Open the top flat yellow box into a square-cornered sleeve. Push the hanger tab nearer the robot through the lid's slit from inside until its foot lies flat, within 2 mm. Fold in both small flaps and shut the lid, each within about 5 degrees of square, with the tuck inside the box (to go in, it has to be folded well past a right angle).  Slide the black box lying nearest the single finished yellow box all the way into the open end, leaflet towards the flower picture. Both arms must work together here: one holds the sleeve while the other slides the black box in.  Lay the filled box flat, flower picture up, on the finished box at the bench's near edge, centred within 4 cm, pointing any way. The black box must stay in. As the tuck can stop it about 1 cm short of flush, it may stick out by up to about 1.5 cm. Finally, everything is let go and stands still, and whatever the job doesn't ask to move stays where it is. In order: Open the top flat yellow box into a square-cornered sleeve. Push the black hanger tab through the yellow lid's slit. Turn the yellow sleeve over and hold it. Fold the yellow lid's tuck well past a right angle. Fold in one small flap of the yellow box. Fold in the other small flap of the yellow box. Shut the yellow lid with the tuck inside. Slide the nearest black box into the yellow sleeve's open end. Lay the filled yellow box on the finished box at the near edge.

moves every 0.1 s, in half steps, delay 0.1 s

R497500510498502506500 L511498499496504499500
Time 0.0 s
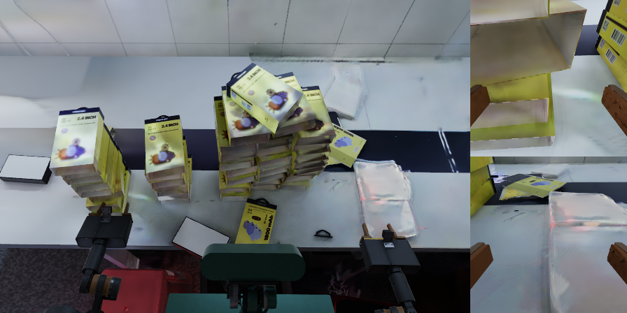C560 R613752328502534594600500498072e614754189 L398749348499538593600505499072e394767220

R489500520497504510500 L526494500493506499500
R488496524498504512500e526520541 L531490499490508500500
R488498524497504513500e539518544 L531492499490508500500
R488498524496504512500 L532488502493508499500
R490498515498504509500 L520492503496506499500
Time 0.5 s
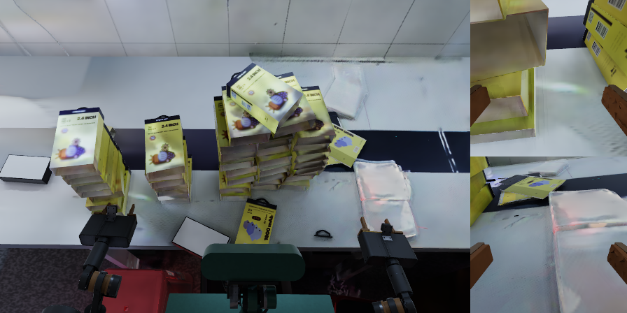C560 R612751333503537593599509493072e618758196 L404749347504546589600504493072e394768227

R490498515498502509500e515510530 L520492503496504499500
R489500520497504510500e519514541 L526494500492506501500
R488496524497504510500 L533490501490508500500e492504555
R487498526496504512500 L530490501491508498500e493502556
R487498526497504513500 L530488501493508499500
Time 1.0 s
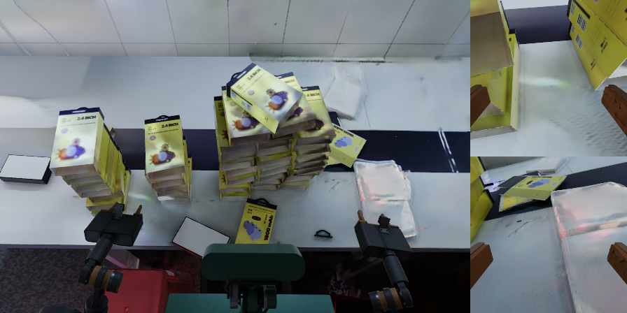C560 R610751338503540591598518489072e618762206 L410748347509553584599503487072e394769238

R490498515498502509500 L522492502496504499500
R492498514498504509500 L522492502496504499500
R489500520497504510500 L527494498492506501500
R488500521497504510500 L531490499492506501500
R490498522497504510500 L531490499493506499500
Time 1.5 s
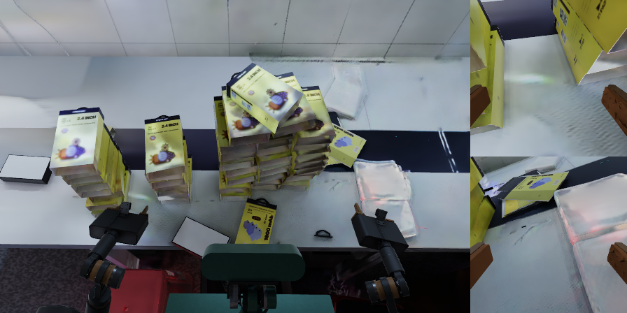C560 R608750343503543590595526485072e615765216 L416747346513560579598503482072e395769249

R488498521497504513500 L531490499493506499500
R489498520498504512500 L526492500493506499500
R491500518498504509500 L524492499494504501500
R491498518497504510500 L527494496493504502500
R489498520497504510500 L531494497492504501500
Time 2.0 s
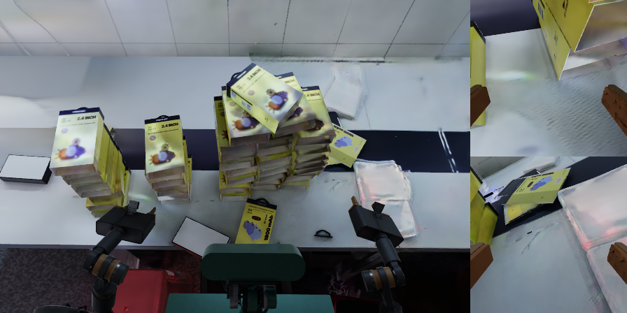C560 R606750348502545589592535480072e611767225 L423746344517566573597501477072e400768260

R489498520497504510500 L530494498493504499500
R491500518497504510500 L531494497494504501500
R489498520497504510500 L529494495493504502500
R490500515497502507500 L522494497494504501500
R492498514499502507500 L522494497494504501500
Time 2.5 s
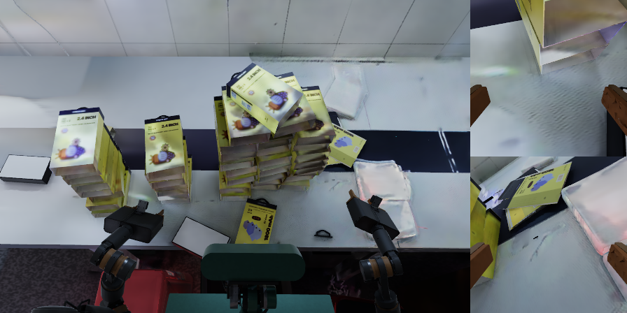C560 R604750353501548587587542475072e607768234 L430746342518572567596501473072e406766269

R492500517498502509500 L527496496493502502500
R491500518497504510500 L529494495493502502500e547490522
R491498518498504509500 L531496494493504502500e549490519
R489500517498502509500 L532496495493504502500
R490500515498504509500 L529496495493504502500
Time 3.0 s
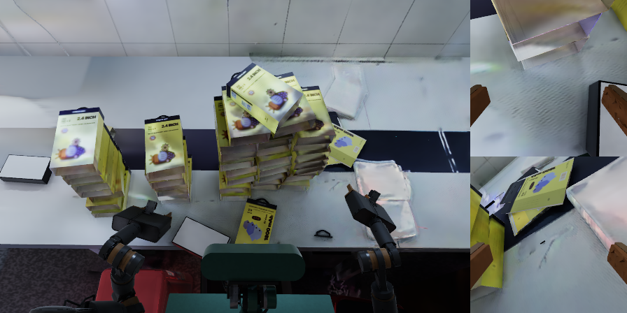C560 R602749357500550587583548472072e604768240 L436746340519577561595501470072e415764275

R490500515497504507500 L527494496494504501500
R491500511498502506500 L517496498
R494498511498502506500 L517496498497500500500e536492503
R494502511498502506500 L518498497494502501500e542490505
R494500511498502506500 L520496498494502501500
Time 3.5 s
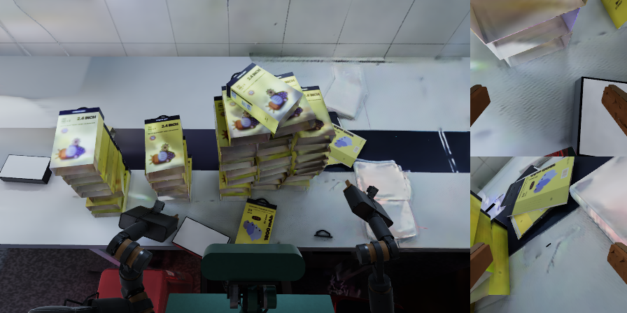C560 R601749361500552585579552468072e601768246 L442745338519581555594500467072e422761278

R493500509 L517496498
R493500509499500504500 L517496498497502500500
R494502508501502506500 L514498498
R495500506499502504500 L513496500499500502500
R493500505 L511498499496500502500e528492500
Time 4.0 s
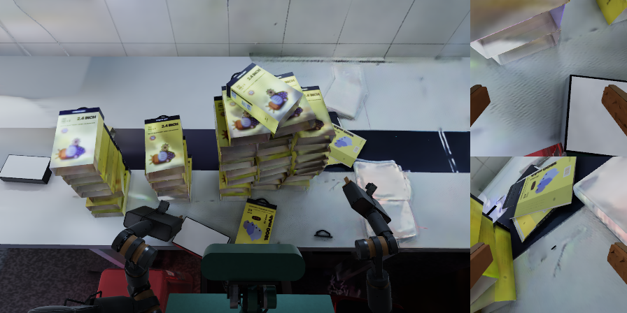C560 R600749363499553585577555467072e600768249 L445745338519583552594500466072e427760279

R495500506499500504500 L511496499e531492499
R496502505 L511496499498502499500
R496500505 L508498499
R495500503499502502500 L507498501499500502500
R495502503 L507498501
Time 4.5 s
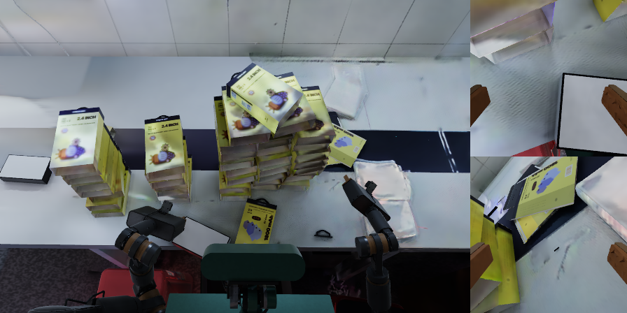C560 R600749364498554584575556466072e599767251 L447745337519584550594500465072e431758279

R495502503499500504500 L507496501e520494498
R495502503 L507498501500500500500e522494495
R495500503 L508498499
R495502503 L507498501499502502500
R496502502499502502500 L507498501
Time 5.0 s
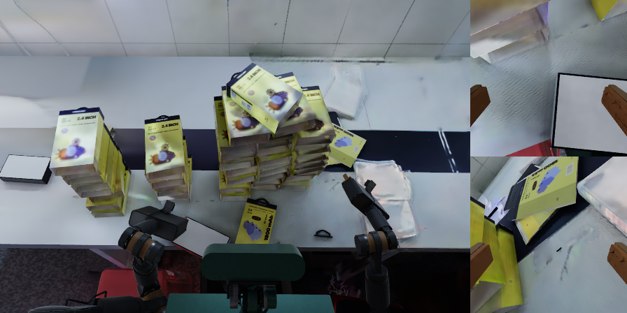C560 R599749365498554584574557465072e599767252 L449745336519585549593500464072e434757279

R496500502 L507498501500500500500
R495500503499500504500 L507498501498500499500
R496502505 L506498499e520492498
R498502503 L507496501499500502500e520492498
R496502502 L506498502
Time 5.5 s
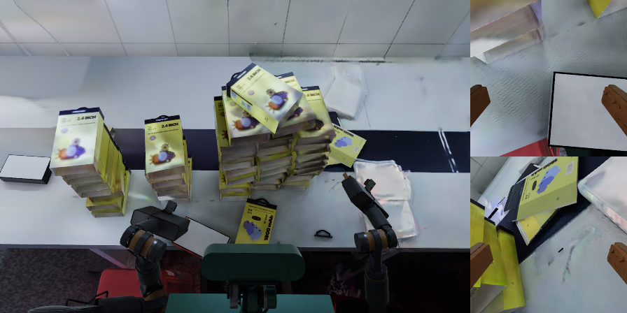C560 R599749366498555584573559464072e598767254 L450745336519586547593500463072e437757278

R497500500 L503498502
R496502499
R496502499
R496502499
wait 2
R504504511503510510500
R508508522503518518500
R507510521502516517500
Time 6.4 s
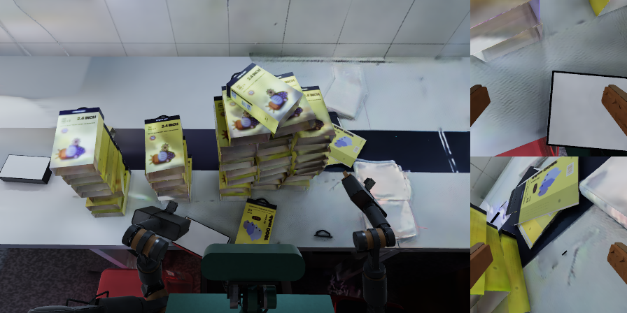C560 R599749368499553585568563461072e596767254 L451745336518587547593500463072e438756278

R507508521503516518500
R508508522505518519500
R506510518505516517500
R507510521503516518500
R507510523502518520500
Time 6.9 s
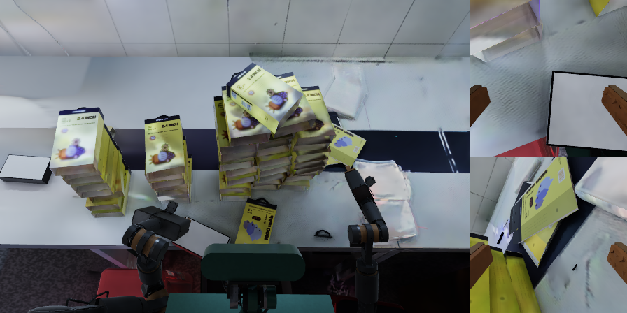C560 R602751373504550586549574455072e588766254 L451745336518587547593500463072e438756278

R507508521503516515500
R507508521505516517500
R507510523504520521500
R507508521503516518500
R505508519503514515500
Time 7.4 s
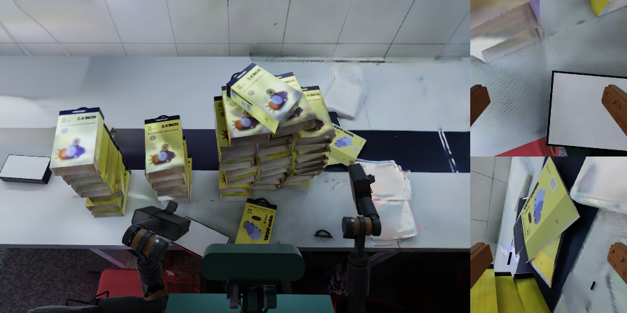C560 R604754380510548587526583451072e580764256 L451745336518587547593500463072e438756278

R508508519503516515500
R505506519503514515500
R503506512501510511500
R501506511503508510500
R503506512504510511500
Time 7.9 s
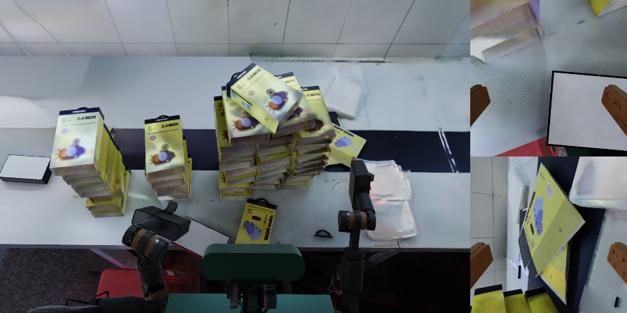C560 R605755384514548587511586451072e576762258 L451745336518587547593500463072e438756278

R506508512503510510500
R504506511503508510500
R503504510504508508500
R501504506501506506500
R499506504500504503500
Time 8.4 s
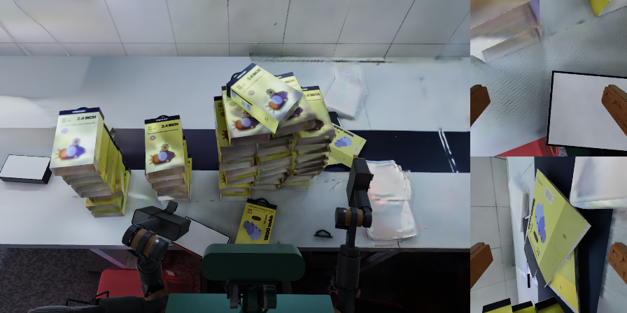C560 R607757386517546587499588453072e572761259 L451745336518587547593500463072e438756278

R501506506503502502500
R500508503503502502500
R502508501503504502500
R500508503
R500508503500502503500e508504496
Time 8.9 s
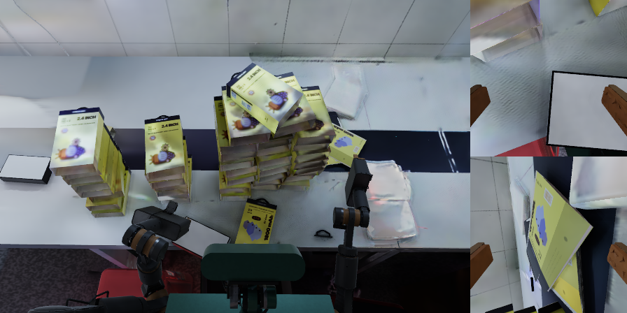C560 R607758388519545587496589455072e571760259 L451745336518587547593500463072e438756278

R500506503503502502500e508504496
R502506501
R502508501502502501500
R500506503502504504500
R500506503
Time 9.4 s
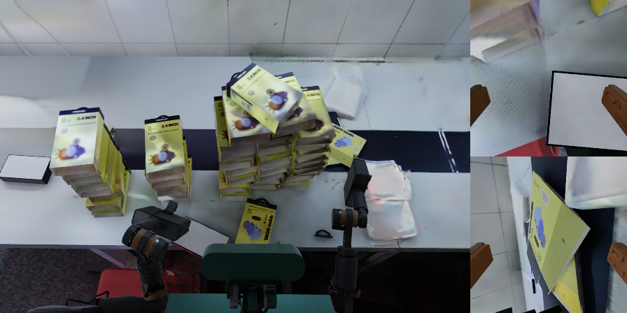C560 R607760388520543588493590457072e572761258 L451745336518587547593500463072e438756278

R500506503502502501500
R500506503
R499508502502502501500
hold
hold
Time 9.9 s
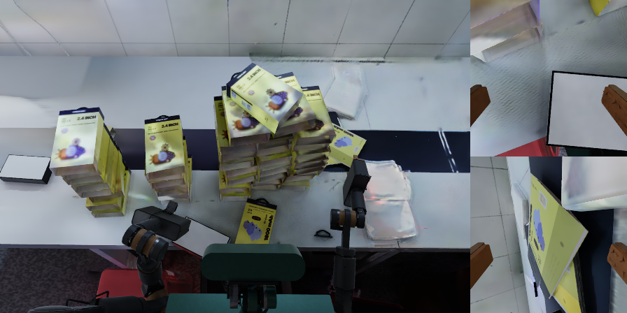C560 R608761389521542588491591459072e571761257 L451745336518587547593500463072e438756278

hold
hold
R502504507
R503510512
R503512512
R503508512
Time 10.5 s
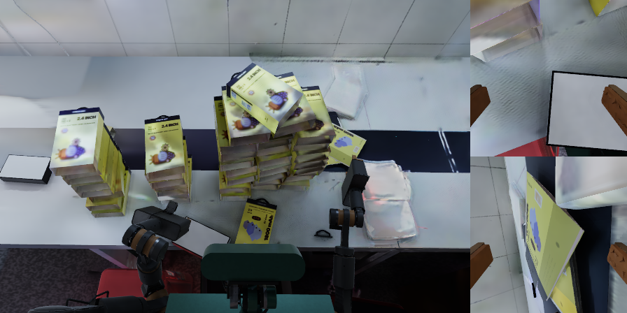C560 R607763390521543588491590458072e571761258 L451745336518587547593500463072e438756278

R503508512
R503508512
R502504507
R502500507
R503502510
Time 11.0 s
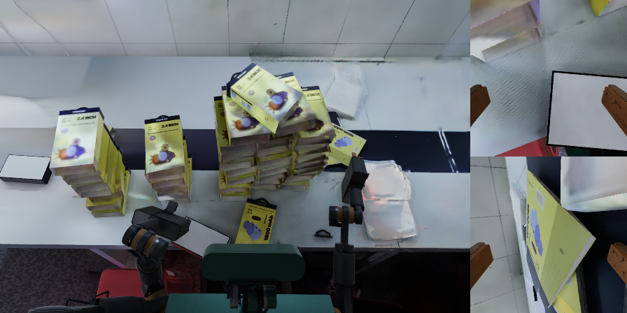C560 R608764393521542588491591459072e572761260 L451745336518587547593500463072e438756278

R503502510e518504507
R500500500
R500500500
hold
hold
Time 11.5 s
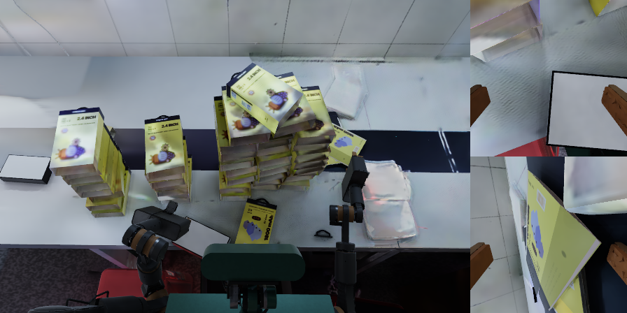C560 R608764394521542588491591459072e574761261 L451745336518587547593500463072e438756278

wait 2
R500500503
R502500507
R501500508
R499502507
R502500507
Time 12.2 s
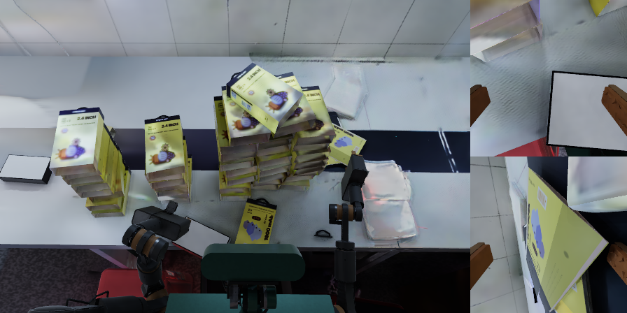C560 R608764395521542588491591459072e574761262 L451745336518587547593500463072e438756278

R502500507
R502500507502500501500
R502500507e516504502
R501500506e517504504
R501500506
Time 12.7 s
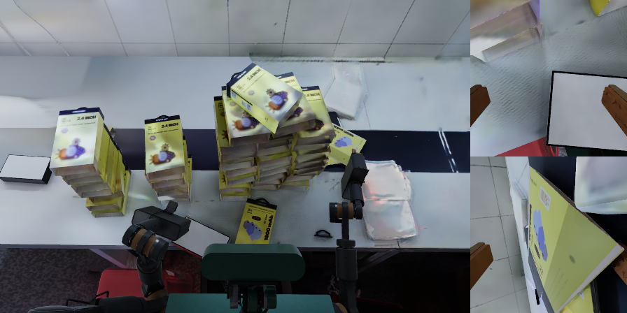C560 R609764397521542589490591460072e576761263 L451745336518587547593500463072e438756278

R501500506
R502500507
R502500507
R502502504
hold
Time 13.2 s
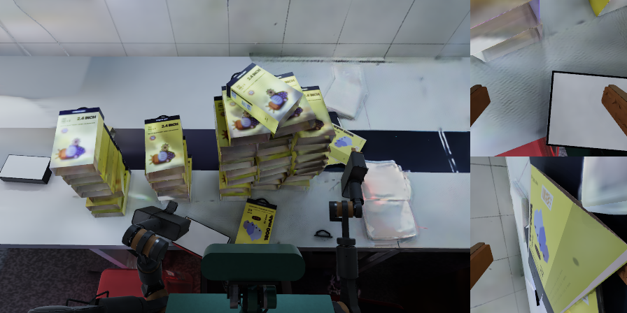C560 R608764399520541589490591460072e577761264 L451745336518587547593500463072e438756278

hold
hold
hold
R500488500511500499500
R500476497521500496500
R498478493522500495500
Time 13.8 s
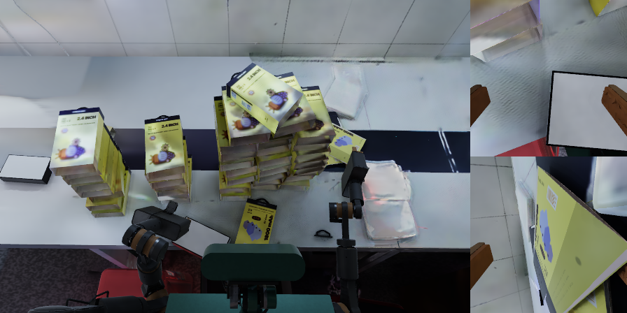C560 R609762399521536591491593465072e577761263 L451745336518587547593500463072e438756278

R497478495523500493500
R498488496512500497460
R500500497503500500460
R500498500500500500460
R500500500500500500460
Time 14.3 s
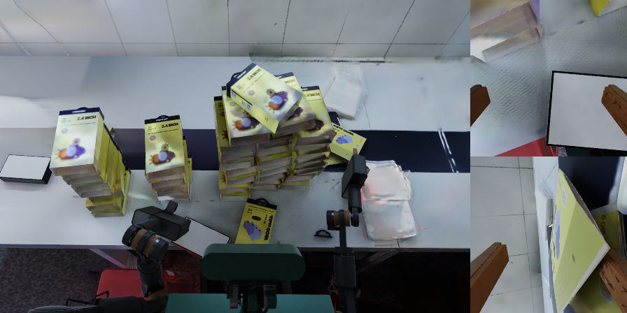C560 R609758398522524595494597477046e575762257 L451745336518587547593500463072e438756278

R500498500500500500460
R500498500500500500471
R500498500500500500482
R500500500500500500494
hold
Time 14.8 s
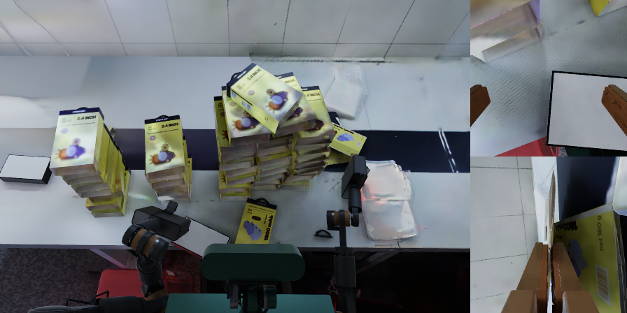C560 R609759398522524594493597477002e575762257 L451745336518587547593500463072e438756278

hold
hold
R504490501501504498499
R508478499503506500499
R510472500503506500499 Le513498493
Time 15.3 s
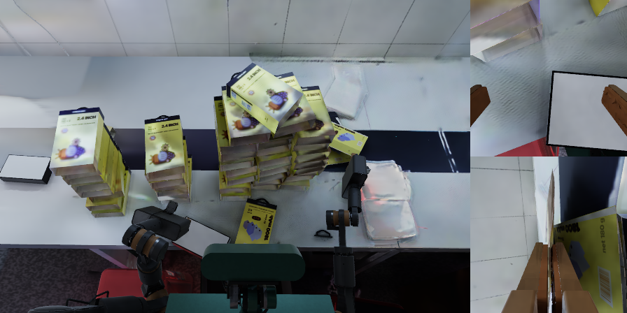C560 R609757398524524594494597477001e574762258 L451745336518587547593500463072e438756278

R510478500503506500499 Le516496492
R512482497502506501499
R519484495502506501499
R523482493503506500499
R523486493503506500499
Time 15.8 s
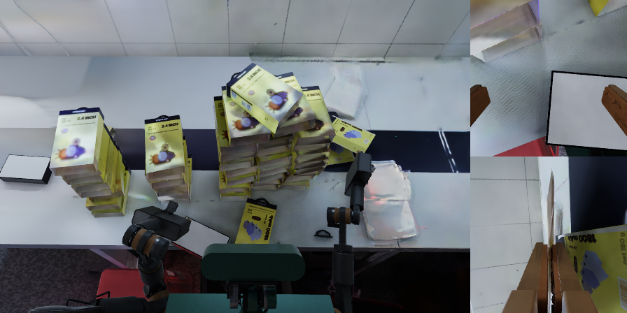C560 R613752397529522593494598479001e572761259 L451745336518587547593500463072e439756278

R523486493503506500499
R523484493503506500499e511504499
R522484492503504500499e514506498
R520486488504502498499 Le513496493
R519490482 Le516496492
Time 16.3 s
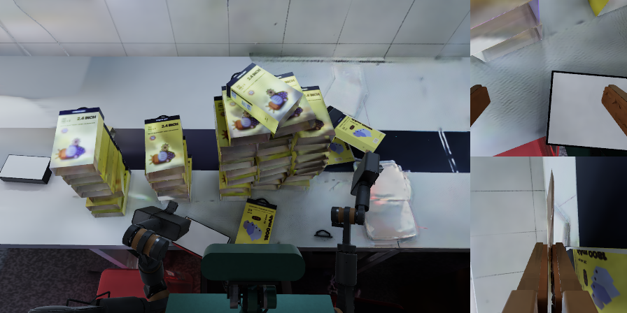C560 R620748395534519592493598482001e574761259 L451745336518587547593500463072e440756277

R519494479503502500499
R518492481
R518492481
R518490481503502500499
R518492481
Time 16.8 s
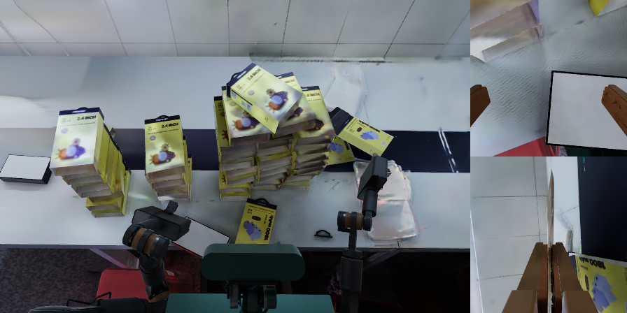C560 R624746390535517592493598484001e576763256 L451745336518587547593500463072e441755277

R516494480
R510492478504500498499
R506492474
R504496473503500500499 Le512496494
R504496473504498498499 Le513496493
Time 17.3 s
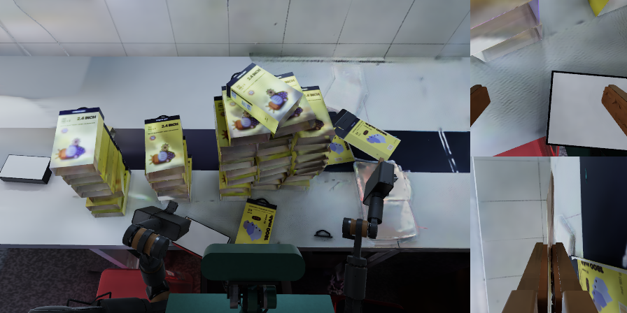C560 R627744384535514592494599487001e577764251 L451745336518587547593500463072e442755277

R506496474 L506488499501502498500
R504496475 L510478497504506498500
R502494476503500500499 L513474500505506497500
R503496474504498498499 L514474498505506497500
R503498480 L508480499504506498500
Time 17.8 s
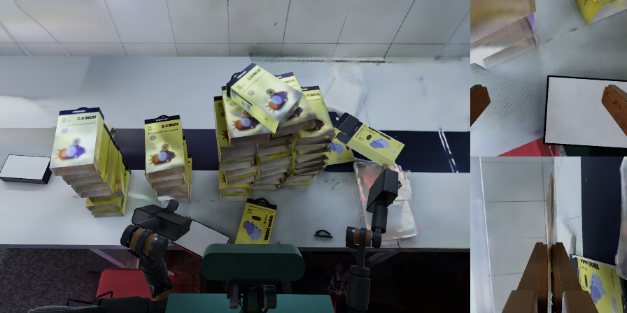C560 R628742377534512593495599489001e578765244 L453741336521585548592500461072e445753278

R503496480499498502499 L508490499504506498500
R502494476498498503499 L511494499504506498500e518498484
R501494473498496503499 L514496498504506498500e521498481
R501494473496496505499 L515498497505506497500
R502494471495496503499 L512498497507508498500
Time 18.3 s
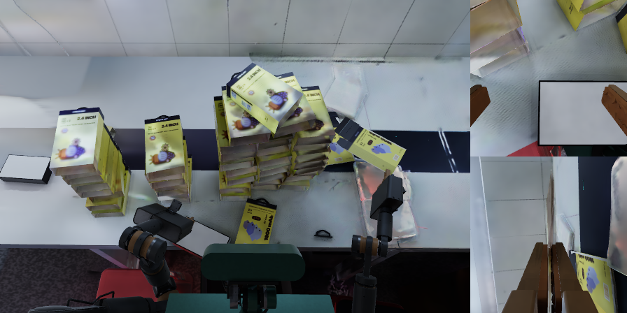C560 R629741370531514594493599487001e583767238 L456738335527582550589499454072e447752277

R501492473496496502499 L512498497504508498500
R502494471496496502499 L512498497504506498500
R502494476498496503499 L511498499504506498500e518500481
R502494476496496505499 L511500499504506498500e519500477
R501494473495496503499 L512500497505506497500
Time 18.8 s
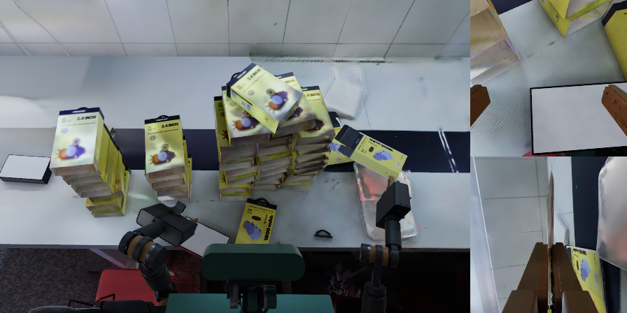C560 R629740363527519594491598483001e589768233 L460738334531580552586500449072e448753273

R502492471496496502499 L514502496507508498500
R501494473498496503499 L515502497507508498500
R501494473496496505499 L512502497504508498500e513502477
R501494473495496503499 L512502497504508498500e519498477
R501492473496496502499 L514500498505506497500
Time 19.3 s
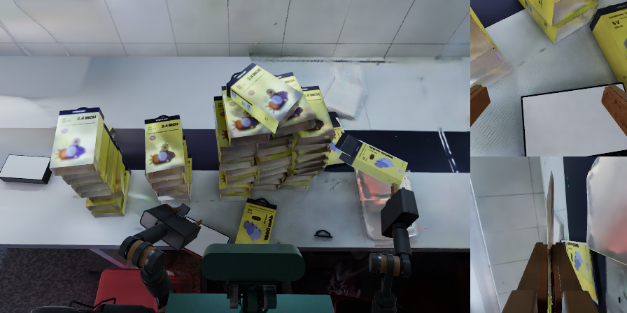C560 R629738357523523594489597479001e593768229 L463738334537576554582501443072e449755269

R502494476498496503499 L512502497504506498500
R503494474498496503499 L512502497504508498500
R502494471495496503499e509500489 L512500497507508498500
R501494473495496503499e507500491 L511502499507506498500e515500471
R501492473498498503499 L512502497506506499500e521496471
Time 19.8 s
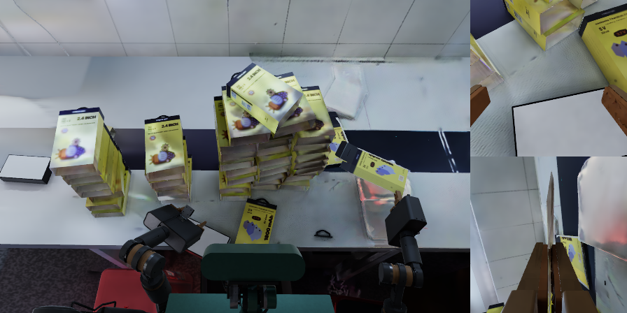C560 R629737349518528594487596474001e598768226 L468738333543572555577502437072e449756264

R502494471498498503499 L514502496504506498500
R501494473496496505499 L512502497505508497500
R501494473495496503499 L511502499505508497500
R503492474496496502499 L511502499506506499500e513498477
R502494476498496503499 L511502499506506499500e517496475
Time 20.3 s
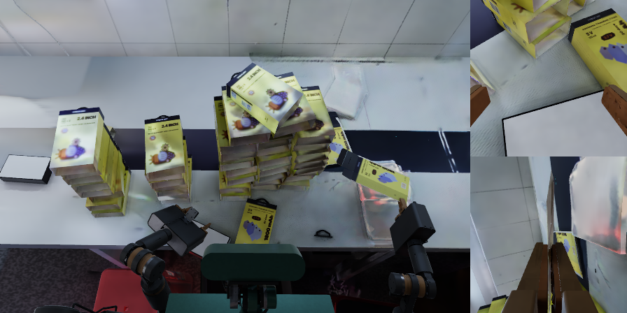C560 R630736342515532594485594470001e601768223 L471738332548568555574503432072e450757259

R503494474496496505499 L512502497505506497500
R502494471495496503499 L511502499505508497500
R502492471496496502499 L511502499504508498500
R501494473496496505499 L510500500506506499500e513496480
R503494474496498505499 L511502499507506498500e516496474
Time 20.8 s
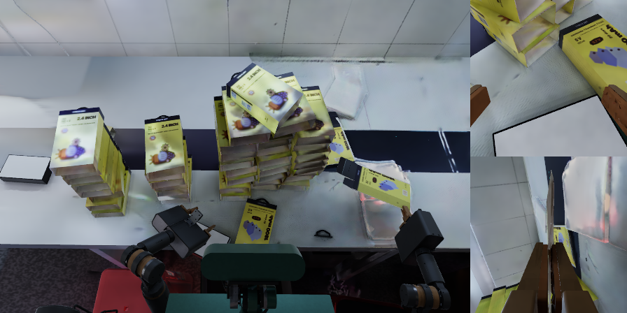C560 R630734335510536593484592466001e607768221 L475738332554564555569505427072e451758254

R504494473498498503499 L512502497505506497500
R502494476498496503499 L511502499504506498500
R500494474495496503499 L511502499506506499500
R500492472495496503499 L513502500507508498500
R498492473495494503499 L514504498507508498500e510496478
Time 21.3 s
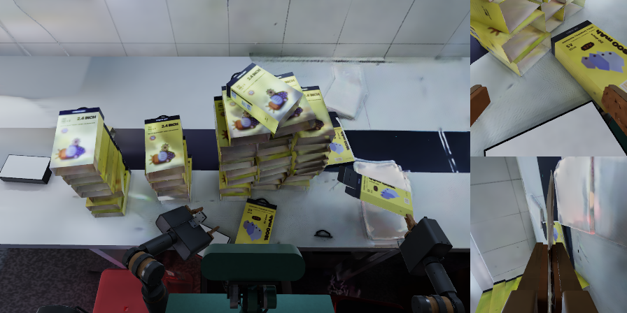C560 R630733328505540591482590461001e612767219 L479738331559560554564506423072e451758250

R500494474495494503499 L514502498507508498500e514494476
R501492473495496503499 L514502498507508498500
R500494472495496503499 L513504500507508498500
R499494479498496503499 L508504499506506499500
R492496484493494505499e549488496 L514502498507508498500
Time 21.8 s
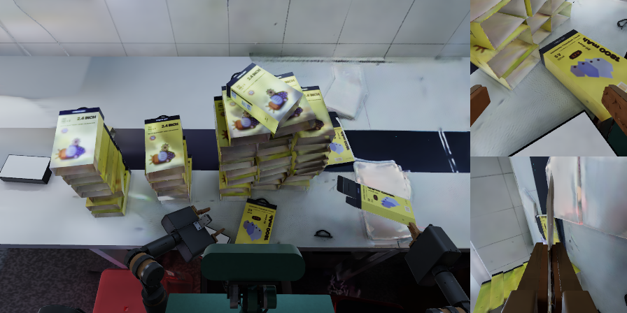C560 R629731320499545589481588456001e623765218 L483739330566554552557510418072e451759245

R484496485489492507499e569486509 L522502497510512497500e503498480
R484492485489490504499 L522504497511514496500e503498477
R483492486491488505499 L525504497511514496500
R491494493496494502499 L512504502506506499500
R489498501496496502499 L510504500506506499500
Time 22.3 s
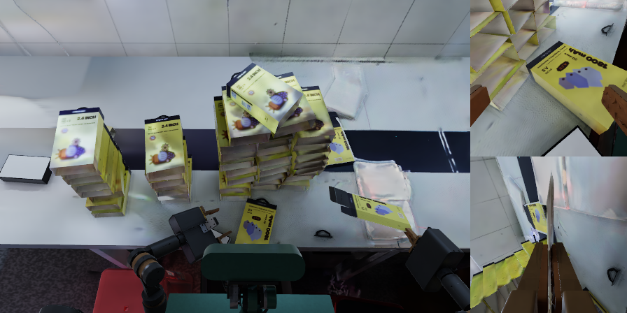C560 R625730317490552585481583447001e636762220 L490739329573548548548515413072e449760241

R475500506492490504499 L517502498508510496500
R474496507491490505499e561478539 L518504499510510497500
R475496508491490505499 L518504499510510497500
R477498507490490503499 L517504498510510497500
R478498508492492504499 L517504501510510497500
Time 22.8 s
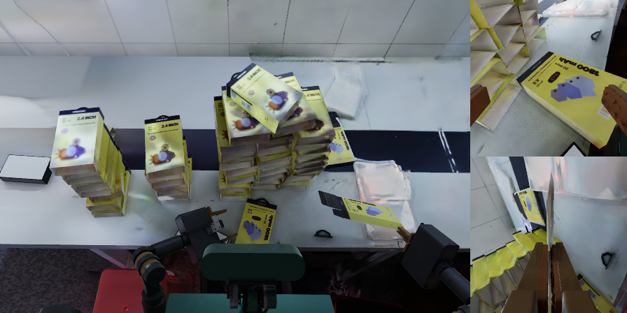C560 R618730318479558578482577438001e647757229 L496739327580541544539520410072e446761239

R474498510492490504499 L518504499510510497500e497500495
R474498510492490504499 L517502501510510497500e498500496
R477496510492490504499 L518502499508510496500
R475498508492490504499 L517504501508508496500
R484498508494494501499 L510504503506504499500
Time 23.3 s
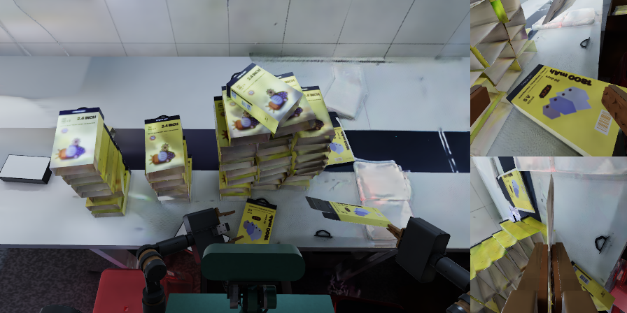C560 R612730320470563572486571431001e655753239 L501739326586535538531525408072e444762239

R484498508493494502499 L512504502506506499500
R478498508492492504499 L516502500510510497500
R476496511492492504499 L517502501510510497500
R474498510491492505499 L519502502510510497500
R474498510491490505499e513482531 L519504502510510497500
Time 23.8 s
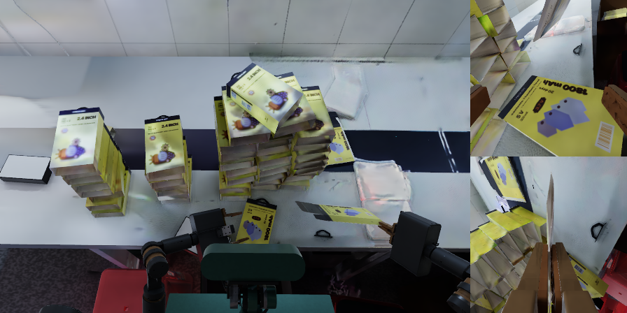C560 R605730322463567564489565425001e659749249 L506739325590530532523530407072e441764239

R484498508495494503499e512486517 L510504503507504498500
R485498506496494502499 L512502502507504498500
R477500507492492504499 L516502500510508497500
R475498508492492504499 L516502502510510497500e483506515
R478498508493492505499 L516502502508508499500e485506516
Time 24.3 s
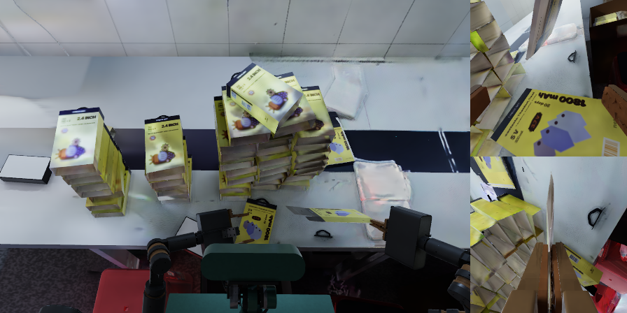C560 R600729323456570556493560420001e661746256 L510740324593525526516535408072e438765241

R481498508493494505499 L513502503508506499500
R482498506493494502499e508486519 L512502502507506498500
R486498504496496502499e510486513 L509502505506504499500
R491500505496496502499 L509502505506504499500
R489500504495496503499 L507500503507504498500
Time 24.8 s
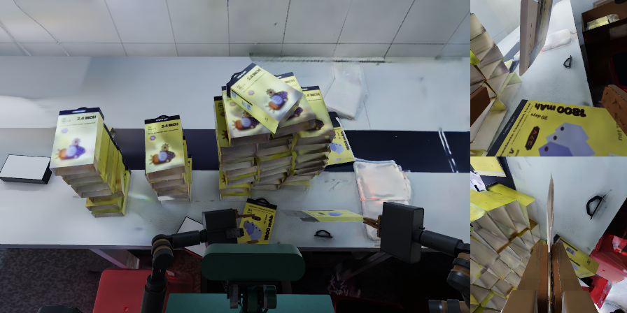C560 R595729325451572549497554416001e661743262 L514740323595522520510540409072e435766244

R488498506496496502499 L507502503506504499500
R489500504496496502499 L507502503506502499500
R489500504 L506500505506502499500
R490500503496498502499 L505500504
R492498501 L505500504504502498500
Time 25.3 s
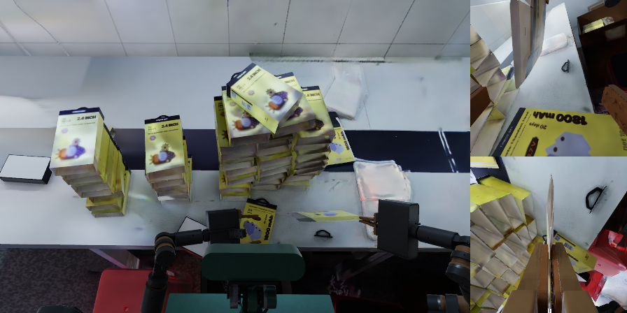C560 R592729326448573545498552415001e661742265 L516740323596521517507542410072e434766246

R493498502499498502499 L505500504
R493500502499496502499 L503502505504500501500
R495500503 L503502505506502499500
R495500503497498500499 L503500505
R493500502 L503500505
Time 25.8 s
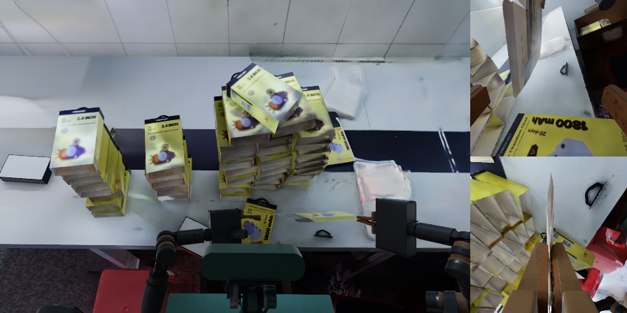C560 R591729326446573542500550414001e660742267 L518740322597519515505544410072e433766247

R495498503499498502499 L503500505503500500500
R496498502 L503500505
R496500502496500502499 L503500505506502499500
R494500501 L505500504
R493500502499498502499 L503502505
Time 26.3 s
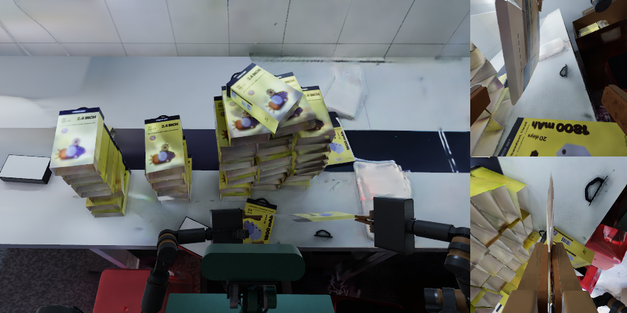C560 R589729327445573540501548412001e659741269 L519740322598518513503546411072e433766248

R493500502 L502502504503500500500
R496500502499498502499 L502500504
R497500500 L503500505503500500500
L501500506
L499500504
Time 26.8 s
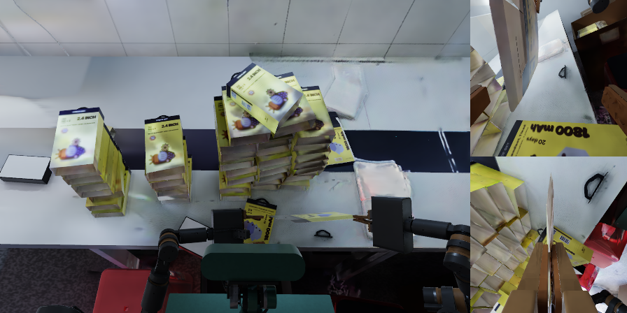C560 R588729327444573538502547412001e659742270 L520740322598518512502546411072e432766248

L499500504
L501500506
L499500504
L499500502
hold
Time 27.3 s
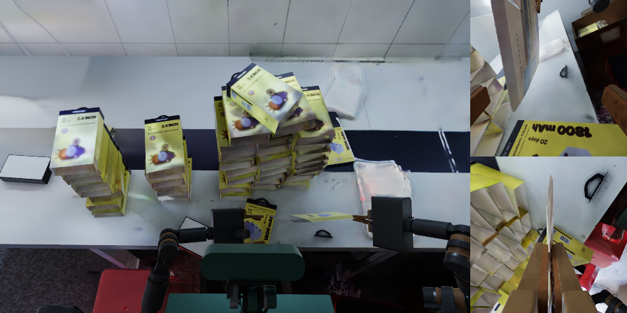C560 R588729327444573538502548412001e659742270 L520740322598517512502547412072e433766249

hold
L509496507499502502478
L519492515498502503478
L520490516499502504486
L519492515498502503500
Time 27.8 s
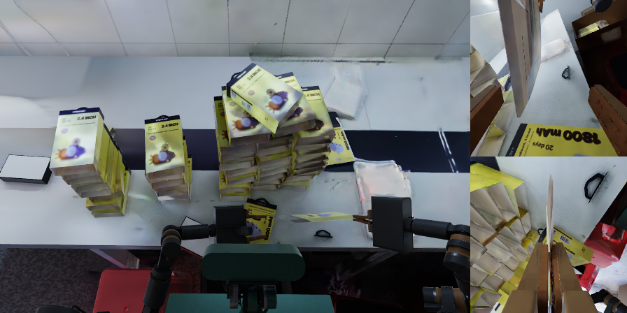C560 R588729327444573538502548412001e659742270 L522739325597519511501546411053e435765252

L517492514498502503500
L516492512
L514492511499502502500
L514494508499502502479
L513498506499502502479
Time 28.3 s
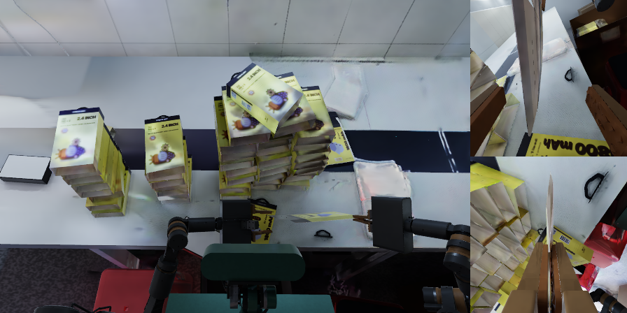C560 R588729327444573538502548412001e659742270 L526737328597521509499545411047e437763258

L512498504499502502488
L511498506
L511498506
L509500505
L507500503
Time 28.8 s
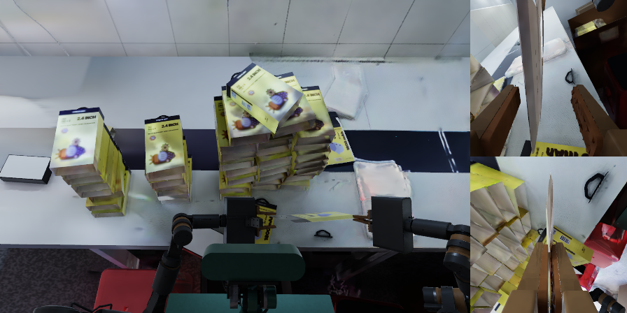C560 R588729327444573538502548412001e659742270 L529737329597523508497544410032e439762260

L507498503499500502500
L507498503
L506498502
L506500502
L506500502
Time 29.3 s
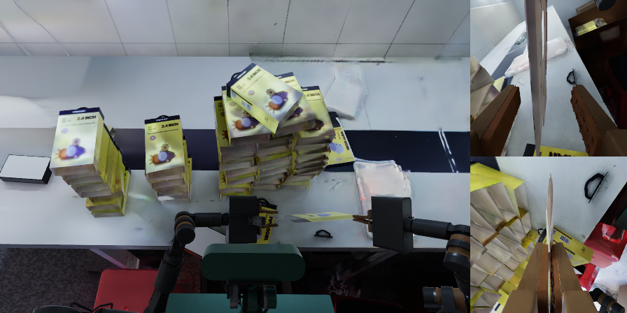C560 R588729327444573538502548412001e659742270 L531737330597523508497543410032e440761261

L504500501
L504500501499502502500
L506500502
L505498504
L505498504
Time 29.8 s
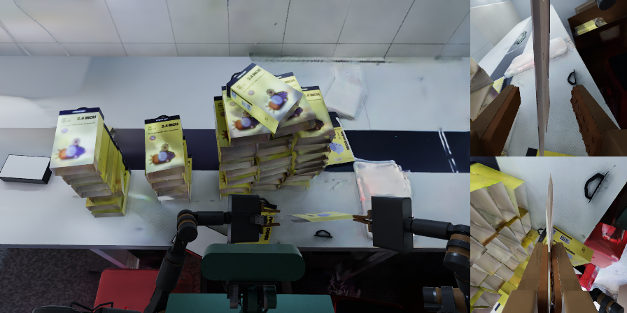C560 R588729327444573538502548412001e659742270 L532737331597524507496543410032e441760263

L506498502
L504500501
L504500501
L503500502499500502469
L502500501499500502469
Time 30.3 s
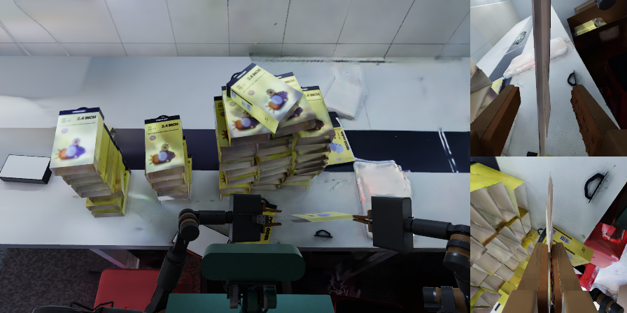C560 R588729327444573538502548412001e659742270 L534737331597524507496543410023e442760263

L500498500500500500478
L500500500500500500489
hold
hold
hold
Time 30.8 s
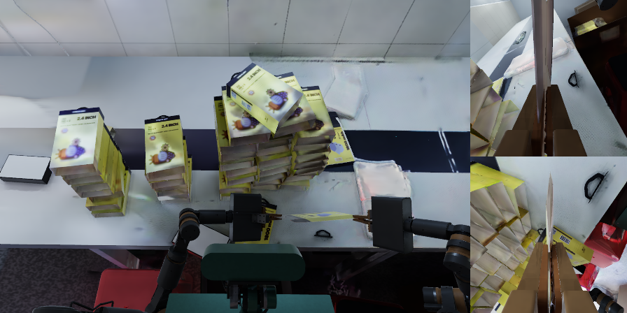C560 R588729327444573538502547412001e659741270 L534737331597524507496543410001e442760264

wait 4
R500500500498500499521
R500500500498500499521
R499498502500500500514
hold
hold
hold
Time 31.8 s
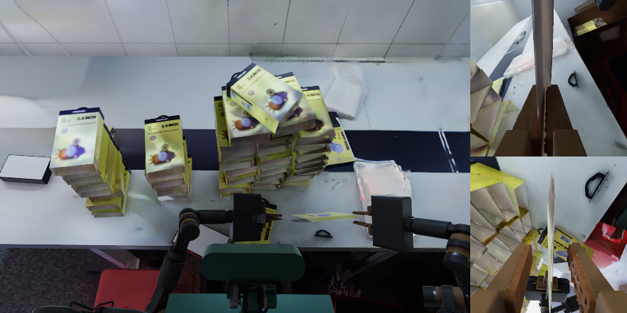C560 R588729327444573538502547412021e659741270 L534737331597524507496543410001e442760264

hold
R508492496504504501500
R515482491510506503500
R516480490510508503500
R516480490510508503500
R515482491509506505500
R498484493507506503478
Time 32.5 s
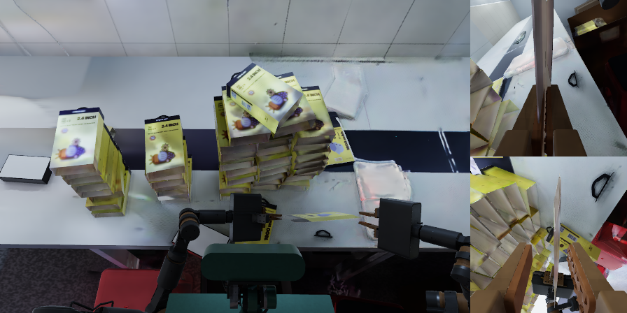C560 R591725325444569547496554416021e660742267 L534737331597524507496543410001e442760264

R483484492509508502478
R478484490509506502487e502496504
R476484491509504502500e503494505
R478484493509506502500
R476484491509506502500
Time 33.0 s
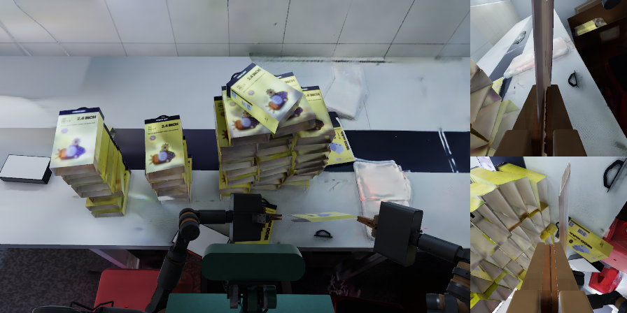C560 R587720323446563556489560421000e660742266 L534737331597524507496543410001e442760263

R481488492506504502500
R491494495478530528500 L497498500497494495500
R498498499451558555500 L497496500492490491500
R497498500444564563500 L498496499490488490500
R497498500444564563500e484510508 L497496500492488491500
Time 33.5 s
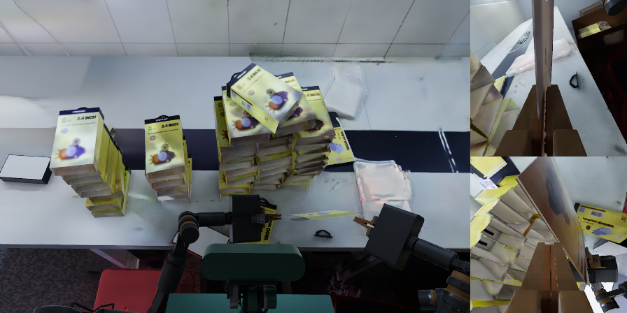C560 R584718322447561559443527422000e655744270 L533737331597520512503539408001e443760258

R499500502446564562500e486508504 L497496500490488490500
R500500500446564562500 L498496499492488488500
R498498499444564563500 L498496499492490488500
R499498502444564563500 L497498500490490490500
R488492503469540542500 L497498500493490492500
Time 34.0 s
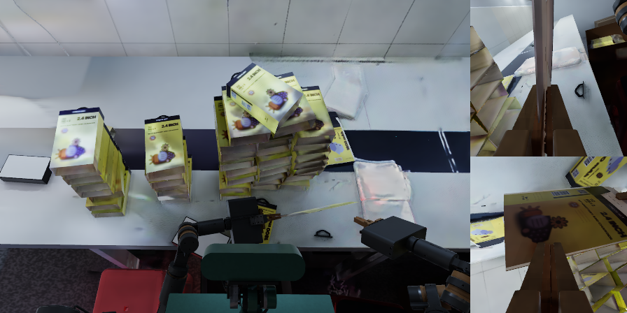C560 R585718322448561559416450477000e650746274 L533735332597512521516531406001e446761249

R478486503493516518500e494496513 L498498499494492495500
R475486503497510513500e499490517 L498498499495494496500
R479486504497510510500 L499498502497494495500
R478486503497510510500 L500498500497494495500
R475484503497510513500 L498498499497494495500
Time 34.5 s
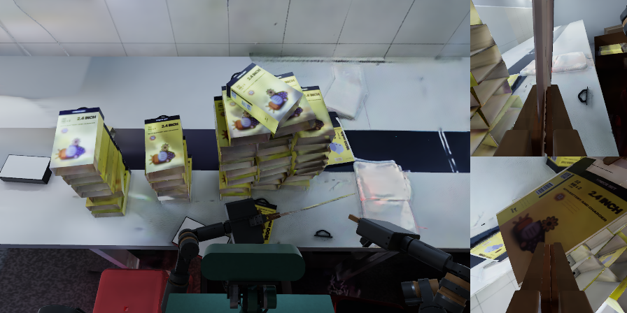C560 R579715323447557563422438491000e646746279 L532735332596508527524526406001e448760243

R475484503497510513500 L498498499495496493500
R475486503497510513500 L498498499494496495500
R475486503497510513500 L499498502495494496500
R476484504496510512500 L499498502497494495500
R475484506497510510500 L497498500497494495500
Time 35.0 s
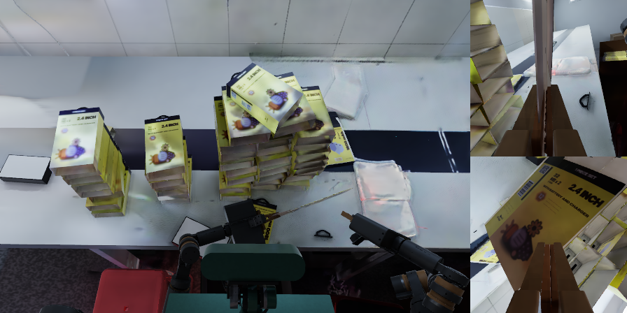C560 R574711324447553567429429500000e639746285 L532734332595505531529521407001e450759239

R475484506498510512500 L497500500495494496500
R475486506498510512500 L500498500494494495500
R474488507497510513500e397518523 L500498500495494493500
R470486509496508515500 L498498499497494495500
R471486510497508513500 L498498499497494495500
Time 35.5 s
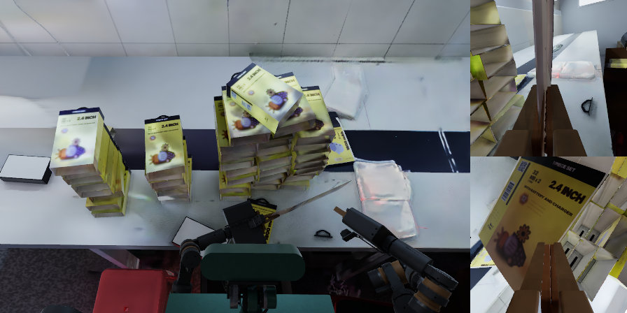C560 R568708326449548571438422509000e623746292 L531734332593502536535516408001e452758234

R483494505498506506500e433506508
R484496508498504506500e441506504
R477490513498508512500
R478492515496510512500
R476492514496508512500
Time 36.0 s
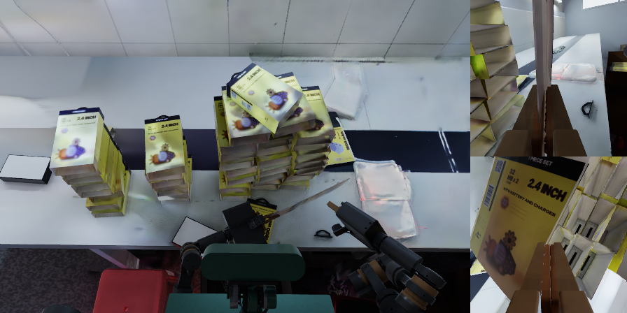C560 R563705329450545574446417515000e608748293 L531734332593501538537514408001e453757232

R483494512498506509500e454506494
R483496512497508507500e448508489
R476494514497508510500
R475494516497508510500
R479496517496510512500e450508483
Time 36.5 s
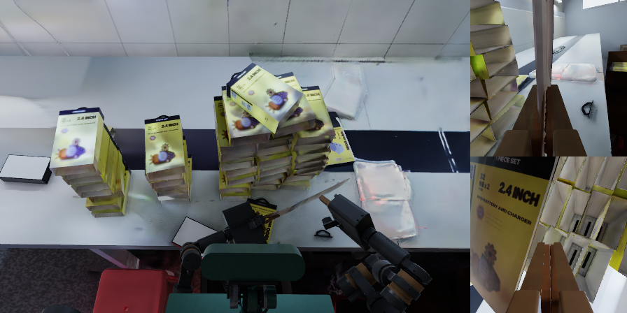C560 R558703333452543576456413521000e598749291 L531734332593501538537514408001e453757232

R482496513498508509500e447508480
R477498510497508510500
R476498511496510512500
R471500510496510512500
R474500510497510513500e444512461
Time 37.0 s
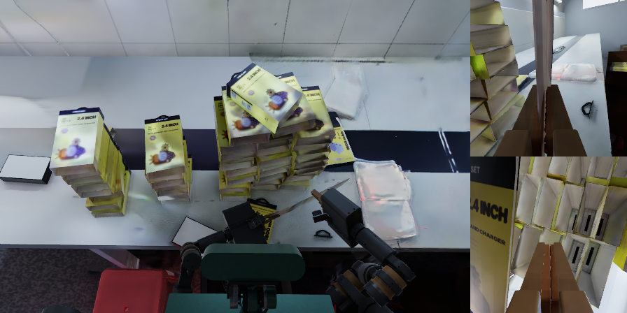C560 R552703337455540580467409527000e588751286 L531734332593501538537514408001e453757232

R475504506497510513500e438516450
R470508499494510513500
R471510498494510513500
R476508498496510512500e462512449
R488518496498504506500e473516448
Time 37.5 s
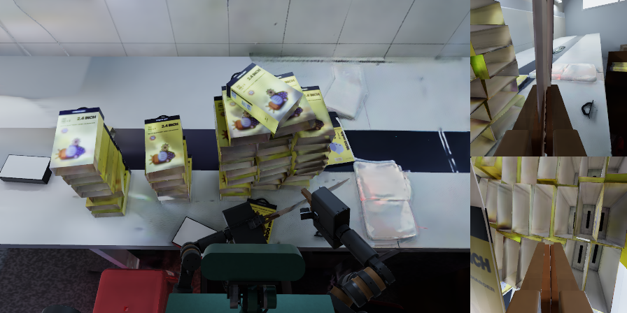C560 R546704338458537583482407533000e579754276 L531734332593501538537514408001e453757232

R497526490
R503518493
R506510489
R507510485
R507510485e494508472
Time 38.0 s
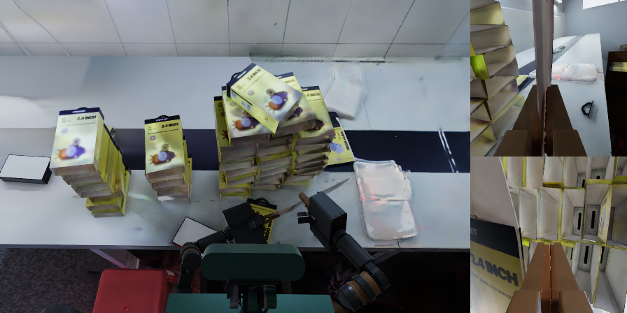C560 R545708336458537583484407534000e577758267 L531734332593501538537514408001e453757232

R506510487e492508471
R506510487
R504512488
R503510490
R503508493
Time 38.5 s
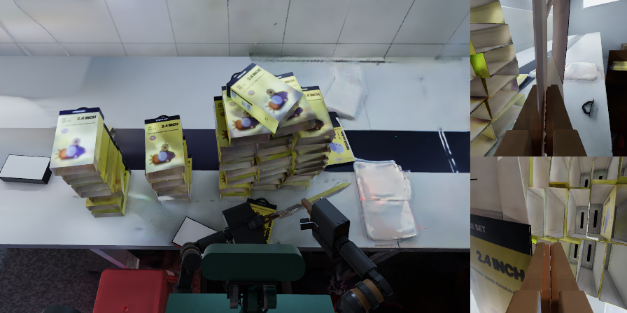C560 R547710333458537583484407533000e577760261 L531734332593501538537514408001e453757232

R502506494
R502508494
R504510495
R504510495
R502508497e498504480
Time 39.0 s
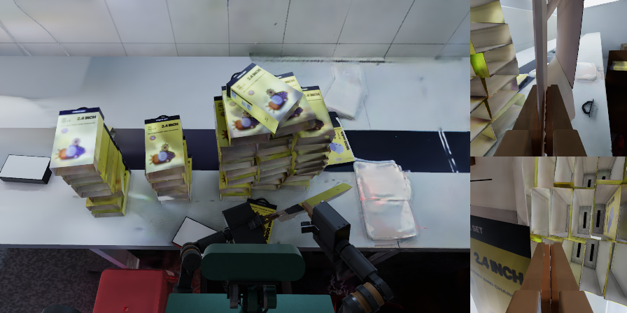C560 R548712331458537583484407534000e579762257 L531734332593501538537514408001e453757232

R501508496e495502481
R501506496
R501506496
R501504498
R501504498
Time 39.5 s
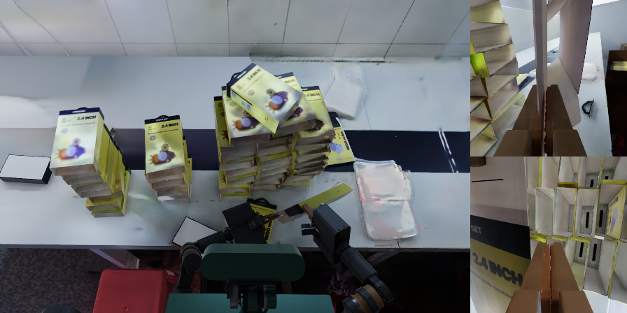C560 R548714330458537583484407534000e580763253 L531734332593501538537514408001e453757232

R501506498
R500506497
R501506496
R501504498
R501504498
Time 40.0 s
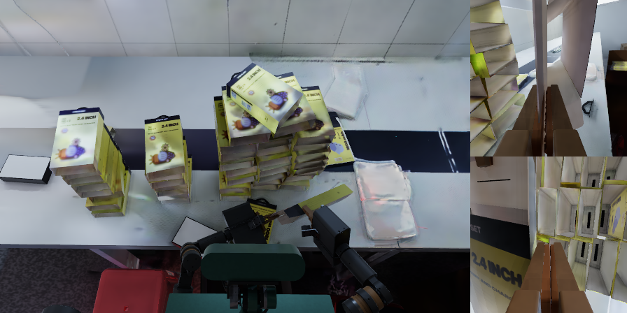C560 R548715330458537583484407534000e581763251 L531734332593501538537514408001e453757232

R501504498
R500506500
R500506500e494500485
R501506498e492500484
hold
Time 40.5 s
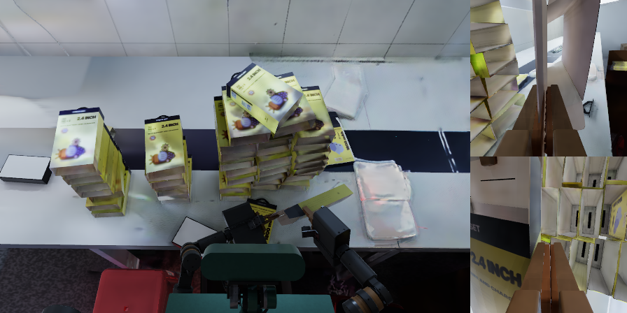C560 R549716329458537583484407533000e582764248 L531734332593501538537514408001e453757232

hold
hold
hold
R498502499
R498506499
R500508497
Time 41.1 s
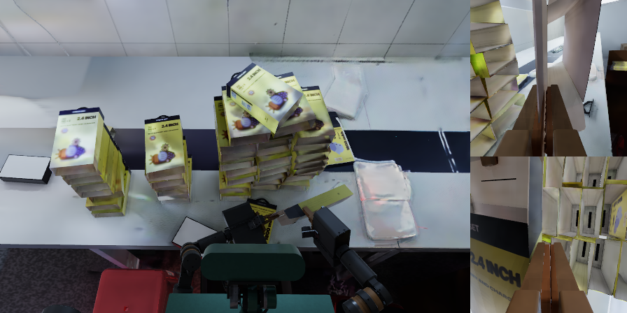C560 R549717329458537583484407533000e581764247 L531734332593501538537514408001e453757232

R500506497
R500506497
R500506497
R500506497
R498506499
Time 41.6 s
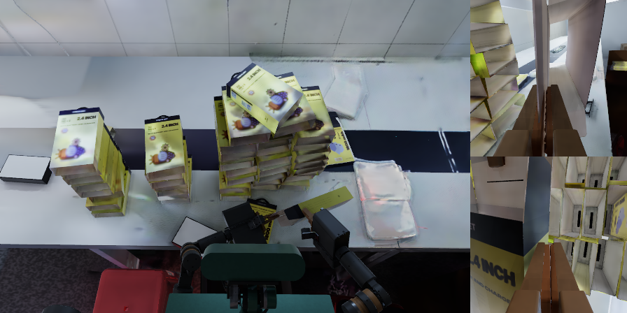C560 R549718329458537583484407533000e583765244 L531734332593501538537514408001e453757232

R498506499
R498508499
R498506499e495500483
R498506499e492500484
R498506499
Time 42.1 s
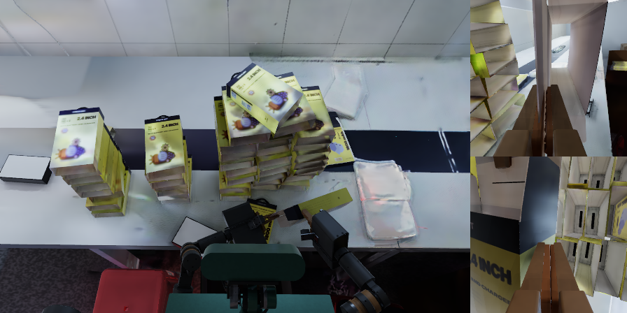C560 R548720328458537583484407533000e584765241 L531734332593501538537514408001e453757232

R498504499
hold
hold
hold
hold
R505490497
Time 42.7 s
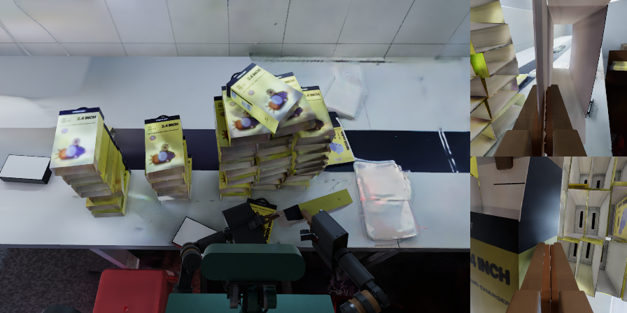C560 R548720328458537583484407533000e583765240 L531734332593501538537514408001e453757232

R508478493
R505478497
R512490494504500495500
R522500489504500488500
R526504487506500487500e509502489
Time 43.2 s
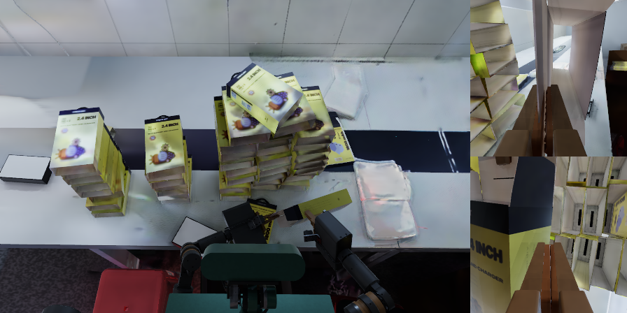C560 R551718327459538583481408533000e581765244 L531734332593501538537514408001e453757232

R524502489507498488500e508504483
R526504487504498488500
R516502492502500494500
R512506494502502494500
R519514492502502491500
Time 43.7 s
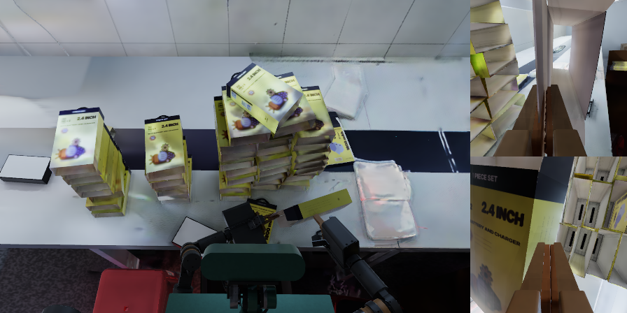C560 R557719324463538585472409529000e585765241 L531734332593501538537514408001e453757232

R522516492502500491500
R522516492503502493500
R522518492503502493500e522502451
R522520489502500491500e519500451
R523518490502502491500
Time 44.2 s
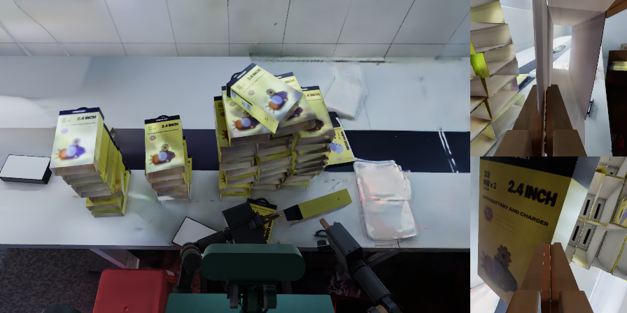C560 R562722322467538586465410527000e593767232 L531734332593501538537514408001e453757232

R519514492501502493500
R515518494501502493540
R514522496502502491540
R515526491500502490540
R515526491500504490540e522488441
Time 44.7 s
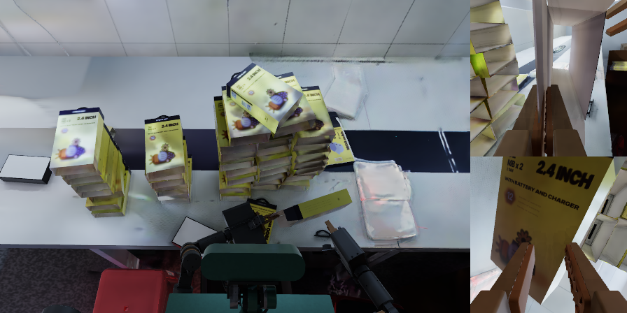C560 R567727321472539588459412526024e600766221 L531734332593501538537514408001e453757232

R513526493502504491540e522486438
R513528493501502493530
R515530491499502492519
R513526493500502490508
R507516495512482453500
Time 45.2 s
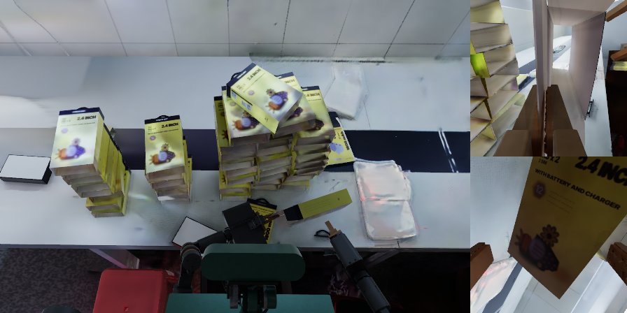C560 R570733319477539589453415525071e608763210 L531734332593501538537514408001e453757232

R501506498522464415500e571504536
R500500500525456405500e567504554
R500498500524456406500
R500498503525458405500
R499496502525458405500e557494563
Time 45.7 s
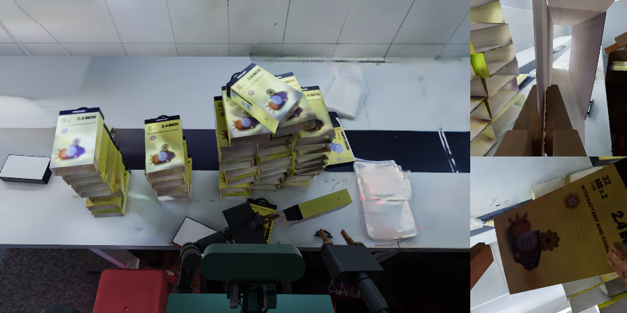C560 R571735318478540589404474488071e626763219 L531734332593501538537514408001e453757232

R499498502524456406500e547492553
R499498502524456406500
R500498500526458406500
R500498500525456408500e542482554
R500500500524456406500e531484548
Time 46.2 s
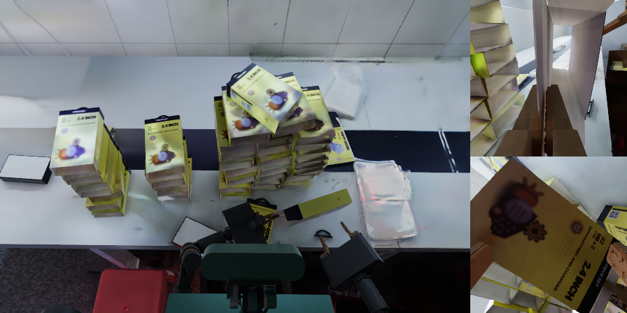C560 R571735318478540589434561456071e640759237 L531734332593501538537514408001e453757232

R500498500524458406500
R499498502525458405500
R499496502525456405500e523482549
R499498502525456405500e518484538
R500500500524458409500
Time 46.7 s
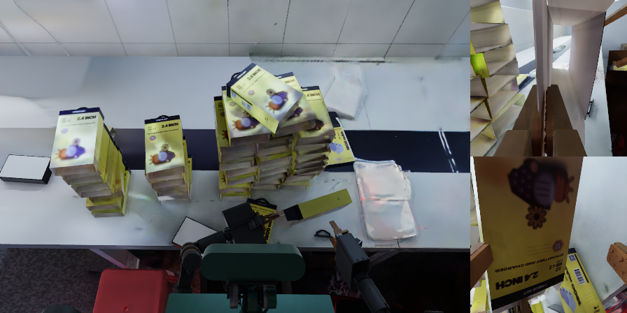C560 R571735318478540589528590467071e647754251 L531734332593501538537514408001e453757232

R500498500524458406500
R499498502525458405500
R499508502515476443500e502496507
R503522502503496477500e493514474
R503532500498504486500
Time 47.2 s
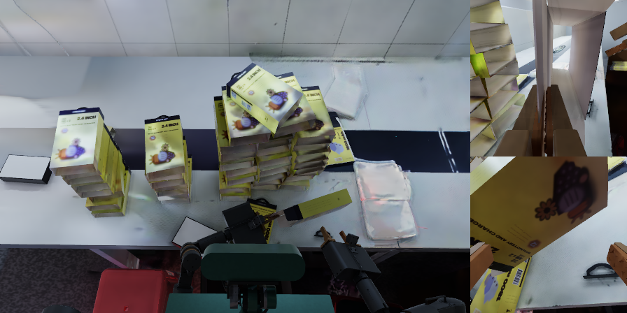C560 R571737318480541589587549497071e650750261 L531734332593501538537514408001e453757232

R502528501500504487500
R502528501500502487500
R502522501500502490500
R500522500502502488500e492510481
R500526500502502488500e491512480
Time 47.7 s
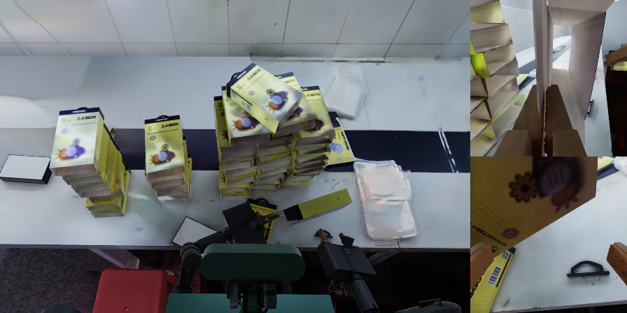C560 R572743319487542590592540495071e648752259 L531734332593501538537514408001e453757232

R503530500500504487500
R503528500501504486500
R500528500501502486500
R500522500500502490500
R502522501500502490500
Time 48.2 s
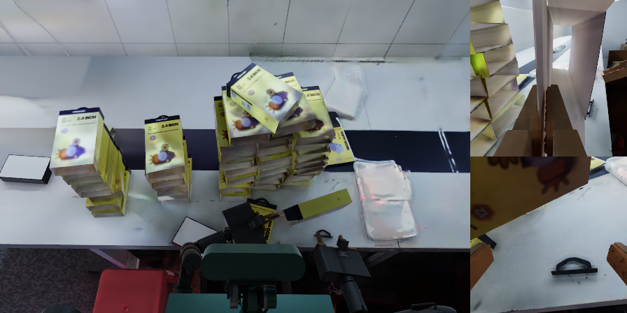C560 R573750319495542591596529493071e646754256 L531734332593501538537514408001e453757232

R503526502500502487500
R503528502500502487500
R500526503502502488500e493506489
R500524503502502488500e492506488
R502522501500502490500
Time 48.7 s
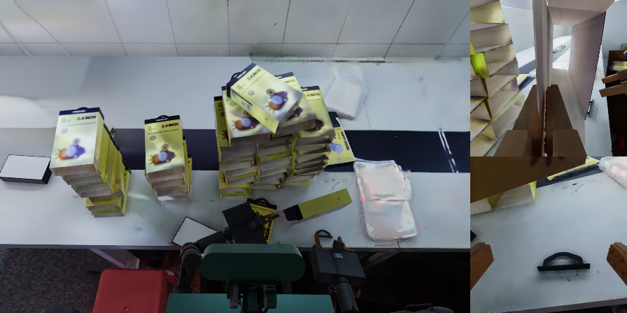C560 R573757320501542591598518491071e645755255 L531734332593501538537514408001e453757232

R500514500501500493500
R499512502499500494500
R502514504499500494500
R502514504499500494500
R502514504501500493500
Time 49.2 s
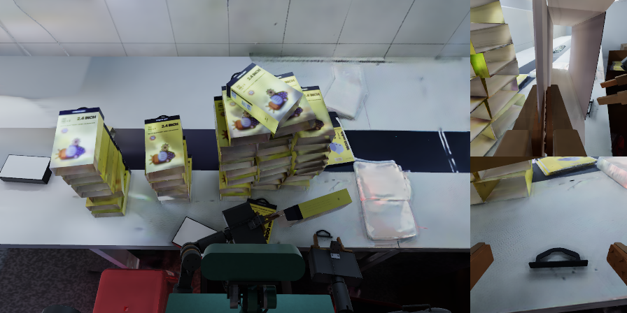C560 R573761321505542591599511490071e644756255 L531734332593501538537514408001e453757232

R499512504
R500512503501500496500
R500510503499500494500
R500508503
R500508503500498497500
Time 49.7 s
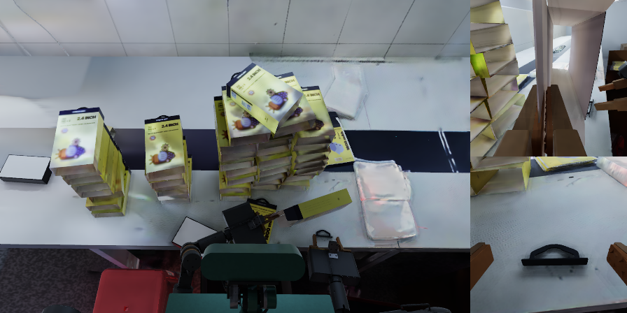C560 R574764321507541591599507490071e644755255 L531734332593501538537514408001e453757232

R500508503
R502506501500500497500
R500506500
R499506502500500497500
R500506503
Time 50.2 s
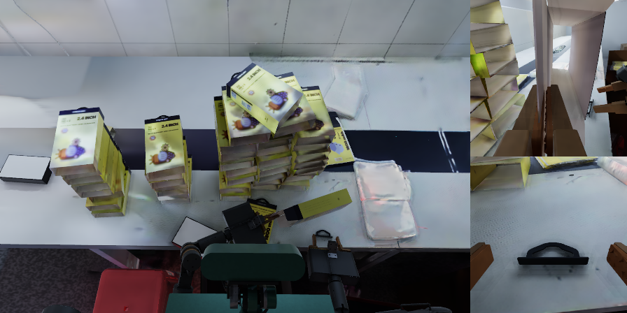C560 R574765322507541591599505490071e644755256 L531734332593501538537514408001e453757232

R499506502500500497500
R499508502
R499506502501500496500
R502506501
R500506503
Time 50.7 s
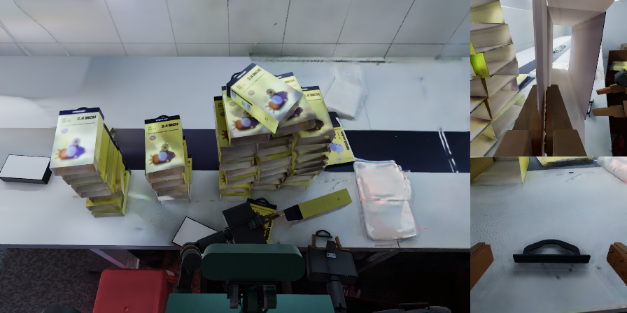C560 R574767322509541591600501490071e643755256 L531734332593501538537514408001e453757232

R499506502
hold
hold
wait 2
R500502503
R502506507
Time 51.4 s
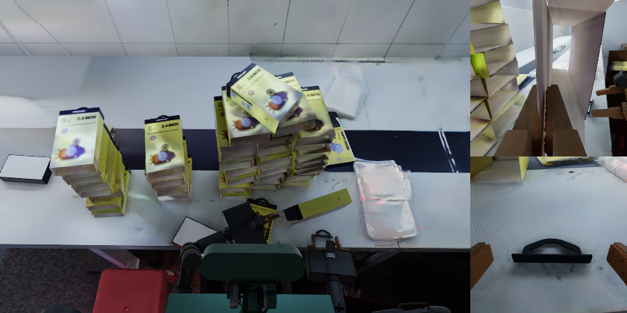C560 R574768323508541591600501490072e643755256 L531734332593501538537514408001e453757232

R502506507
R502506504
R502506504501502498500
R501504506
R501506506
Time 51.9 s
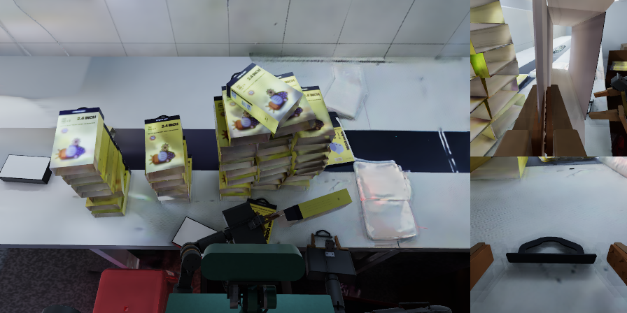C560 R574770324509541591599500490072e644755257 L531734332593501538537514408001e453757232

R501504506
R502504504
R502504504
R500506503
R500506503
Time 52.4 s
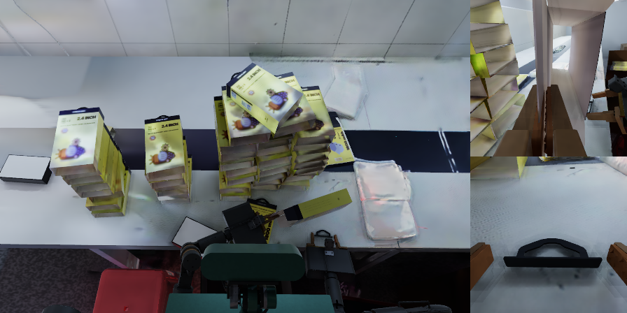C560 R574771325509540591599501490072e644755257 L531734332593501538537514408001e453757232

R502504501
R502504501
R500506503
R499504502
hold
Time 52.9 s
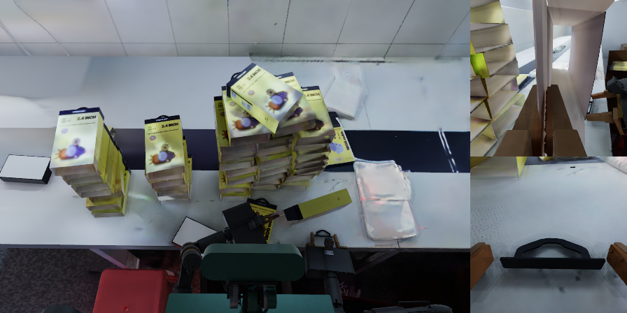C560 R574772326509540591599500490072e644755257 L531734332593501538537514408001e453757232

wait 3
R502504501
R502506501
R502506501
R503506500
R503504500499502502493
R500500500500500500493
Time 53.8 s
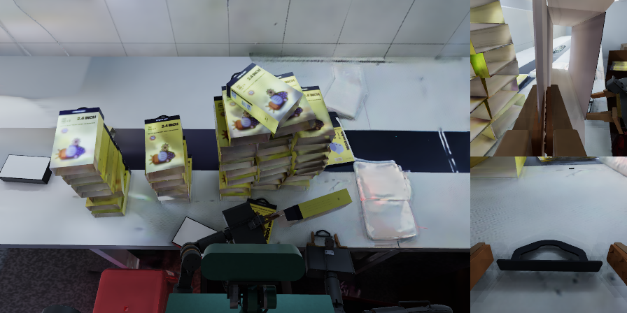C560 R575772326510540591599500490070e644755257 L531734332593501538537514408001e453757232

R500500500500500500485
R500510497497500500485
R500504500500500500485
R500502500500500500493
R500502500499500502493
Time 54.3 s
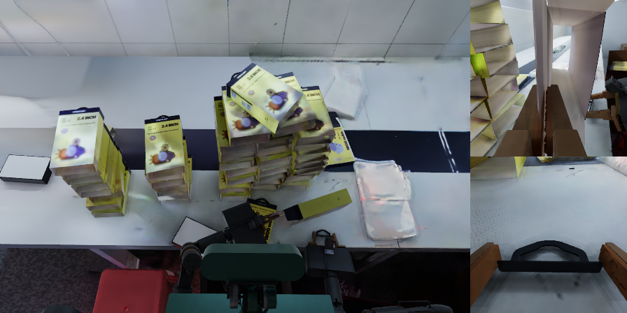C560 R575772326510539591599500489061e644755257 L531734332593501538537514408001e453757232

R500500500500500500493
hold
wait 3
R500490500
R500478500
R500476510504496501490
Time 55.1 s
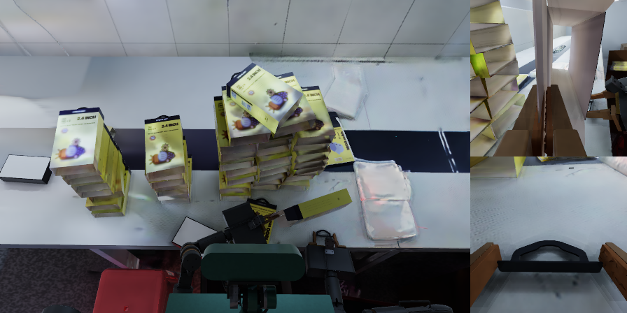C560 R575771326510540591599500490061e645754257 L531734332593501538537514408001e453757232

R499478520510492500490
R503480522511492499490
R502484520511492499490
R502482520511492499490
R502480520508492499490
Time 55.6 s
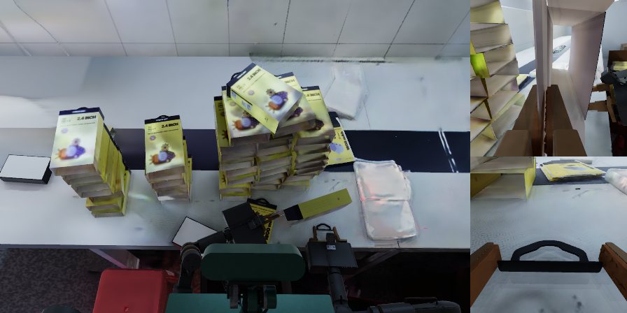C560 R574765331502532595600501497061e649751260 L531734332593501538537514408001e453757232

R502478520508494499490
R502478520511494499490
R500476516508494499490
R501476511e508496493
R501474511504498501490e503500493
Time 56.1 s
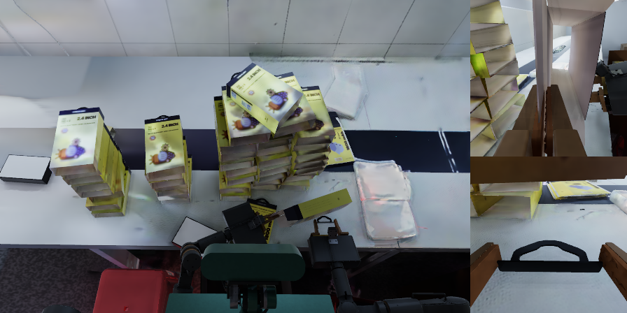C560 R575760336498525597600499502061e653748261 L531734332593501538537514408001e453757232

R501472511504496501490
R500476510
R501488506
hold
hold
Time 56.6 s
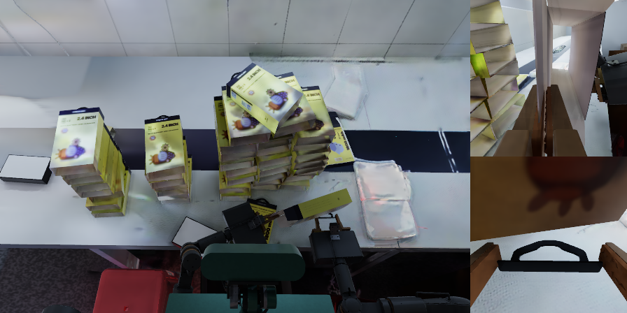C560 R574756337496523597600500504061e654747261 L531734332593501538537514408001e453757232

hold
R500496500
R500494500
R499492502
R502492501
R502492501
R502492501e499506489
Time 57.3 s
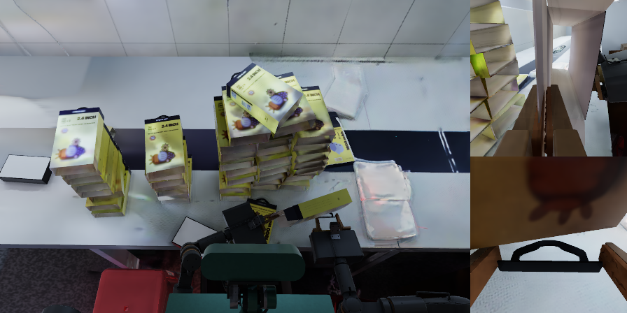C560 R574754337496524597600500504061e654747261 L531734332593501538537514408001e453757232

R499494502e497506488
hold
hold
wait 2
R501512496
R501522493
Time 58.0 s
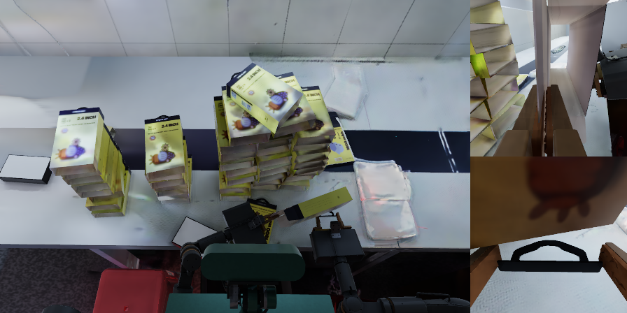C560 R575753337496523597600500504061e654748260 L531734332593501538537514408001e453757232

R498512483
R497500475
R497494472
R497494472
R497494472
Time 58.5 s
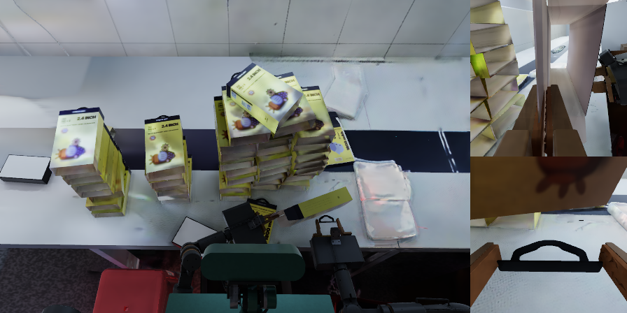C560 R574755332496523597600500504061e654749257 L531734332593501538537514408001e453757232

R496494473
R494494472
R498496480e496508479
R494490488496496505490e500504484
R489480491493494509490
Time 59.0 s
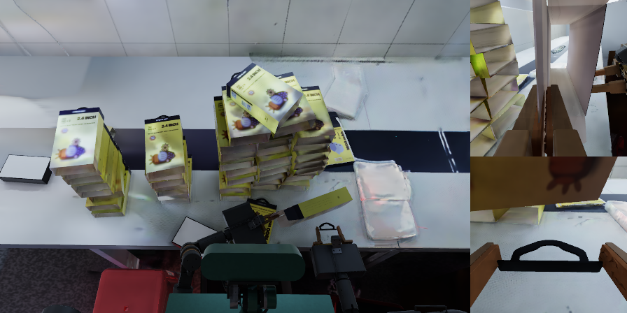C560 R573753326495524597600501505061e653751253 L531734332593501538537514408001e453757232

R486476492491494511490
R488478493493494509490
R489478491491494511490
R488476490491492511490
R486474492493492512490
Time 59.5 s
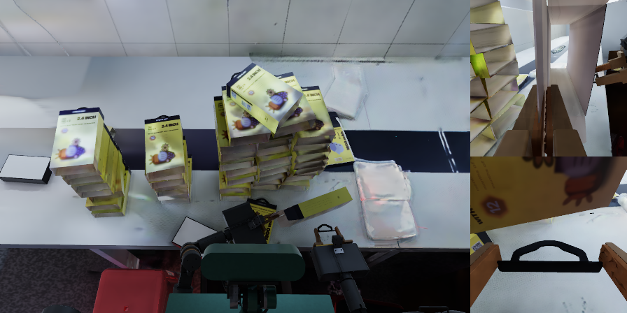C560 R570748323487531594599510510061e652751253 L531734332593501538537514408001e453757232

R488478493491494511490
R494488495488512547490
R498494499484530584490
R501502498479534593490e478524421
R500502500479532593490e473524415
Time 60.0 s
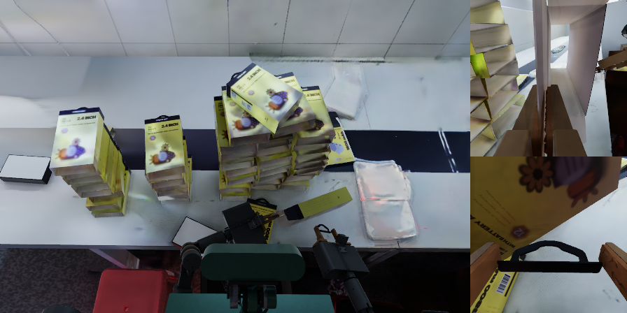C560 R568743322481533593584554498061e651753247 L531734332593501538537514408001e453757232

R503504500479534593490
R503504500479534593490
R501502498479534593490
R501502498480534592490e449516413
R500502500480534592490e438514407
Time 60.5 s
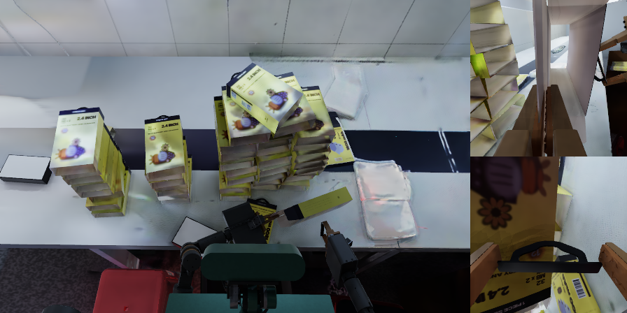C560 R567743322480532592496594466061e641758226 L531734332593501538537514408001e453757232

R501504498479536593490
R501502498479534593490
R501502498479534593490
R503502500479534593490e409492412
R501502498479534593490e393486409
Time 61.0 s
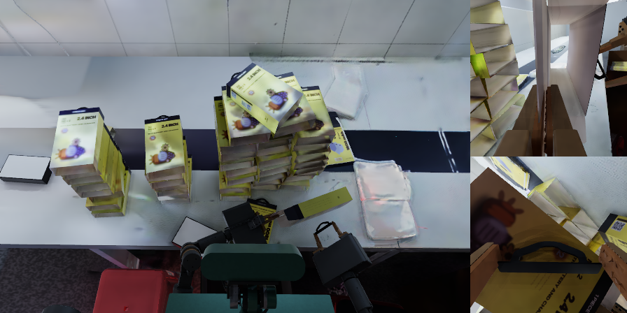C560 R567743323480532593417544467061e623758205 L531734332593501538537514408001e453757232

R504504498478536595490
R503502500479536596490
R501502498479536593490
R501504498479534593490e370456445
R503502500481534595490e365448454
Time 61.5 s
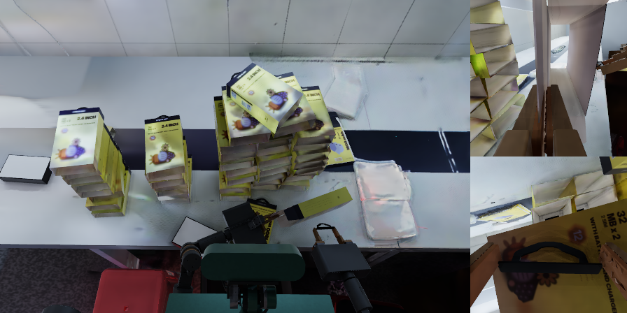C560 R568743322480533593407464493061e598753188 L531734332593501538537514408001e453757232

R506502499479536596490
R503500500478536595490
R502500501479536593490
R494490498486518556490e421462506
R489480494492500517490e458488515
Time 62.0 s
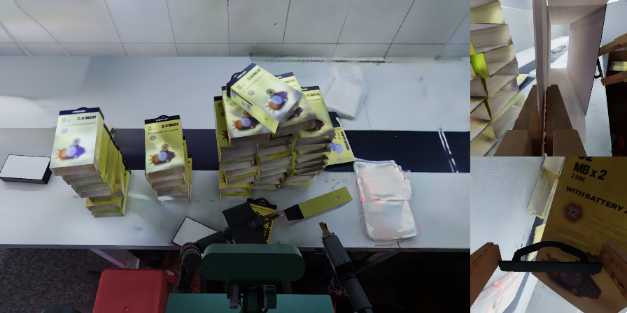C560 R567743322480534592470409527061e568740183 L531734332593501538537514408001e453757232

R489474494493496505490
R487472494493496505490
R488478496496496505490
R494488501
hold
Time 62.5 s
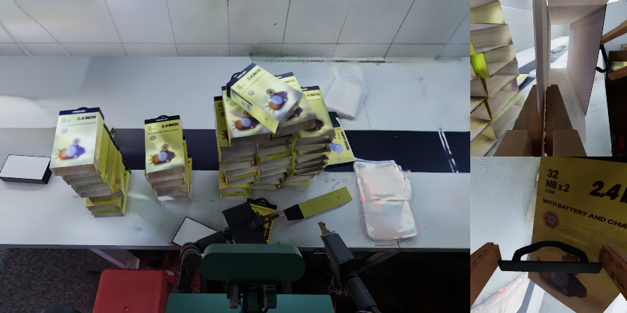C560 R565739320476538589473409531061e562739186 L531734332593501538537514408001e453757232

hold
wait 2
L503504502497500500500e500500500
L509510507488496498500e500500500
L517516514481492495500e500500497
L527522514475488493500e498500493
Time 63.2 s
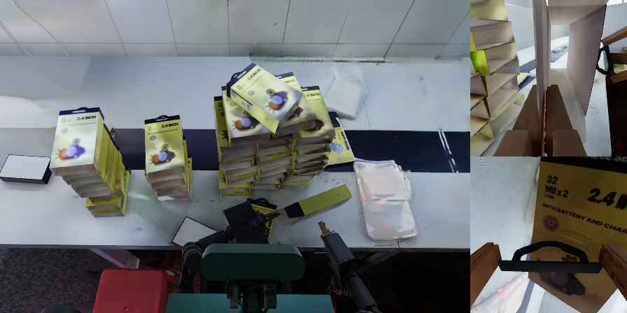C560 R565738321476537589473409531061e562740187 L532735334592502540540508409001e453757232

L532526515470486489500e499500492
L535526510470486486500e499500492
L538524507470486486500e499500492
L539520503473488483500e499500492
L538514497477488481500e499500492
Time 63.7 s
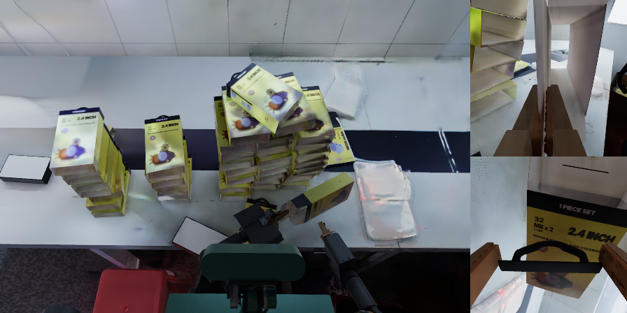C560 R565738321476537589473409531061e562740187 L542741337585503552551475418001e453757230

L536510493478490483500e499500492
L532504489484494485500e499500494
L523500490489496488500e498500496
L513500493493498492500e500500497
L505500497e500500497
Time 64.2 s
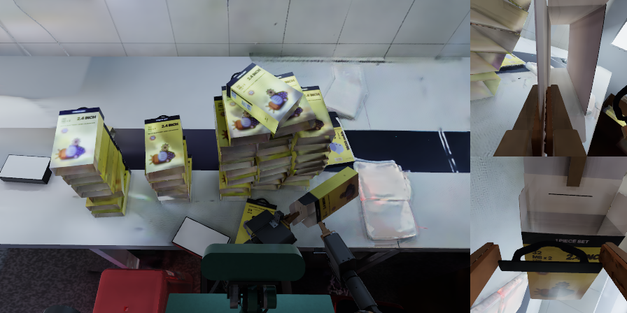C560 R565738321476537589473409531061e561740187 L549742336582500557552458425001e453757228

hold
hold
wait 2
R492496507499498502490
R482492513495496503490
R479488517496496505490
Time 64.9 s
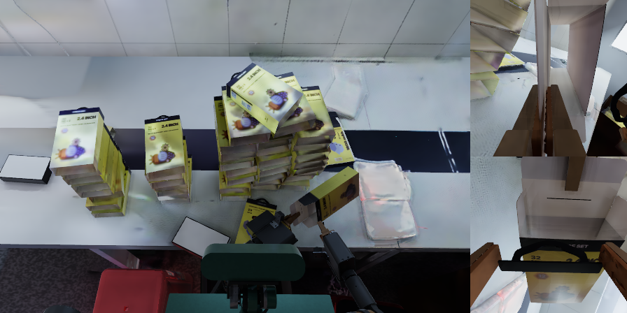C560 R563738321474539589473409532061e561741189 L549742336582500557552458426001e453757228

R482486516499496504490
R486490514498496503490
R493492509
R493496509
R488502511
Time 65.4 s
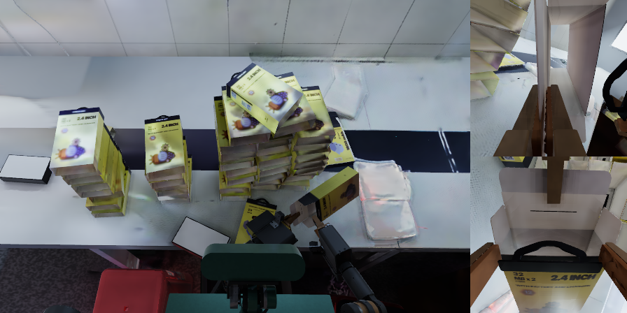C560 R559736325471540587474409533061e557744198 L549742336582499557552458426001e453757228

R488502511499498502490
R491500511
R494500511e486498514
R491500508e486496512
R492500507
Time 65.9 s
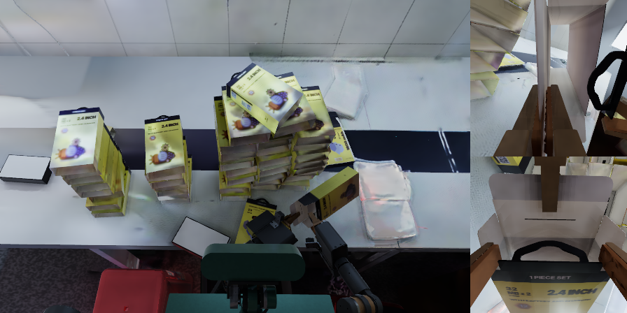C560 R557736327470540586474409533061e555744201 L549742336582499557552458426001e453757228

R495502506
R497504507
R495504506
R496502505
R496502505
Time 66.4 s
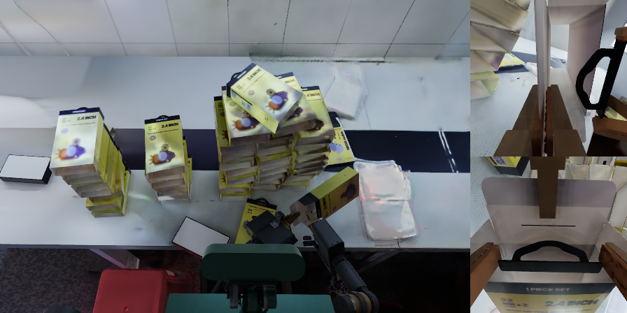C560 R556737329470540586474409533061e554744202 L549742336582500557552458426001e453757228

R496502505
R496504505
R498504506
R498502506
R496502505
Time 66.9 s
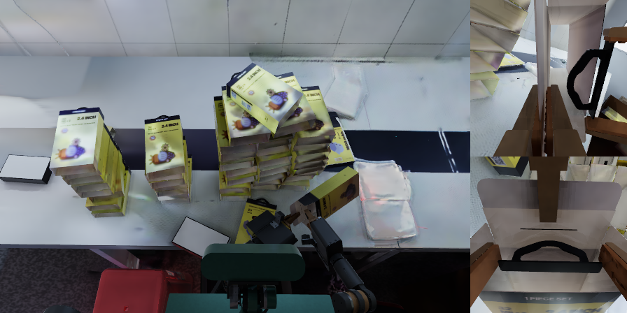C560 R555738330470540586474409533061e554745203 L549742336582499557552458426001e453757228

R496502505
R496504505
R496502505
hold
hold
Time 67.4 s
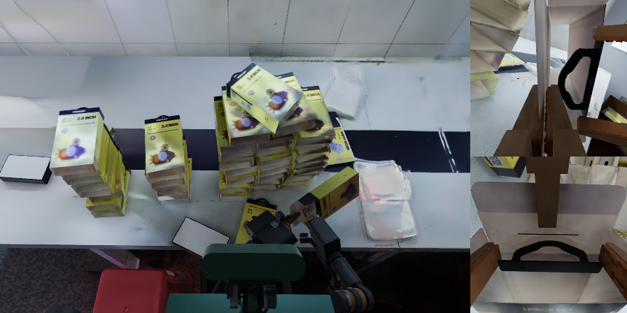C560 R554738331470540586474409533061e553745204 L549742336582499557552458426001e453757228

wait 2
R499502502
R499504504
R499504504
R498504503
R496504505
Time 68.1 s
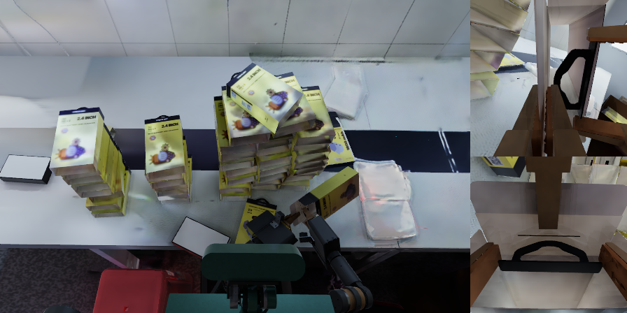C560 R554739332470540587474409533061e553745204 L549742336582499557552458426001e453757228

R498504503
hold
hold
hold
R499502502
R498502503
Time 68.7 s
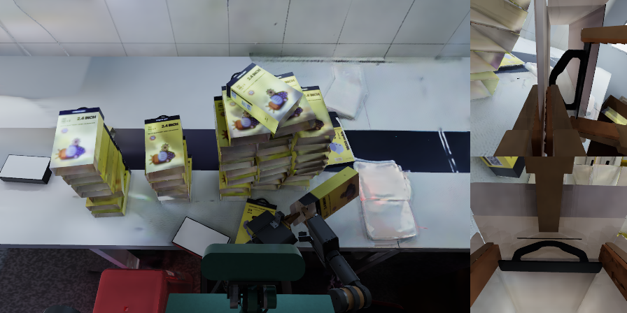C560 R553739333470540587474409533061e553745204 L549742336582499557552458426001e453757228

R496502505
R496502505
R495504503
R495504503
hold
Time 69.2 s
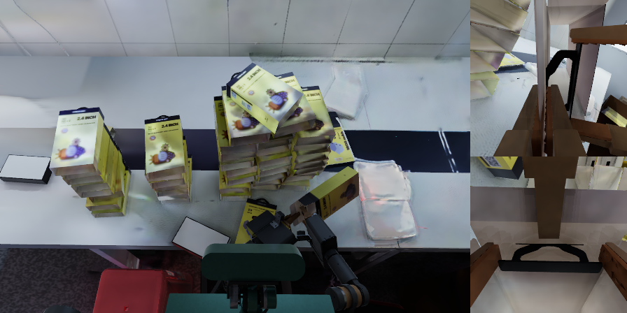C560 R552740334470540586474409533061e553745205 L549742336582499557552458426001e453757228

hold
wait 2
R500502503
R498502506
R495504506
R495504506
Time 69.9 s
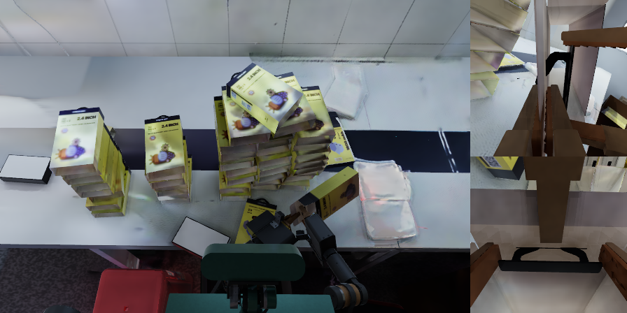C560 R551741334470540586474409533061e553745205 L549742336582499557552458426001e453757228

R497504507
R495504509
R496502505
hold
R500500500499500502514
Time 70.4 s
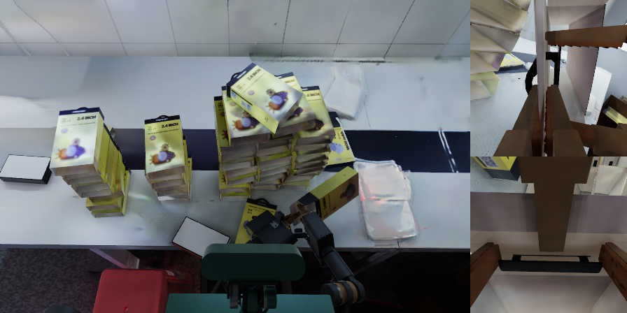C560 R551741336470540586474409533061e553746206 L549742336582499558552458426001e453757228

R500500500499500502512
R500500500500500500507
hold
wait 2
R506494492
R512490482
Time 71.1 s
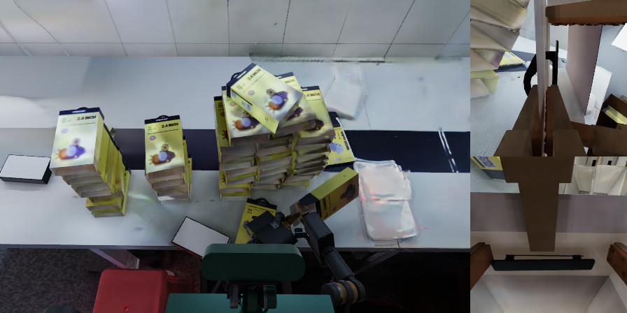C560 R551741336469540586475409533072e553746207 L549742336582500557552458426001e452757228

R510492488
R506498499498490503500
R506500505494482508500
R515494510495482509500
R514494508497482507500
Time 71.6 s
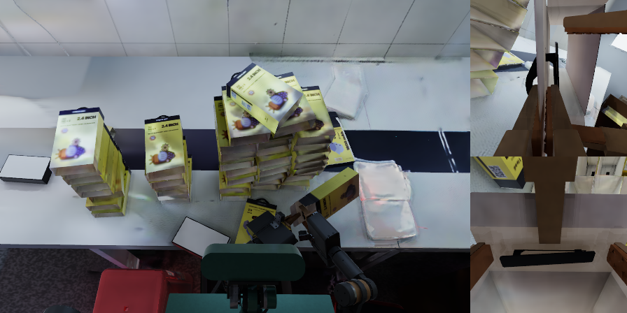C560 R552741334460542581476409535072e556751213 L549742335582500557552458426001e452757228

R511494506499490504493
R506496505500498500493
R502500501500500500485
R500498500500500500485
R500500500500500500485
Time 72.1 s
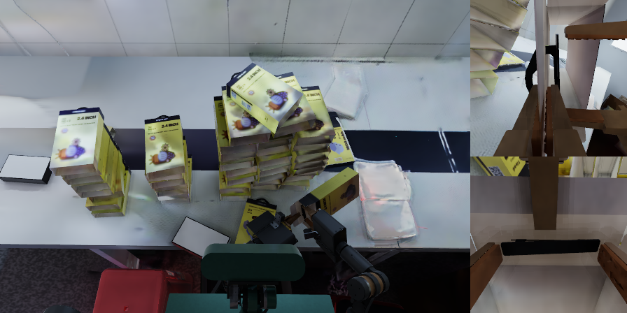C560 R554740335454542578475409534055e561756222 L549742336582500557552458426001e452757228

R500500500500500500485
R500500500500500500486
R500500500500500500492
hold
hold
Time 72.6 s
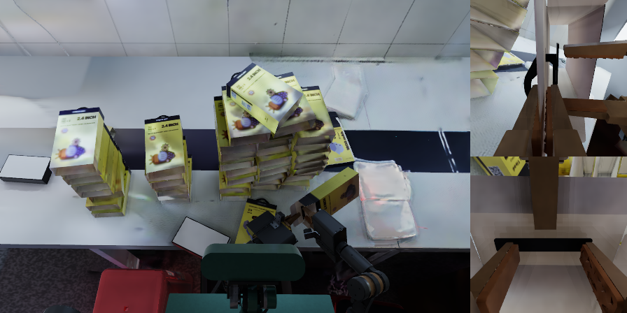C560 R554740335454542578476409534037e561756222 L549742336582500557552458426001e452757228

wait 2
R498502503
R494504508
R493506512
R493506512
R495504506e490494500
R496504505e488494498
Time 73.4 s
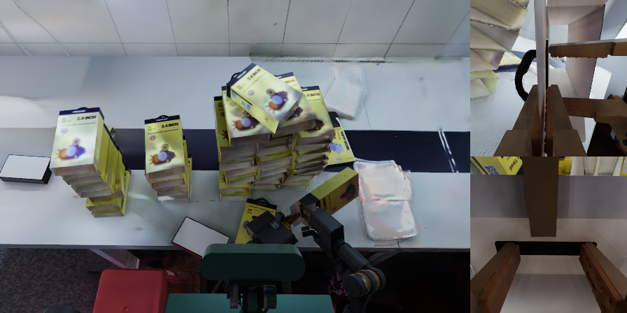C560 R553741337454542578476409534037e561756223 L549742336582500557552458426001e452757228

R496502505
R498502503
R504498495
R509494489
R510492488
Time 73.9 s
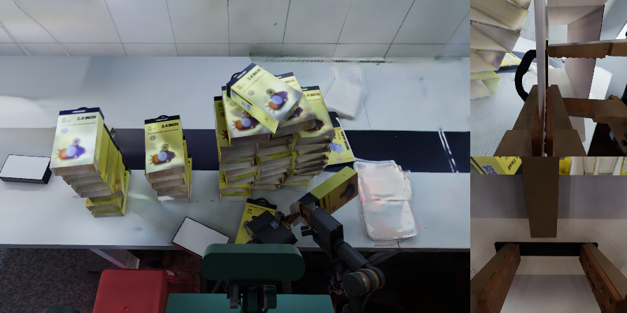C560 R553741337454542578476409534037e560756223 L549742336582500558552458426001e452757228

R508492486
R507492488
R507494491
R505496494
R505496494
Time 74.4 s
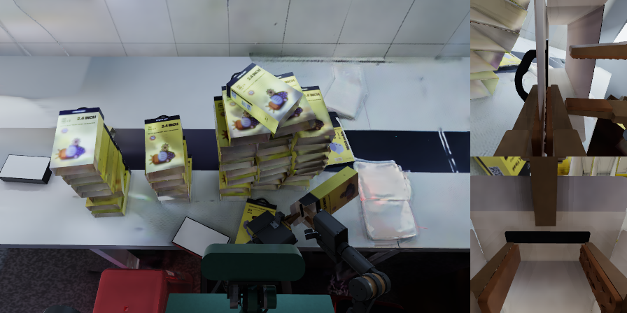C560 R555739334454542578476409534037e560756222 L549742336582499557552458426001e452757228

R506496492
R506496492
R505496494
R502496494
R504496495
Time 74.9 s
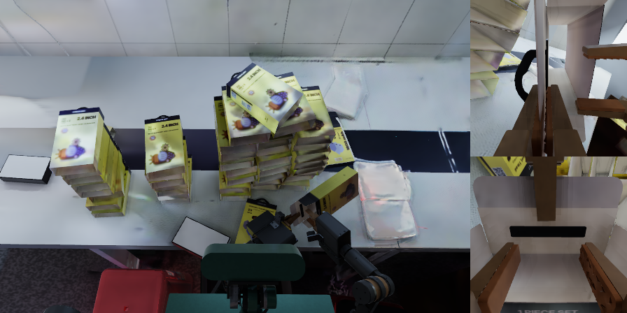C560 R556738332454542578476409534037e560756222 L549742336582499557552458426001e452757228

R504498495
R504498495
R504496495
R504496495
R504498495
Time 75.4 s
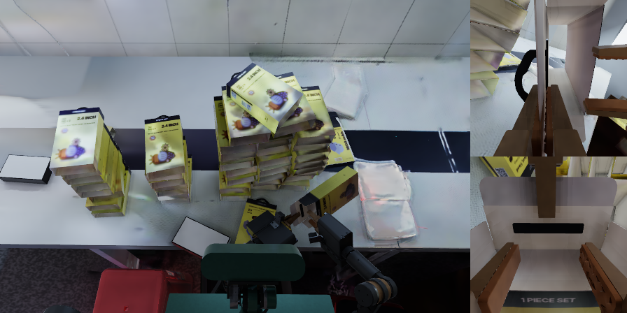C560 R557738331454542578476409534037e560756221 L549742336582499557552458426001e452757228

R504498495
R504498495
R502496494
R501498496
R501498498
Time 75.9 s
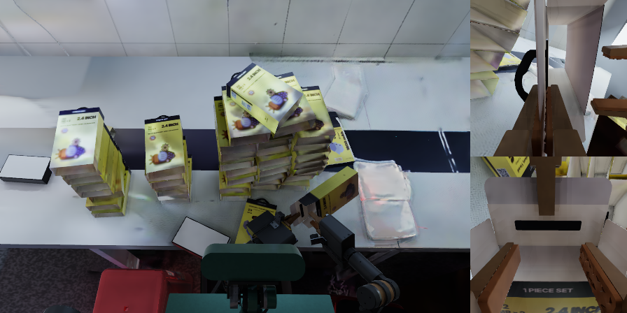C560 R558737330454542578476409534037e560756221 L549742336582499557552458426001e452757228

hold
hold
hold
R505496491500500500535 L497500500506502505500
R512490482500500500535 L494498498512506510500
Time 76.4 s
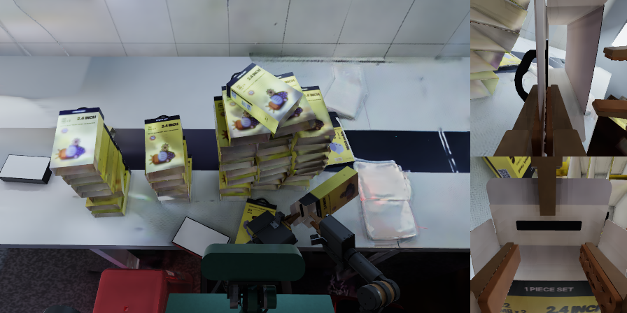C560 R558737329454542578476409534041e560756221 L549742336582499557552459425001e452757228

R515488478500500500527 L493498497514506511500
R515488478500500500515 L493498499514506511500
R507492488 L497498500508504506500
R512500492 L496498499508504506500
R520506491497502500500 L494498498512506510500
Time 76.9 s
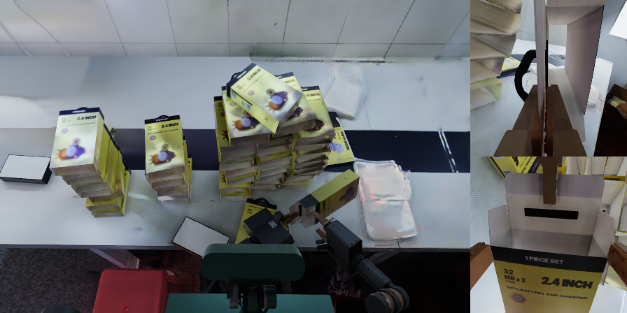C560 R561734325453542578476409534072e561756221 L547742335585501553551472419001e447761234

R527508488496502499500 L491496498516506512500e485508519
R525504492496502499500 L493496499514506511500e490506515
R525504492e507508521 L493498499512506510500
R525506492496502499500 L493498499512506510500
R526508490494502501500 L493496497514508511500
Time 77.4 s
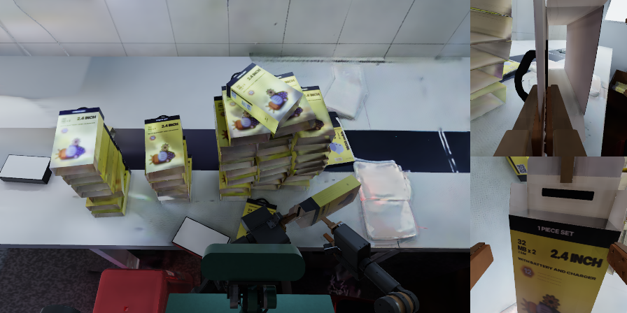C560 R567736322455545577476411538072e564758224 L546741335587503549549486414001e443763238

R523504490497500500500 L494496498514506511500
R525504492496500499500 L493498499514506511500e489504517
R527504491496502499500 L493498497514508511500
R529502492496502499500 L491494498514508511500
R522504495 L493498499512506510500
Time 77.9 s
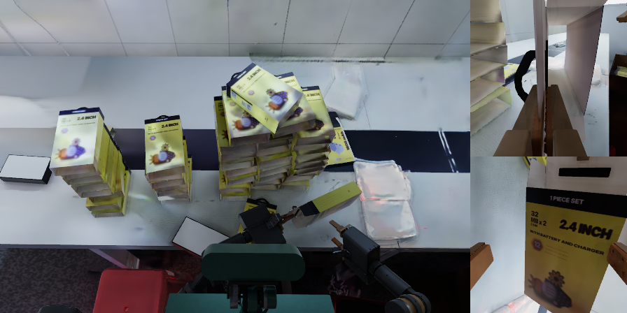C560 R573738319456549575476413543072e569761229 L544740334590507543543502410001e438765244

R524500499496502499500 L493496499514506511500
R527500498493502499500 L491498498517506514500e492502519
R530496501496502499500 L491496498519508515500e492500519
R520498501 L496498499509504507500
R517496504498502499500 L494496501509504507500
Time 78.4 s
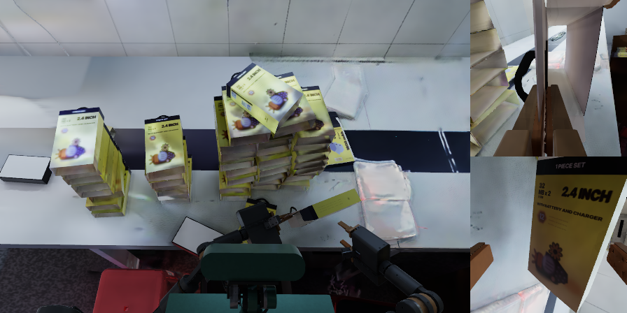C560 R580738318457553573476415547072e577765240 L542739333591512539536519409001e434766251

R522496505496502499500 L491498498514508511500
R526492506496502499500 L490494500516508512500
R519494505 L493498499511506509500e506498505
R515494507497502500500 L496498499509504507500e512496497
R515494507494502501500e518496551 L496496499509504507500
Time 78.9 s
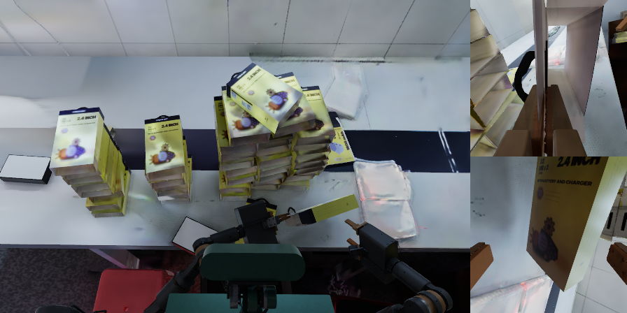C560 R584737319458555572477417550072e583765249 L540739333592516535529532410001e431766255

R517492508 L496496499511504509500
R515492507498500499500 L494498501509504507500
R513494506496500499500 L496498499508504506500
R511494506 L496500499508504506500e512498494
R508494506498502499500 Le521496483
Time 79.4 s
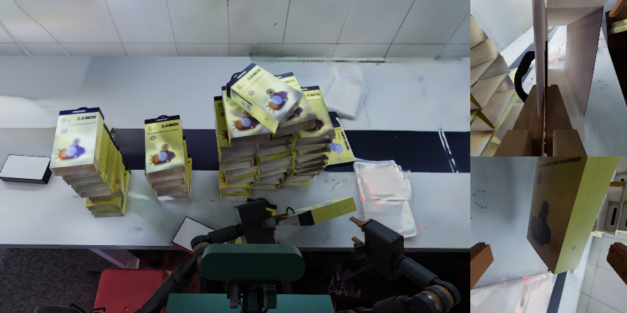C560 R588735321458558570477419553072e588764260 L539739332592520533522542412001e430766258

R508494506
R507494508
R505496507497500500500
R505496504 Le517498485
R506494505e525502507 Le519496482
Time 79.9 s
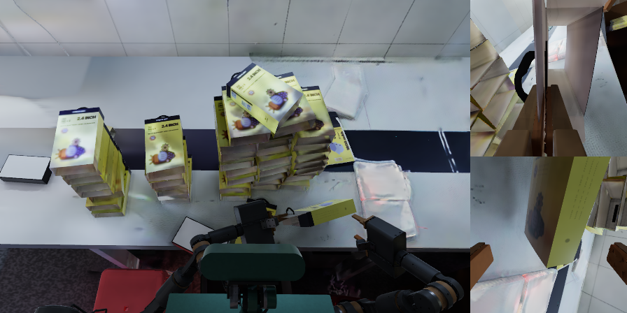C560 R590734322459559569477420555072e591763265 L539739333592520533522543412001e433765256

R505496504e527504501
R506498502
R505498504497502500500
R505498504 Le519496482
R502496504e523502503 Le522496482
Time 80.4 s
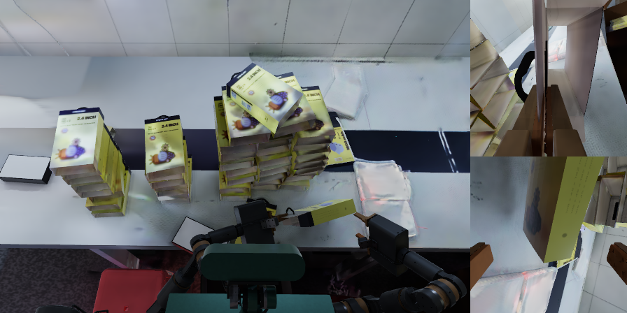C560 R591733323459560569477420556072e594763267 L539739333592520533522542412001e435765254

R503498502e528502500
R506500502
R505498504498500499500
R503498502
R505496504e525498507 Le517496485
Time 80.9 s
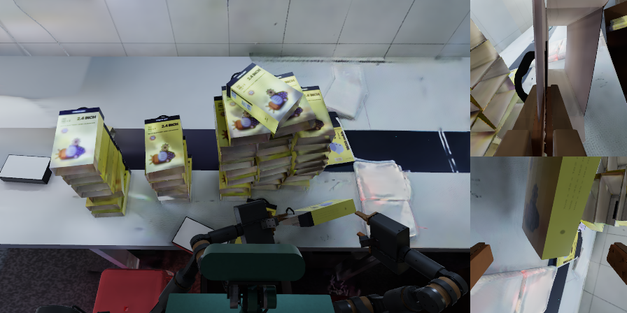C560 R591733324459560568477421556072e598763268 L539739333592520533522542412001e437764253

R503498502e528500500 Le520494485
hold
hold
hold
hold
R498498506497500500500e511496512
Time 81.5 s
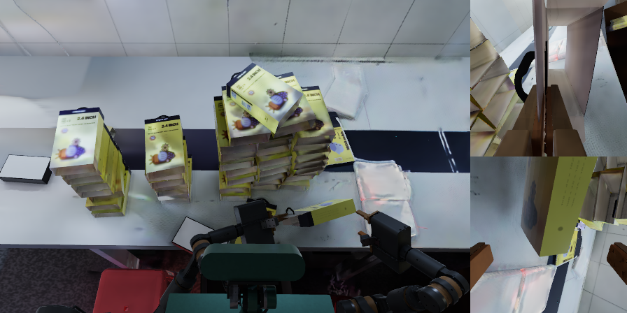C560 R592732324459560569477421556072e602763268 L539739333592520533522542412001e439764251

R493496518493498499500e534490525
R492494532488496496500e563482540
R493496541481498495500e588472547
R499502543475502496500e604462550
R512508540471506495500e607452545
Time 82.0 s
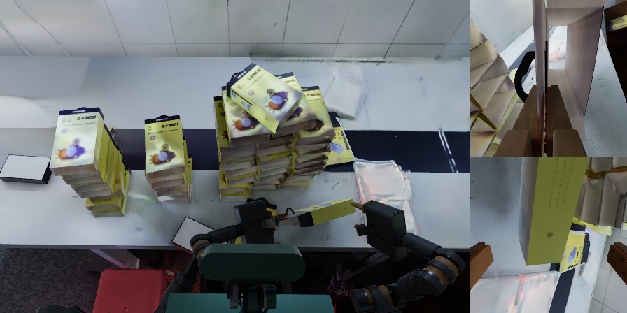C560 R590732331459569560476429566072e615758276 L539739333592520533522542412001e439764251

R522514533469510493500e602448538
R528514525471514495500e590448528
R530512517476516498500e570458518
R522508510486512499500e544472509
R510504503494504498500e517488504
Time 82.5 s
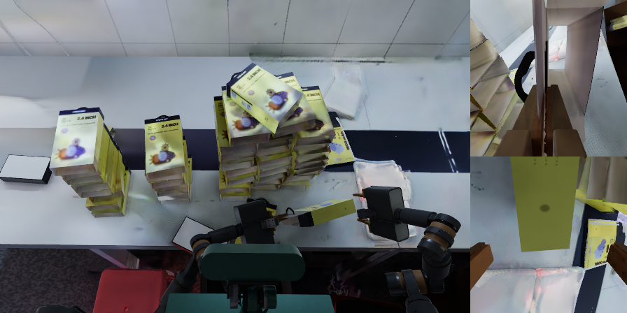C560 R594735337466583545482448583072e637747284 L539739333592520533522542412001e439764251

hold
hold
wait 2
R496508505497498500500
R494516508
R493518505496498499500
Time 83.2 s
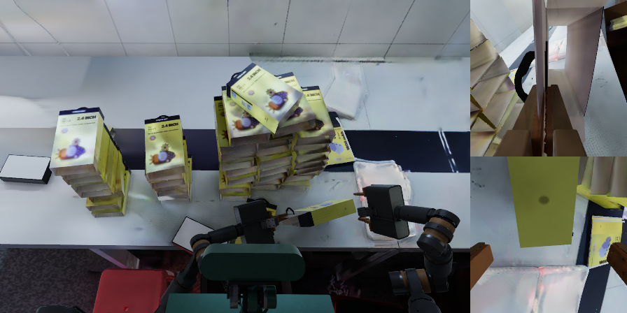C560 R595736338466584543482450585072e639746284 L539739333592520533522542412001e439764251

R495516503494498498500
R493514505
R495514503497498500500
R496512502
R496510505496498499500e485504503
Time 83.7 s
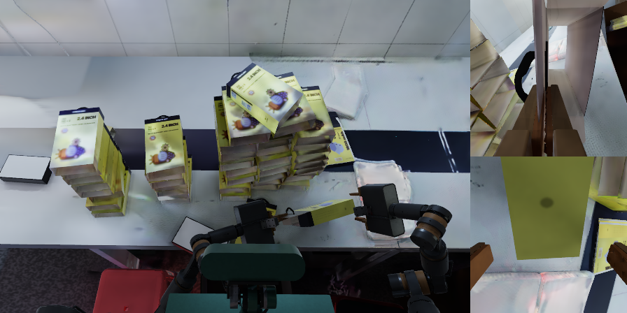C560 R594740340467586540480453586072e638747283 L539739333592520533522542412001e439764251

R496510505e483504505
R495508503
R496508502497498500500
R497508500
R499506502
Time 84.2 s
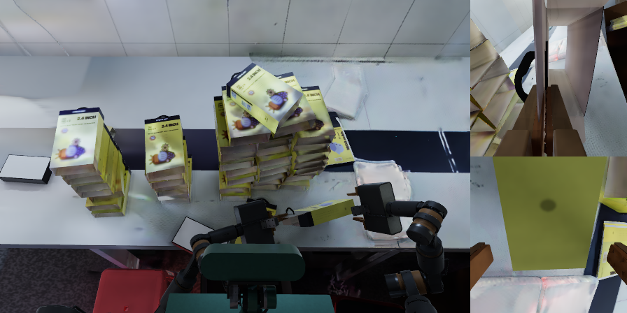C560 R593742341466587537479455587072e636748284 L539739333592520533522542412001e439764251

R498506503
R498506503498500499500
R497506500
R497506500497498500500e485504503
R498506503e485506503
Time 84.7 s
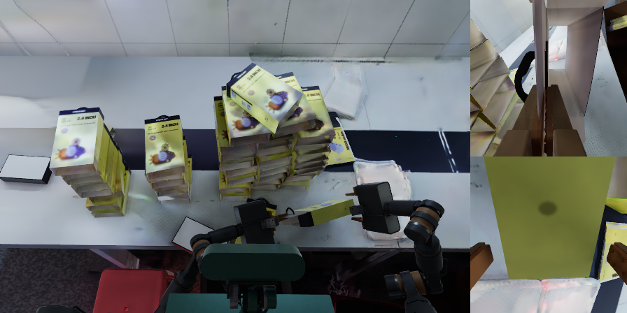C560 R592743341466587536478456587072e636748283 L539739333592520533522542412001e439764251

R496506502
R497506500
R498506503498500499500
R498506503
R499502502497498500492
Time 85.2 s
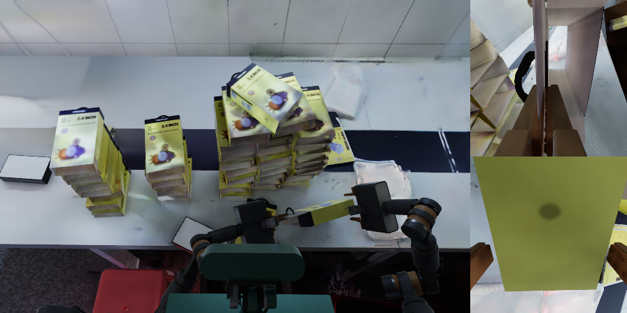C560 R592745342466588534478457588072e634749283 L539739333592520533522542412001e439764251

R500500500499498502492
R500500500500500500484
R501500498500500500484
R500500500500500500484
R500500500500500500484
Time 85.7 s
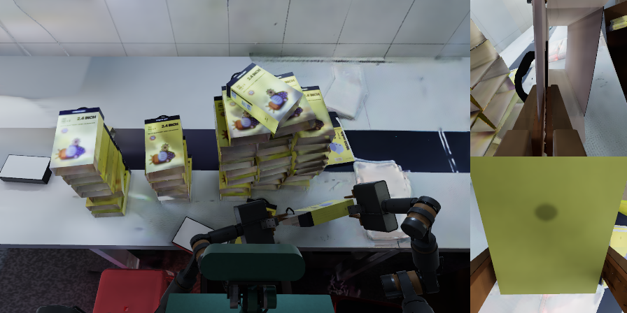C560 R591745342466588533477458588048e634749284 L539739333592520533522542412001e439764251

R500500500500500500484
R500500500500500500484
R500500500500500500492
R500500500500500500492
R500500500500500500492
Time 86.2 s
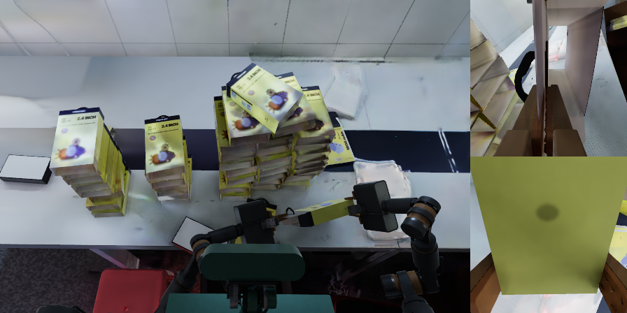C560 R591745342466588533477458588044e634749284 L539739333592520533522542412001e439764251

hold
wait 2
L499500502500500500514
L500498500500500500508
hold
hold
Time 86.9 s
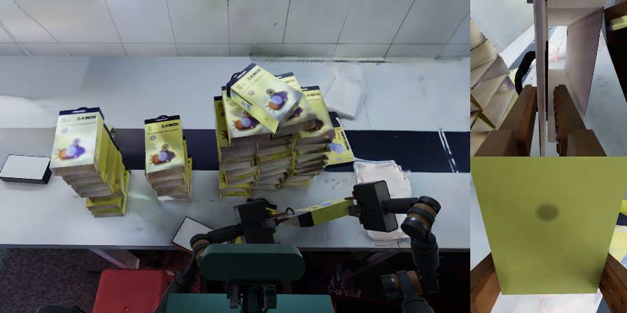C560 R591745342466588533477458588044e634749284 L539739333592520533522542412009e439764251

hold
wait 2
L501490496
L500480490
L502474488499498502500
L502472488e532488485
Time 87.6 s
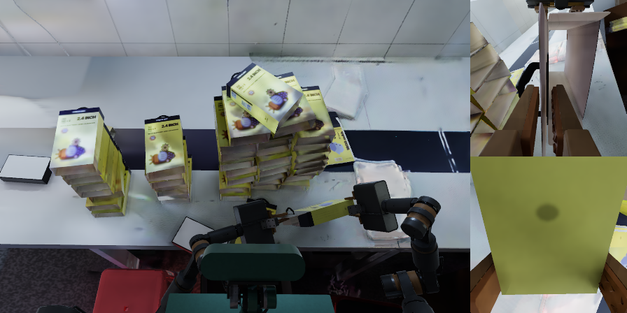C560 R591745342466588533477458588044e634749284 L539736331592521533523542412007e441763250

L502472488
L500474487499500502500
L500474487
L502478491e527488486
L501490496500498500495e520490485
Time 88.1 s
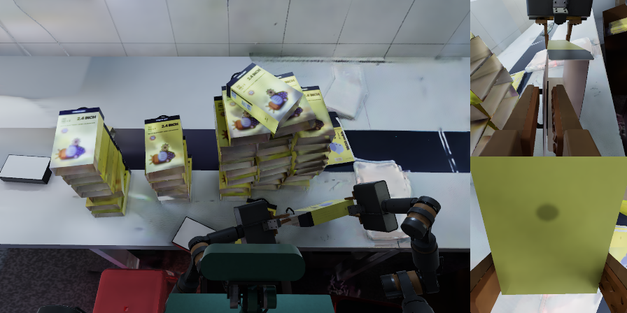C560 R591745342466588533477458588044e634749284 L539730328592522533522541412007e447761248

L501496498500498500495
hold
hold
hold
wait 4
R499500494500504500490 L497498507504494495500
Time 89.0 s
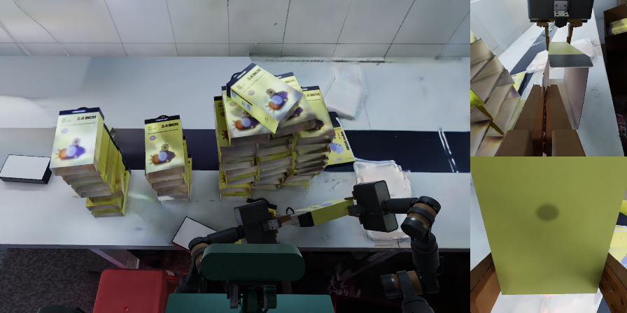C560 R591745342466588533477458588044e634749284 L539729328591522534523542412000e449760246

R500500487500510500490 L496496515506488492500
R500500487500510500490 L496498515509488492500
R500500487500508500490 L498498516507488491500
R498502486500510500490 L499500514507486491500e515492456
R498502486500510500490 L500500516507486491500e519488454
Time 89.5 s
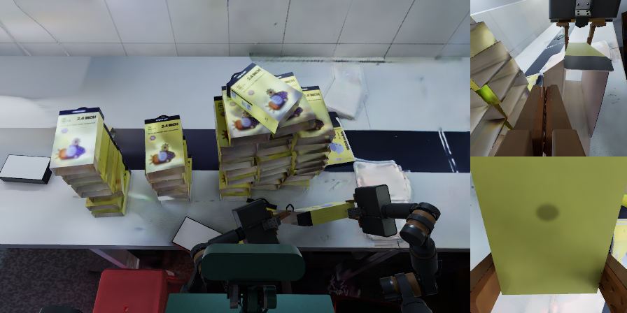C560 R591745339469588536485458590044e633750282 L538728332589513544534546418000e448760240

R498500486500508500490 L503500515507486491500
R498500486501510498490e480510497 L505498517507486491500
R498500486501510498490e477510497 L506500515506488492500
R496500486500508500490 L507502513506488489500
R496500486500508500490 L507502513506486489500
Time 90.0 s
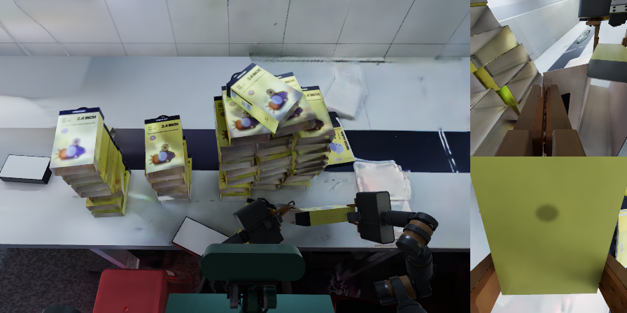C560 R591745335473588539494458590044e629752281 L539727336583501556549548427000e452758231

R496500486500510500490 L510502513507486491500e521484471
R496500486500510500490 L511502512506488489500
R497500488500508500490 L511504512506488489500
R497500488500508500490 L515502510506486489500
R496500486500510500490 L515502510505486491500
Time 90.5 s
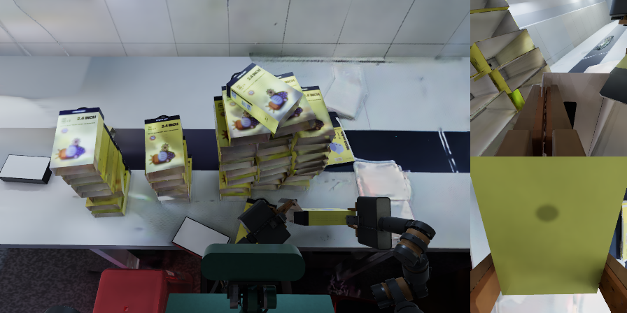C560 R591745332477588541503458591044e626754280 L542727340573488567564546438000e456754225

R494502485500510500490 L515504507505488491500
R494502488500508500490 L513504506505488491500
R496500492e478506498 L510504503502492494500
Re483504499 L504502501501498498508
L501500498502500501508
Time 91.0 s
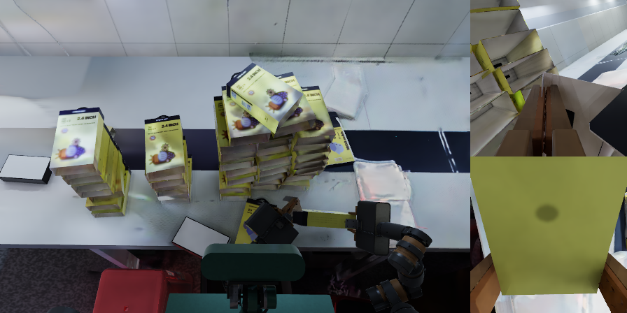C560 R590745329480588543509458590044e623755280 L545727341566481572572543445001e459751222

L500500500502500501506
hold
hold
hold
L497502495
L493502492
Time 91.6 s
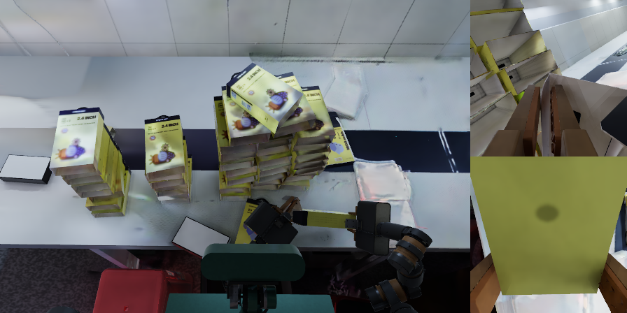C560 R590745329480588543509458590044e623755280 L544727342566480573572543446006e459752222

L493502492499502502500
L493502492
L493502492502502501500
L494502495
L495502496500502503500
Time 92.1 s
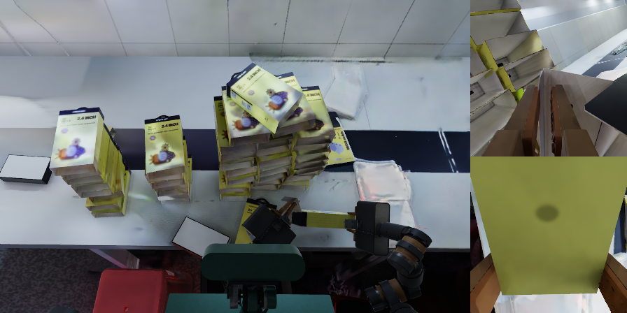C560 R590745329480588543508458590044e622755280 L543728339567481571571544445006e457753221

Re486504499 L495502496
Re486504499 L495500496
L497502495
L497502495500502500500
L495502496
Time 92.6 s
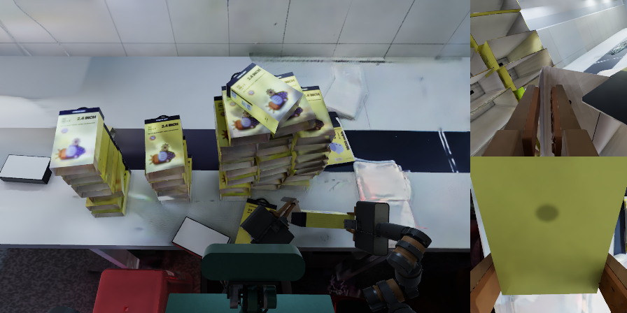C560 R589745329479588543508458590044e621755280 L542728339568482571570544444006e456753220

L495500496
L495500496
L497500498500502503500
L498502496
L495502496
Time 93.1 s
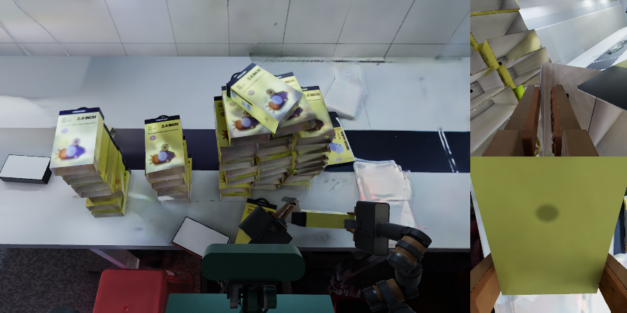C560 R589745329479588543508458590044e621755280 L541728338569483570569544442006e454754220

Re487504500 L495502496
Re486504499
hold
hold
hold
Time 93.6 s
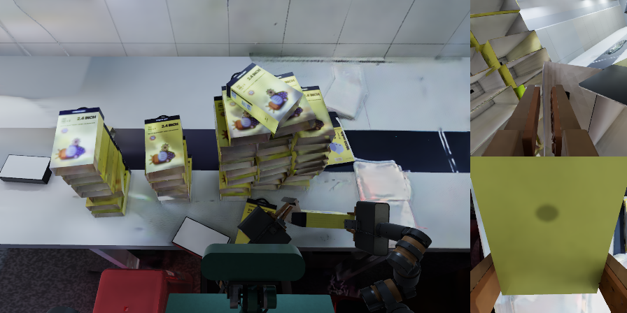C560 R589745329479588543508458590044e619756280 L540728337570483570569544443006e453755220

hold
R502498501500498503490 L498500493494512511495
R500496503502496507490 L496498486491524521495
R500496503503496510490 L490492487493526522500
R502496501501494508490 L490492487493524522500
L492492494496514512500
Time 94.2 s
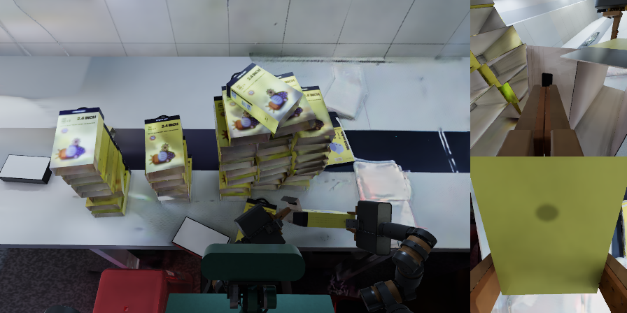C560 R589745329474586543507457590044e619757279 L539729334582499558551549429000e450758226

R499496502502498504490 L495492493497512510500
R499496502502496507490 L496500489495518516500e507500539
R500498503501496506490 L494494495496516515500
R502498501501496506490 L495492496496514512500
R502496501501496506490 L495494493496514512500
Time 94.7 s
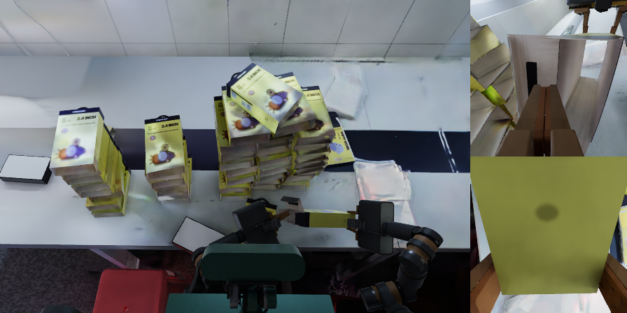C560 R589744330468585543506457590044e620757278 L538728331589513545533551420000e451759237

R500496503 L495496493496514512500
R500498503502498504490 L497496495495512509500
R499498502502496504490 L497494498497510507500e518488525
L497496498498510509500e521486522
R502498501500498503490 L497496498497508507500
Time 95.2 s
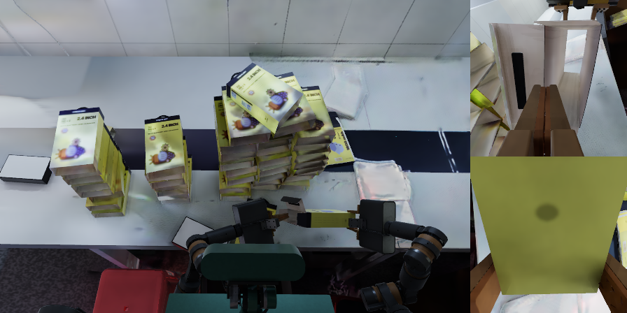C560 R589743330465583543506456590044e620757277 L537728329591523533518549415000e452758246

R502496501502498504490e515500494 L497496498497508507500
R502498501502498504490e516500492 L498496496497508507500
R502500501 L498496496498508506500
R500498500500498503490 L497498498498508506500
R500496500500496503490 L497498498498508509500
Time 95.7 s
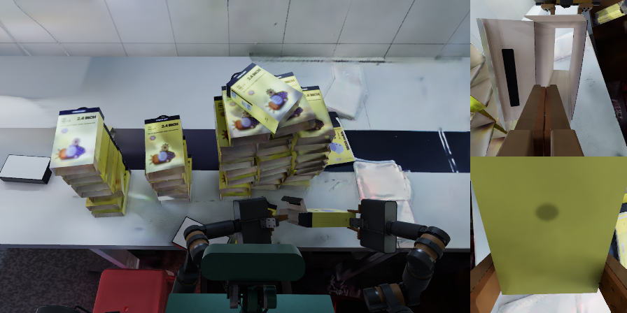C560 R589743330462582543506456590044e622758276 L537728328592530525508547412000e454756253

R500498500500496503490 L498498496498508509500
R499498502502498504490 L498496496497508507500e515486520
R499498502501498506490 L497498498497508507500e517484521
R500498500e518498494 L497496498498508506500
Re521498493 L498498499499506504500
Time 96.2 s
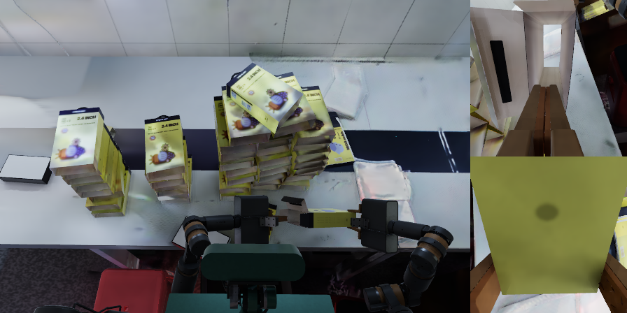C560 R589742330459581542505456589044e622758276 L536728327591538517498545411000e457753259

hold
hold
hold
hold
hold
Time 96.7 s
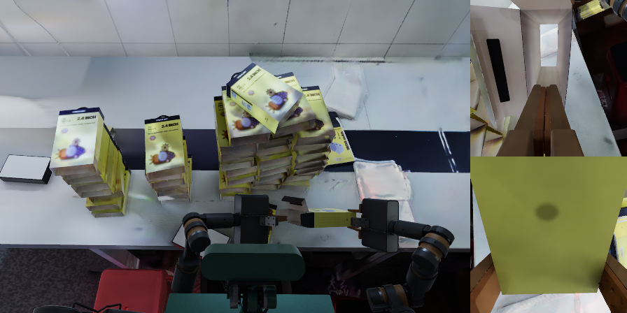C560 R589742330459581542505456589044e624757275 L536727327591539515496545411000e457752261

hold
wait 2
L495510503
L489520507
L487524510
L487524510
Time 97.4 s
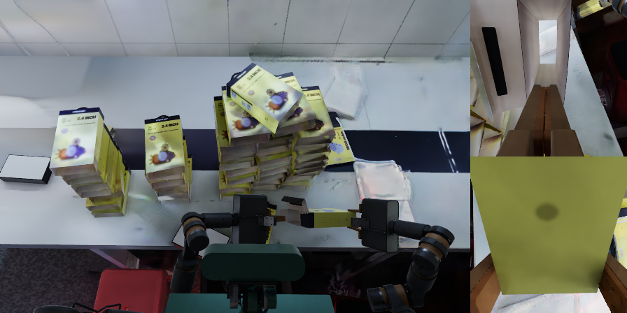C560 R589742330458580542505455589044e625757275 L534730328591539515495545411000e456753260

L487524510
L487526510
L488524508
L488524508497500500500
L487524510
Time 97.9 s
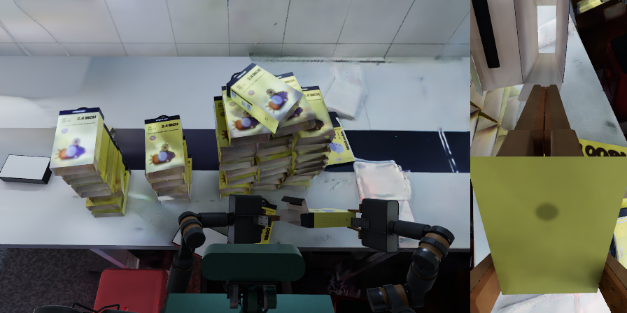C560 R589742330458580542505455589044e625757275 L531737330591539514495544410000e452756260

L487524510
L487524510
L487524510
L487526510
L488524508500502500500
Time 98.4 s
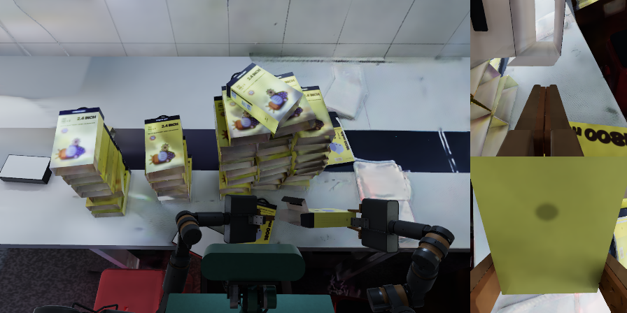C560 R589742330458580542505455589044e625757275 L528743333591540514495544410000e449757259

L502518507
L518514507
L525512504
L526512503
L519498495
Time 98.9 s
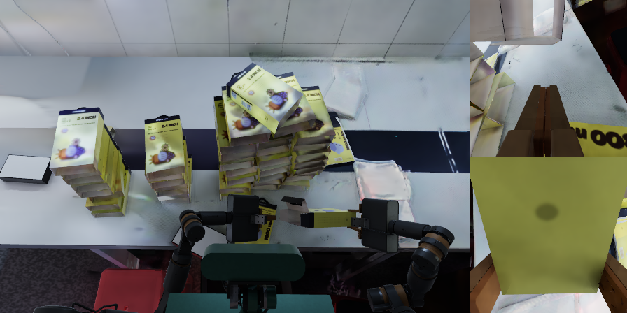C560 R589742330458580542505455589044e625757275 L531747334591539513494543410000e449757259

L516486487
L515480484
L512480484
L510484488
L514488488
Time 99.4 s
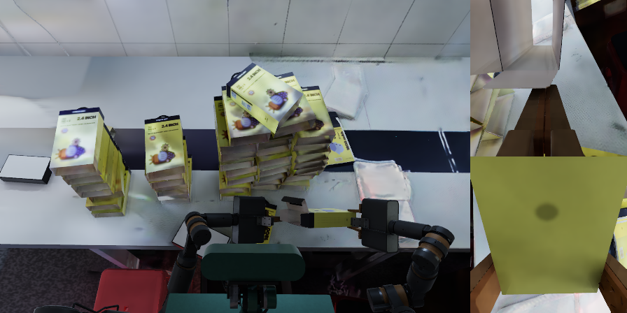C560 R589742330458580542505455589044e625757275 L535743331591539513494544410000e452756258

L518488487
L520488485
L517490488
L517496491
L522498492
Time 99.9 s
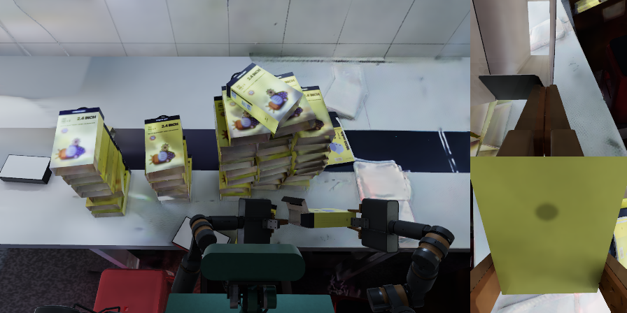C560 R589742330458580542505455589044e625757275 L540740328591539513494544410000e454755257

L522500495
L517500498
L501492498e495502509
L487482497e494502511
L481478498
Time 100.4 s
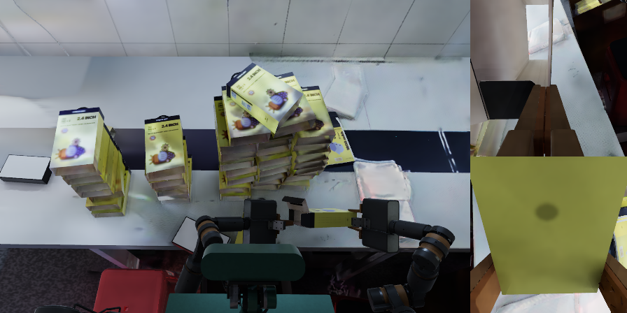C560 R590742331459581542505455589044e625757275 L542739327591539514495544410000e455754257

L483478496
L487482497
L494480495
L498476493
L499472492
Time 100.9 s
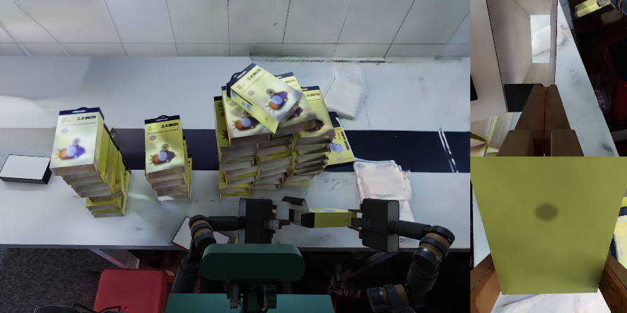C560 R590742331459581542505455589044e625757275 L539734326591539513494543410000e455754258

L499472492
L501478493
L501478493
L499474492
L499472492
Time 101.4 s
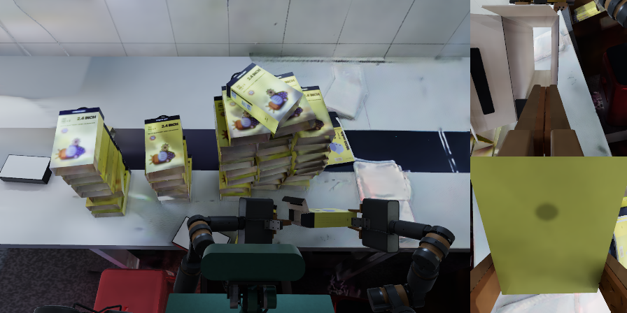C560 R590742331459581542505455589044e625757275 L539727323591539513494543410000e458752259

L499472492
L501478493
L506480492
L510478490
L512476489
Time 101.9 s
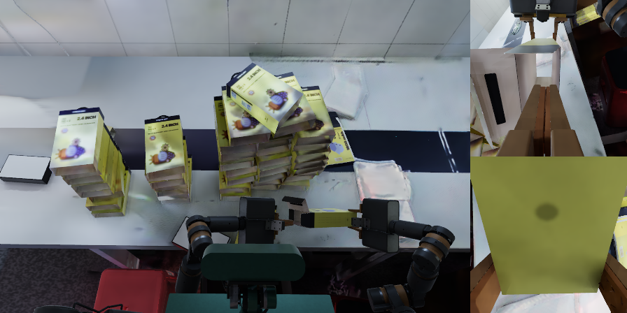C560 R590742331459581542505455589044e625757275 L539722321591539513494543410000e460750261

L513476487
L513476487
L512476489
L512476489
L512476489e501494518
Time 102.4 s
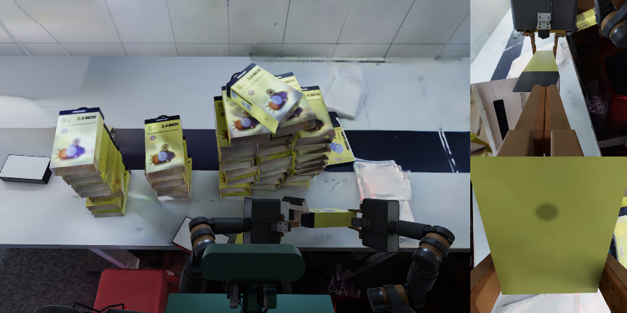C560 R590742331459581542505455589044e625757275 L542715318591539513494544410000e463747262

L518490494e493500518
L523504500
L527508501
L524508502
L507516503
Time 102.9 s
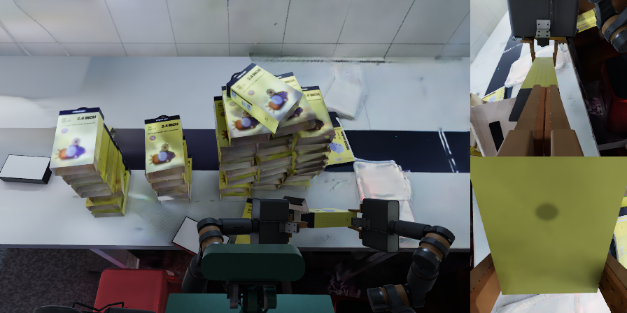C560 R590742331459581542505455589044e625757275 L548714317591540513494544410000e463747264

L493522505
L489526507e480516502
L490526510e482514501
L492522507
L496520505
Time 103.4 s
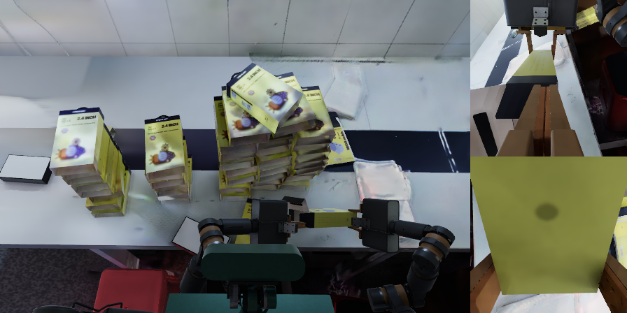C560 R590742331459581542505455589044e625757275 L547720319591540513494544410000e460749263

L499526504
L501528506
L499524504
L505520504
L507518503e510498485
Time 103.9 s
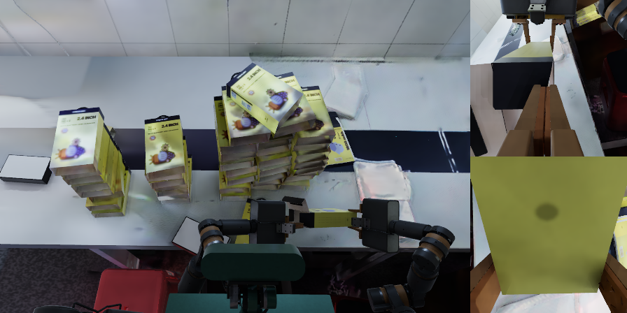C560 R590742331459581542505455589044e625757275 L547725320591539513494544410000e458752261

L507514503e512496484
L509510502
L510510503
L506506502
L496500502
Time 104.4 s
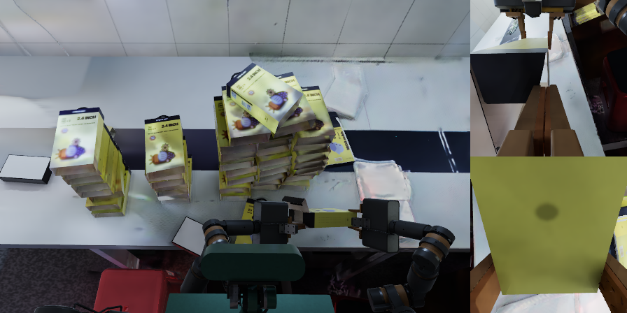C560 R590742331459581542505456589044e625757275 L549729321591539513494544410000e459752259

L490500503
L490500503
L490498503e507496495
L490498503e508496493
L492498501
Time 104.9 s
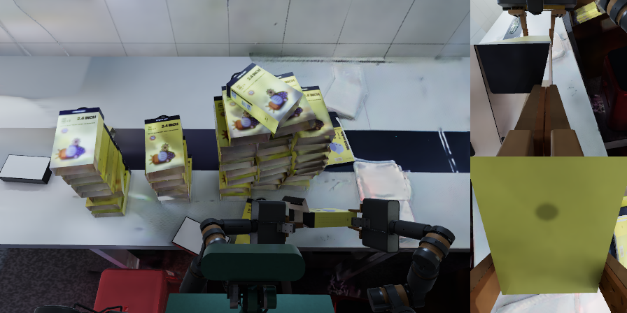C560 R590742331459581542505456589044e625757275 L547728322591539513494544410000e459751259

L493500502
L493500502
L494500501
L494500501
L494500501
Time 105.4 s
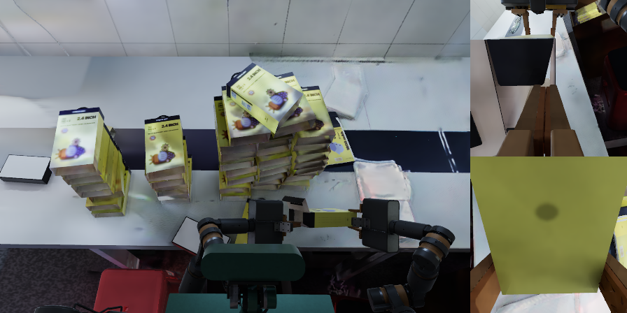C560 R590742331459581542505456589044e625757275 L545728322591539513495544410000e459751258

L494498501
L496498502
L495500503
L493500502
L494500501
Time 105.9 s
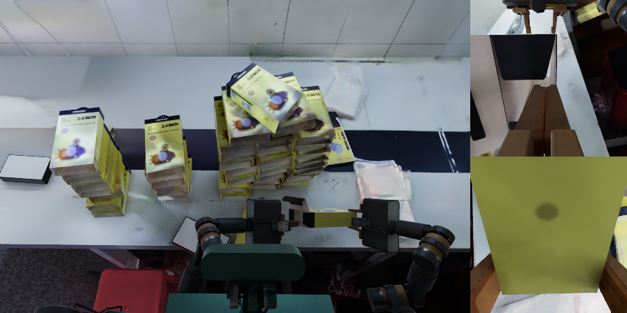C560 R590742331459581542505456589044e625757275 L544728323591539513495544410000e459752258

L494500501
L494500501
Le508496496
Le508496496
hold
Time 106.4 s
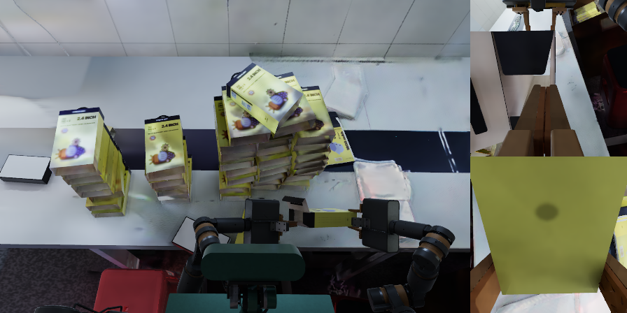C560 R590742331459581542505456589044e625757275 L543728322591539513494544410000e459751258

hold
hold
L498488506
L496478512
L496474515
L494474513
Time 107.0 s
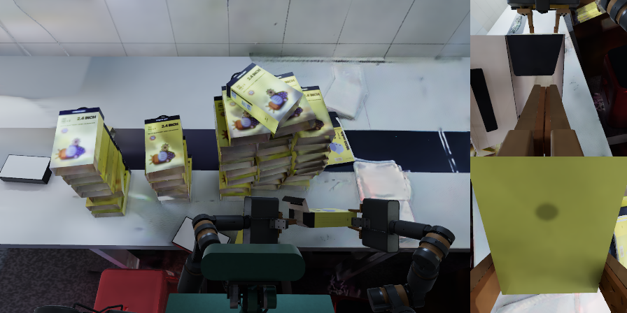C560 R590742331459581542505456589044e625757275 L542725325591539513494544410000e461750261

L497480510
L497480510
L496476512e498492529
L494474513e494492533
L494474513
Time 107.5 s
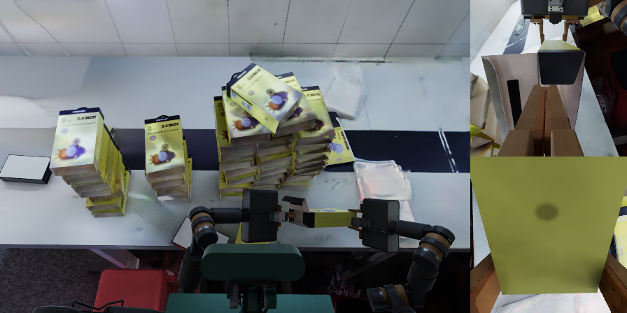C560 R590742331459581542505456589044e625757275 L541719327591539513494544410000e462747265

L497480510
L500486516
L500488523
L500486526e490492535
L502486527e487492538
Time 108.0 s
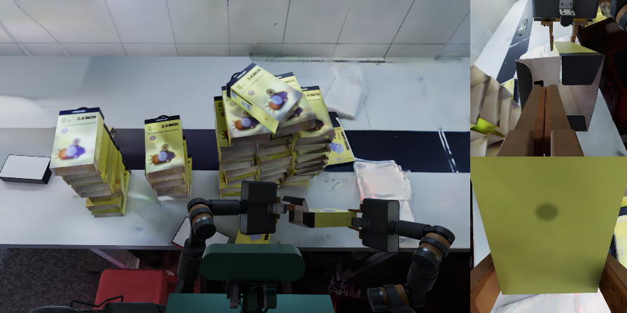C560 R590742331459581542505456589044e625757275 L541715331591539513494543410000e462744271

L502488527
L503486525
L502488527
L501488524e491490531
L511494519e489494527
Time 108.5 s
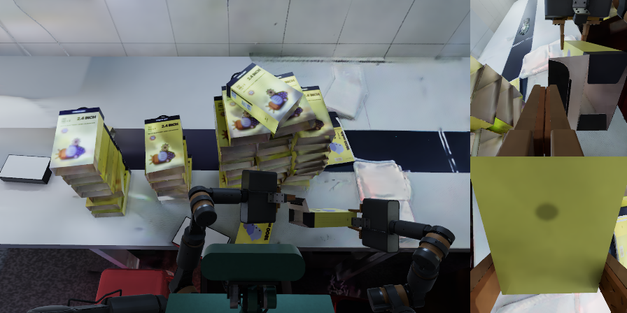C560 R590742331459581542505456589044e625757275 L541712338591540513494543410000e462741278

L519504518
L523506516
L523504513
L518502509
L518506507e492500514
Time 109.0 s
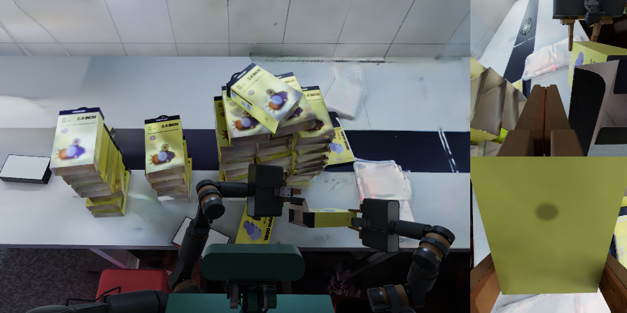C560 R590742331459581542505456589044e625757275 L546713342591540513494543410000e461739282

L523510503e490502512
L525514504
L526512503
L524512502
L512510489
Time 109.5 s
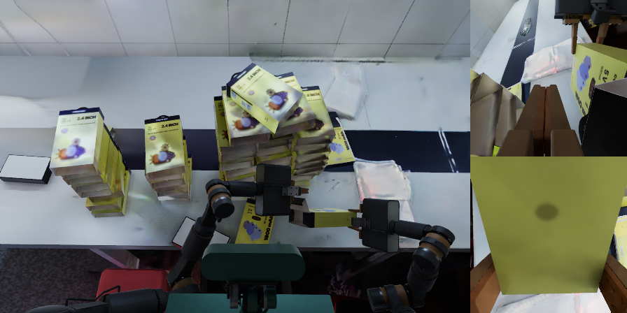C560 R590742331459581542505456589044e625757275 L552715343591539513494543410000e460739283

L497510478
L497508482e487514497
L490504487e483514502
L480502487
L484498488
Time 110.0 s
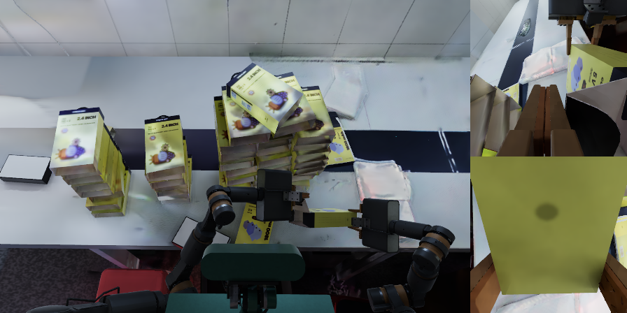C560 R590742331459581542505455589044e625757275 L551716340591539514495544410000e458742281

L486500486
L481500482
L478500483
L484500488
L490502484
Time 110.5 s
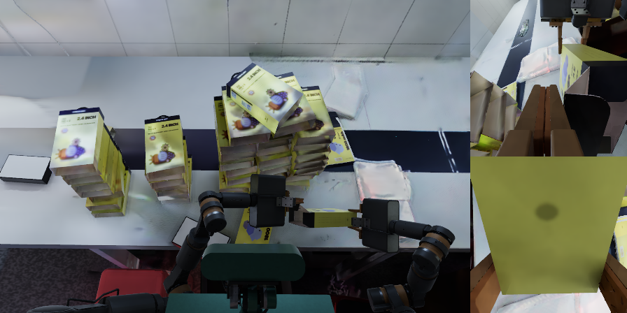C560 R590742331459581542505456589044e625757275 L547716336591539513494544410000e457745279

L487504477
L487506474
L489506478
L496510479
L500514477
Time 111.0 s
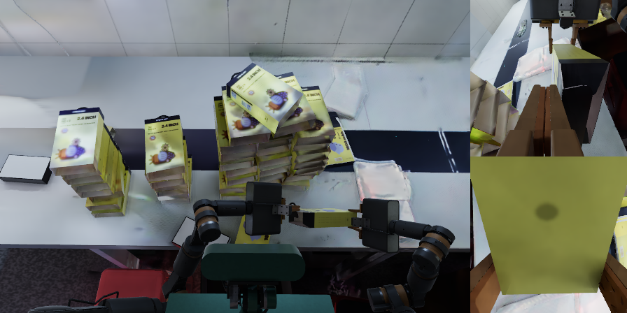C560 R590742331459581542505456589044e625757275 L544717330591539513494544410000e455748276

L500514474
L507516478
L515516481
L514516486
L514514488e514500476
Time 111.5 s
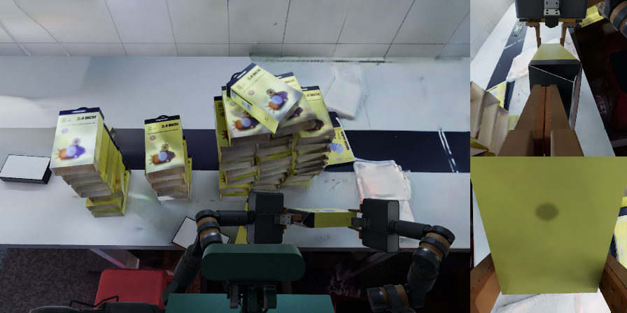C560 R590742331459581542505456589044e625757275 L546721325591539513494544410000e454751271

L517514491e518498474
L518510494
L515510497
L513508500
L510504500
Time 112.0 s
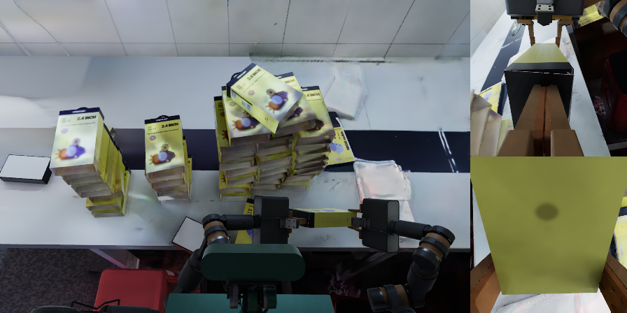C560 R590742331459581542505456589044e625757275 L549724323591539513494543410000e456751267

L497500500e512496489
L484498500e510498488
L482496501
L484498500
L486498499
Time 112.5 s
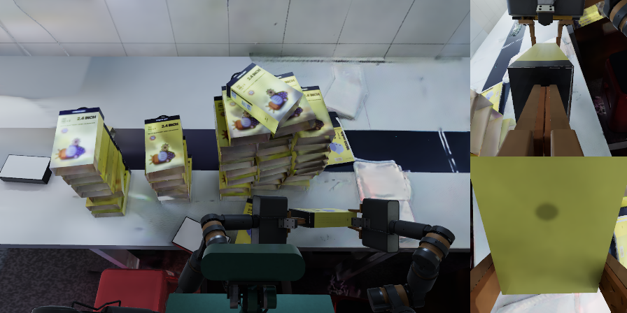C560 R590742331459581542505456589044e625757275 L548723323591539513494544410000e457751265

L487498500
L487498500
L490498500e509496492
L490498500e512496489
L493496499
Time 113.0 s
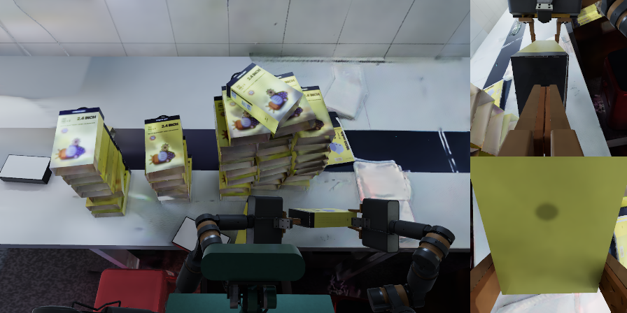C560 R590742331459581542505456589044e625757275 L545723323591539513494544410000e457751265

L492498501
L492500501
L494500501
L496498499
L494498501
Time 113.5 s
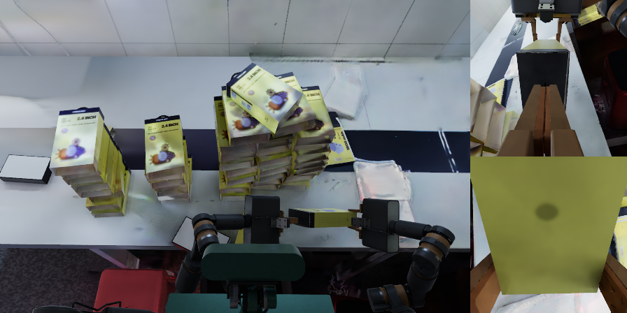C560 R590742331459581542505456589044e625757275 L543723323591539513494544410000e458751264

L494500501e509496492
L494500501e510496490
L496498499
L496498499
L496498499
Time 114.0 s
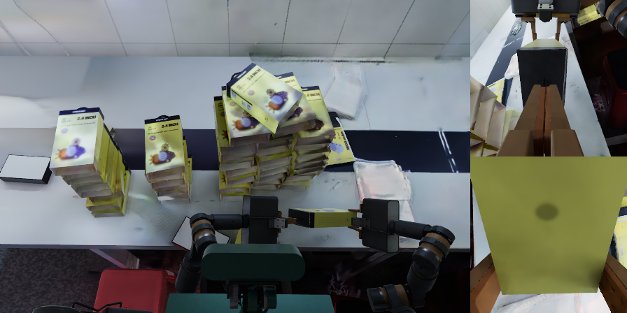C560 R590742331459581542505456589044e625757275 L541722323591539513494544410000e459751263

L493500499
L493500499
L494498501
hold
hold
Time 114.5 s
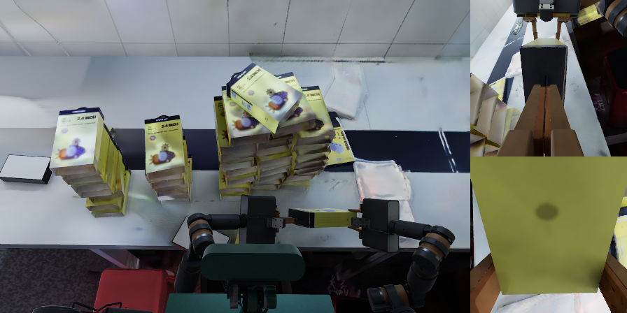C560 R590742331459581542505456589044e625757275 L540722323591539513494544410000e458751263

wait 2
L500502500496498499500e500502497
L496504499489494494500e496506489
L488506498480490489500e490514477
L483512496470484483500e485520465
L477516497462480477500e479526450
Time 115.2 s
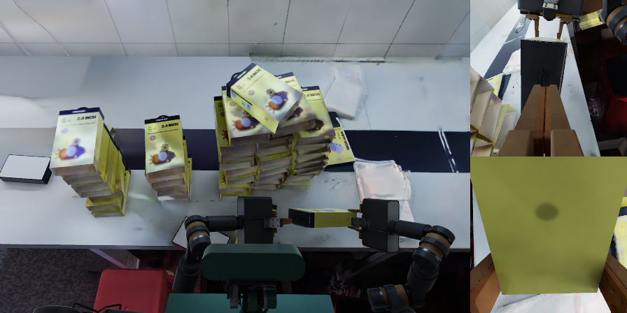C560 R590742331459581542505456589044e625757275 L538723323592536514502534406000e457753259

L468520495454476474500e475528439
L461520494447474470500e471528431
L452522493443472469500e469526424
L443522491438470466500e466522414
L436522490436470462500e464518407
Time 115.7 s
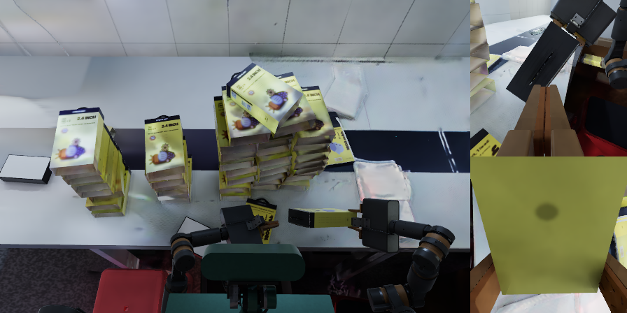C560 R590742331459581542505456589044e625757275 L526727322595516527530477407000e449759240

L430524488436472462500e462512403
L423520487434472460500e461504402
L419518486436472459500e461498402
L414518485440472460500e461492402
L414516483444474461500e461484405
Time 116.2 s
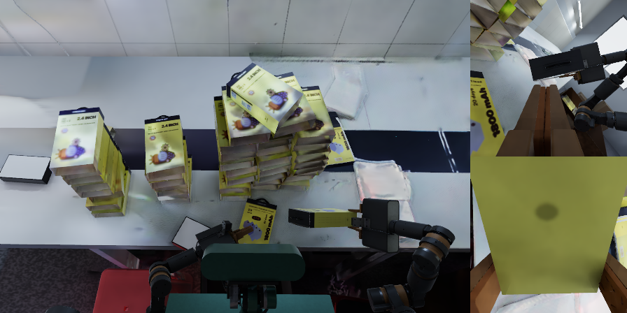C560 R590742331459581542505456589044e625757275 L506731319588502547529420447000e439760216

L417512482449478462500e465480413
L421510483452480464500e467478423
L427508485458480466500e469476429
L437506486467484471500e473476440
L449506487472488478500e479480453
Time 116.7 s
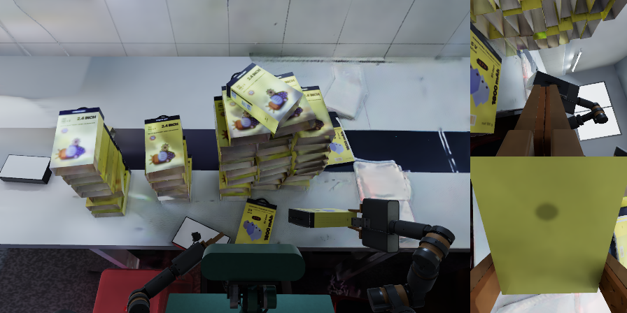C560 R590742331459581542505456589044e625757275 L486732316578496563505401488000e431756197

L461504492480490484500e483484466
L477502494489494491500e491490480
L493502497495498496500e496496492
hold
hold
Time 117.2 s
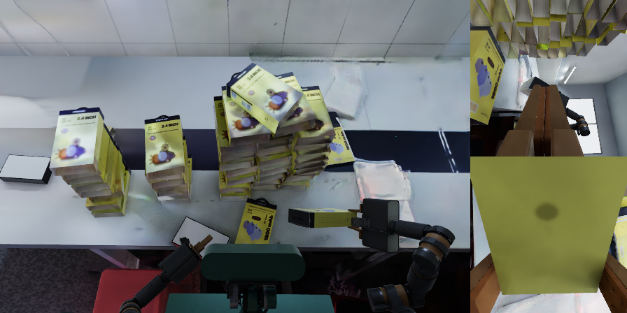C560 R590742331459581542505456589044e625757275 L480732315574496567498400497000e428753191

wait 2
R499494502506500499490 L491506495500500500540
R499490502510500497490 L482514491499498502540
R499490502511500496490 L480518489499498502540
R499490502511500496490 L480516489499498502540
R499490502511500496490 L479518488498498503540
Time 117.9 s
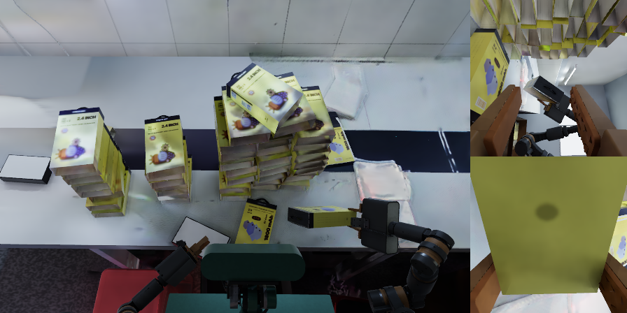C560 R589740331460578548504450586044e625758274 L477735313573497568498400498036e423752188

R499488502512500497490 L479518488499498502530
R499492502510500497490e515500491 L483514492499498502519e462498487
R499492502508500496490e515498491 L485514493499498502507
R499490502509502495490 L482516491
R497490500511500496490 L480520489499498502500
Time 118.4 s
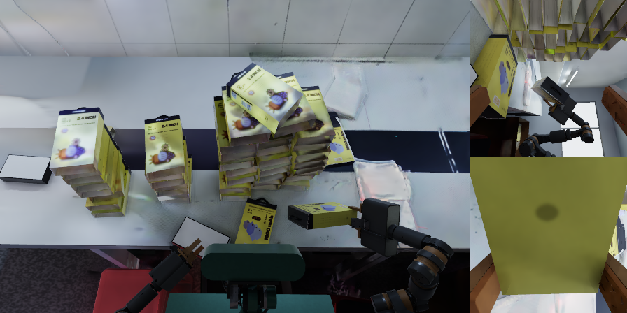C560 R589737332463574556503441580044e627758271 L471738311572498570499400498072e413750184

R497490500511500496490 L480520489498498503500
R499490502511502496490 L480518489
R499488502512500497490 L480518489499498502500
R500492500507500498490 L486514492
R500494500507500498490 L486516492498498503500
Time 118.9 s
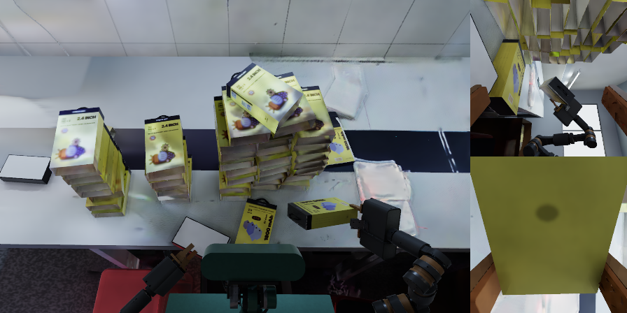C560 R588735332466570563501433574044e628759269 L466743308570500571500400500072e403748181

R497490500511500496490 L483520492
R497490500511500496490 L482520493496498502500e455490492
R497488500511500496490 L482522493
R499490502511500496490 L482522491499498502500
R499490502511500496490 L482522491498496503500e468484489
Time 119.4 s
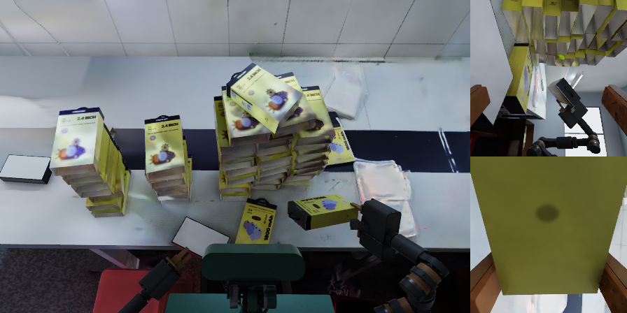C560 R588732333468564570499426568044e628759267 L462747307569502572502400502072e395746180

R500494500507502498490 L489514494e485490493
R497494500508500496490 L490516497
R497490500511500496490 L485522496498498503500
R497490500511500496490 L484526495496498505500e481490495
R497490500511500496490 L485524496498496503500
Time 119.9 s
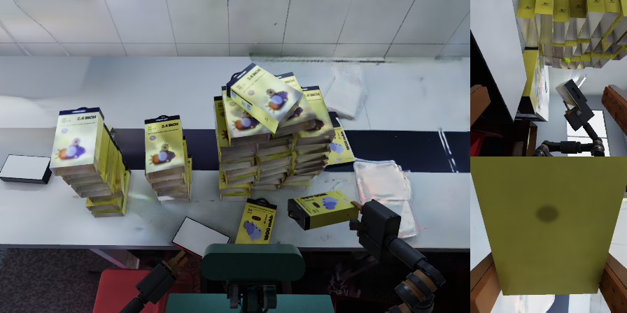C560 R588729333471558576497420560044e629761263 L458752306567505574504400504072e387743179

R499490502511500496490 L485524496
R497490500511500496490 L485524496496498502500
R498494499507500498490 L490518497e484494500
R497486500514500496490 L494508498
R496474505525502492490
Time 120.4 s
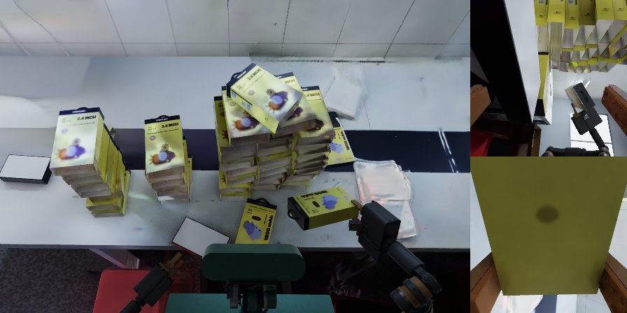C560 R587726334473551582495415552044e629762258 L455757305565508575505400506072e382742179

R496480502522502492490
R494482501521500493490
R496476502525500492490
R497484500522502492490
R496484502522502492490
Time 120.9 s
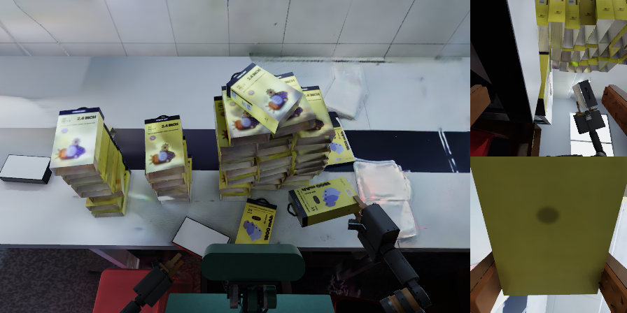C560 R586718335478530593488405528044e631763243 L455757305565508575505400506072e381741179

R495480503525502492490
R496484502519500492490
R498496499517490453490
R500500500521482409490e596462531
R500502500523480398490
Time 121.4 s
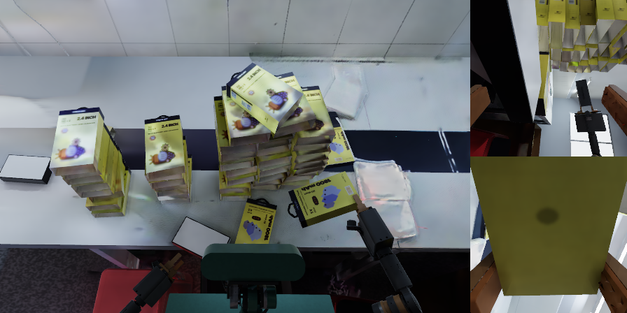C560 R586715335479519596461408509044e637761234 L455757305565508575505400506072e381741179

R500498500523480398490
R500500500523480398490
R502498501523478398490
R503500500523478398490
R503498500523480398490
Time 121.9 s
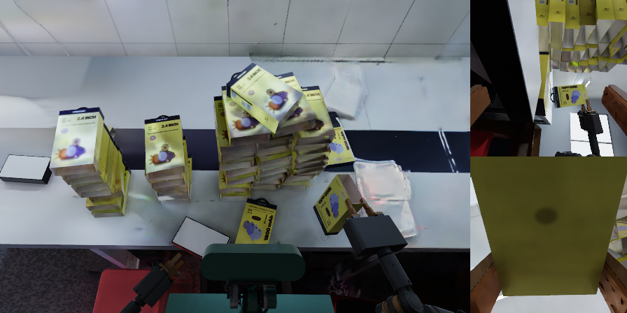C560 R585715335478519596402492480044e662744249 L455757305565508575505400506072e381741179

R502498501523480398490
R499496502524480399490
R500498500524480399490
R500500500521480399490
R502498501521480399490e509482515
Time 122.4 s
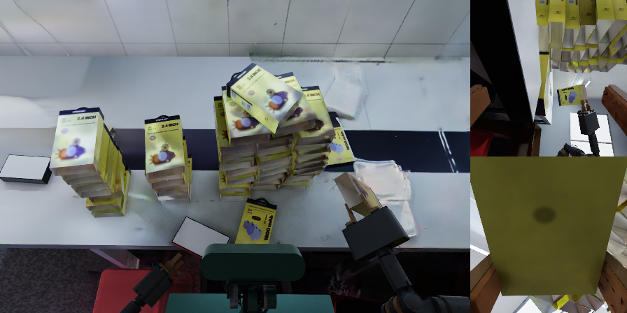C560 R585715335479519596437573472044e671733259 L455757305565508575505400506072e381741179

R500496500521478399490e505490507
R495510496515494443490
R491518493509506482490
R485528490506508492490
R488526490506510492490e449564477 Le489500504
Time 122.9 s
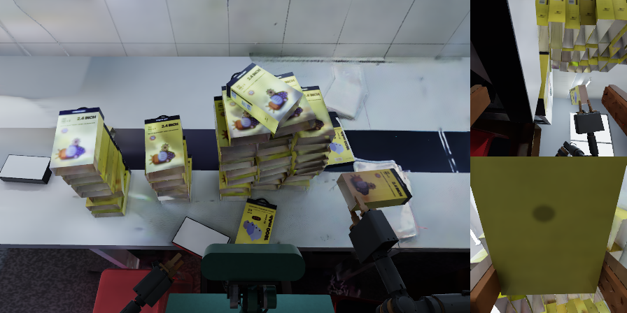C560 R584717334483516597489598482044e668734262 L455757305565508575505400506072e381741179

R486528489506510492490e447564470 Le489500504
R491518493502506497490
R492518494504506495490
R491520493506508492490
R486526492503508493490
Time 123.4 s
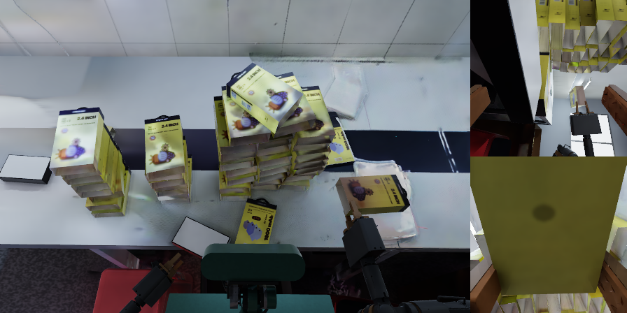C560 R582722332492511599494599488044e658745259 L454757305565508575506400506072e380741179

R488520493505508494490
R491518493505506494490
R492516494504506495490
R494514495504506495490
R494512495504504495490
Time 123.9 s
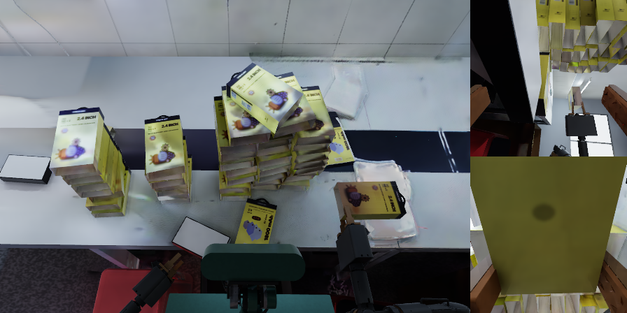C560 R579727330499507600499600493044e652750258 L455757305565508575505400506072e380741179

R494512495502504497490
R495510496502504497490
R495510496502504497490
R495510496502504497490
R495508496
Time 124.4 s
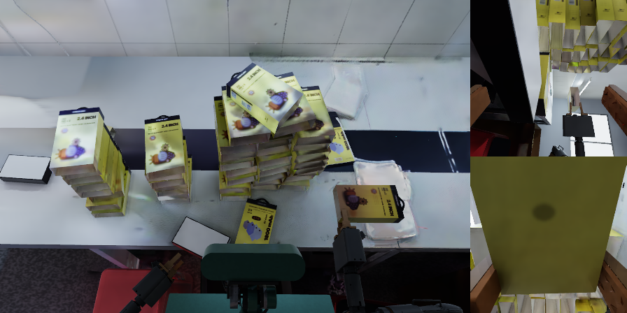C560 R578730329504504600502600496044e648752257 L455757305565508575505400506072e379741179

R497506498502502497490
R497506498
R497508498501504498490
R497506498
R496504499501502498490 Le489500504
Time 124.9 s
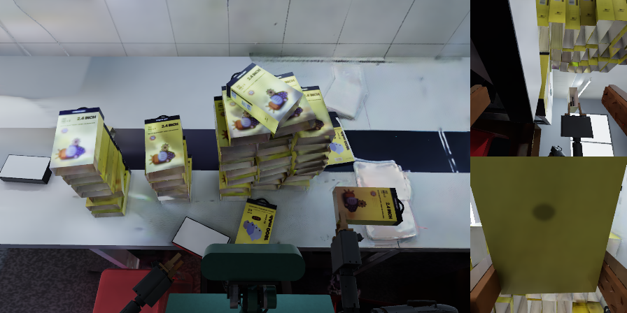C560 R577731329507503600504600497044e646754257 L455757305565508575505400506072e379741179

R498504499 Le489500504
R497506498501502498490
R497506498
R498506499501502498490
R498504499
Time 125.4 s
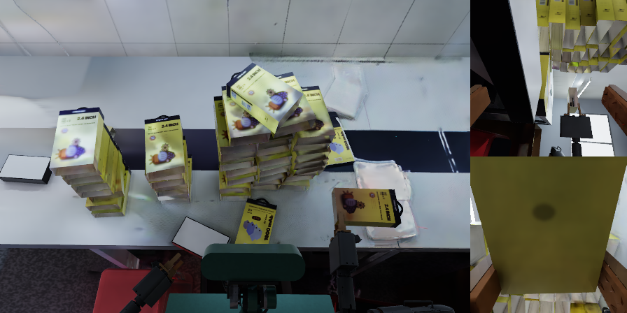C560 R577732328508502600505600498044e645755257 L454758305565508575506400506072e378741179

R497504498502502497490
R497504498
R497506498
R498504499501502498490
hold
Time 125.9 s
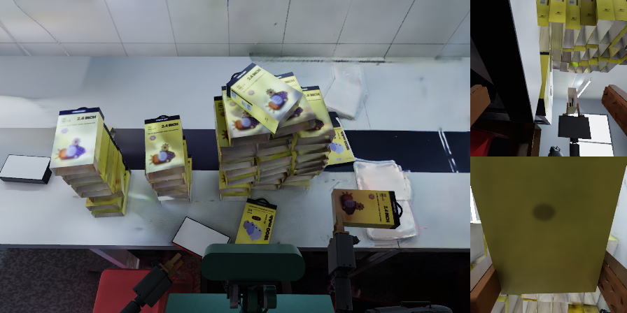C560 R576734328509500600507600499044e644755257 L455758305565508575505400506072e378741180

hold
hold
hold
L505510504503500500500
L508520509504500498500
L511526509504502498500
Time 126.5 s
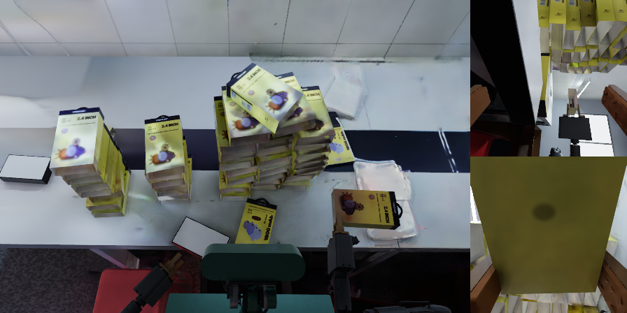C560 R576734328510500599507600500044e643755257 L455759305565507576505400505072e375742182

L512524507505502497500
L512522507
L511520506504502498500e458510553
L505510504
L510510503
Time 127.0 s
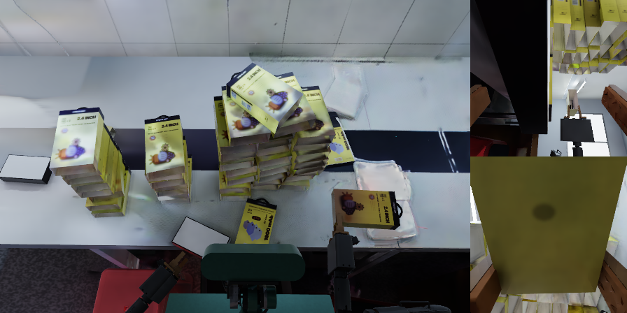C560 R576734328510500599507600500044e643755257 L457765308565502576502400502072e361746196

L509510507
L510508510501500498500e490512528
L508508509e484510533
L507508508
L507506508503500500500
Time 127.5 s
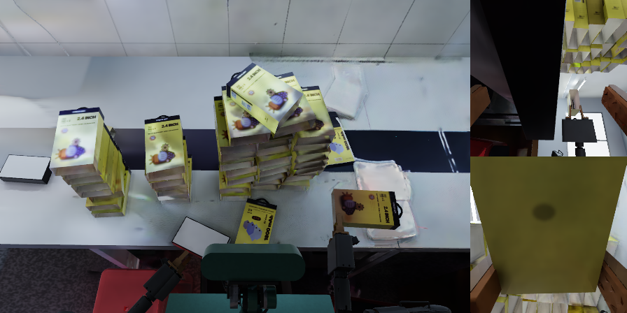C560 R576734328510500599507600500044e643755257 L460767310566502575501400501072e359748202

L507504508
L506506505
L503504505
L505500507
L505498507
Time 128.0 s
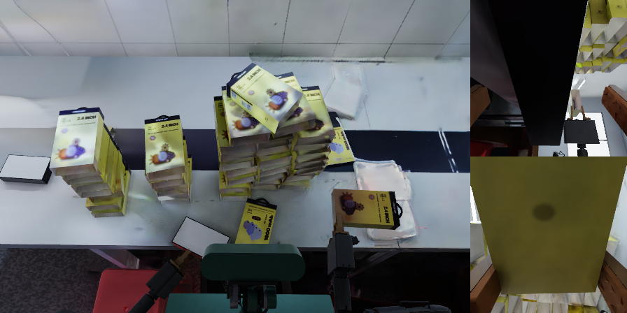C560 R576734328510500599507600500044e643755257 L461768311565500576501400500072e360749204

L503500505
L503500505
L505500504
L503500505
L503500505
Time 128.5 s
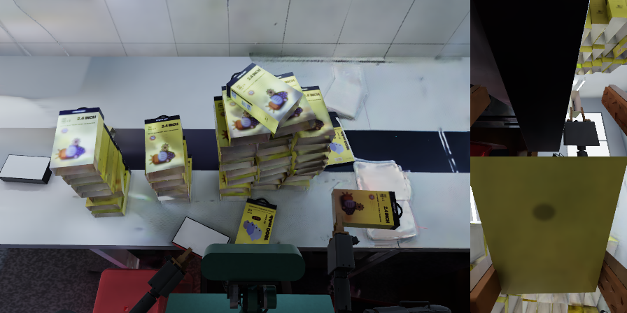C560 R576734328510500599507600500044e643755257 L462768312565500576501400500072e362751204

L503500505
L502500504
L503500505
L505500504
L503500505
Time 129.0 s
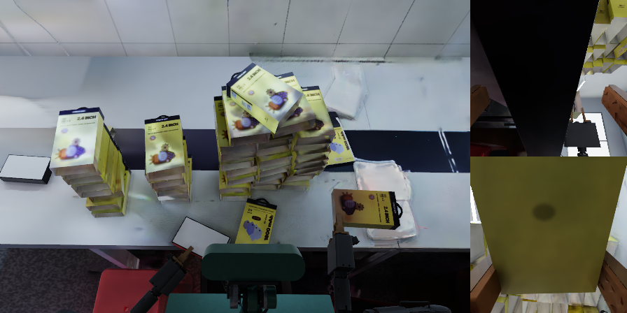C560 R576734328510500599507600500044e643755257 L463768313565500576501400500072e364752204

L502500504e501504506
L500500503501500498460
L500500500501500498460
L501500498500502500460e510500490
L500500500500500500460e515502484
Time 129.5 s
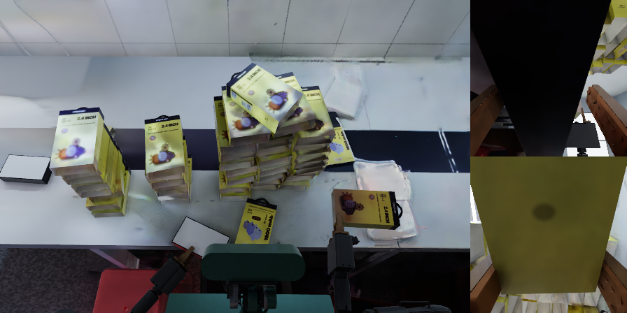C560 R576734328510500599507600500044e643755257 L463768314566500575500400500046e363752206

L500500500500498500460
L501500498500500500464
L500500500500500500464
L500500500500500500464
hold
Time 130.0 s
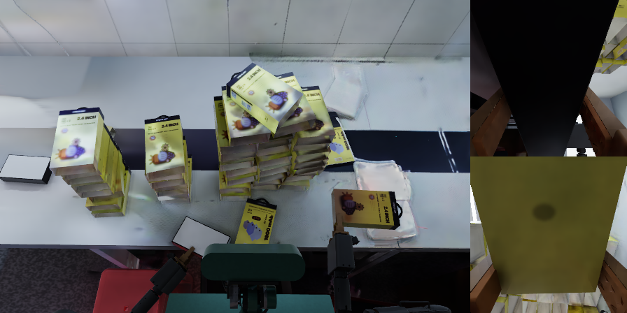C560 R576734328510500599507600500044e643755257 L463768314565499576500400500037e365752204

hold
hold
hold
L500496500
L499490502500496500490
L494492501500480500490
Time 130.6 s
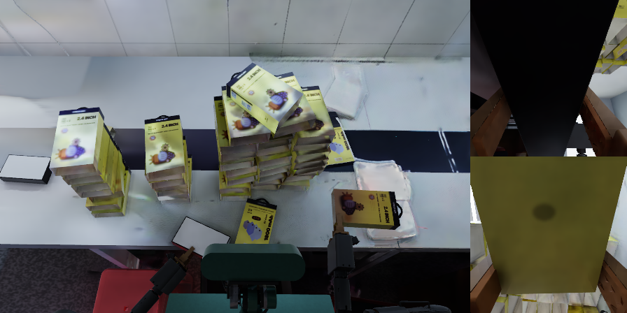C560 R576734328510500599507600500044e643755257 L463768314565500576500400500037e370752200

L489494501500468500490
L489498501498464499490
L490500503498462499490
L492500501500464500490
L492500501500464500490
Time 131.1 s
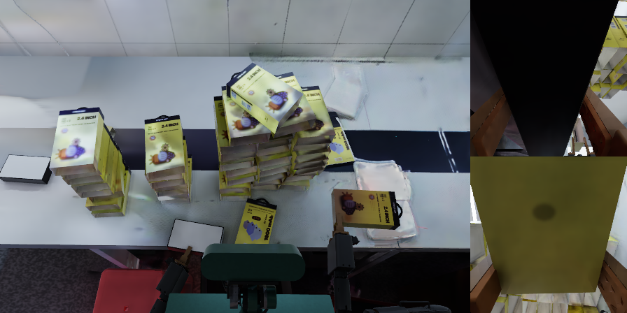C560 R576734328510500599507600500044e643755257 L461767314541500591501400500037e392750185

L493504502498468499490
L495506503498470499490
L498506503500482500490
L502506501500494500490
L500504500500498500536
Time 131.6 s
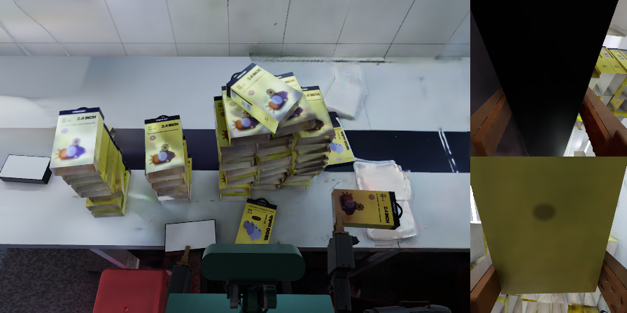C560 R576734328510500599507600500044e643755257 L459768315518500598500400500037e407748180

L500502500502500501536
L500500500500500500531
L500500500500500500520e505498497
L500500500500500500508
hold
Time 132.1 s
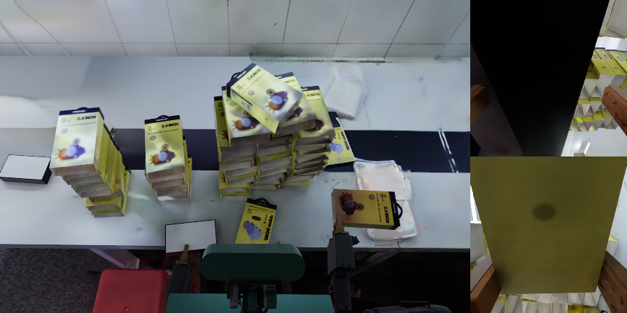C560 R576734328510500599507600500044e643755257 L459768315517500599500400500072e406748180

hold
hold
L492500494500506500500
L482500488500510500500
L477502484502512501500
L478502483500512500500
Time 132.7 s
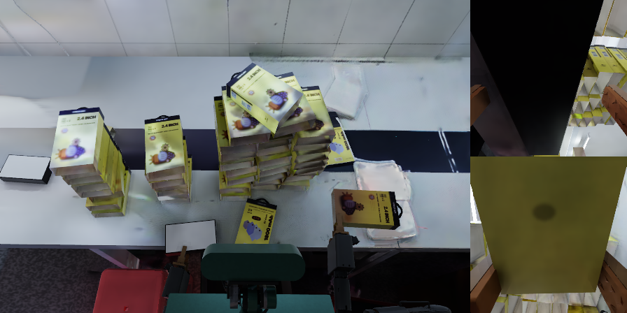C560 R576734328510500599507600500044e643755257 L457768314521499598500400499072e401748180

L478502483499512502500
L483500486500510500500
L483500489500512500500
L479502488500516500500
L476502488502518501500
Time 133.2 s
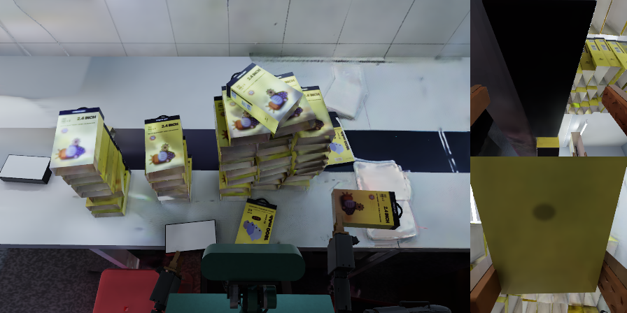C560 R576734328510500599507600500044e643755257 L452769310532500595500400500072e385746182

L480500489500516503500
L482500493499516502500
L481500498500518500500
L484500498500518500500
L487500497500516500500
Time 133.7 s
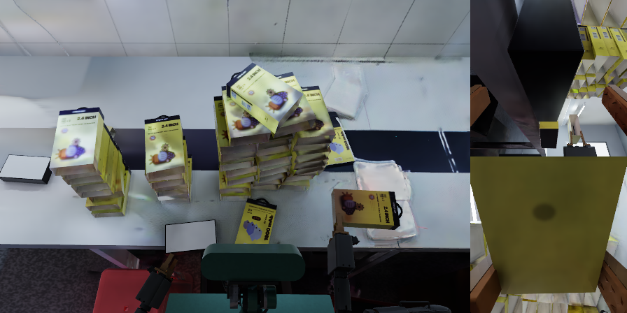C560 R576734328510500599507600500044e643755257 L447769308547500588500400500072e364743190

L487500497502514501500
L488500498502514501500
L490500500500512500500
L490500500500510500500
L490500500500510500500
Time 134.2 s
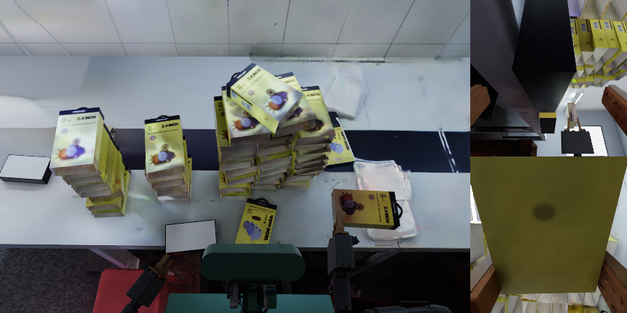C560 R576734328510500599507600500044e643755257 L443769308558500582499400500072e348738201

L493500499500510500500
L496500499502508501500
L496500499500506503500
L494500498499506502500
L493500499498506499500
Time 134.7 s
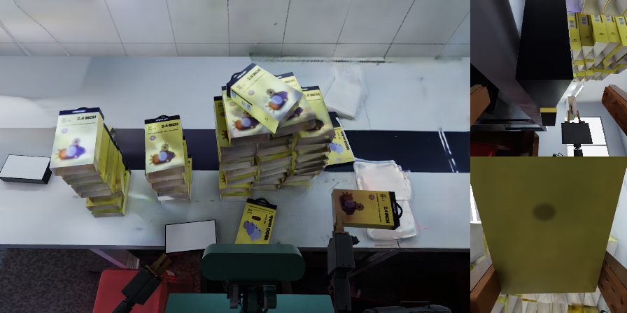C560 R576734328510500599507600500044e643755257 L441768308563500578500400500072e341735208

L496500499500506500500
L496500499
L496500499500506500500
L496500499500506500500
L496500499500506500500
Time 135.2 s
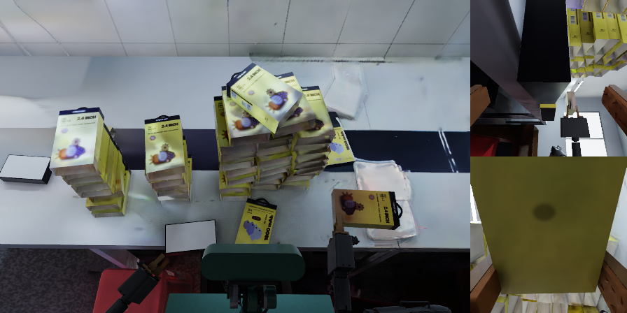C560 R576734328510500599507600500044e643755257 L440768308566500575500400500072e337732213

L496500499500506500500
L496500499500506500500
L496500499500506500500
L496500499
hold
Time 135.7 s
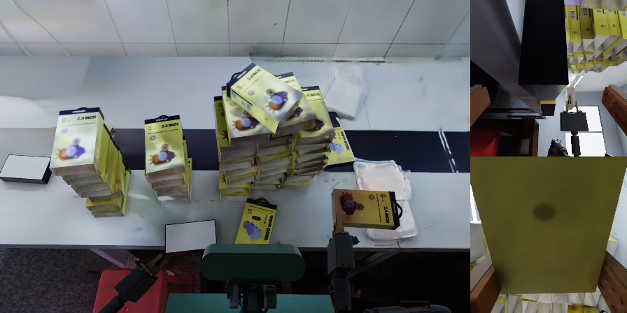C560 R576734328510500599507600500044e643755257 L438768308570500572500400500072e333730218

hold
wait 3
L503500505
L508500509
L510500510
L510500510
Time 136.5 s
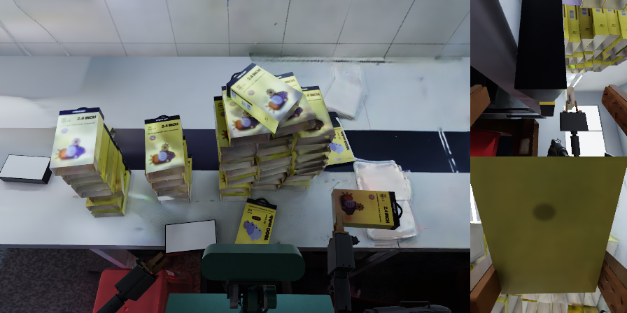C560 R576734328510500599507600500044e643755257 L439768309570499571500400499072e333731219

L508500509
L508500509
L506500505
L506498505
L506500505
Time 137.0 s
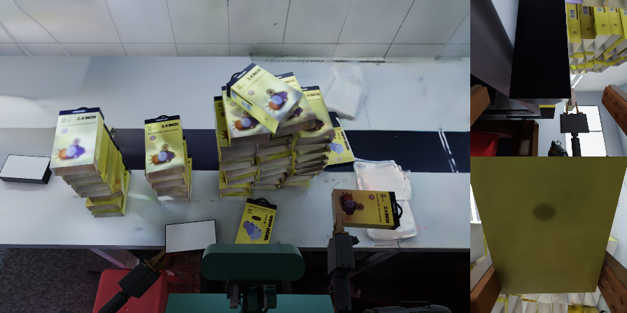C560 R576734328510500599507600500044e643755257 L441768311570499571500400499072e335733219

L505500507
L503500505
L503500505
L505500504
L505498504
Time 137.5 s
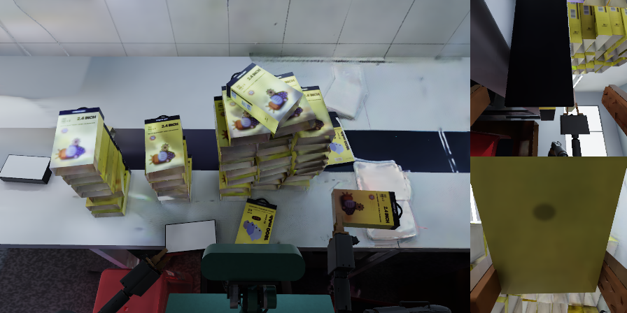C560 R576734328510500599507600500044e643755257 L442768312570499571500400499072e336734219

L503498505
L503500505
L505500504
L503500502
L503500502
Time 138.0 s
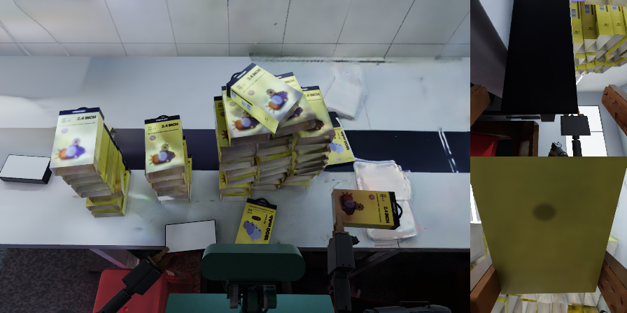C560 R576734328510500599507600500044e643755257 L443768313570499572500400499072e337736219

L503500505
L503500505
L503500502500502500460
L500500500500502500460
L500500500500500500460
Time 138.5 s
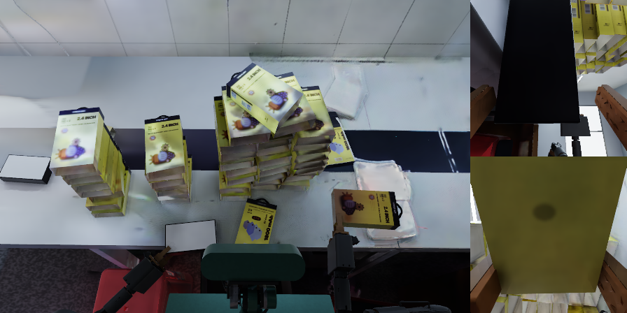C560 R576734328510500599507600500044e643755257 L444768314570499571500400499052e338737219

L500500500500500500460
L500500500500500500460
L500500500500500500464
L500500500500500500464
L500500500500500500464
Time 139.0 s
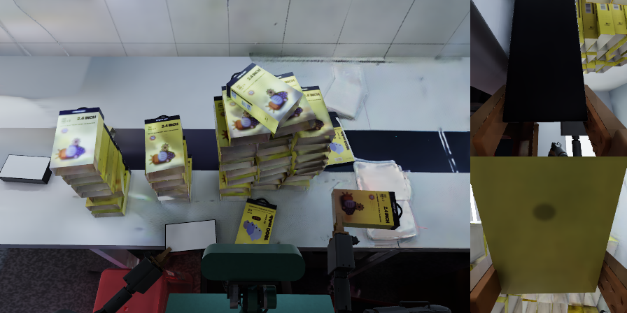C560 R576734328510500599507600500044e643756257 L444768314570499571500400499037e337736219

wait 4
R496500499 L497488500
R490500500 L497476500
R489500501 L496472499
R489500501 L494472501
R493500499 L497482500
R491500498 L499480502
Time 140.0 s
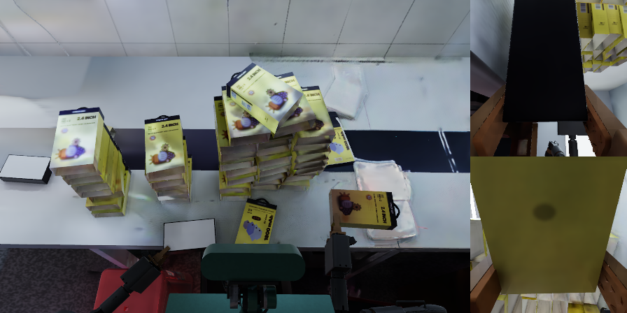C560 R574734328510500599507600500044e640757257 L444763313571500571500400500037e337735217

R487500500 L502474501
R487500500 L503472502
R487500500 L502474504
R487500500 L500472503
R487500500 L500472503
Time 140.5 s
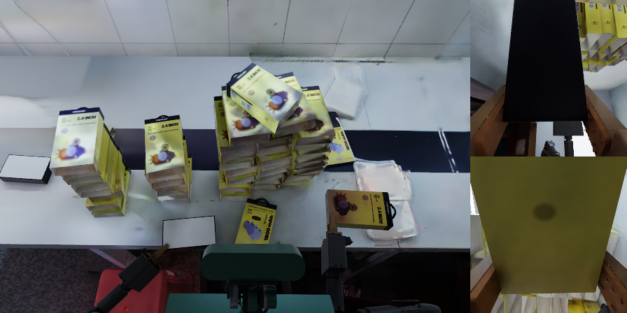C560 R571734328510500599507600499044e637758258 L444757314571500570501400500037e339735213

R487500500 L500472503
R487500500 L503472502
R490500500 L511476506
R493500499 L517480508
R494500501 L519482508
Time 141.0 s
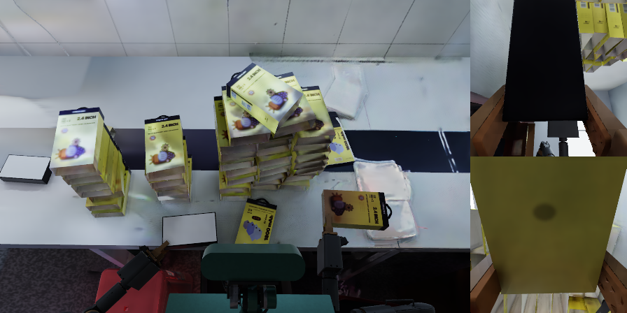C560 R568734328510500599507600499044e634759259 L446751314571501570501400500037e346738205

R493500499 L520480511
R493500499 L520480511
R493500499 L520480511
R493500499 L521480509
R494500501 L512484507e542518492
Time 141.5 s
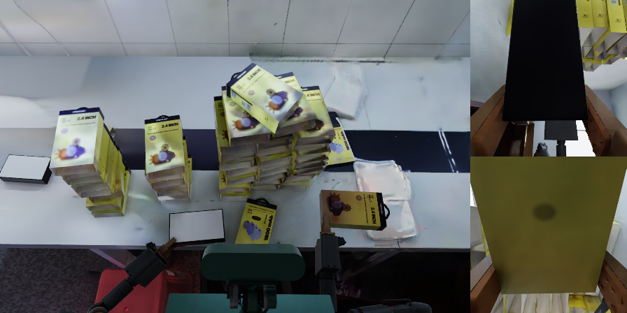C560 R566734327510500599507600499044e632760259 L452747316571501570501400500037e366748196

R494498501 L514486508e534516499
R494498501 L523488506
R494500501 L524484509
R493500499 L522482510
R493500499 L522482510501502498490
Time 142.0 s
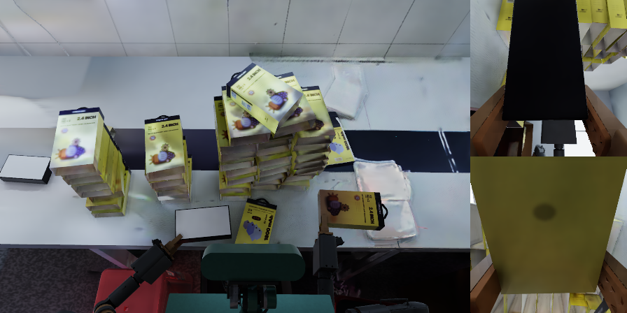C560 R565734327510500599507600499044e630760260 L457744318571501570501400500037e380754195

R492500501 L524484509e542518508
R492500501 L524486509
R496500499 L513488506
L515492504
L522494507500502497490
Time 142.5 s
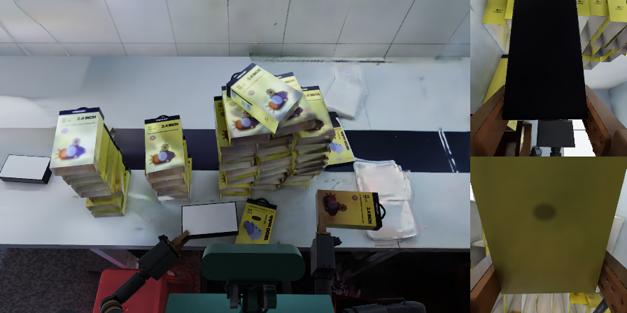C560 R563734327510500599507600500044e628761260 L463741319572500570501400500037e391758197

L527492508e525514517
L527492508
L528492507498502499490
L527492508500504497490
L525490510e519512521
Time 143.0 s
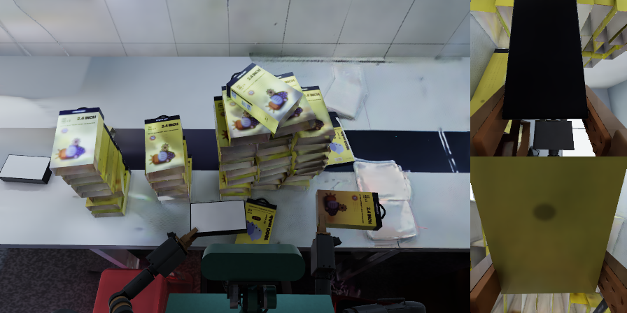C560 R563734327510500599507600500044e628761260 L469739321573500568500400500037e399761200

L515494507
L516496505
L523500506500504500490
L528498507e511510522
L527498508500504497490
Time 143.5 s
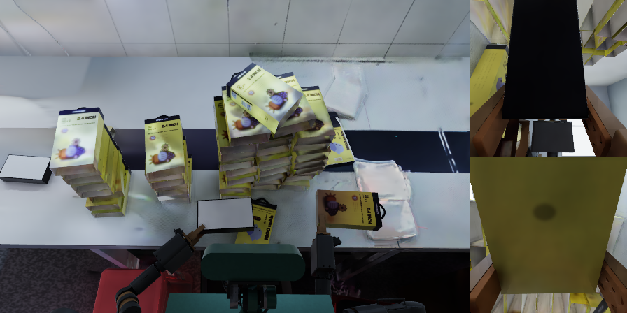C560 R563734327510500599507600500044e628761260 L475739323575499567499400500037e403763204

L527498508
L527498508501502498490
L527498508501504498490
L519498505
L519498508
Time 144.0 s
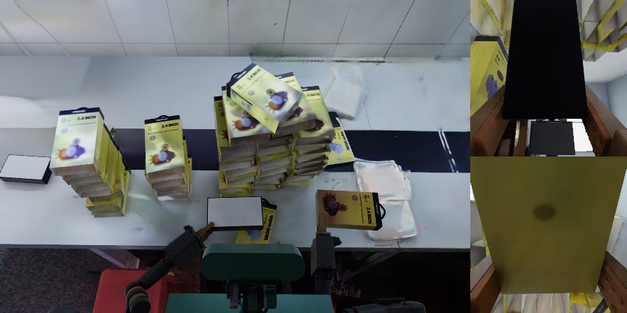C560 R563734327510500599507600500044e628761260 L482739325577498564498400500037e406765208

L525500507498502499490
L527498508500504497490
L527498508
L527498508501504498490
L528498507
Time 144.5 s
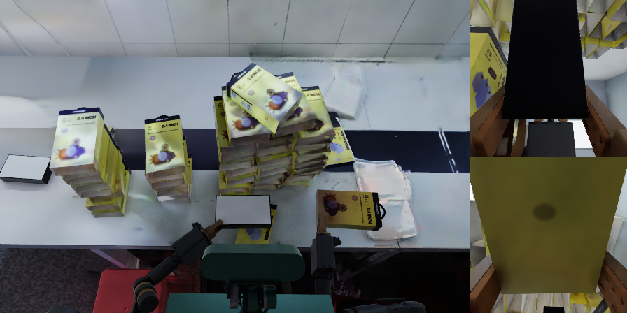C560 R563734327510500599507600500044e628761260 L489739327578497562497400500037e410766213

L527498508498504499490
L521498506
L521498506
L525500507501502498490
L528498507
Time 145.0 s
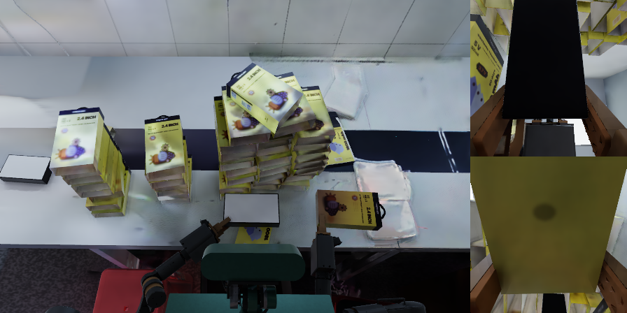C560 R563734327510500599507600500044e628761260 L496739329580497560496400501037e415767216

L526498506501504498490
L526498506
L528498507
L526498506501502498490
L519498505
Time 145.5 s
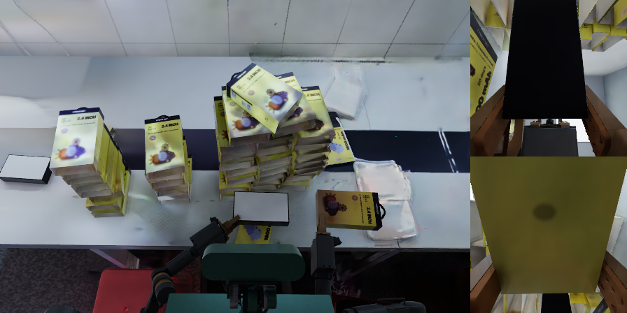C560 R563734327510500599507600500044e628761260 L502739330581496558495400500037e418767220

L516498502500502500490
L517498501
L519498502
L517498501
L514498501498502499490
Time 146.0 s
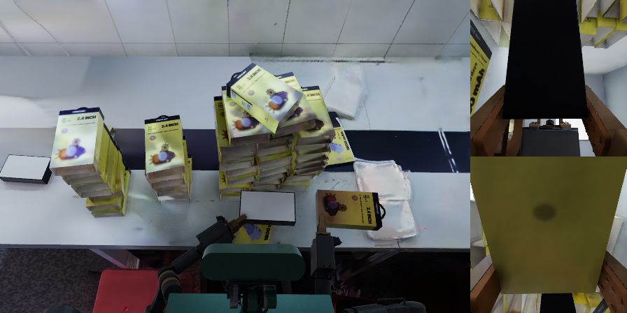C560 R563734327510500599507600500044e628761260 L507739331582496557494400501037e421767221

L513498500
L512498502
L510498500
L510498500
L510500500
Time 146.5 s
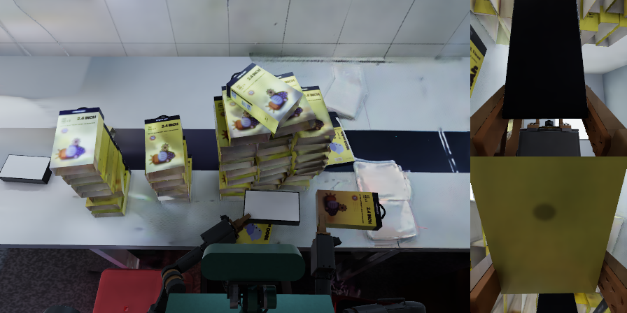C560 R563734327510500599507600500044e628761260 L510738331582496557494400501037e424767222

L507498501
L507498501
L507498501
L504500501501502498490
L504500501
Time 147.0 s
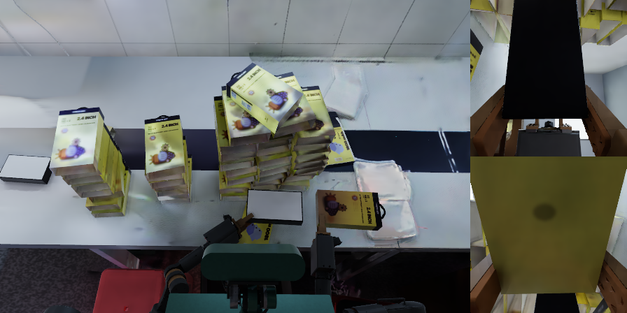C560 R563734327510500599507600500044e628761260 L512738331582495556493400501037e426767222

L506500499e508498499
L506500499
L504498501
L504498501
L506498502
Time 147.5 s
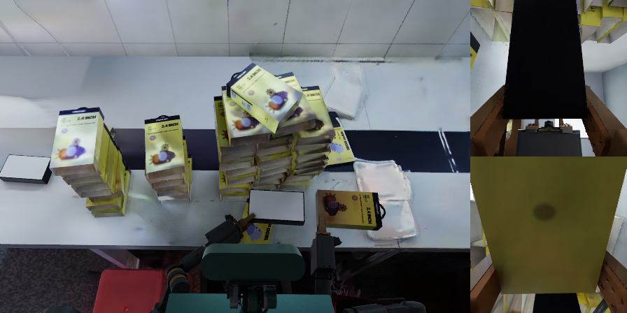C560 R563734327510500599507600500044e628761260 L513738331583495556493400501037e426767223

L507500501
L506500499
hold
hold
hold
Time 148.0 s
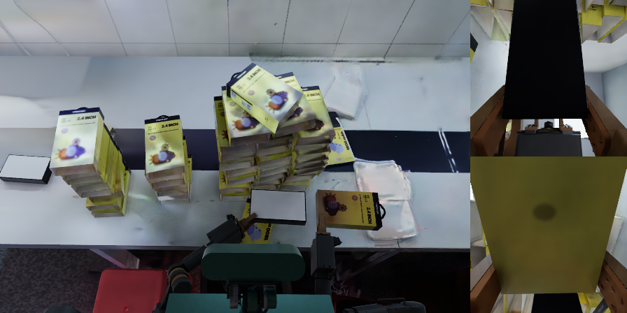C560 R563734327510500599507600500044e628761260 L514738331583495556493400501037e428766222

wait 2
L508490496501498506490
L515482494501494511490
L514480496499494507490
L513482493499496507490
L515480491500494510490
L512482494501494508490
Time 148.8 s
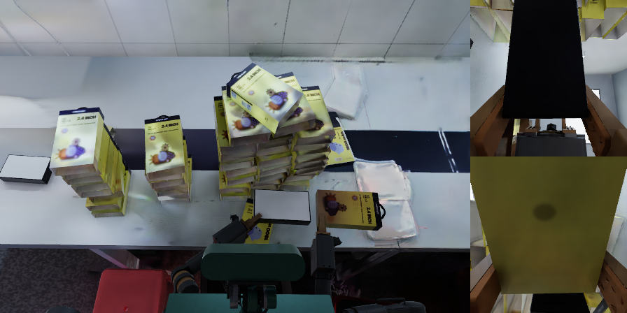C560 R563734327510500599507600500044e628761260 L518734330581502559503400500037e440761218

L513482493501496508490
L515480491501494511490e558460475
L512480494499494507490e553462476
L506492499
hold
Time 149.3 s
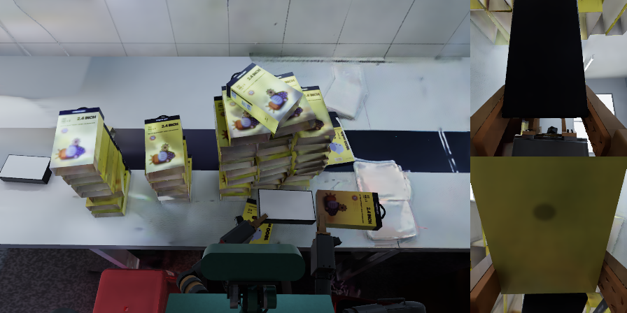C560 R563734327510500599507600500044e628761260 L521730328577508563511401500037e452753212

hold
hold
L501498498
L505498497
L505498497500500497490
L504498498
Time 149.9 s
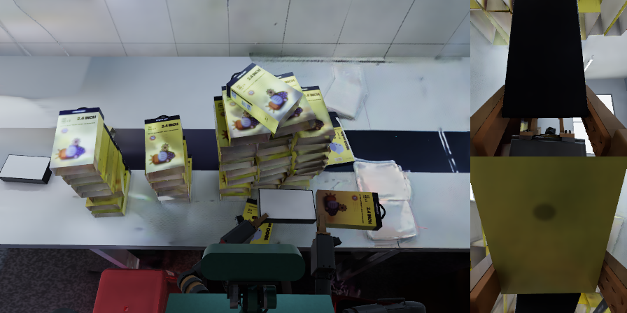C560 R563734327510500599507600500044e628761260 L521730328577508563510401499037e452753212

hold
L504498498
L505498497
L505498497
L504498498
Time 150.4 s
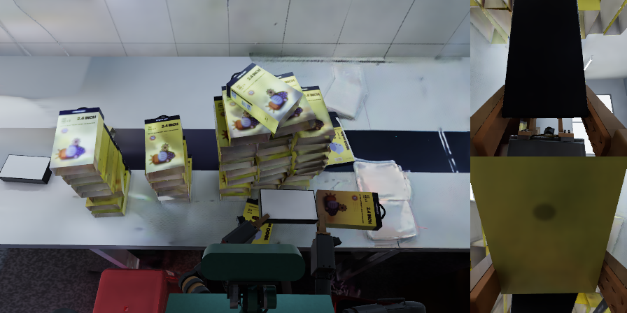C560 R563734327510500599507600500044e628761260 L522729327577507563510400500037e453752211

L502494497
L501492493e512488489
L502496494e510488490
hold
hold
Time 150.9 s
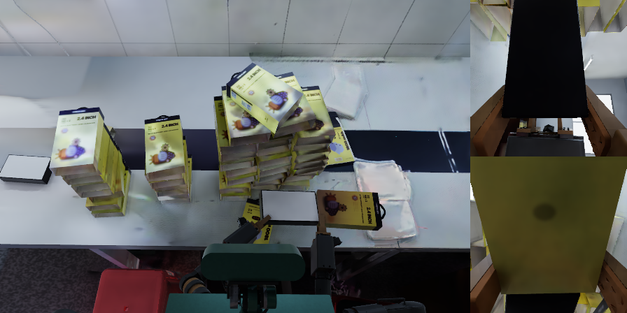C560 R563734327510500599507600500044e628761260 L523729326577508563510401500037e454751210

hold
L502504501501502496490
L503510502500504490490
L503514505499504489490
L505514504500504490490
L505512504500502490490
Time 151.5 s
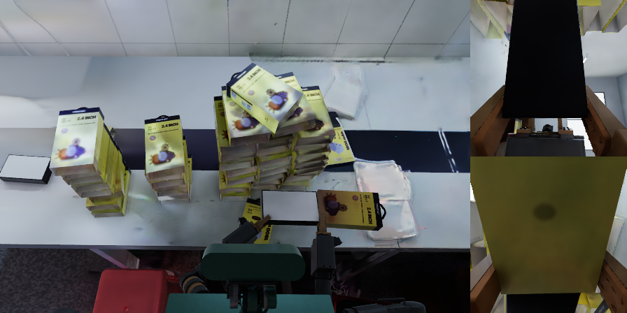C560 R563734327510499599507600500044e628761260 L524731327579503562504400499037e450754211

L505512504499502489490e484512508
L504508501498502493490
L505506504498504496490
L505504507499506494490
L503502505
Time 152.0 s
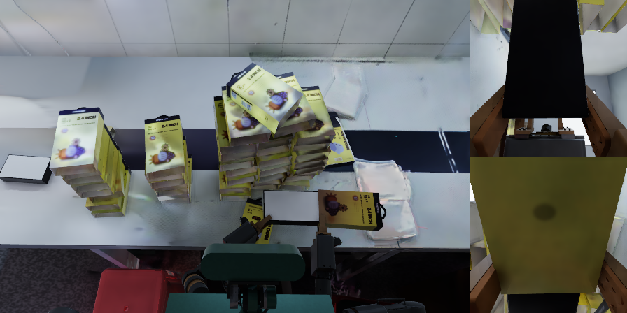C560 R563734327510499599507600500044e628761260 L525733328580497559498400499037e446757214

L503502505500504497490e500504510
L505504504e498504512
L503502505500504497490
L505502504
L503502505500504497490
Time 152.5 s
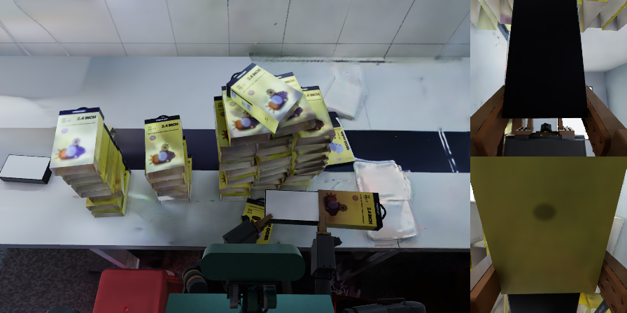C560 R563734327510500599507600500044e628761260 L526734329582495556495400499037e444759218

L503504505
L503502505500502497490e498502509
L504500501
L504500501
L504500501
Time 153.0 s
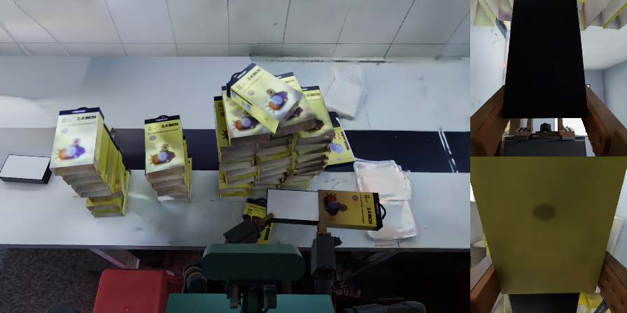C560 R563734327510500599507600500044e628761260 L527735330584494555493400499037e442761220

L506500499
L506500499
L506500499
L506500499
L506500499
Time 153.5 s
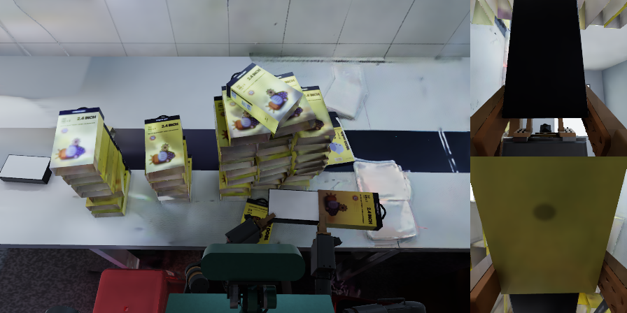C560 R563734327510500599507600500044e628761260 L528735330584494555493400500037e443760220

L506500499e514492496
Le514492496
hold
hold
hold
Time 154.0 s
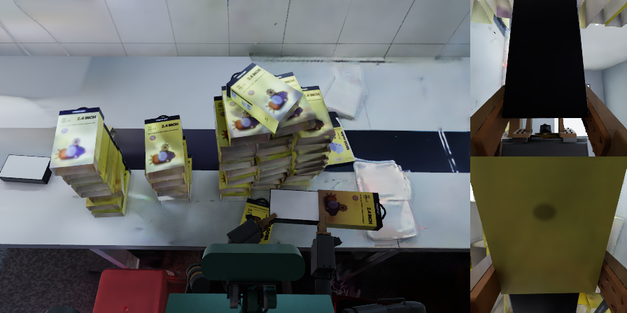C560 R563734327510500599507600500044e628761260 L529735330584494555493400499037e445759220

R493500502 L512500502
R485500503 L524500502501502498490
R486500502 L520500501
R484502500 L520498498
R482502501 L525498497
R480500502 L525496497
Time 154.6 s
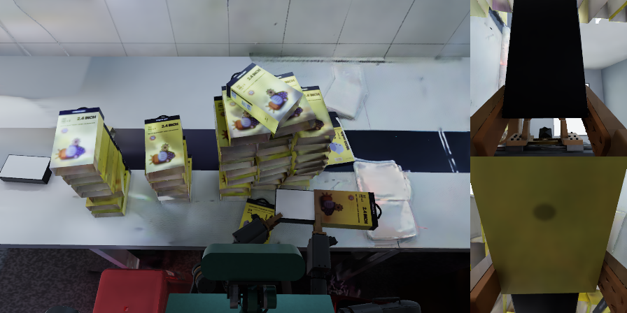C560 R560734328510500599507600500044e625761261 L534735330584493554492400499037e447758221

R489500501 L514498498
R492500501 L514498498e518488494
R489502501 L517498498e523486493
R488502503 L517496498
R489500501 L516498500
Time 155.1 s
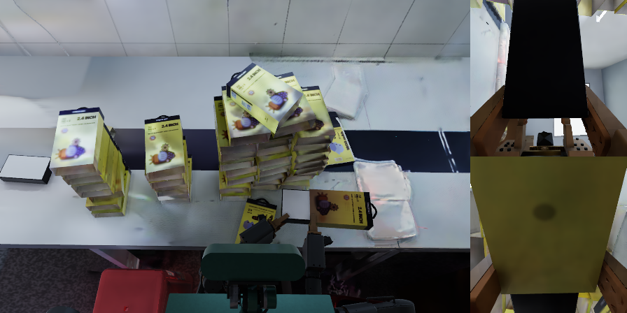C560 R556734328510500599507600500044e621762262 L540735329584493554492400499037e452756220

R490500500 L514498498
R494500501 L508498499
R496502502 L508498499
R497500500 L510498500
R496500499 L511498499
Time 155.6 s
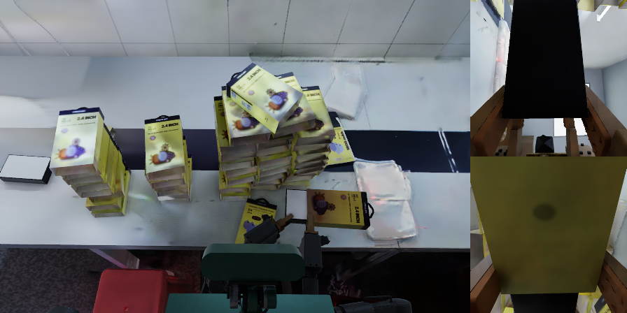C560 R555734328510500599507600500044e620762262 L542734329584493554492400499037e454754220

R496500499 L510498497e515488494
R497500500 L508500499e515488494
R497502500 L507500501
R497500500 L506498499
R497500500 L506498499
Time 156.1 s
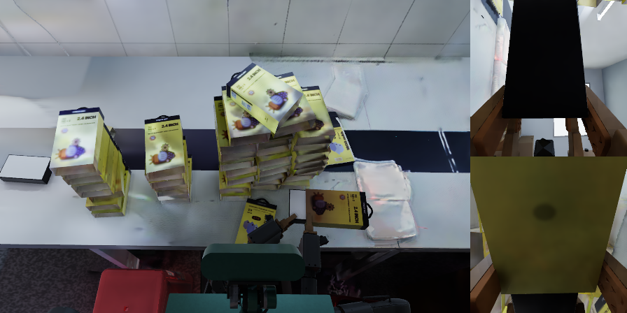C560 R554734328510500599507600500044e619762262 L545734329584493554492400499037e456753219

L506500499
R497500500 L506500499
L506498499
L506498499
L506500499
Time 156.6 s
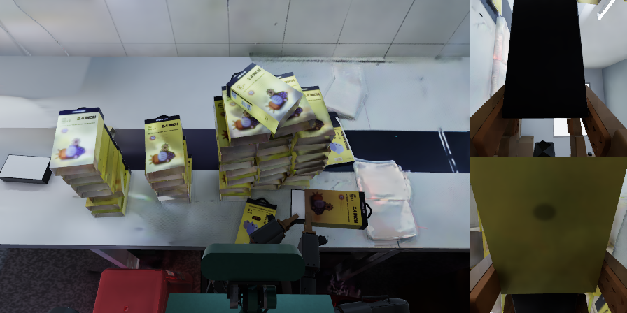C560 R553734328510500599507600500044e618762262 L546734329584493554492400499037e457752219

L506498499e512490494
L506498499e512490494
L504498501
L506498499
L504500498
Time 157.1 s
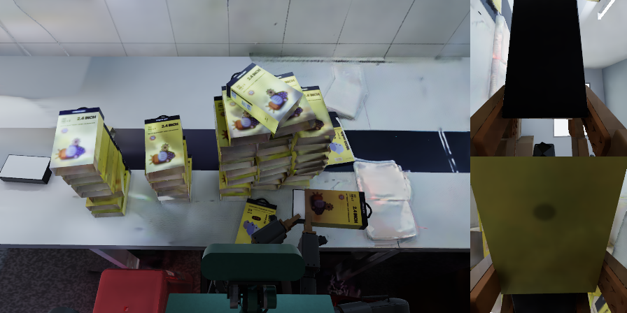C560 R553734328510500599507600500044e618762262 L547734329584493554492400499037e459751219

hold
hold
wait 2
L500500500500500500526
L500500500498500499526
L500498500500500500522
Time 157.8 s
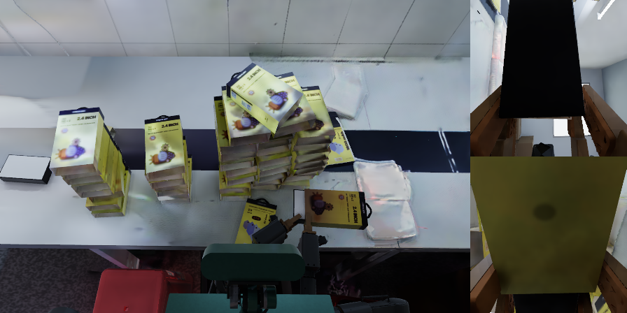C560 R553735329510500599507600499044e618762262 L548734329584493554492400499046e459750219

L500500500500500500511
hold
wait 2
L489500501
L478502503
L472502503
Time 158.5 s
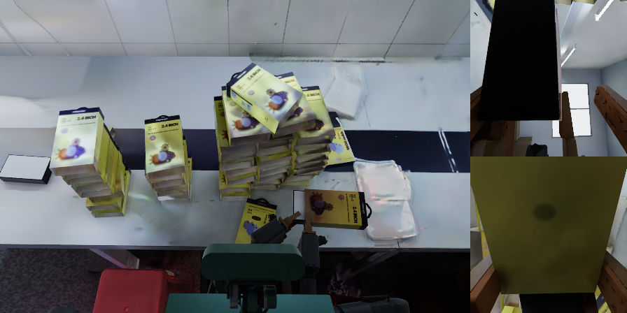C560 R553735329510500599507600499044e618762262 L545733329584492554491400499062e458751219

L472502503
L472504503
L476504501
L490502512500506500460
L501502524500512500460e492518552
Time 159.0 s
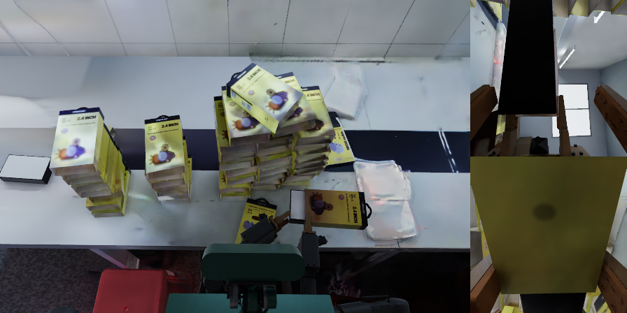C560 R553735328510500599507600499044e618762262 L539733330584492554491400499058e455754220

L502498530503514500460
L502498527503512500471
L501500524503512502477
L501500524502512501477
L500500526503510500477
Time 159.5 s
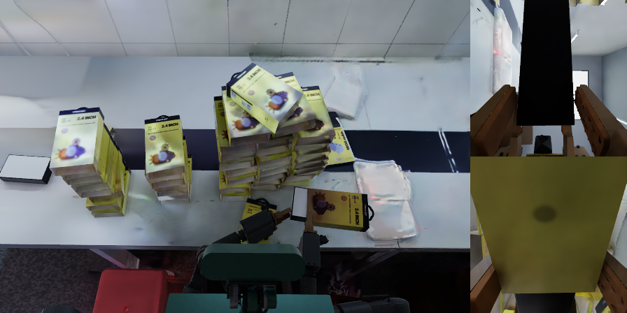C560 R554735329512500599507600500044e618762262 L541735334591492541491400500037e451758234

L500500523503508500490
L501500521500508500490
L499498517
L501498511
L505498507
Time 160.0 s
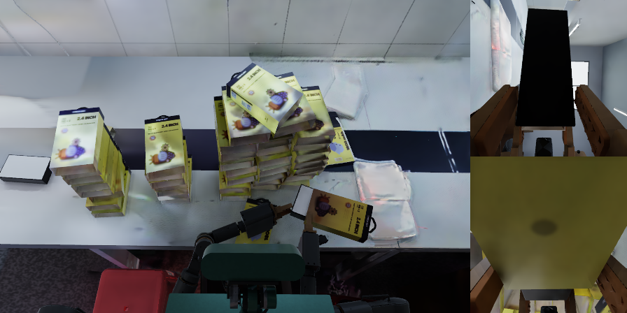C560 R554735329511500599507600500044e618762263 L542735337594492533491400501037e447760244

L506498505
L507498503
L509498502
L507498501
L506498502
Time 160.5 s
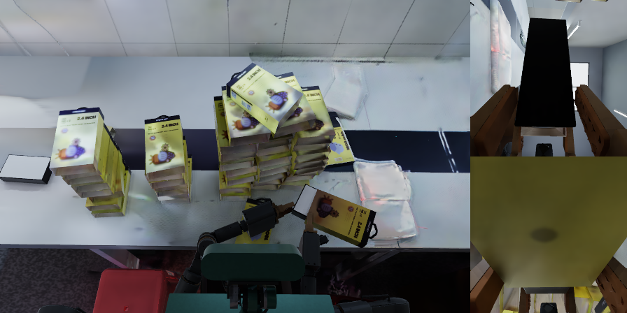C560 R554735329512500599508600500044e618762263 L544735338594492534491400501037e449760244

L506500502
L506498502
L504498501
L504498501
L506498499
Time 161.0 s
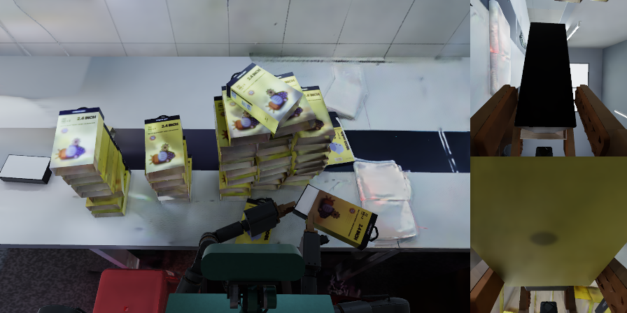C560 R555735329512499599508600500044e618762263 L545734339593492535491400501037e450759244

L507498501
L504498501
R496502499 L504498501
L506500499
R496500499 L506500499
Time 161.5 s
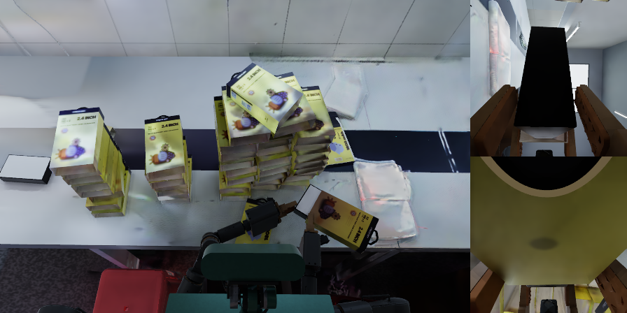C560 R555735329513499599508600500044e618762263 L546734339593492535491400500037e450759244

R496500499 L506498499
R496500499 L506498502
R496500499 L504498501
R494500498
R494500498
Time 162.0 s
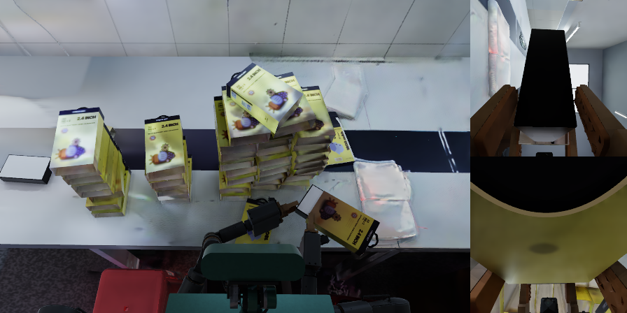C560 R555735329513499599507600500044e618762263 L547734339593492536491400500037e451758244

R494500498
R496500499
R496500499
R496502499
R496502499
R494500498
R494500498
R496500499
R497500498
R497502498
R496502499
R496500499
R496500499
R496500499 L502500501500502500527
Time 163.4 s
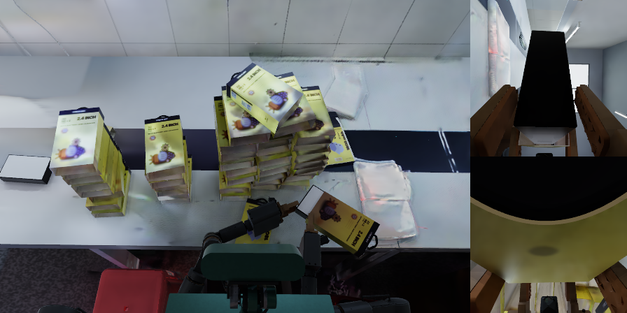C560 R555734329512499599507600500044e618762262 L547734339593492536491400500037e451758244

R496500499 L502500501500502500527
L500498500500500500520
L500500500500500500509
hold
hold
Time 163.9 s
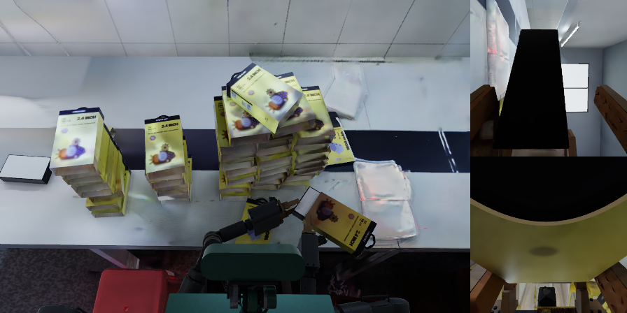C560 R553735329510500600508600500044e618762262 L548734339593492535491400500062e451758246

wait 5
L504500498501506498500
L507502498501512498500
L507504501502512501500
L506502502502510501500
L504500501502508501500
L504500501502508501500
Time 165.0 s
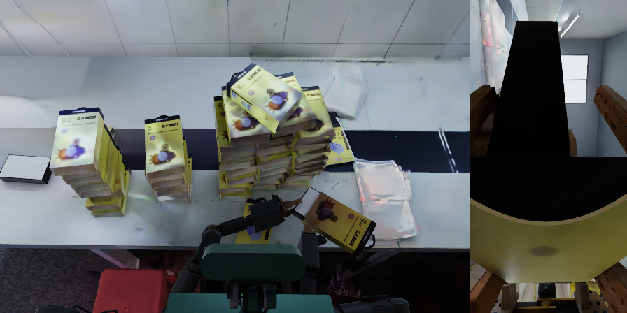C560 R553735329510500600508600500044e618762262 L549734339596491527490400500062e448759253

L506502499500508500500
L504502501500508500500
L504502501503510500500
L503500500503506500500
L503502500500506500500
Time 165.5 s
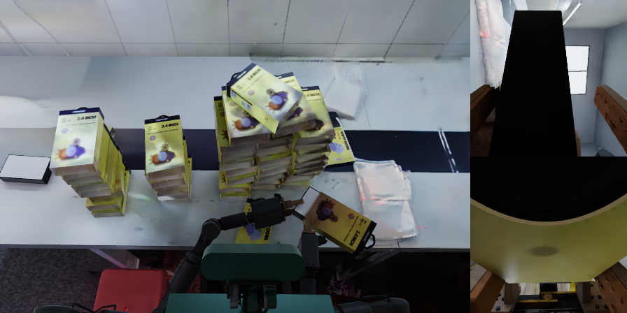C560 R553735329510500600508600500044e618762262 L551734339598490519490400499062e446759259

L506502499500508500500
L504500501500508500500
L504500501500508500500
L504502501502508501500
L504502501502508501500
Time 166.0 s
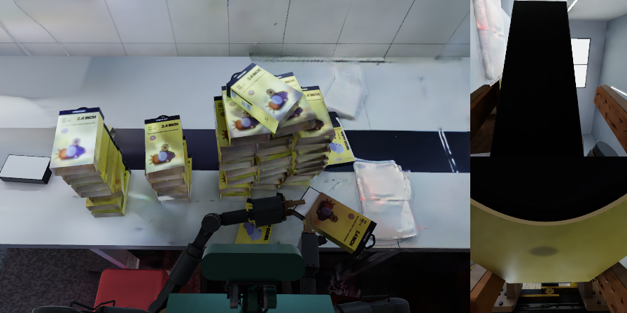C560 R553735329510500600508600500044e618762262 L552735339599490512490400500062e444758264

L502500501500504500460
L499500502500500500460
L500500500500500500460
L500500500500500500460
L500500500500500500464
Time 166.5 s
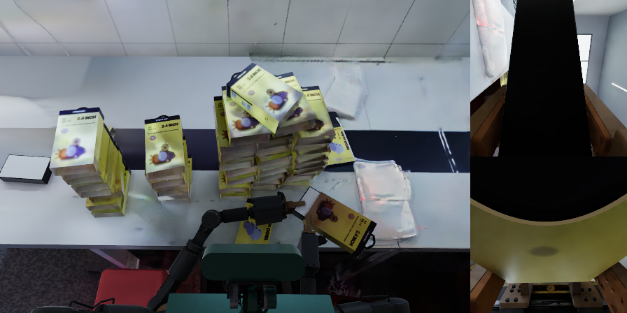C560 R553735329510500600508600500044e618762262 L552735339599491509491400500038e444758267

L500500500500500500464
L500500500500500500464
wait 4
R500500500500500500529
R500500500500500500529
R500500500499500502521
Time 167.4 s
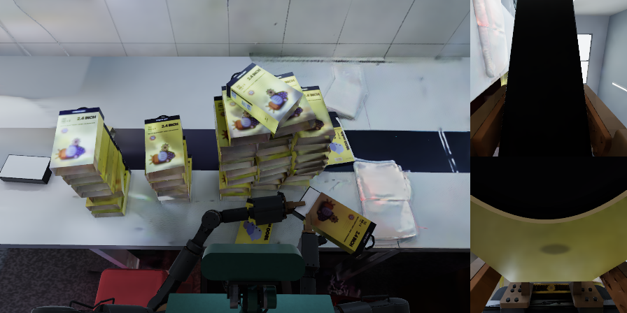C560 R553735329510500600508600500056e618762262 L553735339599491509491400500038e444758266

R500500500499500502510
hold
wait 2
L496500499498488499490
L490500497498478499490
L489504494497480500490
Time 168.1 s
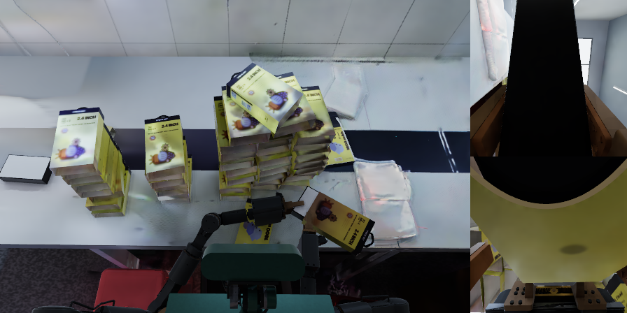C560 R553735329510500600507600499072e618762262 L551736339598491515491400499038e444759263

L489502494497482500490
L491500495498482499490
L492500494498484499490
L494500495497486500490
L494500495498488499490
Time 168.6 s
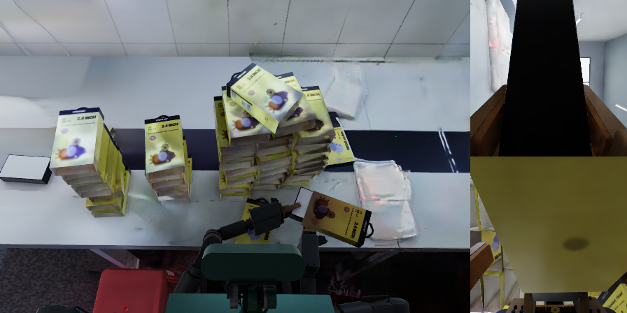C560 R553735329510500600507600499072e618762262 L549736338595492531492400499038e448759248

L494500498498488499490
L494502498499488502490
L495500496500490500490
L495500496498490499490
L494500498498490499490
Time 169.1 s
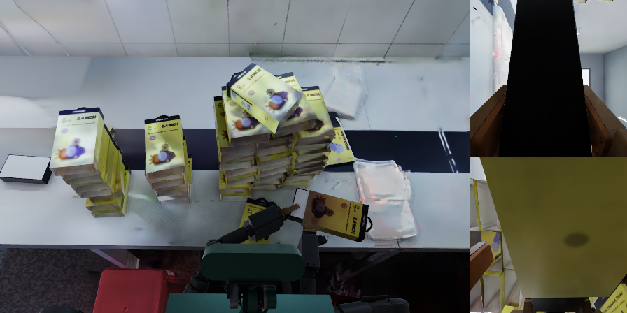C560 R553735329510500600507600499072e618762262 L547736338591492541492400499037e452758238

hold
L498500499500494500490
L496500499500492500490
L495500496500490500490
L494502498499490502490
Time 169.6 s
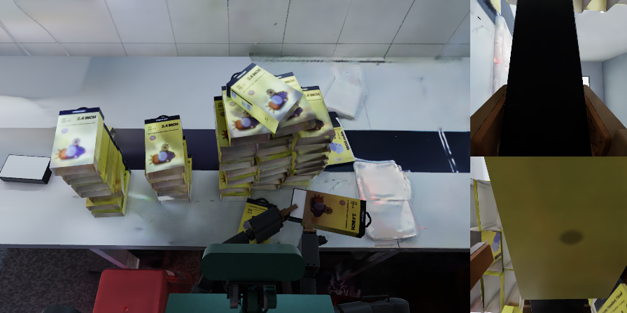C560 R553735329510500600507600499072e618762262 L546736337587492548492400499037e455756232

L495500496497490500490
L496500499498490499490
L497500498498492499490
hold
hold
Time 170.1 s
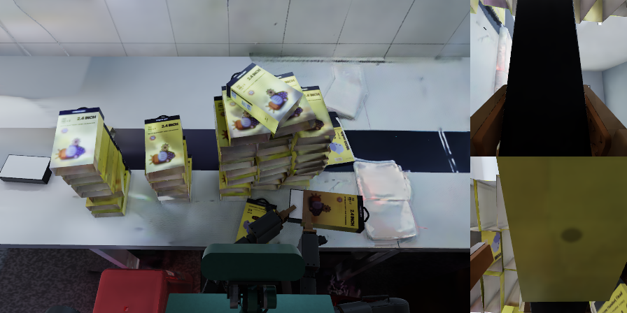C560 R553735329510500600507600499072e618762262 L545737337583493555492400500037e458752225

hold
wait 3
R497504500500502500500
R497506500500504500500
R497504500500504500500
R497504500500506500500
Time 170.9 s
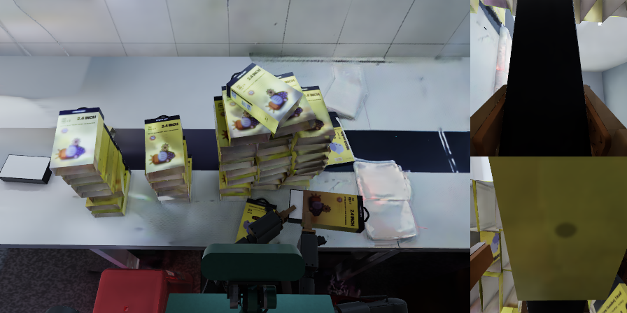C560 R553735329512500599507600499072e616763262 L545737337583493555492400500037e459752225

R497504500500506500500
R497504500
R498502499500502500492
R500500500500502500492
R500500500502500501484
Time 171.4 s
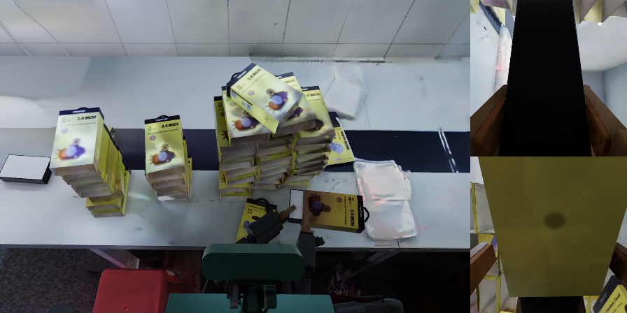C560 R552736329515500599507600499067e614763262 L545737337583493555492400500037e459752225

R500500500502500501484
R500500500500500500484
R500500500500500500484
R500500500500500500484
R500500500500500500484
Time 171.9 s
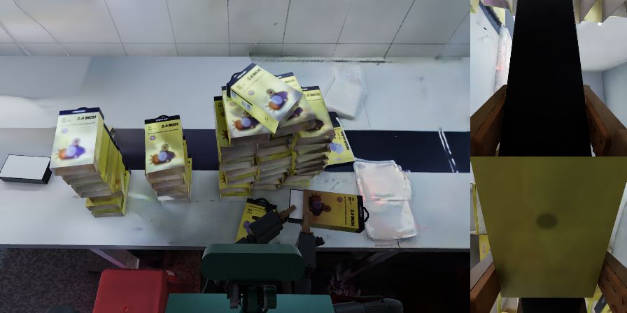C560 R552736329515500599506600499044e614763262 L545737337583493555492400500037e459752225

R500500500500500500492
R500500500500500500492
R500500500500500500492
hold
hold
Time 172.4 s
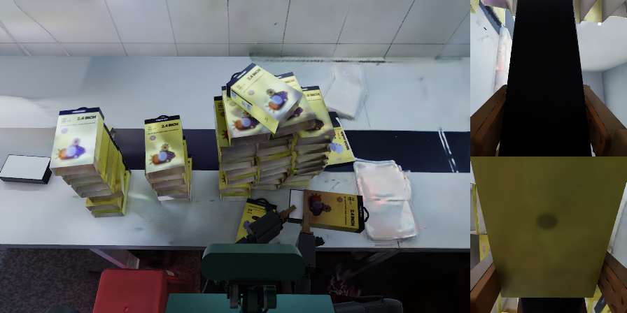C560 R552736329515500599506600499044e614763262 L545737337583493555492400500037e459752224

hold
L506500499500498500490
L512498497500496500490
L515498494500496500490
L515498494500496500490
L510498497500498500530
L503500500500498500530
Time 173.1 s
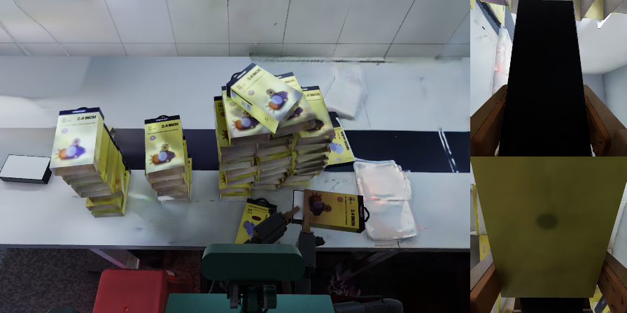C560 R553736329516500599507600499044e614763262 L548736336581493558492400499039e461750222

L500500500500500500526
L500500500500500500514
hold
hold
hold
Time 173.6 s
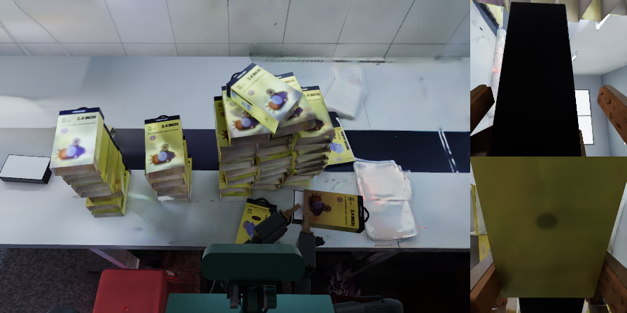C560 R552736329516500599506600499044e614763262 L548735336581493559491400499067e461750223

hold
L493502502500506500500
L488502506500512500500
L484500510502510501500
L485500509503510500500
L489502507501510498500e468526533
L489502507502508501500
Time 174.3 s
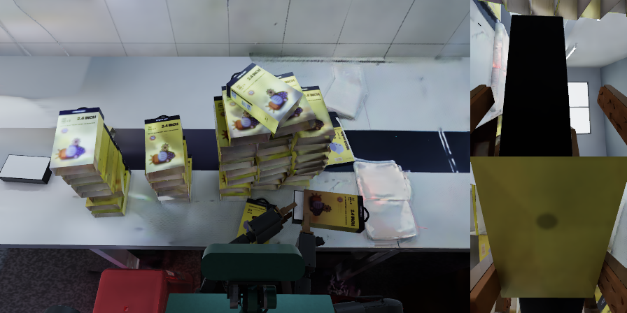C560 R552736329516500599506600499044e614763262 L545735338585492551491400499067e457754229

L491500505
L491500505500504500500
L493500505500506500500
L493500505500506500500
L493500505500506500500
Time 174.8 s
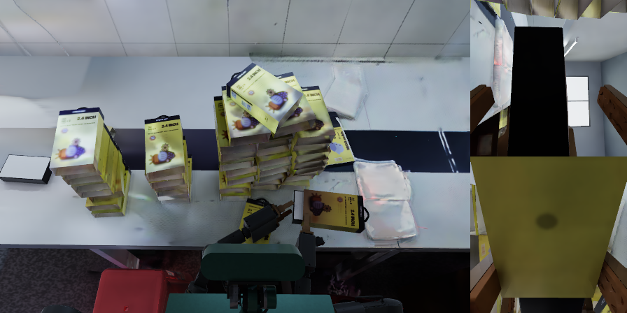C560 R552736329516500599506600499044e614763262 L543736339588492546491400499067e452758235

L493502505
L495500503503504500500
L494500501e482510516
L495502503500504500500
L496502502
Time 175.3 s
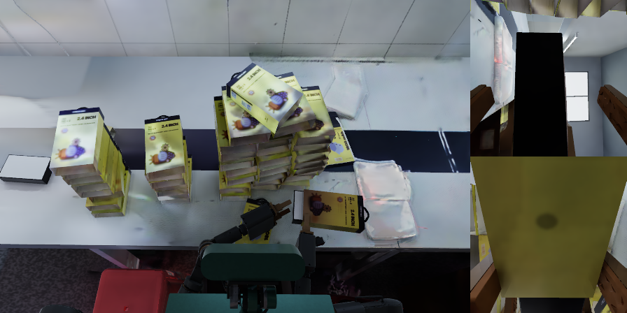C560 R552736329516500599506600499044e614763262 L542736339590491543491400499067e448760239

L495500503500504500500
L495500503
L495500503502504501500
L496500502
L495500503500504500500
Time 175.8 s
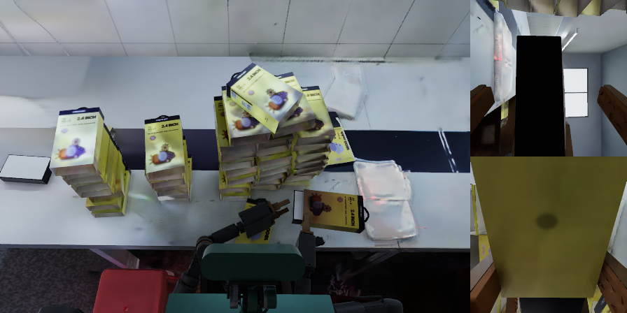C560 R552736329516500599506600499044e614763262 L540736340592491539491400499067e446761243

L495502503
L495502503
L499500502
hold
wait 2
L500500500500502500460
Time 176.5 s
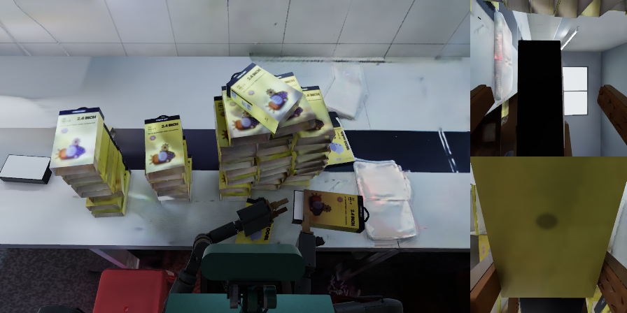C560 R552736329516500599506600499044e614763262 L539736341592491538491400499067e444762244

L500500500500502500460
L500500500500500500460
L500500500500500500466
L500500500500500500478
L500500500500500500489
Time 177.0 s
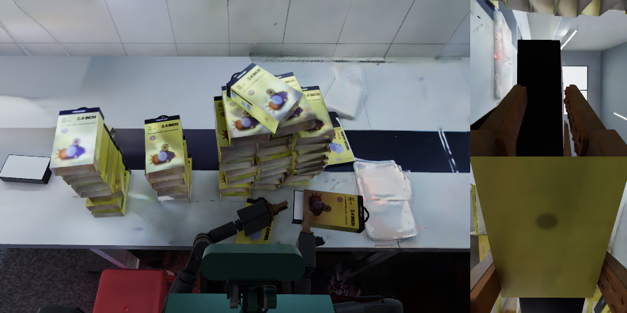C560 R552736329516500599506600499044e614763262 L539736341592491537490400500020e444762245

L500500500500500500495
hold
hold
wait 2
L505502497
L511504493
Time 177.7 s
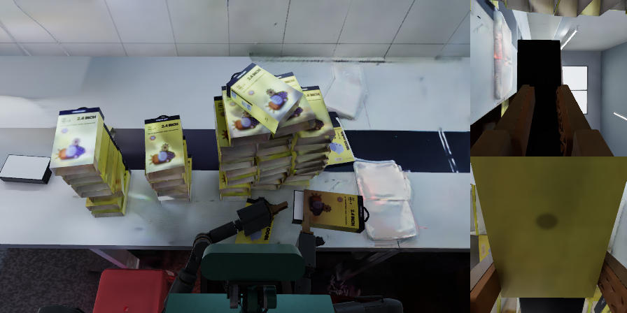C560 R552736329516500599506600499044e614763262 L540736340592491537491400500013e444762244

L512506494
L511504496
L509504495
L507502495
L508502496
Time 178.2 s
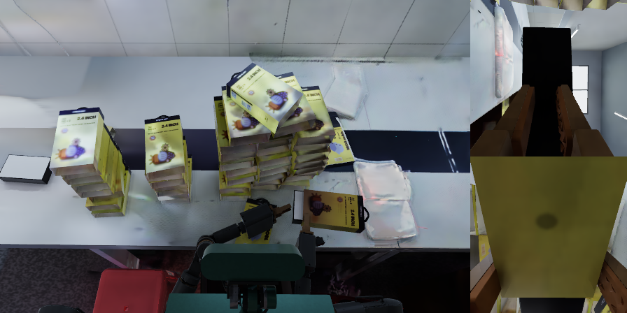C560 R552736329516500599506600499044e614763262 L542737339592491537491400500013e445762244

L508500499
L508500499
L506498499
L506498499
L506500499
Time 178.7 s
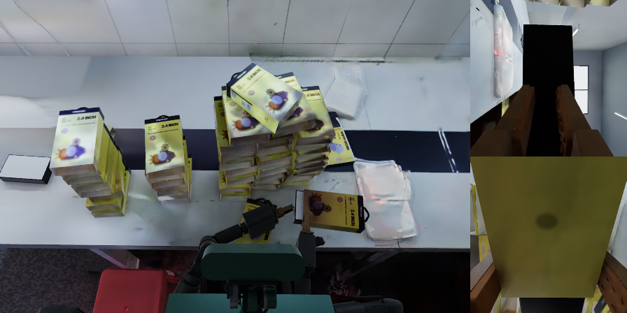C560 R553736329516500599506600499044e614763262 L544737339592491537491400500013e446761243

L507500498
L506500499
L506500499
L504498498
L504498498
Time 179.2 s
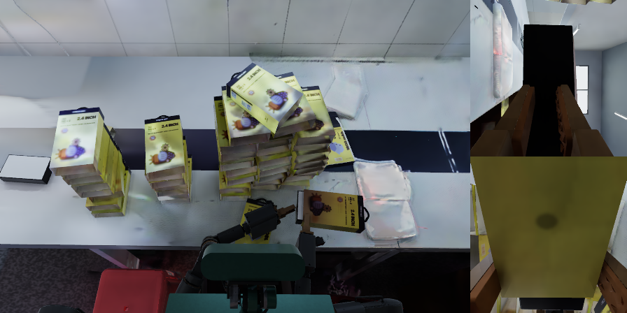C560 R553736329516500599506600499044e614763262 L545737338592491537491400500013e447761243

L506500499
L506500499
L506500499
L506500499
L506500499
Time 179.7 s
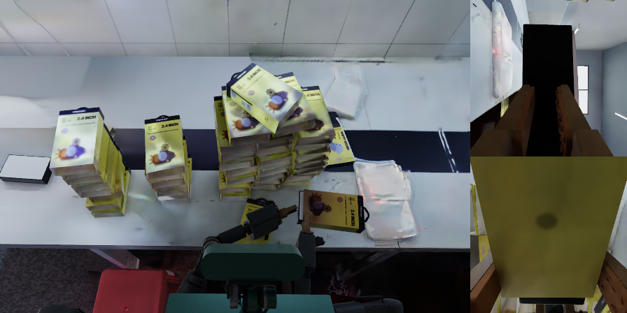C560 R553736329516500599506600499044e614763262 L547737338592491537491400500013e448760243

hold
hold
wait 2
L487498500
L476496501
L472496503
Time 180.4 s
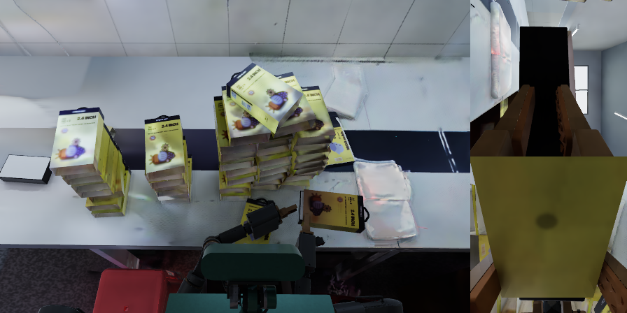C560 R553736329516500599506600499044e614763262 L546736338592491537490400499013e447760243

L470498502
L472498500
L473498502
L472498503
L482498501
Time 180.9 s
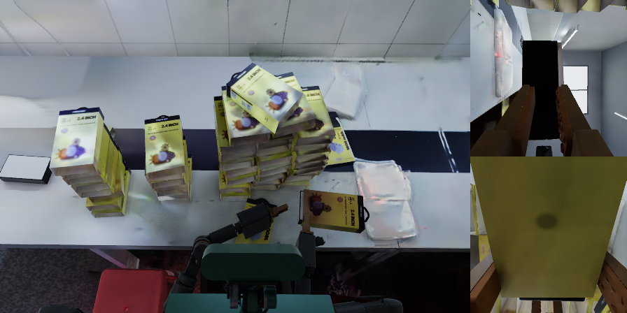C560 R553736329516500599506600499044e614763262 L538736339592491538491400499013e444762243

L483498499500500500540
L477498497500500500540
L473500496500500500540
L471500495500500500539
L471500495500500500527
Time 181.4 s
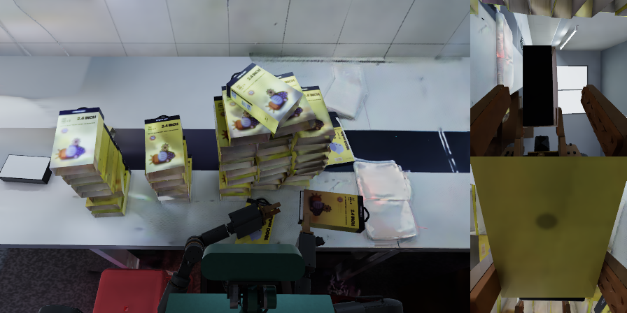C560 R553736329516500599506600499044e614763262 L532735338592491537491400499051e440764242

L471500495500500500516
L473498496500500500505
L474498494
L473500492
L472502490
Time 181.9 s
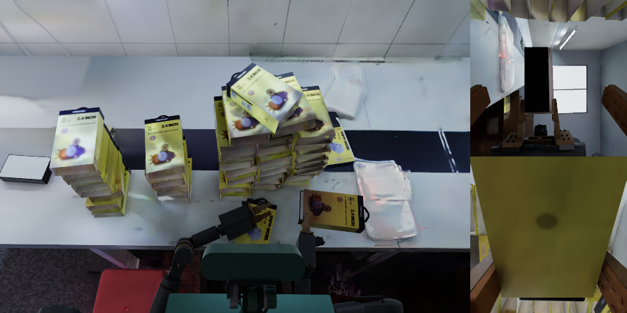C560 R553736329516500599506600499044e614763262 L524735336592491537491400499072e435766240

L472500490
L473500492
L473500492
L473500492
L481500495
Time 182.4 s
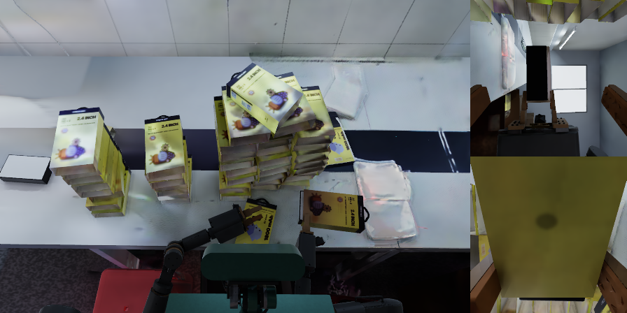C560 R553736329516500599506600499044e614763262 L517735334592491537491400499072e430767237

R494500498500496500490 L482502493
R487500494500492500490 L476500491
R485502493500490500490 L473500492
R485502493500490500490 L473500492
R486502492500490500490 L472500490
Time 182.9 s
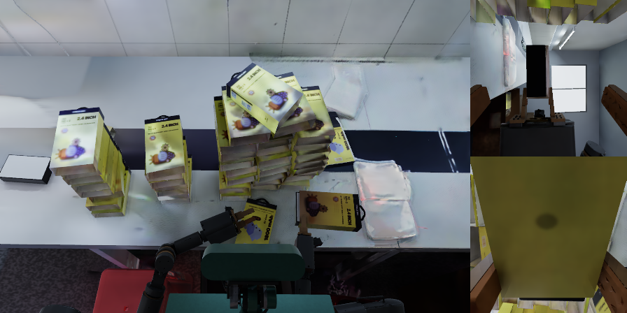C560 R549737327509500600507600499044e615763262 L511734332592491537491400499072e426768235

R486500492499490502490 L472502490
R486500492499490502490 L473502492
R491500495 L482500493
R491502495500494500490 L482500493
R487502494500492500490 L475502493
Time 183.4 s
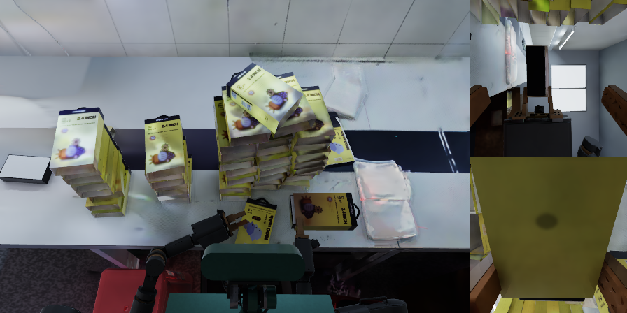C560 R546737326502501600506600499044e617763262 L506735330592491537491400499072e422769233

R485502493500490500490 L473502492
R485500493500490500490 L473502492
R486502492499490502490 L472502493
R486502492499490502490 L472502493500500503500
R485500493500492500490 L473502492
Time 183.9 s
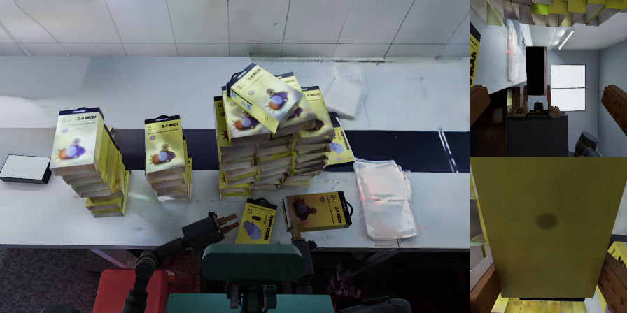C560 R542737324493501600506600499044e620762262 L499735328592491537491400499072e416769231

R491500495 L484502495
R491500495502494501490 L483504496500500503500
R487500494500490503490 L477506494
R485502493499490502490 L474508494502498504500
R485502493500490500490 L474508494
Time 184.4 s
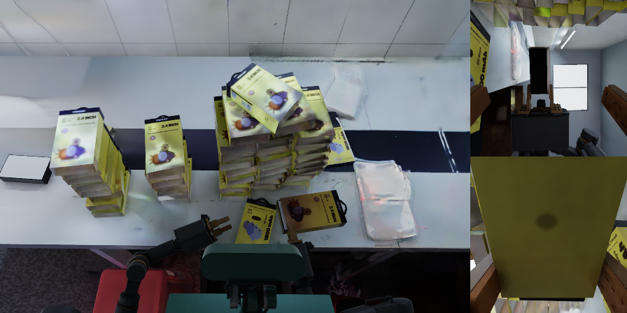C560 R539737322486501599505600500044e622762262 L493736326592493537493400498072e411769229

R486502492500490500490 L472508493502500504500
R486500492500490500490 L472508493503500505500
R485500493500490500490 L473508496
R485500493499490502490 L474510497502498504500
R485502493499490502490 L474512497502498507500
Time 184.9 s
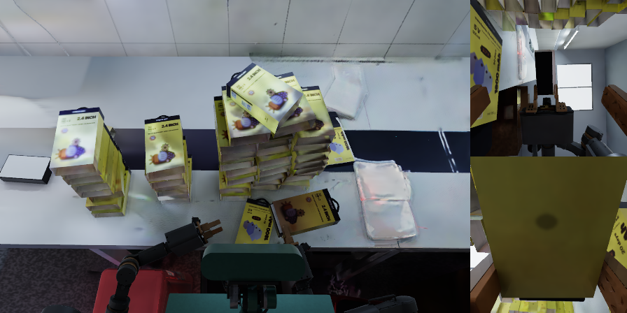C560 R535737320476501597504600500044e624761264 L486738325592496538497400496072e404769227

R485502493500492500490 L474512497504500508500
R488500493500492500490 L474514497505500507500
R486500492500490500490 L474514497503498505500
R485500493500490500490 L474512497502498507500
R485502493499490502490 L474512497502500507500
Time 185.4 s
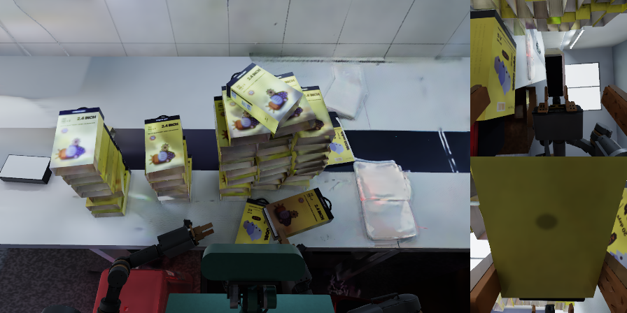C560 R531738318468501595504600500044e626760265 L480741324592500539503400493072e399768226

R493500497 L483508499
R493500497500494500490 L483510499503498505500
R488500493500492500490 L478512498505498507500
R486502492500492500490 L476514498502500507500
R485502493502490501490 L474514497502500507500
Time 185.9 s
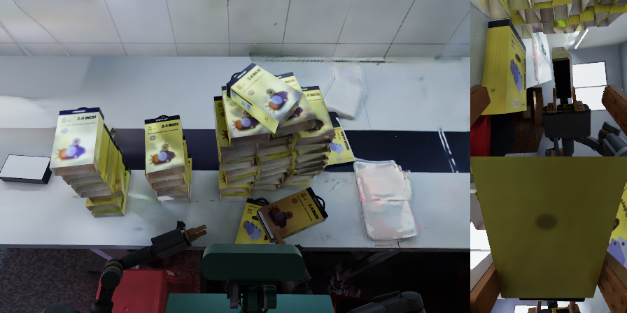C560 R528738316461501592504600500044e628759266 L474744324592504540508401490072e393768224

R485500493502490501490 L474512497505498507500
R488500493500490500490 L474514497505498507500
R485500493499490502490e509500492 L474514497502498507500
R493502497e506502487 L483510499
R488502493500492500490 L494504501
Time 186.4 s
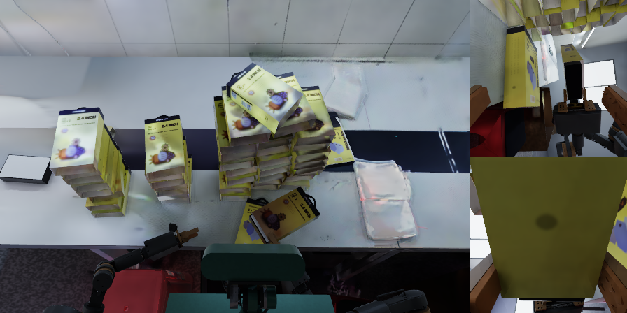C560 R524738314453501588502600501044e631757267 L468747323591508541514402487072e388766222

R477500487500486500490
R474502487499484502490
R474502487499484502490
R487500494500490500490e512498492
R485502493500490500490e513500487
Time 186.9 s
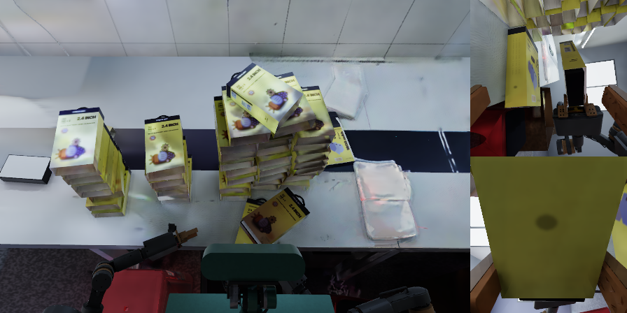C560 R518738311442501582502600500044e633756269 L467747323591508541514402487072e387766222

R480506489499486502490
R477504487499484502490
R478502490500484500490
R479510491500486500490
R485518493502490501490e511502483
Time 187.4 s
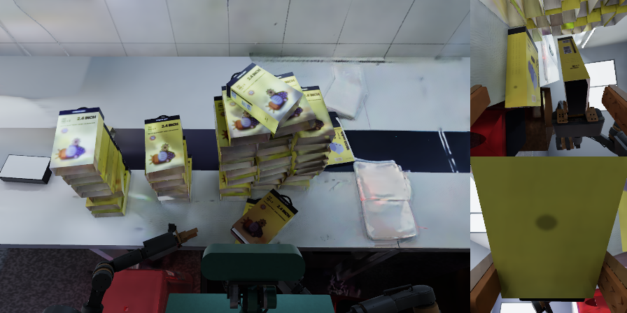C560 R512739308431501572500600500044e636754270 L467747323591508541514402487072e387766222

R488520493500492500490e510506475
R491520495500494500490
R491514495500494500490
R494514498
R497514500e504504483
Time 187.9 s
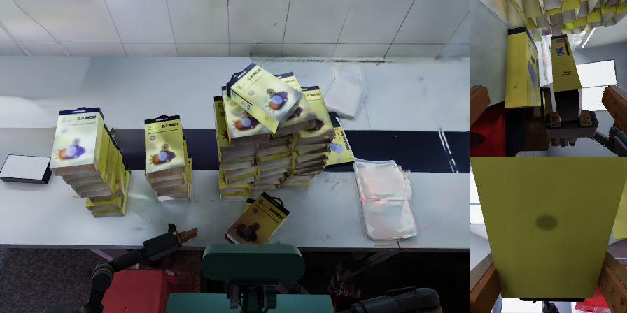C560 R509744307427500568501600500044e638754268 L467747323591508541514402487072e387766222

R500514500e506506479
R500514500499498502490
R498514499
R500512500
R500510500
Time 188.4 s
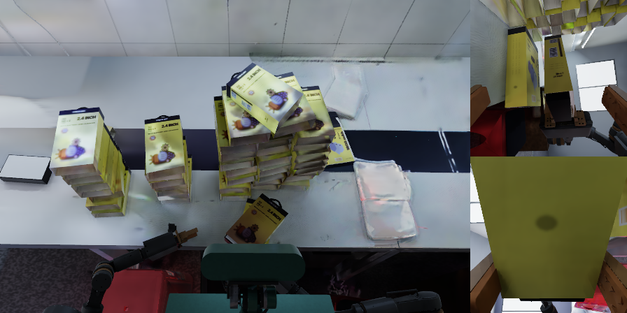C560 R509748306426500567500600500044e639755266 L467747323591508541514402487072e387766222

R500508500e501504486
R498508499e501504486
R500508500
R500506500
R500506500
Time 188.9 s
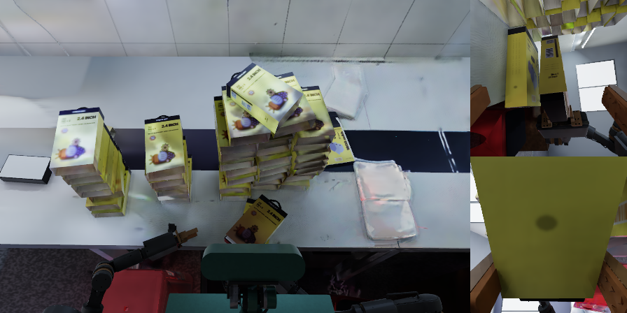C560 R509750307426500567500600500044e639755264 L467747323591508541514402487072e387766222

R500506500
R500506500
R498506499
R500506500
R500506500500498500490
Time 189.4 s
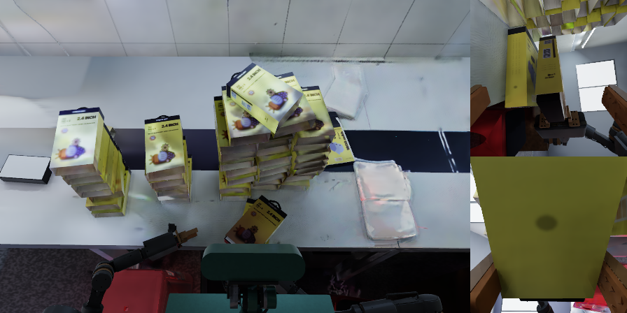C560 R509751307426500567500600500044e639755264 L467747323591508541514402487072e387766222

R499506502
R499506502
R498504499e500504490
R500504500e502504488
hold
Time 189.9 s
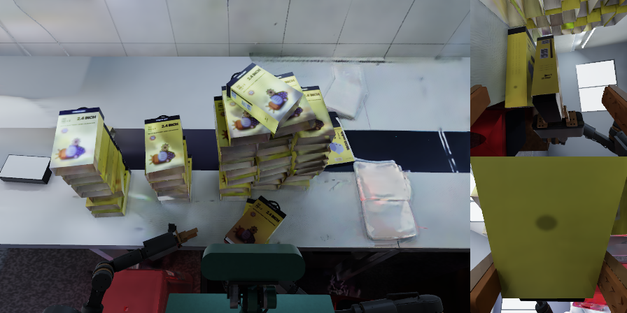C560 R509753306425500567500600500044e639755263 L467747323591508541514402487072e387766222

hold
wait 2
R500504497
R500506497
R500508497
R498506496
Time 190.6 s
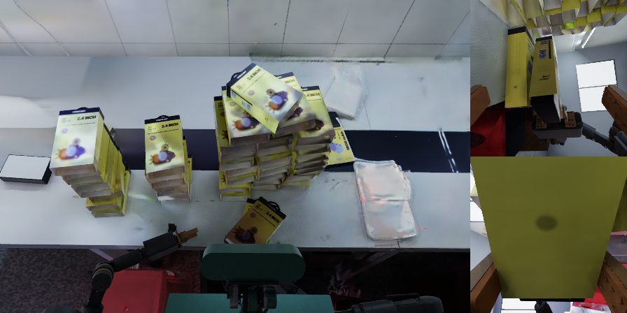C560 R509754306425500566500600500044e639756263 L467747323591508541514402487072e387766222

R498506496
R500506497
R500506497
R498506499
R500506500
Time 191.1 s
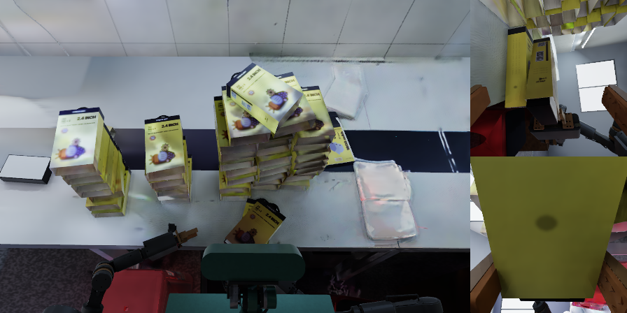C560 R508755305425500566500600500044e639756262 L467747323591508541514402487072e387766222

R500506500
R500506500
R500506500
R500506500
hold
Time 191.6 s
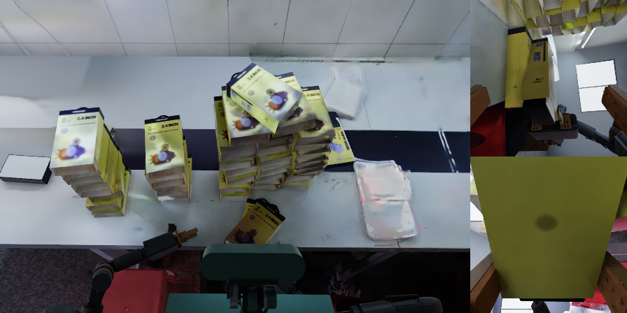C560 R508757305425500566500600500044e639756262 L467747323591508541514402487072e387766222

hold
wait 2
R500502500
hold
R500502500500500500529
R500502500500500500529
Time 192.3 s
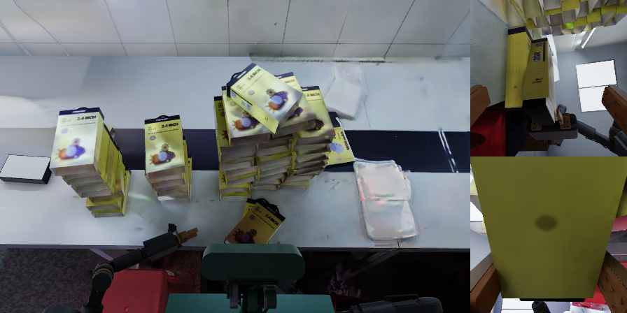C560 R508757305425500566500600500050e639756262 L467747323591508541514402487072e387766222

R500502500500500500521
R500500500500500500510
hold
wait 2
R506500489
R512500479
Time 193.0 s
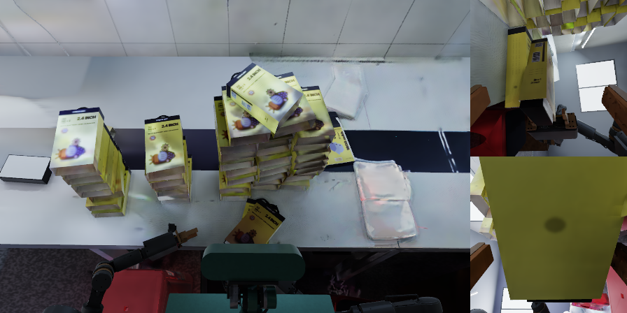C560 R508757305425500566500600500072e639756262 L467747323591508541514402487072e387766222

R513500474
R512500476
R512500476
R509500479
R512498484
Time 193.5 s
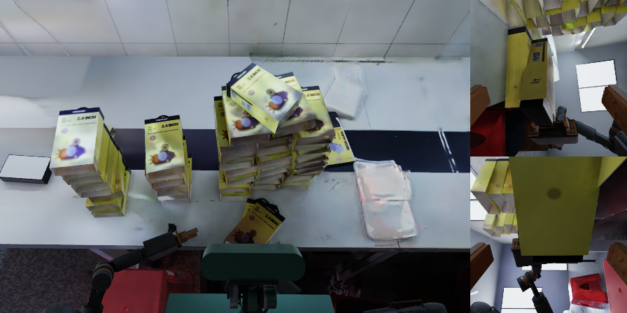C560 R511757299425500567500600500072e642756258 L467747323591508541514402487072e387766222

R514496488
R513496490
R512496492
R512496492
R511498493
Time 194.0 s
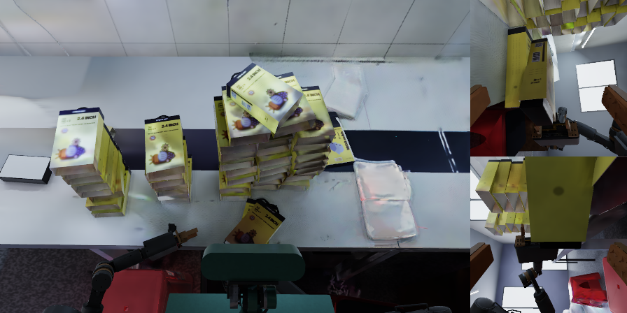C560 R515755296425500566500600500072e645755256 L467747323591508541514402487072e387766222

R508498493
R508496493
R508496493
R507498495
R505500497
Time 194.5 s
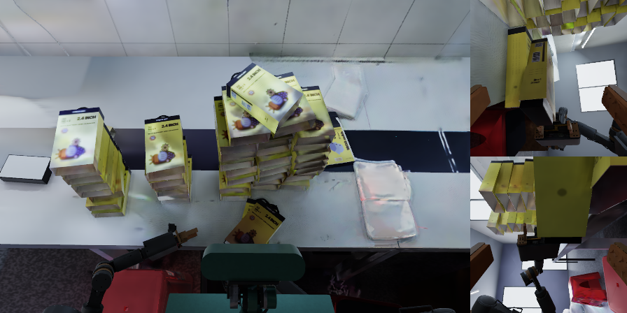C560 R517755295425500566500600500072e647754255 L467747323591508541514402487072e387766222

R505498497
R507498495
R507498495
R505500497
R505500497
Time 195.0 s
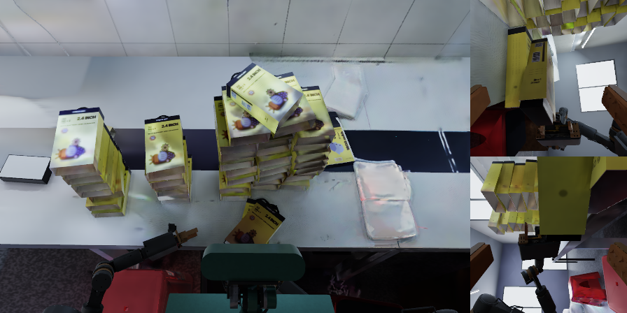C560 R518754294425500566500600501072e649753254 L467747323591508541514402487072e387766222

R505498497
R504498495
R504498495
R505498497
R505498497
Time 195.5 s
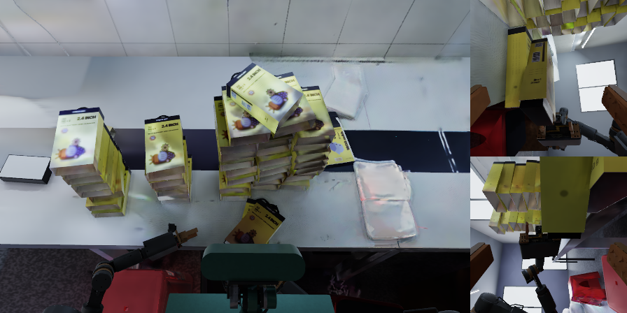C560 R520754293425500566500600501072e650753253 L467747323591508541514402487072e387766222

hold
hold
hold
hold
hold
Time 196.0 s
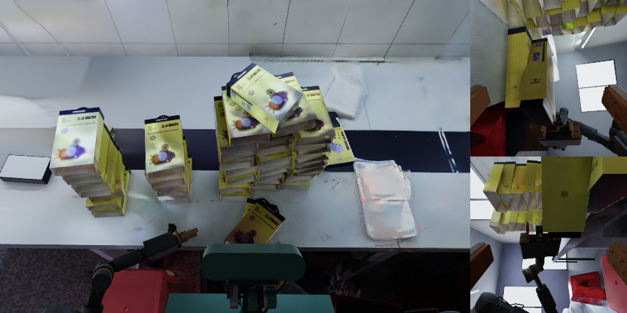C560 R520754292425500566500600501072e650752253 L467747323591508541514402487072e387766222

hold
hold
hold
hold
hold
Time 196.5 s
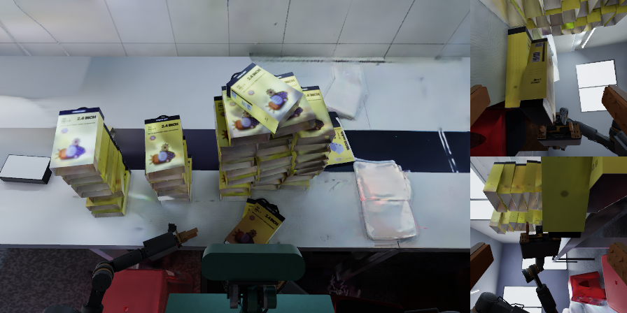C560 R520754292425500566500600500072e650752253 L467747323591508541514402487072e387766222

hold
hold
hold
hold
hold
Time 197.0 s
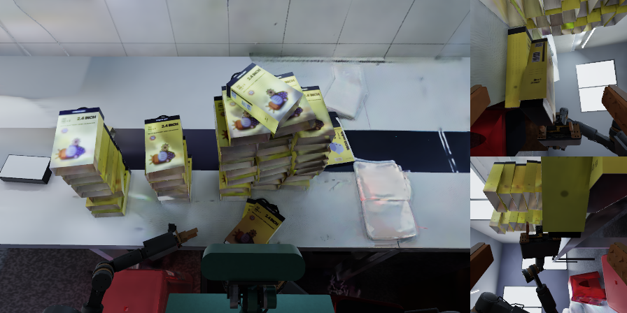C560 R520754292425500566500600500072e650752253 L467747323591508541514402487072e387766222

done
